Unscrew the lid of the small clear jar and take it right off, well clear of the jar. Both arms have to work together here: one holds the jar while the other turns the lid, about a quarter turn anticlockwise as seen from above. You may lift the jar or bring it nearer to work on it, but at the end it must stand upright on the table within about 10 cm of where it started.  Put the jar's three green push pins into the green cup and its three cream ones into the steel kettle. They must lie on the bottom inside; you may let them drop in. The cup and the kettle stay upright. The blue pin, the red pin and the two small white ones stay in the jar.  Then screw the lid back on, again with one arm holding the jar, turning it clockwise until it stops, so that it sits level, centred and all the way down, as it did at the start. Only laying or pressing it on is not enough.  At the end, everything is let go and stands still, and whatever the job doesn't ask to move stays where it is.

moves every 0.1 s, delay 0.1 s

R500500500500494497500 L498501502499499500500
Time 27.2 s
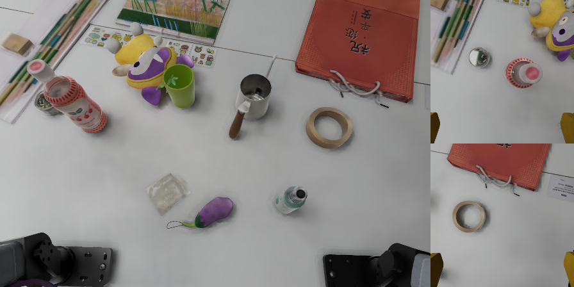C568 R594565304505589544600497494093 L415566312500588547600500500093

R500500500500488494500 L497502504499498500500
R500500500499483491500 L496503506498497499500
R500500500499479489500 L495502508498496499500
R500500500499478488500 L494501508499496499500
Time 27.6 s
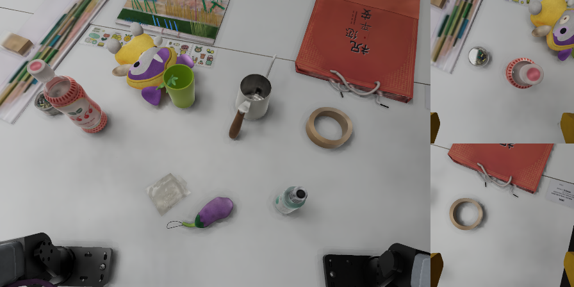C568 R594565304505589544600492504093 L415567312501589545600499500093

R500500500499477488500 L492498508500495500500
R500500500499465481500 L486502516499492499500
R500500500498453475500 L480507524496488498500
R500500500498445471500 L477516530494485498500
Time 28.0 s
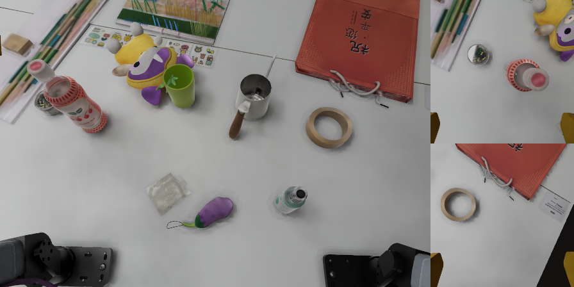C568 R594565304506589545591477534093 L412571316501592540600497506093

R500500500498443469500 L476522531493484498500
R500500500498453475500 L481516523496487499500
R500500500498453475500 L480516521497487499500
R500500500498450473500 L480518521497487500500
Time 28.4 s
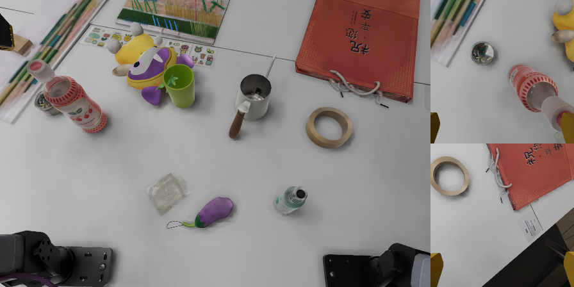C568 R594565304506589546557459571093 L407580324500596530598494518093

R500500500498457477500 L482516520497488500500
R491500503499467482500 L483523520496488500500
R483500507499475486500 L483526519495488500500
R482500508500482489500 L485521515497489500500
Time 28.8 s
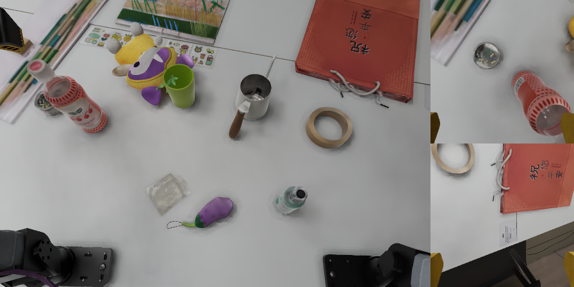C568 R591565305505588547519453586093 L404589329500597523596494528093

R477500510500484489500 L485528513495489500500
R474500511501485488500 L486533512493489500500
R476501511501487490500 L488532509493490500500
R475502512501487488500 L489539506491490499487
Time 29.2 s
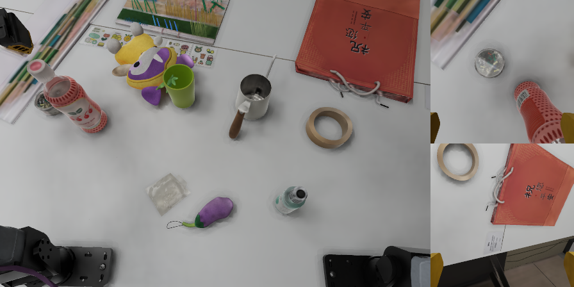C568 R581565307504587549499451587093 L401598333499599517593494536093

R474503514501487487500 L490541504490489500487
R476504512501488488500 L490535502492490500493
R474504513502488487500 L491539501490490500500
R472503513503488486500 L492542500490490500500
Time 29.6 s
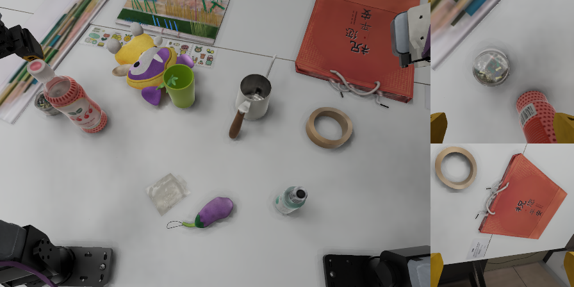C568 R572566310505586551482451585093 L400608335500600509590496543081

R474503511503489487500 L493536500491491500500
R473504511503490487500 L494540497491492500500
R471504511504490486500 L494541496492492501500
R472503510504490487500 L495537496493493501500
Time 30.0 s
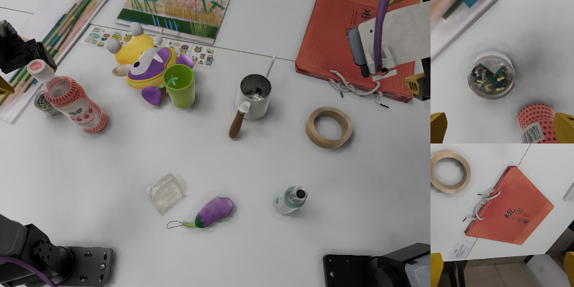C568 R560567313507584553465452580093 L400620336501600502587498549081

R470505511505490486500 L495527496494495501500
R469504511506491485500 L495514498497497502500
R470504509506491486500 L495506497498498502500
R468505508507491485500 L496505495497498502500
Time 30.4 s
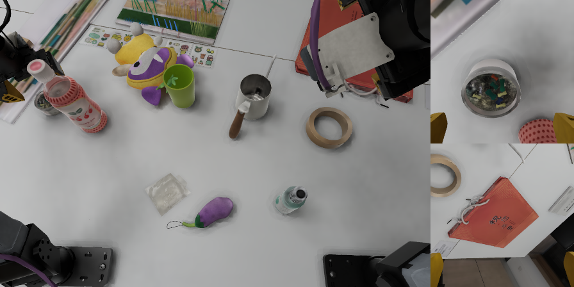C568 R548569314509582557449455573093 L399625337501600501586499552081

R468505508508492485500 L497505494496498501500
R468504506508492486500 L497504493496498501500
R466507505508492485500 L497504493496499501500
R466507504509492485500 L498504494496499500500
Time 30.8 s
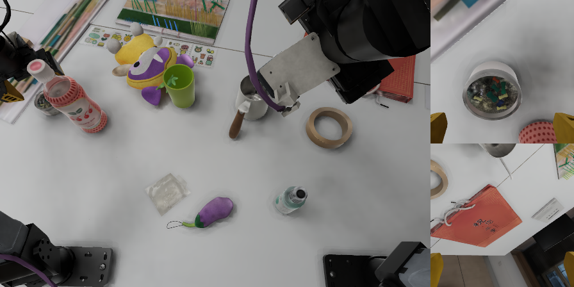C568 R536572315511577562436457564093 L398625337500600501585500553081

R466506503510492485500 L499504494497499500500
R465507501511493485500 L500503494
R465508499511493484500 L500500495
R466509498511493485500 L501499497
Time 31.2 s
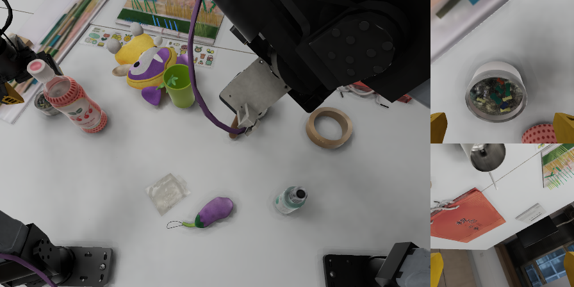C568 R522575314512571569425461553093 L398627336500600499585501553081

R466510497512494485500 L501499497
R467510496513494485500 L501499498
R468510495513494485500 L501499498
R467512492513494484500 L501499499
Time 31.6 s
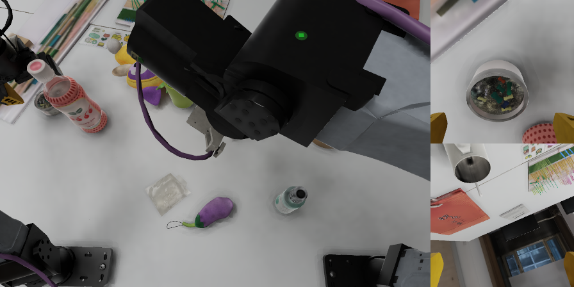C568 R510579311513563577416466542093 L398627335500600498585501553081

R468512490514494484500
R469512490514494485500
R469512488515494486500
R470512487516494485500
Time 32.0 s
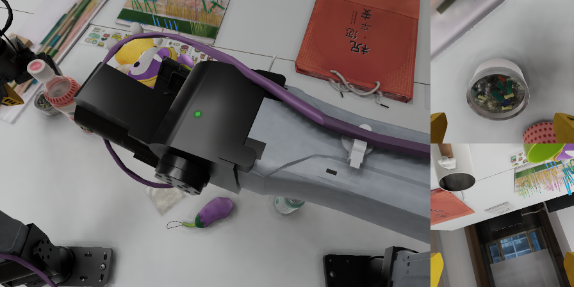C568 R498584306512554583409472532093 L398627335500600498585501553081

R472513486516495485500
R472515483516495485500
R474516482517495485500
R475513482517495487500
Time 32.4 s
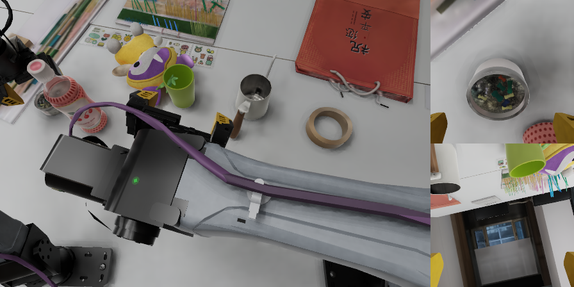C568 R488590301511544589405479522093 L398627335500600498585501553081

R476514481518494487500
R477516479519494487500
R479518479519494487500
R481520479518495487500
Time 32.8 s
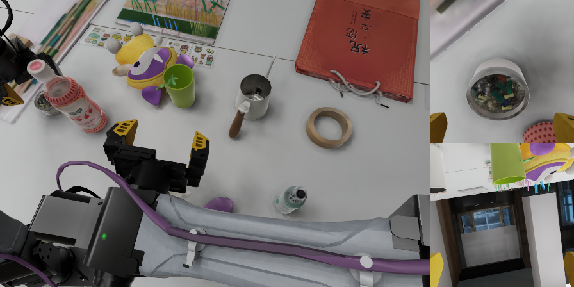C568 R479598293507530595402486511093 L398627335500600498585501553081

R485519482517496488500
R488516485516497489500
R491512487515497490500
R494508488514497491500
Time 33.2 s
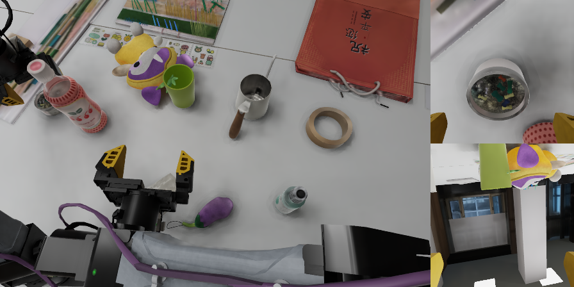C568 R473605287504520598401491506093 L398627335500600498585501553081

R496507490512498492500
R498507492510499492500
R499508494509499492500
R499506495509499493500
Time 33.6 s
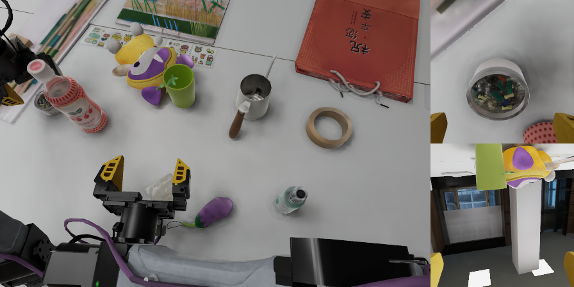C568 R472608285502515599400494503093 L398627335500600498585501553081

R499504494509499494500
R499505493508499493500
R500507493508499492500
R501505495507499493500
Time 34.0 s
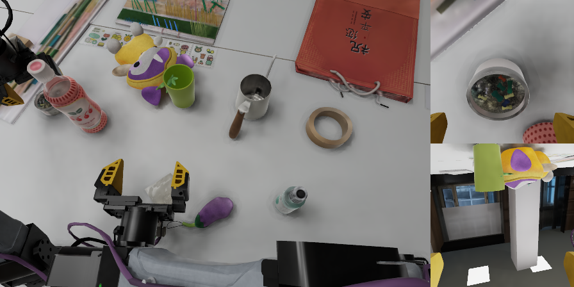C568 R471610284501513599400495502093 L398627335500600498584501553081

R501501496507500494500
R502499497507500494500
R502498497506500494500
R502498497506500494500
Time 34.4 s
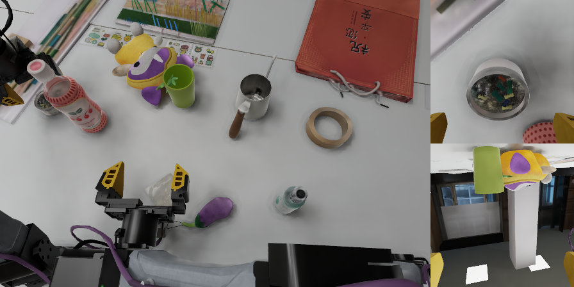C568 R471611284501512599400495502093 L398627335500600498584501553081

R502498497506500494500
R502498497505500494500
R501498498504500496500
R501497499502500498500
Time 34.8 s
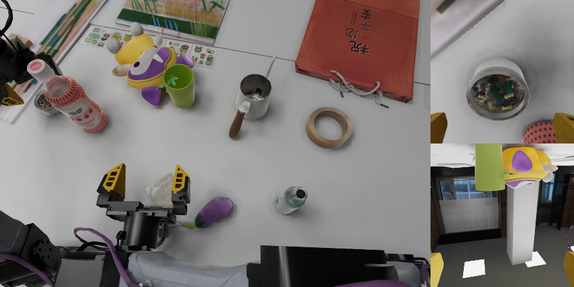C568 R471612284502508600400499502093 L398627335500600498584501553081

R500496500
R499496500
R499497500
R499498500
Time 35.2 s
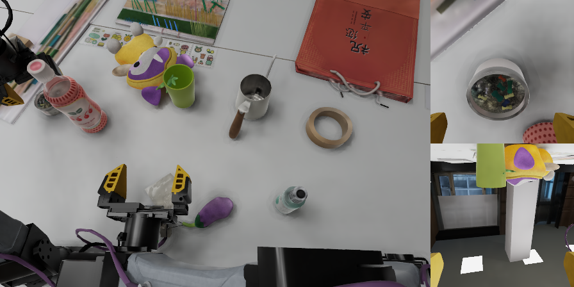C568 R471611283502506600400501502093 L398627335500600498584501553081

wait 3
L500504500
L499509499
L499513499
L499515500
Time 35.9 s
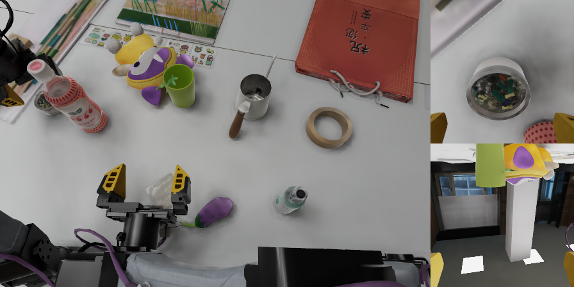C568 R471611283502506600400501502093 L399628333500600496585502553081

L497514505
L496513507
L496514507
L496516506
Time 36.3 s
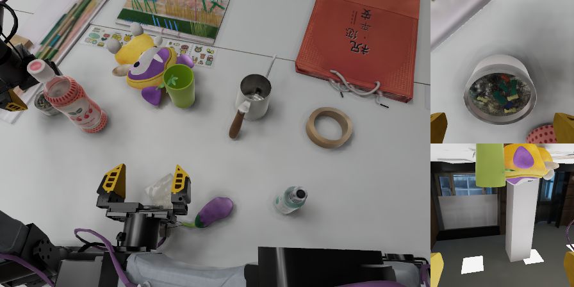C568 R471611283502506600400501502093 L399630333500600496585502553081

L496515505
L496512505
L496510506
L496510505
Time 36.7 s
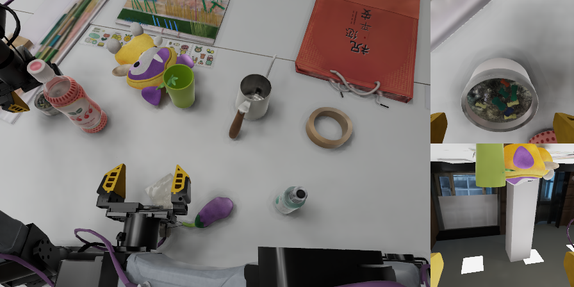C568 R471611283502506600400501502093 L399632333500600497584502553081

L496510504
L497510504
L497509503
L498508502
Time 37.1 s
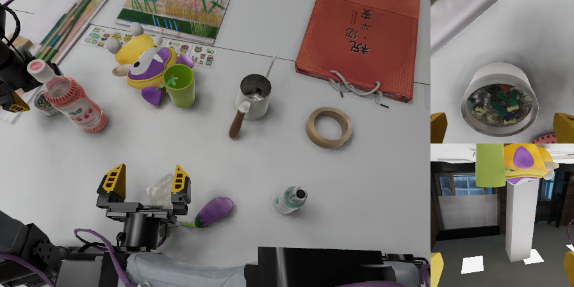C568 R471611283502506600400501502093 L398632334500600498584501554081

L499506501
L500504500
hold
hold
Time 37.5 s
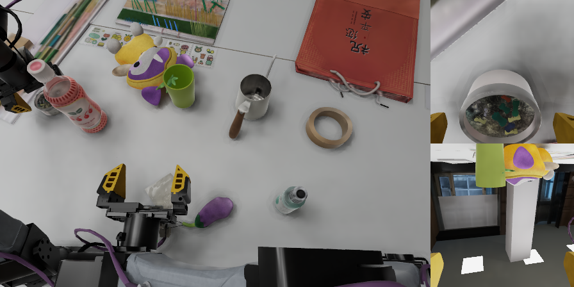C568 R471611283502506600400501502093 L398634335500600498584501554081

hold
L501500499499501500460
L501500499499501500460
L500499499499501500460
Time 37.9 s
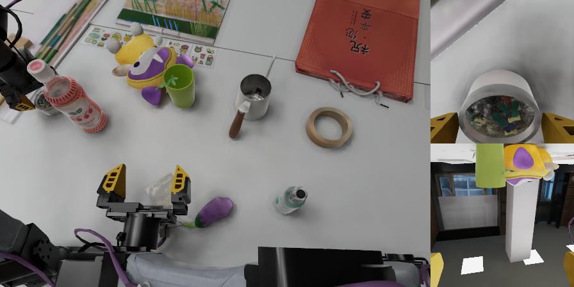C568 R471611283502507600400501502093 L398634335500600498584501554059

L501499499499501500460
L501499499499500500460
L501500499499500500460
L500491499
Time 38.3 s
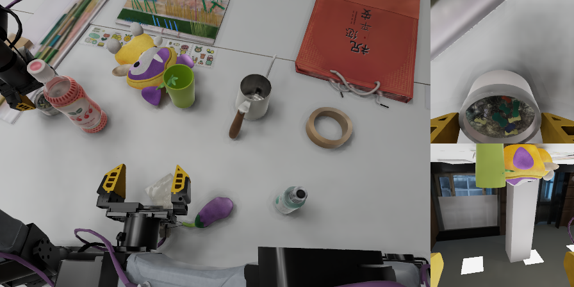C568 R471611283502507600400501502093 L398634335500600498584501554059

L500482499
L507473507499503500490
L512465515500506500490
L523459521500509500490
L534458521499513500490
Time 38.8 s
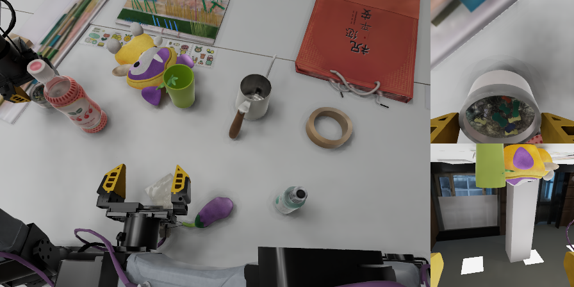C568 R471611283502507600400501502093 L398626340499600500586501551059

L545458516497515499490
L547459510496516499490
L549461501496516499490
L550463495495516500490
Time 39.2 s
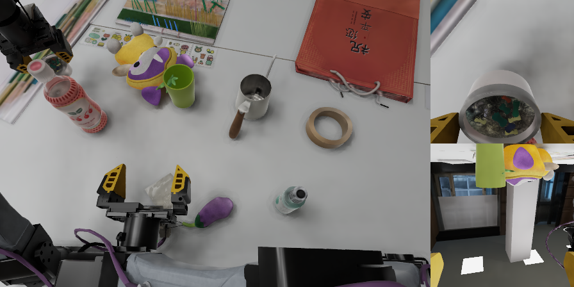C568 R471611283502507600400501502093 L412615348499600502593500536059

L550468489495515500490
L547471487496514500490
L537477486496512500490
L535478484498511500490
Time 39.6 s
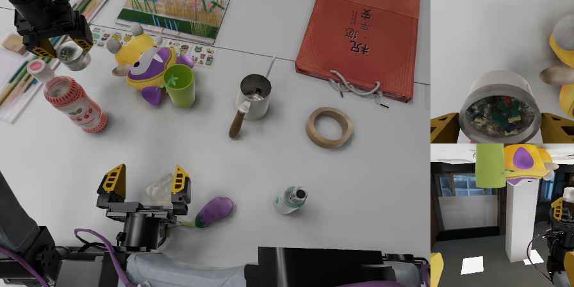C568 R471611283502507600400501502093 L427607347499600500598501521059

L537478484500512500490
L535479484500511500490
L538475481502513500490
L538471478504513499490
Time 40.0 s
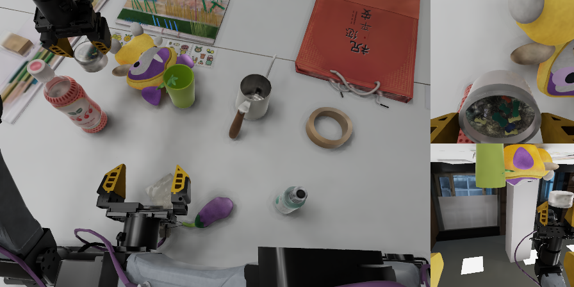C568 R471611283502507600400501502093 L438606344499600497600501509059

L533469478505512499490
L534467473505512499490
L535468471504513499490
L531472471503512499490
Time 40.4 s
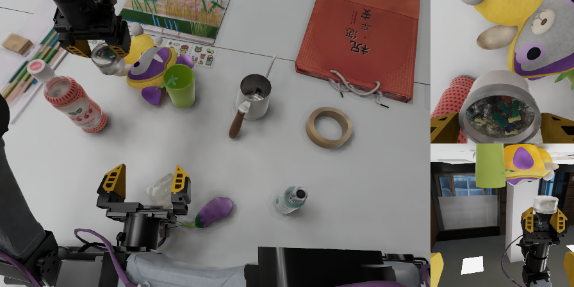C568 R471611283502507600400501502093 L449602340499600499600501496059

L531475468503513499490
L530476465502513499490
L527476467503512499490
L528476465503513499490
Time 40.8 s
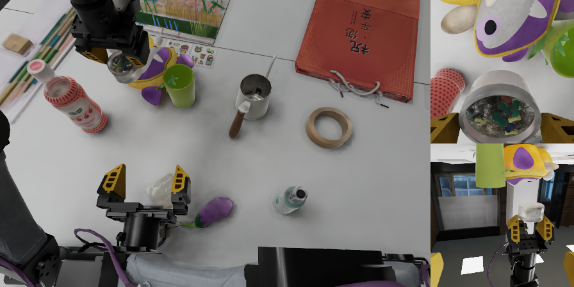C568 R471611283502507600400501502093 L460600332499600499598501482059

L527477462502514499490
L523479464501513499490
L522480461501513499490
L520481457500514500490
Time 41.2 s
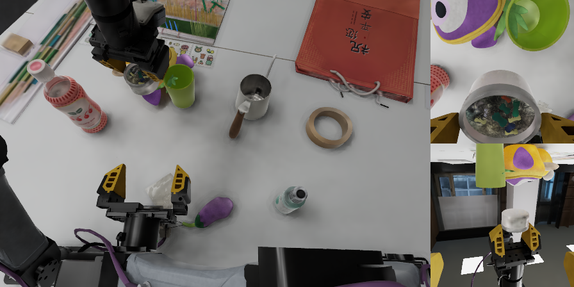C568 R471611283502507600400501502093 L468598324498600498595501470059

L516482458500513500490
L515482456502514499490
L511484453502514498490
L509485457503512498490
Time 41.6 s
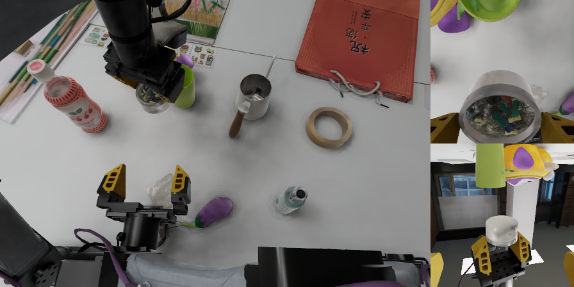C568 R471611283502507600400501502093 L474598310495600495589502454059

L508486459504512497490
L506488459505513496490
L504490463505511496490
L501490467505510495490
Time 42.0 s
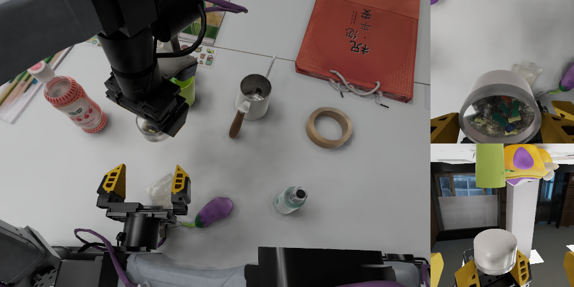C568 R471611283502507600400500502093 L475598296493600494582502443059

L499491473506509494490
L497493475505507494490
L499492481505506494490
L500491486505505494490
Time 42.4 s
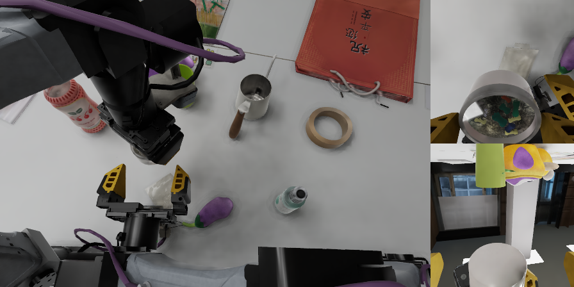C568 R471611283502507600400500502093 L474598288494600495577502437059

L499492488505504495490
L498493488505504495490
L498492488505503495490
L499491490505503495490
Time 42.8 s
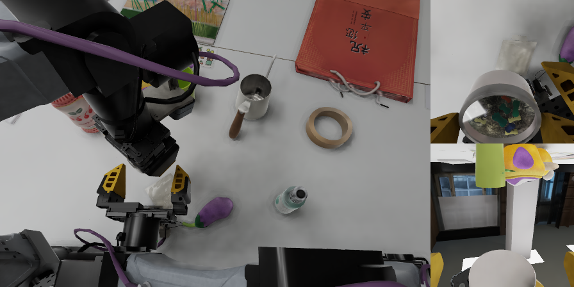C568 R471611283502507600400500502093 L472599285494600495576502435059

L500491493504502495490
L501494494504502495490
L501497495504502495490
L501498494504502495490
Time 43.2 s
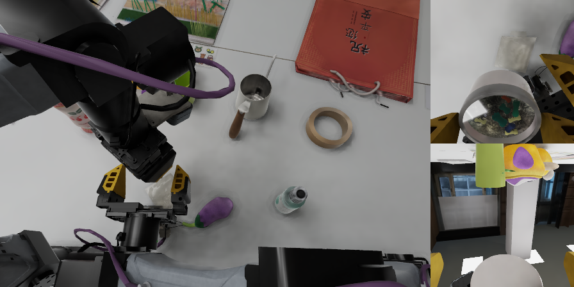C568 R471611283502507600400500502093 L471600283494600495575502434059

L502495496505502495490
L503492497505502495490
L504491498505501494490
L503491498505501495490
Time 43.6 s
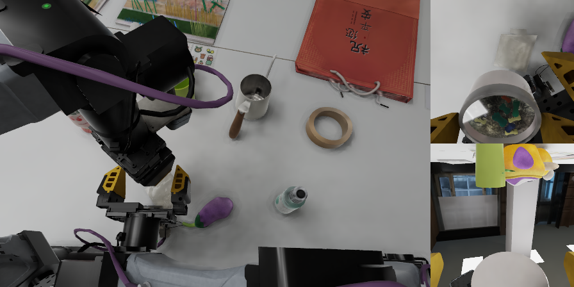C568 R471611283502507600400500502093 L471600283494600496575502433059

L503491498504501495490
L502491498504501495490
L502492498503501496490
L502496499502500497490
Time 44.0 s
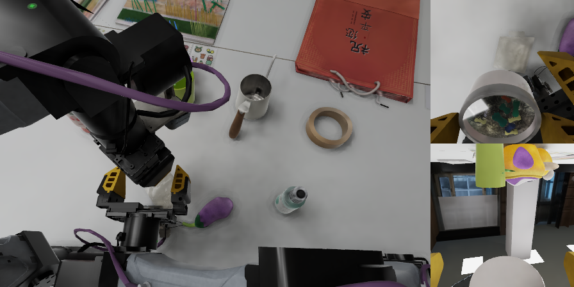C568 R471611283502507600400500502093 L472598282497600499574501433059

hold
hold
hold
hold
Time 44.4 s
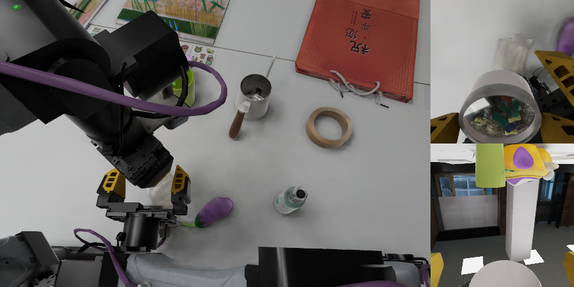C568 R471611283502507600400500502093 L472598282498600500574501433059

hold
L500505500
L500509500
L500512500
L501510501
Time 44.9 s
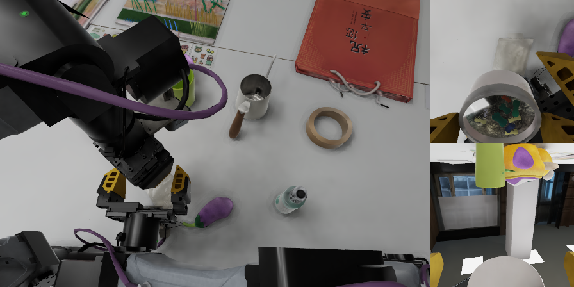C568 R471611283502507600400500502093 L471601282497600499574501433059

L502508501
L502507501
L502508501
L501508501
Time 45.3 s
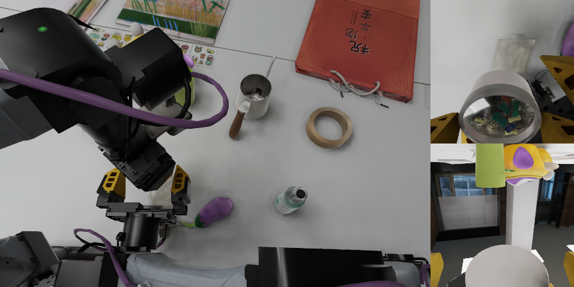C568 R471611283502507600400500502093 L472604282497600499574501432059

L501504501
hold
L501499501
hold
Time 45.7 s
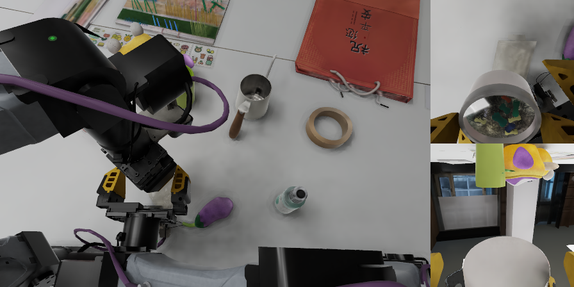C568 R471611283502507600400500502093 L472605282498600499574501432059

hold
hold
hold
hold
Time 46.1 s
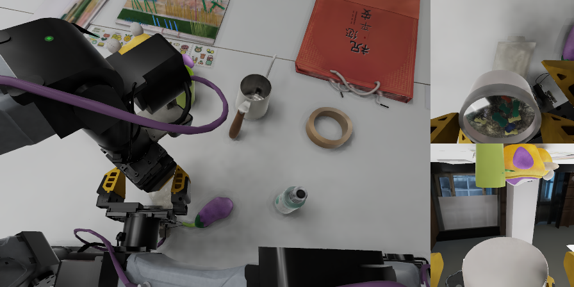C568 R471611283502507600400500502093 L472605282498600500574501432059

hold
R500500500500500500460
R500500500500500500460
R500500500500500500460
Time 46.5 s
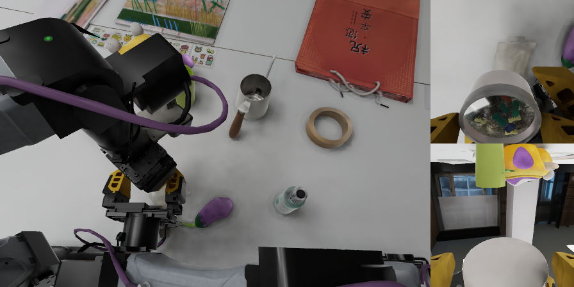C568 R471611283502507600400500502059 L472605282499600499574500433059

R500500500500500500460
R500500500500500500460
R500500500500500500460
L500500500500490501490
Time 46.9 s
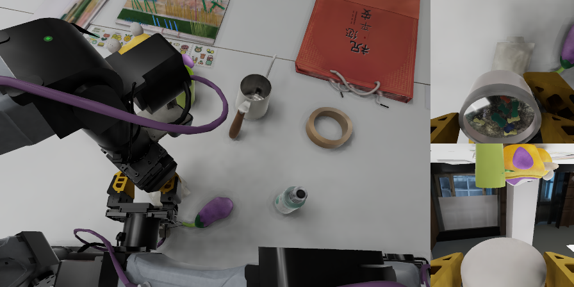C568 R471611283502507600400500502059 L472605282499600499574500433059

L500500500500480501490
L499500500500466501490
L500499500500456501490
L499499500500449501490
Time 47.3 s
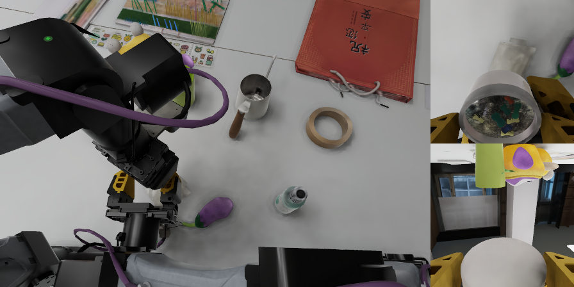C568 R471611283502507600400500502059 L472605282499600499589501454059

L499499500500446501490
L499499500500444500490
L499499500500443500490
L499499499500442500490
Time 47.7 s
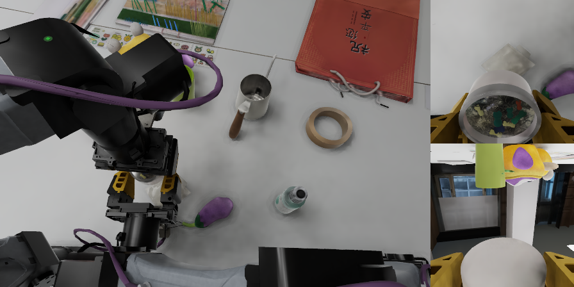C568 R471611283502507600400500502059 L472605282498600499600502497059

L500499500499442500490
L500499500499442500490
L500499499499441500490
L500498499499457500490
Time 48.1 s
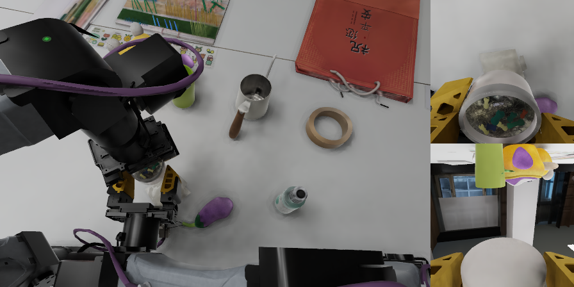C568 R471611283502507600400499502059 L472605283498600498583502556059

L500497500500473500490
L500494500500487500490
L500492500500493500490
L500491500499497500490
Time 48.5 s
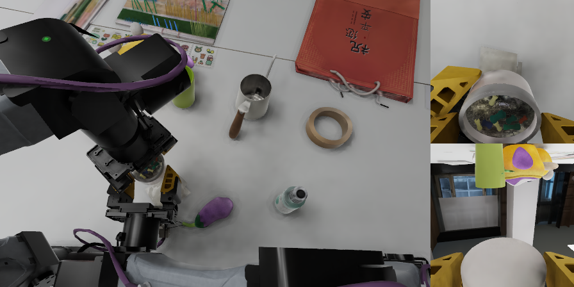C568 R471611283502507600400499502059 L471605283498600498569502573059

L500488500
L500486500
L500485500
L500488500
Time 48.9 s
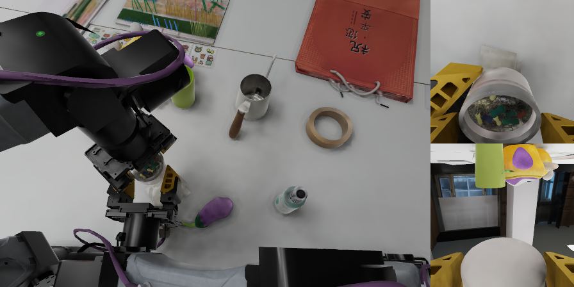C568 R471611283502507600400500502059 L472603283499600499568502573059

L498491498
L496494496498499502490
L496495496498499502490
L496495496498500502490
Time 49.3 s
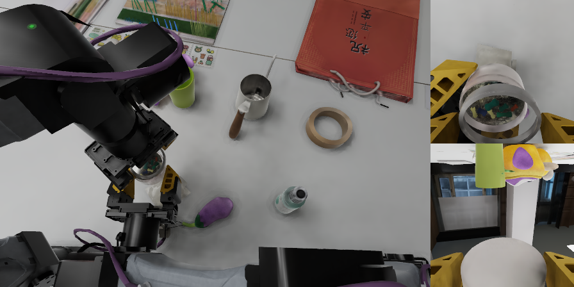C568 R471611283502507600400500502059 L473602284500600500567500574059

L496495496498500502490
L497495497
L498497498
L498499498
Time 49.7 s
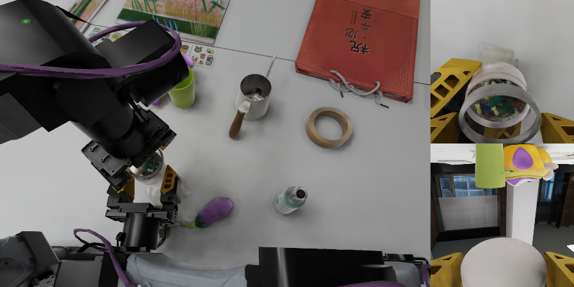C568 R471611283502507600400500502059 L472600283499600499567501574059

hold
hold
hold
hold
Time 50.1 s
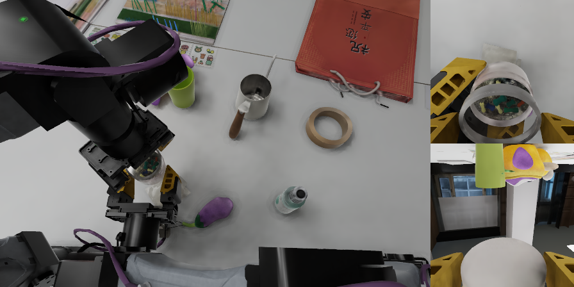C568 R471611283502507600400500502059 L471600282499600498567502574059

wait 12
L501489503
L502477504
L505473517500498500490
L504478527498497502490
L501489526497497503490
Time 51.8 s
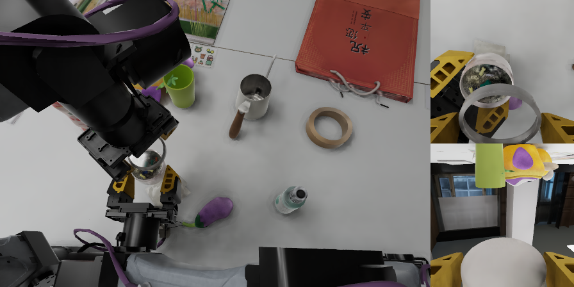C568 R471611283502507600400500502059 L476592287502600501567498575059

L499505528497497504490
L499516527497498503490
L502522531498498502490
L505530532
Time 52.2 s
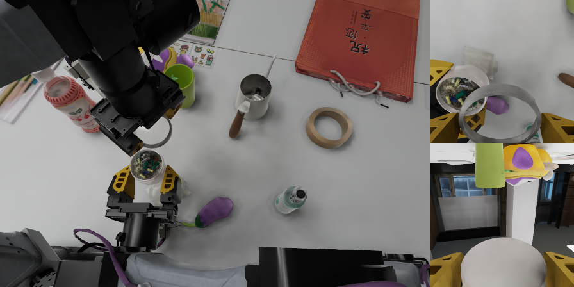C568 R471611283502507600400500502059 L476596295497600496563505578059

L509534533
L510538532503501498490
L507545527502502498490
L506550524502502499490
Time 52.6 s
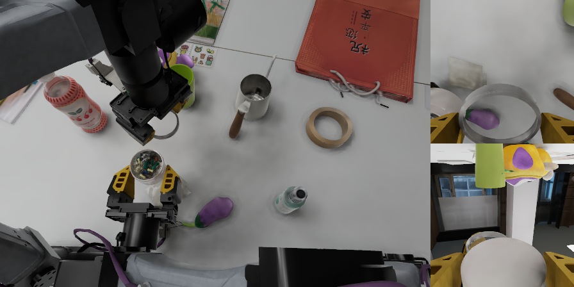C568 R471611283502507600400500502059 L478606303497600496563505578059

L505551522502503498490
L506551521503503498490
L505551519503504497490
L504548517503503497490
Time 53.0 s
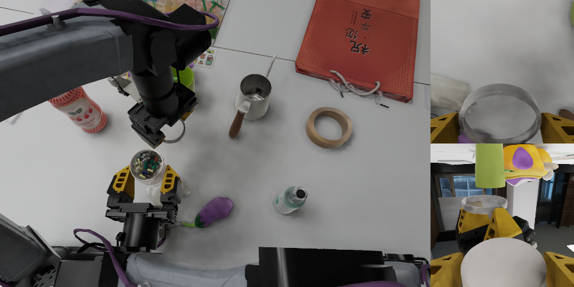C568 R471611283502507600400500502059 L479620306497600495564506576059

L503537515503503497490
L502531513503502497490
L501528511503502498490
L500528509502502499490
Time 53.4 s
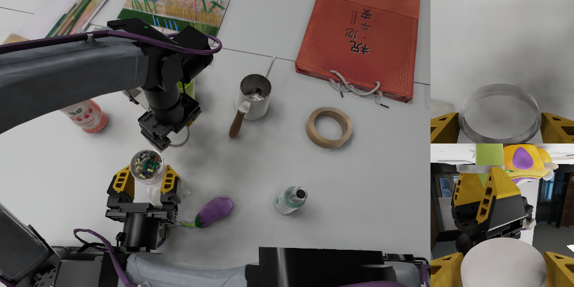C568 R471611283502507600400500502059 L480629307498600496566504575059

L499527508
L498523507
L497518506
L497516505
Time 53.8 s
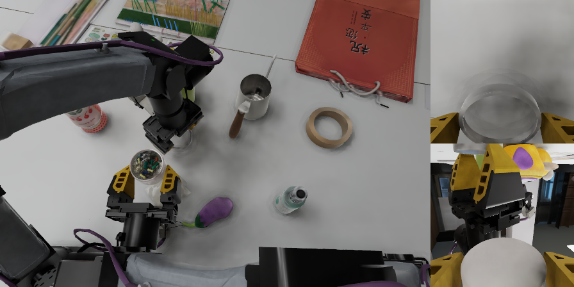C568 R471611283502507600400500502059 L480634308498600497567504574059

L496517505
L496519504
L495519503
L495518503
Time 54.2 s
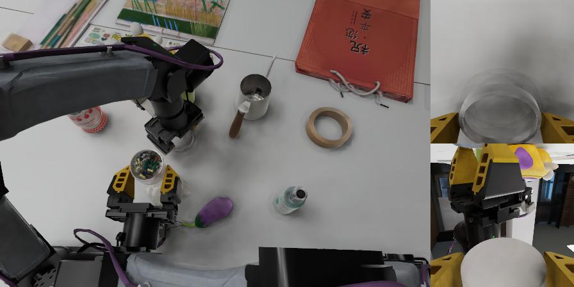C568 R471611283502507600400500502059 L480637308499600497567503574059

L495514504
L496512504
L496510504
L495510503
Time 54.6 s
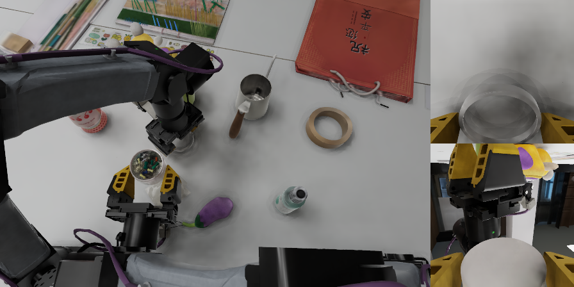C568 R471611283502507600400500502059 L480638308499600497567503574059

L495510503
L495510503
L495508502
L496505502
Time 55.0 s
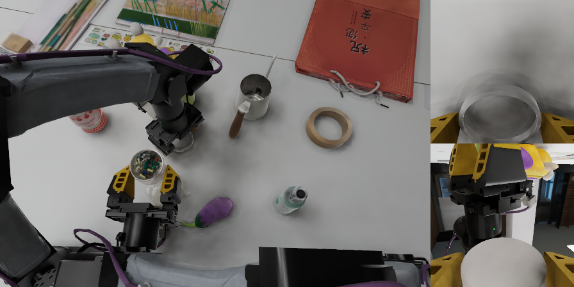C568 R471611283502507600400500502059 L480639309499600497567503574059

L498502502
hold
hold
hold
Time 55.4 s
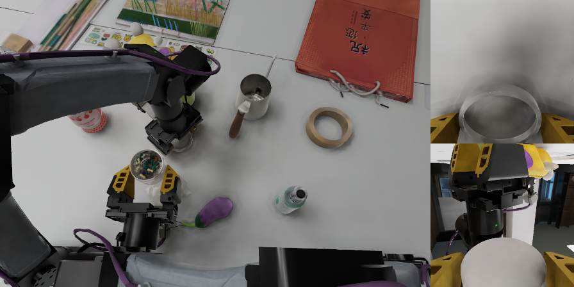C568 R471611283502507600400500502059 L479640309499600497567502574059

hold
L499500499500500500522
L499500499500500500522
L499500500500500500519
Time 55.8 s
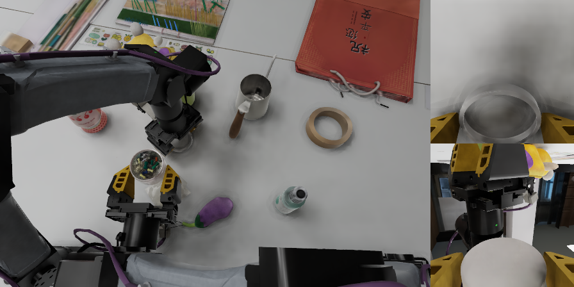C568 R471611283502507600400500502059 L479641309499600497567503574080

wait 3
L501486501
L501473500
L509463510500504500500
L518454520501507500500
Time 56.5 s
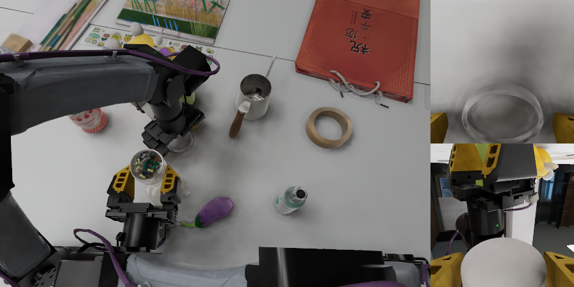C568 R471611283502507600400500502059 L480638310499600497568503573080

L525443523501513500500
L524444515497517503500
L513443494494521506500
L504439478493523507500
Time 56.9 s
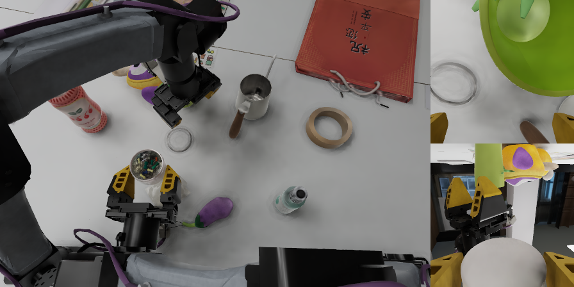C568 R471611283502507600400500502059 L489621322504600504575494566080

L494437458493526508500
L490436450493527507500
L483439443497527505500
L483449455499519502500
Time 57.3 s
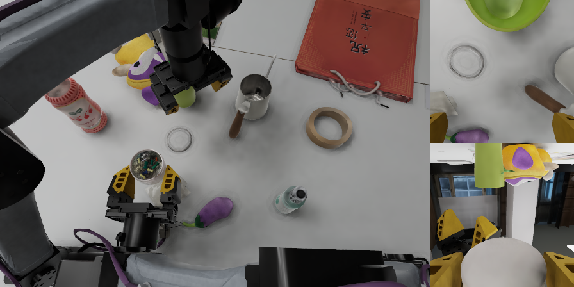C568 R471611283502507600400500502059 L491605314500600499589501545080

L481446453502519499500
L477459453502518499500
L474470449501520501500
L474475449501519501500
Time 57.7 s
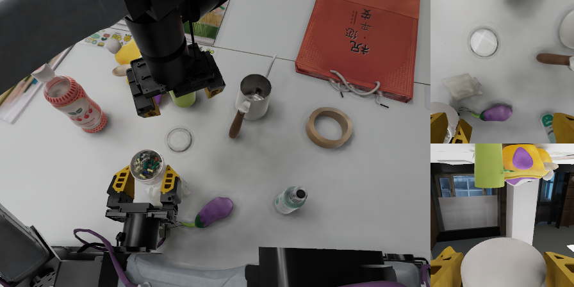C568 R471611283502507600400500502059 L486592303503600502596497529080

L474487454499518502500
L473498457497517504500
L473506460496516506500
L482503471497512504500
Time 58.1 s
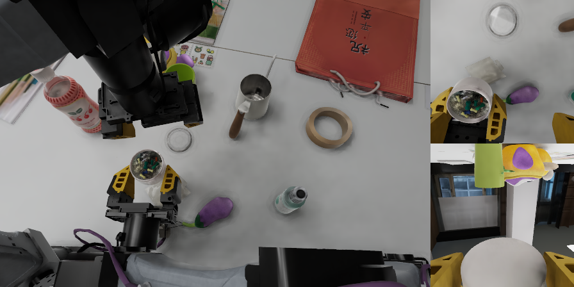C568 R471611283502507600400500502059 L478592291500600499599501514080

L487504479499510502500
L489506484500508500500
L490508485501508499500
L495506490503507497500
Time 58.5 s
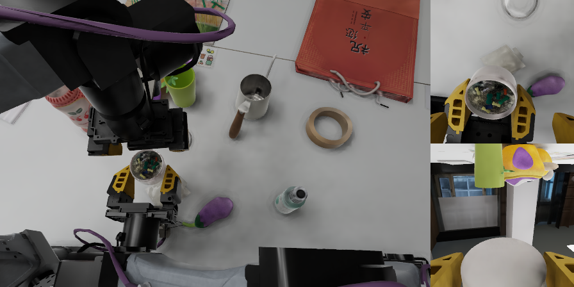C568 R471611283502507600400500502059 L473597285494600495600506506080

L499503494504506496500
L500501495504505495500
L501500496504504496500
L501500496504504496500
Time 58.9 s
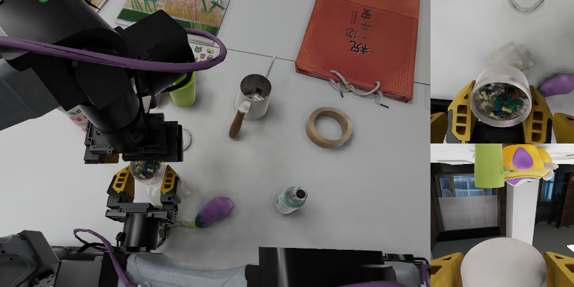C568 R471611283502507600400500502059 L472600283495600495600505502080

L501500496504504496500
L500500495504504496500
L501497496503504496500
L502494497503503496500
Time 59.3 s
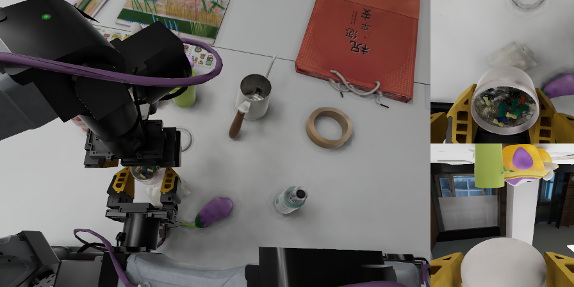C568 R471611283502507600400500502059 L471603283495600496600505501080

L503492498503502497500
L503492498503502497500
L503492497503502497500
L503493497503502497500
L502493498503501497500
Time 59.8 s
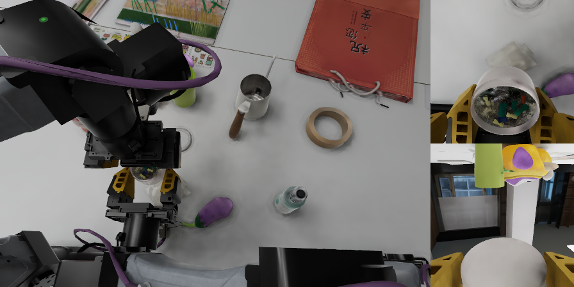C568 R471611283502507600400500502059 L471602283496600496600504499080

L501495499
hold
hold
hold
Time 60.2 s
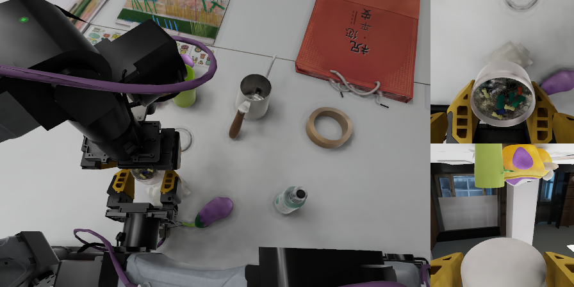C568 R471611283502507600400500502059 L472600282499600499600501499080

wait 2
L501505500
L501508501
L501511501
L500511501
L501509501
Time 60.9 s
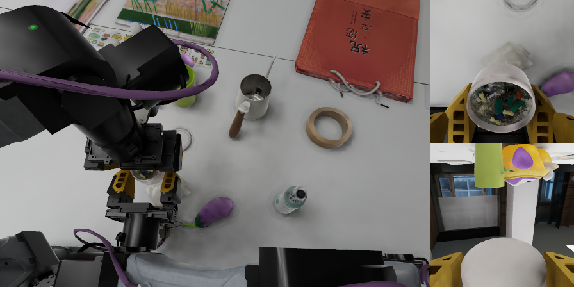C568 R471611283502507600400500502059 L472603282498600499600502498080

L501509501
L501509502
L501509501
L501506501
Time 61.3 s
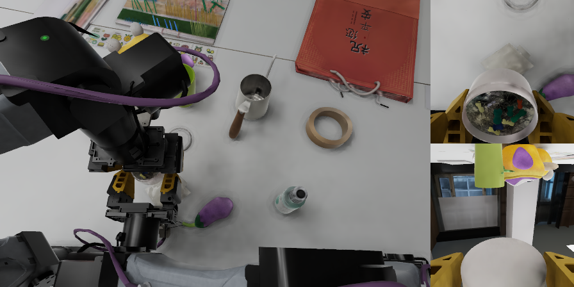C568 R471611283502507600400500502059 L472605282499600499600501498080

L501504501
L500503501
L499503500
L499503500
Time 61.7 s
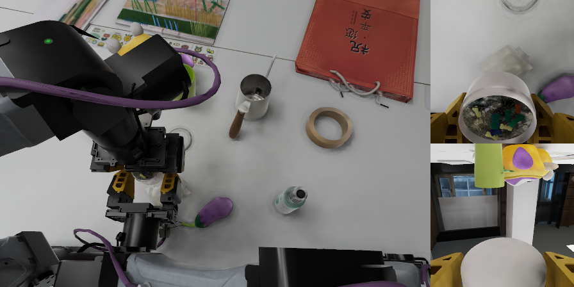C568 R471611283502507600400500502059 L472606283499600499600501498080

L499503500
L499502500
L499502500
L499502500
hold
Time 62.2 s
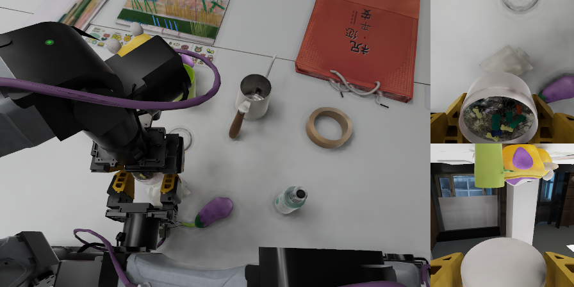C568 R471611283502507600400500502059 L472606282499600499600501498080

hold
hold
L500501500499500501460
L500501500499500501460
L500501500499500501460
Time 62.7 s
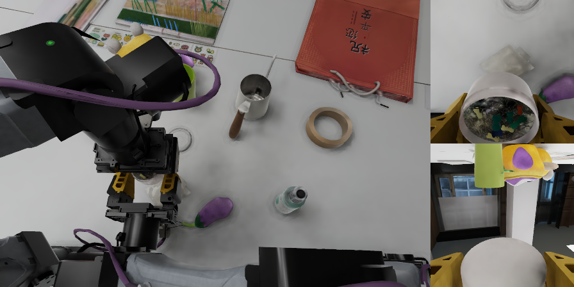C568 R471611283502507600400500502059 L472606282498600499600502498058

L501501500499500500460
L501500500500500500460
L501500500500500500460
R500500501501500500534
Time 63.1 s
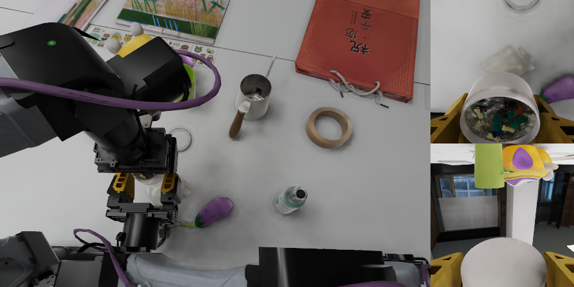C568 R471611283502507600400500502059 L472606282498600499600502498058

R500500501501500500535
R500500501501500500529
L500497500
L500497500
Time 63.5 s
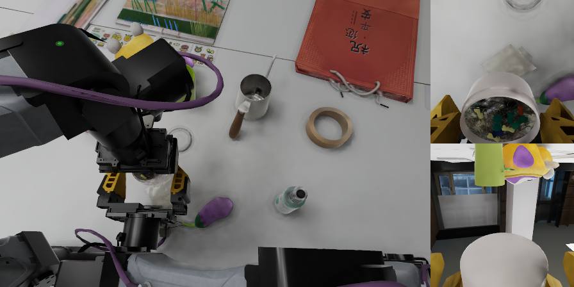C568 R471611283502505600400501502092 L472607282497600498600503498058

L500497500
L500497500
L500489500
L500482500
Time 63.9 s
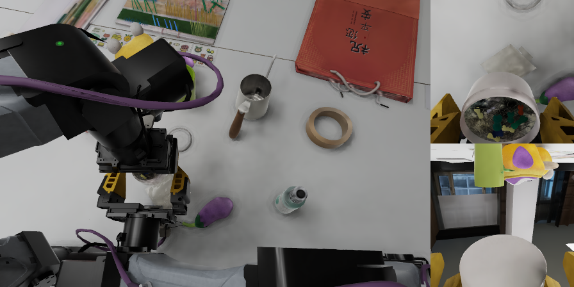C568 R471611283501505600400500501092 L472607282497600498600503498058

L505477508
L508475515500501500490
L503492524498500502490
L495512529496499504490
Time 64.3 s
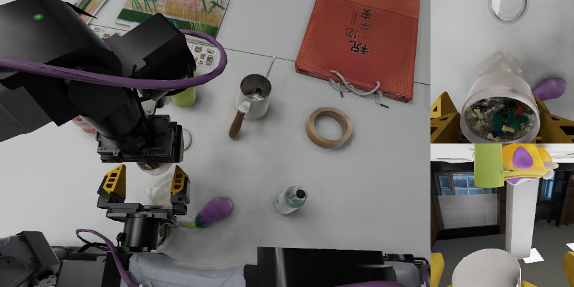C568 R471611283501505600400500501092 L477600287502600503600498498058

L489518522495499505490
L487522522497499502490
L488527523500500500490
L488526520
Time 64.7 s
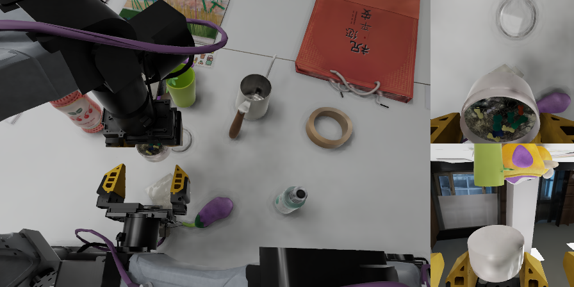C568 R471611283501505600400500501092 L473606294499600499600501503058

R501493499 L485532518499500500490
R503485498 L484535518
R503484498 L486532515500501500490
R510476492499498500500 L484533513
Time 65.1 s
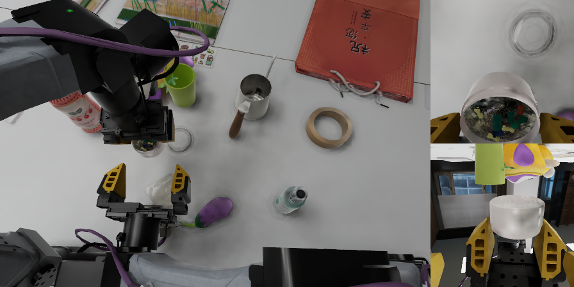C568 R472609283502505600400501502092 L467615298498600498600502506058

R517471487499496501500 L484534512500501499490
R518472485499496500500 L483532510
R522479482499495500500 L482529506
R522490483499495499500 L486526503501503499490
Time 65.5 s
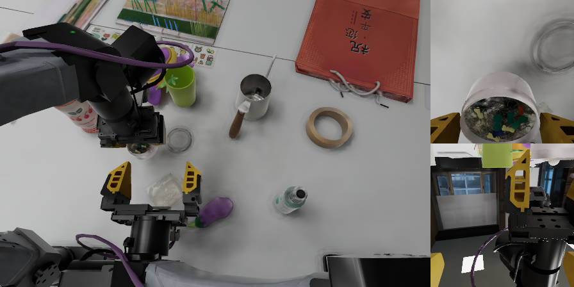C568 R478598280499506600400497499092 L462623300498600498600502507058

R527499484499495496500 L486525500501503499490
R518501488499496498500 L490516501
R512500490499496501500 L493511503502502499490
R510501491500497501500 L495508504502502498490
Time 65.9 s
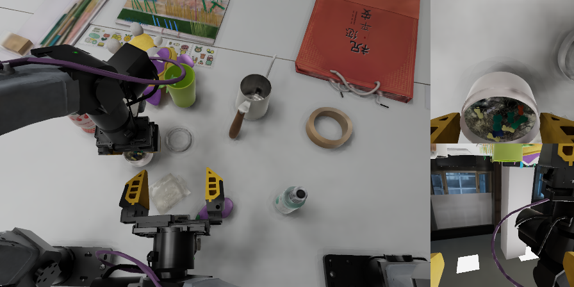C568 R487597277495506600400500495092 L459630299497600497600503506058

R509503491500497500500 L494509502
R506502491500497501500 L494508500
R506502492 L495507500
R506501493 L496505500
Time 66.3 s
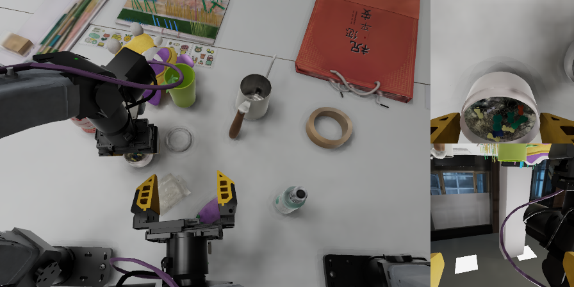C568 R491597275493506600400502493092 L458632298498600498600502506058

R502501495 L496506501
R501502496 L496508501
R501503496 L496509501
R501503496 L496508500
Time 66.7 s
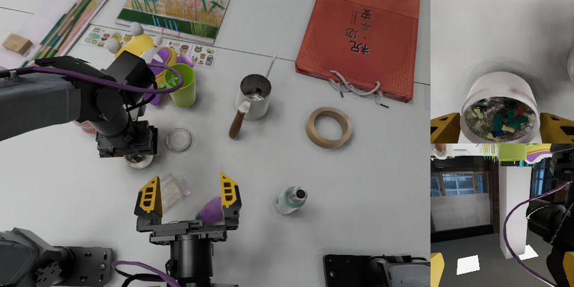C568 R491596275493506600400499493092 L458634298498600498600502506058

R500503496 L497506501
R500503497 L497504500
R499502498 L496504500
R499502499 L496504499
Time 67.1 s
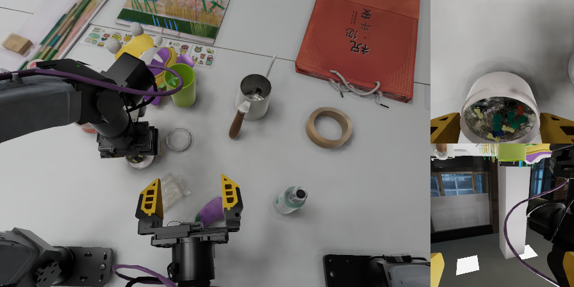C568 R491597274492506599400499492092 L458634299499600499600501506058

R499502500 L496504499
R498502500 L497503499
R498502500 L498502500
R498502500
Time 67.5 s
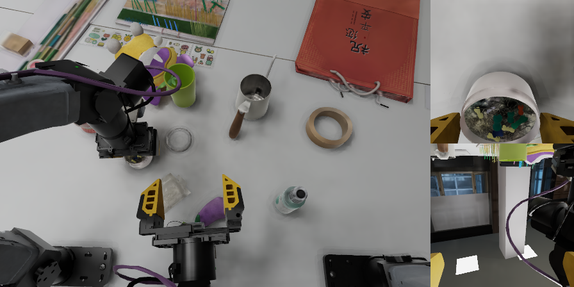C568 R492597274492506599400499492092 L457635299499600499600501505058

R498502500
R498502500
R498502500 L501501498
R498502500 L501501499
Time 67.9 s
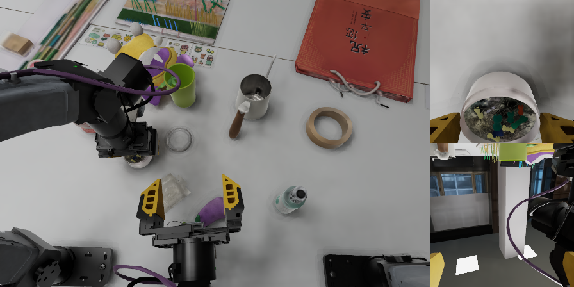C568 R492597274492506599400500492092 L457635299499600499600501504058

R498502500
R498501500
hold
hold
hold
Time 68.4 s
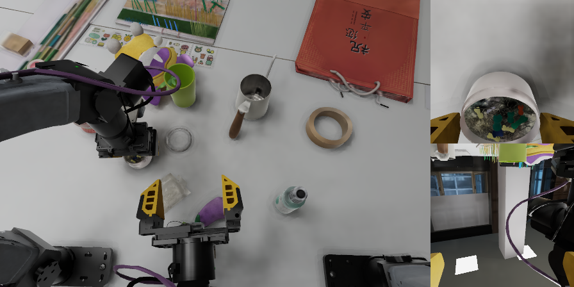C568 R491597274492506599400500492092 L457635299498600499600502504058

L500500500500500500515
L500500500500500500515
L500500500500500500514
hold
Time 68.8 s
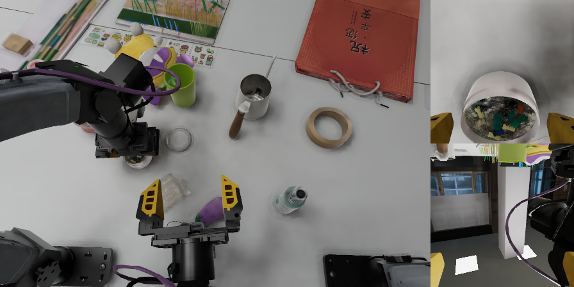C568 R491597274492506599400500492092 L457635299498600499600502504071

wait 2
L500490500
L500480500
L500470500
L500462500
L498470499500498500500
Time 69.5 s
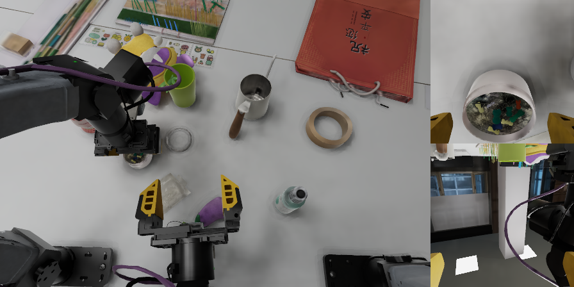C568 R491597274492506599400499492092 L457631300499600499600502504072

L495481497500496501500
L494492495499495501460
L495497496499494501460
L496500496499494500460
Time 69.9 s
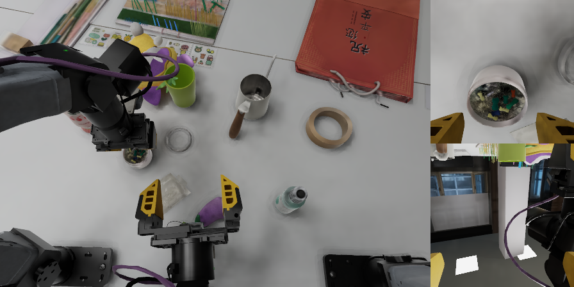C568 R491597274492506599400499492092 L457628300499600499600501506033

L496500496499495500476
L496500496499496501486
L497499497500497501500
L497498497
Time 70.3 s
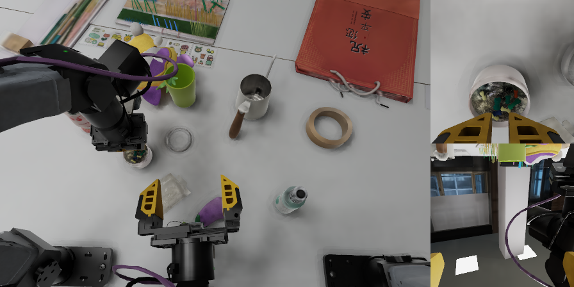C568 R491597274492506599400499492092 L457629300499600499600502508008

L497498497
L498498497
L498498498
L498498498
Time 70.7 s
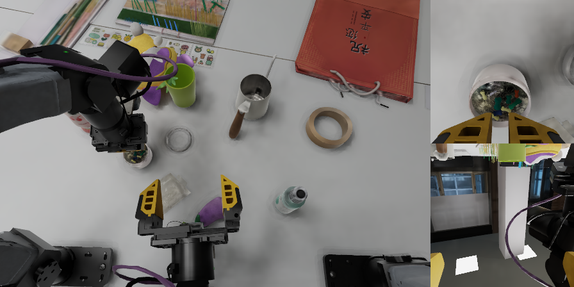C568 R491597274492506599400499492092 L457629300498600498600502510008

L498498498
L499497499
L499497500
L499498500
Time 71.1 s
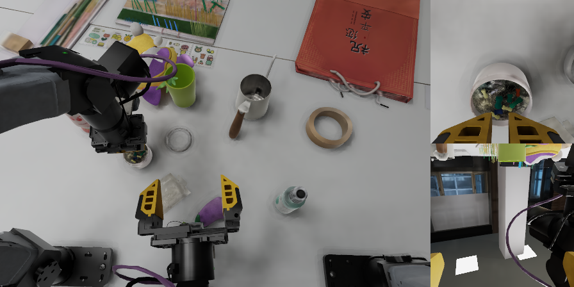C568 R491597274492506599400499492092 L457629299499600499599502511008

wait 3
L499504499
L499508499
L499508499
L499510501
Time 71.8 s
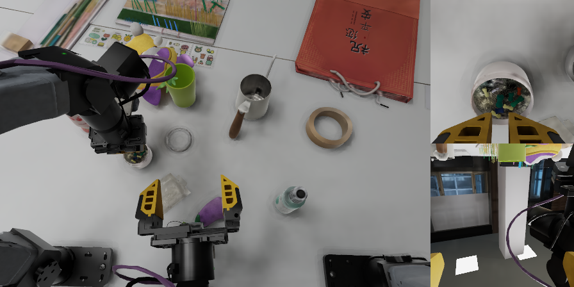C568 R491597274492506599400499492092 L456630298498600497599503511008

L501511504
L502512505
L502514506
L503515508
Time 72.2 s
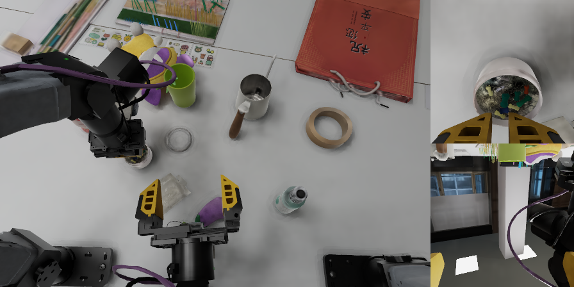C568 R491597274492506599400499492092 L455631297497600497599503510008

L503516508
L503514508
L503512507
L502511507
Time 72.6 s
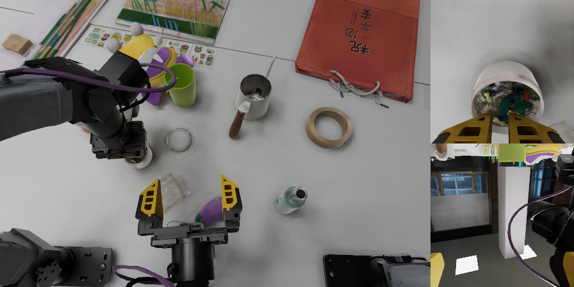C568 R491597274492506599400499492092 L455633297498600498599502511008

L502510506
L502510506
L502510505
L501508504
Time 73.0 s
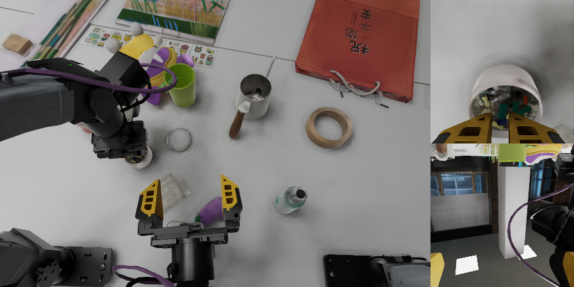C568 R491597274492506599400499492092 L456634298498600498599502511008

L501505503
L500503502
hold
hold
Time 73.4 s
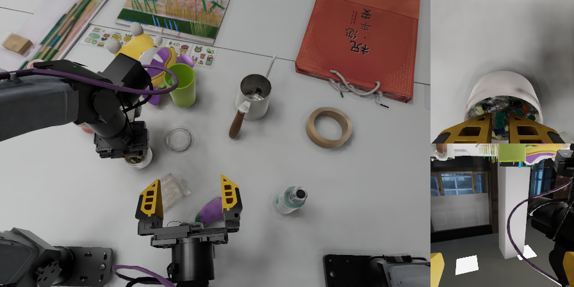C568 R491597274492506599400499492092 L456635299498600498599502511008

hold
L500501500500500500492
L500501500500500500492
hold
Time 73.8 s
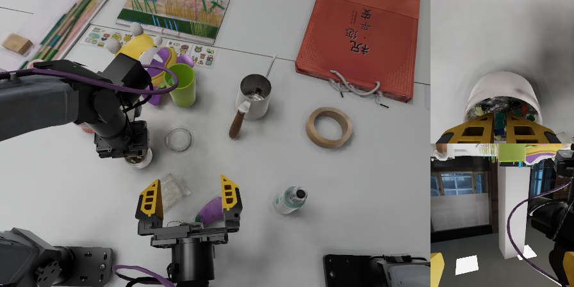C568 R491597274492506599400499492092 L456635299499600499599502511005

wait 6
L499489499
L499477499
L506463509500501500496
L512449517501502499496
L519449525501504499496
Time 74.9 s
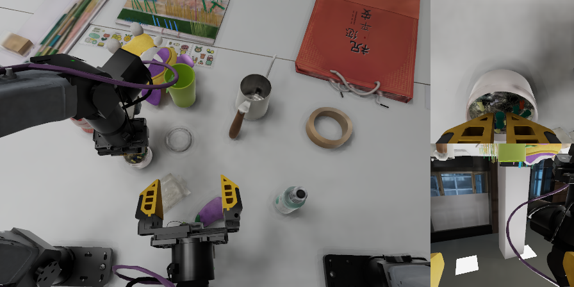C568 R491597274492506599400499492092 L458628303500600501599500511005

L519460523499505500496
L518471517496506502496
L518474517496506502496
L521472520497506501496
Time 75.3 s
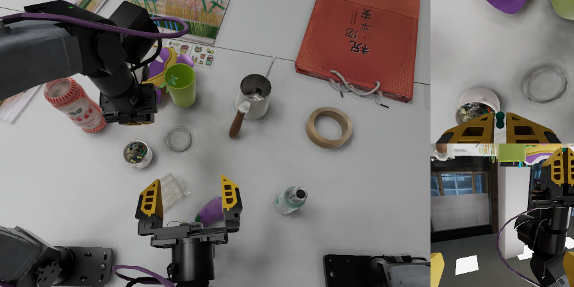C568 R491597274492506599400499492092 L464620314501600502600499509005

L524472520498507501496
L526474520498507501496
L525477518498507501496
L523479516498507501496
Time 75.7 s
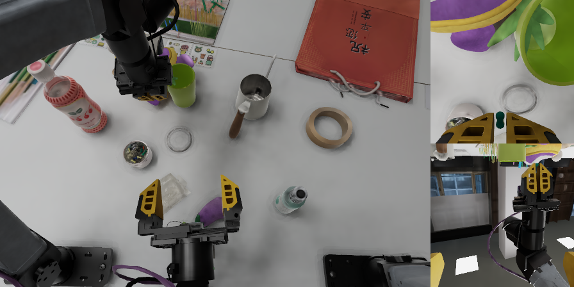C568 R491597274492506599400499492092 L473615326502600504600498506005

L516483508497506501496
L514488503497506501496
L512492500497505502496
L513493501498505501496
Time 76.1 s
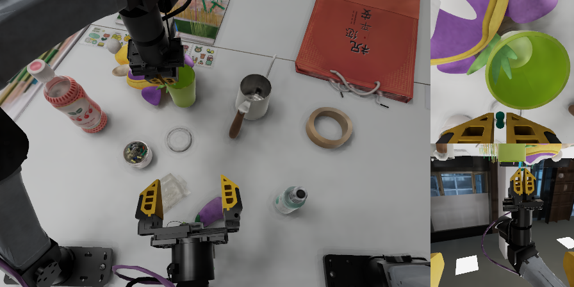C568 R491597274492506599400499492092 L477614332501600504600498504005

L513493501498505501496
L511492499499505501496
L510491499499504500496
L510491497499504500496
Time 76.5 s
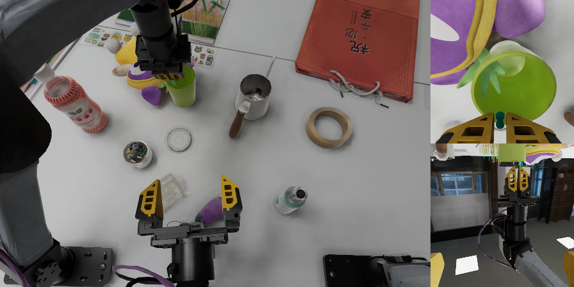C568 R491597274492506599400499492092 L479615335501600503600499502005

L510491498499504500496
L511492498499505500496
L510492496499505501496
L508491494499504501496
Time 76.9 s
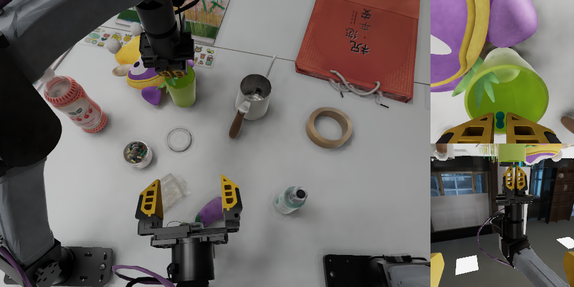C568 R491597274492506599400499492092 L481616338502600504600498502005

L506490492499504501496
L505489492499503501496
L505489492499503500496
L505489492499503500496
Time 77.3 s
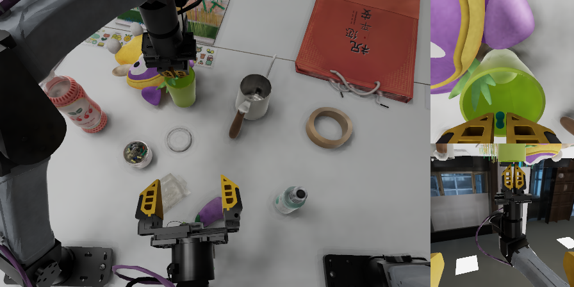C568 R491597274492506599400499492092 L481615337501600504600499501005

L504491493499503500496
L502494494
L500496497
L500497499
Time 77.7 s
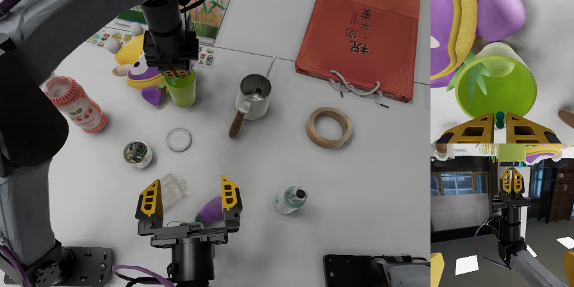C568 R491597274492506599400499492092 L482614336501600502600499498005

L500497500
L501498501
hold
hold
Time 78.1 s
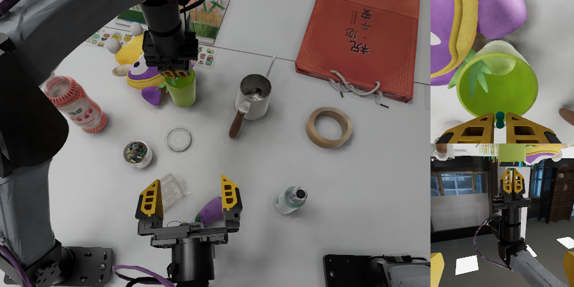C568 R491597274492506599400499492092 L482614335501600502600500498005

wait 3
L501499501501500499523
L500499501501500499523
L501499500501500500517
hold
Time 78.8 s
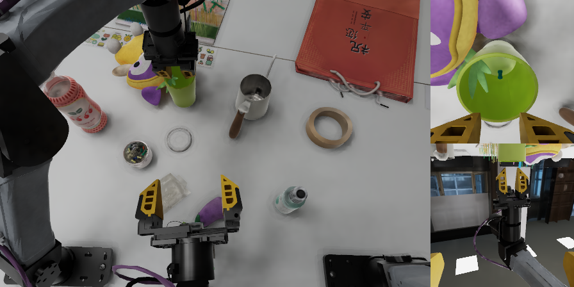C568 R491597274492506599400499492092 L482614335501600502600500498026

hold
hold
hold
hold
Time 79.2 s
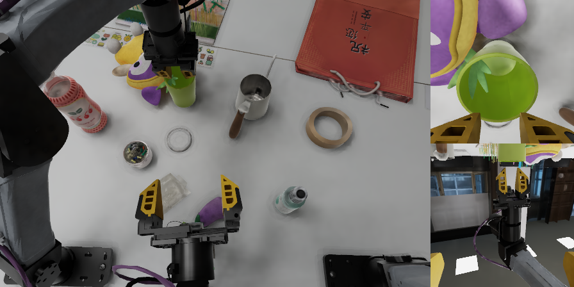C568 R491597274492506599400499492092 L482614335501600502600500498026

L498491495
L495484490500500500500
L488484478
L482487466499500500500
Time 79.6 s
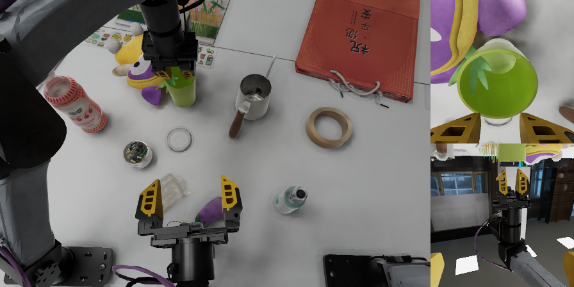C568 R491597274492506599400499492092 L481612334501600502600499498026

L484493469
L488500474
L489508475501500499500
L489511474
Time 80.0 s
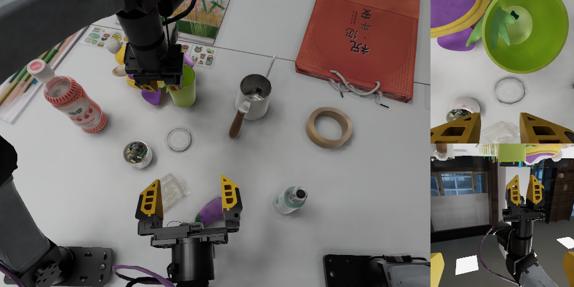C568 R491597274492506599400499492092 L475611323499600500600501497026

L489511474
L490512475502500498500
L490512477
L490515478
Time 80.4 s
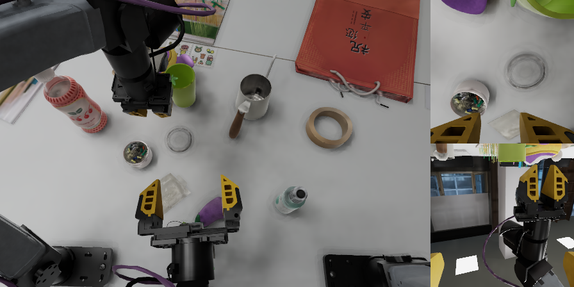C568 R491597274492506599400499492092 L469616310498600497600502496026

L492516480502499499500
L492517480
L497511489
L498512494502498498500
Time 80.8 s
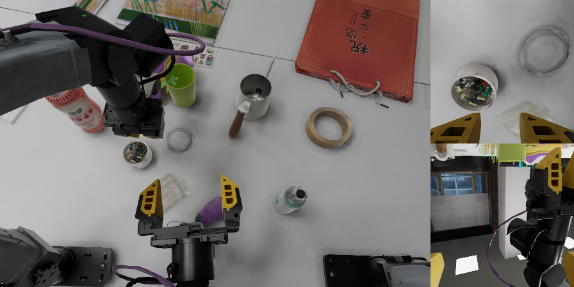C568 R491597274492506599400499492092 L465621302497600497600503494026

L499512498502498498500
L499514497
L500512498
L501509499
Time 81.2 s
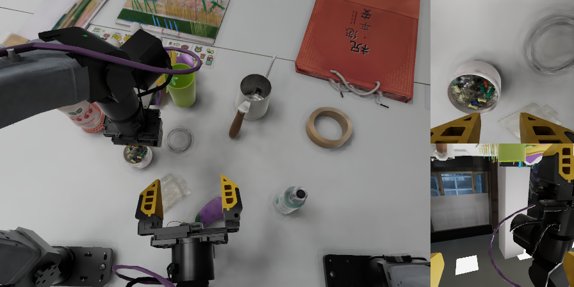C568 R491597274492506599400499492092 L464625300497600497600502494026

L501508499
L501507498
L500508498
L500507498
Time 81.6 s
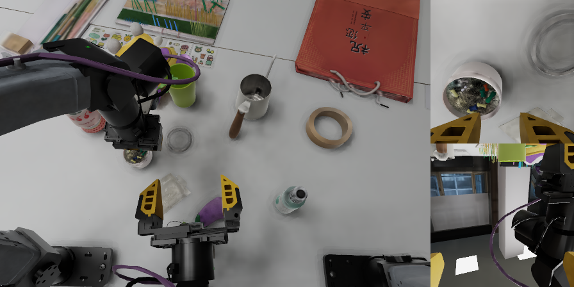C568 R491597274492506599400499492092 L464628299498600498600502494026

L501505499
L502502500
L502500501
hold
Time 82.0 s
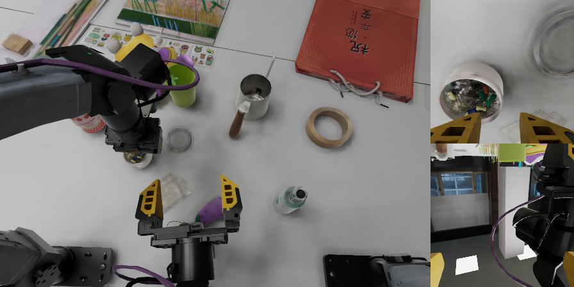C568 R491597274492506599400499492092 L464629299498600498600502494026

hold
hold
hold
hold
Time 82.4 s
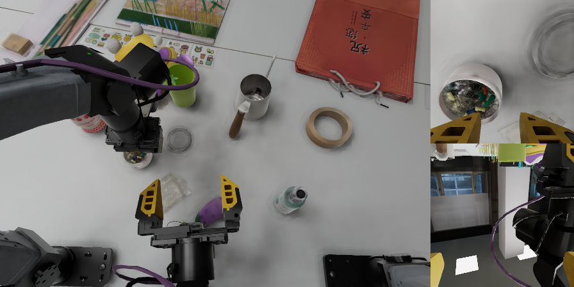C568 R491597274492506599400499492092 L464629299499600499600501496026

L501502497499505501500
L501503494499509501500
L501503494500510501500
L500504495500513500500
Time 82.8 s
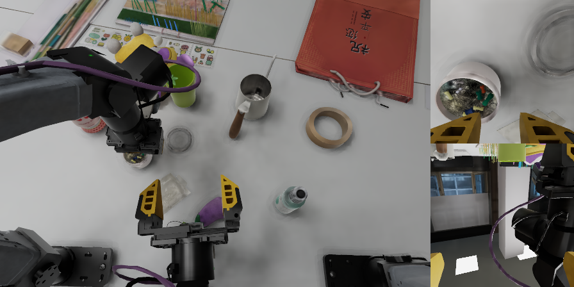C568 R491597274492506599400499492092 L464630297498600498600502492026

L500504498500516500500
L500503500500513500500
L501502501500510500500
L500501500500507500500
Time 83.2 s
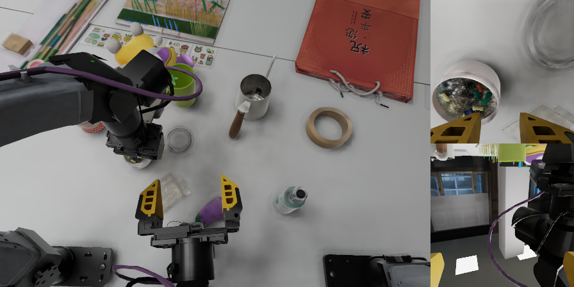C568 R491597274492506599400500492092 L464630297498600499599502484026

L500501500500505500500
L500501500500504500500
L500501500500504500500
L500503500
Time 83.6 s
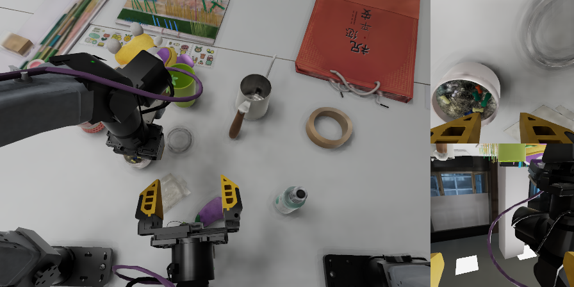C568 R491597274492506599400500492092 L464630297498600499598501480026

L500505500
L500506500
L500507500
L500507501
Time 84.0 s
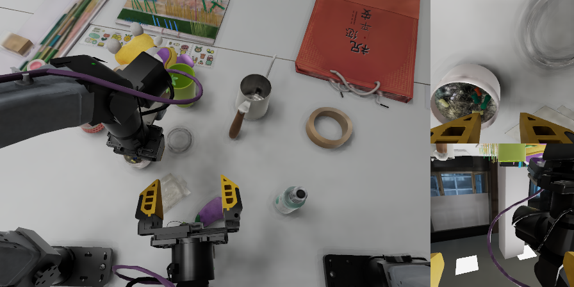C568 R491597274492506599400500492092 L464631297499600499598501479026

L500508500
L500507501
L500506500
L500505500
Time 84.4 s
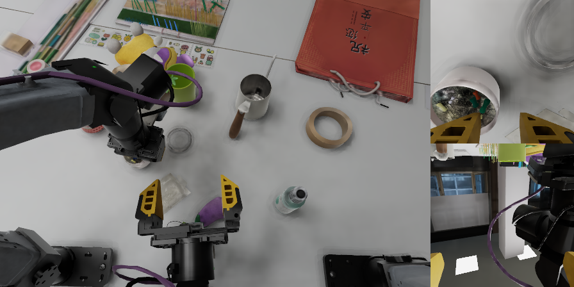C568 R491597274492506599400500492092 L464632297499600500598501478026

L500505499
L499505499
L499505499
L499505499
L499505499
L499504499
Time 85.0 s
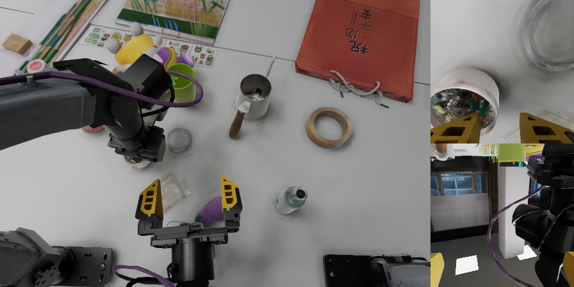C568 R491597274492506599400500492092 L464633297499600500598501478026

hold
hold
hold
hold
L500500500500499500488
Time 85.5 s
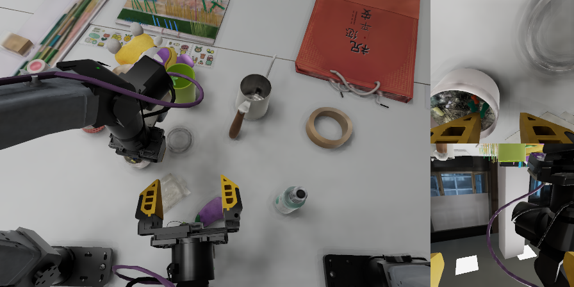C568 R491597274492506599400500492092 L464633297498600499598501478026

L500500500500499500488
L500500500500499500493
hold
hold
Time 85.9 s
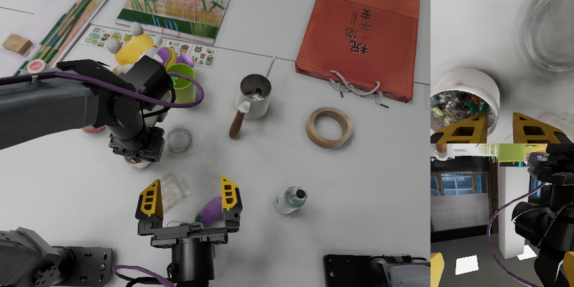C568 R491597274492506599400500492092 L464633297498600499598501478015

hold
L500501500
L500503500
L500504500
L500505500
L500503500
L500503500
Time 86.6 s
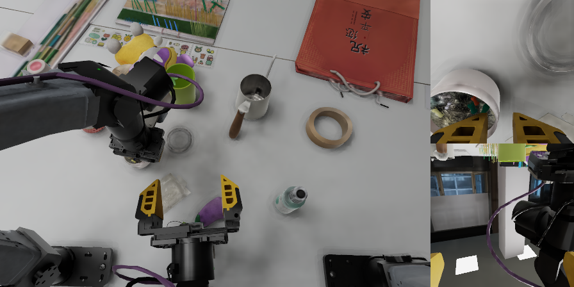C568 R491597274492506599400500492092 L464634297498600499598501478015

L499503499499500501507
L499503499499500501507
L499503499
L498503501
L498503501
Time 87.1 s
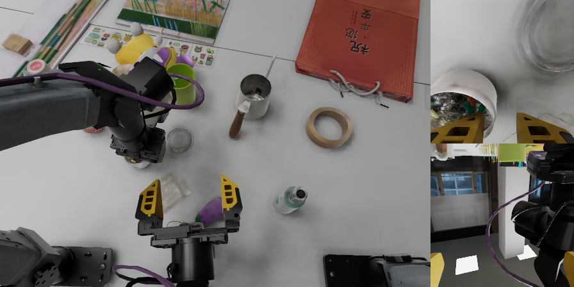C568 R491597274492506599400500492092 L465634297499600499598500478021

L498503501
L498503501500500501508
L498503501500500501508
L497503501
L495503501
L494503501
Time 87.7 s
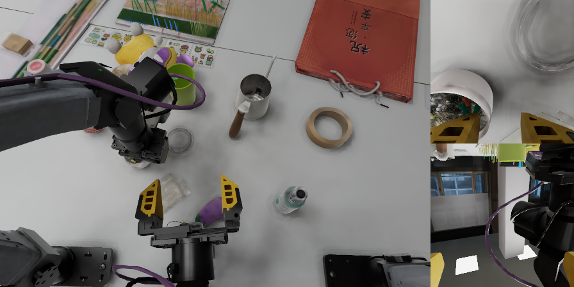C568 R491597274492506599400500492092 L466634296501600499597499478028

L494503501
L494503501500499503508
L494503501500499503508
L493503502500499503505
L493503502500499504500
L493503501500499504500
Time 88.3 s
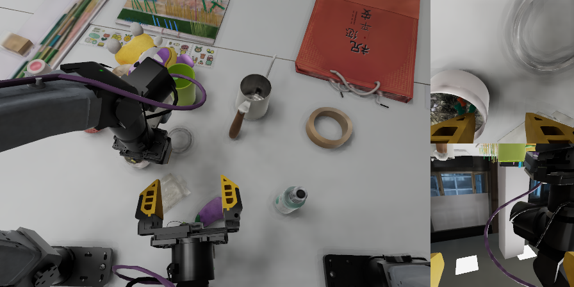C568 R491597274492506599400500492092 L467634296502600498597498477035

L493503501500499504500
L492494502500499504500
L492485502500499504500
L492475502500499504500
L492467502500499503500
L489470503501506502500
L483476503502512502500
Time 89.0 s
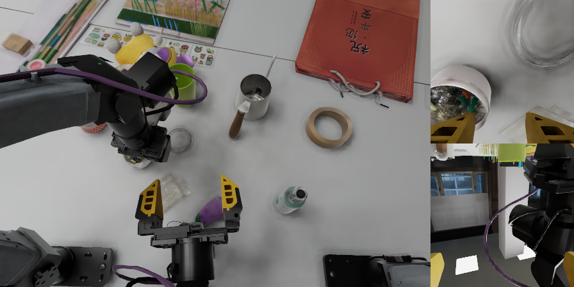C568 R491597274492506599400500492092 L467630297500600497597499477036

L478481503502518502472
L476482504502521502472
L481485502502517502486
L482488500501517502500
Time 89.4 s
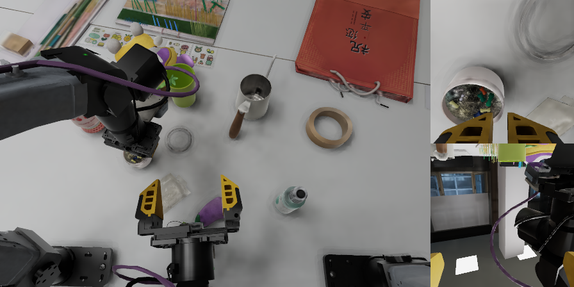C568 R491597274492506599400500492092 L462629298500600498593499463007

L482490498501516502500
L481491498501515502500
L483491498501512501500
L487492499502513501500
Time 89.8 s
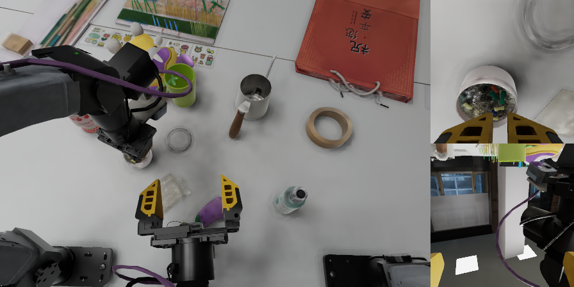C568 R491597274492506599400500492092 L459629298499600498588499452007

L490495499502514501500
L493497500502516501500
L494495503503512500500
L496493505504508500500
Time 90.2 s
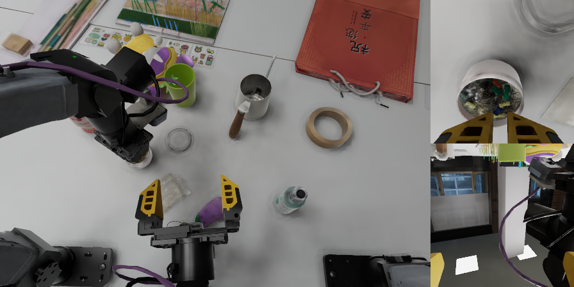C568 R491597274492506599400500492092 L458631297498600496581499442007

L496493505504505499500
L496492505504503500500
L496492505503503500500
L496491505504502500500
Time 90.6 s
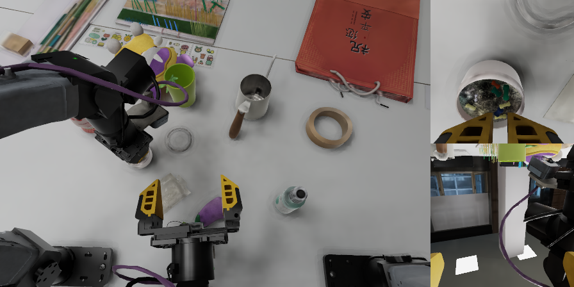C568 R491597274492506599400500492092 L458631297498600496579499439007

L497491505503501499500
L498492504503501499500
L499495502
L500498501
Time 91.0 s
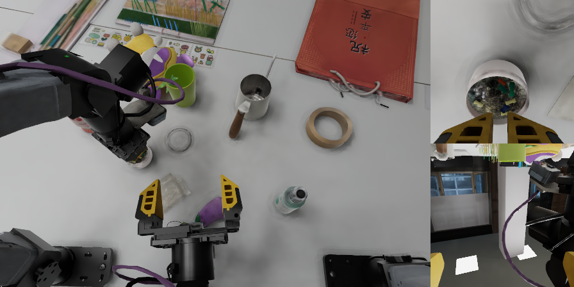C568 R491597274492506599400500492092 L457629298499600499578500438007

hold
hold
L506497498500499500521
L511496496500499500521
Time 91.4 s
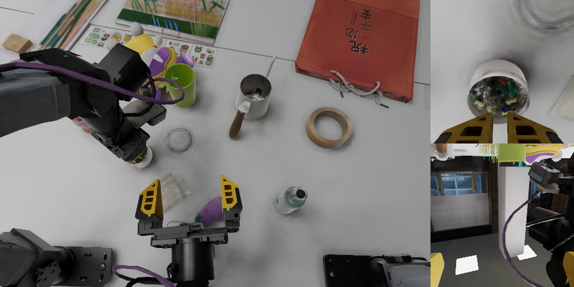C568 R491597274492506599400500492092 L457629298499600499578501438016

L513495496500499500511
L515496495
L514497495
L512499494
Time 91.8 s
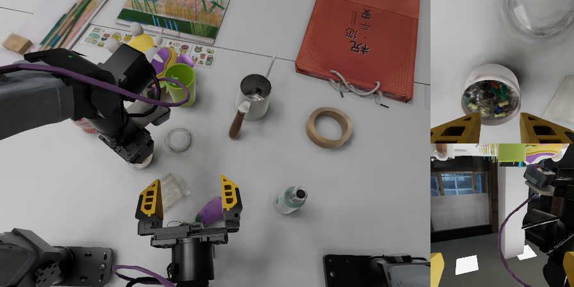C568 R491597274492506599400500492092 L460628297499600501578501437027

L512499494
L511500494
L508502495
L505504496498498501500
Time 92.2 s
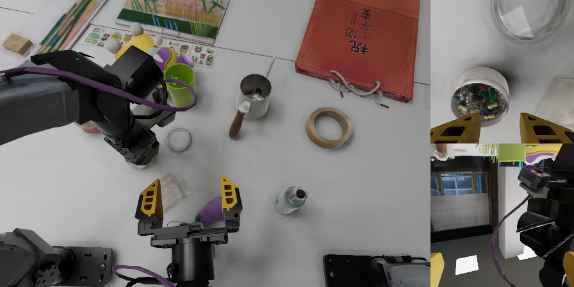C568 R491597274492506599400500492092 L463628296500600501578501437027

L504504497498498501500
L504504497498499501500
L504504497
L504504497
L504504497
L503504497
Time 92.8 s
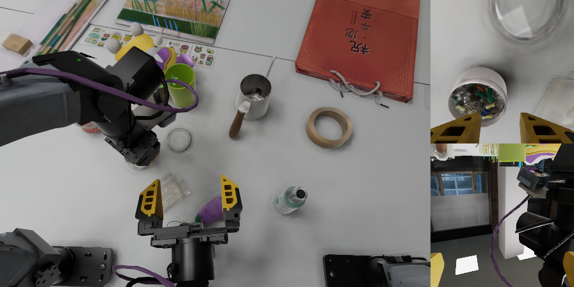C568 R491597274492506599400500492092 L463628296500600501578501438027

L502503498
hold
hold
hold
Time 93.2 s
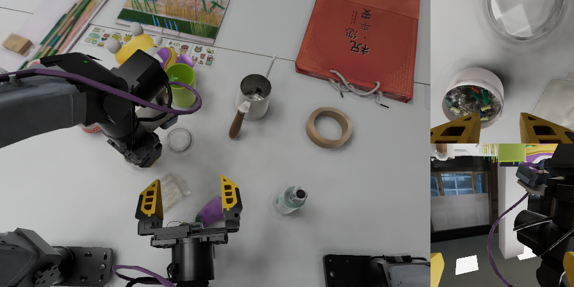C568 R491597274492506599400500492092 L463629296499600500579501438027

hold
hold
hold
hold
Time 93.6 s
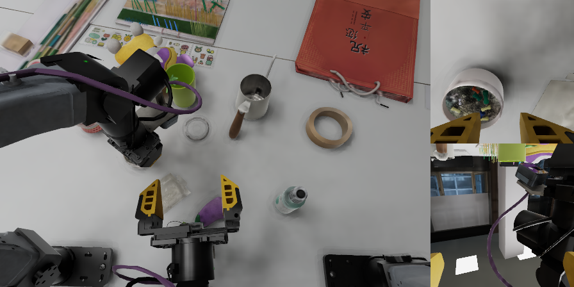C568 R491597274492506599400500492092 L463629296499600500579501438027

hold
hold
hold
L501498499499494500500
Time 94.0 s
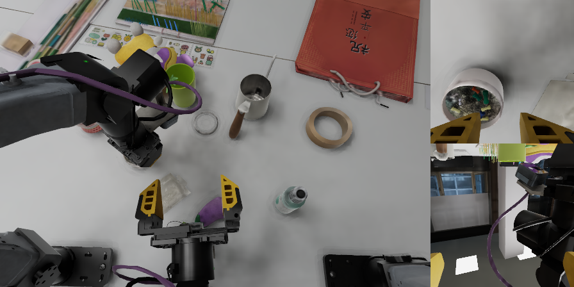C568 R491597274492506599400500492092 L463629296499600500579501438027

L502496500499488500500
L502497500499483500500
L501499498499480500500
L500502497499479501500
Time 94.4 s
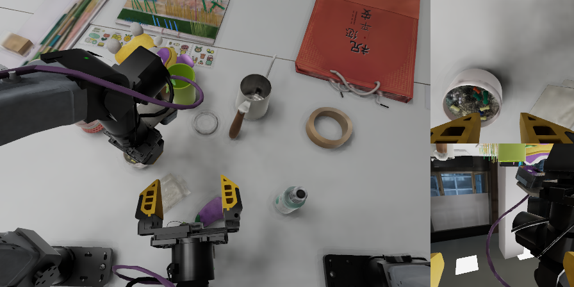C568 R491597274492506599400500492092 L464628297499600500586501448027

L499504497499479501500
L499503497499484501500
L498503498499490500500
L498502498499495500500
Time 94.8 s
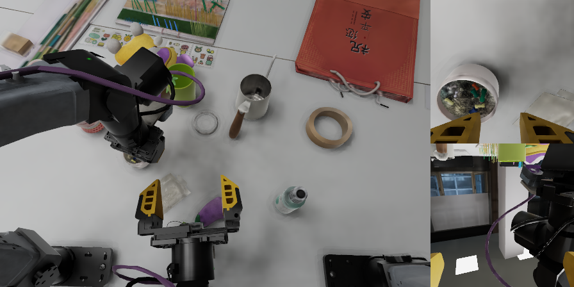C568 R491597274492506599400500492092 L465628296499600500593501463027

L498502498499497500500
L498502498
L498502498
L498502498
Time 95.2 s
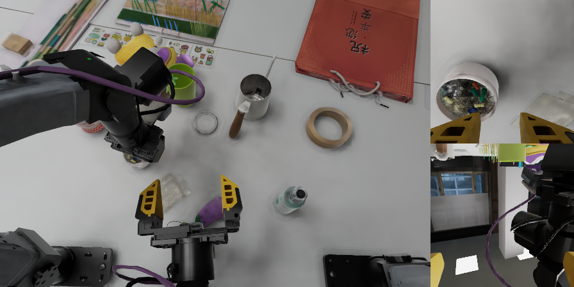C568 R491597274492506599400500492092 L465628296499600500593501464027

L498502498
L498502499
L498502499
L498502499
L498502498
L498502498
L499501499
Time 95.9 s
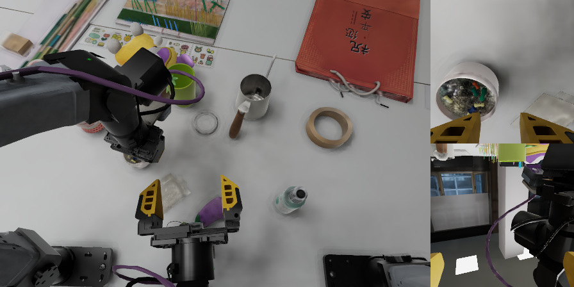C568 R491597274492506599400500492092 L464628296498600499594501465027

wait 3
L500503500
L500506500
L500506500
L501507503
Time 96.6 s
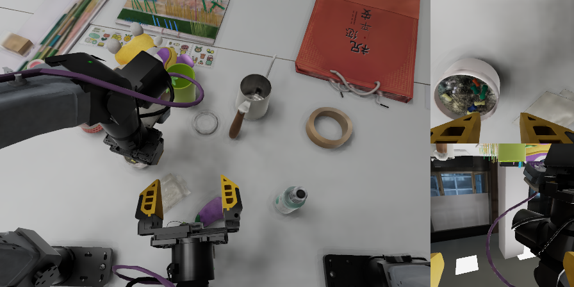C568 R491597274492506599400500492092 L464629295497600498594502465027

L503508505
L504507505
L504508506503500499500
L504508507503500498500
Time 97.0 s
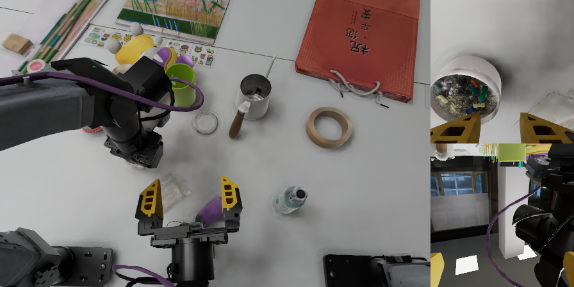C568 R491597274492506599400500492092 L463632294497600497594502465027

L504507507503500498500
L504504506503500498500
L505502507503500498500
L505501507503500498500
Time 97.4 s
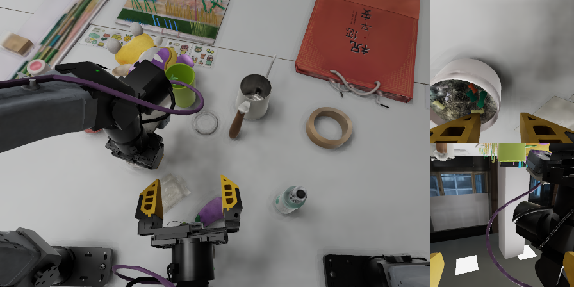C568 R491597274492506599400500492092 L463633294497600497594502465027

L505501506503500498500
L504500506503500498500
L503500505
L502500503
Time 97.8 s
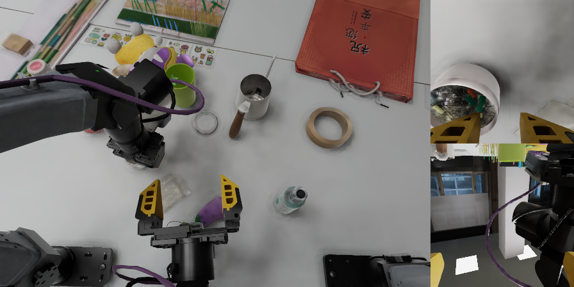C568 R491597274492506599400500492092 L464633295498600499594501465027

L502500502
hold
hold
hold
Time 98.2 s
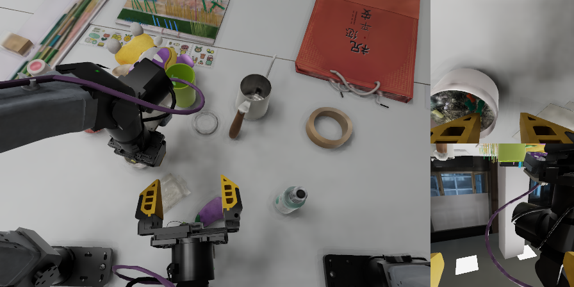C568 R491597274492506599400500492092 L464633296499600499594501465027

hold
L500500499499500500488
L500500499499500500488
L499500499500500500493
hold
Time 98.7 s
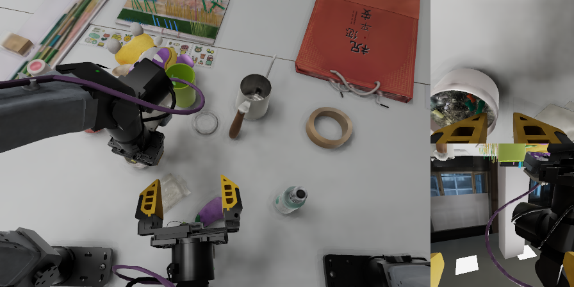C568 R491597274492506599400500492092 L464633296499600499594501465016

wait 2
L500501500
L500502500
L500503500
L500504501
L501503501
L501502501
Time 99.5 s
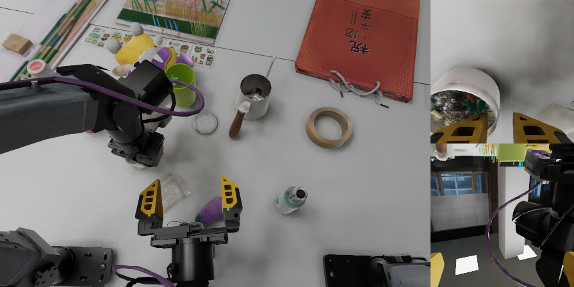C568 R491597274492506599400500492092 L464634295498600499594501465016

L501502501
hold
hold
L500502500
L500502500
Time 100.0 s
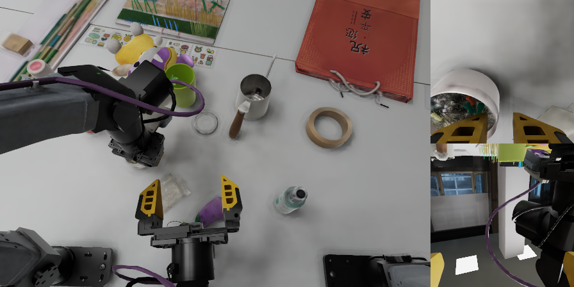C568 R491597274492506599400500492092 L464635296499600499594501465016

hold
hold
L500501501500500500507
L500501500500500500507
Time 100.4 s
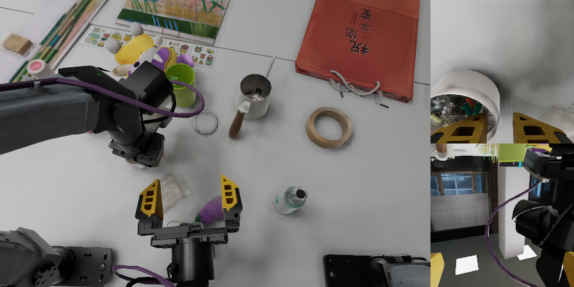C568 R491597274492506599400500492092 L464635296499600499594501465018

L500500500500500500505
hold
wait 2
L499500500500500501508
L499500500500500501508
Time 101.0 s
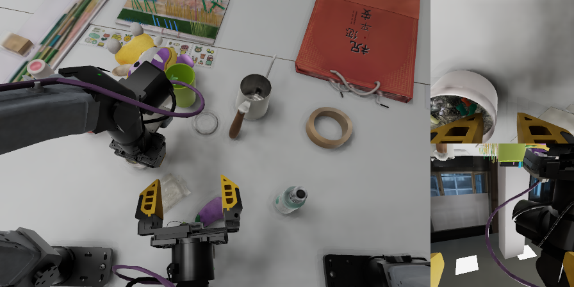C568 R491597274492506599400500492092 L465635295500600499594500465025

L498501501500500502505
L497501501
L498500501
L498500501
L498500501500500502508
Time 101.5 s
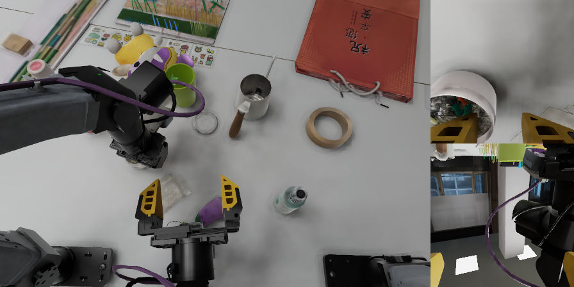C568 R491597274492506599400500492092 L465635295500600499594500465030

L497500501500500502508
L498501500
L498501500
hold
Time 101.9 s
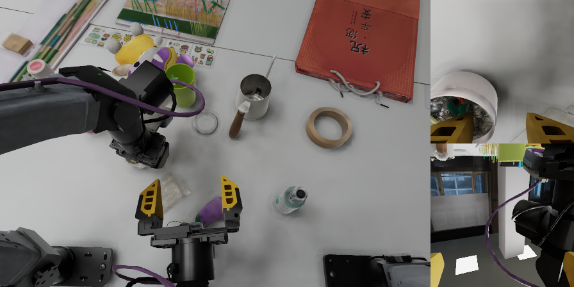C568 R491597274492506599400500492092 L465635296500600499594500465037

L498500500
L498491500
L498481500
L498472500
L500463500
L501469499500522499500
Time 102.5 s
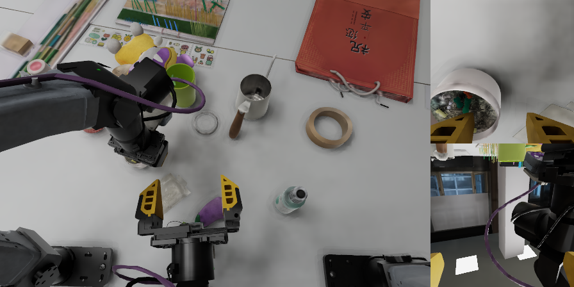C568 R491597274492506599400500492092 L464632296497600499594502465037

L499476497500544499500
L492482498499548499471
L487483503500543498471
L488483504501530497485
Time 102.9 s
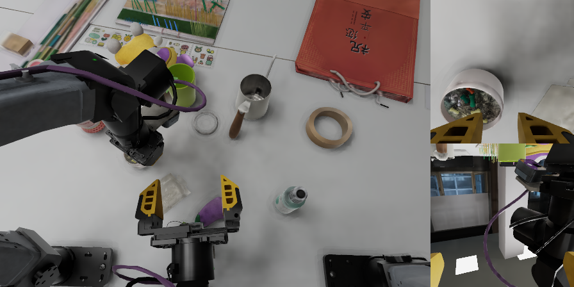C568 R491597274492506599400500492092 L463630296496600498576502435007

L488485505501524497500
L490487503501521497500
L490489502500519498500
L491490501500517498500
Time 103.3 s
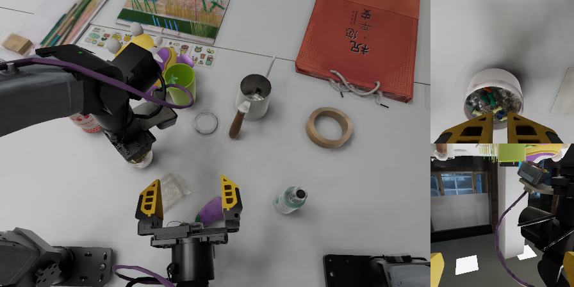C568 R491597274492506599400500492092 L459629299497600499562501422007

L494490500501514498500
L496493498500515498500
L498496497500517497500
L499499497500519497500
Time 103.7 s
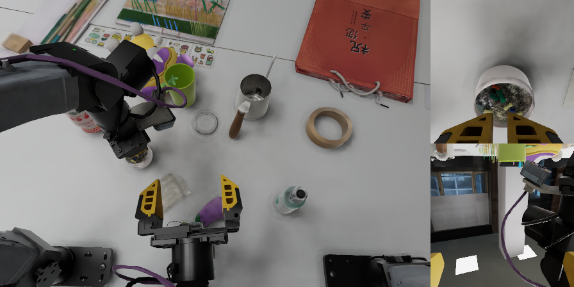C568 R491597274492506599400500492092 L458629299497600499553501415007

L499498497501515497500
L502496499502511497500
L503494501502507496500
L503493502502504496500
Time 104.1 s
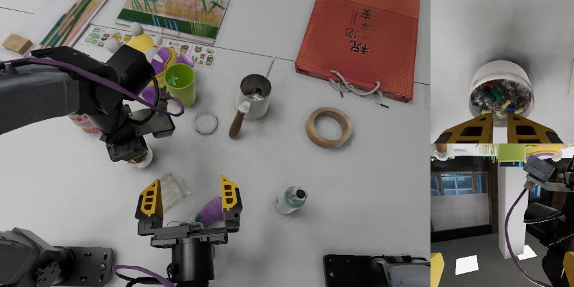C568 R491597274492506599400500492092 L457630298496600498543500410007

L503493502502503496500
L503493502502503496500
L503493502502502496500
L503494502502501497500
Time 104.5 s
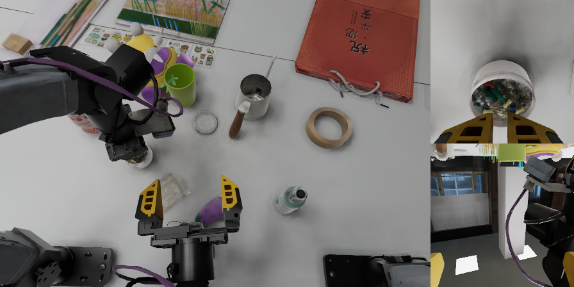C568 R491597274492506599400500492092 L456630299497600499540500408007

L503496500
L503499499
L502500499
L502500499
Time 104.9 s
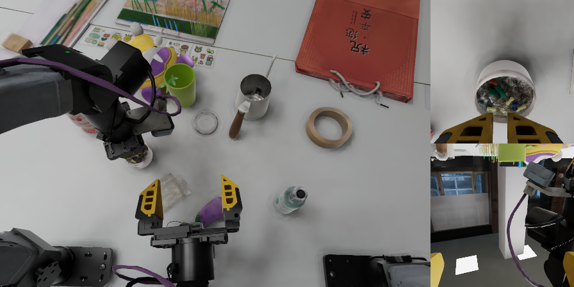C568 R491597274492506599400500492092 L457629299498600500540501408007

hold
hold
hold
hold
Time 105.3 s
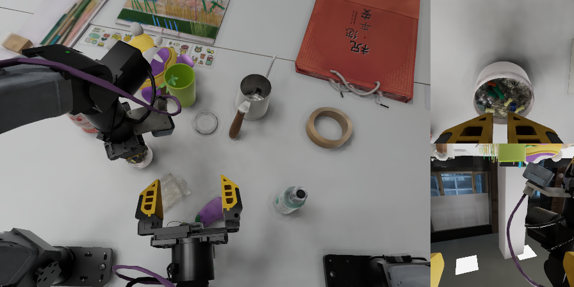C568 R491597274492506599400500492092 L457629299499600500540500408007

L500500500500518500500
L500500500500537500500
L498499498500538500500
L496499496500532500500
L494498494500525500500
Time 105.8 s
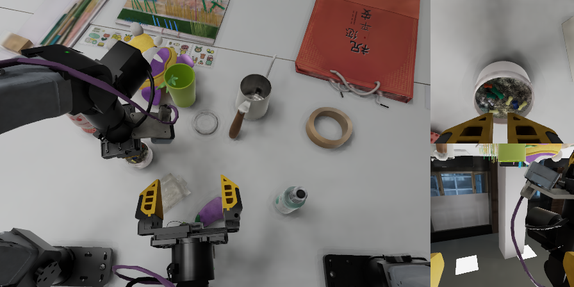C568 R491597274492506599400500492092 L457628298499600500511500401007

L493498495500519500500
L495501497499520500500
L497504498499523501500
L498504498499518501500
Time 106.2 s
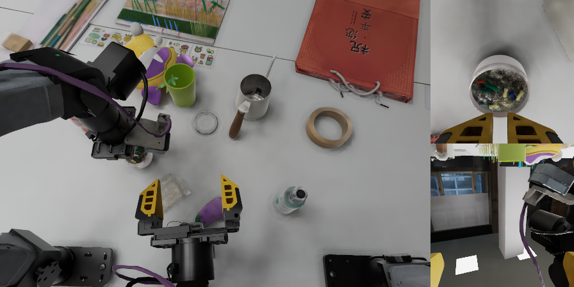C568 R491597274492506599400500492092 L455628297500600501491501400007

L498504498499512501500
L499503498499507501500
L499502499499504501500
L499502499
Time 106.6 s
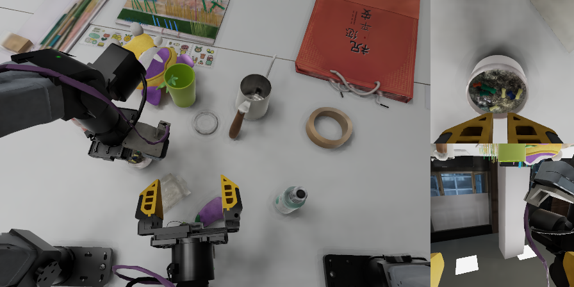C568 R491597274492506599400500492092 L455628297500600501482501402007

L499502499
L499502499
L499502499
L499502499
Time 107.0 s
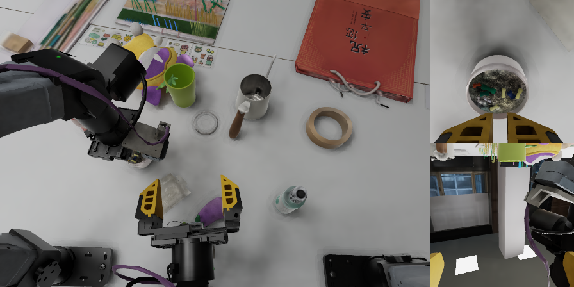C568 R491597274492506599400500492092 L455628297500600501481501402007

L499502499
L499502499
L499502499
L499502499
L499502499
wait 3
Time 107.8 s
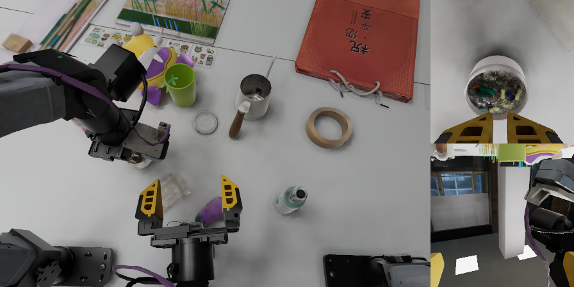C568 R491597274492506599400500492092 L455629297500600500481500402007

hold
L499504499
L499508499
L499508499
L500509501
L502508503
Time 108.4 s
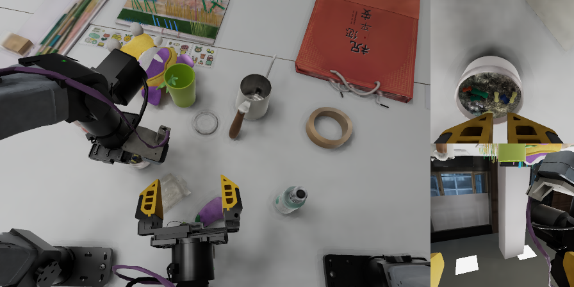C568 R491597274492506599400500492092 L454631296499600498481498402007

L502509503
L502509503
L502509504
L502509504
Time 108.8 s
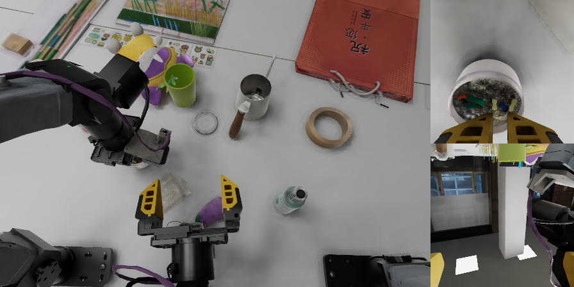C568 R491597274492506599400500492092 L454634296499600498481498402007

L502507504
L502506504
L501506503
L501506503
L501506503
L501506503
L501506503
L501506503
L501499502
L501492502
L501484503
L502476503
L502476503
L501479503
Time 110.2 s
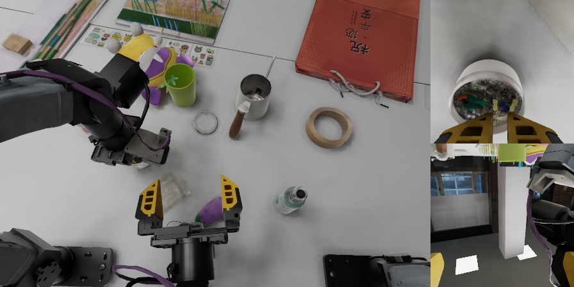C568 R491597274492506599400500492092 L455632296499600499481498402007

L500484501
L500486500
L501487501
L500487502
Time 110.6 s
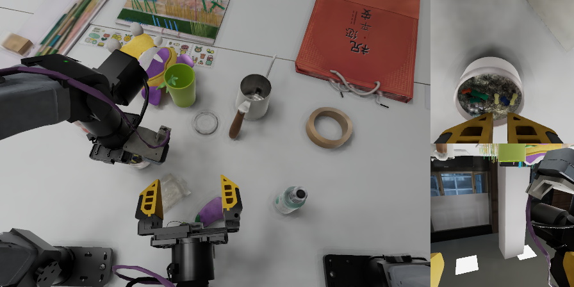C568 R491597274492506599400500492092 L454631296498600498481498402007

L500488503
L500492501
L500497500
hold
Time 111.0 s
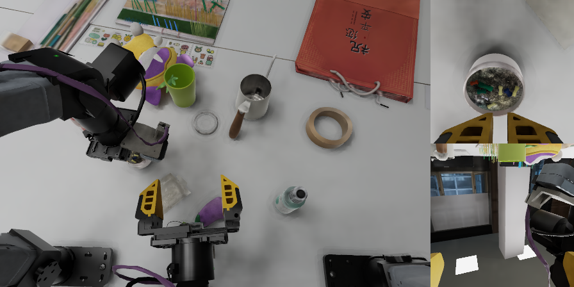C568 R491597274492506599400500492092 L455627296499600500481500402007

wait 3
L501505501
L501508501
L501510502
L501513502
L501516502
L501519502
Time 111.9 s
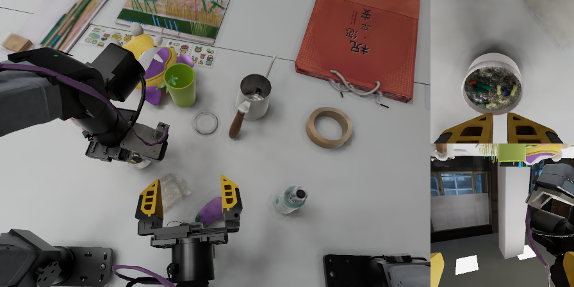C568 R491597274492506599400500492092 L455628297500600500481500402007

L500520501
L500518500
L500515500
L501514500
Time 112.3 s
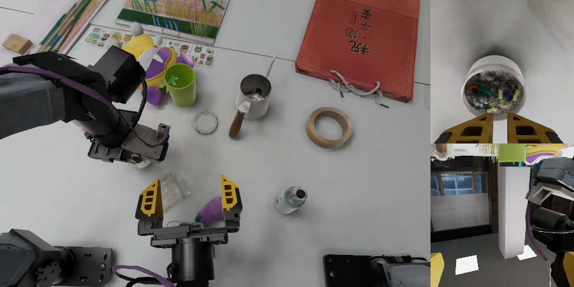C568 R491597274492506599400500492092 L455629297500600501481501402007

L500513500
L500513499
L500511500
L500506501
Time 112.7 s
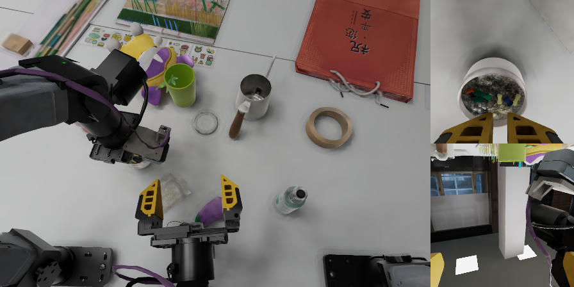C568 R491597274492506599400500492092 L455632296499600500481499402007

L501503502
hold
hold
hold
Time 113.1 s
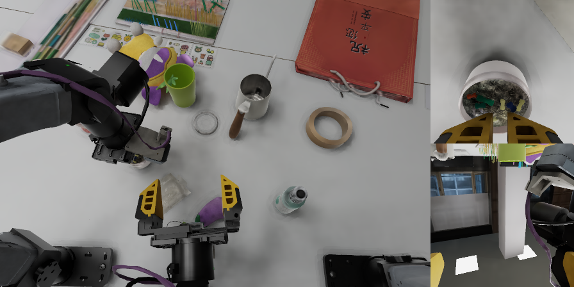C568 R491597274492506599400500492092 L455632297500600501481501402007

L499500498
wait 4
L499501499
L499503499
L500505499
L501505500
L501506501
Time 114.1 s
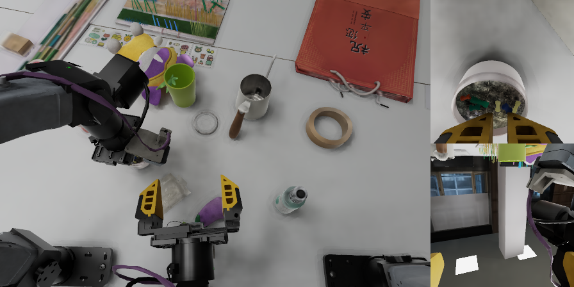C568 R491597274492506599400500492092 L455633296499600499481499402007

L501506502
L501506502
L501506502
L501505501
L501505501
L501505501
L501505501
L501505501
L501505501
L501499501
L500493500
L501484501
L501476501
L501477501
L501479501
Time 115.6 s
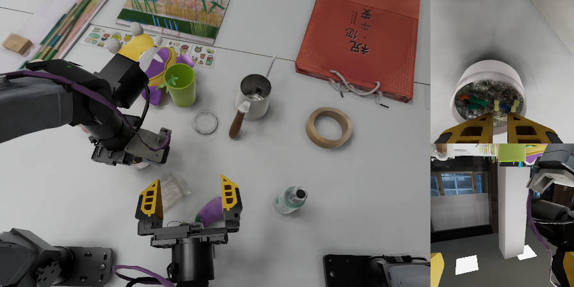C568 R491597274492506599400500492092 L455632296499600499481499402007

L500484500
L500486500
L501486501
L501486502
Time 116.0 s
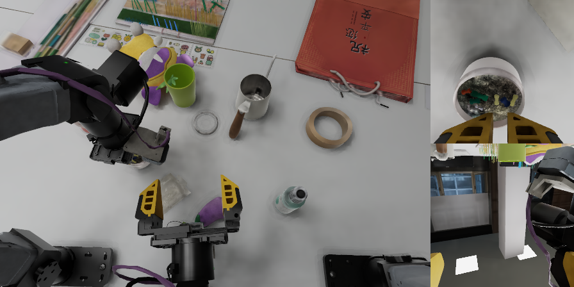C568 R491597274492506599400500492092 L454631296499600498481498402007

L501488502
L500492501
L499498499
hold
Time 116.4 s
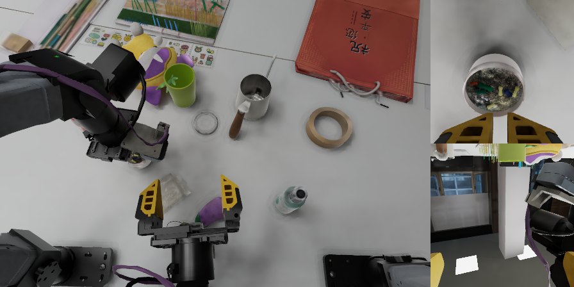C568 R491597274492506599400500492092 L455628296500600500481500402007

hold
hold
hold
L501500501500482500516
L501500501500464500516
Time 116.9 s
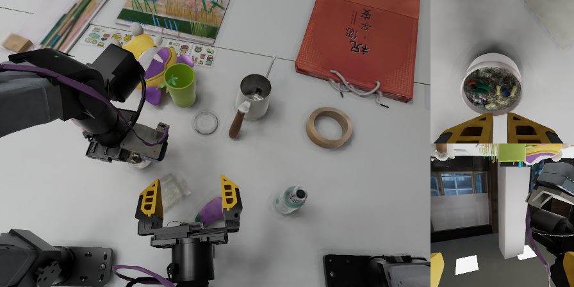C568 R491597274492506599400500492092 L455628296499600500484500401013

L501500501500449500500
L500500501500441500492
L500501501500437500492
L501500501500435500495
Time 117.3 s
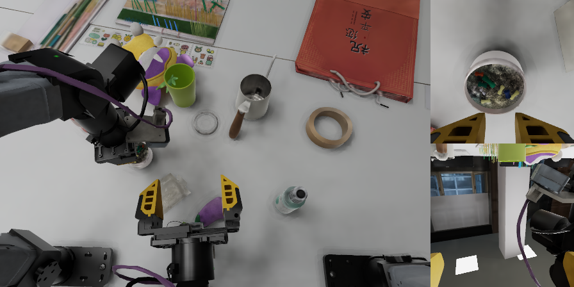C568 R491597274492506599400500492092 L455628296499600500526500403017

L501500501500434500500
L501501501500434500500
L504500500501445500500
L508500500501456499500
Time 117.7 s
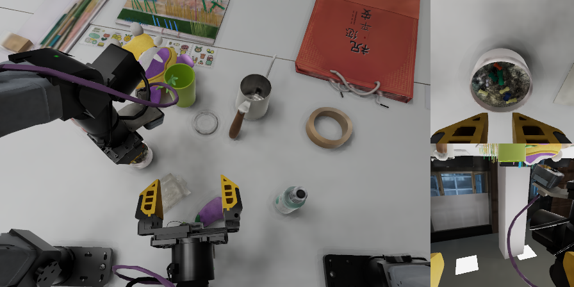C568 R491597274492506599400500492092 L455628296498600499581501441014

L508500500500469499500
L507502500500473499500
L506504501500474499500
L505505501500481499500
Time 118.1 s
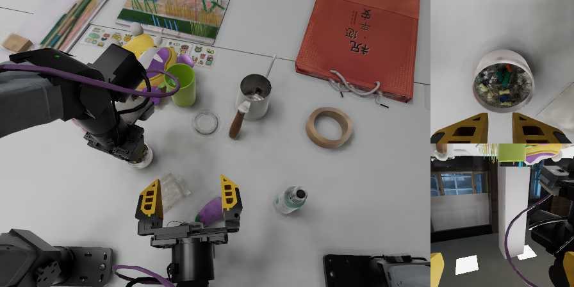C568 R491597274492506599400500492092 L456628296498600499595502468014

L505504501500488499500
L505504501500494499500
L505504501500497499500
L505504501
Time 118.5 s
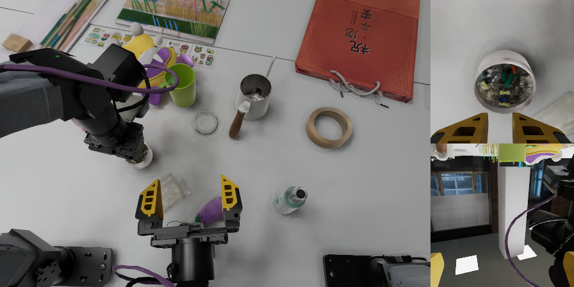C568 R491597274492506599400500492092 L456628296498600499598502478014

L505504501
L505504501
L504504501
L503504502
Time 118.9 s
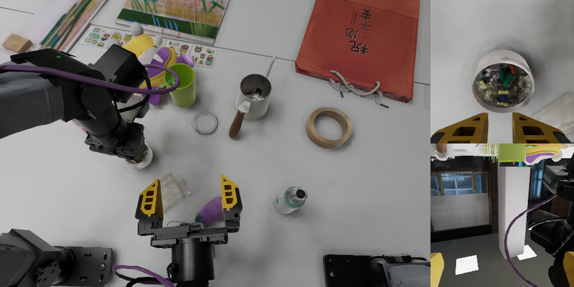C568 R491597274492506599400500492092 L456628296498600498598502479014

L502504502
L502503502
L501501501
hold
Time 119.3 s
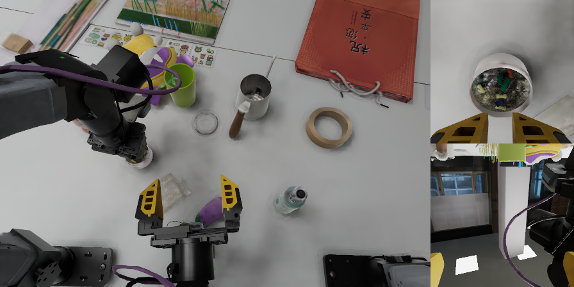C568 R491597274492506599400500492092 L457628297498600499598502479014

hold
hold
hold
L500501498
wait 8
L500505501
L500509502
L500508502
L501509503
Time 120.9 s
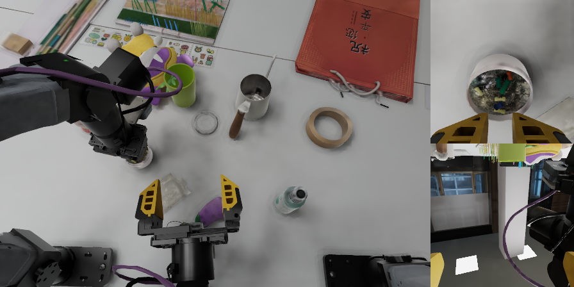C568 R491597274492506599400500492092 L457631296498600498598502478014

L502507504
L501509504
L501509503
L501509503
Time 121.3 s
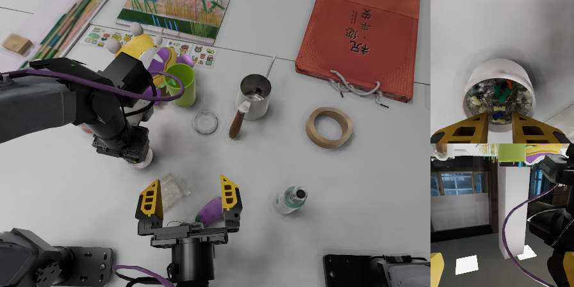C568 R491597274492506599400500492092 L457633297498600498598502478014

L501509503
L501506503
L501503503
L500502502
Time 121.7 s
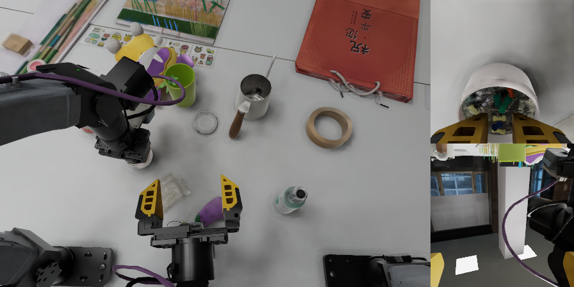C568 R491597274492506599400500492092 L457635297498600498598502478014

L500502501
L500502501
L500502501
L500502501
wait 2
L500502501500500500486
L500502501500500500486
L500502500500500500493
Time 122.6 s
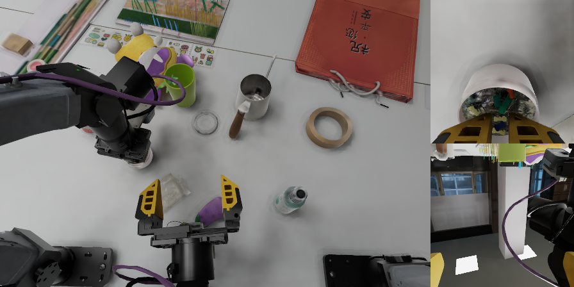C568 R491597274492506599400500492092 L457635297498600498598502478008

L500502500500500500493
L500502500500500500493
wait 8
L500494500
L500487500
L500480500
L501473502
L500474502
L500477500
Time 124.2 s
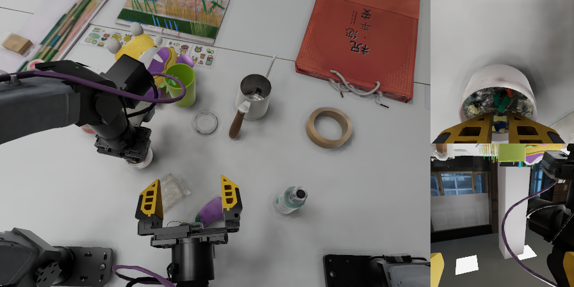C568 R491597274492506599400500492092 L458633298498600499598501478008

L498481497
L498482497
L499482498
L499482499
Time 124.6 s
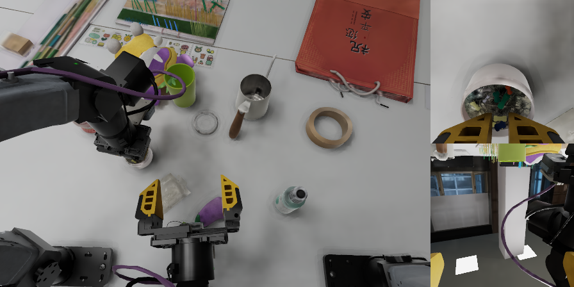C568 R491597274492506599400500492092 L457632298498600498598502478008

L499484499
L499490498
L498497497
L498500498
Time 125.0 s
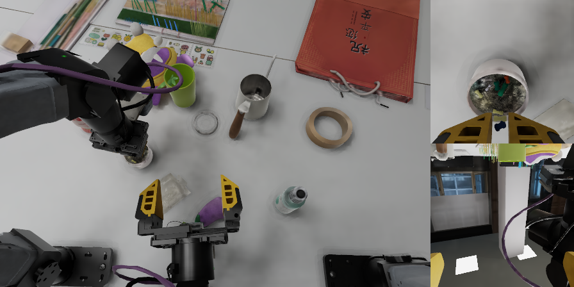C568 R491597274492506599400500492092 L457628298498600499598501478008

hold
hold
hold
hold
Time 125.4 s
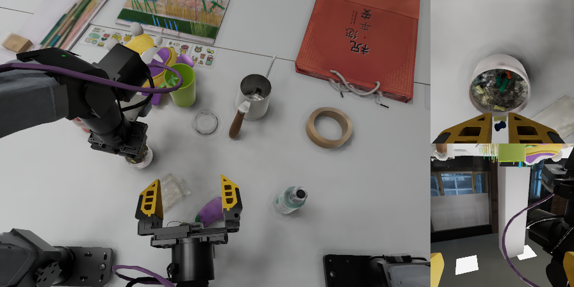C568 R491597274492506599400500492092 L457628297498600499598502478008

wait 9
L500502501500508500493
L499504501500517500493
L498505501500524500493
L498506501500528500493
L497507500500530500493
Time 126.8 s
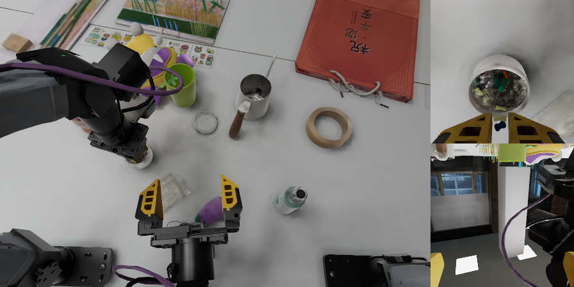C568 R491597274492506599400500492092 L457628297498600499593501462008

L496509500500531500493
L496510500500531500493
L495511500500531500493
L494512498500531501493
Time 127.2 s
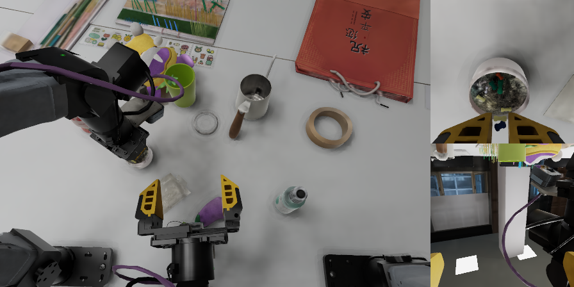C568 R491597274492506599400500492092 L457628298499600501578501438008

L494513497499531501493
L495513497499531501493
L495513497499531501493
L495512497499523501493
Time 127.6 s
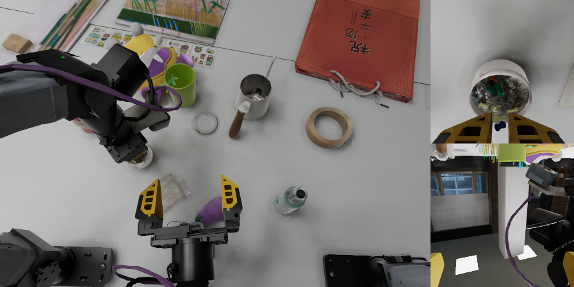C568 R491597274492506599400500492092 L457629298499600501557501418008

L495511496499515501493
L495510497499508501493
L495510497499504501493
L495510496498503501493
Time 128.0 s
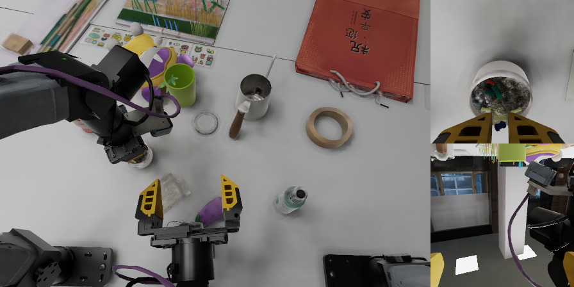C568 R491597274492506599400500492092 L457629298500600501547501412008

L495510496
L496508496
L498505498
hold
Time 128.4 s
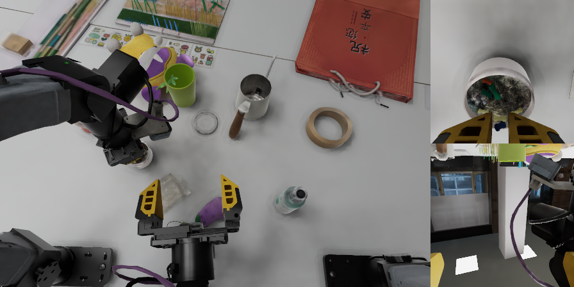C568 R491597274492506599400500492092 L455632297499600500546500411008

hold
hold
hold
hold
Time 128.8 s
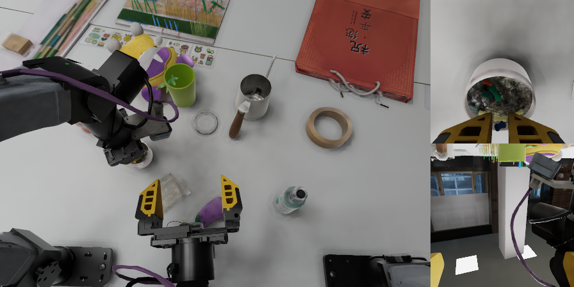C568 R491597274492506599400500492092 L455632297499600500545500411008

L500502500
L501504500
L502505501
L502506501
L502506502
L502506501
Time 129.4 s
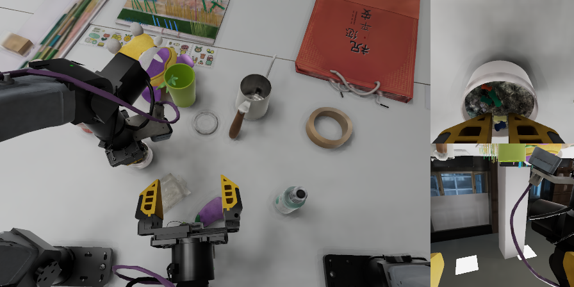C568 R491597274492506599400500492092 L455634297498600499545500411008

L502503501
L502501501
L502500501
L502500501
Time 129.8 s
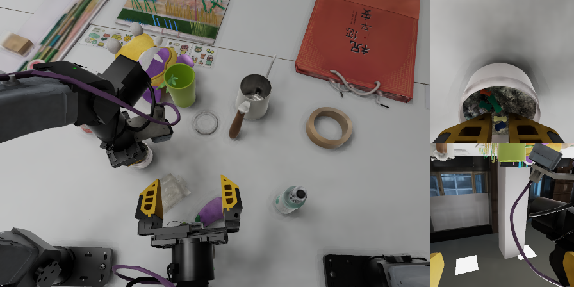C568 R491597274492506599400500492092 L455635297498600499545500411008

L502500501
L502500501
hold
hold
L501500500501499500514
L501500500500499500506
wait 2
L498500500
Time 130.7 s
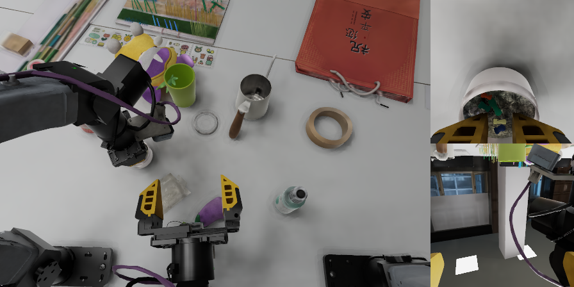C568 R491597274492506599400500492092 L456635298500600500546500411014

L498500500
L498500499
L499499500
L500498500
L501498501
L502499502
L503500502
L503500502
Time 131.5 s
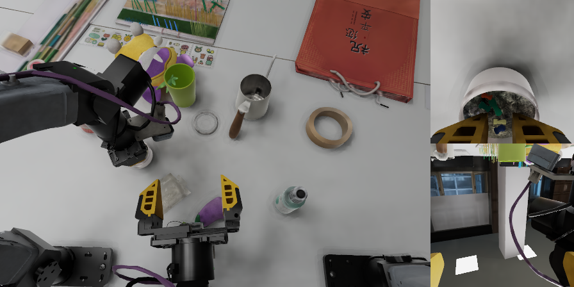C568 R491597274492506599400500492092 L456635298500600500547500412014

L502500502
L502500501
L502500501
L502500502
L502500501
L502500502
L502500502
L502500502
L502500501
L502499501
L502499501
L502499501
L502499501500501501486
L502499501500501501486
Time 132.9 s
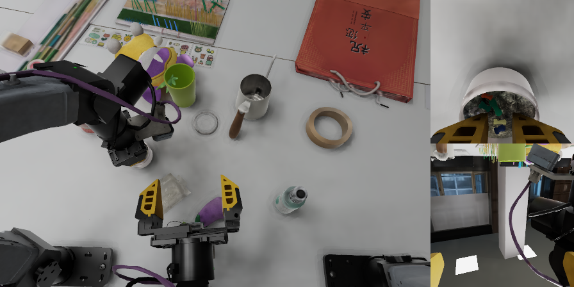C568 R491597274492506599400500492092 L456635298499600500547501412008

L502499500500501500493
L502499500500501500493
L502499500500501500493
L502499500
L502499500
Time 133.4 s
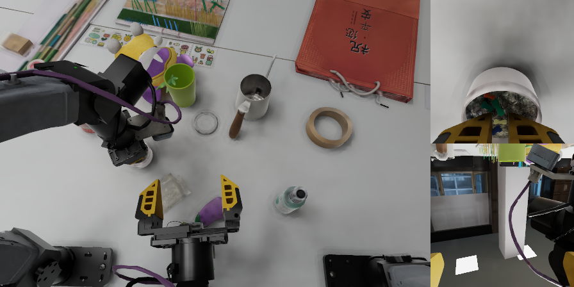C568 R491597274492506599400500492092 L456635298498600500547501412008

hold
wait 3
L501488500
L501476500
L509464504501501499493
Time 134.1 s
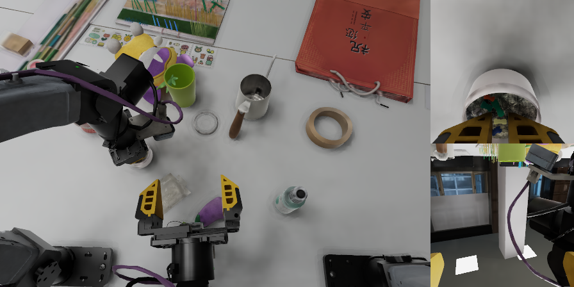C568 R491597274492506599400500492092 L457633299498600500546501411008

L517457507502502498493
L525460509503503497493
L528467509503503498493
L526476507501502499493
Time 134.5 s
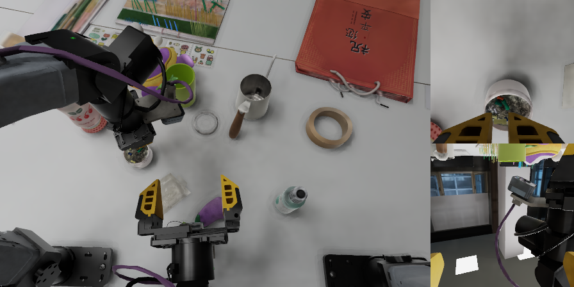C568 R491597274492506599400500492092 L466621304503600507542505410008

L528482508500502499493
L528483511500501499493
L529483512501501498493
L530483513502500497493
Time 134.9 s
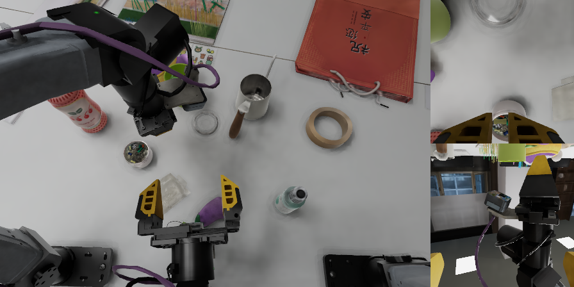C568 R491597274492506599400500492092 L477616309505599509539506408008

L531484513502500497493
L530485513502500497493
L532486515502500497493
L532486515502499497493
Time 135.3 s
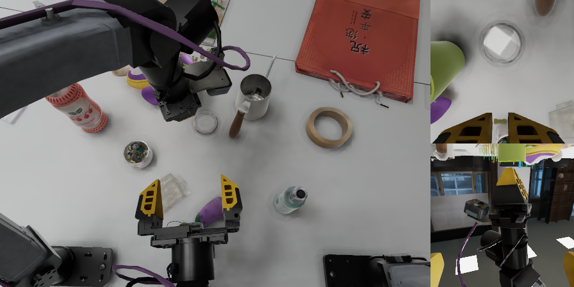C568 R491597274492506599400500492092 L489612315509599513537508408008

L531487515502499497493
L532488515502499497493
L532490516501499497493
L532491516501498497493
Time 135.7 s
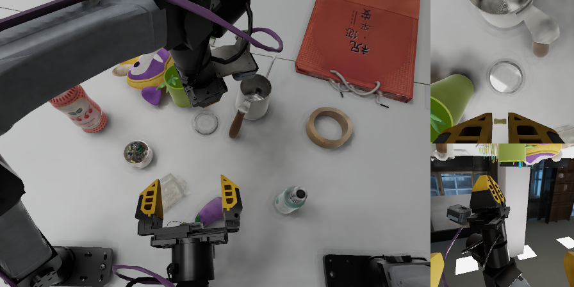C568 R491597274492506599400500492092 L502609321513598516537510408008

L532494516501498497493
L531496514501498497493
L528497513501498497493
L519498509
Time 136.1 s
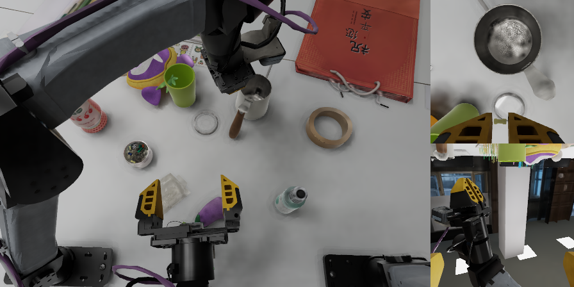C568 R491597274492506599400500492092 L514608327517597519538511408008

L513503507500498498493
L509506505
L509508505500498498493
L511507507501499497493
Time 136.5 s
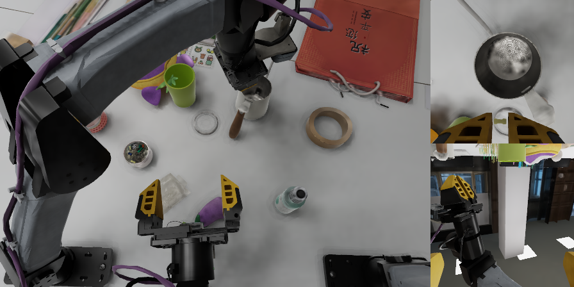C568 R491597274492506599400500492092 L517611328517597518539511408008

L510505507502499497493
L511502508502499496493
L513501510503499495493
L514501511504499495493
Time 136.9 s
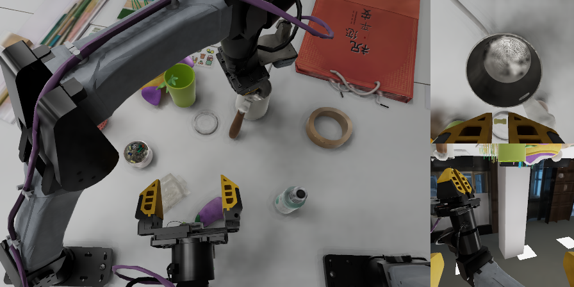C568 R491597274492506599400500492092 L518614328516597517539510408008

L515501511504499495493
L513499510504499495493
L511496510504499495493
L509495510504499495493
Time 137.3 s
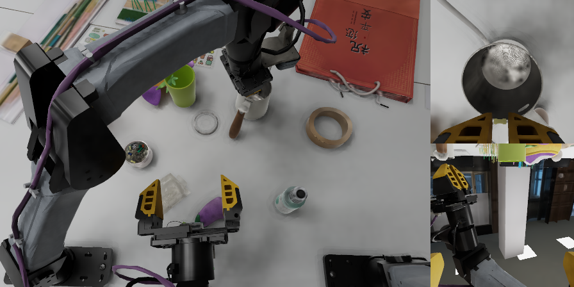C568 R491597274492506599400500492092 L520615328516597517539510409008

L508494510504499495493
L508494509503499495493
L507494509503499495493
L506495508503499496493
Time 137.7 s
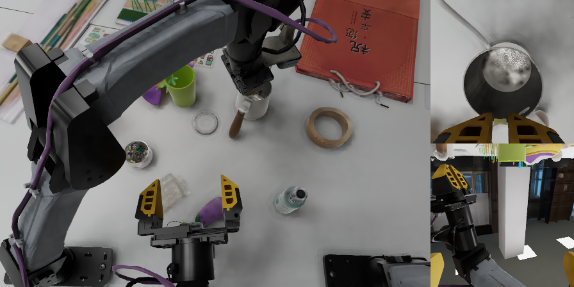C568 R491597274492506599400500492092 L521615329518597519540510409008

L504497506502499497493
L502498504
L500499502
hold
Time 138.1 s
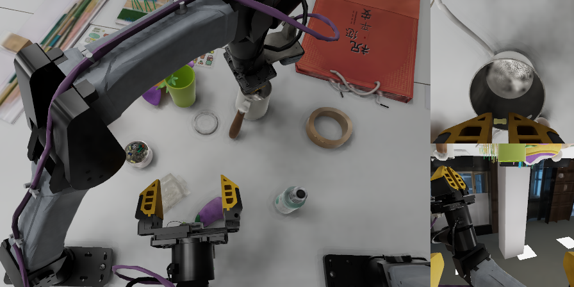C568 R491597274492506599400500492092 L522614331520596521540511409008

hold
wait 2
L499500499500500500514
L499500499500500500513
L499500499500500501511
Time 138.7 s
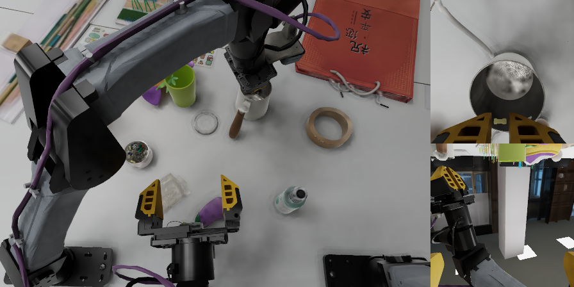C568 R491597274492506599400500492092 L523614331521596521540511409019

hold
hold
L498500499
L498500500
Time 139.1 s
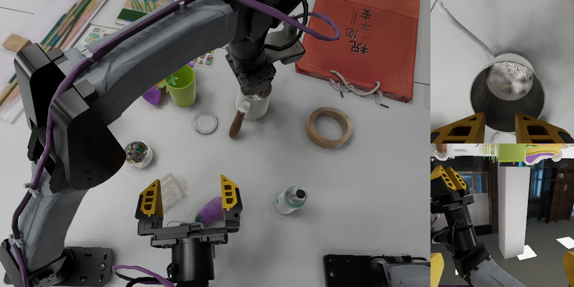C568 R491597274492506599400500492092 L523614331521596521540511409020

L498500500
L493489497498499502500
L488479494497498502500
L476478488496496503500
L463486480494495505500
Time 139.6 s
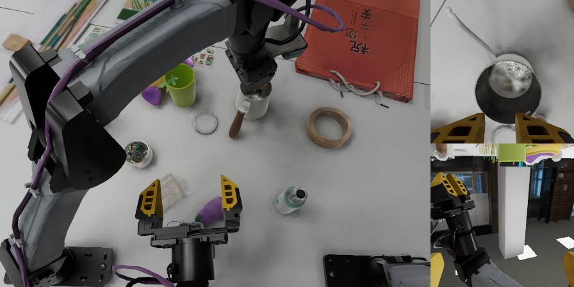C568 R491597274492506599400500492092 L523610331522595522541511410020

L459489478493495506500
L456484479495494504490
L457482480497493501490
L454488477497493502495
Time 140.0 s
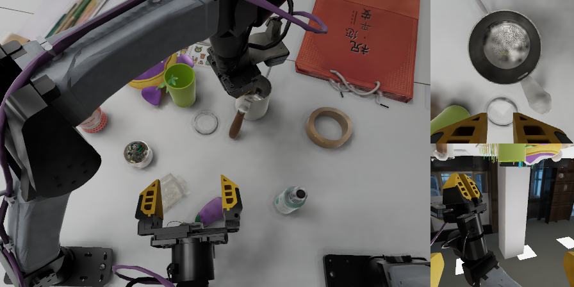C568 R491597274492506599400500492092 L509610323512598514545507411010

L457492481498492500500
L461495484500492499500
L462498485500492499500
L463500485500492499500
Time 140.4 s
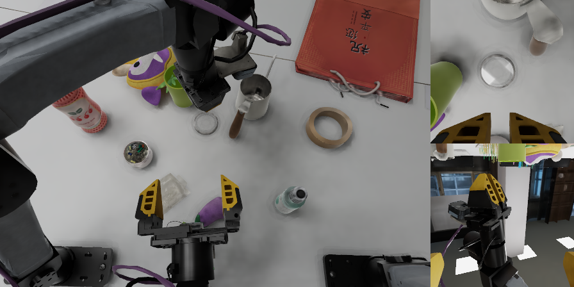C568 R491597274492506599400500492092 L495612315507599509552504415010

L463501485500491499500
L463503484499491500500
L475499490501493499500
L476501490501493499500
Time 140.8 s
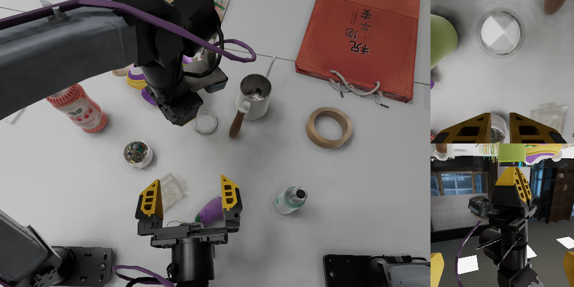C568 R491597274492506599400500492092 L483614310503600506559503419010

L472504488500493499500
L463508484499491501500
L460509483498489501500
L463511483499489501500
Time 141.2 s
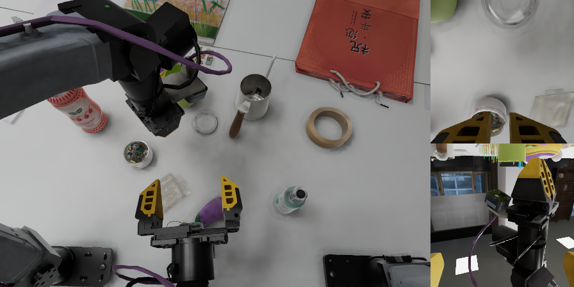C568 R491597274492506599400500492092 L473618305500600503565502424010

L467511484499490500500
L475508489500493500500
L482508493501494499500
L487510495501495499500
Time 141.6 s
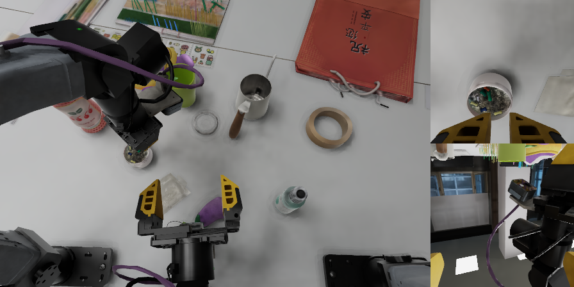C568 R491597274492506599400500492092 L464622301498600500572501430010

L488511494501495499500
L489509495500496500500
L491506496501497499500
L492504497501497499500
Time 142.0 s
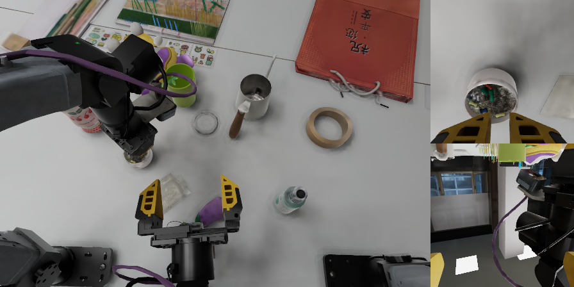C568 R491597274492506599400500492092 L461626299498600499574501433010

L492505496501497499500
L492504496501497499500
L492504496
L493503497
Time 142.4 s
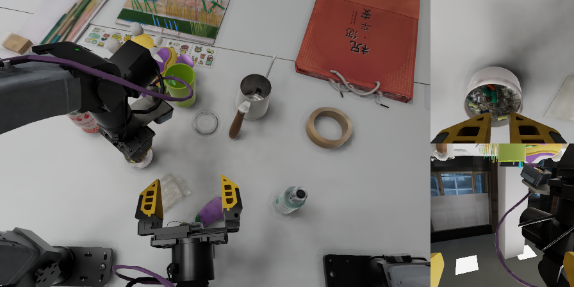C568 R491597274492506599400500492092 L459629299497600498576501435010

L495500497
L497499498
L497497498
L497497497
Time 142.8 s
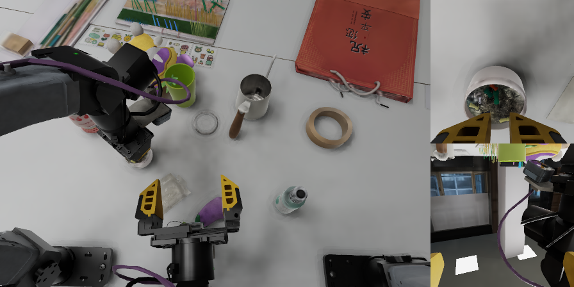C568 R491597274492506599400500492092 L459630299498600499576501435010

L496497497
L496497497
L497498498
L499499498
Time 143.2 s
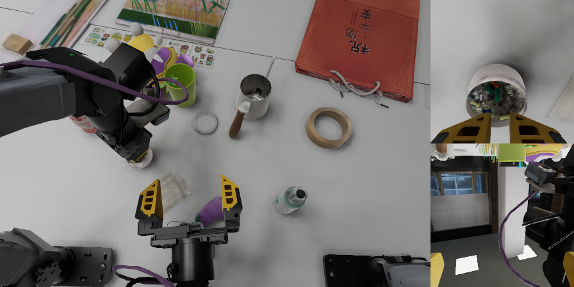C568 R491597274492506599400500492092 L458629298498600500577501436010

hold
hold
hold
hold
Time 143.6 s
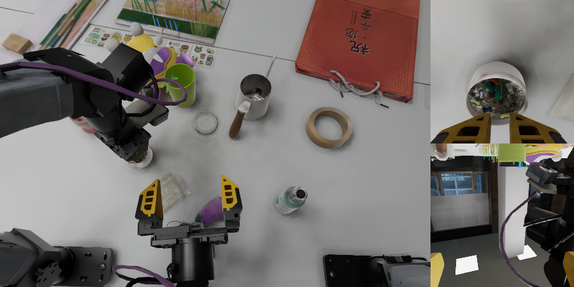C568 R491597274492506599400500492092 L458629298499600500577501436010

L500504501
L500509502
L500508502
L500510503
L500511503
L500512503
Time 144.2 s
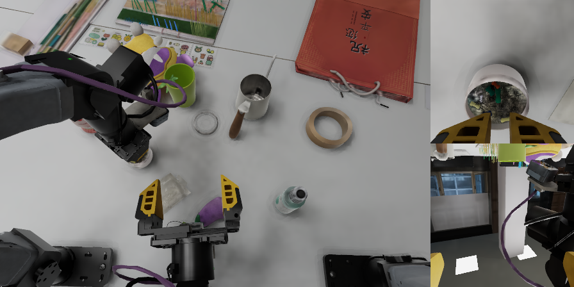C568 R491597274492506599400500492092 L458630298499600501577501436010

L500514502
L500515501
L499517500497500502500
L499515500497500502500
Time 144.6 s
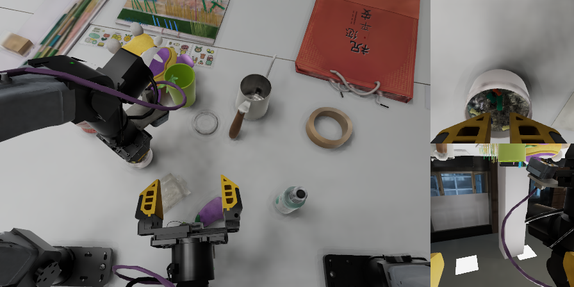C568 R491597274492506599400500492092 L458632299500600502577501436010

L500511501
L500509500
L499508500
L499508500
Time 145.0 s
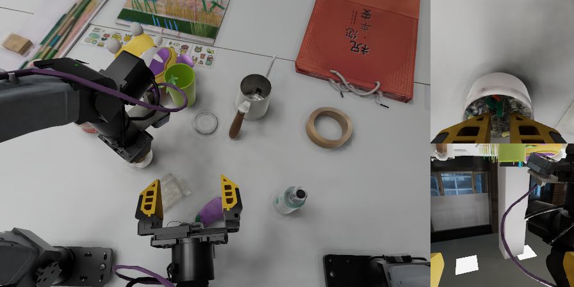C568 R491597274492506599400500492092 L458633299500600502577501436010

L499508499
L499506499
L499503500
hold
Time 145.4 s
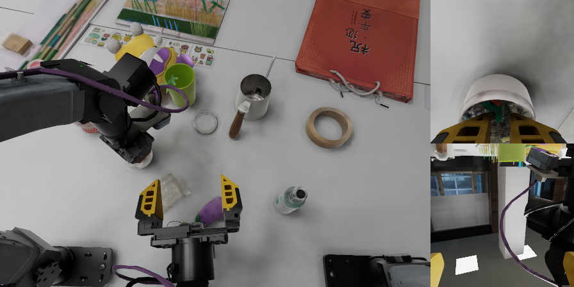C568 R491597274492506599400500492092 L458635299498600500577501436010

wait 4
L500501500500500500509
L500501500500500500509
L499501501500500500506
L499502500
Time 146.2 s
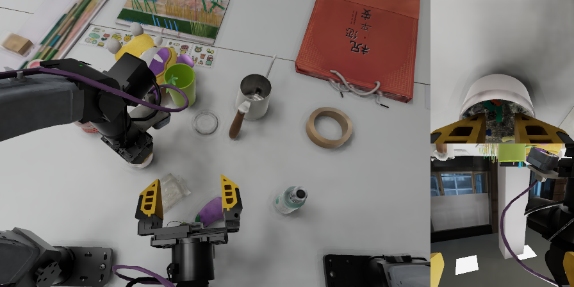C568 R491597274492506599400500492092 L458635299499600499577500437018

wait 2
L499492499
L499483499
L500474500
L500466500
L498472497
L496480493
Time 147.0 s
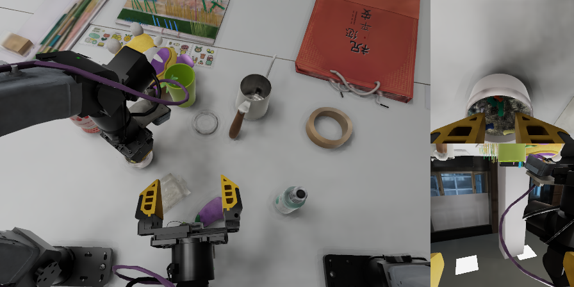C568 R491597274492506599400500492092 L459632300499600499577500437019

L495488491500501501491
L496492493500501501491
L496496493500501501495
L496496493
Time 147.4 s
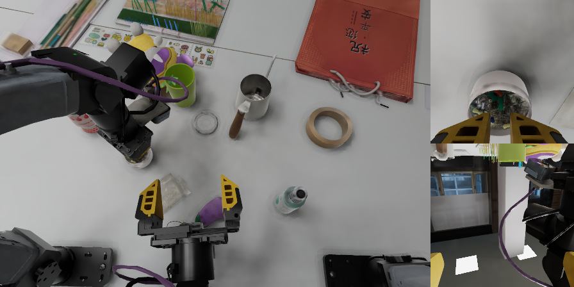C568 R491597274492506599400500492092 L458631300499600499577500437011

L497495494
L498493496
L498493497
L498493497
L498493497
L499493497
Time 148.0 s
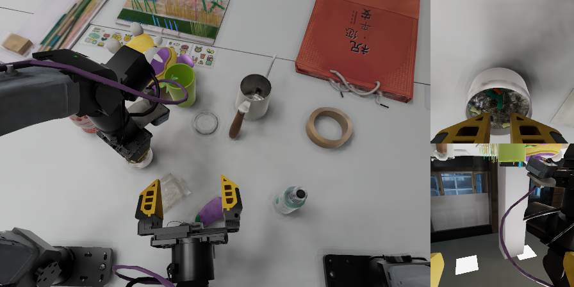C568 R491597274492506599400500492092 L458631299498600498577500437011

L499493497
L498496496
L498498496
L498500496
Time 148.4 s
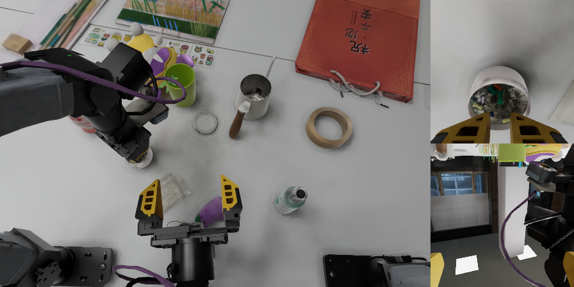C568 R491597274492506599400500492092 L458629299499600500577500437011

L498500497
hold
hold
hold
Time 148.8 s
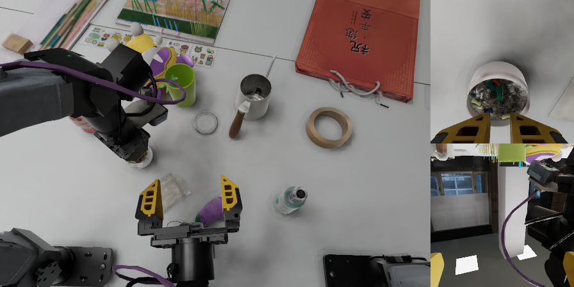C568 R491597274492506599400500492092 L457630298499600499577500436011

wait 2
L501504502
L501508503
L501508503
L502510505
L504511507
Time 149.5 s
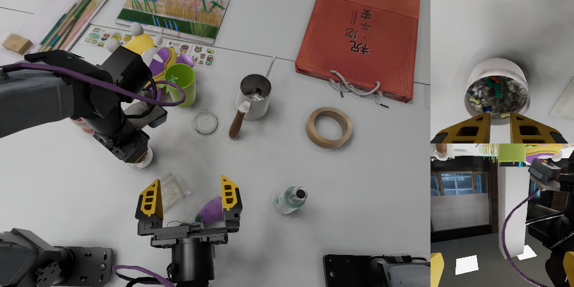C568 R491597274492506599400500492092 L457630297498600498577500436011

L505512508
L505514509
L505516509
L505516508
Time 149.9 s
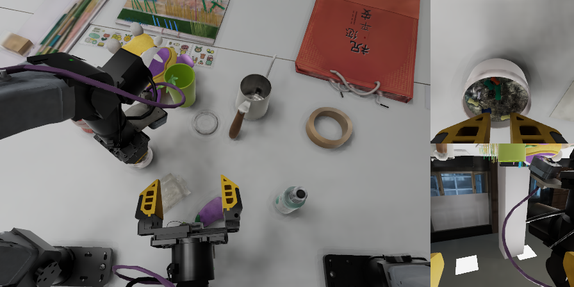C568 R491597274492506599400500492092 L457632297498600498577500436011

L505514509
L505511509
L505509509
L504508508
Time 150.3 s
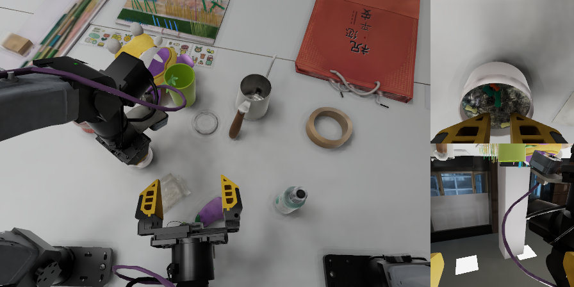C568 R491597274492506599400500492092 L457633297498600498577500436011

L504508508
L504508508
L504507506
L503504505
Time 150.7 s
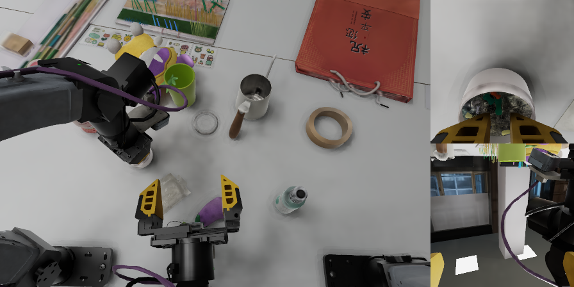C568 R491597274492506599400500492092 L457635298498600498577500436011

L502501503
L501501502
L501501502
L501501502
hold
L501501502
L501501501501500500489
L501501501501500500489
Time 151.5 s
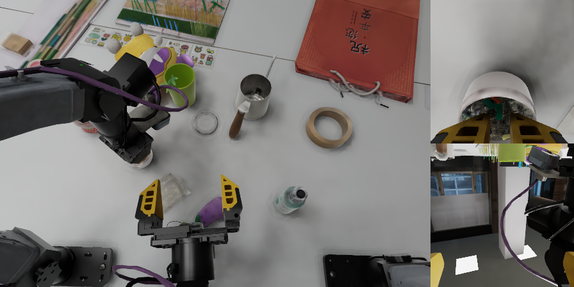C568 R491597274492506599400500492092 L457635299497600499577502436003

hold
L502501499
L502501499
L502501499
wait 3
L501490499
L501479499
L505466506500503499498
L510453514501507498498
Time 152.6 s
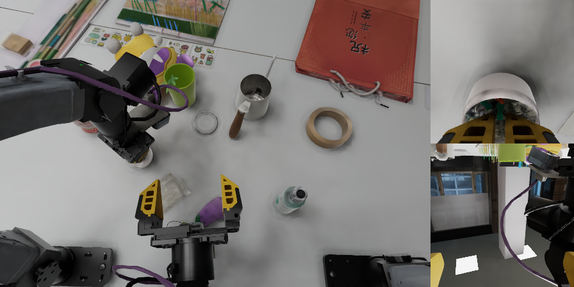C568 R491597274492506599400500492092 L458634300498600500577502436003

L515451522501511499498
L514459521499513500498
L510471514496513502498
L510476513495514503498
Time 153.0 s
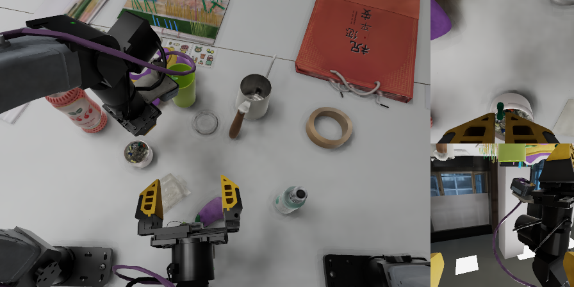C568 R491597274492506599400500492092 L465622312502600507571504430003

L512474515496515503498
L513474516497515502498
L514475518498515502498
L513477518497516502498
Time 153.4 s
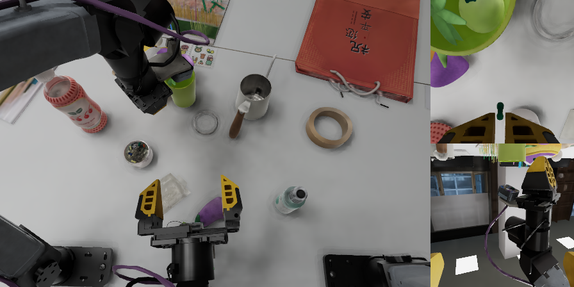C568 R491597274492506599400500492092 L471617321503600509562505422003

L512479517497515502498
L513480518497515503498
L512481516497515503498
L511483515497514503498
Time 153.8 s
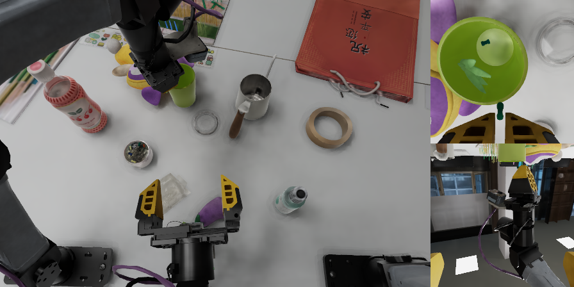C568 R491597274492506599400500492092 L478614333504599511552507415003

L505486505496511503498
L502491500496510503498
L501493498496509503498
L502495500496508503498
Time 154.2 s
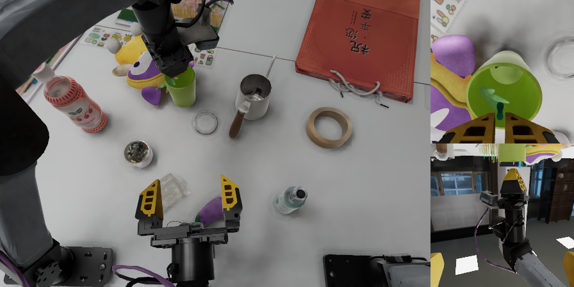C568 R491597274492506599400500492092 L481613338505599511544508410003

L502495500497507502498
L501494498497506502498
L499493496497506502498
L500492498497506502498
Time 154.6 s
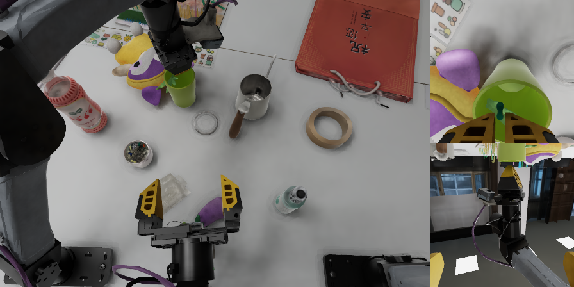C568 R491597274492506599400500492092 L483615341505599512540509409003

L500493498497505502498
L500493497497505502498
L498493493496504502498
L497491491496503502498
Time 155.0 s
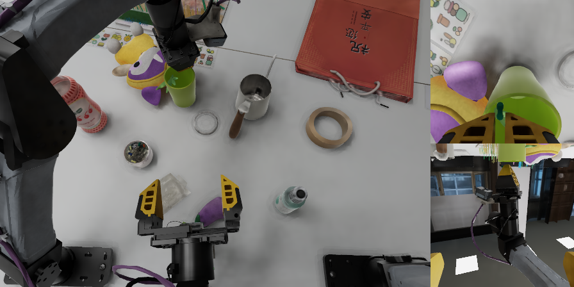C568 R491597274492506599400500492092 L484616344505599512537509407003

L496490490496503502498
L496490490497502502498
L496491490497502501498
L496491490497502501498
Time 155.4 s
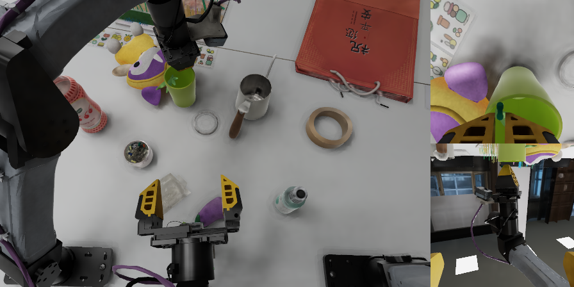C568 R491597274492506599400500492092 L484616343505599512536509407003

L496492491497502501498
L497492492497501501498
L498493494
L499496496
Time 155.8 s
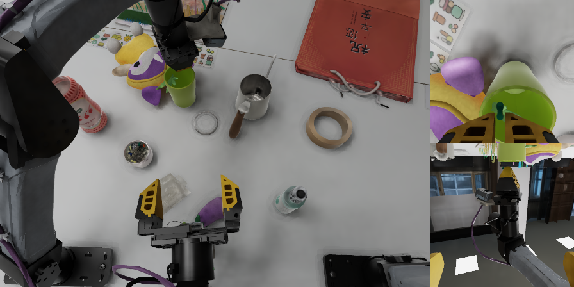C568 R491597274492506599400500492092 L484614342504599510535508406003

L499500497
hold
hold
hold
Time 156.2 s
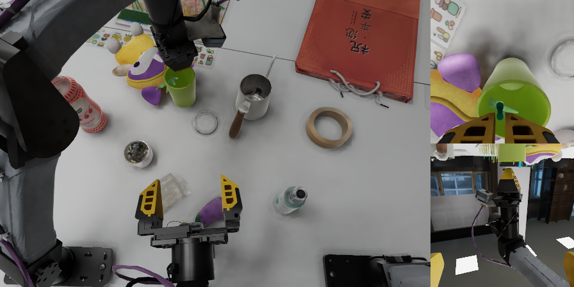C568 R491597274492506599400500492092 L483613341504600508534506406003

hold
L500500500501500500525
L500500501501500500525
L500500501501500500517
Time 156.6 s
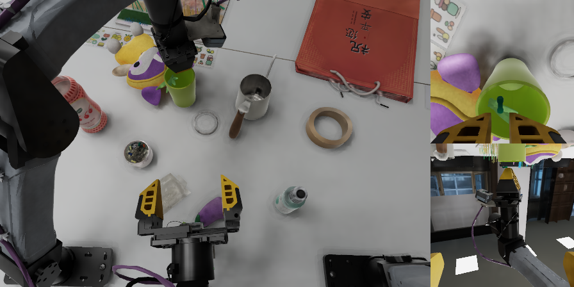C568 R491597274492506599400500492092 L483613341504600508534506406026

hold
hold
hold
hold
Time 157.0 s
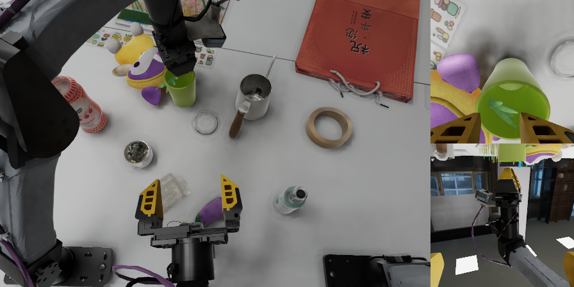C568 R491597274492506599400500492092 L483614341503600508534506406026

hold
L497489497501504500500
L494480492501507501500
L485478480500511501500
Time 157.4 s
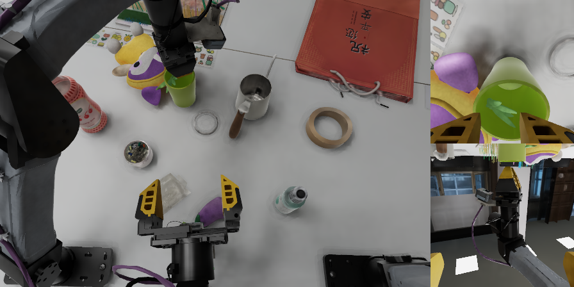C568 R491597274492506599400500492092 L483614341503600507532506405026

L477477468499513502500
L476480468499512502500
L478487472501513501500
L477497473501513501500
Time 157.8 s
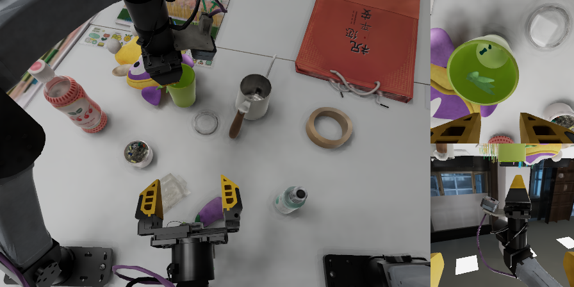C568 R491597274492506599400500492092 L477608330502600505520505402026

L475503472500513501500
L476506475501514500500
L477507478502514499500
L478509479502514499500
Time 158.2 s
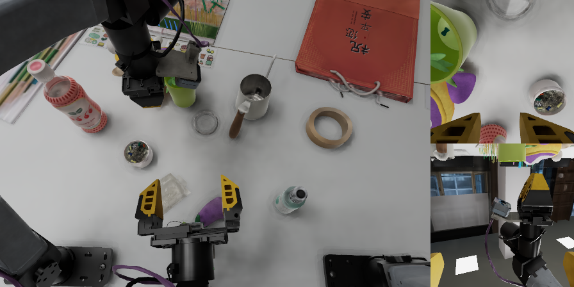C568 R491597274492506599400500492092 L469612317499600501505501400026

L479514481502514499500
L480517484502513499500
L482519486502512499500
L487513494503509499500
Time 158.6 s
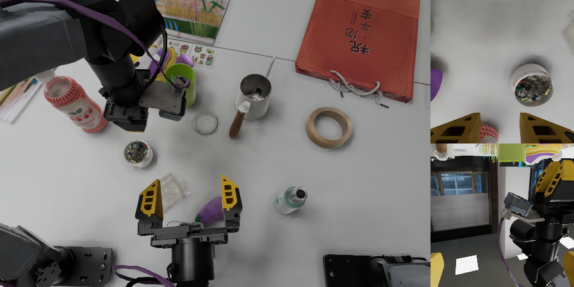C568 R491597274492506599400500492092 L462618307498600498491498400026

L492512501503507498500
L495512505503506498500
L495514504502505499500
L495513503502503499500
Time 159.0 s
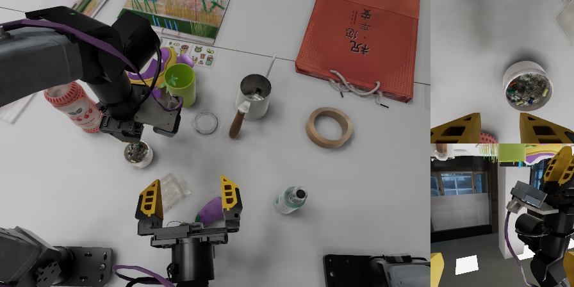C568 R491597274492506599400500492092 L461623306499600499483499401026

L495511504502502499500
L495509504502502499500
L495507504
L495507504501501500500
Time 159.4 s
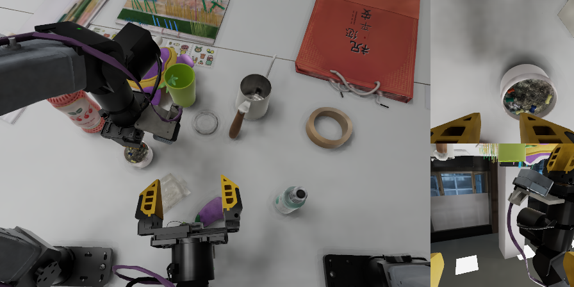C568 R491597274492506599400500492092 L460627305499600499479499402026

L495507504501501500500
L495506503
L494505503
L495503503
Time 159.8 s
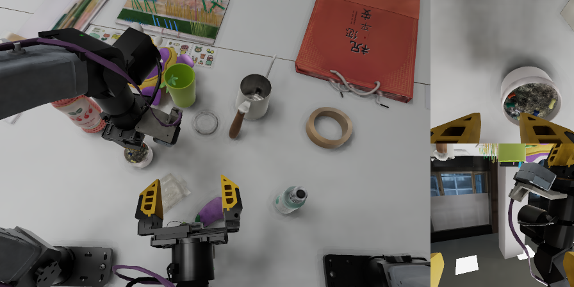C568 R491597274492506599400500492092 L460629305500600500477500403026

L495501504
L495501503
L495501503
L494501503
L495501502
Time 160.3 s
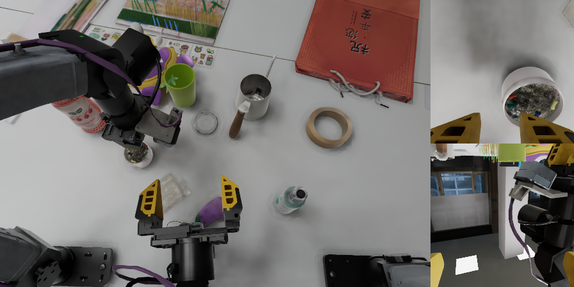C568 R491597274492506599400500492092 L460629305500600501478500403026

L497501501
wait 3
L498504500
L498507499
L498507499
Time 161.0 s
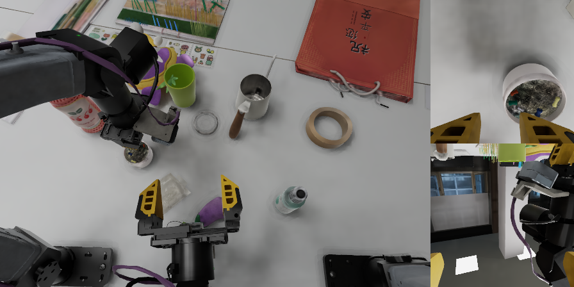C568 R491597274492506599400500492092 L459629305500600500478500402026

L498508500
L499508501
L499507501
L499508500
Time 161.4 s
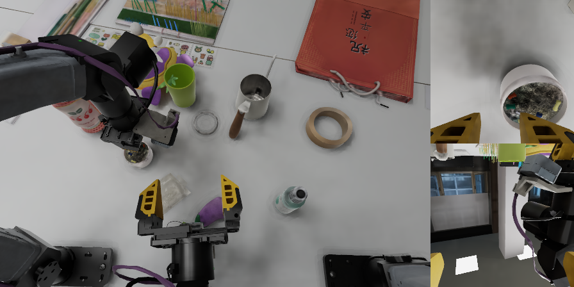C568 R491597274492506599400500492092 L459631305500600501478500402026

L500510501
L499509500
L500507501
L499506501
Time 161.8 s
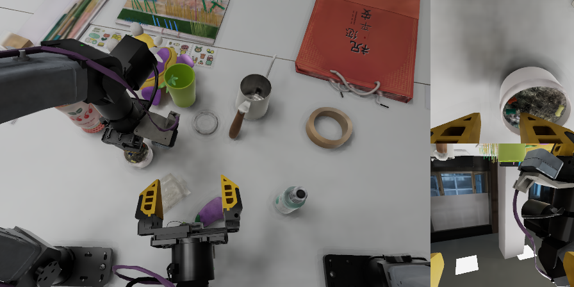C568 R491597274492506599400500492092 L459632305500600501478501402026

L500505501
L499505500
L499505499
L499503500
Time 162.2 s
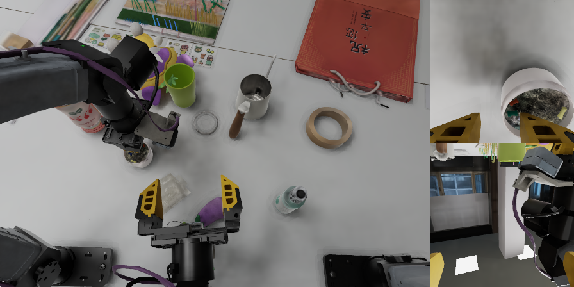C568 R491597274492506599400500492092 L459633305500600501478501402026

L499502500
hold
hold
hold
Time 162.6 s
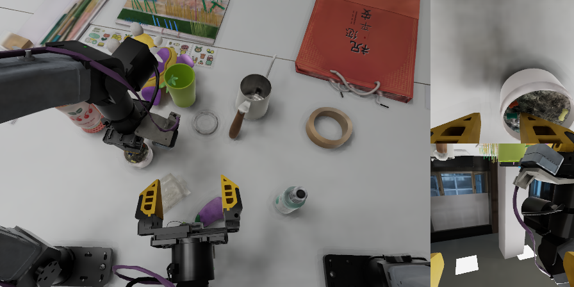C568 R491597274492506599400500492092 L458634305500600500479500402026

hold
L500500500500500500487
L500500500500500500487
L500500500500500500492
hold
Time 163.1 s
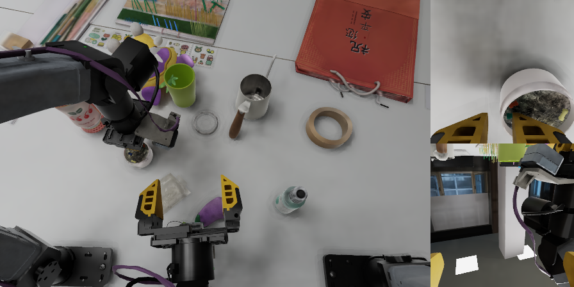C568 R491597274492506599400500492092 L458634305500600500478500402014

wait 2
L500501500
L500502500
L500503500
L500504499
L500504499
L500503499
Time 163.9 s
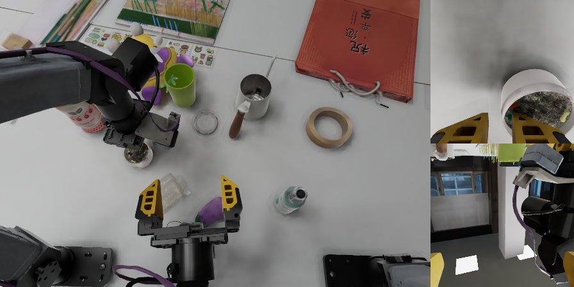C568 R491597274492506599400500492092 L459634305500600500478500402014

L500503499
L500503499
L500503499
L500503499
L500503499
L500503499
L500503499499500500507
L500503499499500500507
L499503498499500500505
L499503496
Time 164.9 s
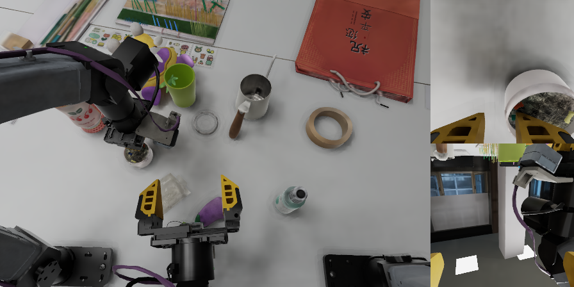C568 R491597274492506599400500492092 L459634306500600502479502402020

L499503496
L499503496
L499503496498500501508
L499503496498500501508
L498503495
L498503493497500501500
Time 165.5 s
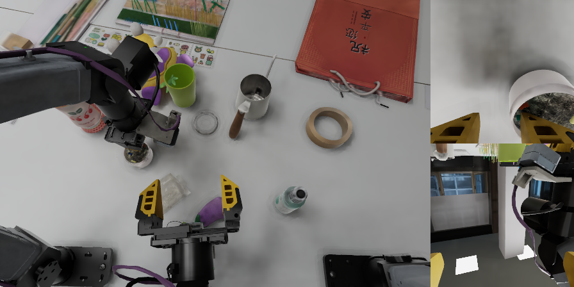C568 R491597274492506599400500492092 L459634307500600503479503402028

L498503493497500501500
L498503493496500501500
L498503493496500501508
L498503493497500501508
L498503491496500501500
L497503489495501501500
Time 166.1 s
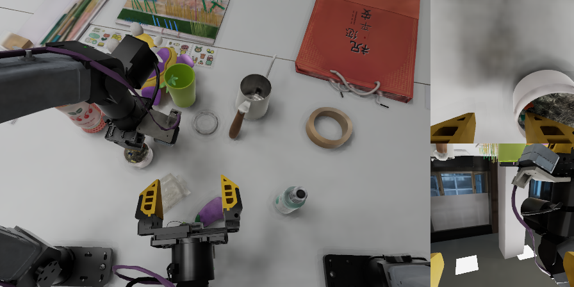C568 R491597274492506599400500492092 L459634308501600505479505402035

L497503489495501501500
L497504489495501501500
L497503489495500501508
L497503489495500501508
L497504488494500501505
L496504486494501502500
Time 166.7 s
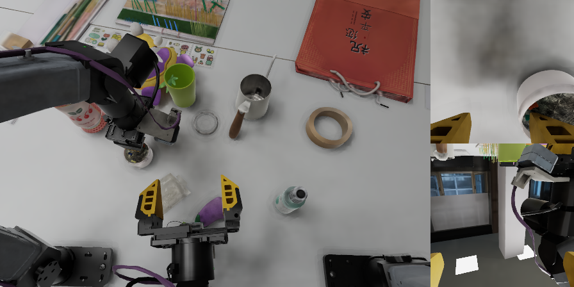C568 R491597274492506599400500492092 L459634309501600506479506402042

L496504486494501502500
L496504486494500502500
L496495486494500502500
L496486486494500502500
L496477486494501502500
L497469486494501502500
L499470491496482500500
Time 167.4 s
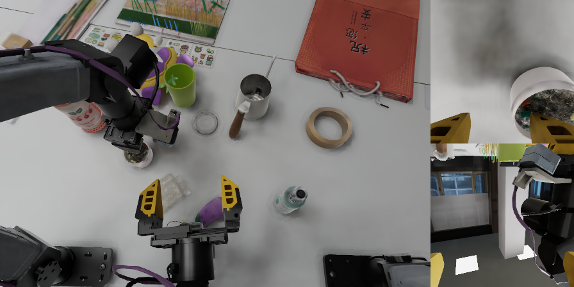C568 R491597274492506599400500492092 L458632307499600501478501402043

L501474495498463499500
L501479494499447499467
L501480495500439498467
L502481497501434498483
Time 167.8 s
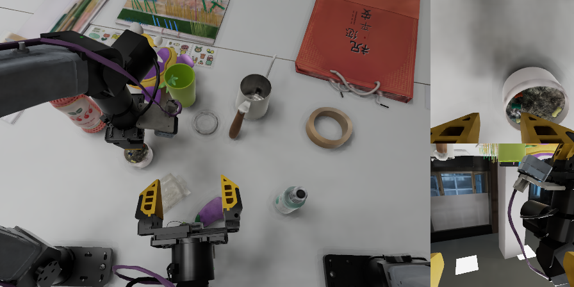C568 R491597274492506599400500492092 L458631306497600499516500401011

L503481498502432498500
L503481498502431498500
L503481498502430498500
L501481492501441498500
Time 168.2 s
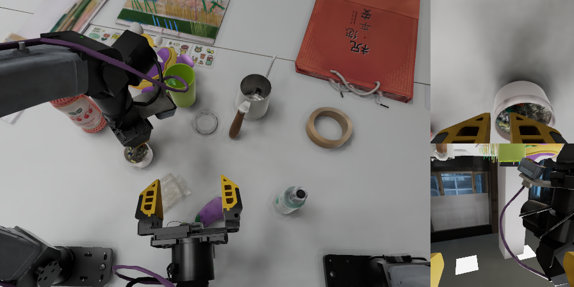C568 R491597274492506599400500492092 L458631306496600499565501424011

L500481487501452498500
L500481486501468498500
L499485483500475498500
L498489482499479499500
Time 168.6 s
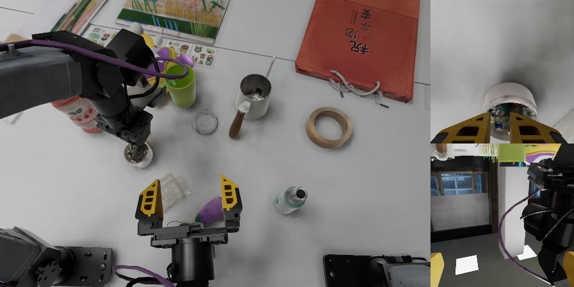C568 R491597274492506599400500492092 L458629305497600500591503459011

L498491482499481499500
L500490484500484498500
L502491488501483498500
L504493492501482498500
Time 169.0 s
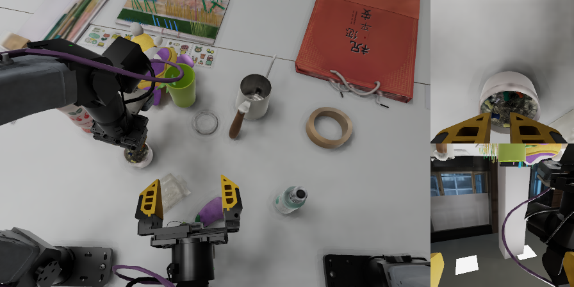C568 R491597274492506599400500492092 L456630301496600498597503477011

L506496495502481498500
L507495497502486497500
L507493498503491497500
L508491500503495497500
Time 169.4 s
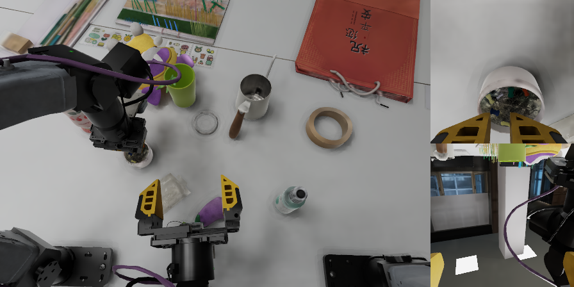C568 R491597274492506599400500492092 L455631300495600496599504489011

L508491500503497497500
L508490500503498497500
L508490500503499497500
L507491501503499497500
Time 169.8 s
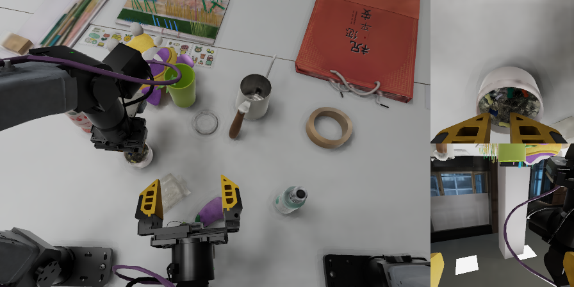C568 R491597274492506599400500492092 L456631300496600497600504492011

L505492501502499497500
L502496501
L501498501
L501498501
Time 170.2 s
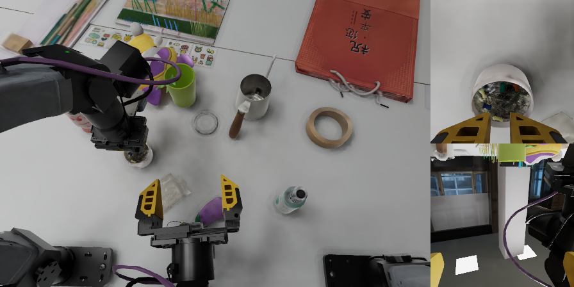C568 R491597274492506599400500492092 L457629300498600499600502493011

hold
hold
hold
hold
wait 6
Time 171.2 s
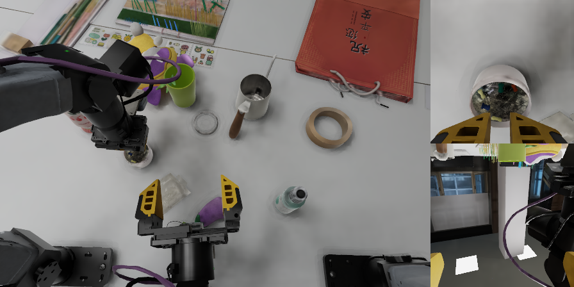C568 R491597274492506599400500492092 L457629300499600499600501493011

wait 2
L500503501500501501509
L500505503500502501509
L500505503500502501506
L501508504500502500489
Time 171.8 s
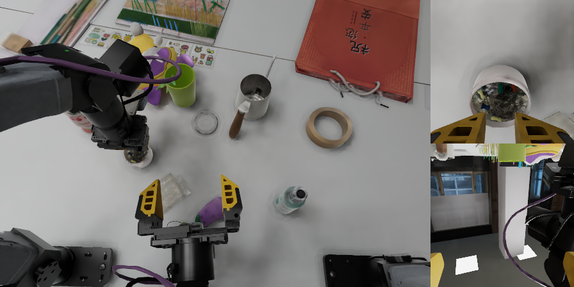C568 R491597274492506599400500492092 L457629300499600499600501493019

L501510506499503500489
L501510506500503500495
L501513506500504501500
L501515505500504501500
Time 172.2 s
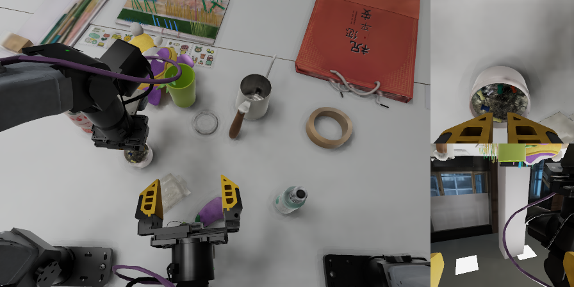C568 R491597274492506599400500492092 L457629300499600499600501492007

L500515504499503501500
L500514503
L499513502
L499512502
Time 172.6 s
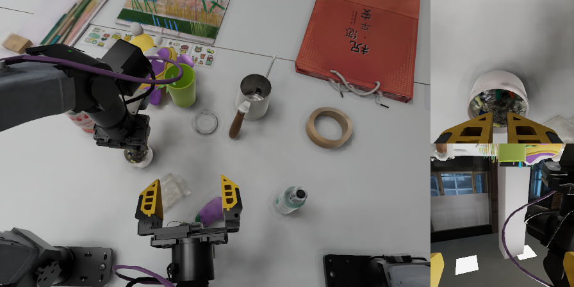C568 R491597274492506599400500492092 L458630301499600500600501491007

L499512502
L499512501
L499510501
L498506500
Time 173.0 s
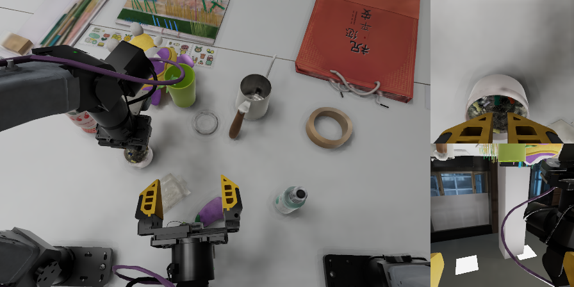C568 R491597274492506599400500492092 L458632302499600499599501489007

L498504499
L498503497
L498503496
L498502497
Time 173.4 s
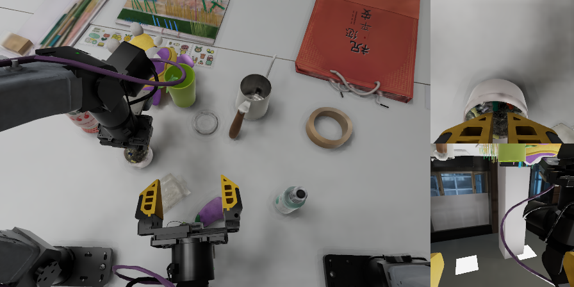C568 R491597274492506599400500492092 L458632302499600499599501489007

L499501498
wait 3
L499501500
L499501501
L499502501
L499503501
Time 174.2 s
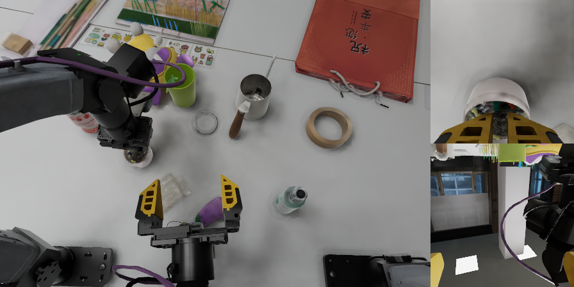C568 R491597274492506599400500492092 L458633302498600498599502489007

L499504502
L499505502
L500505503
L500505503
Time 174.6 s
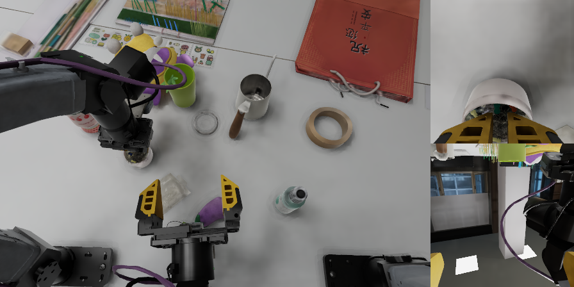C568 R491597274492506599400500492092 L458634301498600498599502488007

L500505502
L499505502
L499505501
L499505501
L499505501
L499505501
L499505501
L499505501
L498502502
L497500503
L498500502
L498500503
L499501502
L499502502
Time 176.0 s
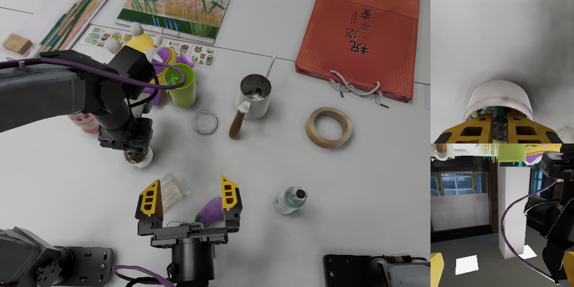C568 R491597274492506599400500492092 L458634301498600498599502488007

L499503503
L499503503
L499502503
L499501503
L500501503
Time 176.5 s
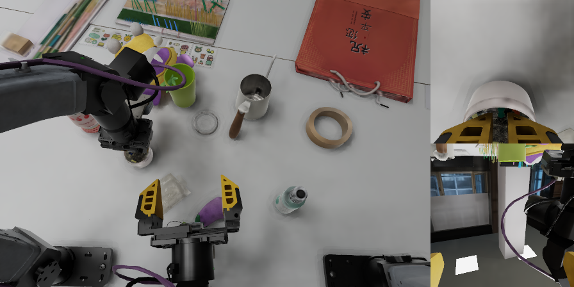C568 R491597274492506599400500492092 L457635301498600497599502488007

L500501503
L500501503
L499501503
L499501502
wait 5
L500499502
L501498502
L501498502
L501498502
L501499502
L501500502
L501500502
L501500502
L501500502
L501500502
L501500502
L501500502
L501500502
L501500502
L501496502
L501493503
L501493503
L501493503
L501495504
L501497504
L501498504
L501500504
L501500503
L500500502
L500500502
L500500502
L501500502
L501500502
L500500502
L501500502
L500495502
L500490501
L500488501
L501487502
L501487502
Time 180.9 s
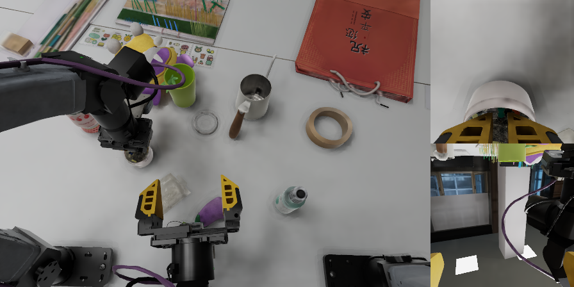C568 R491597274492506599400500492092 L458635302499600498599501488007

L500488501
L500489500
L499489500
L499489500
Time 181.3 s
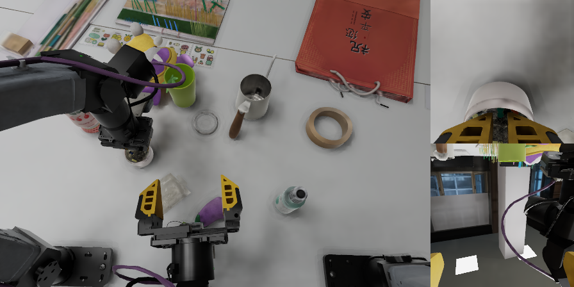C568 R491597274492506599400500492092 L458634303499600498599501489007

L499491499
L498493497
L498495496
L499496497
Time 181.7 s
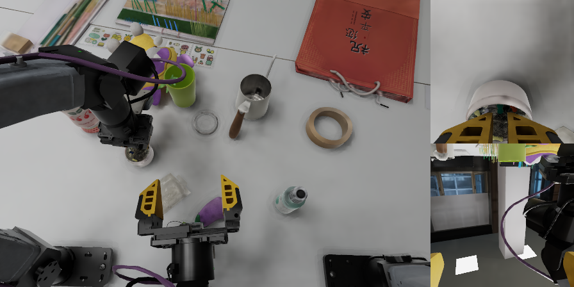C568 R491597274492506599400500492092 L458633302498600498599502488007

L500496499
L500497500
hold
hold
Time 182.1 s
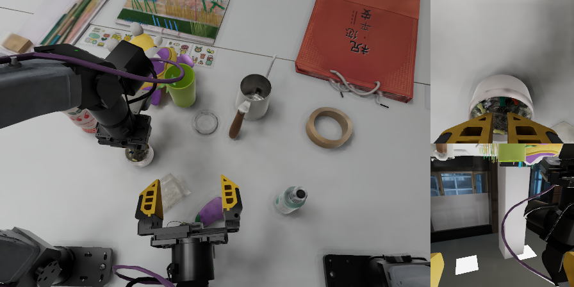C568 R491597274492506599400500492092 L458632302498600498599502488007

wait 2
L501503501
L502505502
L502507502
L502510502
L502511502
L502513502
L501513502
L501512502
L501513501
L501513500
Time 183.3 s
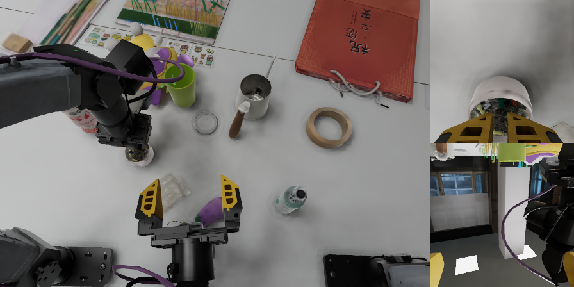C568 R491597274492506599400500492092 L458632303499600499599501489007

L501513500
L500512499
L499509499
L500504500
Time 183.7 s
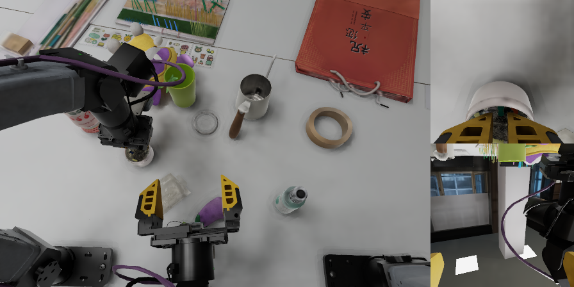C568 R491597274492506599400500492092 L458634303498600498599501488007

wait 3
L500502499
L500502499
L500502500500500500493
L499502500500500500494
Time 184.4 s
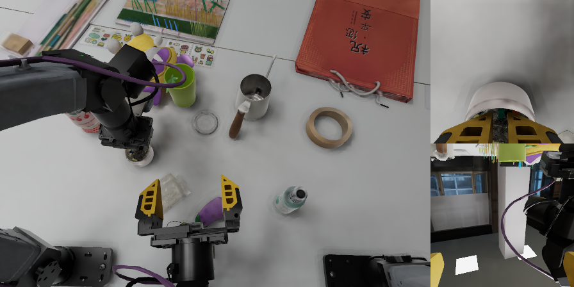C568 R491597274492506599400500492092 L458635303498600498599501489003

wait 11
L500489499
L500477499
L507464508500503500498
L513450516501505499498
L519449524502507499498
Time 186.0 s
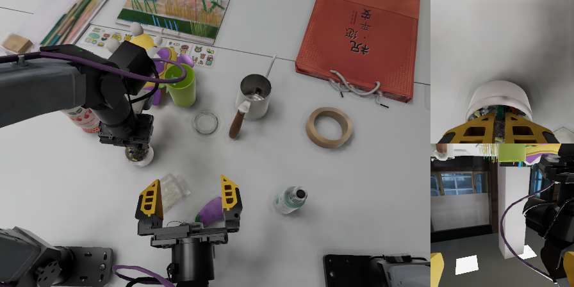C568 R491597274492506599400500492093 L460629307500600501599500489003

L521459521499509501498
L519471515496511503498
L520475515495511503498
L521474517496511502498
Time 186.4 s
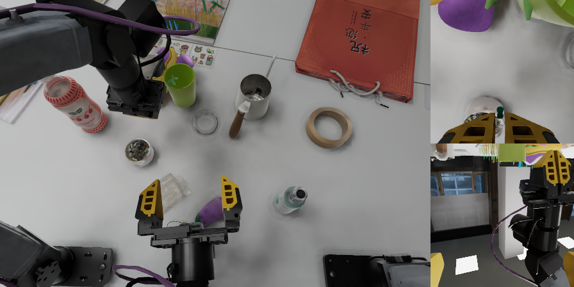C568 R491597274492506599400500492093 L468620317501600504598499482003

L522473518497511502498
L524476518498512502498
L523478517497512502498
L521481515497511502498
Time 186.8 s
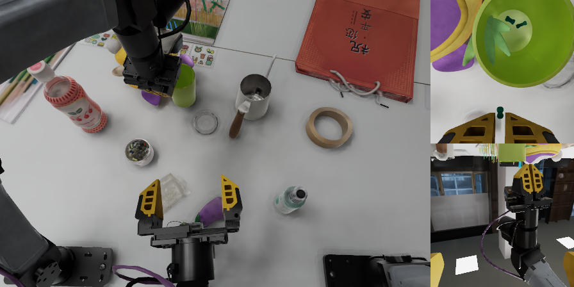C568 R491597274492506599400500492093 L477614328502600505597499475003

L513484507497509502498
L510489502496508503498
L509493500496507503498
L510495502497507502498
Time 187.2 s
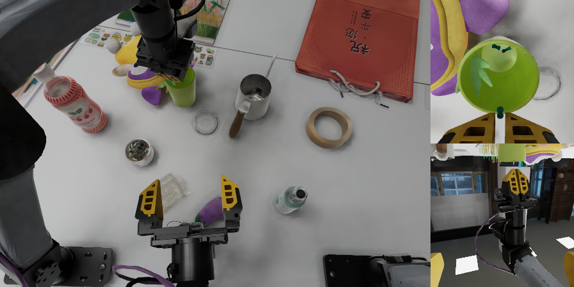C568 R491597274492506599400500492093 L482613334502600505595499470003

L508496500497507502498
L506494498498506502498
L506492498498506501498
L506493498498506501498
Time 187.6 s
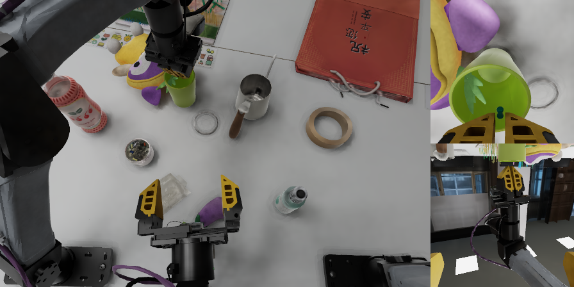C568 R491597274492506599400500492093 L484615337502600505595500468003

L507493499498506501498
L507494498498505501498
L505493495498505501498
L503493493498505501498
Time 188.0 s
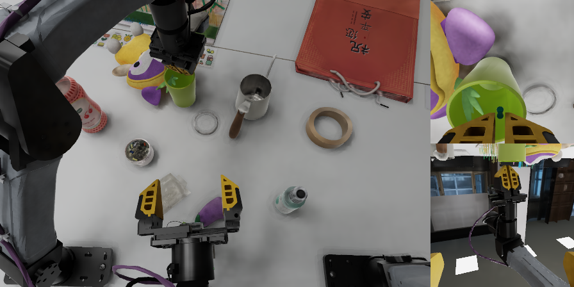C568 R491597274492506599400500492093 L486615339502600505594500466003

L502491492498504501498
L502491492498504501498
L502491492498504501498
L502492492498504501498
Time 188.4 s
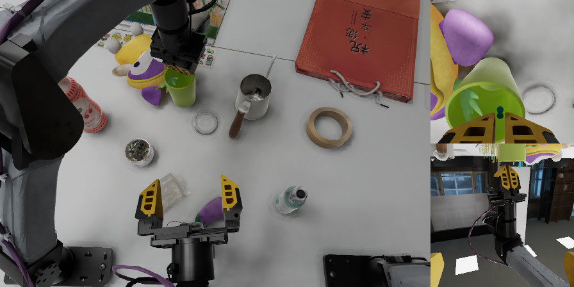C568 R491597274492506599400500492093 L486615339502600505594500465003

L501493493498503501498
L500496494
L499499497
L499501498
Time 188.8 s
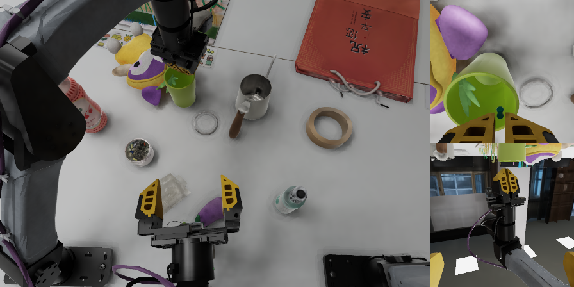C568 R491597274492506599400500492093 L486613338501600504593500463003

hold
hold
hold
L501500501500500500525
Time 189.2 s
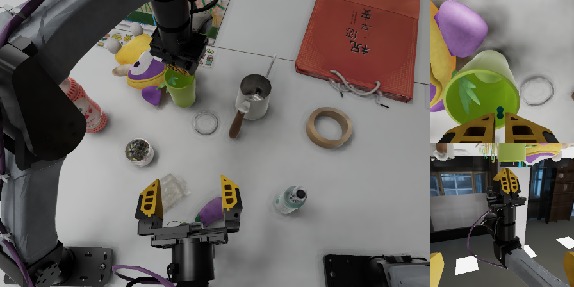C568 R491597274492506599400500492093 L486613337501600503593500462003

L501500501500500500525
L501500501500500500517
hold
hold
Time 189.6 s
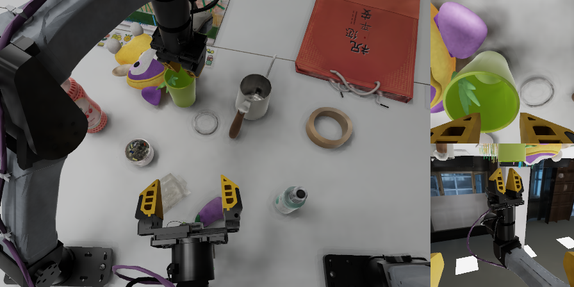C568 R491597274492506599400500492093 L486613337501600503593500462027

hold
hold
hold
L494492494
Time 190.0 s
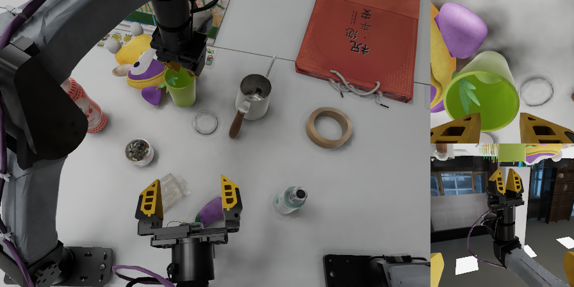C568 R491597274492506599400500492093 L486613337501600503593500462027

L488485489
L478486479500501500500
L468485470500502500500
L470481475503501498500
L474483484507501495500
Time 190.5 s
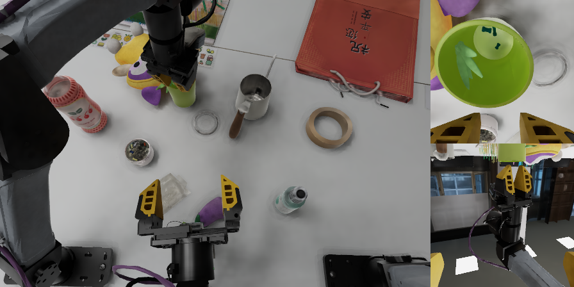C568 R491597274492506599400500492093 L479614326495600494591502460027

L473492487508499495500
L470500484506499496500
L470503483506499496500
L471504485508499495500
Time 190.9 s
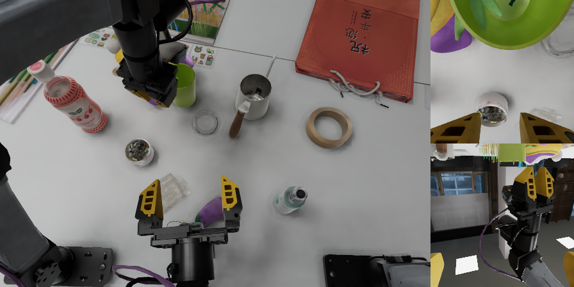C568 R491597274492506599400500492093 L469615317495600493591502460027

L472505484508499495500
L472507485508499496500
L474509487508499496500
L476511488507499496500
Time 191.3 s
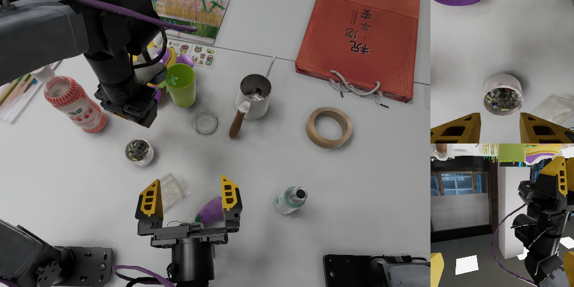C568 R491597274492506599400500492093 L460619308495600493592501460027

L482507494507499496500
L487508499508499496500
L491509502508499496500
L492511501507499497500
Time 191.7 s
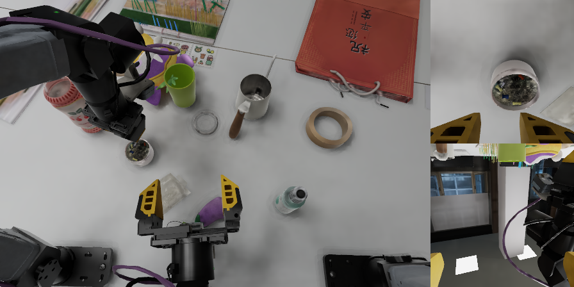C568 R491597274492506599400500492093 L454623304496600493592501460027

L492509502507498497500
L493506504507498497500
L494504504507498497500
L494502504507498497500
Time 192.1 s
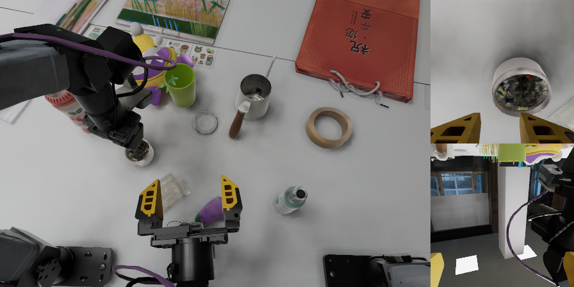C568 R491597274492506599400500492093 L453627302496600493592501460027

L494503503507499497500
L493503503506499497500
L494502504506499497500
L496500505506498497500
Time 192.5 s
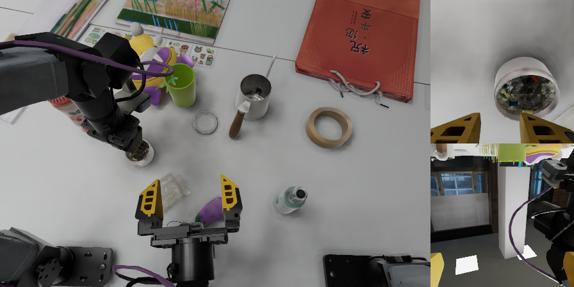C568 R491597274492506599400500492093 L452629302496600493592501460027

L497498505506498497500
L497497504506498497500
L497497504506498497500
L497497503506498497500
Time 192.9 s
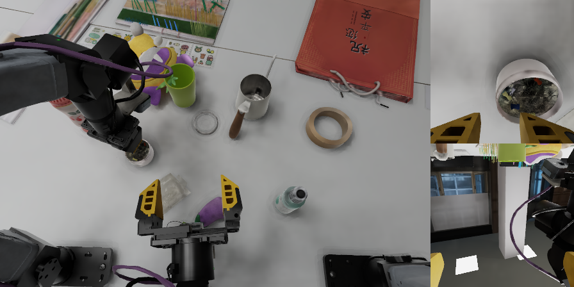C568 R491597274492506599400500492093 L451630302496600494592501460027

L498496504505499498500
L500498504503499498500
L501500502
hold
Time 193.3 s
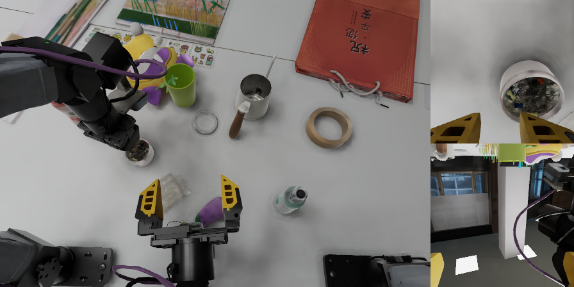C568 R491597274492506599400500492093 L451629303499600499592501462027

hold
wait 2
L500503500
L500506500
L500506500
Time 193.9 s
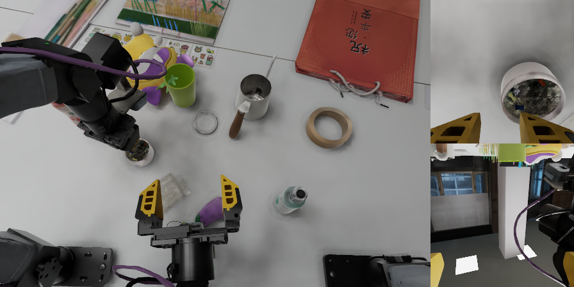C568 R491597274492506599400500492093 L451629303499600499592501462027

L501507500
L502509501
L501508501
L501510500
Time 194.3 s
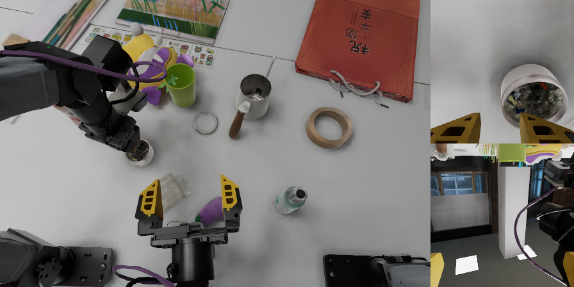C568 R491597274492506599400500492093 L451630303499600500592501462027

L501512500
L501511499
L501509499
L501508499
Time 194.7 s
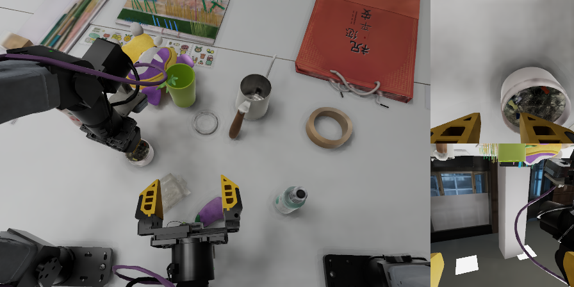C568 R491597274492506599400500492093 L451631303500600501592501462027

L501508499
L500508498
L500506498
L500503499
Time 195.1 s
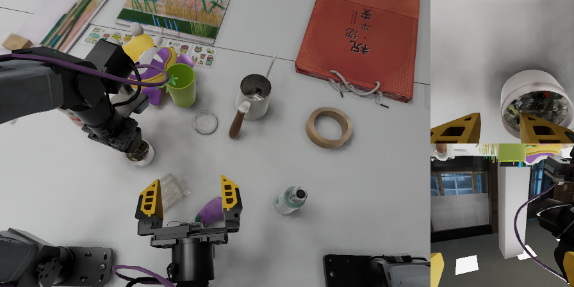C568 R491597274492506599400500492093 L451633303499600499592501462027

hold
hold
hold
hold
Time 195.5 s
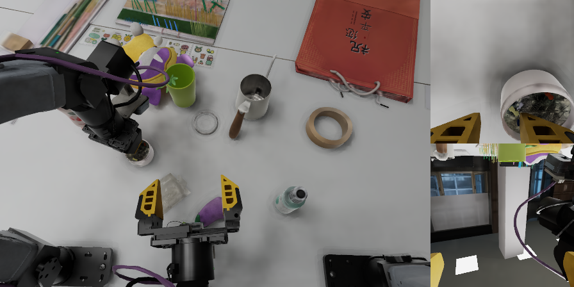C568 R491597274492506599400500492093 L451633303499600499592501462027

L501500500500500500488
L501500500500500500488
L500500500500500500493
hold
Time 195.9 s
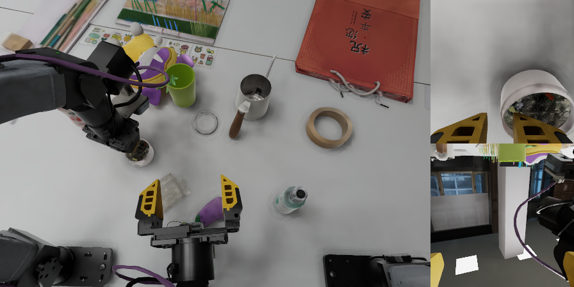C568 R491597274492506599400500492093 L451634303499600499592501462016

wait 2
L501501500
L500502500
L500504500
L500505500
L500505500
L500504499
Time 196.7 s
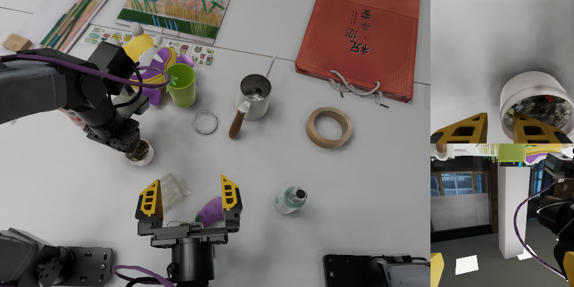C568 R491597274492506599400500492093 L451634303499600499592501462016

L499504499500500501508
L499504498500500501508
L499504498499500501505
L499504498
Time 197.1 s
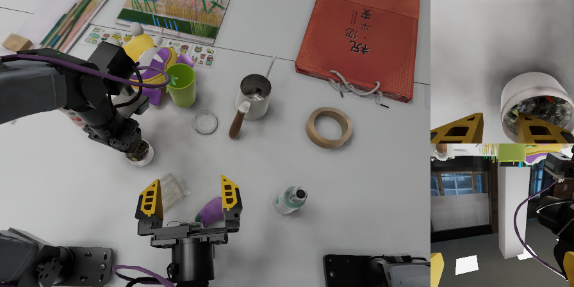C568 R491597274492506599400500492093 L451634303498600499592501462022

L499503498
L499503498
L499503498499500500509
L499503498499500500509
L500503497499500500505
L502503496
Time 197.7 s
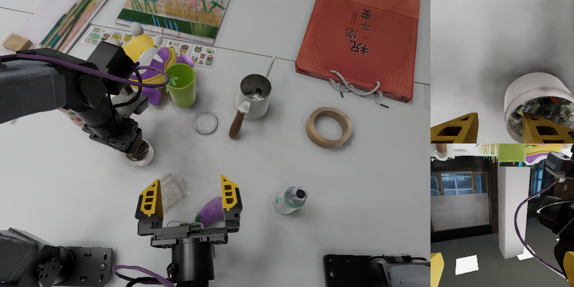C568 R491597274492506599400500492093 L450634304497600500593502462030

L502503496
L502503496
L502503496499500499510
L502503496499500499510
L502503496498500499506
L502504495
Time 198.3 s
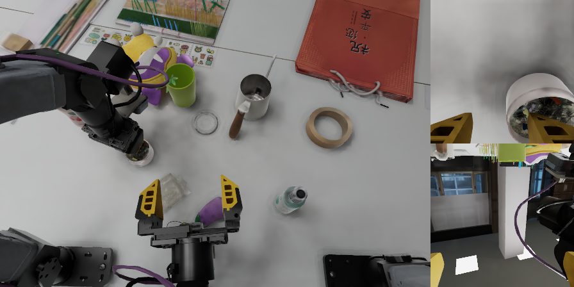C568 R491597274492506599400500492093 L450634304497600500593503462040

L503504495
L503504495
L503503495498500499509
L503503495498500499509
L503504495498500498505
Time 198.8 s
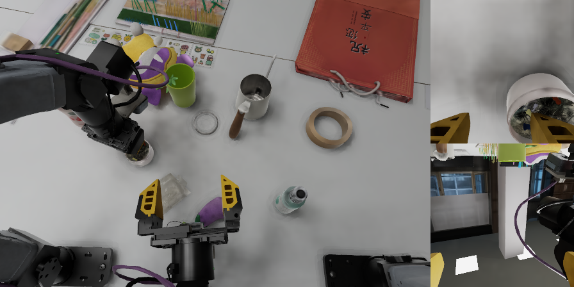C568 R491597274492506599400500492093 L450634304496600501593504462048

L503504495498500498500
L503504495
L503504495497501498500
L503504495497501498510
L503504495497500498510
L504504495497500498506
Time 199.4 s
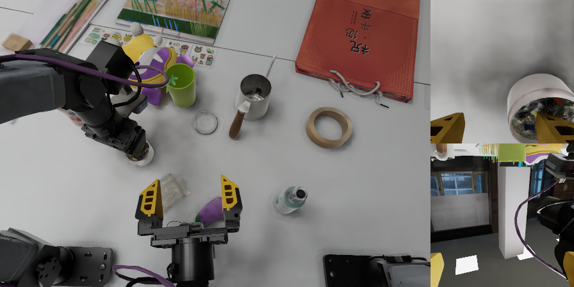C568 R491597274492506599400500492093 L450634304497600501593503463057

L504504494497501498500
L504504494497501498500
L504504494497501498500
L504494494497501498500
L504485494497501499500
L504476496
L504467496
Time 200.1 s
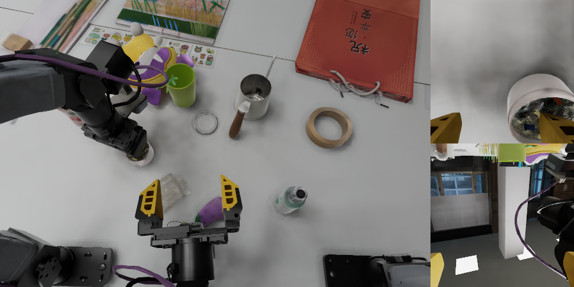C568 R491597274492506599400500492093 L450633304497600500593503463058

L504469497499486498500
L503475497500471498500
L502481495500459498460
L502482496500453499460
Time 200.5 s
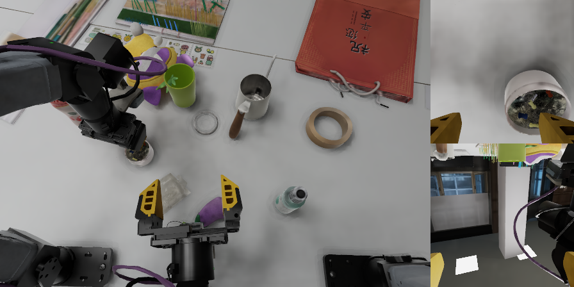C568 R491597274492506599400500492093 L450630304497600498598503481040

L508482494501456499469
L513482493501462499490
L513482494502474498500
L512483494502479498500
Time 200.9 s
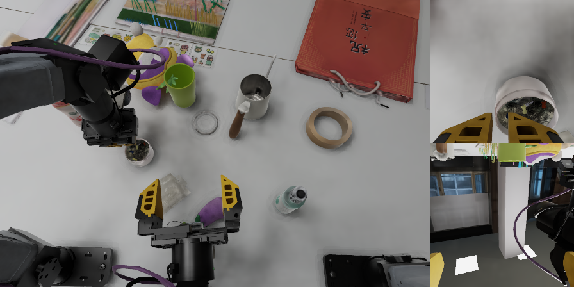C568 R491597274492506599400500492093 L452630303497600497599504515008

L511484494502481498500
L511486494502483499500
L510487494501485499500
L507490496501484499500
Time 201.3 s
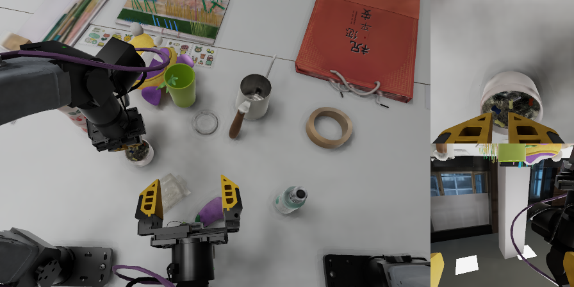C568 R491597274492506599400500492093 L455630301497600497594504534008

L504493497501483499500
L503495498501482499500
L503496498501487499500
L503495498502492499500
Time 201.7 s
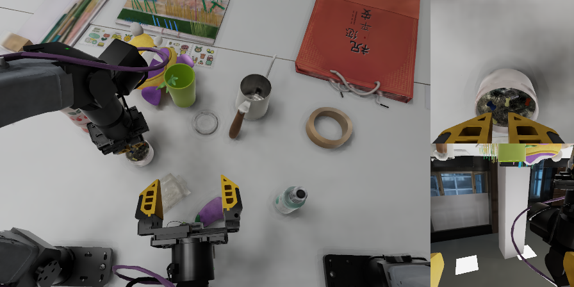C568 R491597274492506599400500492093 L455630301497600496587504548008

L503494499502496499500
L504493500502498498500
L503492500
L503492500
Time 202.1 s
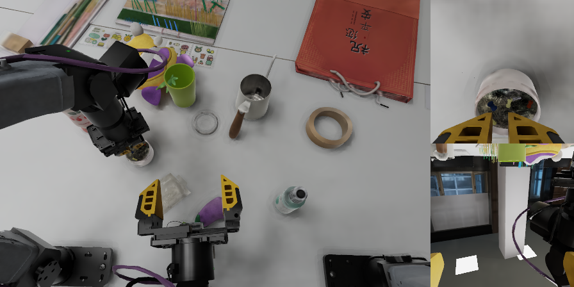C568 R491597274492506599400500492093 L455631301498600496586504551008

L503492500
L502493500
L501495500
L500497500
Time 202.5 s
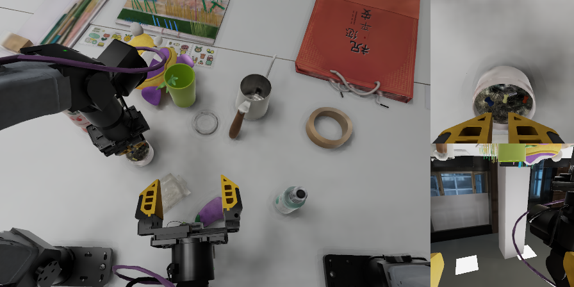C568 R491597274492506599400500492093 L456629301499600498586502552008

hold
hold
hold
L501502500499504501512
L503505501499507501512
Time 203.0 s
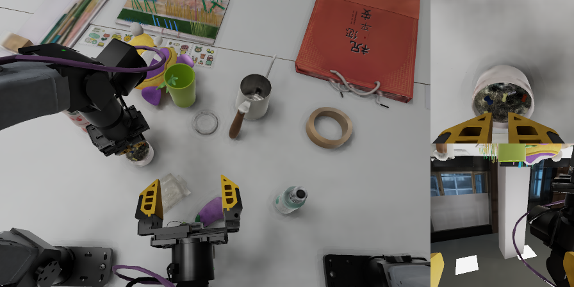C568 R491597274492506599400500492093 L456629301499600498586502552013

L504508502500510501496
L504511502500512501491
L502511503500510501500
L501514503499511501500
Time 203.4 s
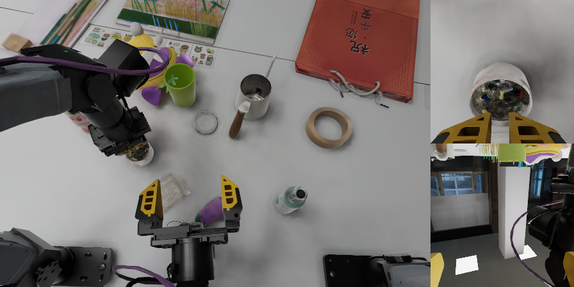C568 R491597274492506599400500492093 L457629301500600499589501545009

L500517502499512501500
L500518502499510501500
L499518501499508501500
L500516502499505501500
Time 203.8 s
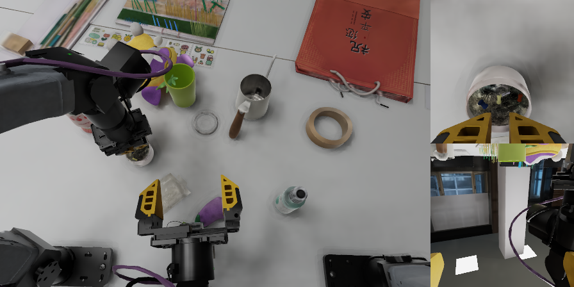C568 R491597274492506599400500492093 L457631301500600499592501539009

L500515502499504501500
L500514501499503501500
L499513501498503501500
L499512500498503501500
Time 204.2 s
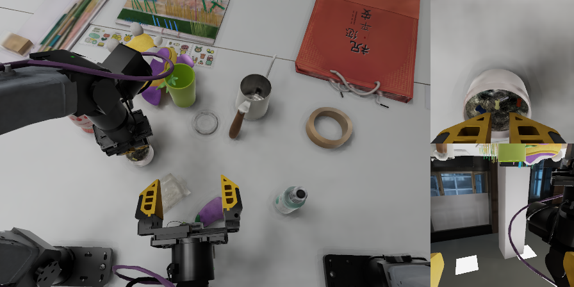C568 R491597274492506599400500492093 L458632301500600499593500538009

L499511500498503501500
L499511501
L499509500
L499506500
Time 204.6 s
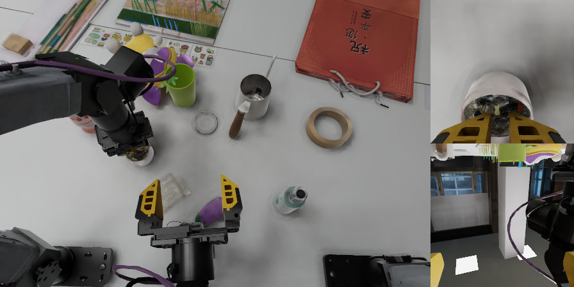C568 R491597274492506599400500492093 L457634301499600498593502536009

L499502501
hold
hold
hold
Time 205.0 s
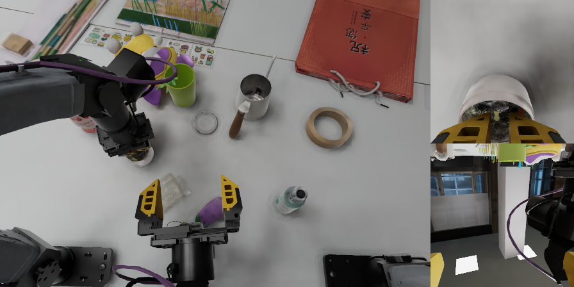C568 R491597274492506599400500492093 L458635301499600498594502534009

hold
L500500500500499500491
L500500499500499500491
hold
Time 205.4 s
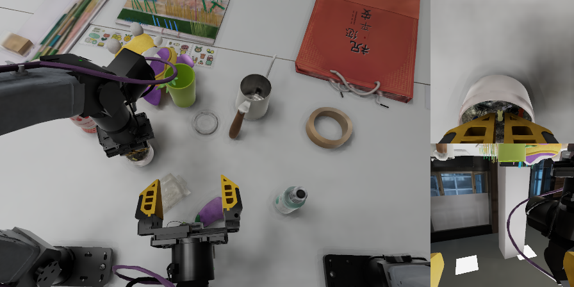C568 R491597274492506599400500492093 L458635301499600498594502534002

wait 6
L500488500
L500476500
L505466502501505500499
L511458505502511499499
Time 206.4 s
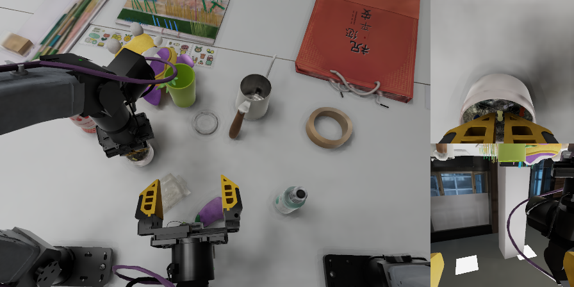C568 R491597274492506599400500492093 L457633301498600497594503535002

L520457509504518498499
L526461508504524498499
L530467507504528499499
L531471508503529499499
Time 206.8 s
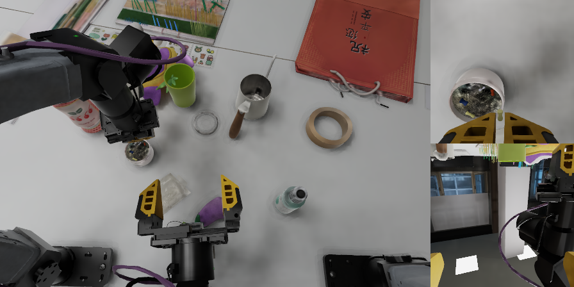C568 R491597274492506599400500492093 L465623306502600503598497519002

L532477508503529500499
L532480509502529501499
L533480509503529501499
L535479511504530501499
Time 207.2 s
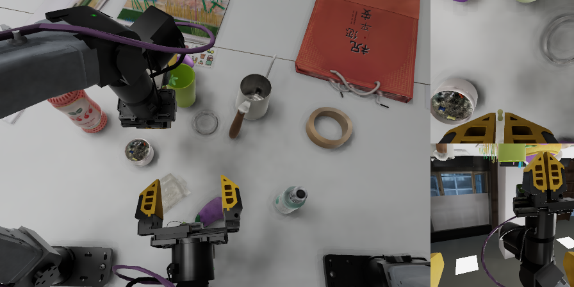C568 R491597274492506599400500492093 L476618310505600507600496493002

L535480511504530501499
L536481511504530501499
L536482511505530501499
L536482511505530501499
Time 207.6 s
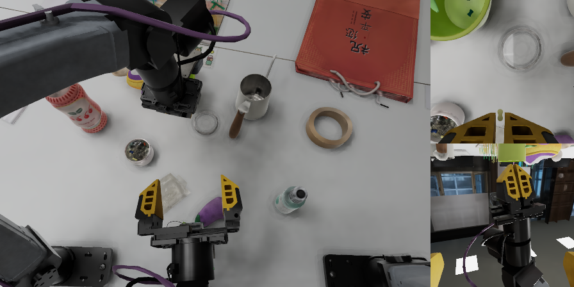C568 R491597274492506599400500492093 L488614314508599510594496467002

L538483512506530501499
L539484512506530501499
L540486512506530501499
L540486512506530502499
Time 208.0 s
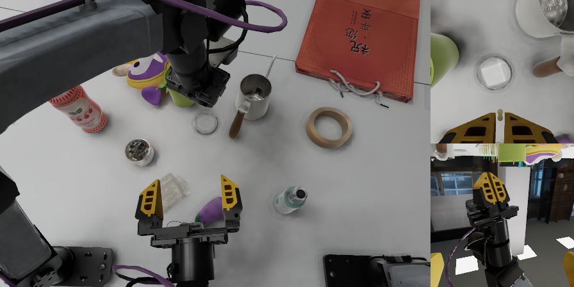C568 R491597274492506599400500492093 L500611320513598514582497443002

L540488512507529502499
L540490512507529502499
L537494510507528502499
L533497508506525503499
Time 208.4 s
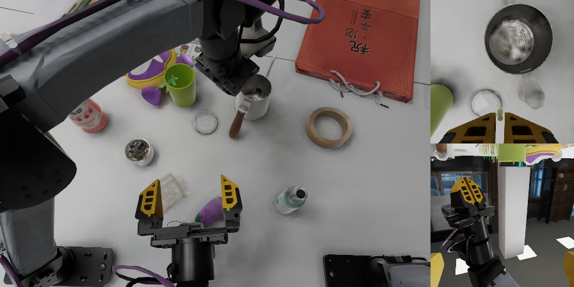C568 R491597274492506599400500492093 L514609325518597518566502425002

L526499505506522503499
L517498501504516503499
L512501500504514503499
L510502501504513502499
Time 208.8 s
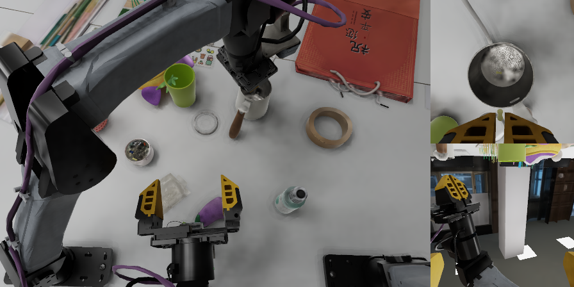C568 R491597274492506599400500492093 L520610327519596518553505416002

L511505501504512501499
L512505502504511501499
L513505502504510500499
L514506503504510500499
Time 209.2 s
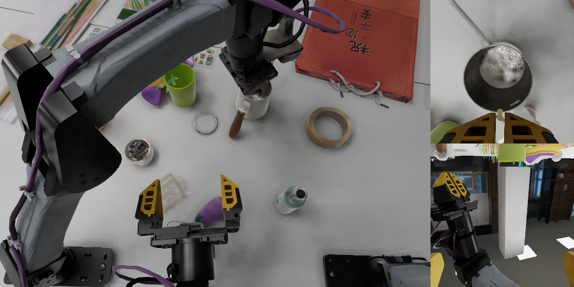C568 R491597274492506599400500492093 L521612327518597517547507412002

L516504505505509499499
L517503506506509498499
L516500506506508497499
L515496505506506497499
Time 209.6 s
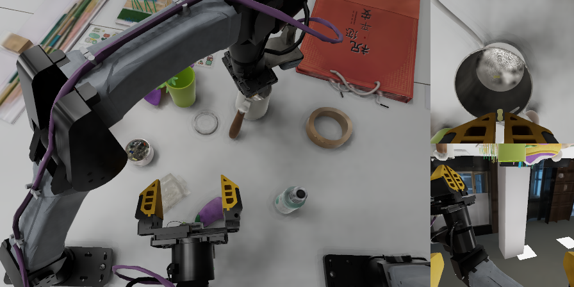C568 R491597274492506599400500492093 L522615327518597517542508410002

L512496504505505498499
L510497503504504498499
L510497503504504498499
L510497503504504498499
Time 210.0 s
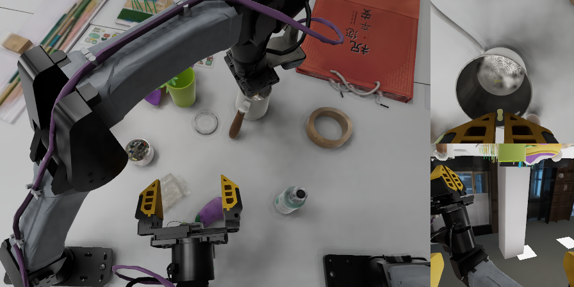C568 R491597274492506599400500492093 L523615328519596518541509409002

L509497502503503499499
L506498502502502499499
L504498503
L501497502
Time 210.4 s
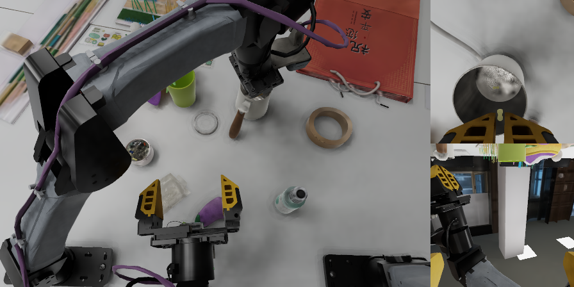C568 R491597274492506599400500492093 L525615327521596519538510408002

L500497503
L500498502
L499499502
hold
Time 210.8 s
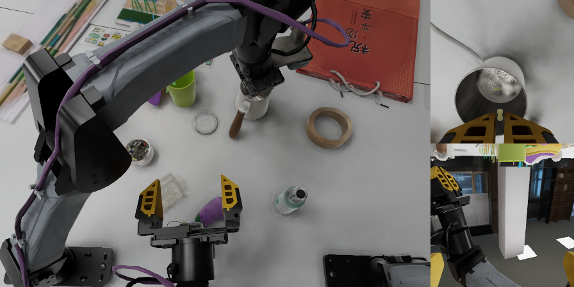C568 R491597274492506599400500492093 L526614328522596519538510408002

hold
hold
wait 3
L499500501500500500526
L499500500500500500526
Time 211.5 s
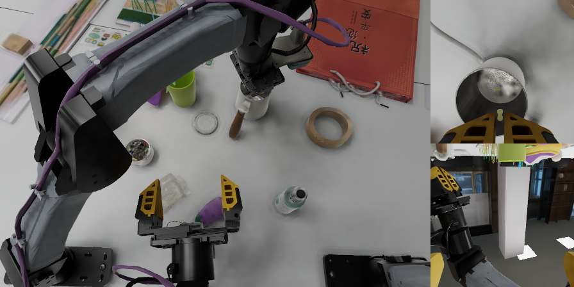C568 R491597274492506599400500492093 L526614328522596519538510408010

L499500500500500500517
hold
hold
hold
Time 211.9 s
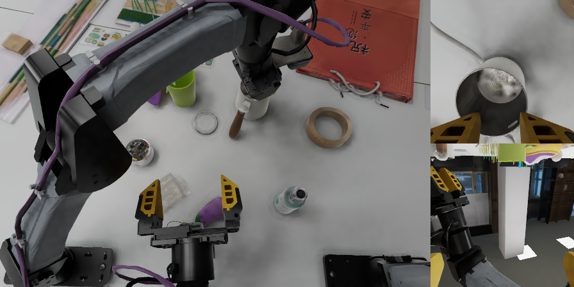C568 R491597274492506599400500492093 L526614328522596519538510408027

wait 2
L497489498500504502500
L493478496500507504500
L481472490500511506500
L466475481498513509500
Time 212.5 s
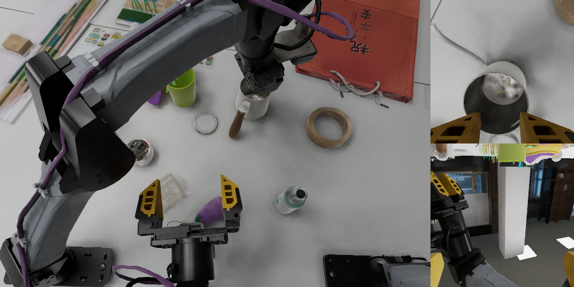C568 R491597274492506599400500492093 L527608329525594522533513407027

L460484476496512511500
L454480475497512509500
L452476476500512507500
L450477475500513506500
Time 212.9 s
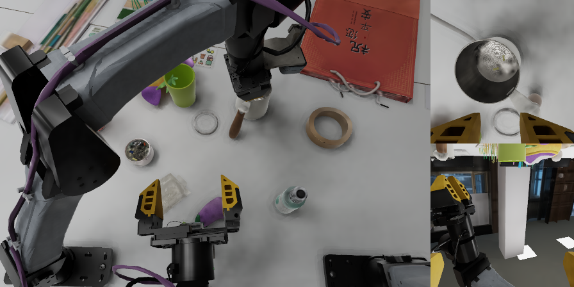C568 R491597274492506599400500492093 L517609323516598515521511403027

L454482479502513504500
L457488482502513503500
L458493482502513503500
L459495483502513502500
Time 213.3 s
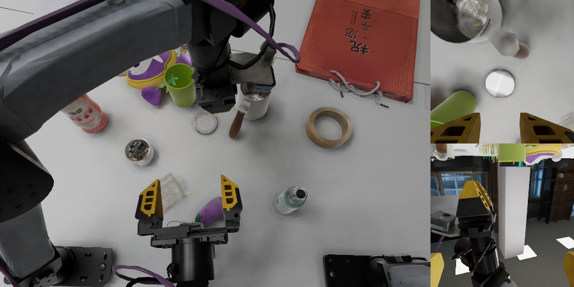C568 R491597274492506599400500492093 L501608314509599510507510401027

L460496483502514502500
L460497482502513502500
L461499482501513502500
L460502481500513502500
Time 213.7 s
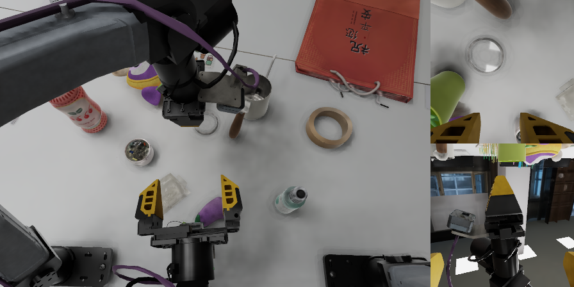C568 R491597274492506599400500492093 L488611308506599508494509401027

L460504482500513502500
L460506481500512502500
L461507480499512502500
L462508480499512502500
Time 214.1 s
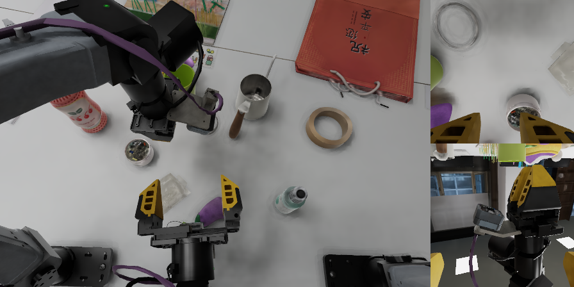C568 R491597274492506599400500492093 L477615304504600506484507401027

L462510481499511502500
L463511480498510502500
L466511481498509501500
L475506486499508500500
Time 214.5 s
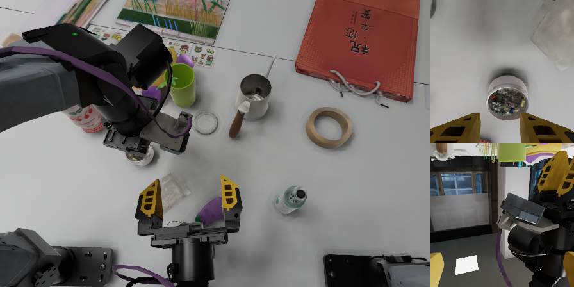C568 R491597274492506599400500492093 L464621297501600503474503403027

L481508488499507500500
L486508491499506500500
L486510490499505500500
L488508491499503500500
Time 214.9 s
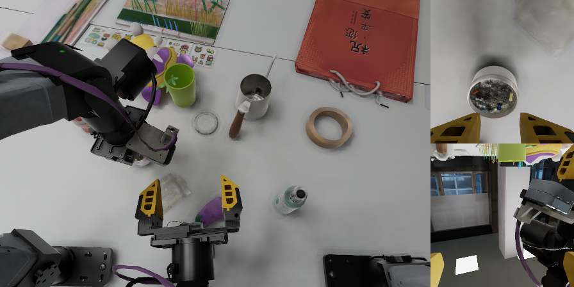C568 R491597274492506599400500492093 L459625295500600501469501405027

L489505492
L491503493500502499500
L491502492499502499500
L491502492
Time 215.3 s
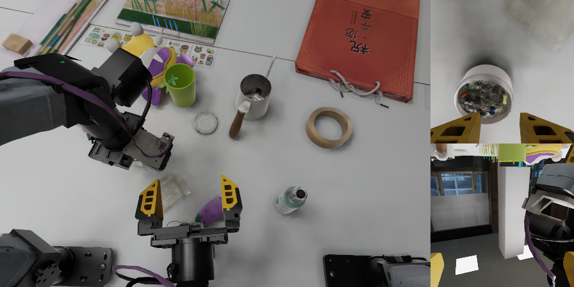C568 R491597274492506599400500492093 L457628294500600501467501406027

L491503492499502500500
L492502491
L493499492
L495497493
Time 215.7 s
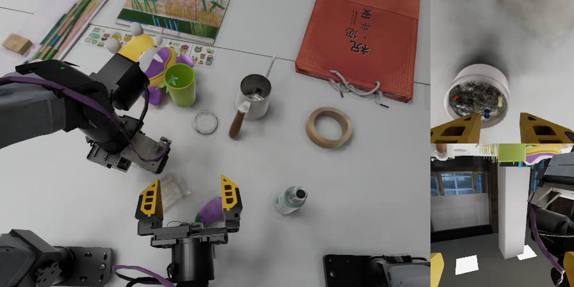C568 R491597274492506599400500492093 L456630294500600501465500406027

L495496494
L495496493
L495496492
L495496493
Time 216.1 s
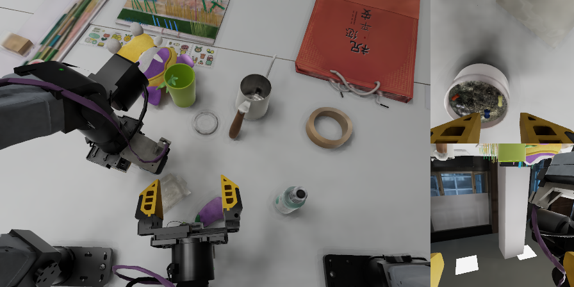C568 R491597274492506599400500492093 L455629294501600502465502406027

L496498494
L496500494497500501500
L496501493497500502500
L497501494497500502500
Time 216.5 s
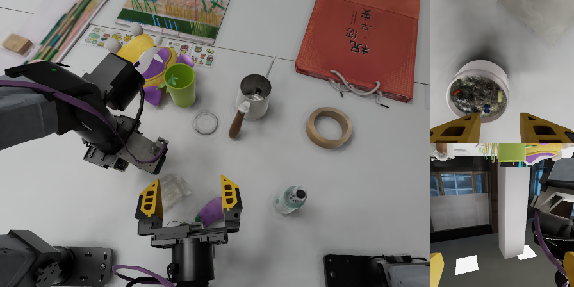C568 R491597274492506599400500492093 L455629294501600502465503406027

L498501495
L499500497
hold
hold
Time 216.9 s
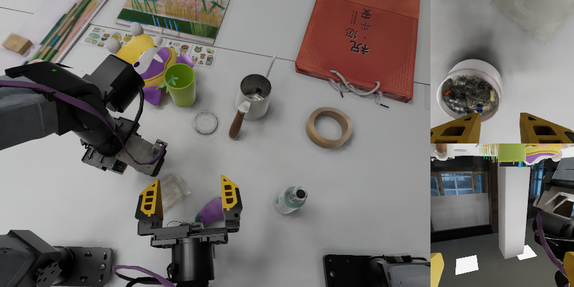C568 R491597274492506599400500492093 L454629292500600500465500406027

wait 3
L502503500
L502506499
L502506500
L502509499
L504510500
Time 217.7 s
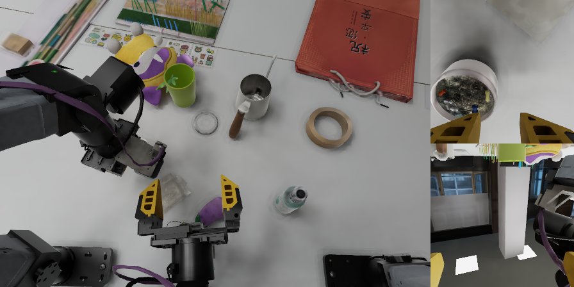C568 R491597274492506599400500492093 L454629292499600499465499406027

L505510501
L506511504
L507512506503500498500
L507511506502500498500
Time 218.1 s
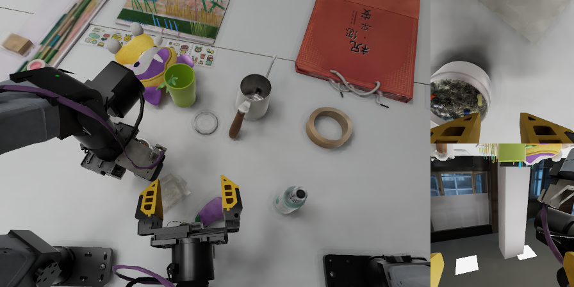C568 R491597274492506599400500492093 L453631290498600498465498406027

L507509506502500498500
L507506507503500498500
L507505506503500498500
L506505505502500498500
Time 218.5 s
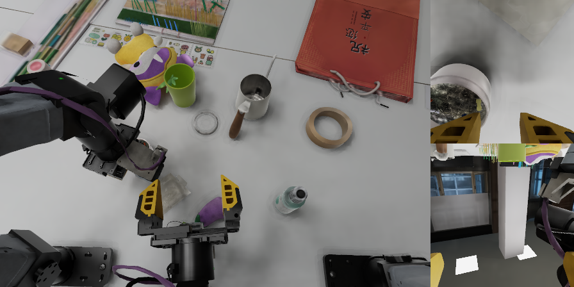C568 R491597274492506599400500492093 L453632290498600498465498406027

L506505505
L505505504
L504503503
L503502501
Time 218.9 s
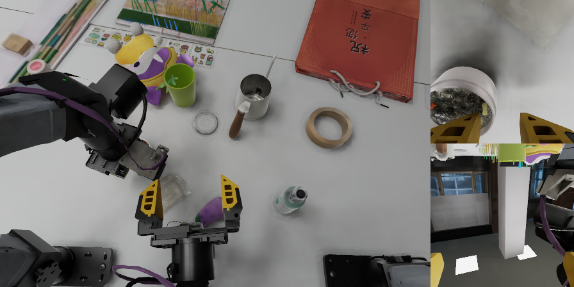C568 R491597274492506599400500492093 L454633291499600500465499406027

L502500501
hold
hold
hold
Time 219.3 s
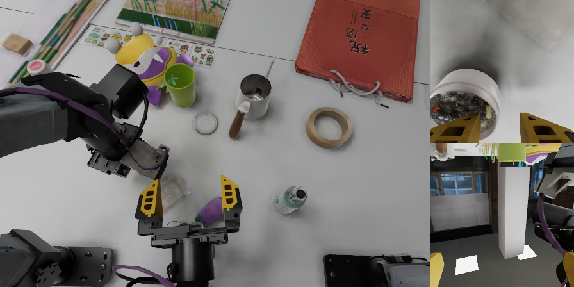C568 R491597274492506599400500492093 L454633292500600500465500406027

hold
L500500499500500500486
L500500499500500500486
L500500499500500500492
hold
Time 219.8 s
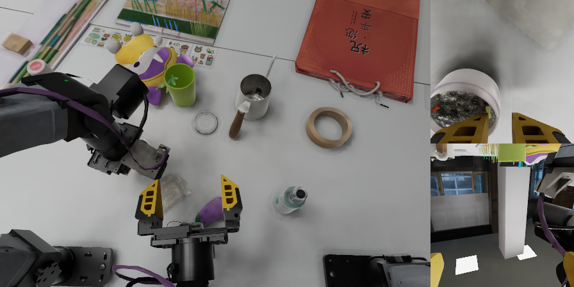C568 R491597274492506599400500492093 L454633292500600500465500406014

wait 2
L500501499
L500502499
L500504499
L500504500
L500503500
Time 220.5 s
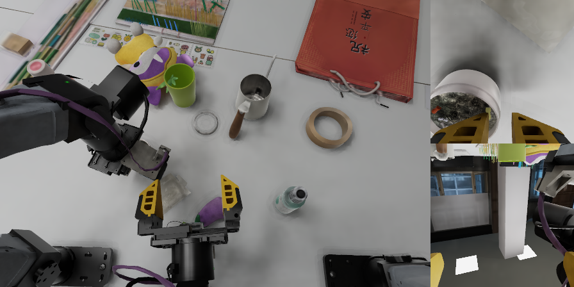C568 R491597274492506599400500492093 L455634292500600500465500406014

L500503500
L500503500500500500508
L500503500500500500508
L500503500500500500505
L500503501
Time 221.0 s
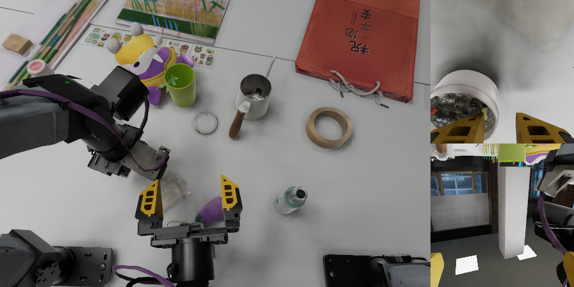C568 R491597274492506599400500492093 L454634291499600500465500406020

L500503501
L500503501
L500503501500499500509
L500503501500499500509
L501503502501500500505
L501503503
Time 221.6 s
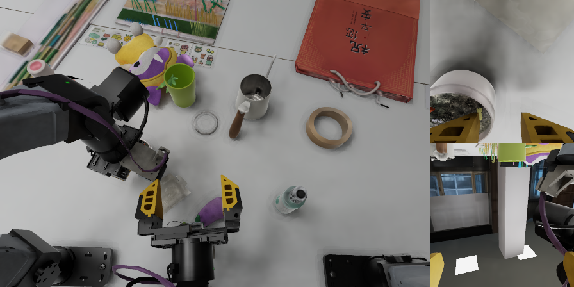C568 R491597274492506599400500492093 L454634291499600499465499406028

L501503504
L501503503
L501503503501500500509
L501503503501500500509
L501503504501500499505
L501503505
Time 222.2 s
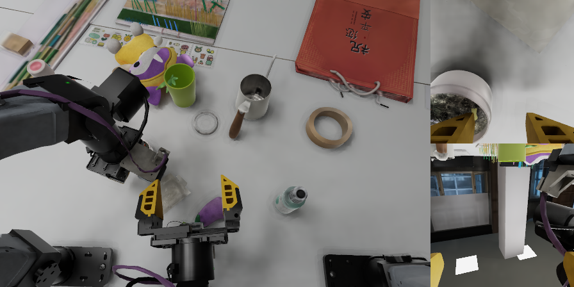C568 R491597274492506599400500492093 L454634290499600498465498406036

L502503505
L502503505
L502503506502500499509
L502503506502500499509
L502503506502500499505
L502503506
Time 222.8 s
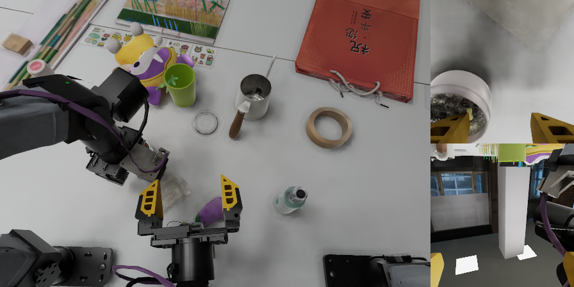C568 R491597274492506599400500492093 L454634290499600498465497406044

L502503506
L502503506
L502503506502500499509
L502503506502500499509
L502503506502500499506
L502504507
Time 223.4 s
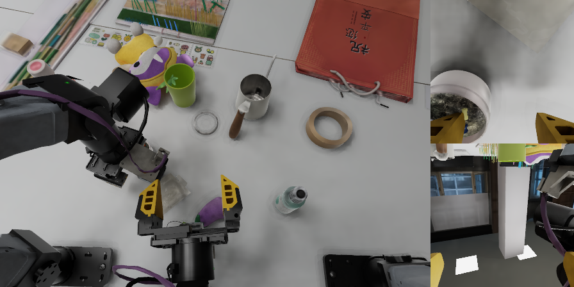C568 R491597274492506599400500492093 L454634290499600498465497406053

L502504507
L502504507
L502504507502500499509
L502504507502500499509
L502504507502500499505
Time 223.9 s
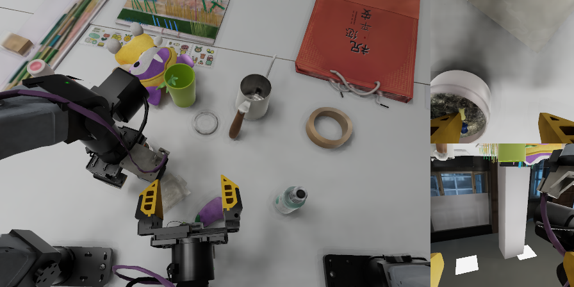C568 R491597274492506599400500492093 L454634290499600498465497406061

L502504507
L502504507
L502504507
L502504506502500499509
L502504506502500499509
L501504506502500499505
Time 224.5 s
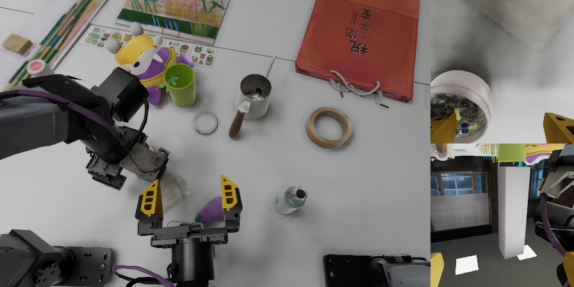C568 R491597274492506599400500492093 L454634290499600498465498406067

L501504506
L501504506
L501504506
L501494505
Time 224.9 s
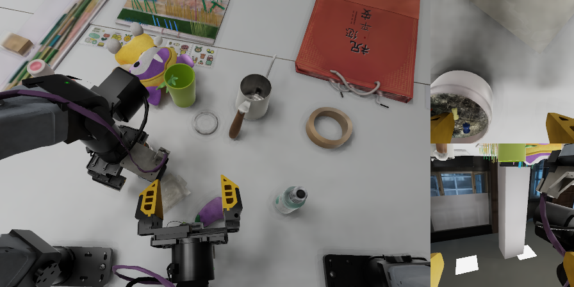C568 R491597274492506599400500492093 L454634290499600499465498406069

L501485505
L500476503
L500467503
L501470507
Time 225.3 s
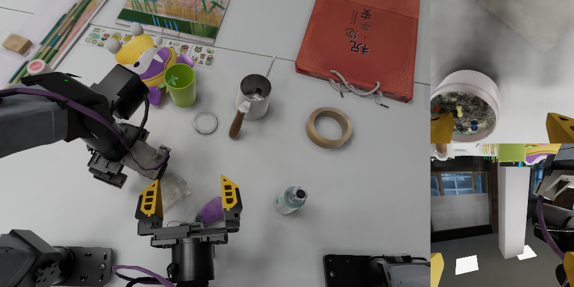C568 R491597274492506599400500492093 L455631292500600500465500406069

L502477510
L501485507
L500491506498501502460
L500495506498501502460
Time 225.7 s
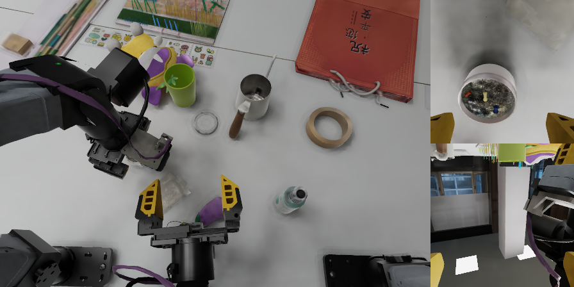C568 R491597274492506599400500492093 L457627295501600502465502406051

L500496507498501502460
L500495508499501502479
L500496507499501501489
L499498505
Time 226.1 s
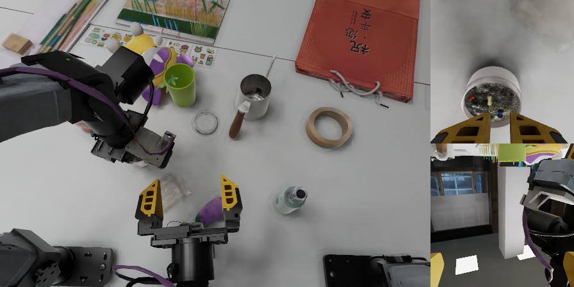C568 R491597274492506599400500492093 L458629296500600500465500406010

L498501504
L499499504
L499498504
L499498504
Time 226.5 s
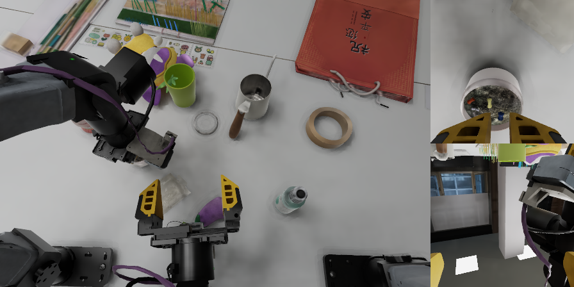C568 R491597274492506599400500492093 L458629296500600499465499406010

L499498504
L499498504
L499498504
L499497504
L500497504
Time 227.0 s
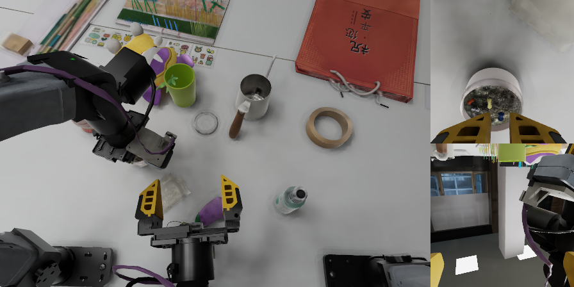C568 R491597274492506599400500492093 L458630296500600499464499407010

L500497503
L501497503
L500498502
hold
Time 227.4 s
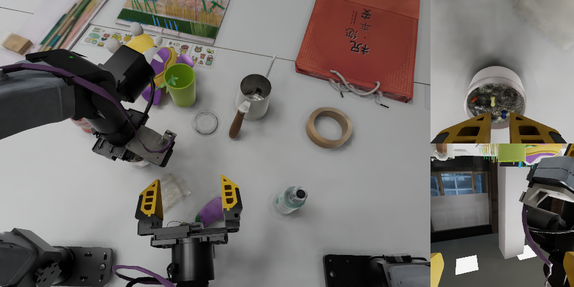C568 R491597274492506599400500492093 L458629297500600500464500407010

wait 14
L500502501
L500504503
L501507504
L501509505
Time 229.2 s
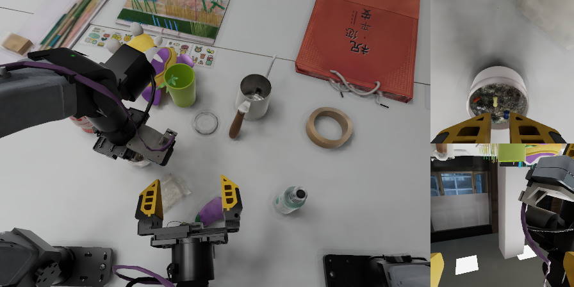C568 R491597274492506599400500492093 L458630298499600499464499407010

L502507505
L503507506
L503509506503501498500
L503508506503501498500
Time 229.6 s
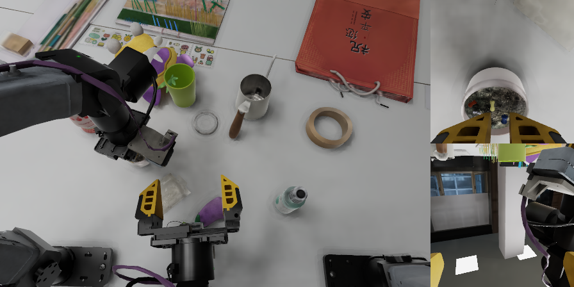C568 R491597274492506599400500492093 L458631298499600497464497407010

L503509505503501499500
L502510503
L501511502
L501511501
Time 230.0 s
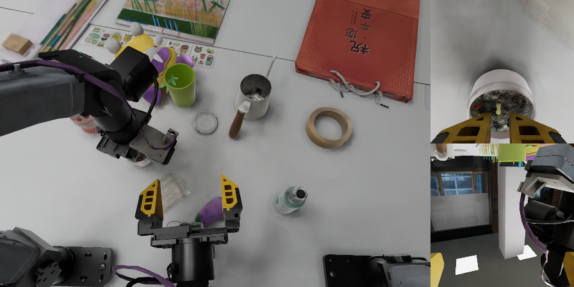C568 R491597274492506599400500492093 L458632299499600498464498407010

L501510500
L501509500
L501508500
L500508499
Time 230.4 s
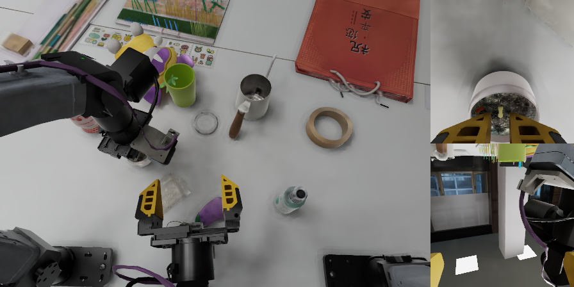C568 R491597274492506599400500492093 L458633299499600499464499407010

L501506499
L501503501
L502501502
hold
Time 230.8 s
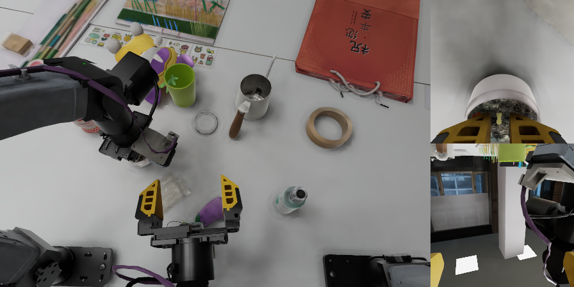C568 R491597274492506599400500492093 L458635299500600500464500407010

hold
hold
hold
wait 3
L499500499500500500490
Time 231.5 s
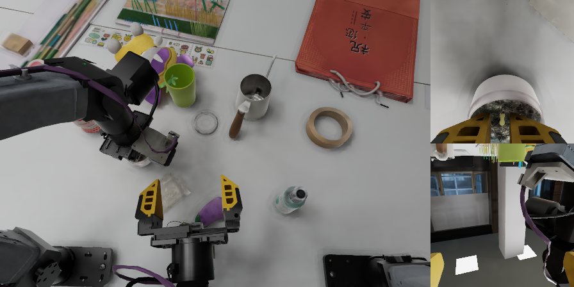C568 R491597274492506599400500492093 L458635299500600500464500407010

L499500499500500500490
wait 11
L499488498
L499477498
L507463503501496499499
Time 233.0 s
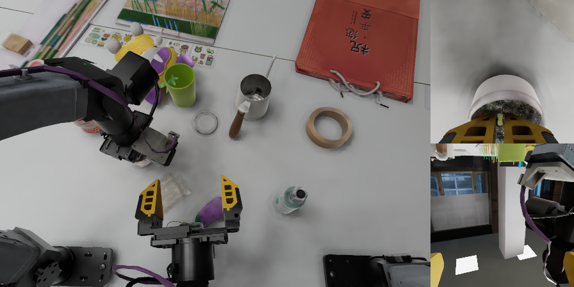C568 R491597274492506599400500492093 L458635299500600500464499407002

L516450509503493497499
L529449517506490495499
L536456516506488495499
L535466513504487496499
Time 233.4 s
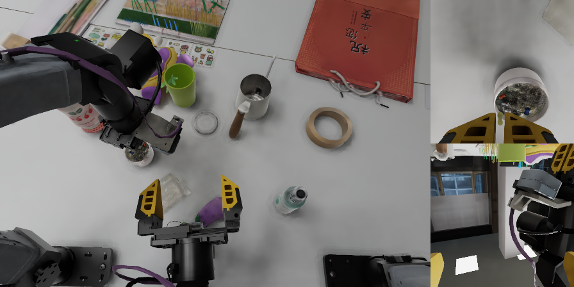C568 R491597274492506599400500492093 L463625303502600504467504406002

L536474514502486496499
L537480516501484496499
L537482516501485496499
L539482518502484495499
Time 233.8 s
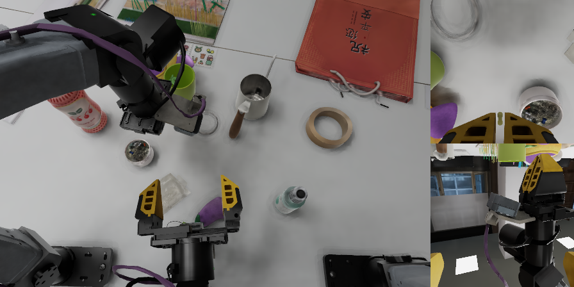C568 R491597274492506599400500492093 L476618309506599509479510403002

L541482519503484494499
L540483519502484494499
L541484519502483493499
L542485519502483492499
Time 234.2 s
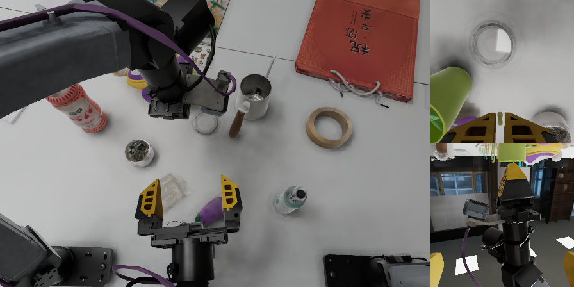C568 R491597274492506599400500492093 L488614316510599513492514401002

L542486518502483492499
L543487519501483492499
L544488519501482492499
L543488519501483492499
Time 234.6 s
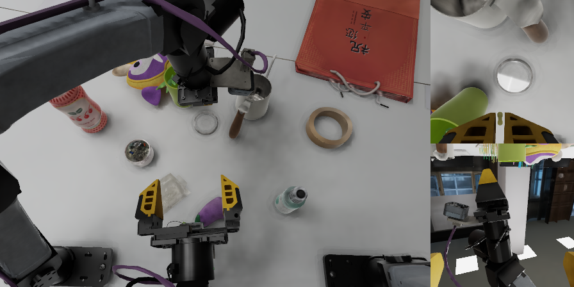C568 R491597274492506599400500492093 L499613321514598516505516401002

L543490518500482491499
L542491518500483491499
L539493516500483491499
L530494511499487493499
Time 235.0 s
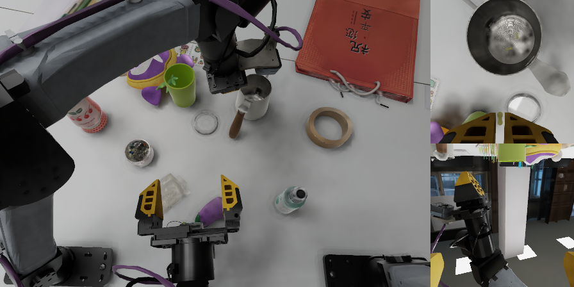C568 R491597274492506599400500492093 L513611329519596521522516404002

L526497508499488494499
L523499507499489494499
L522501506500490494499
L521501505500492494499
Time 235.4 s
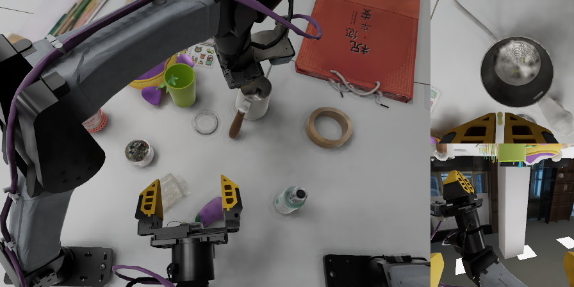C568 R491597274492506599400500492093 L517612331520596521530515406002

L520498506501493494499
L520496507501494494499
L520495507501494494499
L520496506501494494499
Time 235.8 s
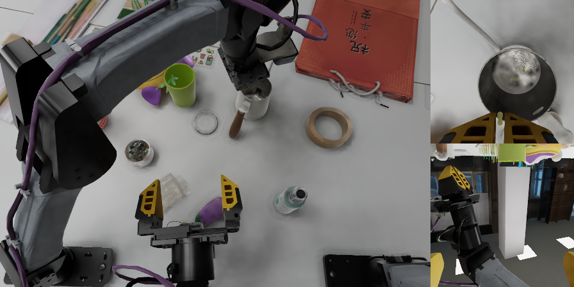C568 R491597274492506599400500492093 L520614333521595522536513408002

L518498504501494495499
L516497502501496495499
L514496502501497496499
L513494503502497496499
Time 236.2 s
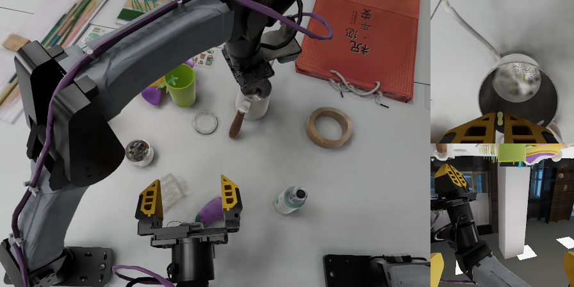C568 R491597274492506599400500492093 L522616333521595522539512409002

L513494503502498496499
L512494503502498496499
L512494502502498496499
L510495502501499497499
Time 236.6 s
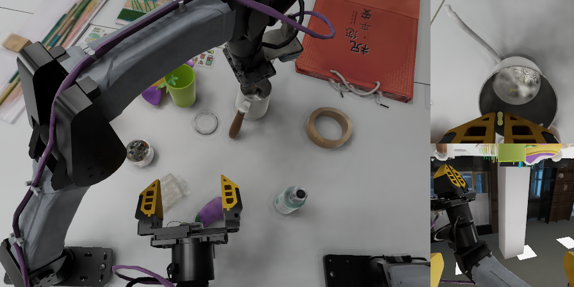C568 R491597274492506599400500492093 L523615333522595523540512409002

L507496502
L504498502
hold
hold
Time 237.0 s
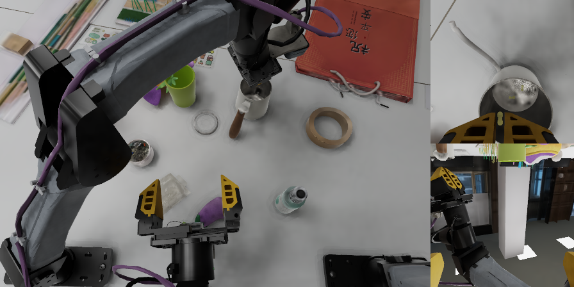C568 R491597274492506599400500492093 L525614334524594524541512410002

hold
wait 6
L499500500500500500519
L499500500500500500519
L499500500500500500513
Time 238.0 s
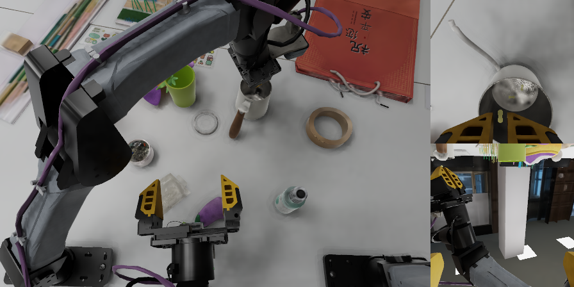C568 R491597274492506599400500492093 L525614334524594524541512410020

hold
hold
hold
hold
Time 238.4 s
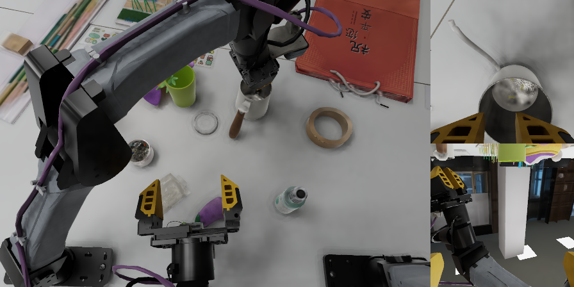C568 R491597274492506599400500492093 L525614334524594524541512410020

hold
L494490498498496500500
L489480495496492500500
L477476489494487501500
L468476484494484500500
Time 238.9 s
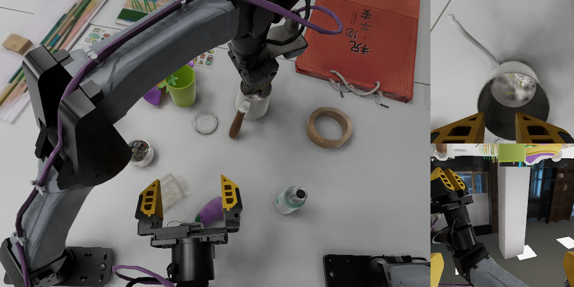C568 R491597274492506599400500492093 L524612333522595522545510411020

L468480483494485500500
L462477483495484499540
L462474486498482497540
L462479486498482497540
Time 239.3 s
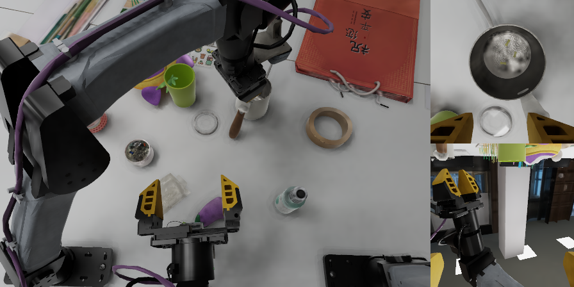C568 R491597274492506599400500492093 L512612325513598514556504417059

L465483489499481496521
L468486491500480495511
L470489492500481495500
L469490492500480496500
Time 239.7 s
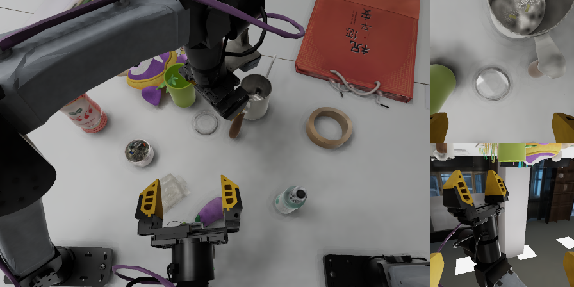C568 R491597274492506599400500492093 L499613318508599510569502428079

L469491491501479496500
L472492492501481496500
L471494491501480496500
L470496491501479496500
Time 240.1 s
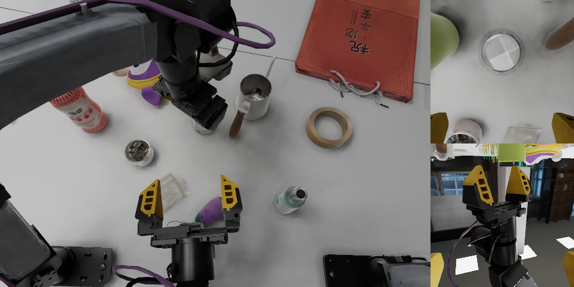C568 R491597274492506599400500492093 L489615313505600507581500441079

L473496492501481496500
L472497492501480497500
L472499492501479497500
L475499493501482497500
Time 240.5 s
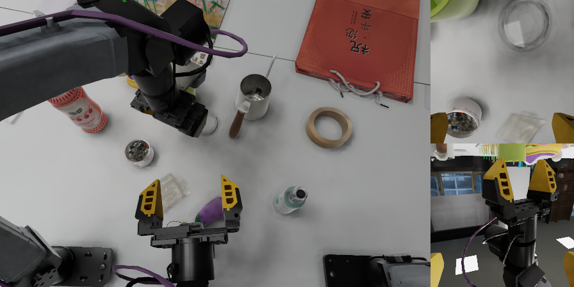C568 R491597274492506599400500492093 L479618308502600504590500457079

L473501491501480498500
L472503491501479498500
L477502492501482498500
L476503493501481498500
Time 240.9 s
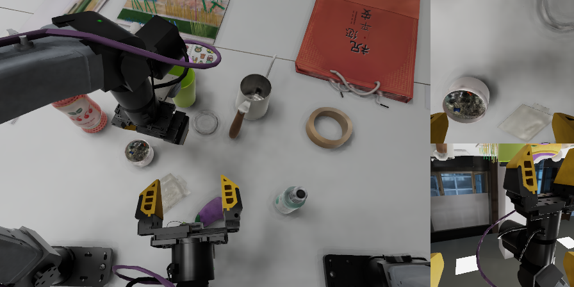C568 R491597274492506599400500492093 L469621303499600500597501474079

L479503494501481498500
L478504493501482498500
L486500497502487498500
L492501500503489498500
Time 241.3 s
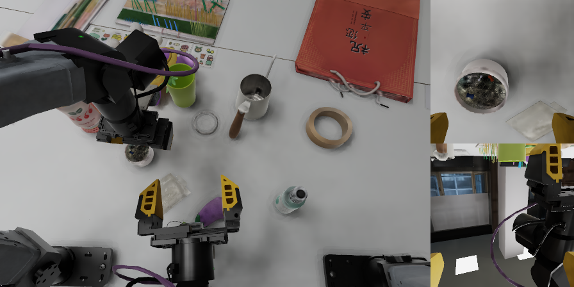C568 R491597274492506599400500492093 L462625300497600497599503488079

L495503501503491498500
L493505500503491498500
L493504501503492498500
L495502502504493497500
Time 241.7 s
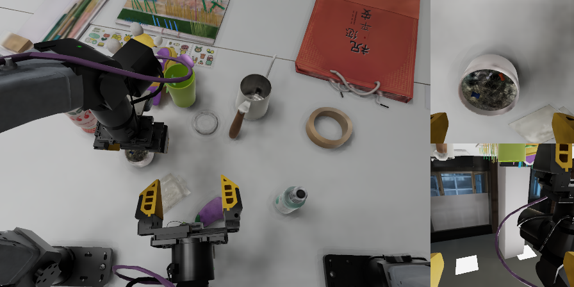C568 R491597274492506599400500492093 L460628298496600495600504496079

L496500504504494497500
L497500503504494497500
L497500503503494498500
L497500502503494498500
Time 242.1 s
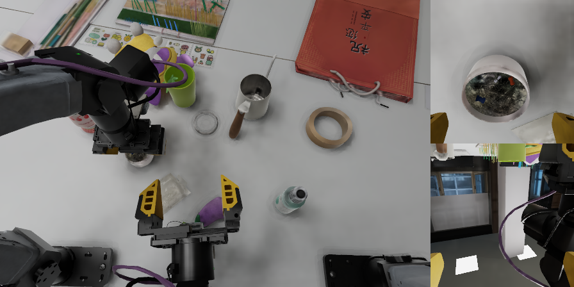C568 R491597274492506599400500492093 L458631298496600496600504500079

L498498503503495498500
L498496503503496498500
L499495504503497498500
L499495504503498498500
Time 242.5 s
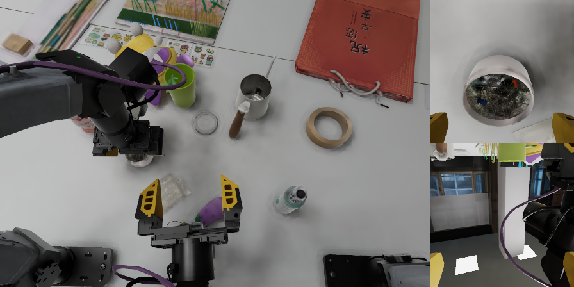C568 R491597274492506599400500492093 L458631298496600496600504502079

L499495503503498498500
L499495503503498498500
L499495502503498498500
L500496502
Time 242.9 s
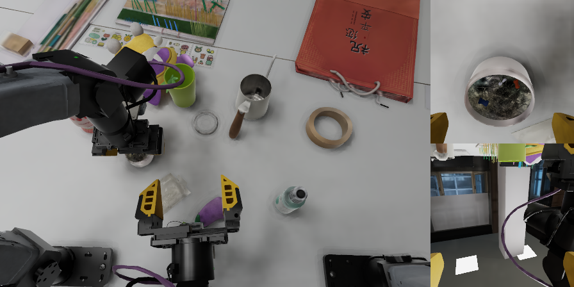C568 R491597274492506599400500492093 L458630298497600497600503503079

L501498501
hold
hold
hold
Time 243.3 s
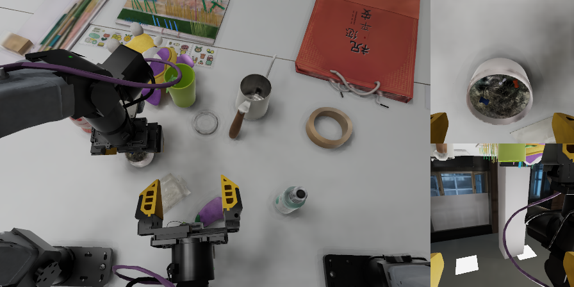C568 R491597274492506599400500492093 L458630299498600499600502504079

L500504500
L500508501
L500510502
L500511503
L500511503
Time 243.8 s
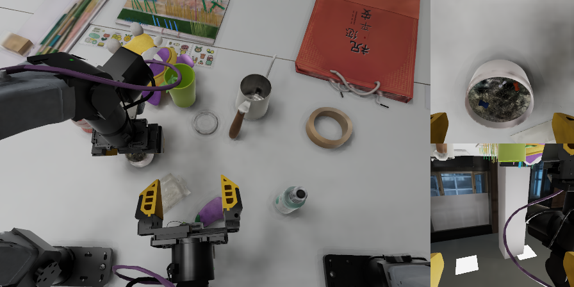C568 R491597274492506599400500492093 L458631299499600500600501504079

L499513502
L499515501
L499515501497501501500
L499512501497501501500
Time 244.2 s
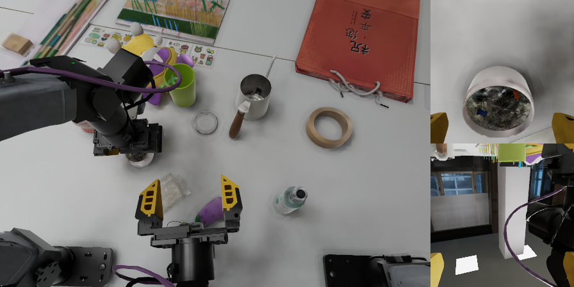C568 R491597274492506599400500492093 L458633300499600501600501505079

L499509500
L499507500
L499507499
L499507499498502501500
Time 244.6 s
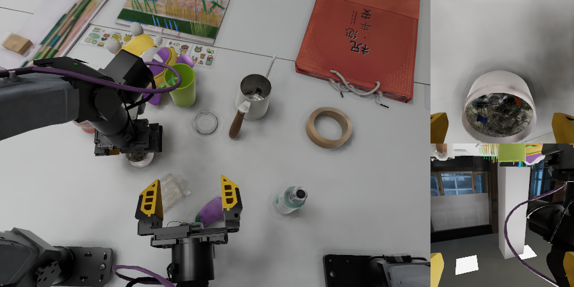C568 R491597274492506599400500492093 L457634300499600500600501506079

L500506499
L500503499
L500502499
hold
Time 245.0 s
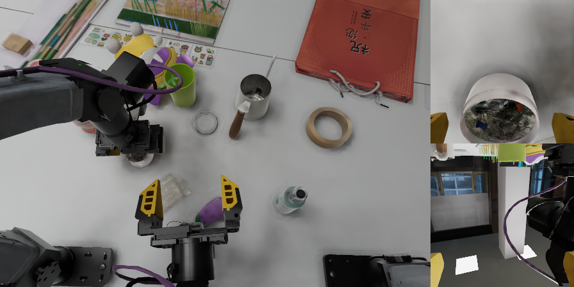C568 R491597274492506599400500492093 L457635300499600499600501504079

hold
hold
hold
hold
L500500500500499501460
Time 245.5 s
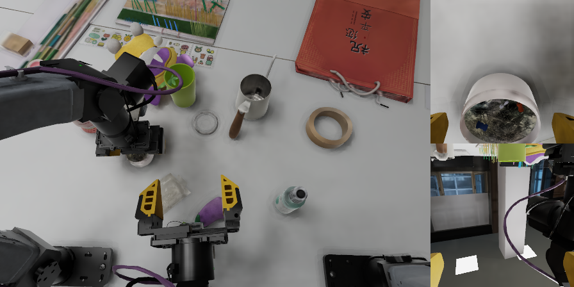C568 R491597274492506599400500492093 L457635300498600499600502504079

L500500500500499501460
L500500500500499500460
L500500500500499500460
L500500500500500500460
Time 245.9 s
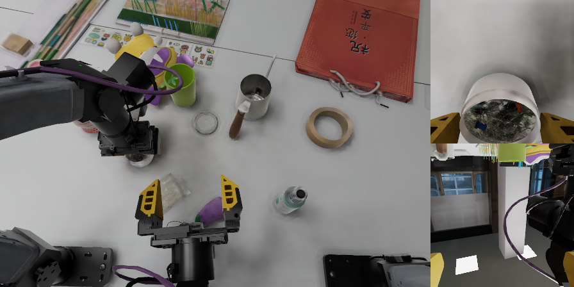C568 R491597274492506599400500492093 L457636300499600499600501504058

L500500500500500500460
R488501504500501500500 L500492500
R476501508500502500500 L500484500
R464505514500504500500 L503474502500499500490
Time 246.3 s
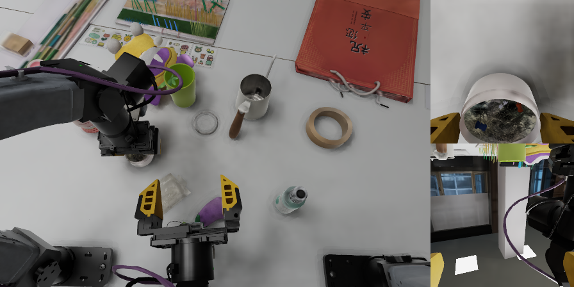C568 R489597274492506599400500492093 L457636300499600499600502504058

R457510518500506500500 L506464504
R465512517500505499500 L508463505500498500490
R470520516500505498500 L510458503
R476526516499504497500 L512455498499497501490
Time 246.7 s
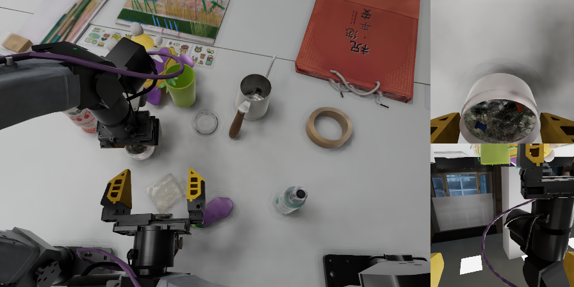C568 R478599278496506600400498497093 L459629303499600500600501505058

R479526515499504497500 L512458495
R488527512499503498500 L513457491
R492525508 L513456487497499502490
R495521504 L512460487497499502490
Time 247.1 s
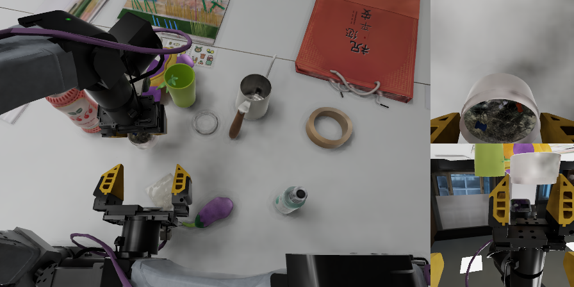C568 R472607282500506600400501500093 L465617304500600501600500506058

R495516503 L513460483497501502490
R497513503 L513461478496501502490
R498511503 L511466478496501503490
R498511503 L512467473497502502490
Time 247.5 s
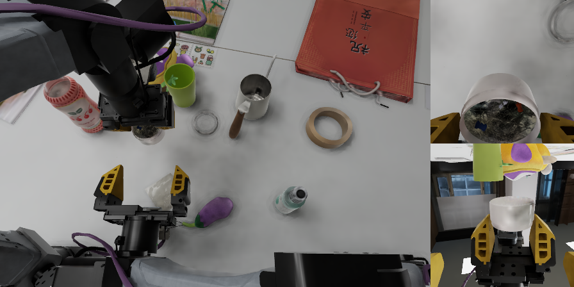C568 R471608282500506600400498500093 L471606302501600502600499504058

R498511503 L511469468496503503490
R499511503 L508472469497503503490
R499510503 L503477467498503502490
R499506502 L497484467498502501490
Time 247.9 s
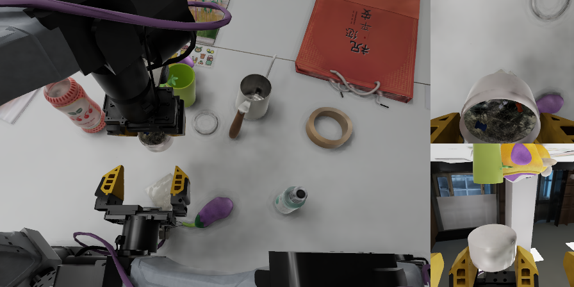C568 R471610283501506600400500501093 L476601295499600499600501499058

R499503501 L494486467499502501490
L492486473
L489490477
L487495481
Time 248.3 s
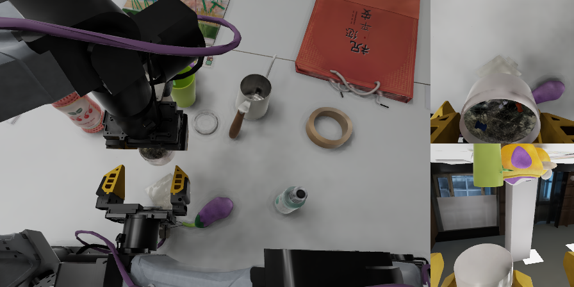C568 R471611283501507600400500501093 L477599289499600499600501497058

L487497481
L490495484
L492494487501499499490
L494496489
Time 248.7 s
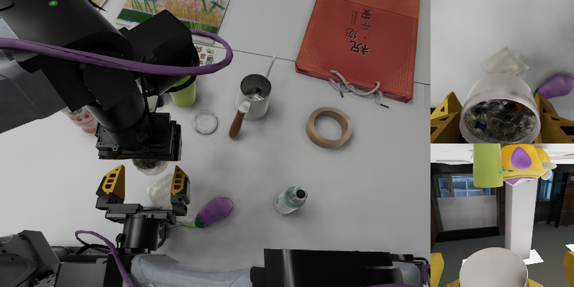C568 R471611283501507600400500501093 L474601285496600497600504497058

L495498491
L497498493502499497490
L500495496503500497490
L502492497503500496490
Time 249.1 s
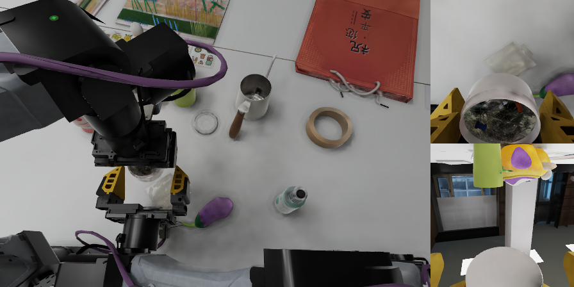C568 R471611283501507600400500501093 L472603283495600496600505498058

L502491498503500496490
L502491498503500496490
L501491497503500496490
L501492497502500497490
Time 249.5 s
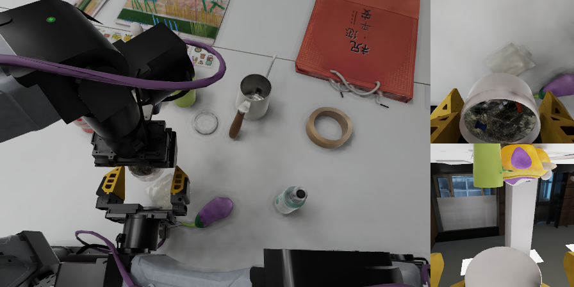C568 R471611283501507600400500501093 L472602283497600498600503498058

L500496498
hold
hold
hold
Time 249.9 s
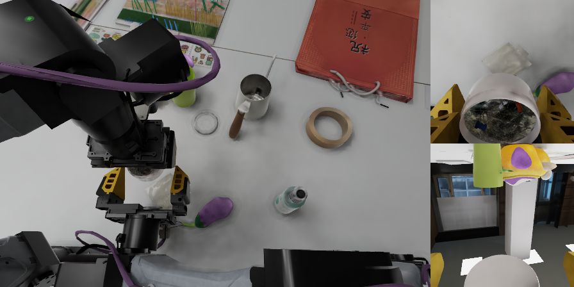C568 R471611283501507600400500501093 L472601283498600499600502498058

L500504499
L499508499
L499510499
L501510500
L502507501
L502506501
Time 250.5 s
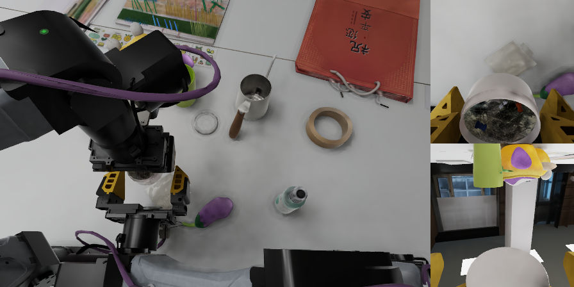C568 R471611283501507600400500501093 L471604282496600497600504499058

L502506501
L502505501
L502503501
L502501501
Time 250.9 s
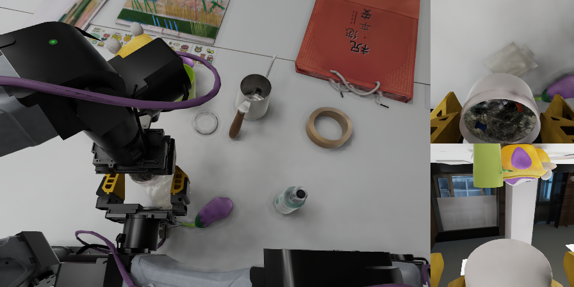C568 R471611283501507600400500501093 L471606282497600497600503499058

L502499501
L502499501
hold
hold
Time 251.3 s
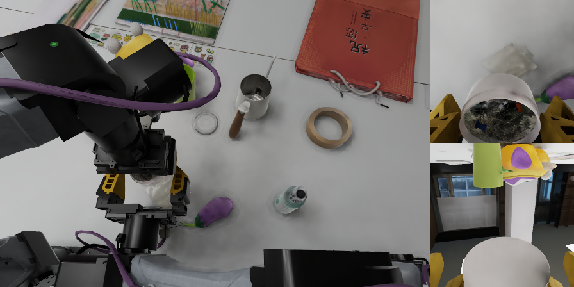C568 R471611283501507600400500501093 L471606282497600498600503499058

hold
hold
hold
hold
R500500500501500500460
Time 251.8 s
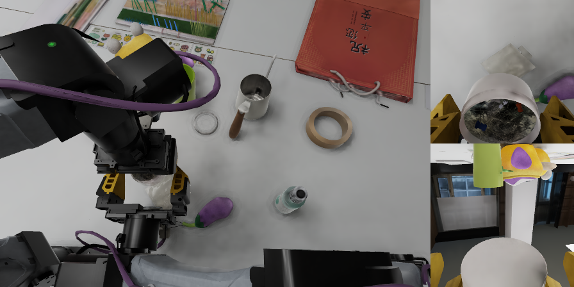C568 R471611283501507600400500501093 L472606282498600499600502498058

R500500500501500500460
R500499500500500500460
R500500500501500500460
R500500500501500500460
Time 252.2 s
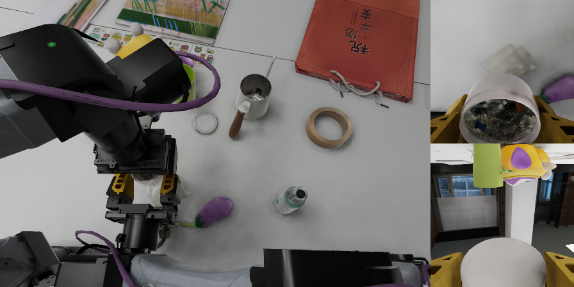C568 R471611283501507600400500501059 L472606282498600499600502498058

R500500500500500500460
L500500500500500500523
L500500500500500500523
L500500500500500500520
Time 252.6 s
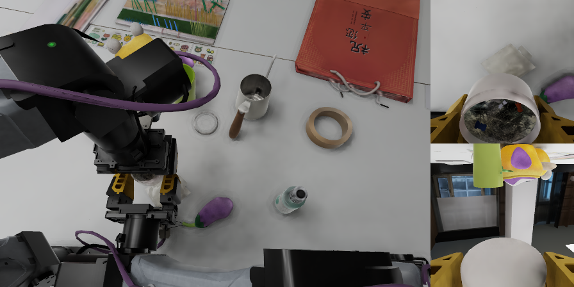C568 R471611283501507600400500501059 L472606282498600499600502498079

hold
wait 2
L500488500
L499476500
L501469502500505500500
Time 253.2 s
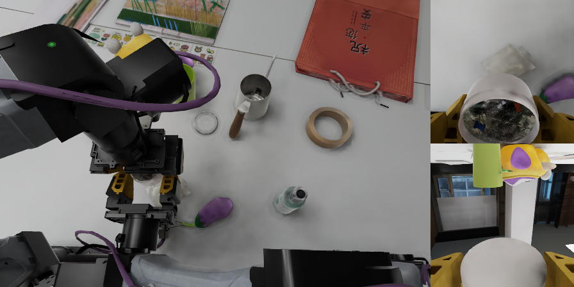C568 R471611283500507600400500501059 L472606282498600499600502498080

L501468503500511501500
L500481505498518503500
L500494507497524505500
L502503511496527506500
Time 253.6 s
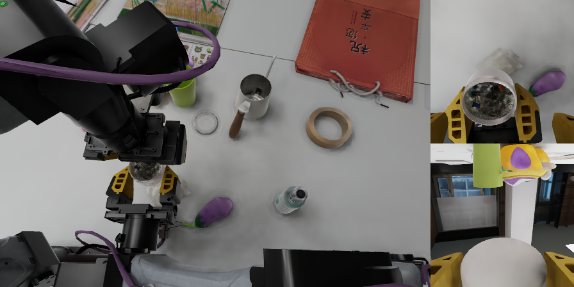C568 R471611283501507600400500501059 L475596285503600503599498487080

L504506514496528506500
L505506516497529505500
L505506518498529504500
L504507518498529503500
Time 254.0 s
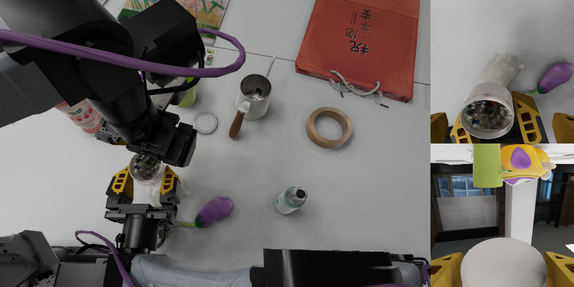C568 R471611283500507600400500501059 L478598288500600501593500464080

L506507519499529502500
L507508521499530502500
L509508522500530501500
L510509524500530501500
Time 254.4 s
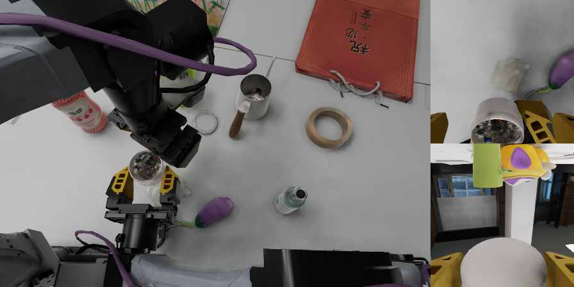C568 R471611283501507600400500501059 L480601291498600499578501438080

L510509525500529500500
L511509526501529500500
L511510526501529500500
L511511525501530500500
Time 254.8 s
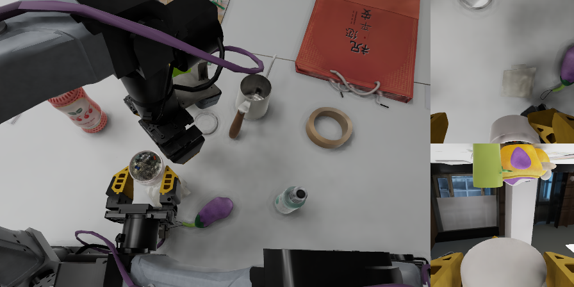C568 R471611283501507600400500501059 L482603296498600499559501419080

L510511525501530500500
L510512525501529500500
L510512526501529500500
L510512526501529500500
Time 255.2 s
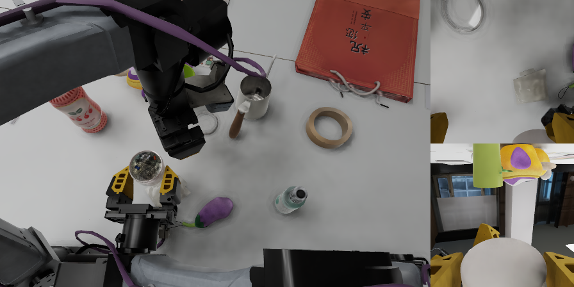C568 R471611283501507600400500501059 L485606300498600499535500406080

L509513526501529500500
L509513525501529500500
L509514525501529500500
L509514525501530500500
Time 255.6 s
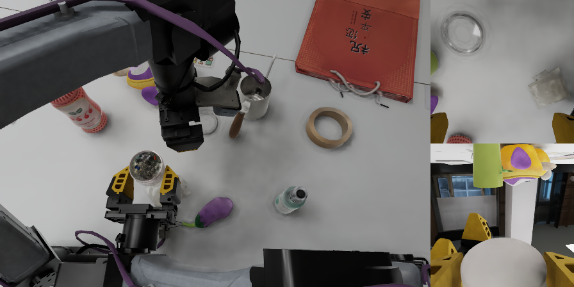C568 R471611283501507600400500501059 L488609304499600500508500400080

L508515525501530500500
L508515525500529500500
L508516525500529500500
L508516524500529501500
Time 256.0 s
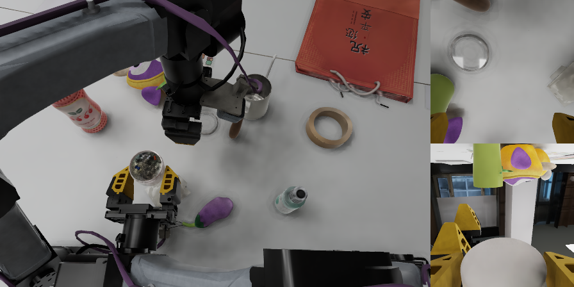C568 R471611283501507600400500501059 L491612309500600500481500402080

L507517523500529501500
L507518522500529501500
L506518522500529501500
L505519522500529501500
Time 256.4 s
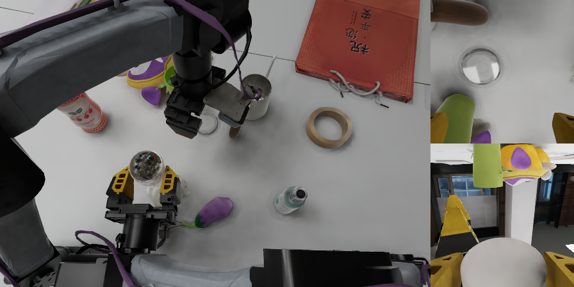C568 R471611283501507600400500501059 L494616312500600500455500410080

L504519521500528501500
L502517518500522501500
L500516515500517501500
L499516513500513501500
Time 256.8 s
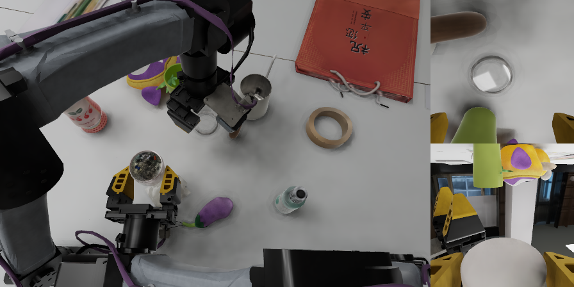C568 R471611283501507600400500501059 L495619315500600500437500423080

L499517513500511501500
L498519512499510501500
L496522510499509502500
L495522509498508503500
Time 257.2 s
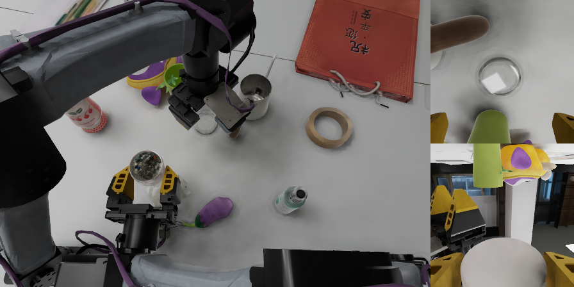C568 R471611283501507600400500501059 L497620317503600502430503429080

L494521507498505503500
L493519506497503503500
L493517505497502503500
L492517505497502504500
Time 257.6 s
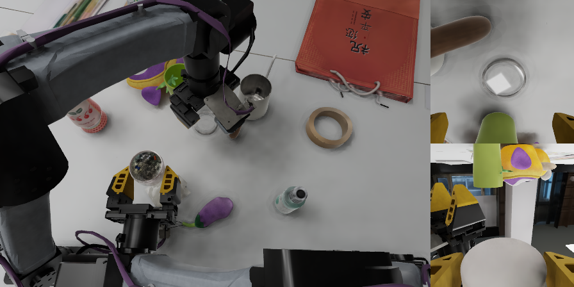C568 R471611283501507600400500501059 L497621318503600503427504432080

L492517504497501504500
L492517504497501504500
L493514504497500503500
L495508503
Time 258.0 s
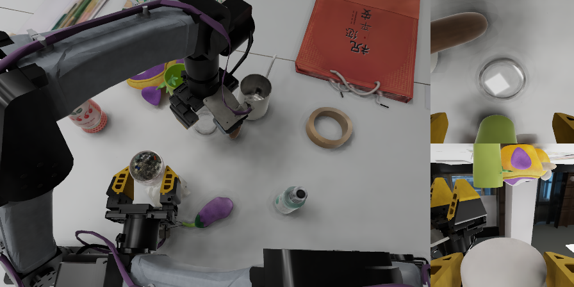C568 R471611283501507600400500501059 L496625318501600500427501432080

L498502501
hold
hold
hold
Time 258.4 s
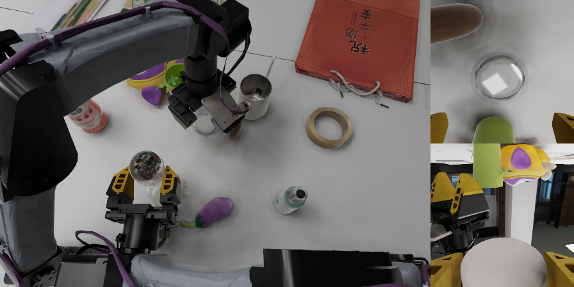C568 R471611283501507600400500501059 L495626319500600500426500432080

L501508499
L501518499
L501526499
L502528500
L503524501
L504519502
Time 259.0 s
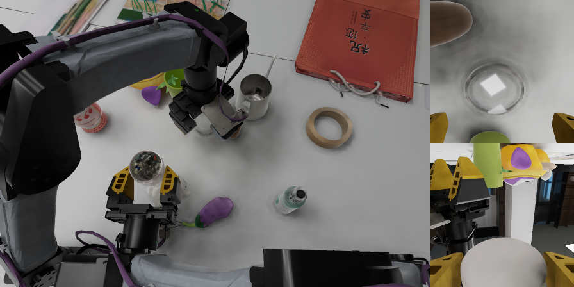C568 R471611283501507600400500501059 L494633318499600498426498432080

L503515502
L503513502
L502513501
L502511500
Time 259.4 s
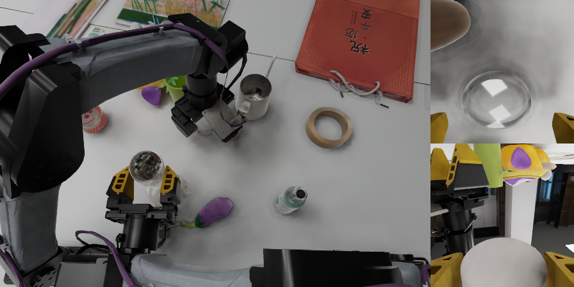C568 R471611283501507600400500501059 L495637319500600499426500432080

L502511499
L502511499
L501510499
L500508499
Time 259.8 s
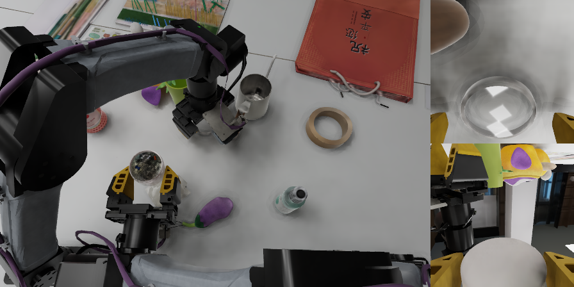C568 R471611283501507600400500501059 L495639319500600500426500432080

L500506499
L501504499
L500504499
L500504498
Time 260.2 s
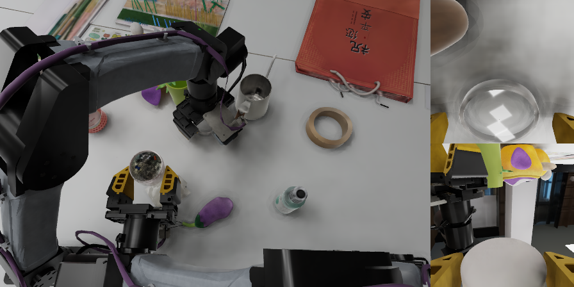C568 R471611283501507600400500501059 L495640319501600500426500432080

L500504498
L500503498
L500502499
hold
hold
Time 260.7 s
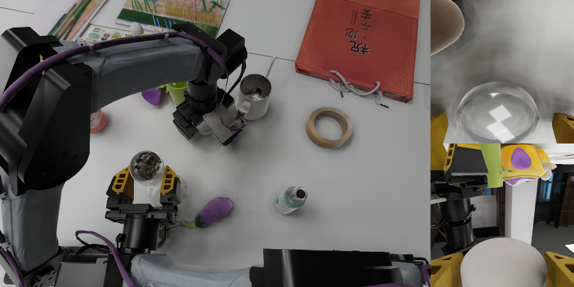C568 R471611283501507600400500501059 L495641319500600500426500432080

hold
L500500500500500500460
L500500500500500500460
L499500500500500500460
L499500499500500501460
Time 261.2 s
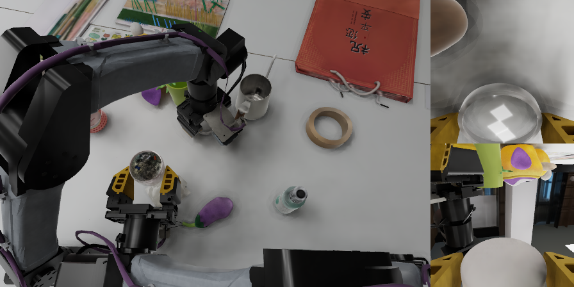C568 R471611283501507600400500501059 L495641319501600500426500432060

L499500499500500501460
L500499500500500500460
L499495499
L499490498
L498483498
L497476498
L497460498
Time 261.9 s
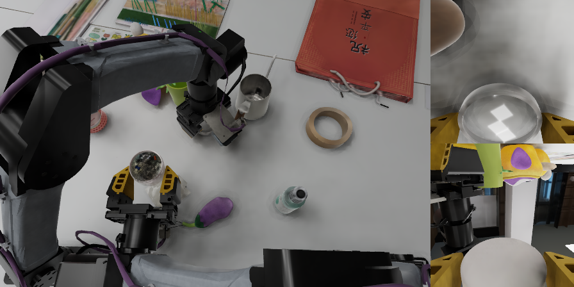C568 R471611283501507600400500501059 L495641318500600499426500432060

L498445498500498500490
L500440500502491499490
L498443498502484499490
L494449493501477499490
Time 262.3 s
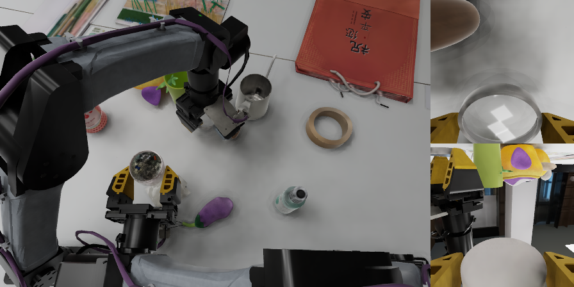C568 R471611283501507600400500501059 L495632319500600499430499428060

L493452492501474500490
L493453491501473499490
L494452491502472499490
L493452489502472498490
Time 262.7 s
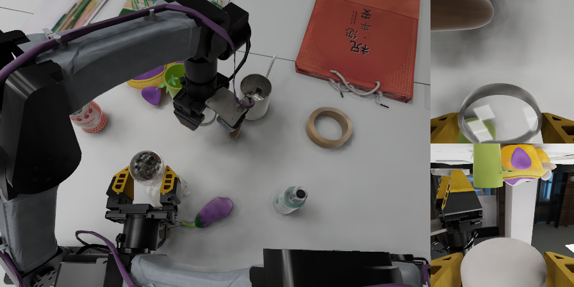C568 R471611283501507600400500501059 L494625317498600497450497414060

L493452488503472498490
L492453486503472498490
L492454485503472498490
L491457482503472498490
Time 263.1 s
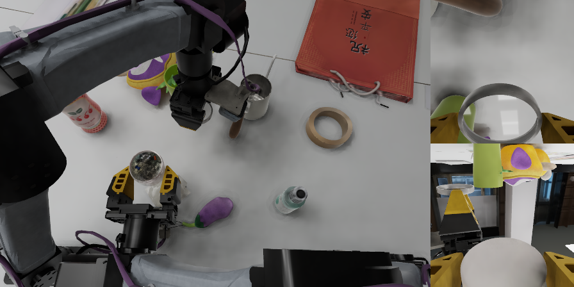C568 R471611283501507600400500501059 L492618315497600498474497403060

L491459481503472498490
L490462478502472498490
L488466475501472499490
L486470474500472500490
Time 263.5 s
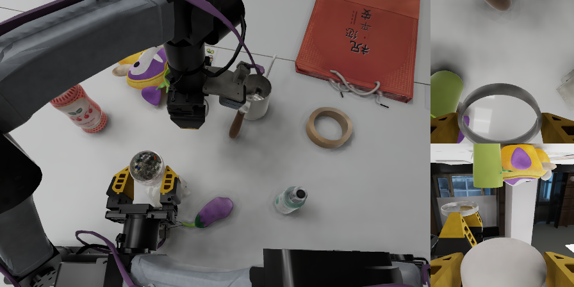C568 R471611283501507600400500501059 L490611312499600499497499400060

L486471473501472500490
L486471473501472499490
L485472473501472499490
L485473474501472499490
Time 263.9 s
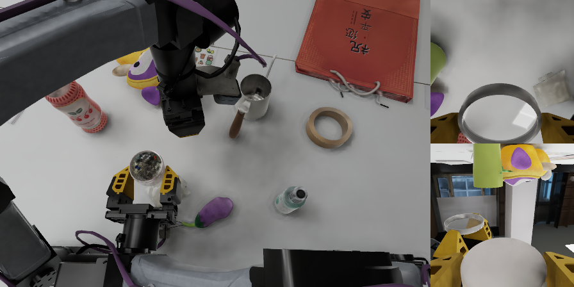C568 R471611283501507600400500501059 L487606306498600499527499404060

L485474473501472499490
L485476472501472499490
L485477472501472499490
L485478472502472499490
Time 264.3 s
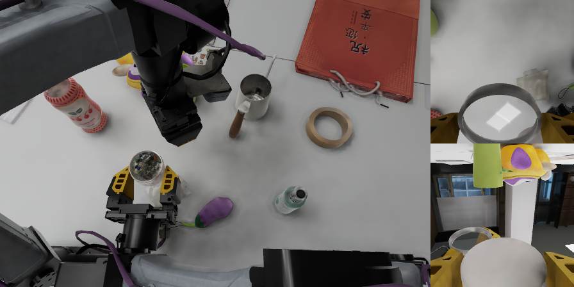C568 R471611283501507600400500501059 L483603300497600498552500414060

L484480472502472499490
L484481472501472499490
L483482472501472499490
L483484472502472499490
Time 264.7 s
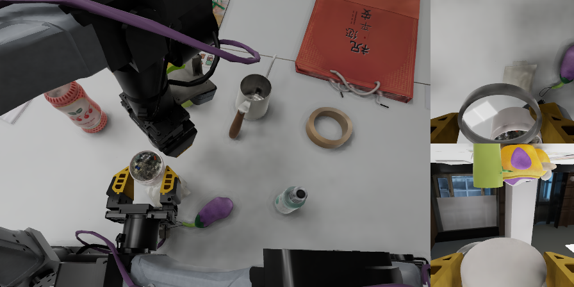C568 R471611283501507600400500501059 L479600293497600498572501431060

L483486471502472499490
L484488472502473499490
L485490476502475498490
L487491480501479499490
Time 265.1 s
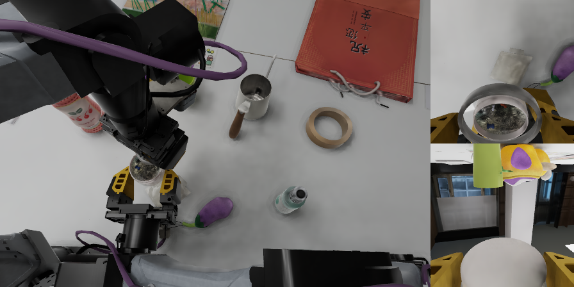C568 R471611283501507600400500501059 L475599287497600498586502449060

L490493484502482498490
L493495487502485498490
L494497488502487498490
L497497492503490497490
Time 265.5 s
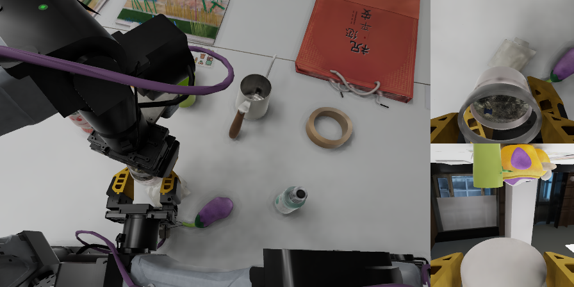C568 R471611283501507600400500501059 L472601282495600496594504466060

L500498495503493496490
L502499498504496496490
L504497500504498495490
L505494501505499495490
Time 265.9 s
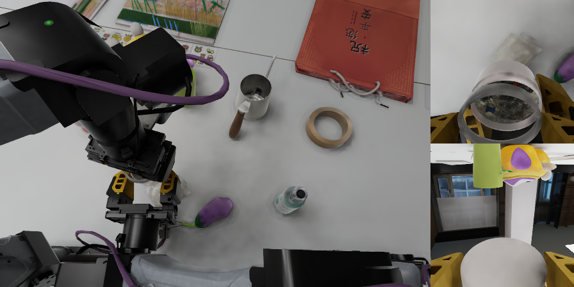C568 R471611283500507600400500500059 L471603281494600495596505471060

L504492499504499495490
L503492499504499495490
L502492499504500496490
L502492499504500496490
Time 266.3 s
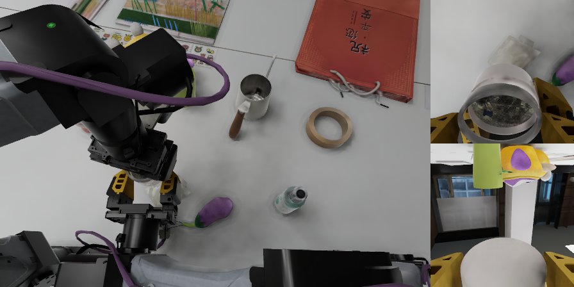C568 R471611283500507600400500500059 L471603281495600496596504472060

L502492499503500496490
L502495500502500497490
L502498501
L502500501
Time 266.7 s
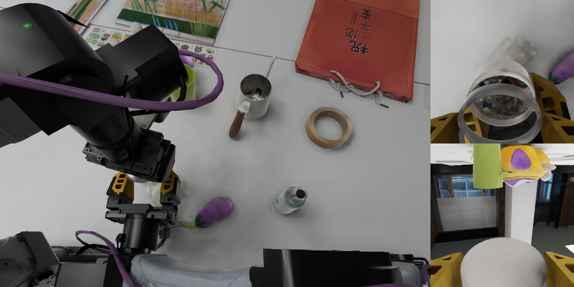C568 R471611283500507600400500500059 L471601281498600499596502472060

hold
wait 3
L501503501
L502506502
L502509502
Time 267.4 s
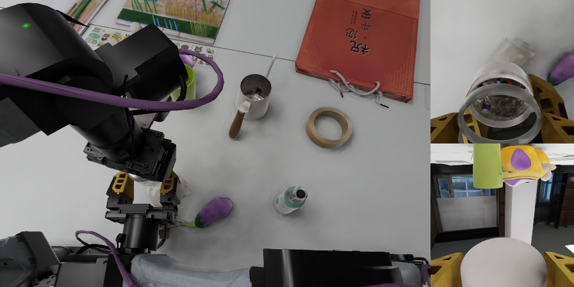C568 R471611283500507600400500500059 L472601281499600499596501472060

L501511501
L501510501
L501510501
L501510501
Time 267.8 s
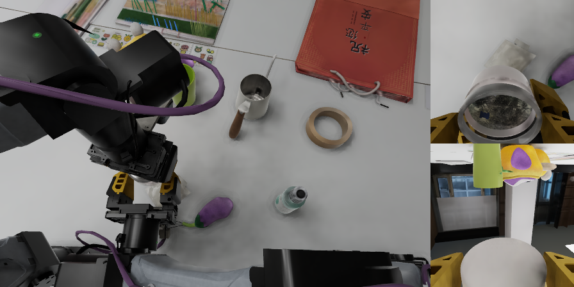C568 R471611283501507600400500501059 L472604282499600499596501472060

L501509501
L501506501
L501503501
L501503501
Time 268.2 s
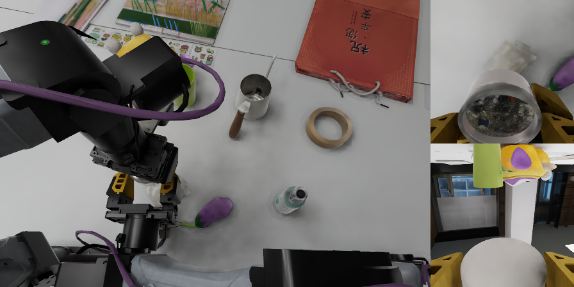C568 R471611283501507600400500501059 L472605281498600499596501472060

L501503501
L501503501
L500503501
L500503500
L500502500
L500502501
hold
L500501501500510501490
L500501501500520501490
L500501501500533500490
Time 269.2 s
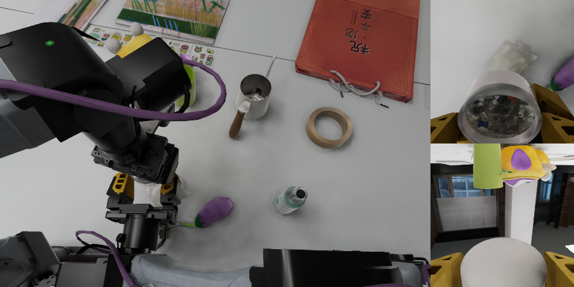C568 R471611283500508600400500500059 L472606281498600499594502466060

L500501500500543500490
L500501500500550500490
L500501500500553500490
L500502500500555500490
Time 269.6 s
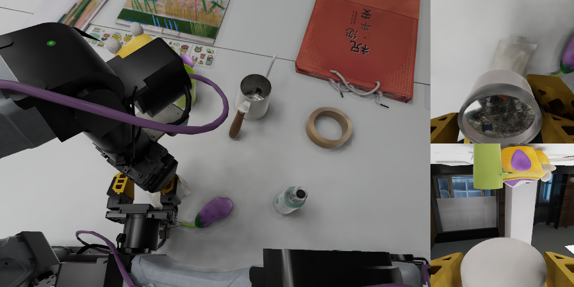C568 R471611283500508600400500500059 L472606281498600499573501431060

L500502500500556500490
L500502500500553500490
L500502500501550500490
L500503500501544500490
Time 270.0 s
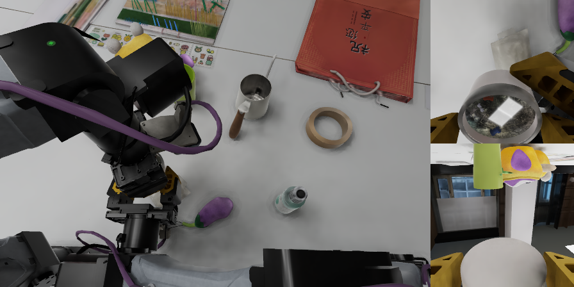C568 R471611283500508600400500500059 L472606281498600500536500407060

L500503500501539501490
R500498500 L500503500500534501490
R500498500 L500502500500530501490
R500498500 L500503500500527501490
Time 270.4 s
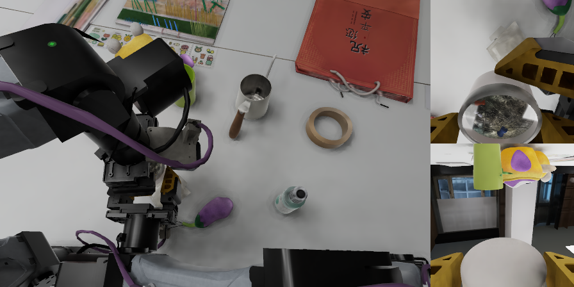C568 R471611283501508600400500501059 L471606281499600500499500400060

R500498500 L500503500500526501490
R500498500 L500503500500525501490
R500498500 L500503500500525501490
R501498500 L500503500500525501490
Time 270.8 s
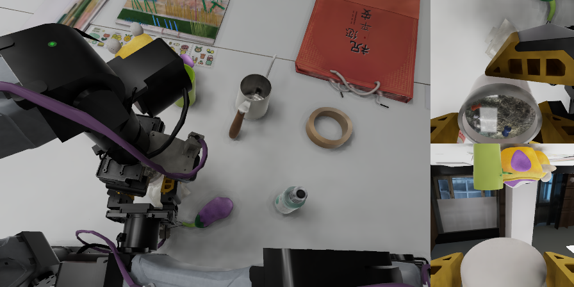C568 R471611283501508600400499501059 L471606281499600500477500403060

R500498500 L500503500500525501490
R500498500 L500503499501525501490
R499497500 L500500500500500500490
R498497499 L500500500500500500490
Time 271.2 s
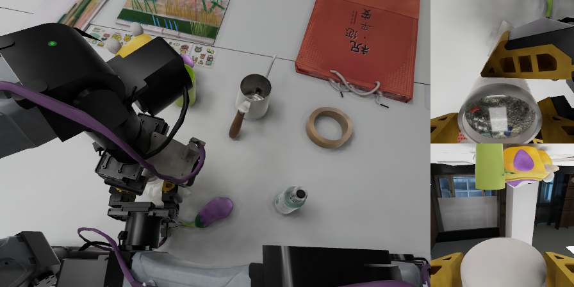C568 R472611284502507600400501502059 L472606282501600501471501404060

R498497498
R498497498
R498497498501500501535
R498497498501500501535
R498498499501500501529
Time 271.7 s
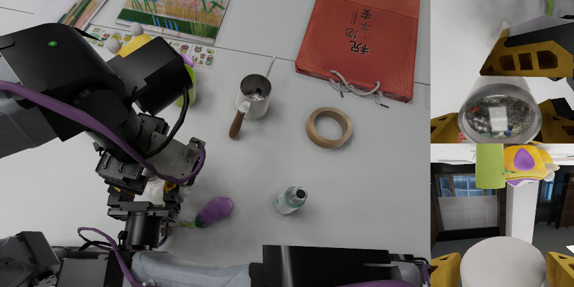C568 R471610284502506600400500502091 L472606282501600501471501404060

R501504499
R502508500
R502508500
R502508500
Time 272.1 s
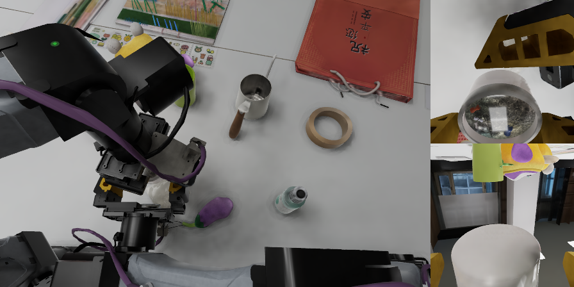C568 R471609284502505600400499502092 L472606282501600501471501404060

R502508500 L499491499
R501508500 L499482499
R501508500498500498500 L505476509500495500490
R501508500498500498500 L510470519500490500490
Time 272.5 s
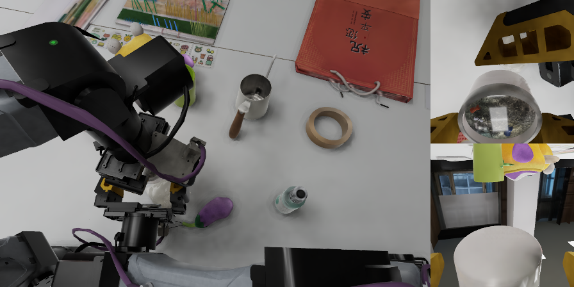C568 R471609284502504600400499502092 L473604283501600501470502405060

R500506500 L510472529499484501490
R499503500 L506476533498478502490
L499482526497479503490
L494482527497478503490
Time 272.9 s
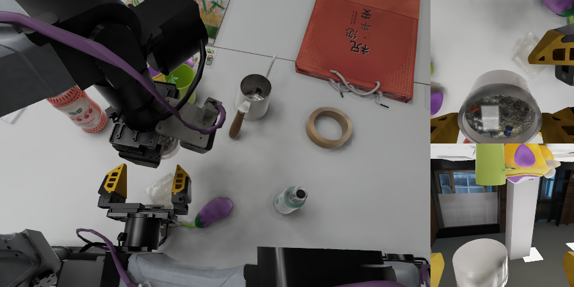C568 R472611283502505600400501502092 L479597294503600503484503401060

L491482529497476503490
L490485523497479502490
L486486525498478501490
L483486525499476501490
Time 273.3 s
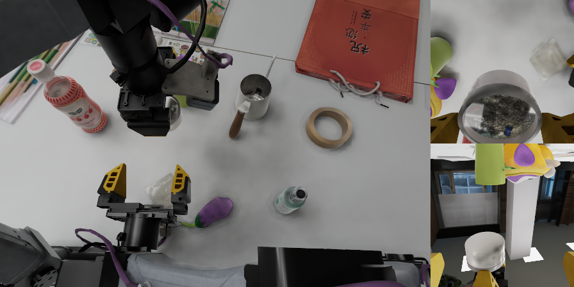C568 R471610283502505600400500502092 L479594303502600503502503400060

L480485533500473499490
L478486536501471498490
L474489534501471498490
L473491533501471498490
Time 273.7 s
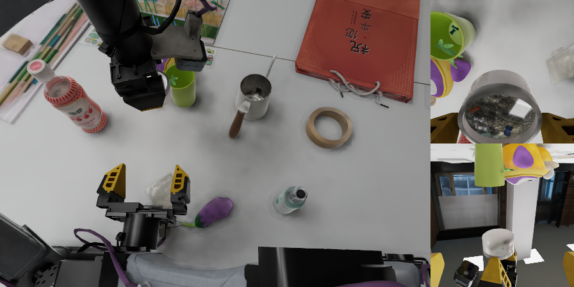C568 R471611283502506600400500502092 L473591316504600506527505404060

L471492531501471498490
L470493531500470499490
L468495530500470499490
L466497529500470498490
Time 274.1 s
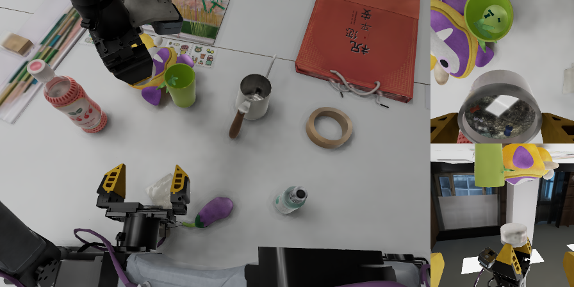C568 R471611283502506600400500502092 L466590325504600509549506413060

L463500526500470499490
L462500526500470499490
L461502526500470499490
L460503526500470499490
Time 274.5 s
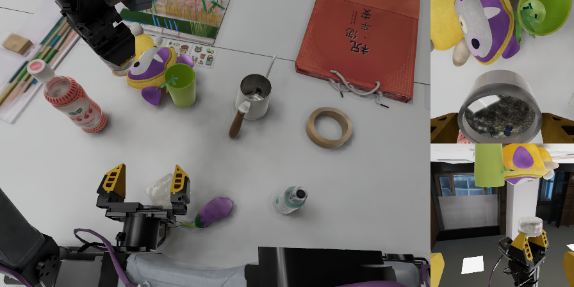C568 R471611283502506600400500502092 L453591335502600510573505432060

L459506523499470499490
L458507522498470499490
L458509519498471499490
L458511517497471500490
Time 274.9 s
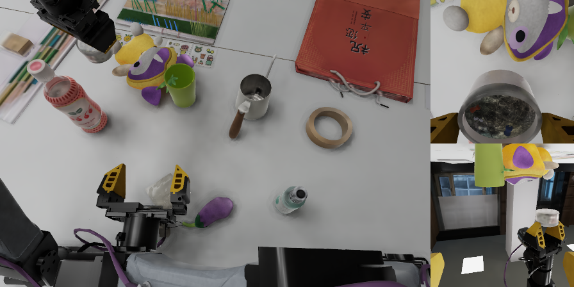C568 R471611283502506600400500502092 L442594341501600508587503451060

L470507510498478500490
L471508509497478500490
L468510507496477500490
L474508506497481500490
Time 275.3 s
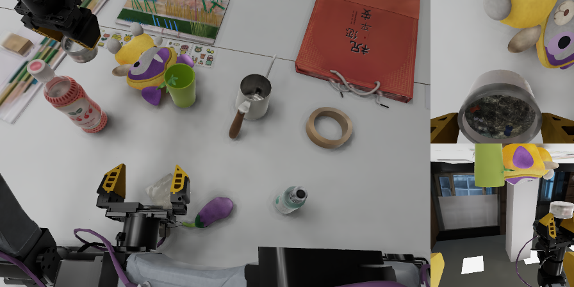C568 R471611283502506600400500502092 L432599345500600505596502471060

L467513502495479500490
L465515501495477500490
L473513500496481500490
L470519498497479501490
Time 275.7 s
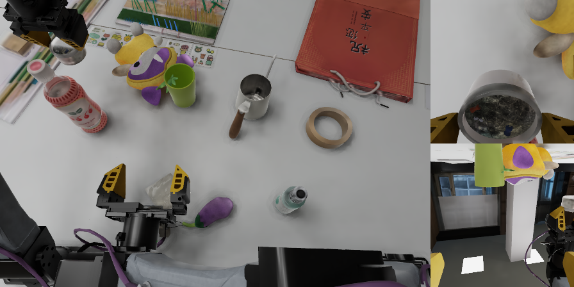C568 R471611283502506600400500502092 L422603346499600501600501491060

L469524496498477501490
L473521498499480501490
L469517500503478501490
L468516501506477501490
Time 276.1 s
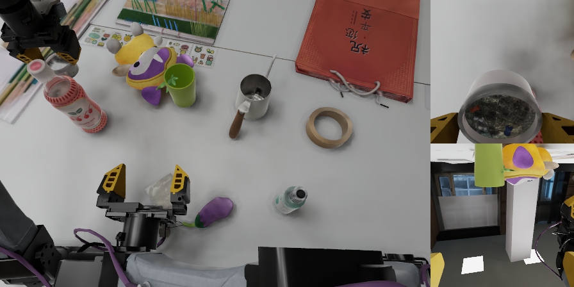C568 R471611283502506600400500502092 L415613344500600494600501508060

L473514498505480501490
L472511497507479502490
L472508498509478503490
L475506498509479503490
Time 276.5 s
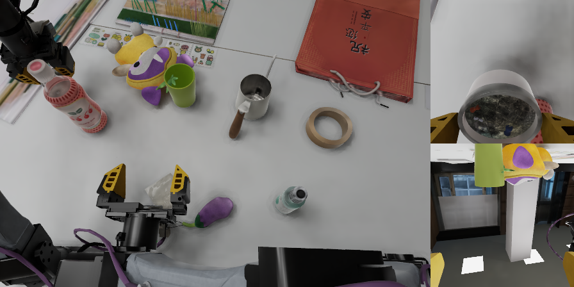C568 R471611283502506600400500502092 L408622340501600490597501524060

L476506498509480503490
L479505499509481503490
L481504498508483503490
L484498501508486503490
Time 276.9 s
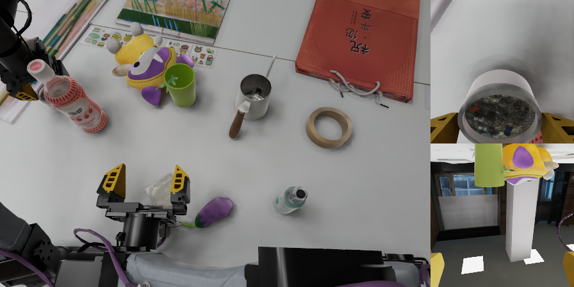C568 R471611283502506600400500502092 L402630335502600491591502541060

L486497504507488503490
L488495504507490503490
L489496503507491502490
L489496501506492502490
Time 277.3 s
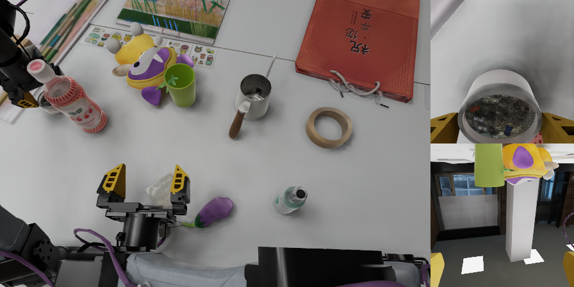C568 R471611283502506600400500502092 L401634334501600492588502547060

L490493503506493502490
L491495503505494502490
L492498503504494502490
L492501504504494502490
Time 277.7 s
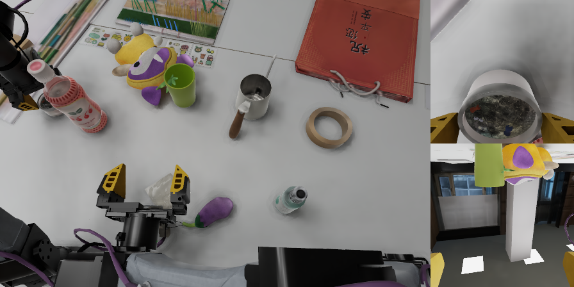C568 R471611283502506600400500502092 L400634334501600494587502549060

L492501503504495502490
L492501502503495502490
L492501502502495501490
L492500502502495501490
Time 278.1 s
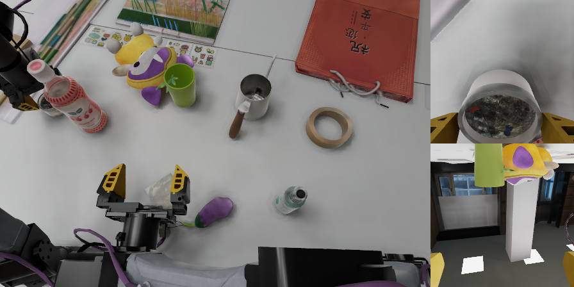C568 R471611283502506600400500502092 L400634334501600495587501549060

L492500502502495501490
L492500502502495501490
L492500502502496502490
L493500502502496502490
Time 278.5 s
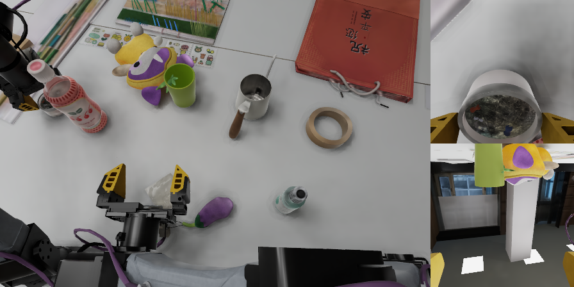C568 R471611283502506600400500502092 L400634334501600495587501550060

L492501502502496502490
L493500502501497502490
L494500501501498502490
L495500501
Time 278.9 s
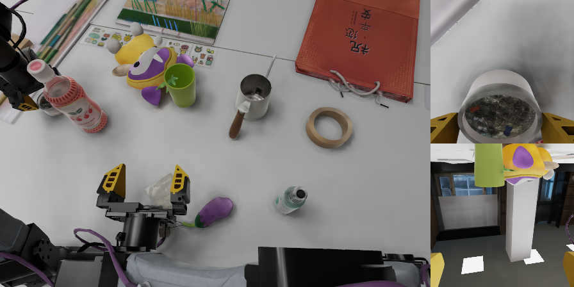C568 R471611283502506600400500502092 L399634334501600497585501552060

L497500500
L498500499
L498500499
L501500499
L504500499
L504500499500500501521
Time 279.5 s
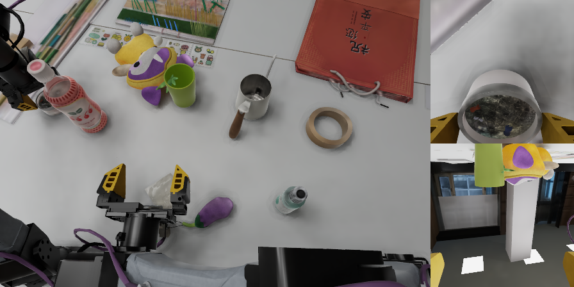C568 R471611283502506600400500502092 L399634334501600498585501553060

L504500499499500501521
L504499499499500501519
L505497500
L506497500
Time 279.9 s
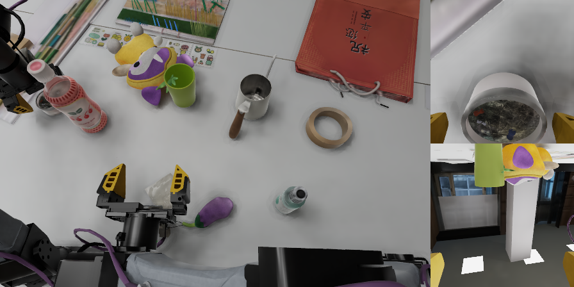C568 R471611283502506600400500502092 L398635334498600498584503554080

L506497500
L506486500
L505475500
L504461500
L502450500
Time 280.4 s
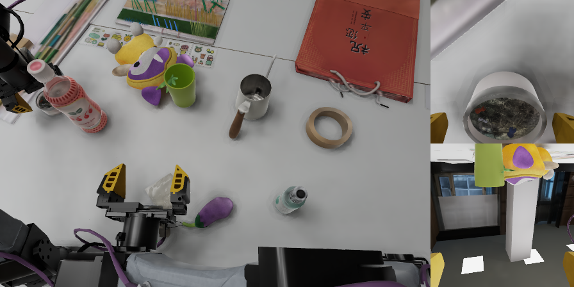C568 R471611283502506600400500502092 L398633335498600498584503554080

L501447497
L499448493
L500462490498502498500
L503476489497502498500
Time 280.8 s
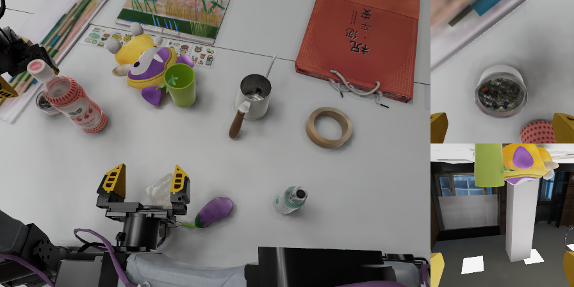C568 R471611283502506600400500502092 L397620338498600500584502554080

L503485488497502498500
L502487491498502498500
L501487494
L501487495
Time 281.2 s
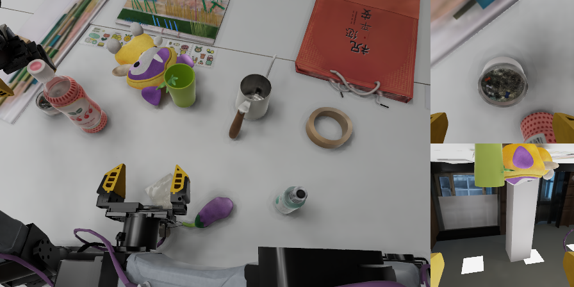C568 R471611283502506600400500502092 L397620336498600497584503554080

L501488497
L501490498
L501494499
L501498500
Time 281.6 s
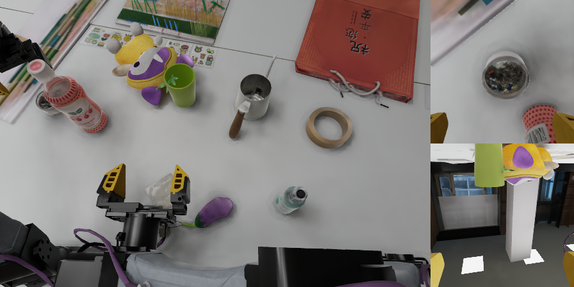C568 R471611283502506600400500502092 L397616335498600498585503553080

hold
L501502501
L501502501
L501502501
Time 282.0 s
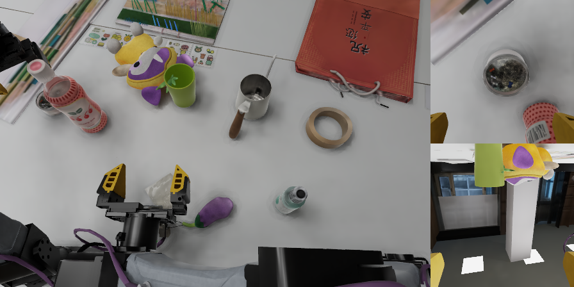C568 R471611283502506600400500502092 L397616334499600498585502553080

L501502501
L500502501
L500502501
L500502501
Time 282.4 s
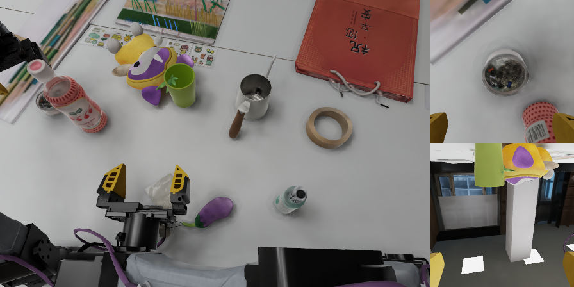C568 R471611283502506600400500502092 L397616335499600498585502553080

L500502501
L500502501
L500502501
L500502501
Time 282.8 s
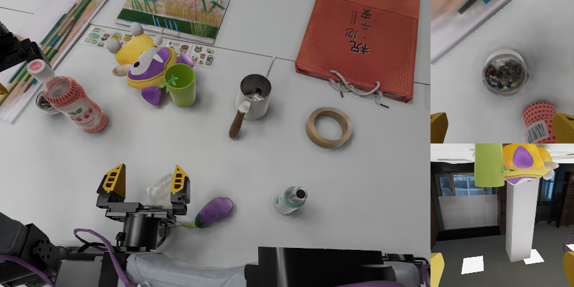C568 R471611283502506600400500502092 L397616335499600498585502553080

hold
hold
hold
hold
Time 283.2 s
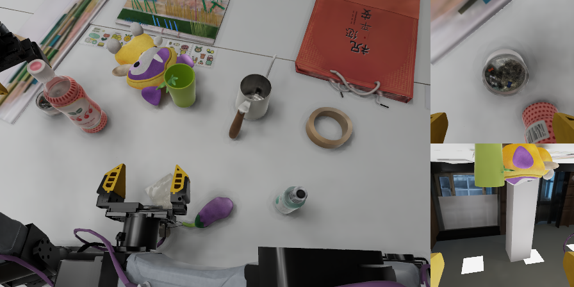C568 R471611283502506600400500502092 L397616335499600498585502553080

done
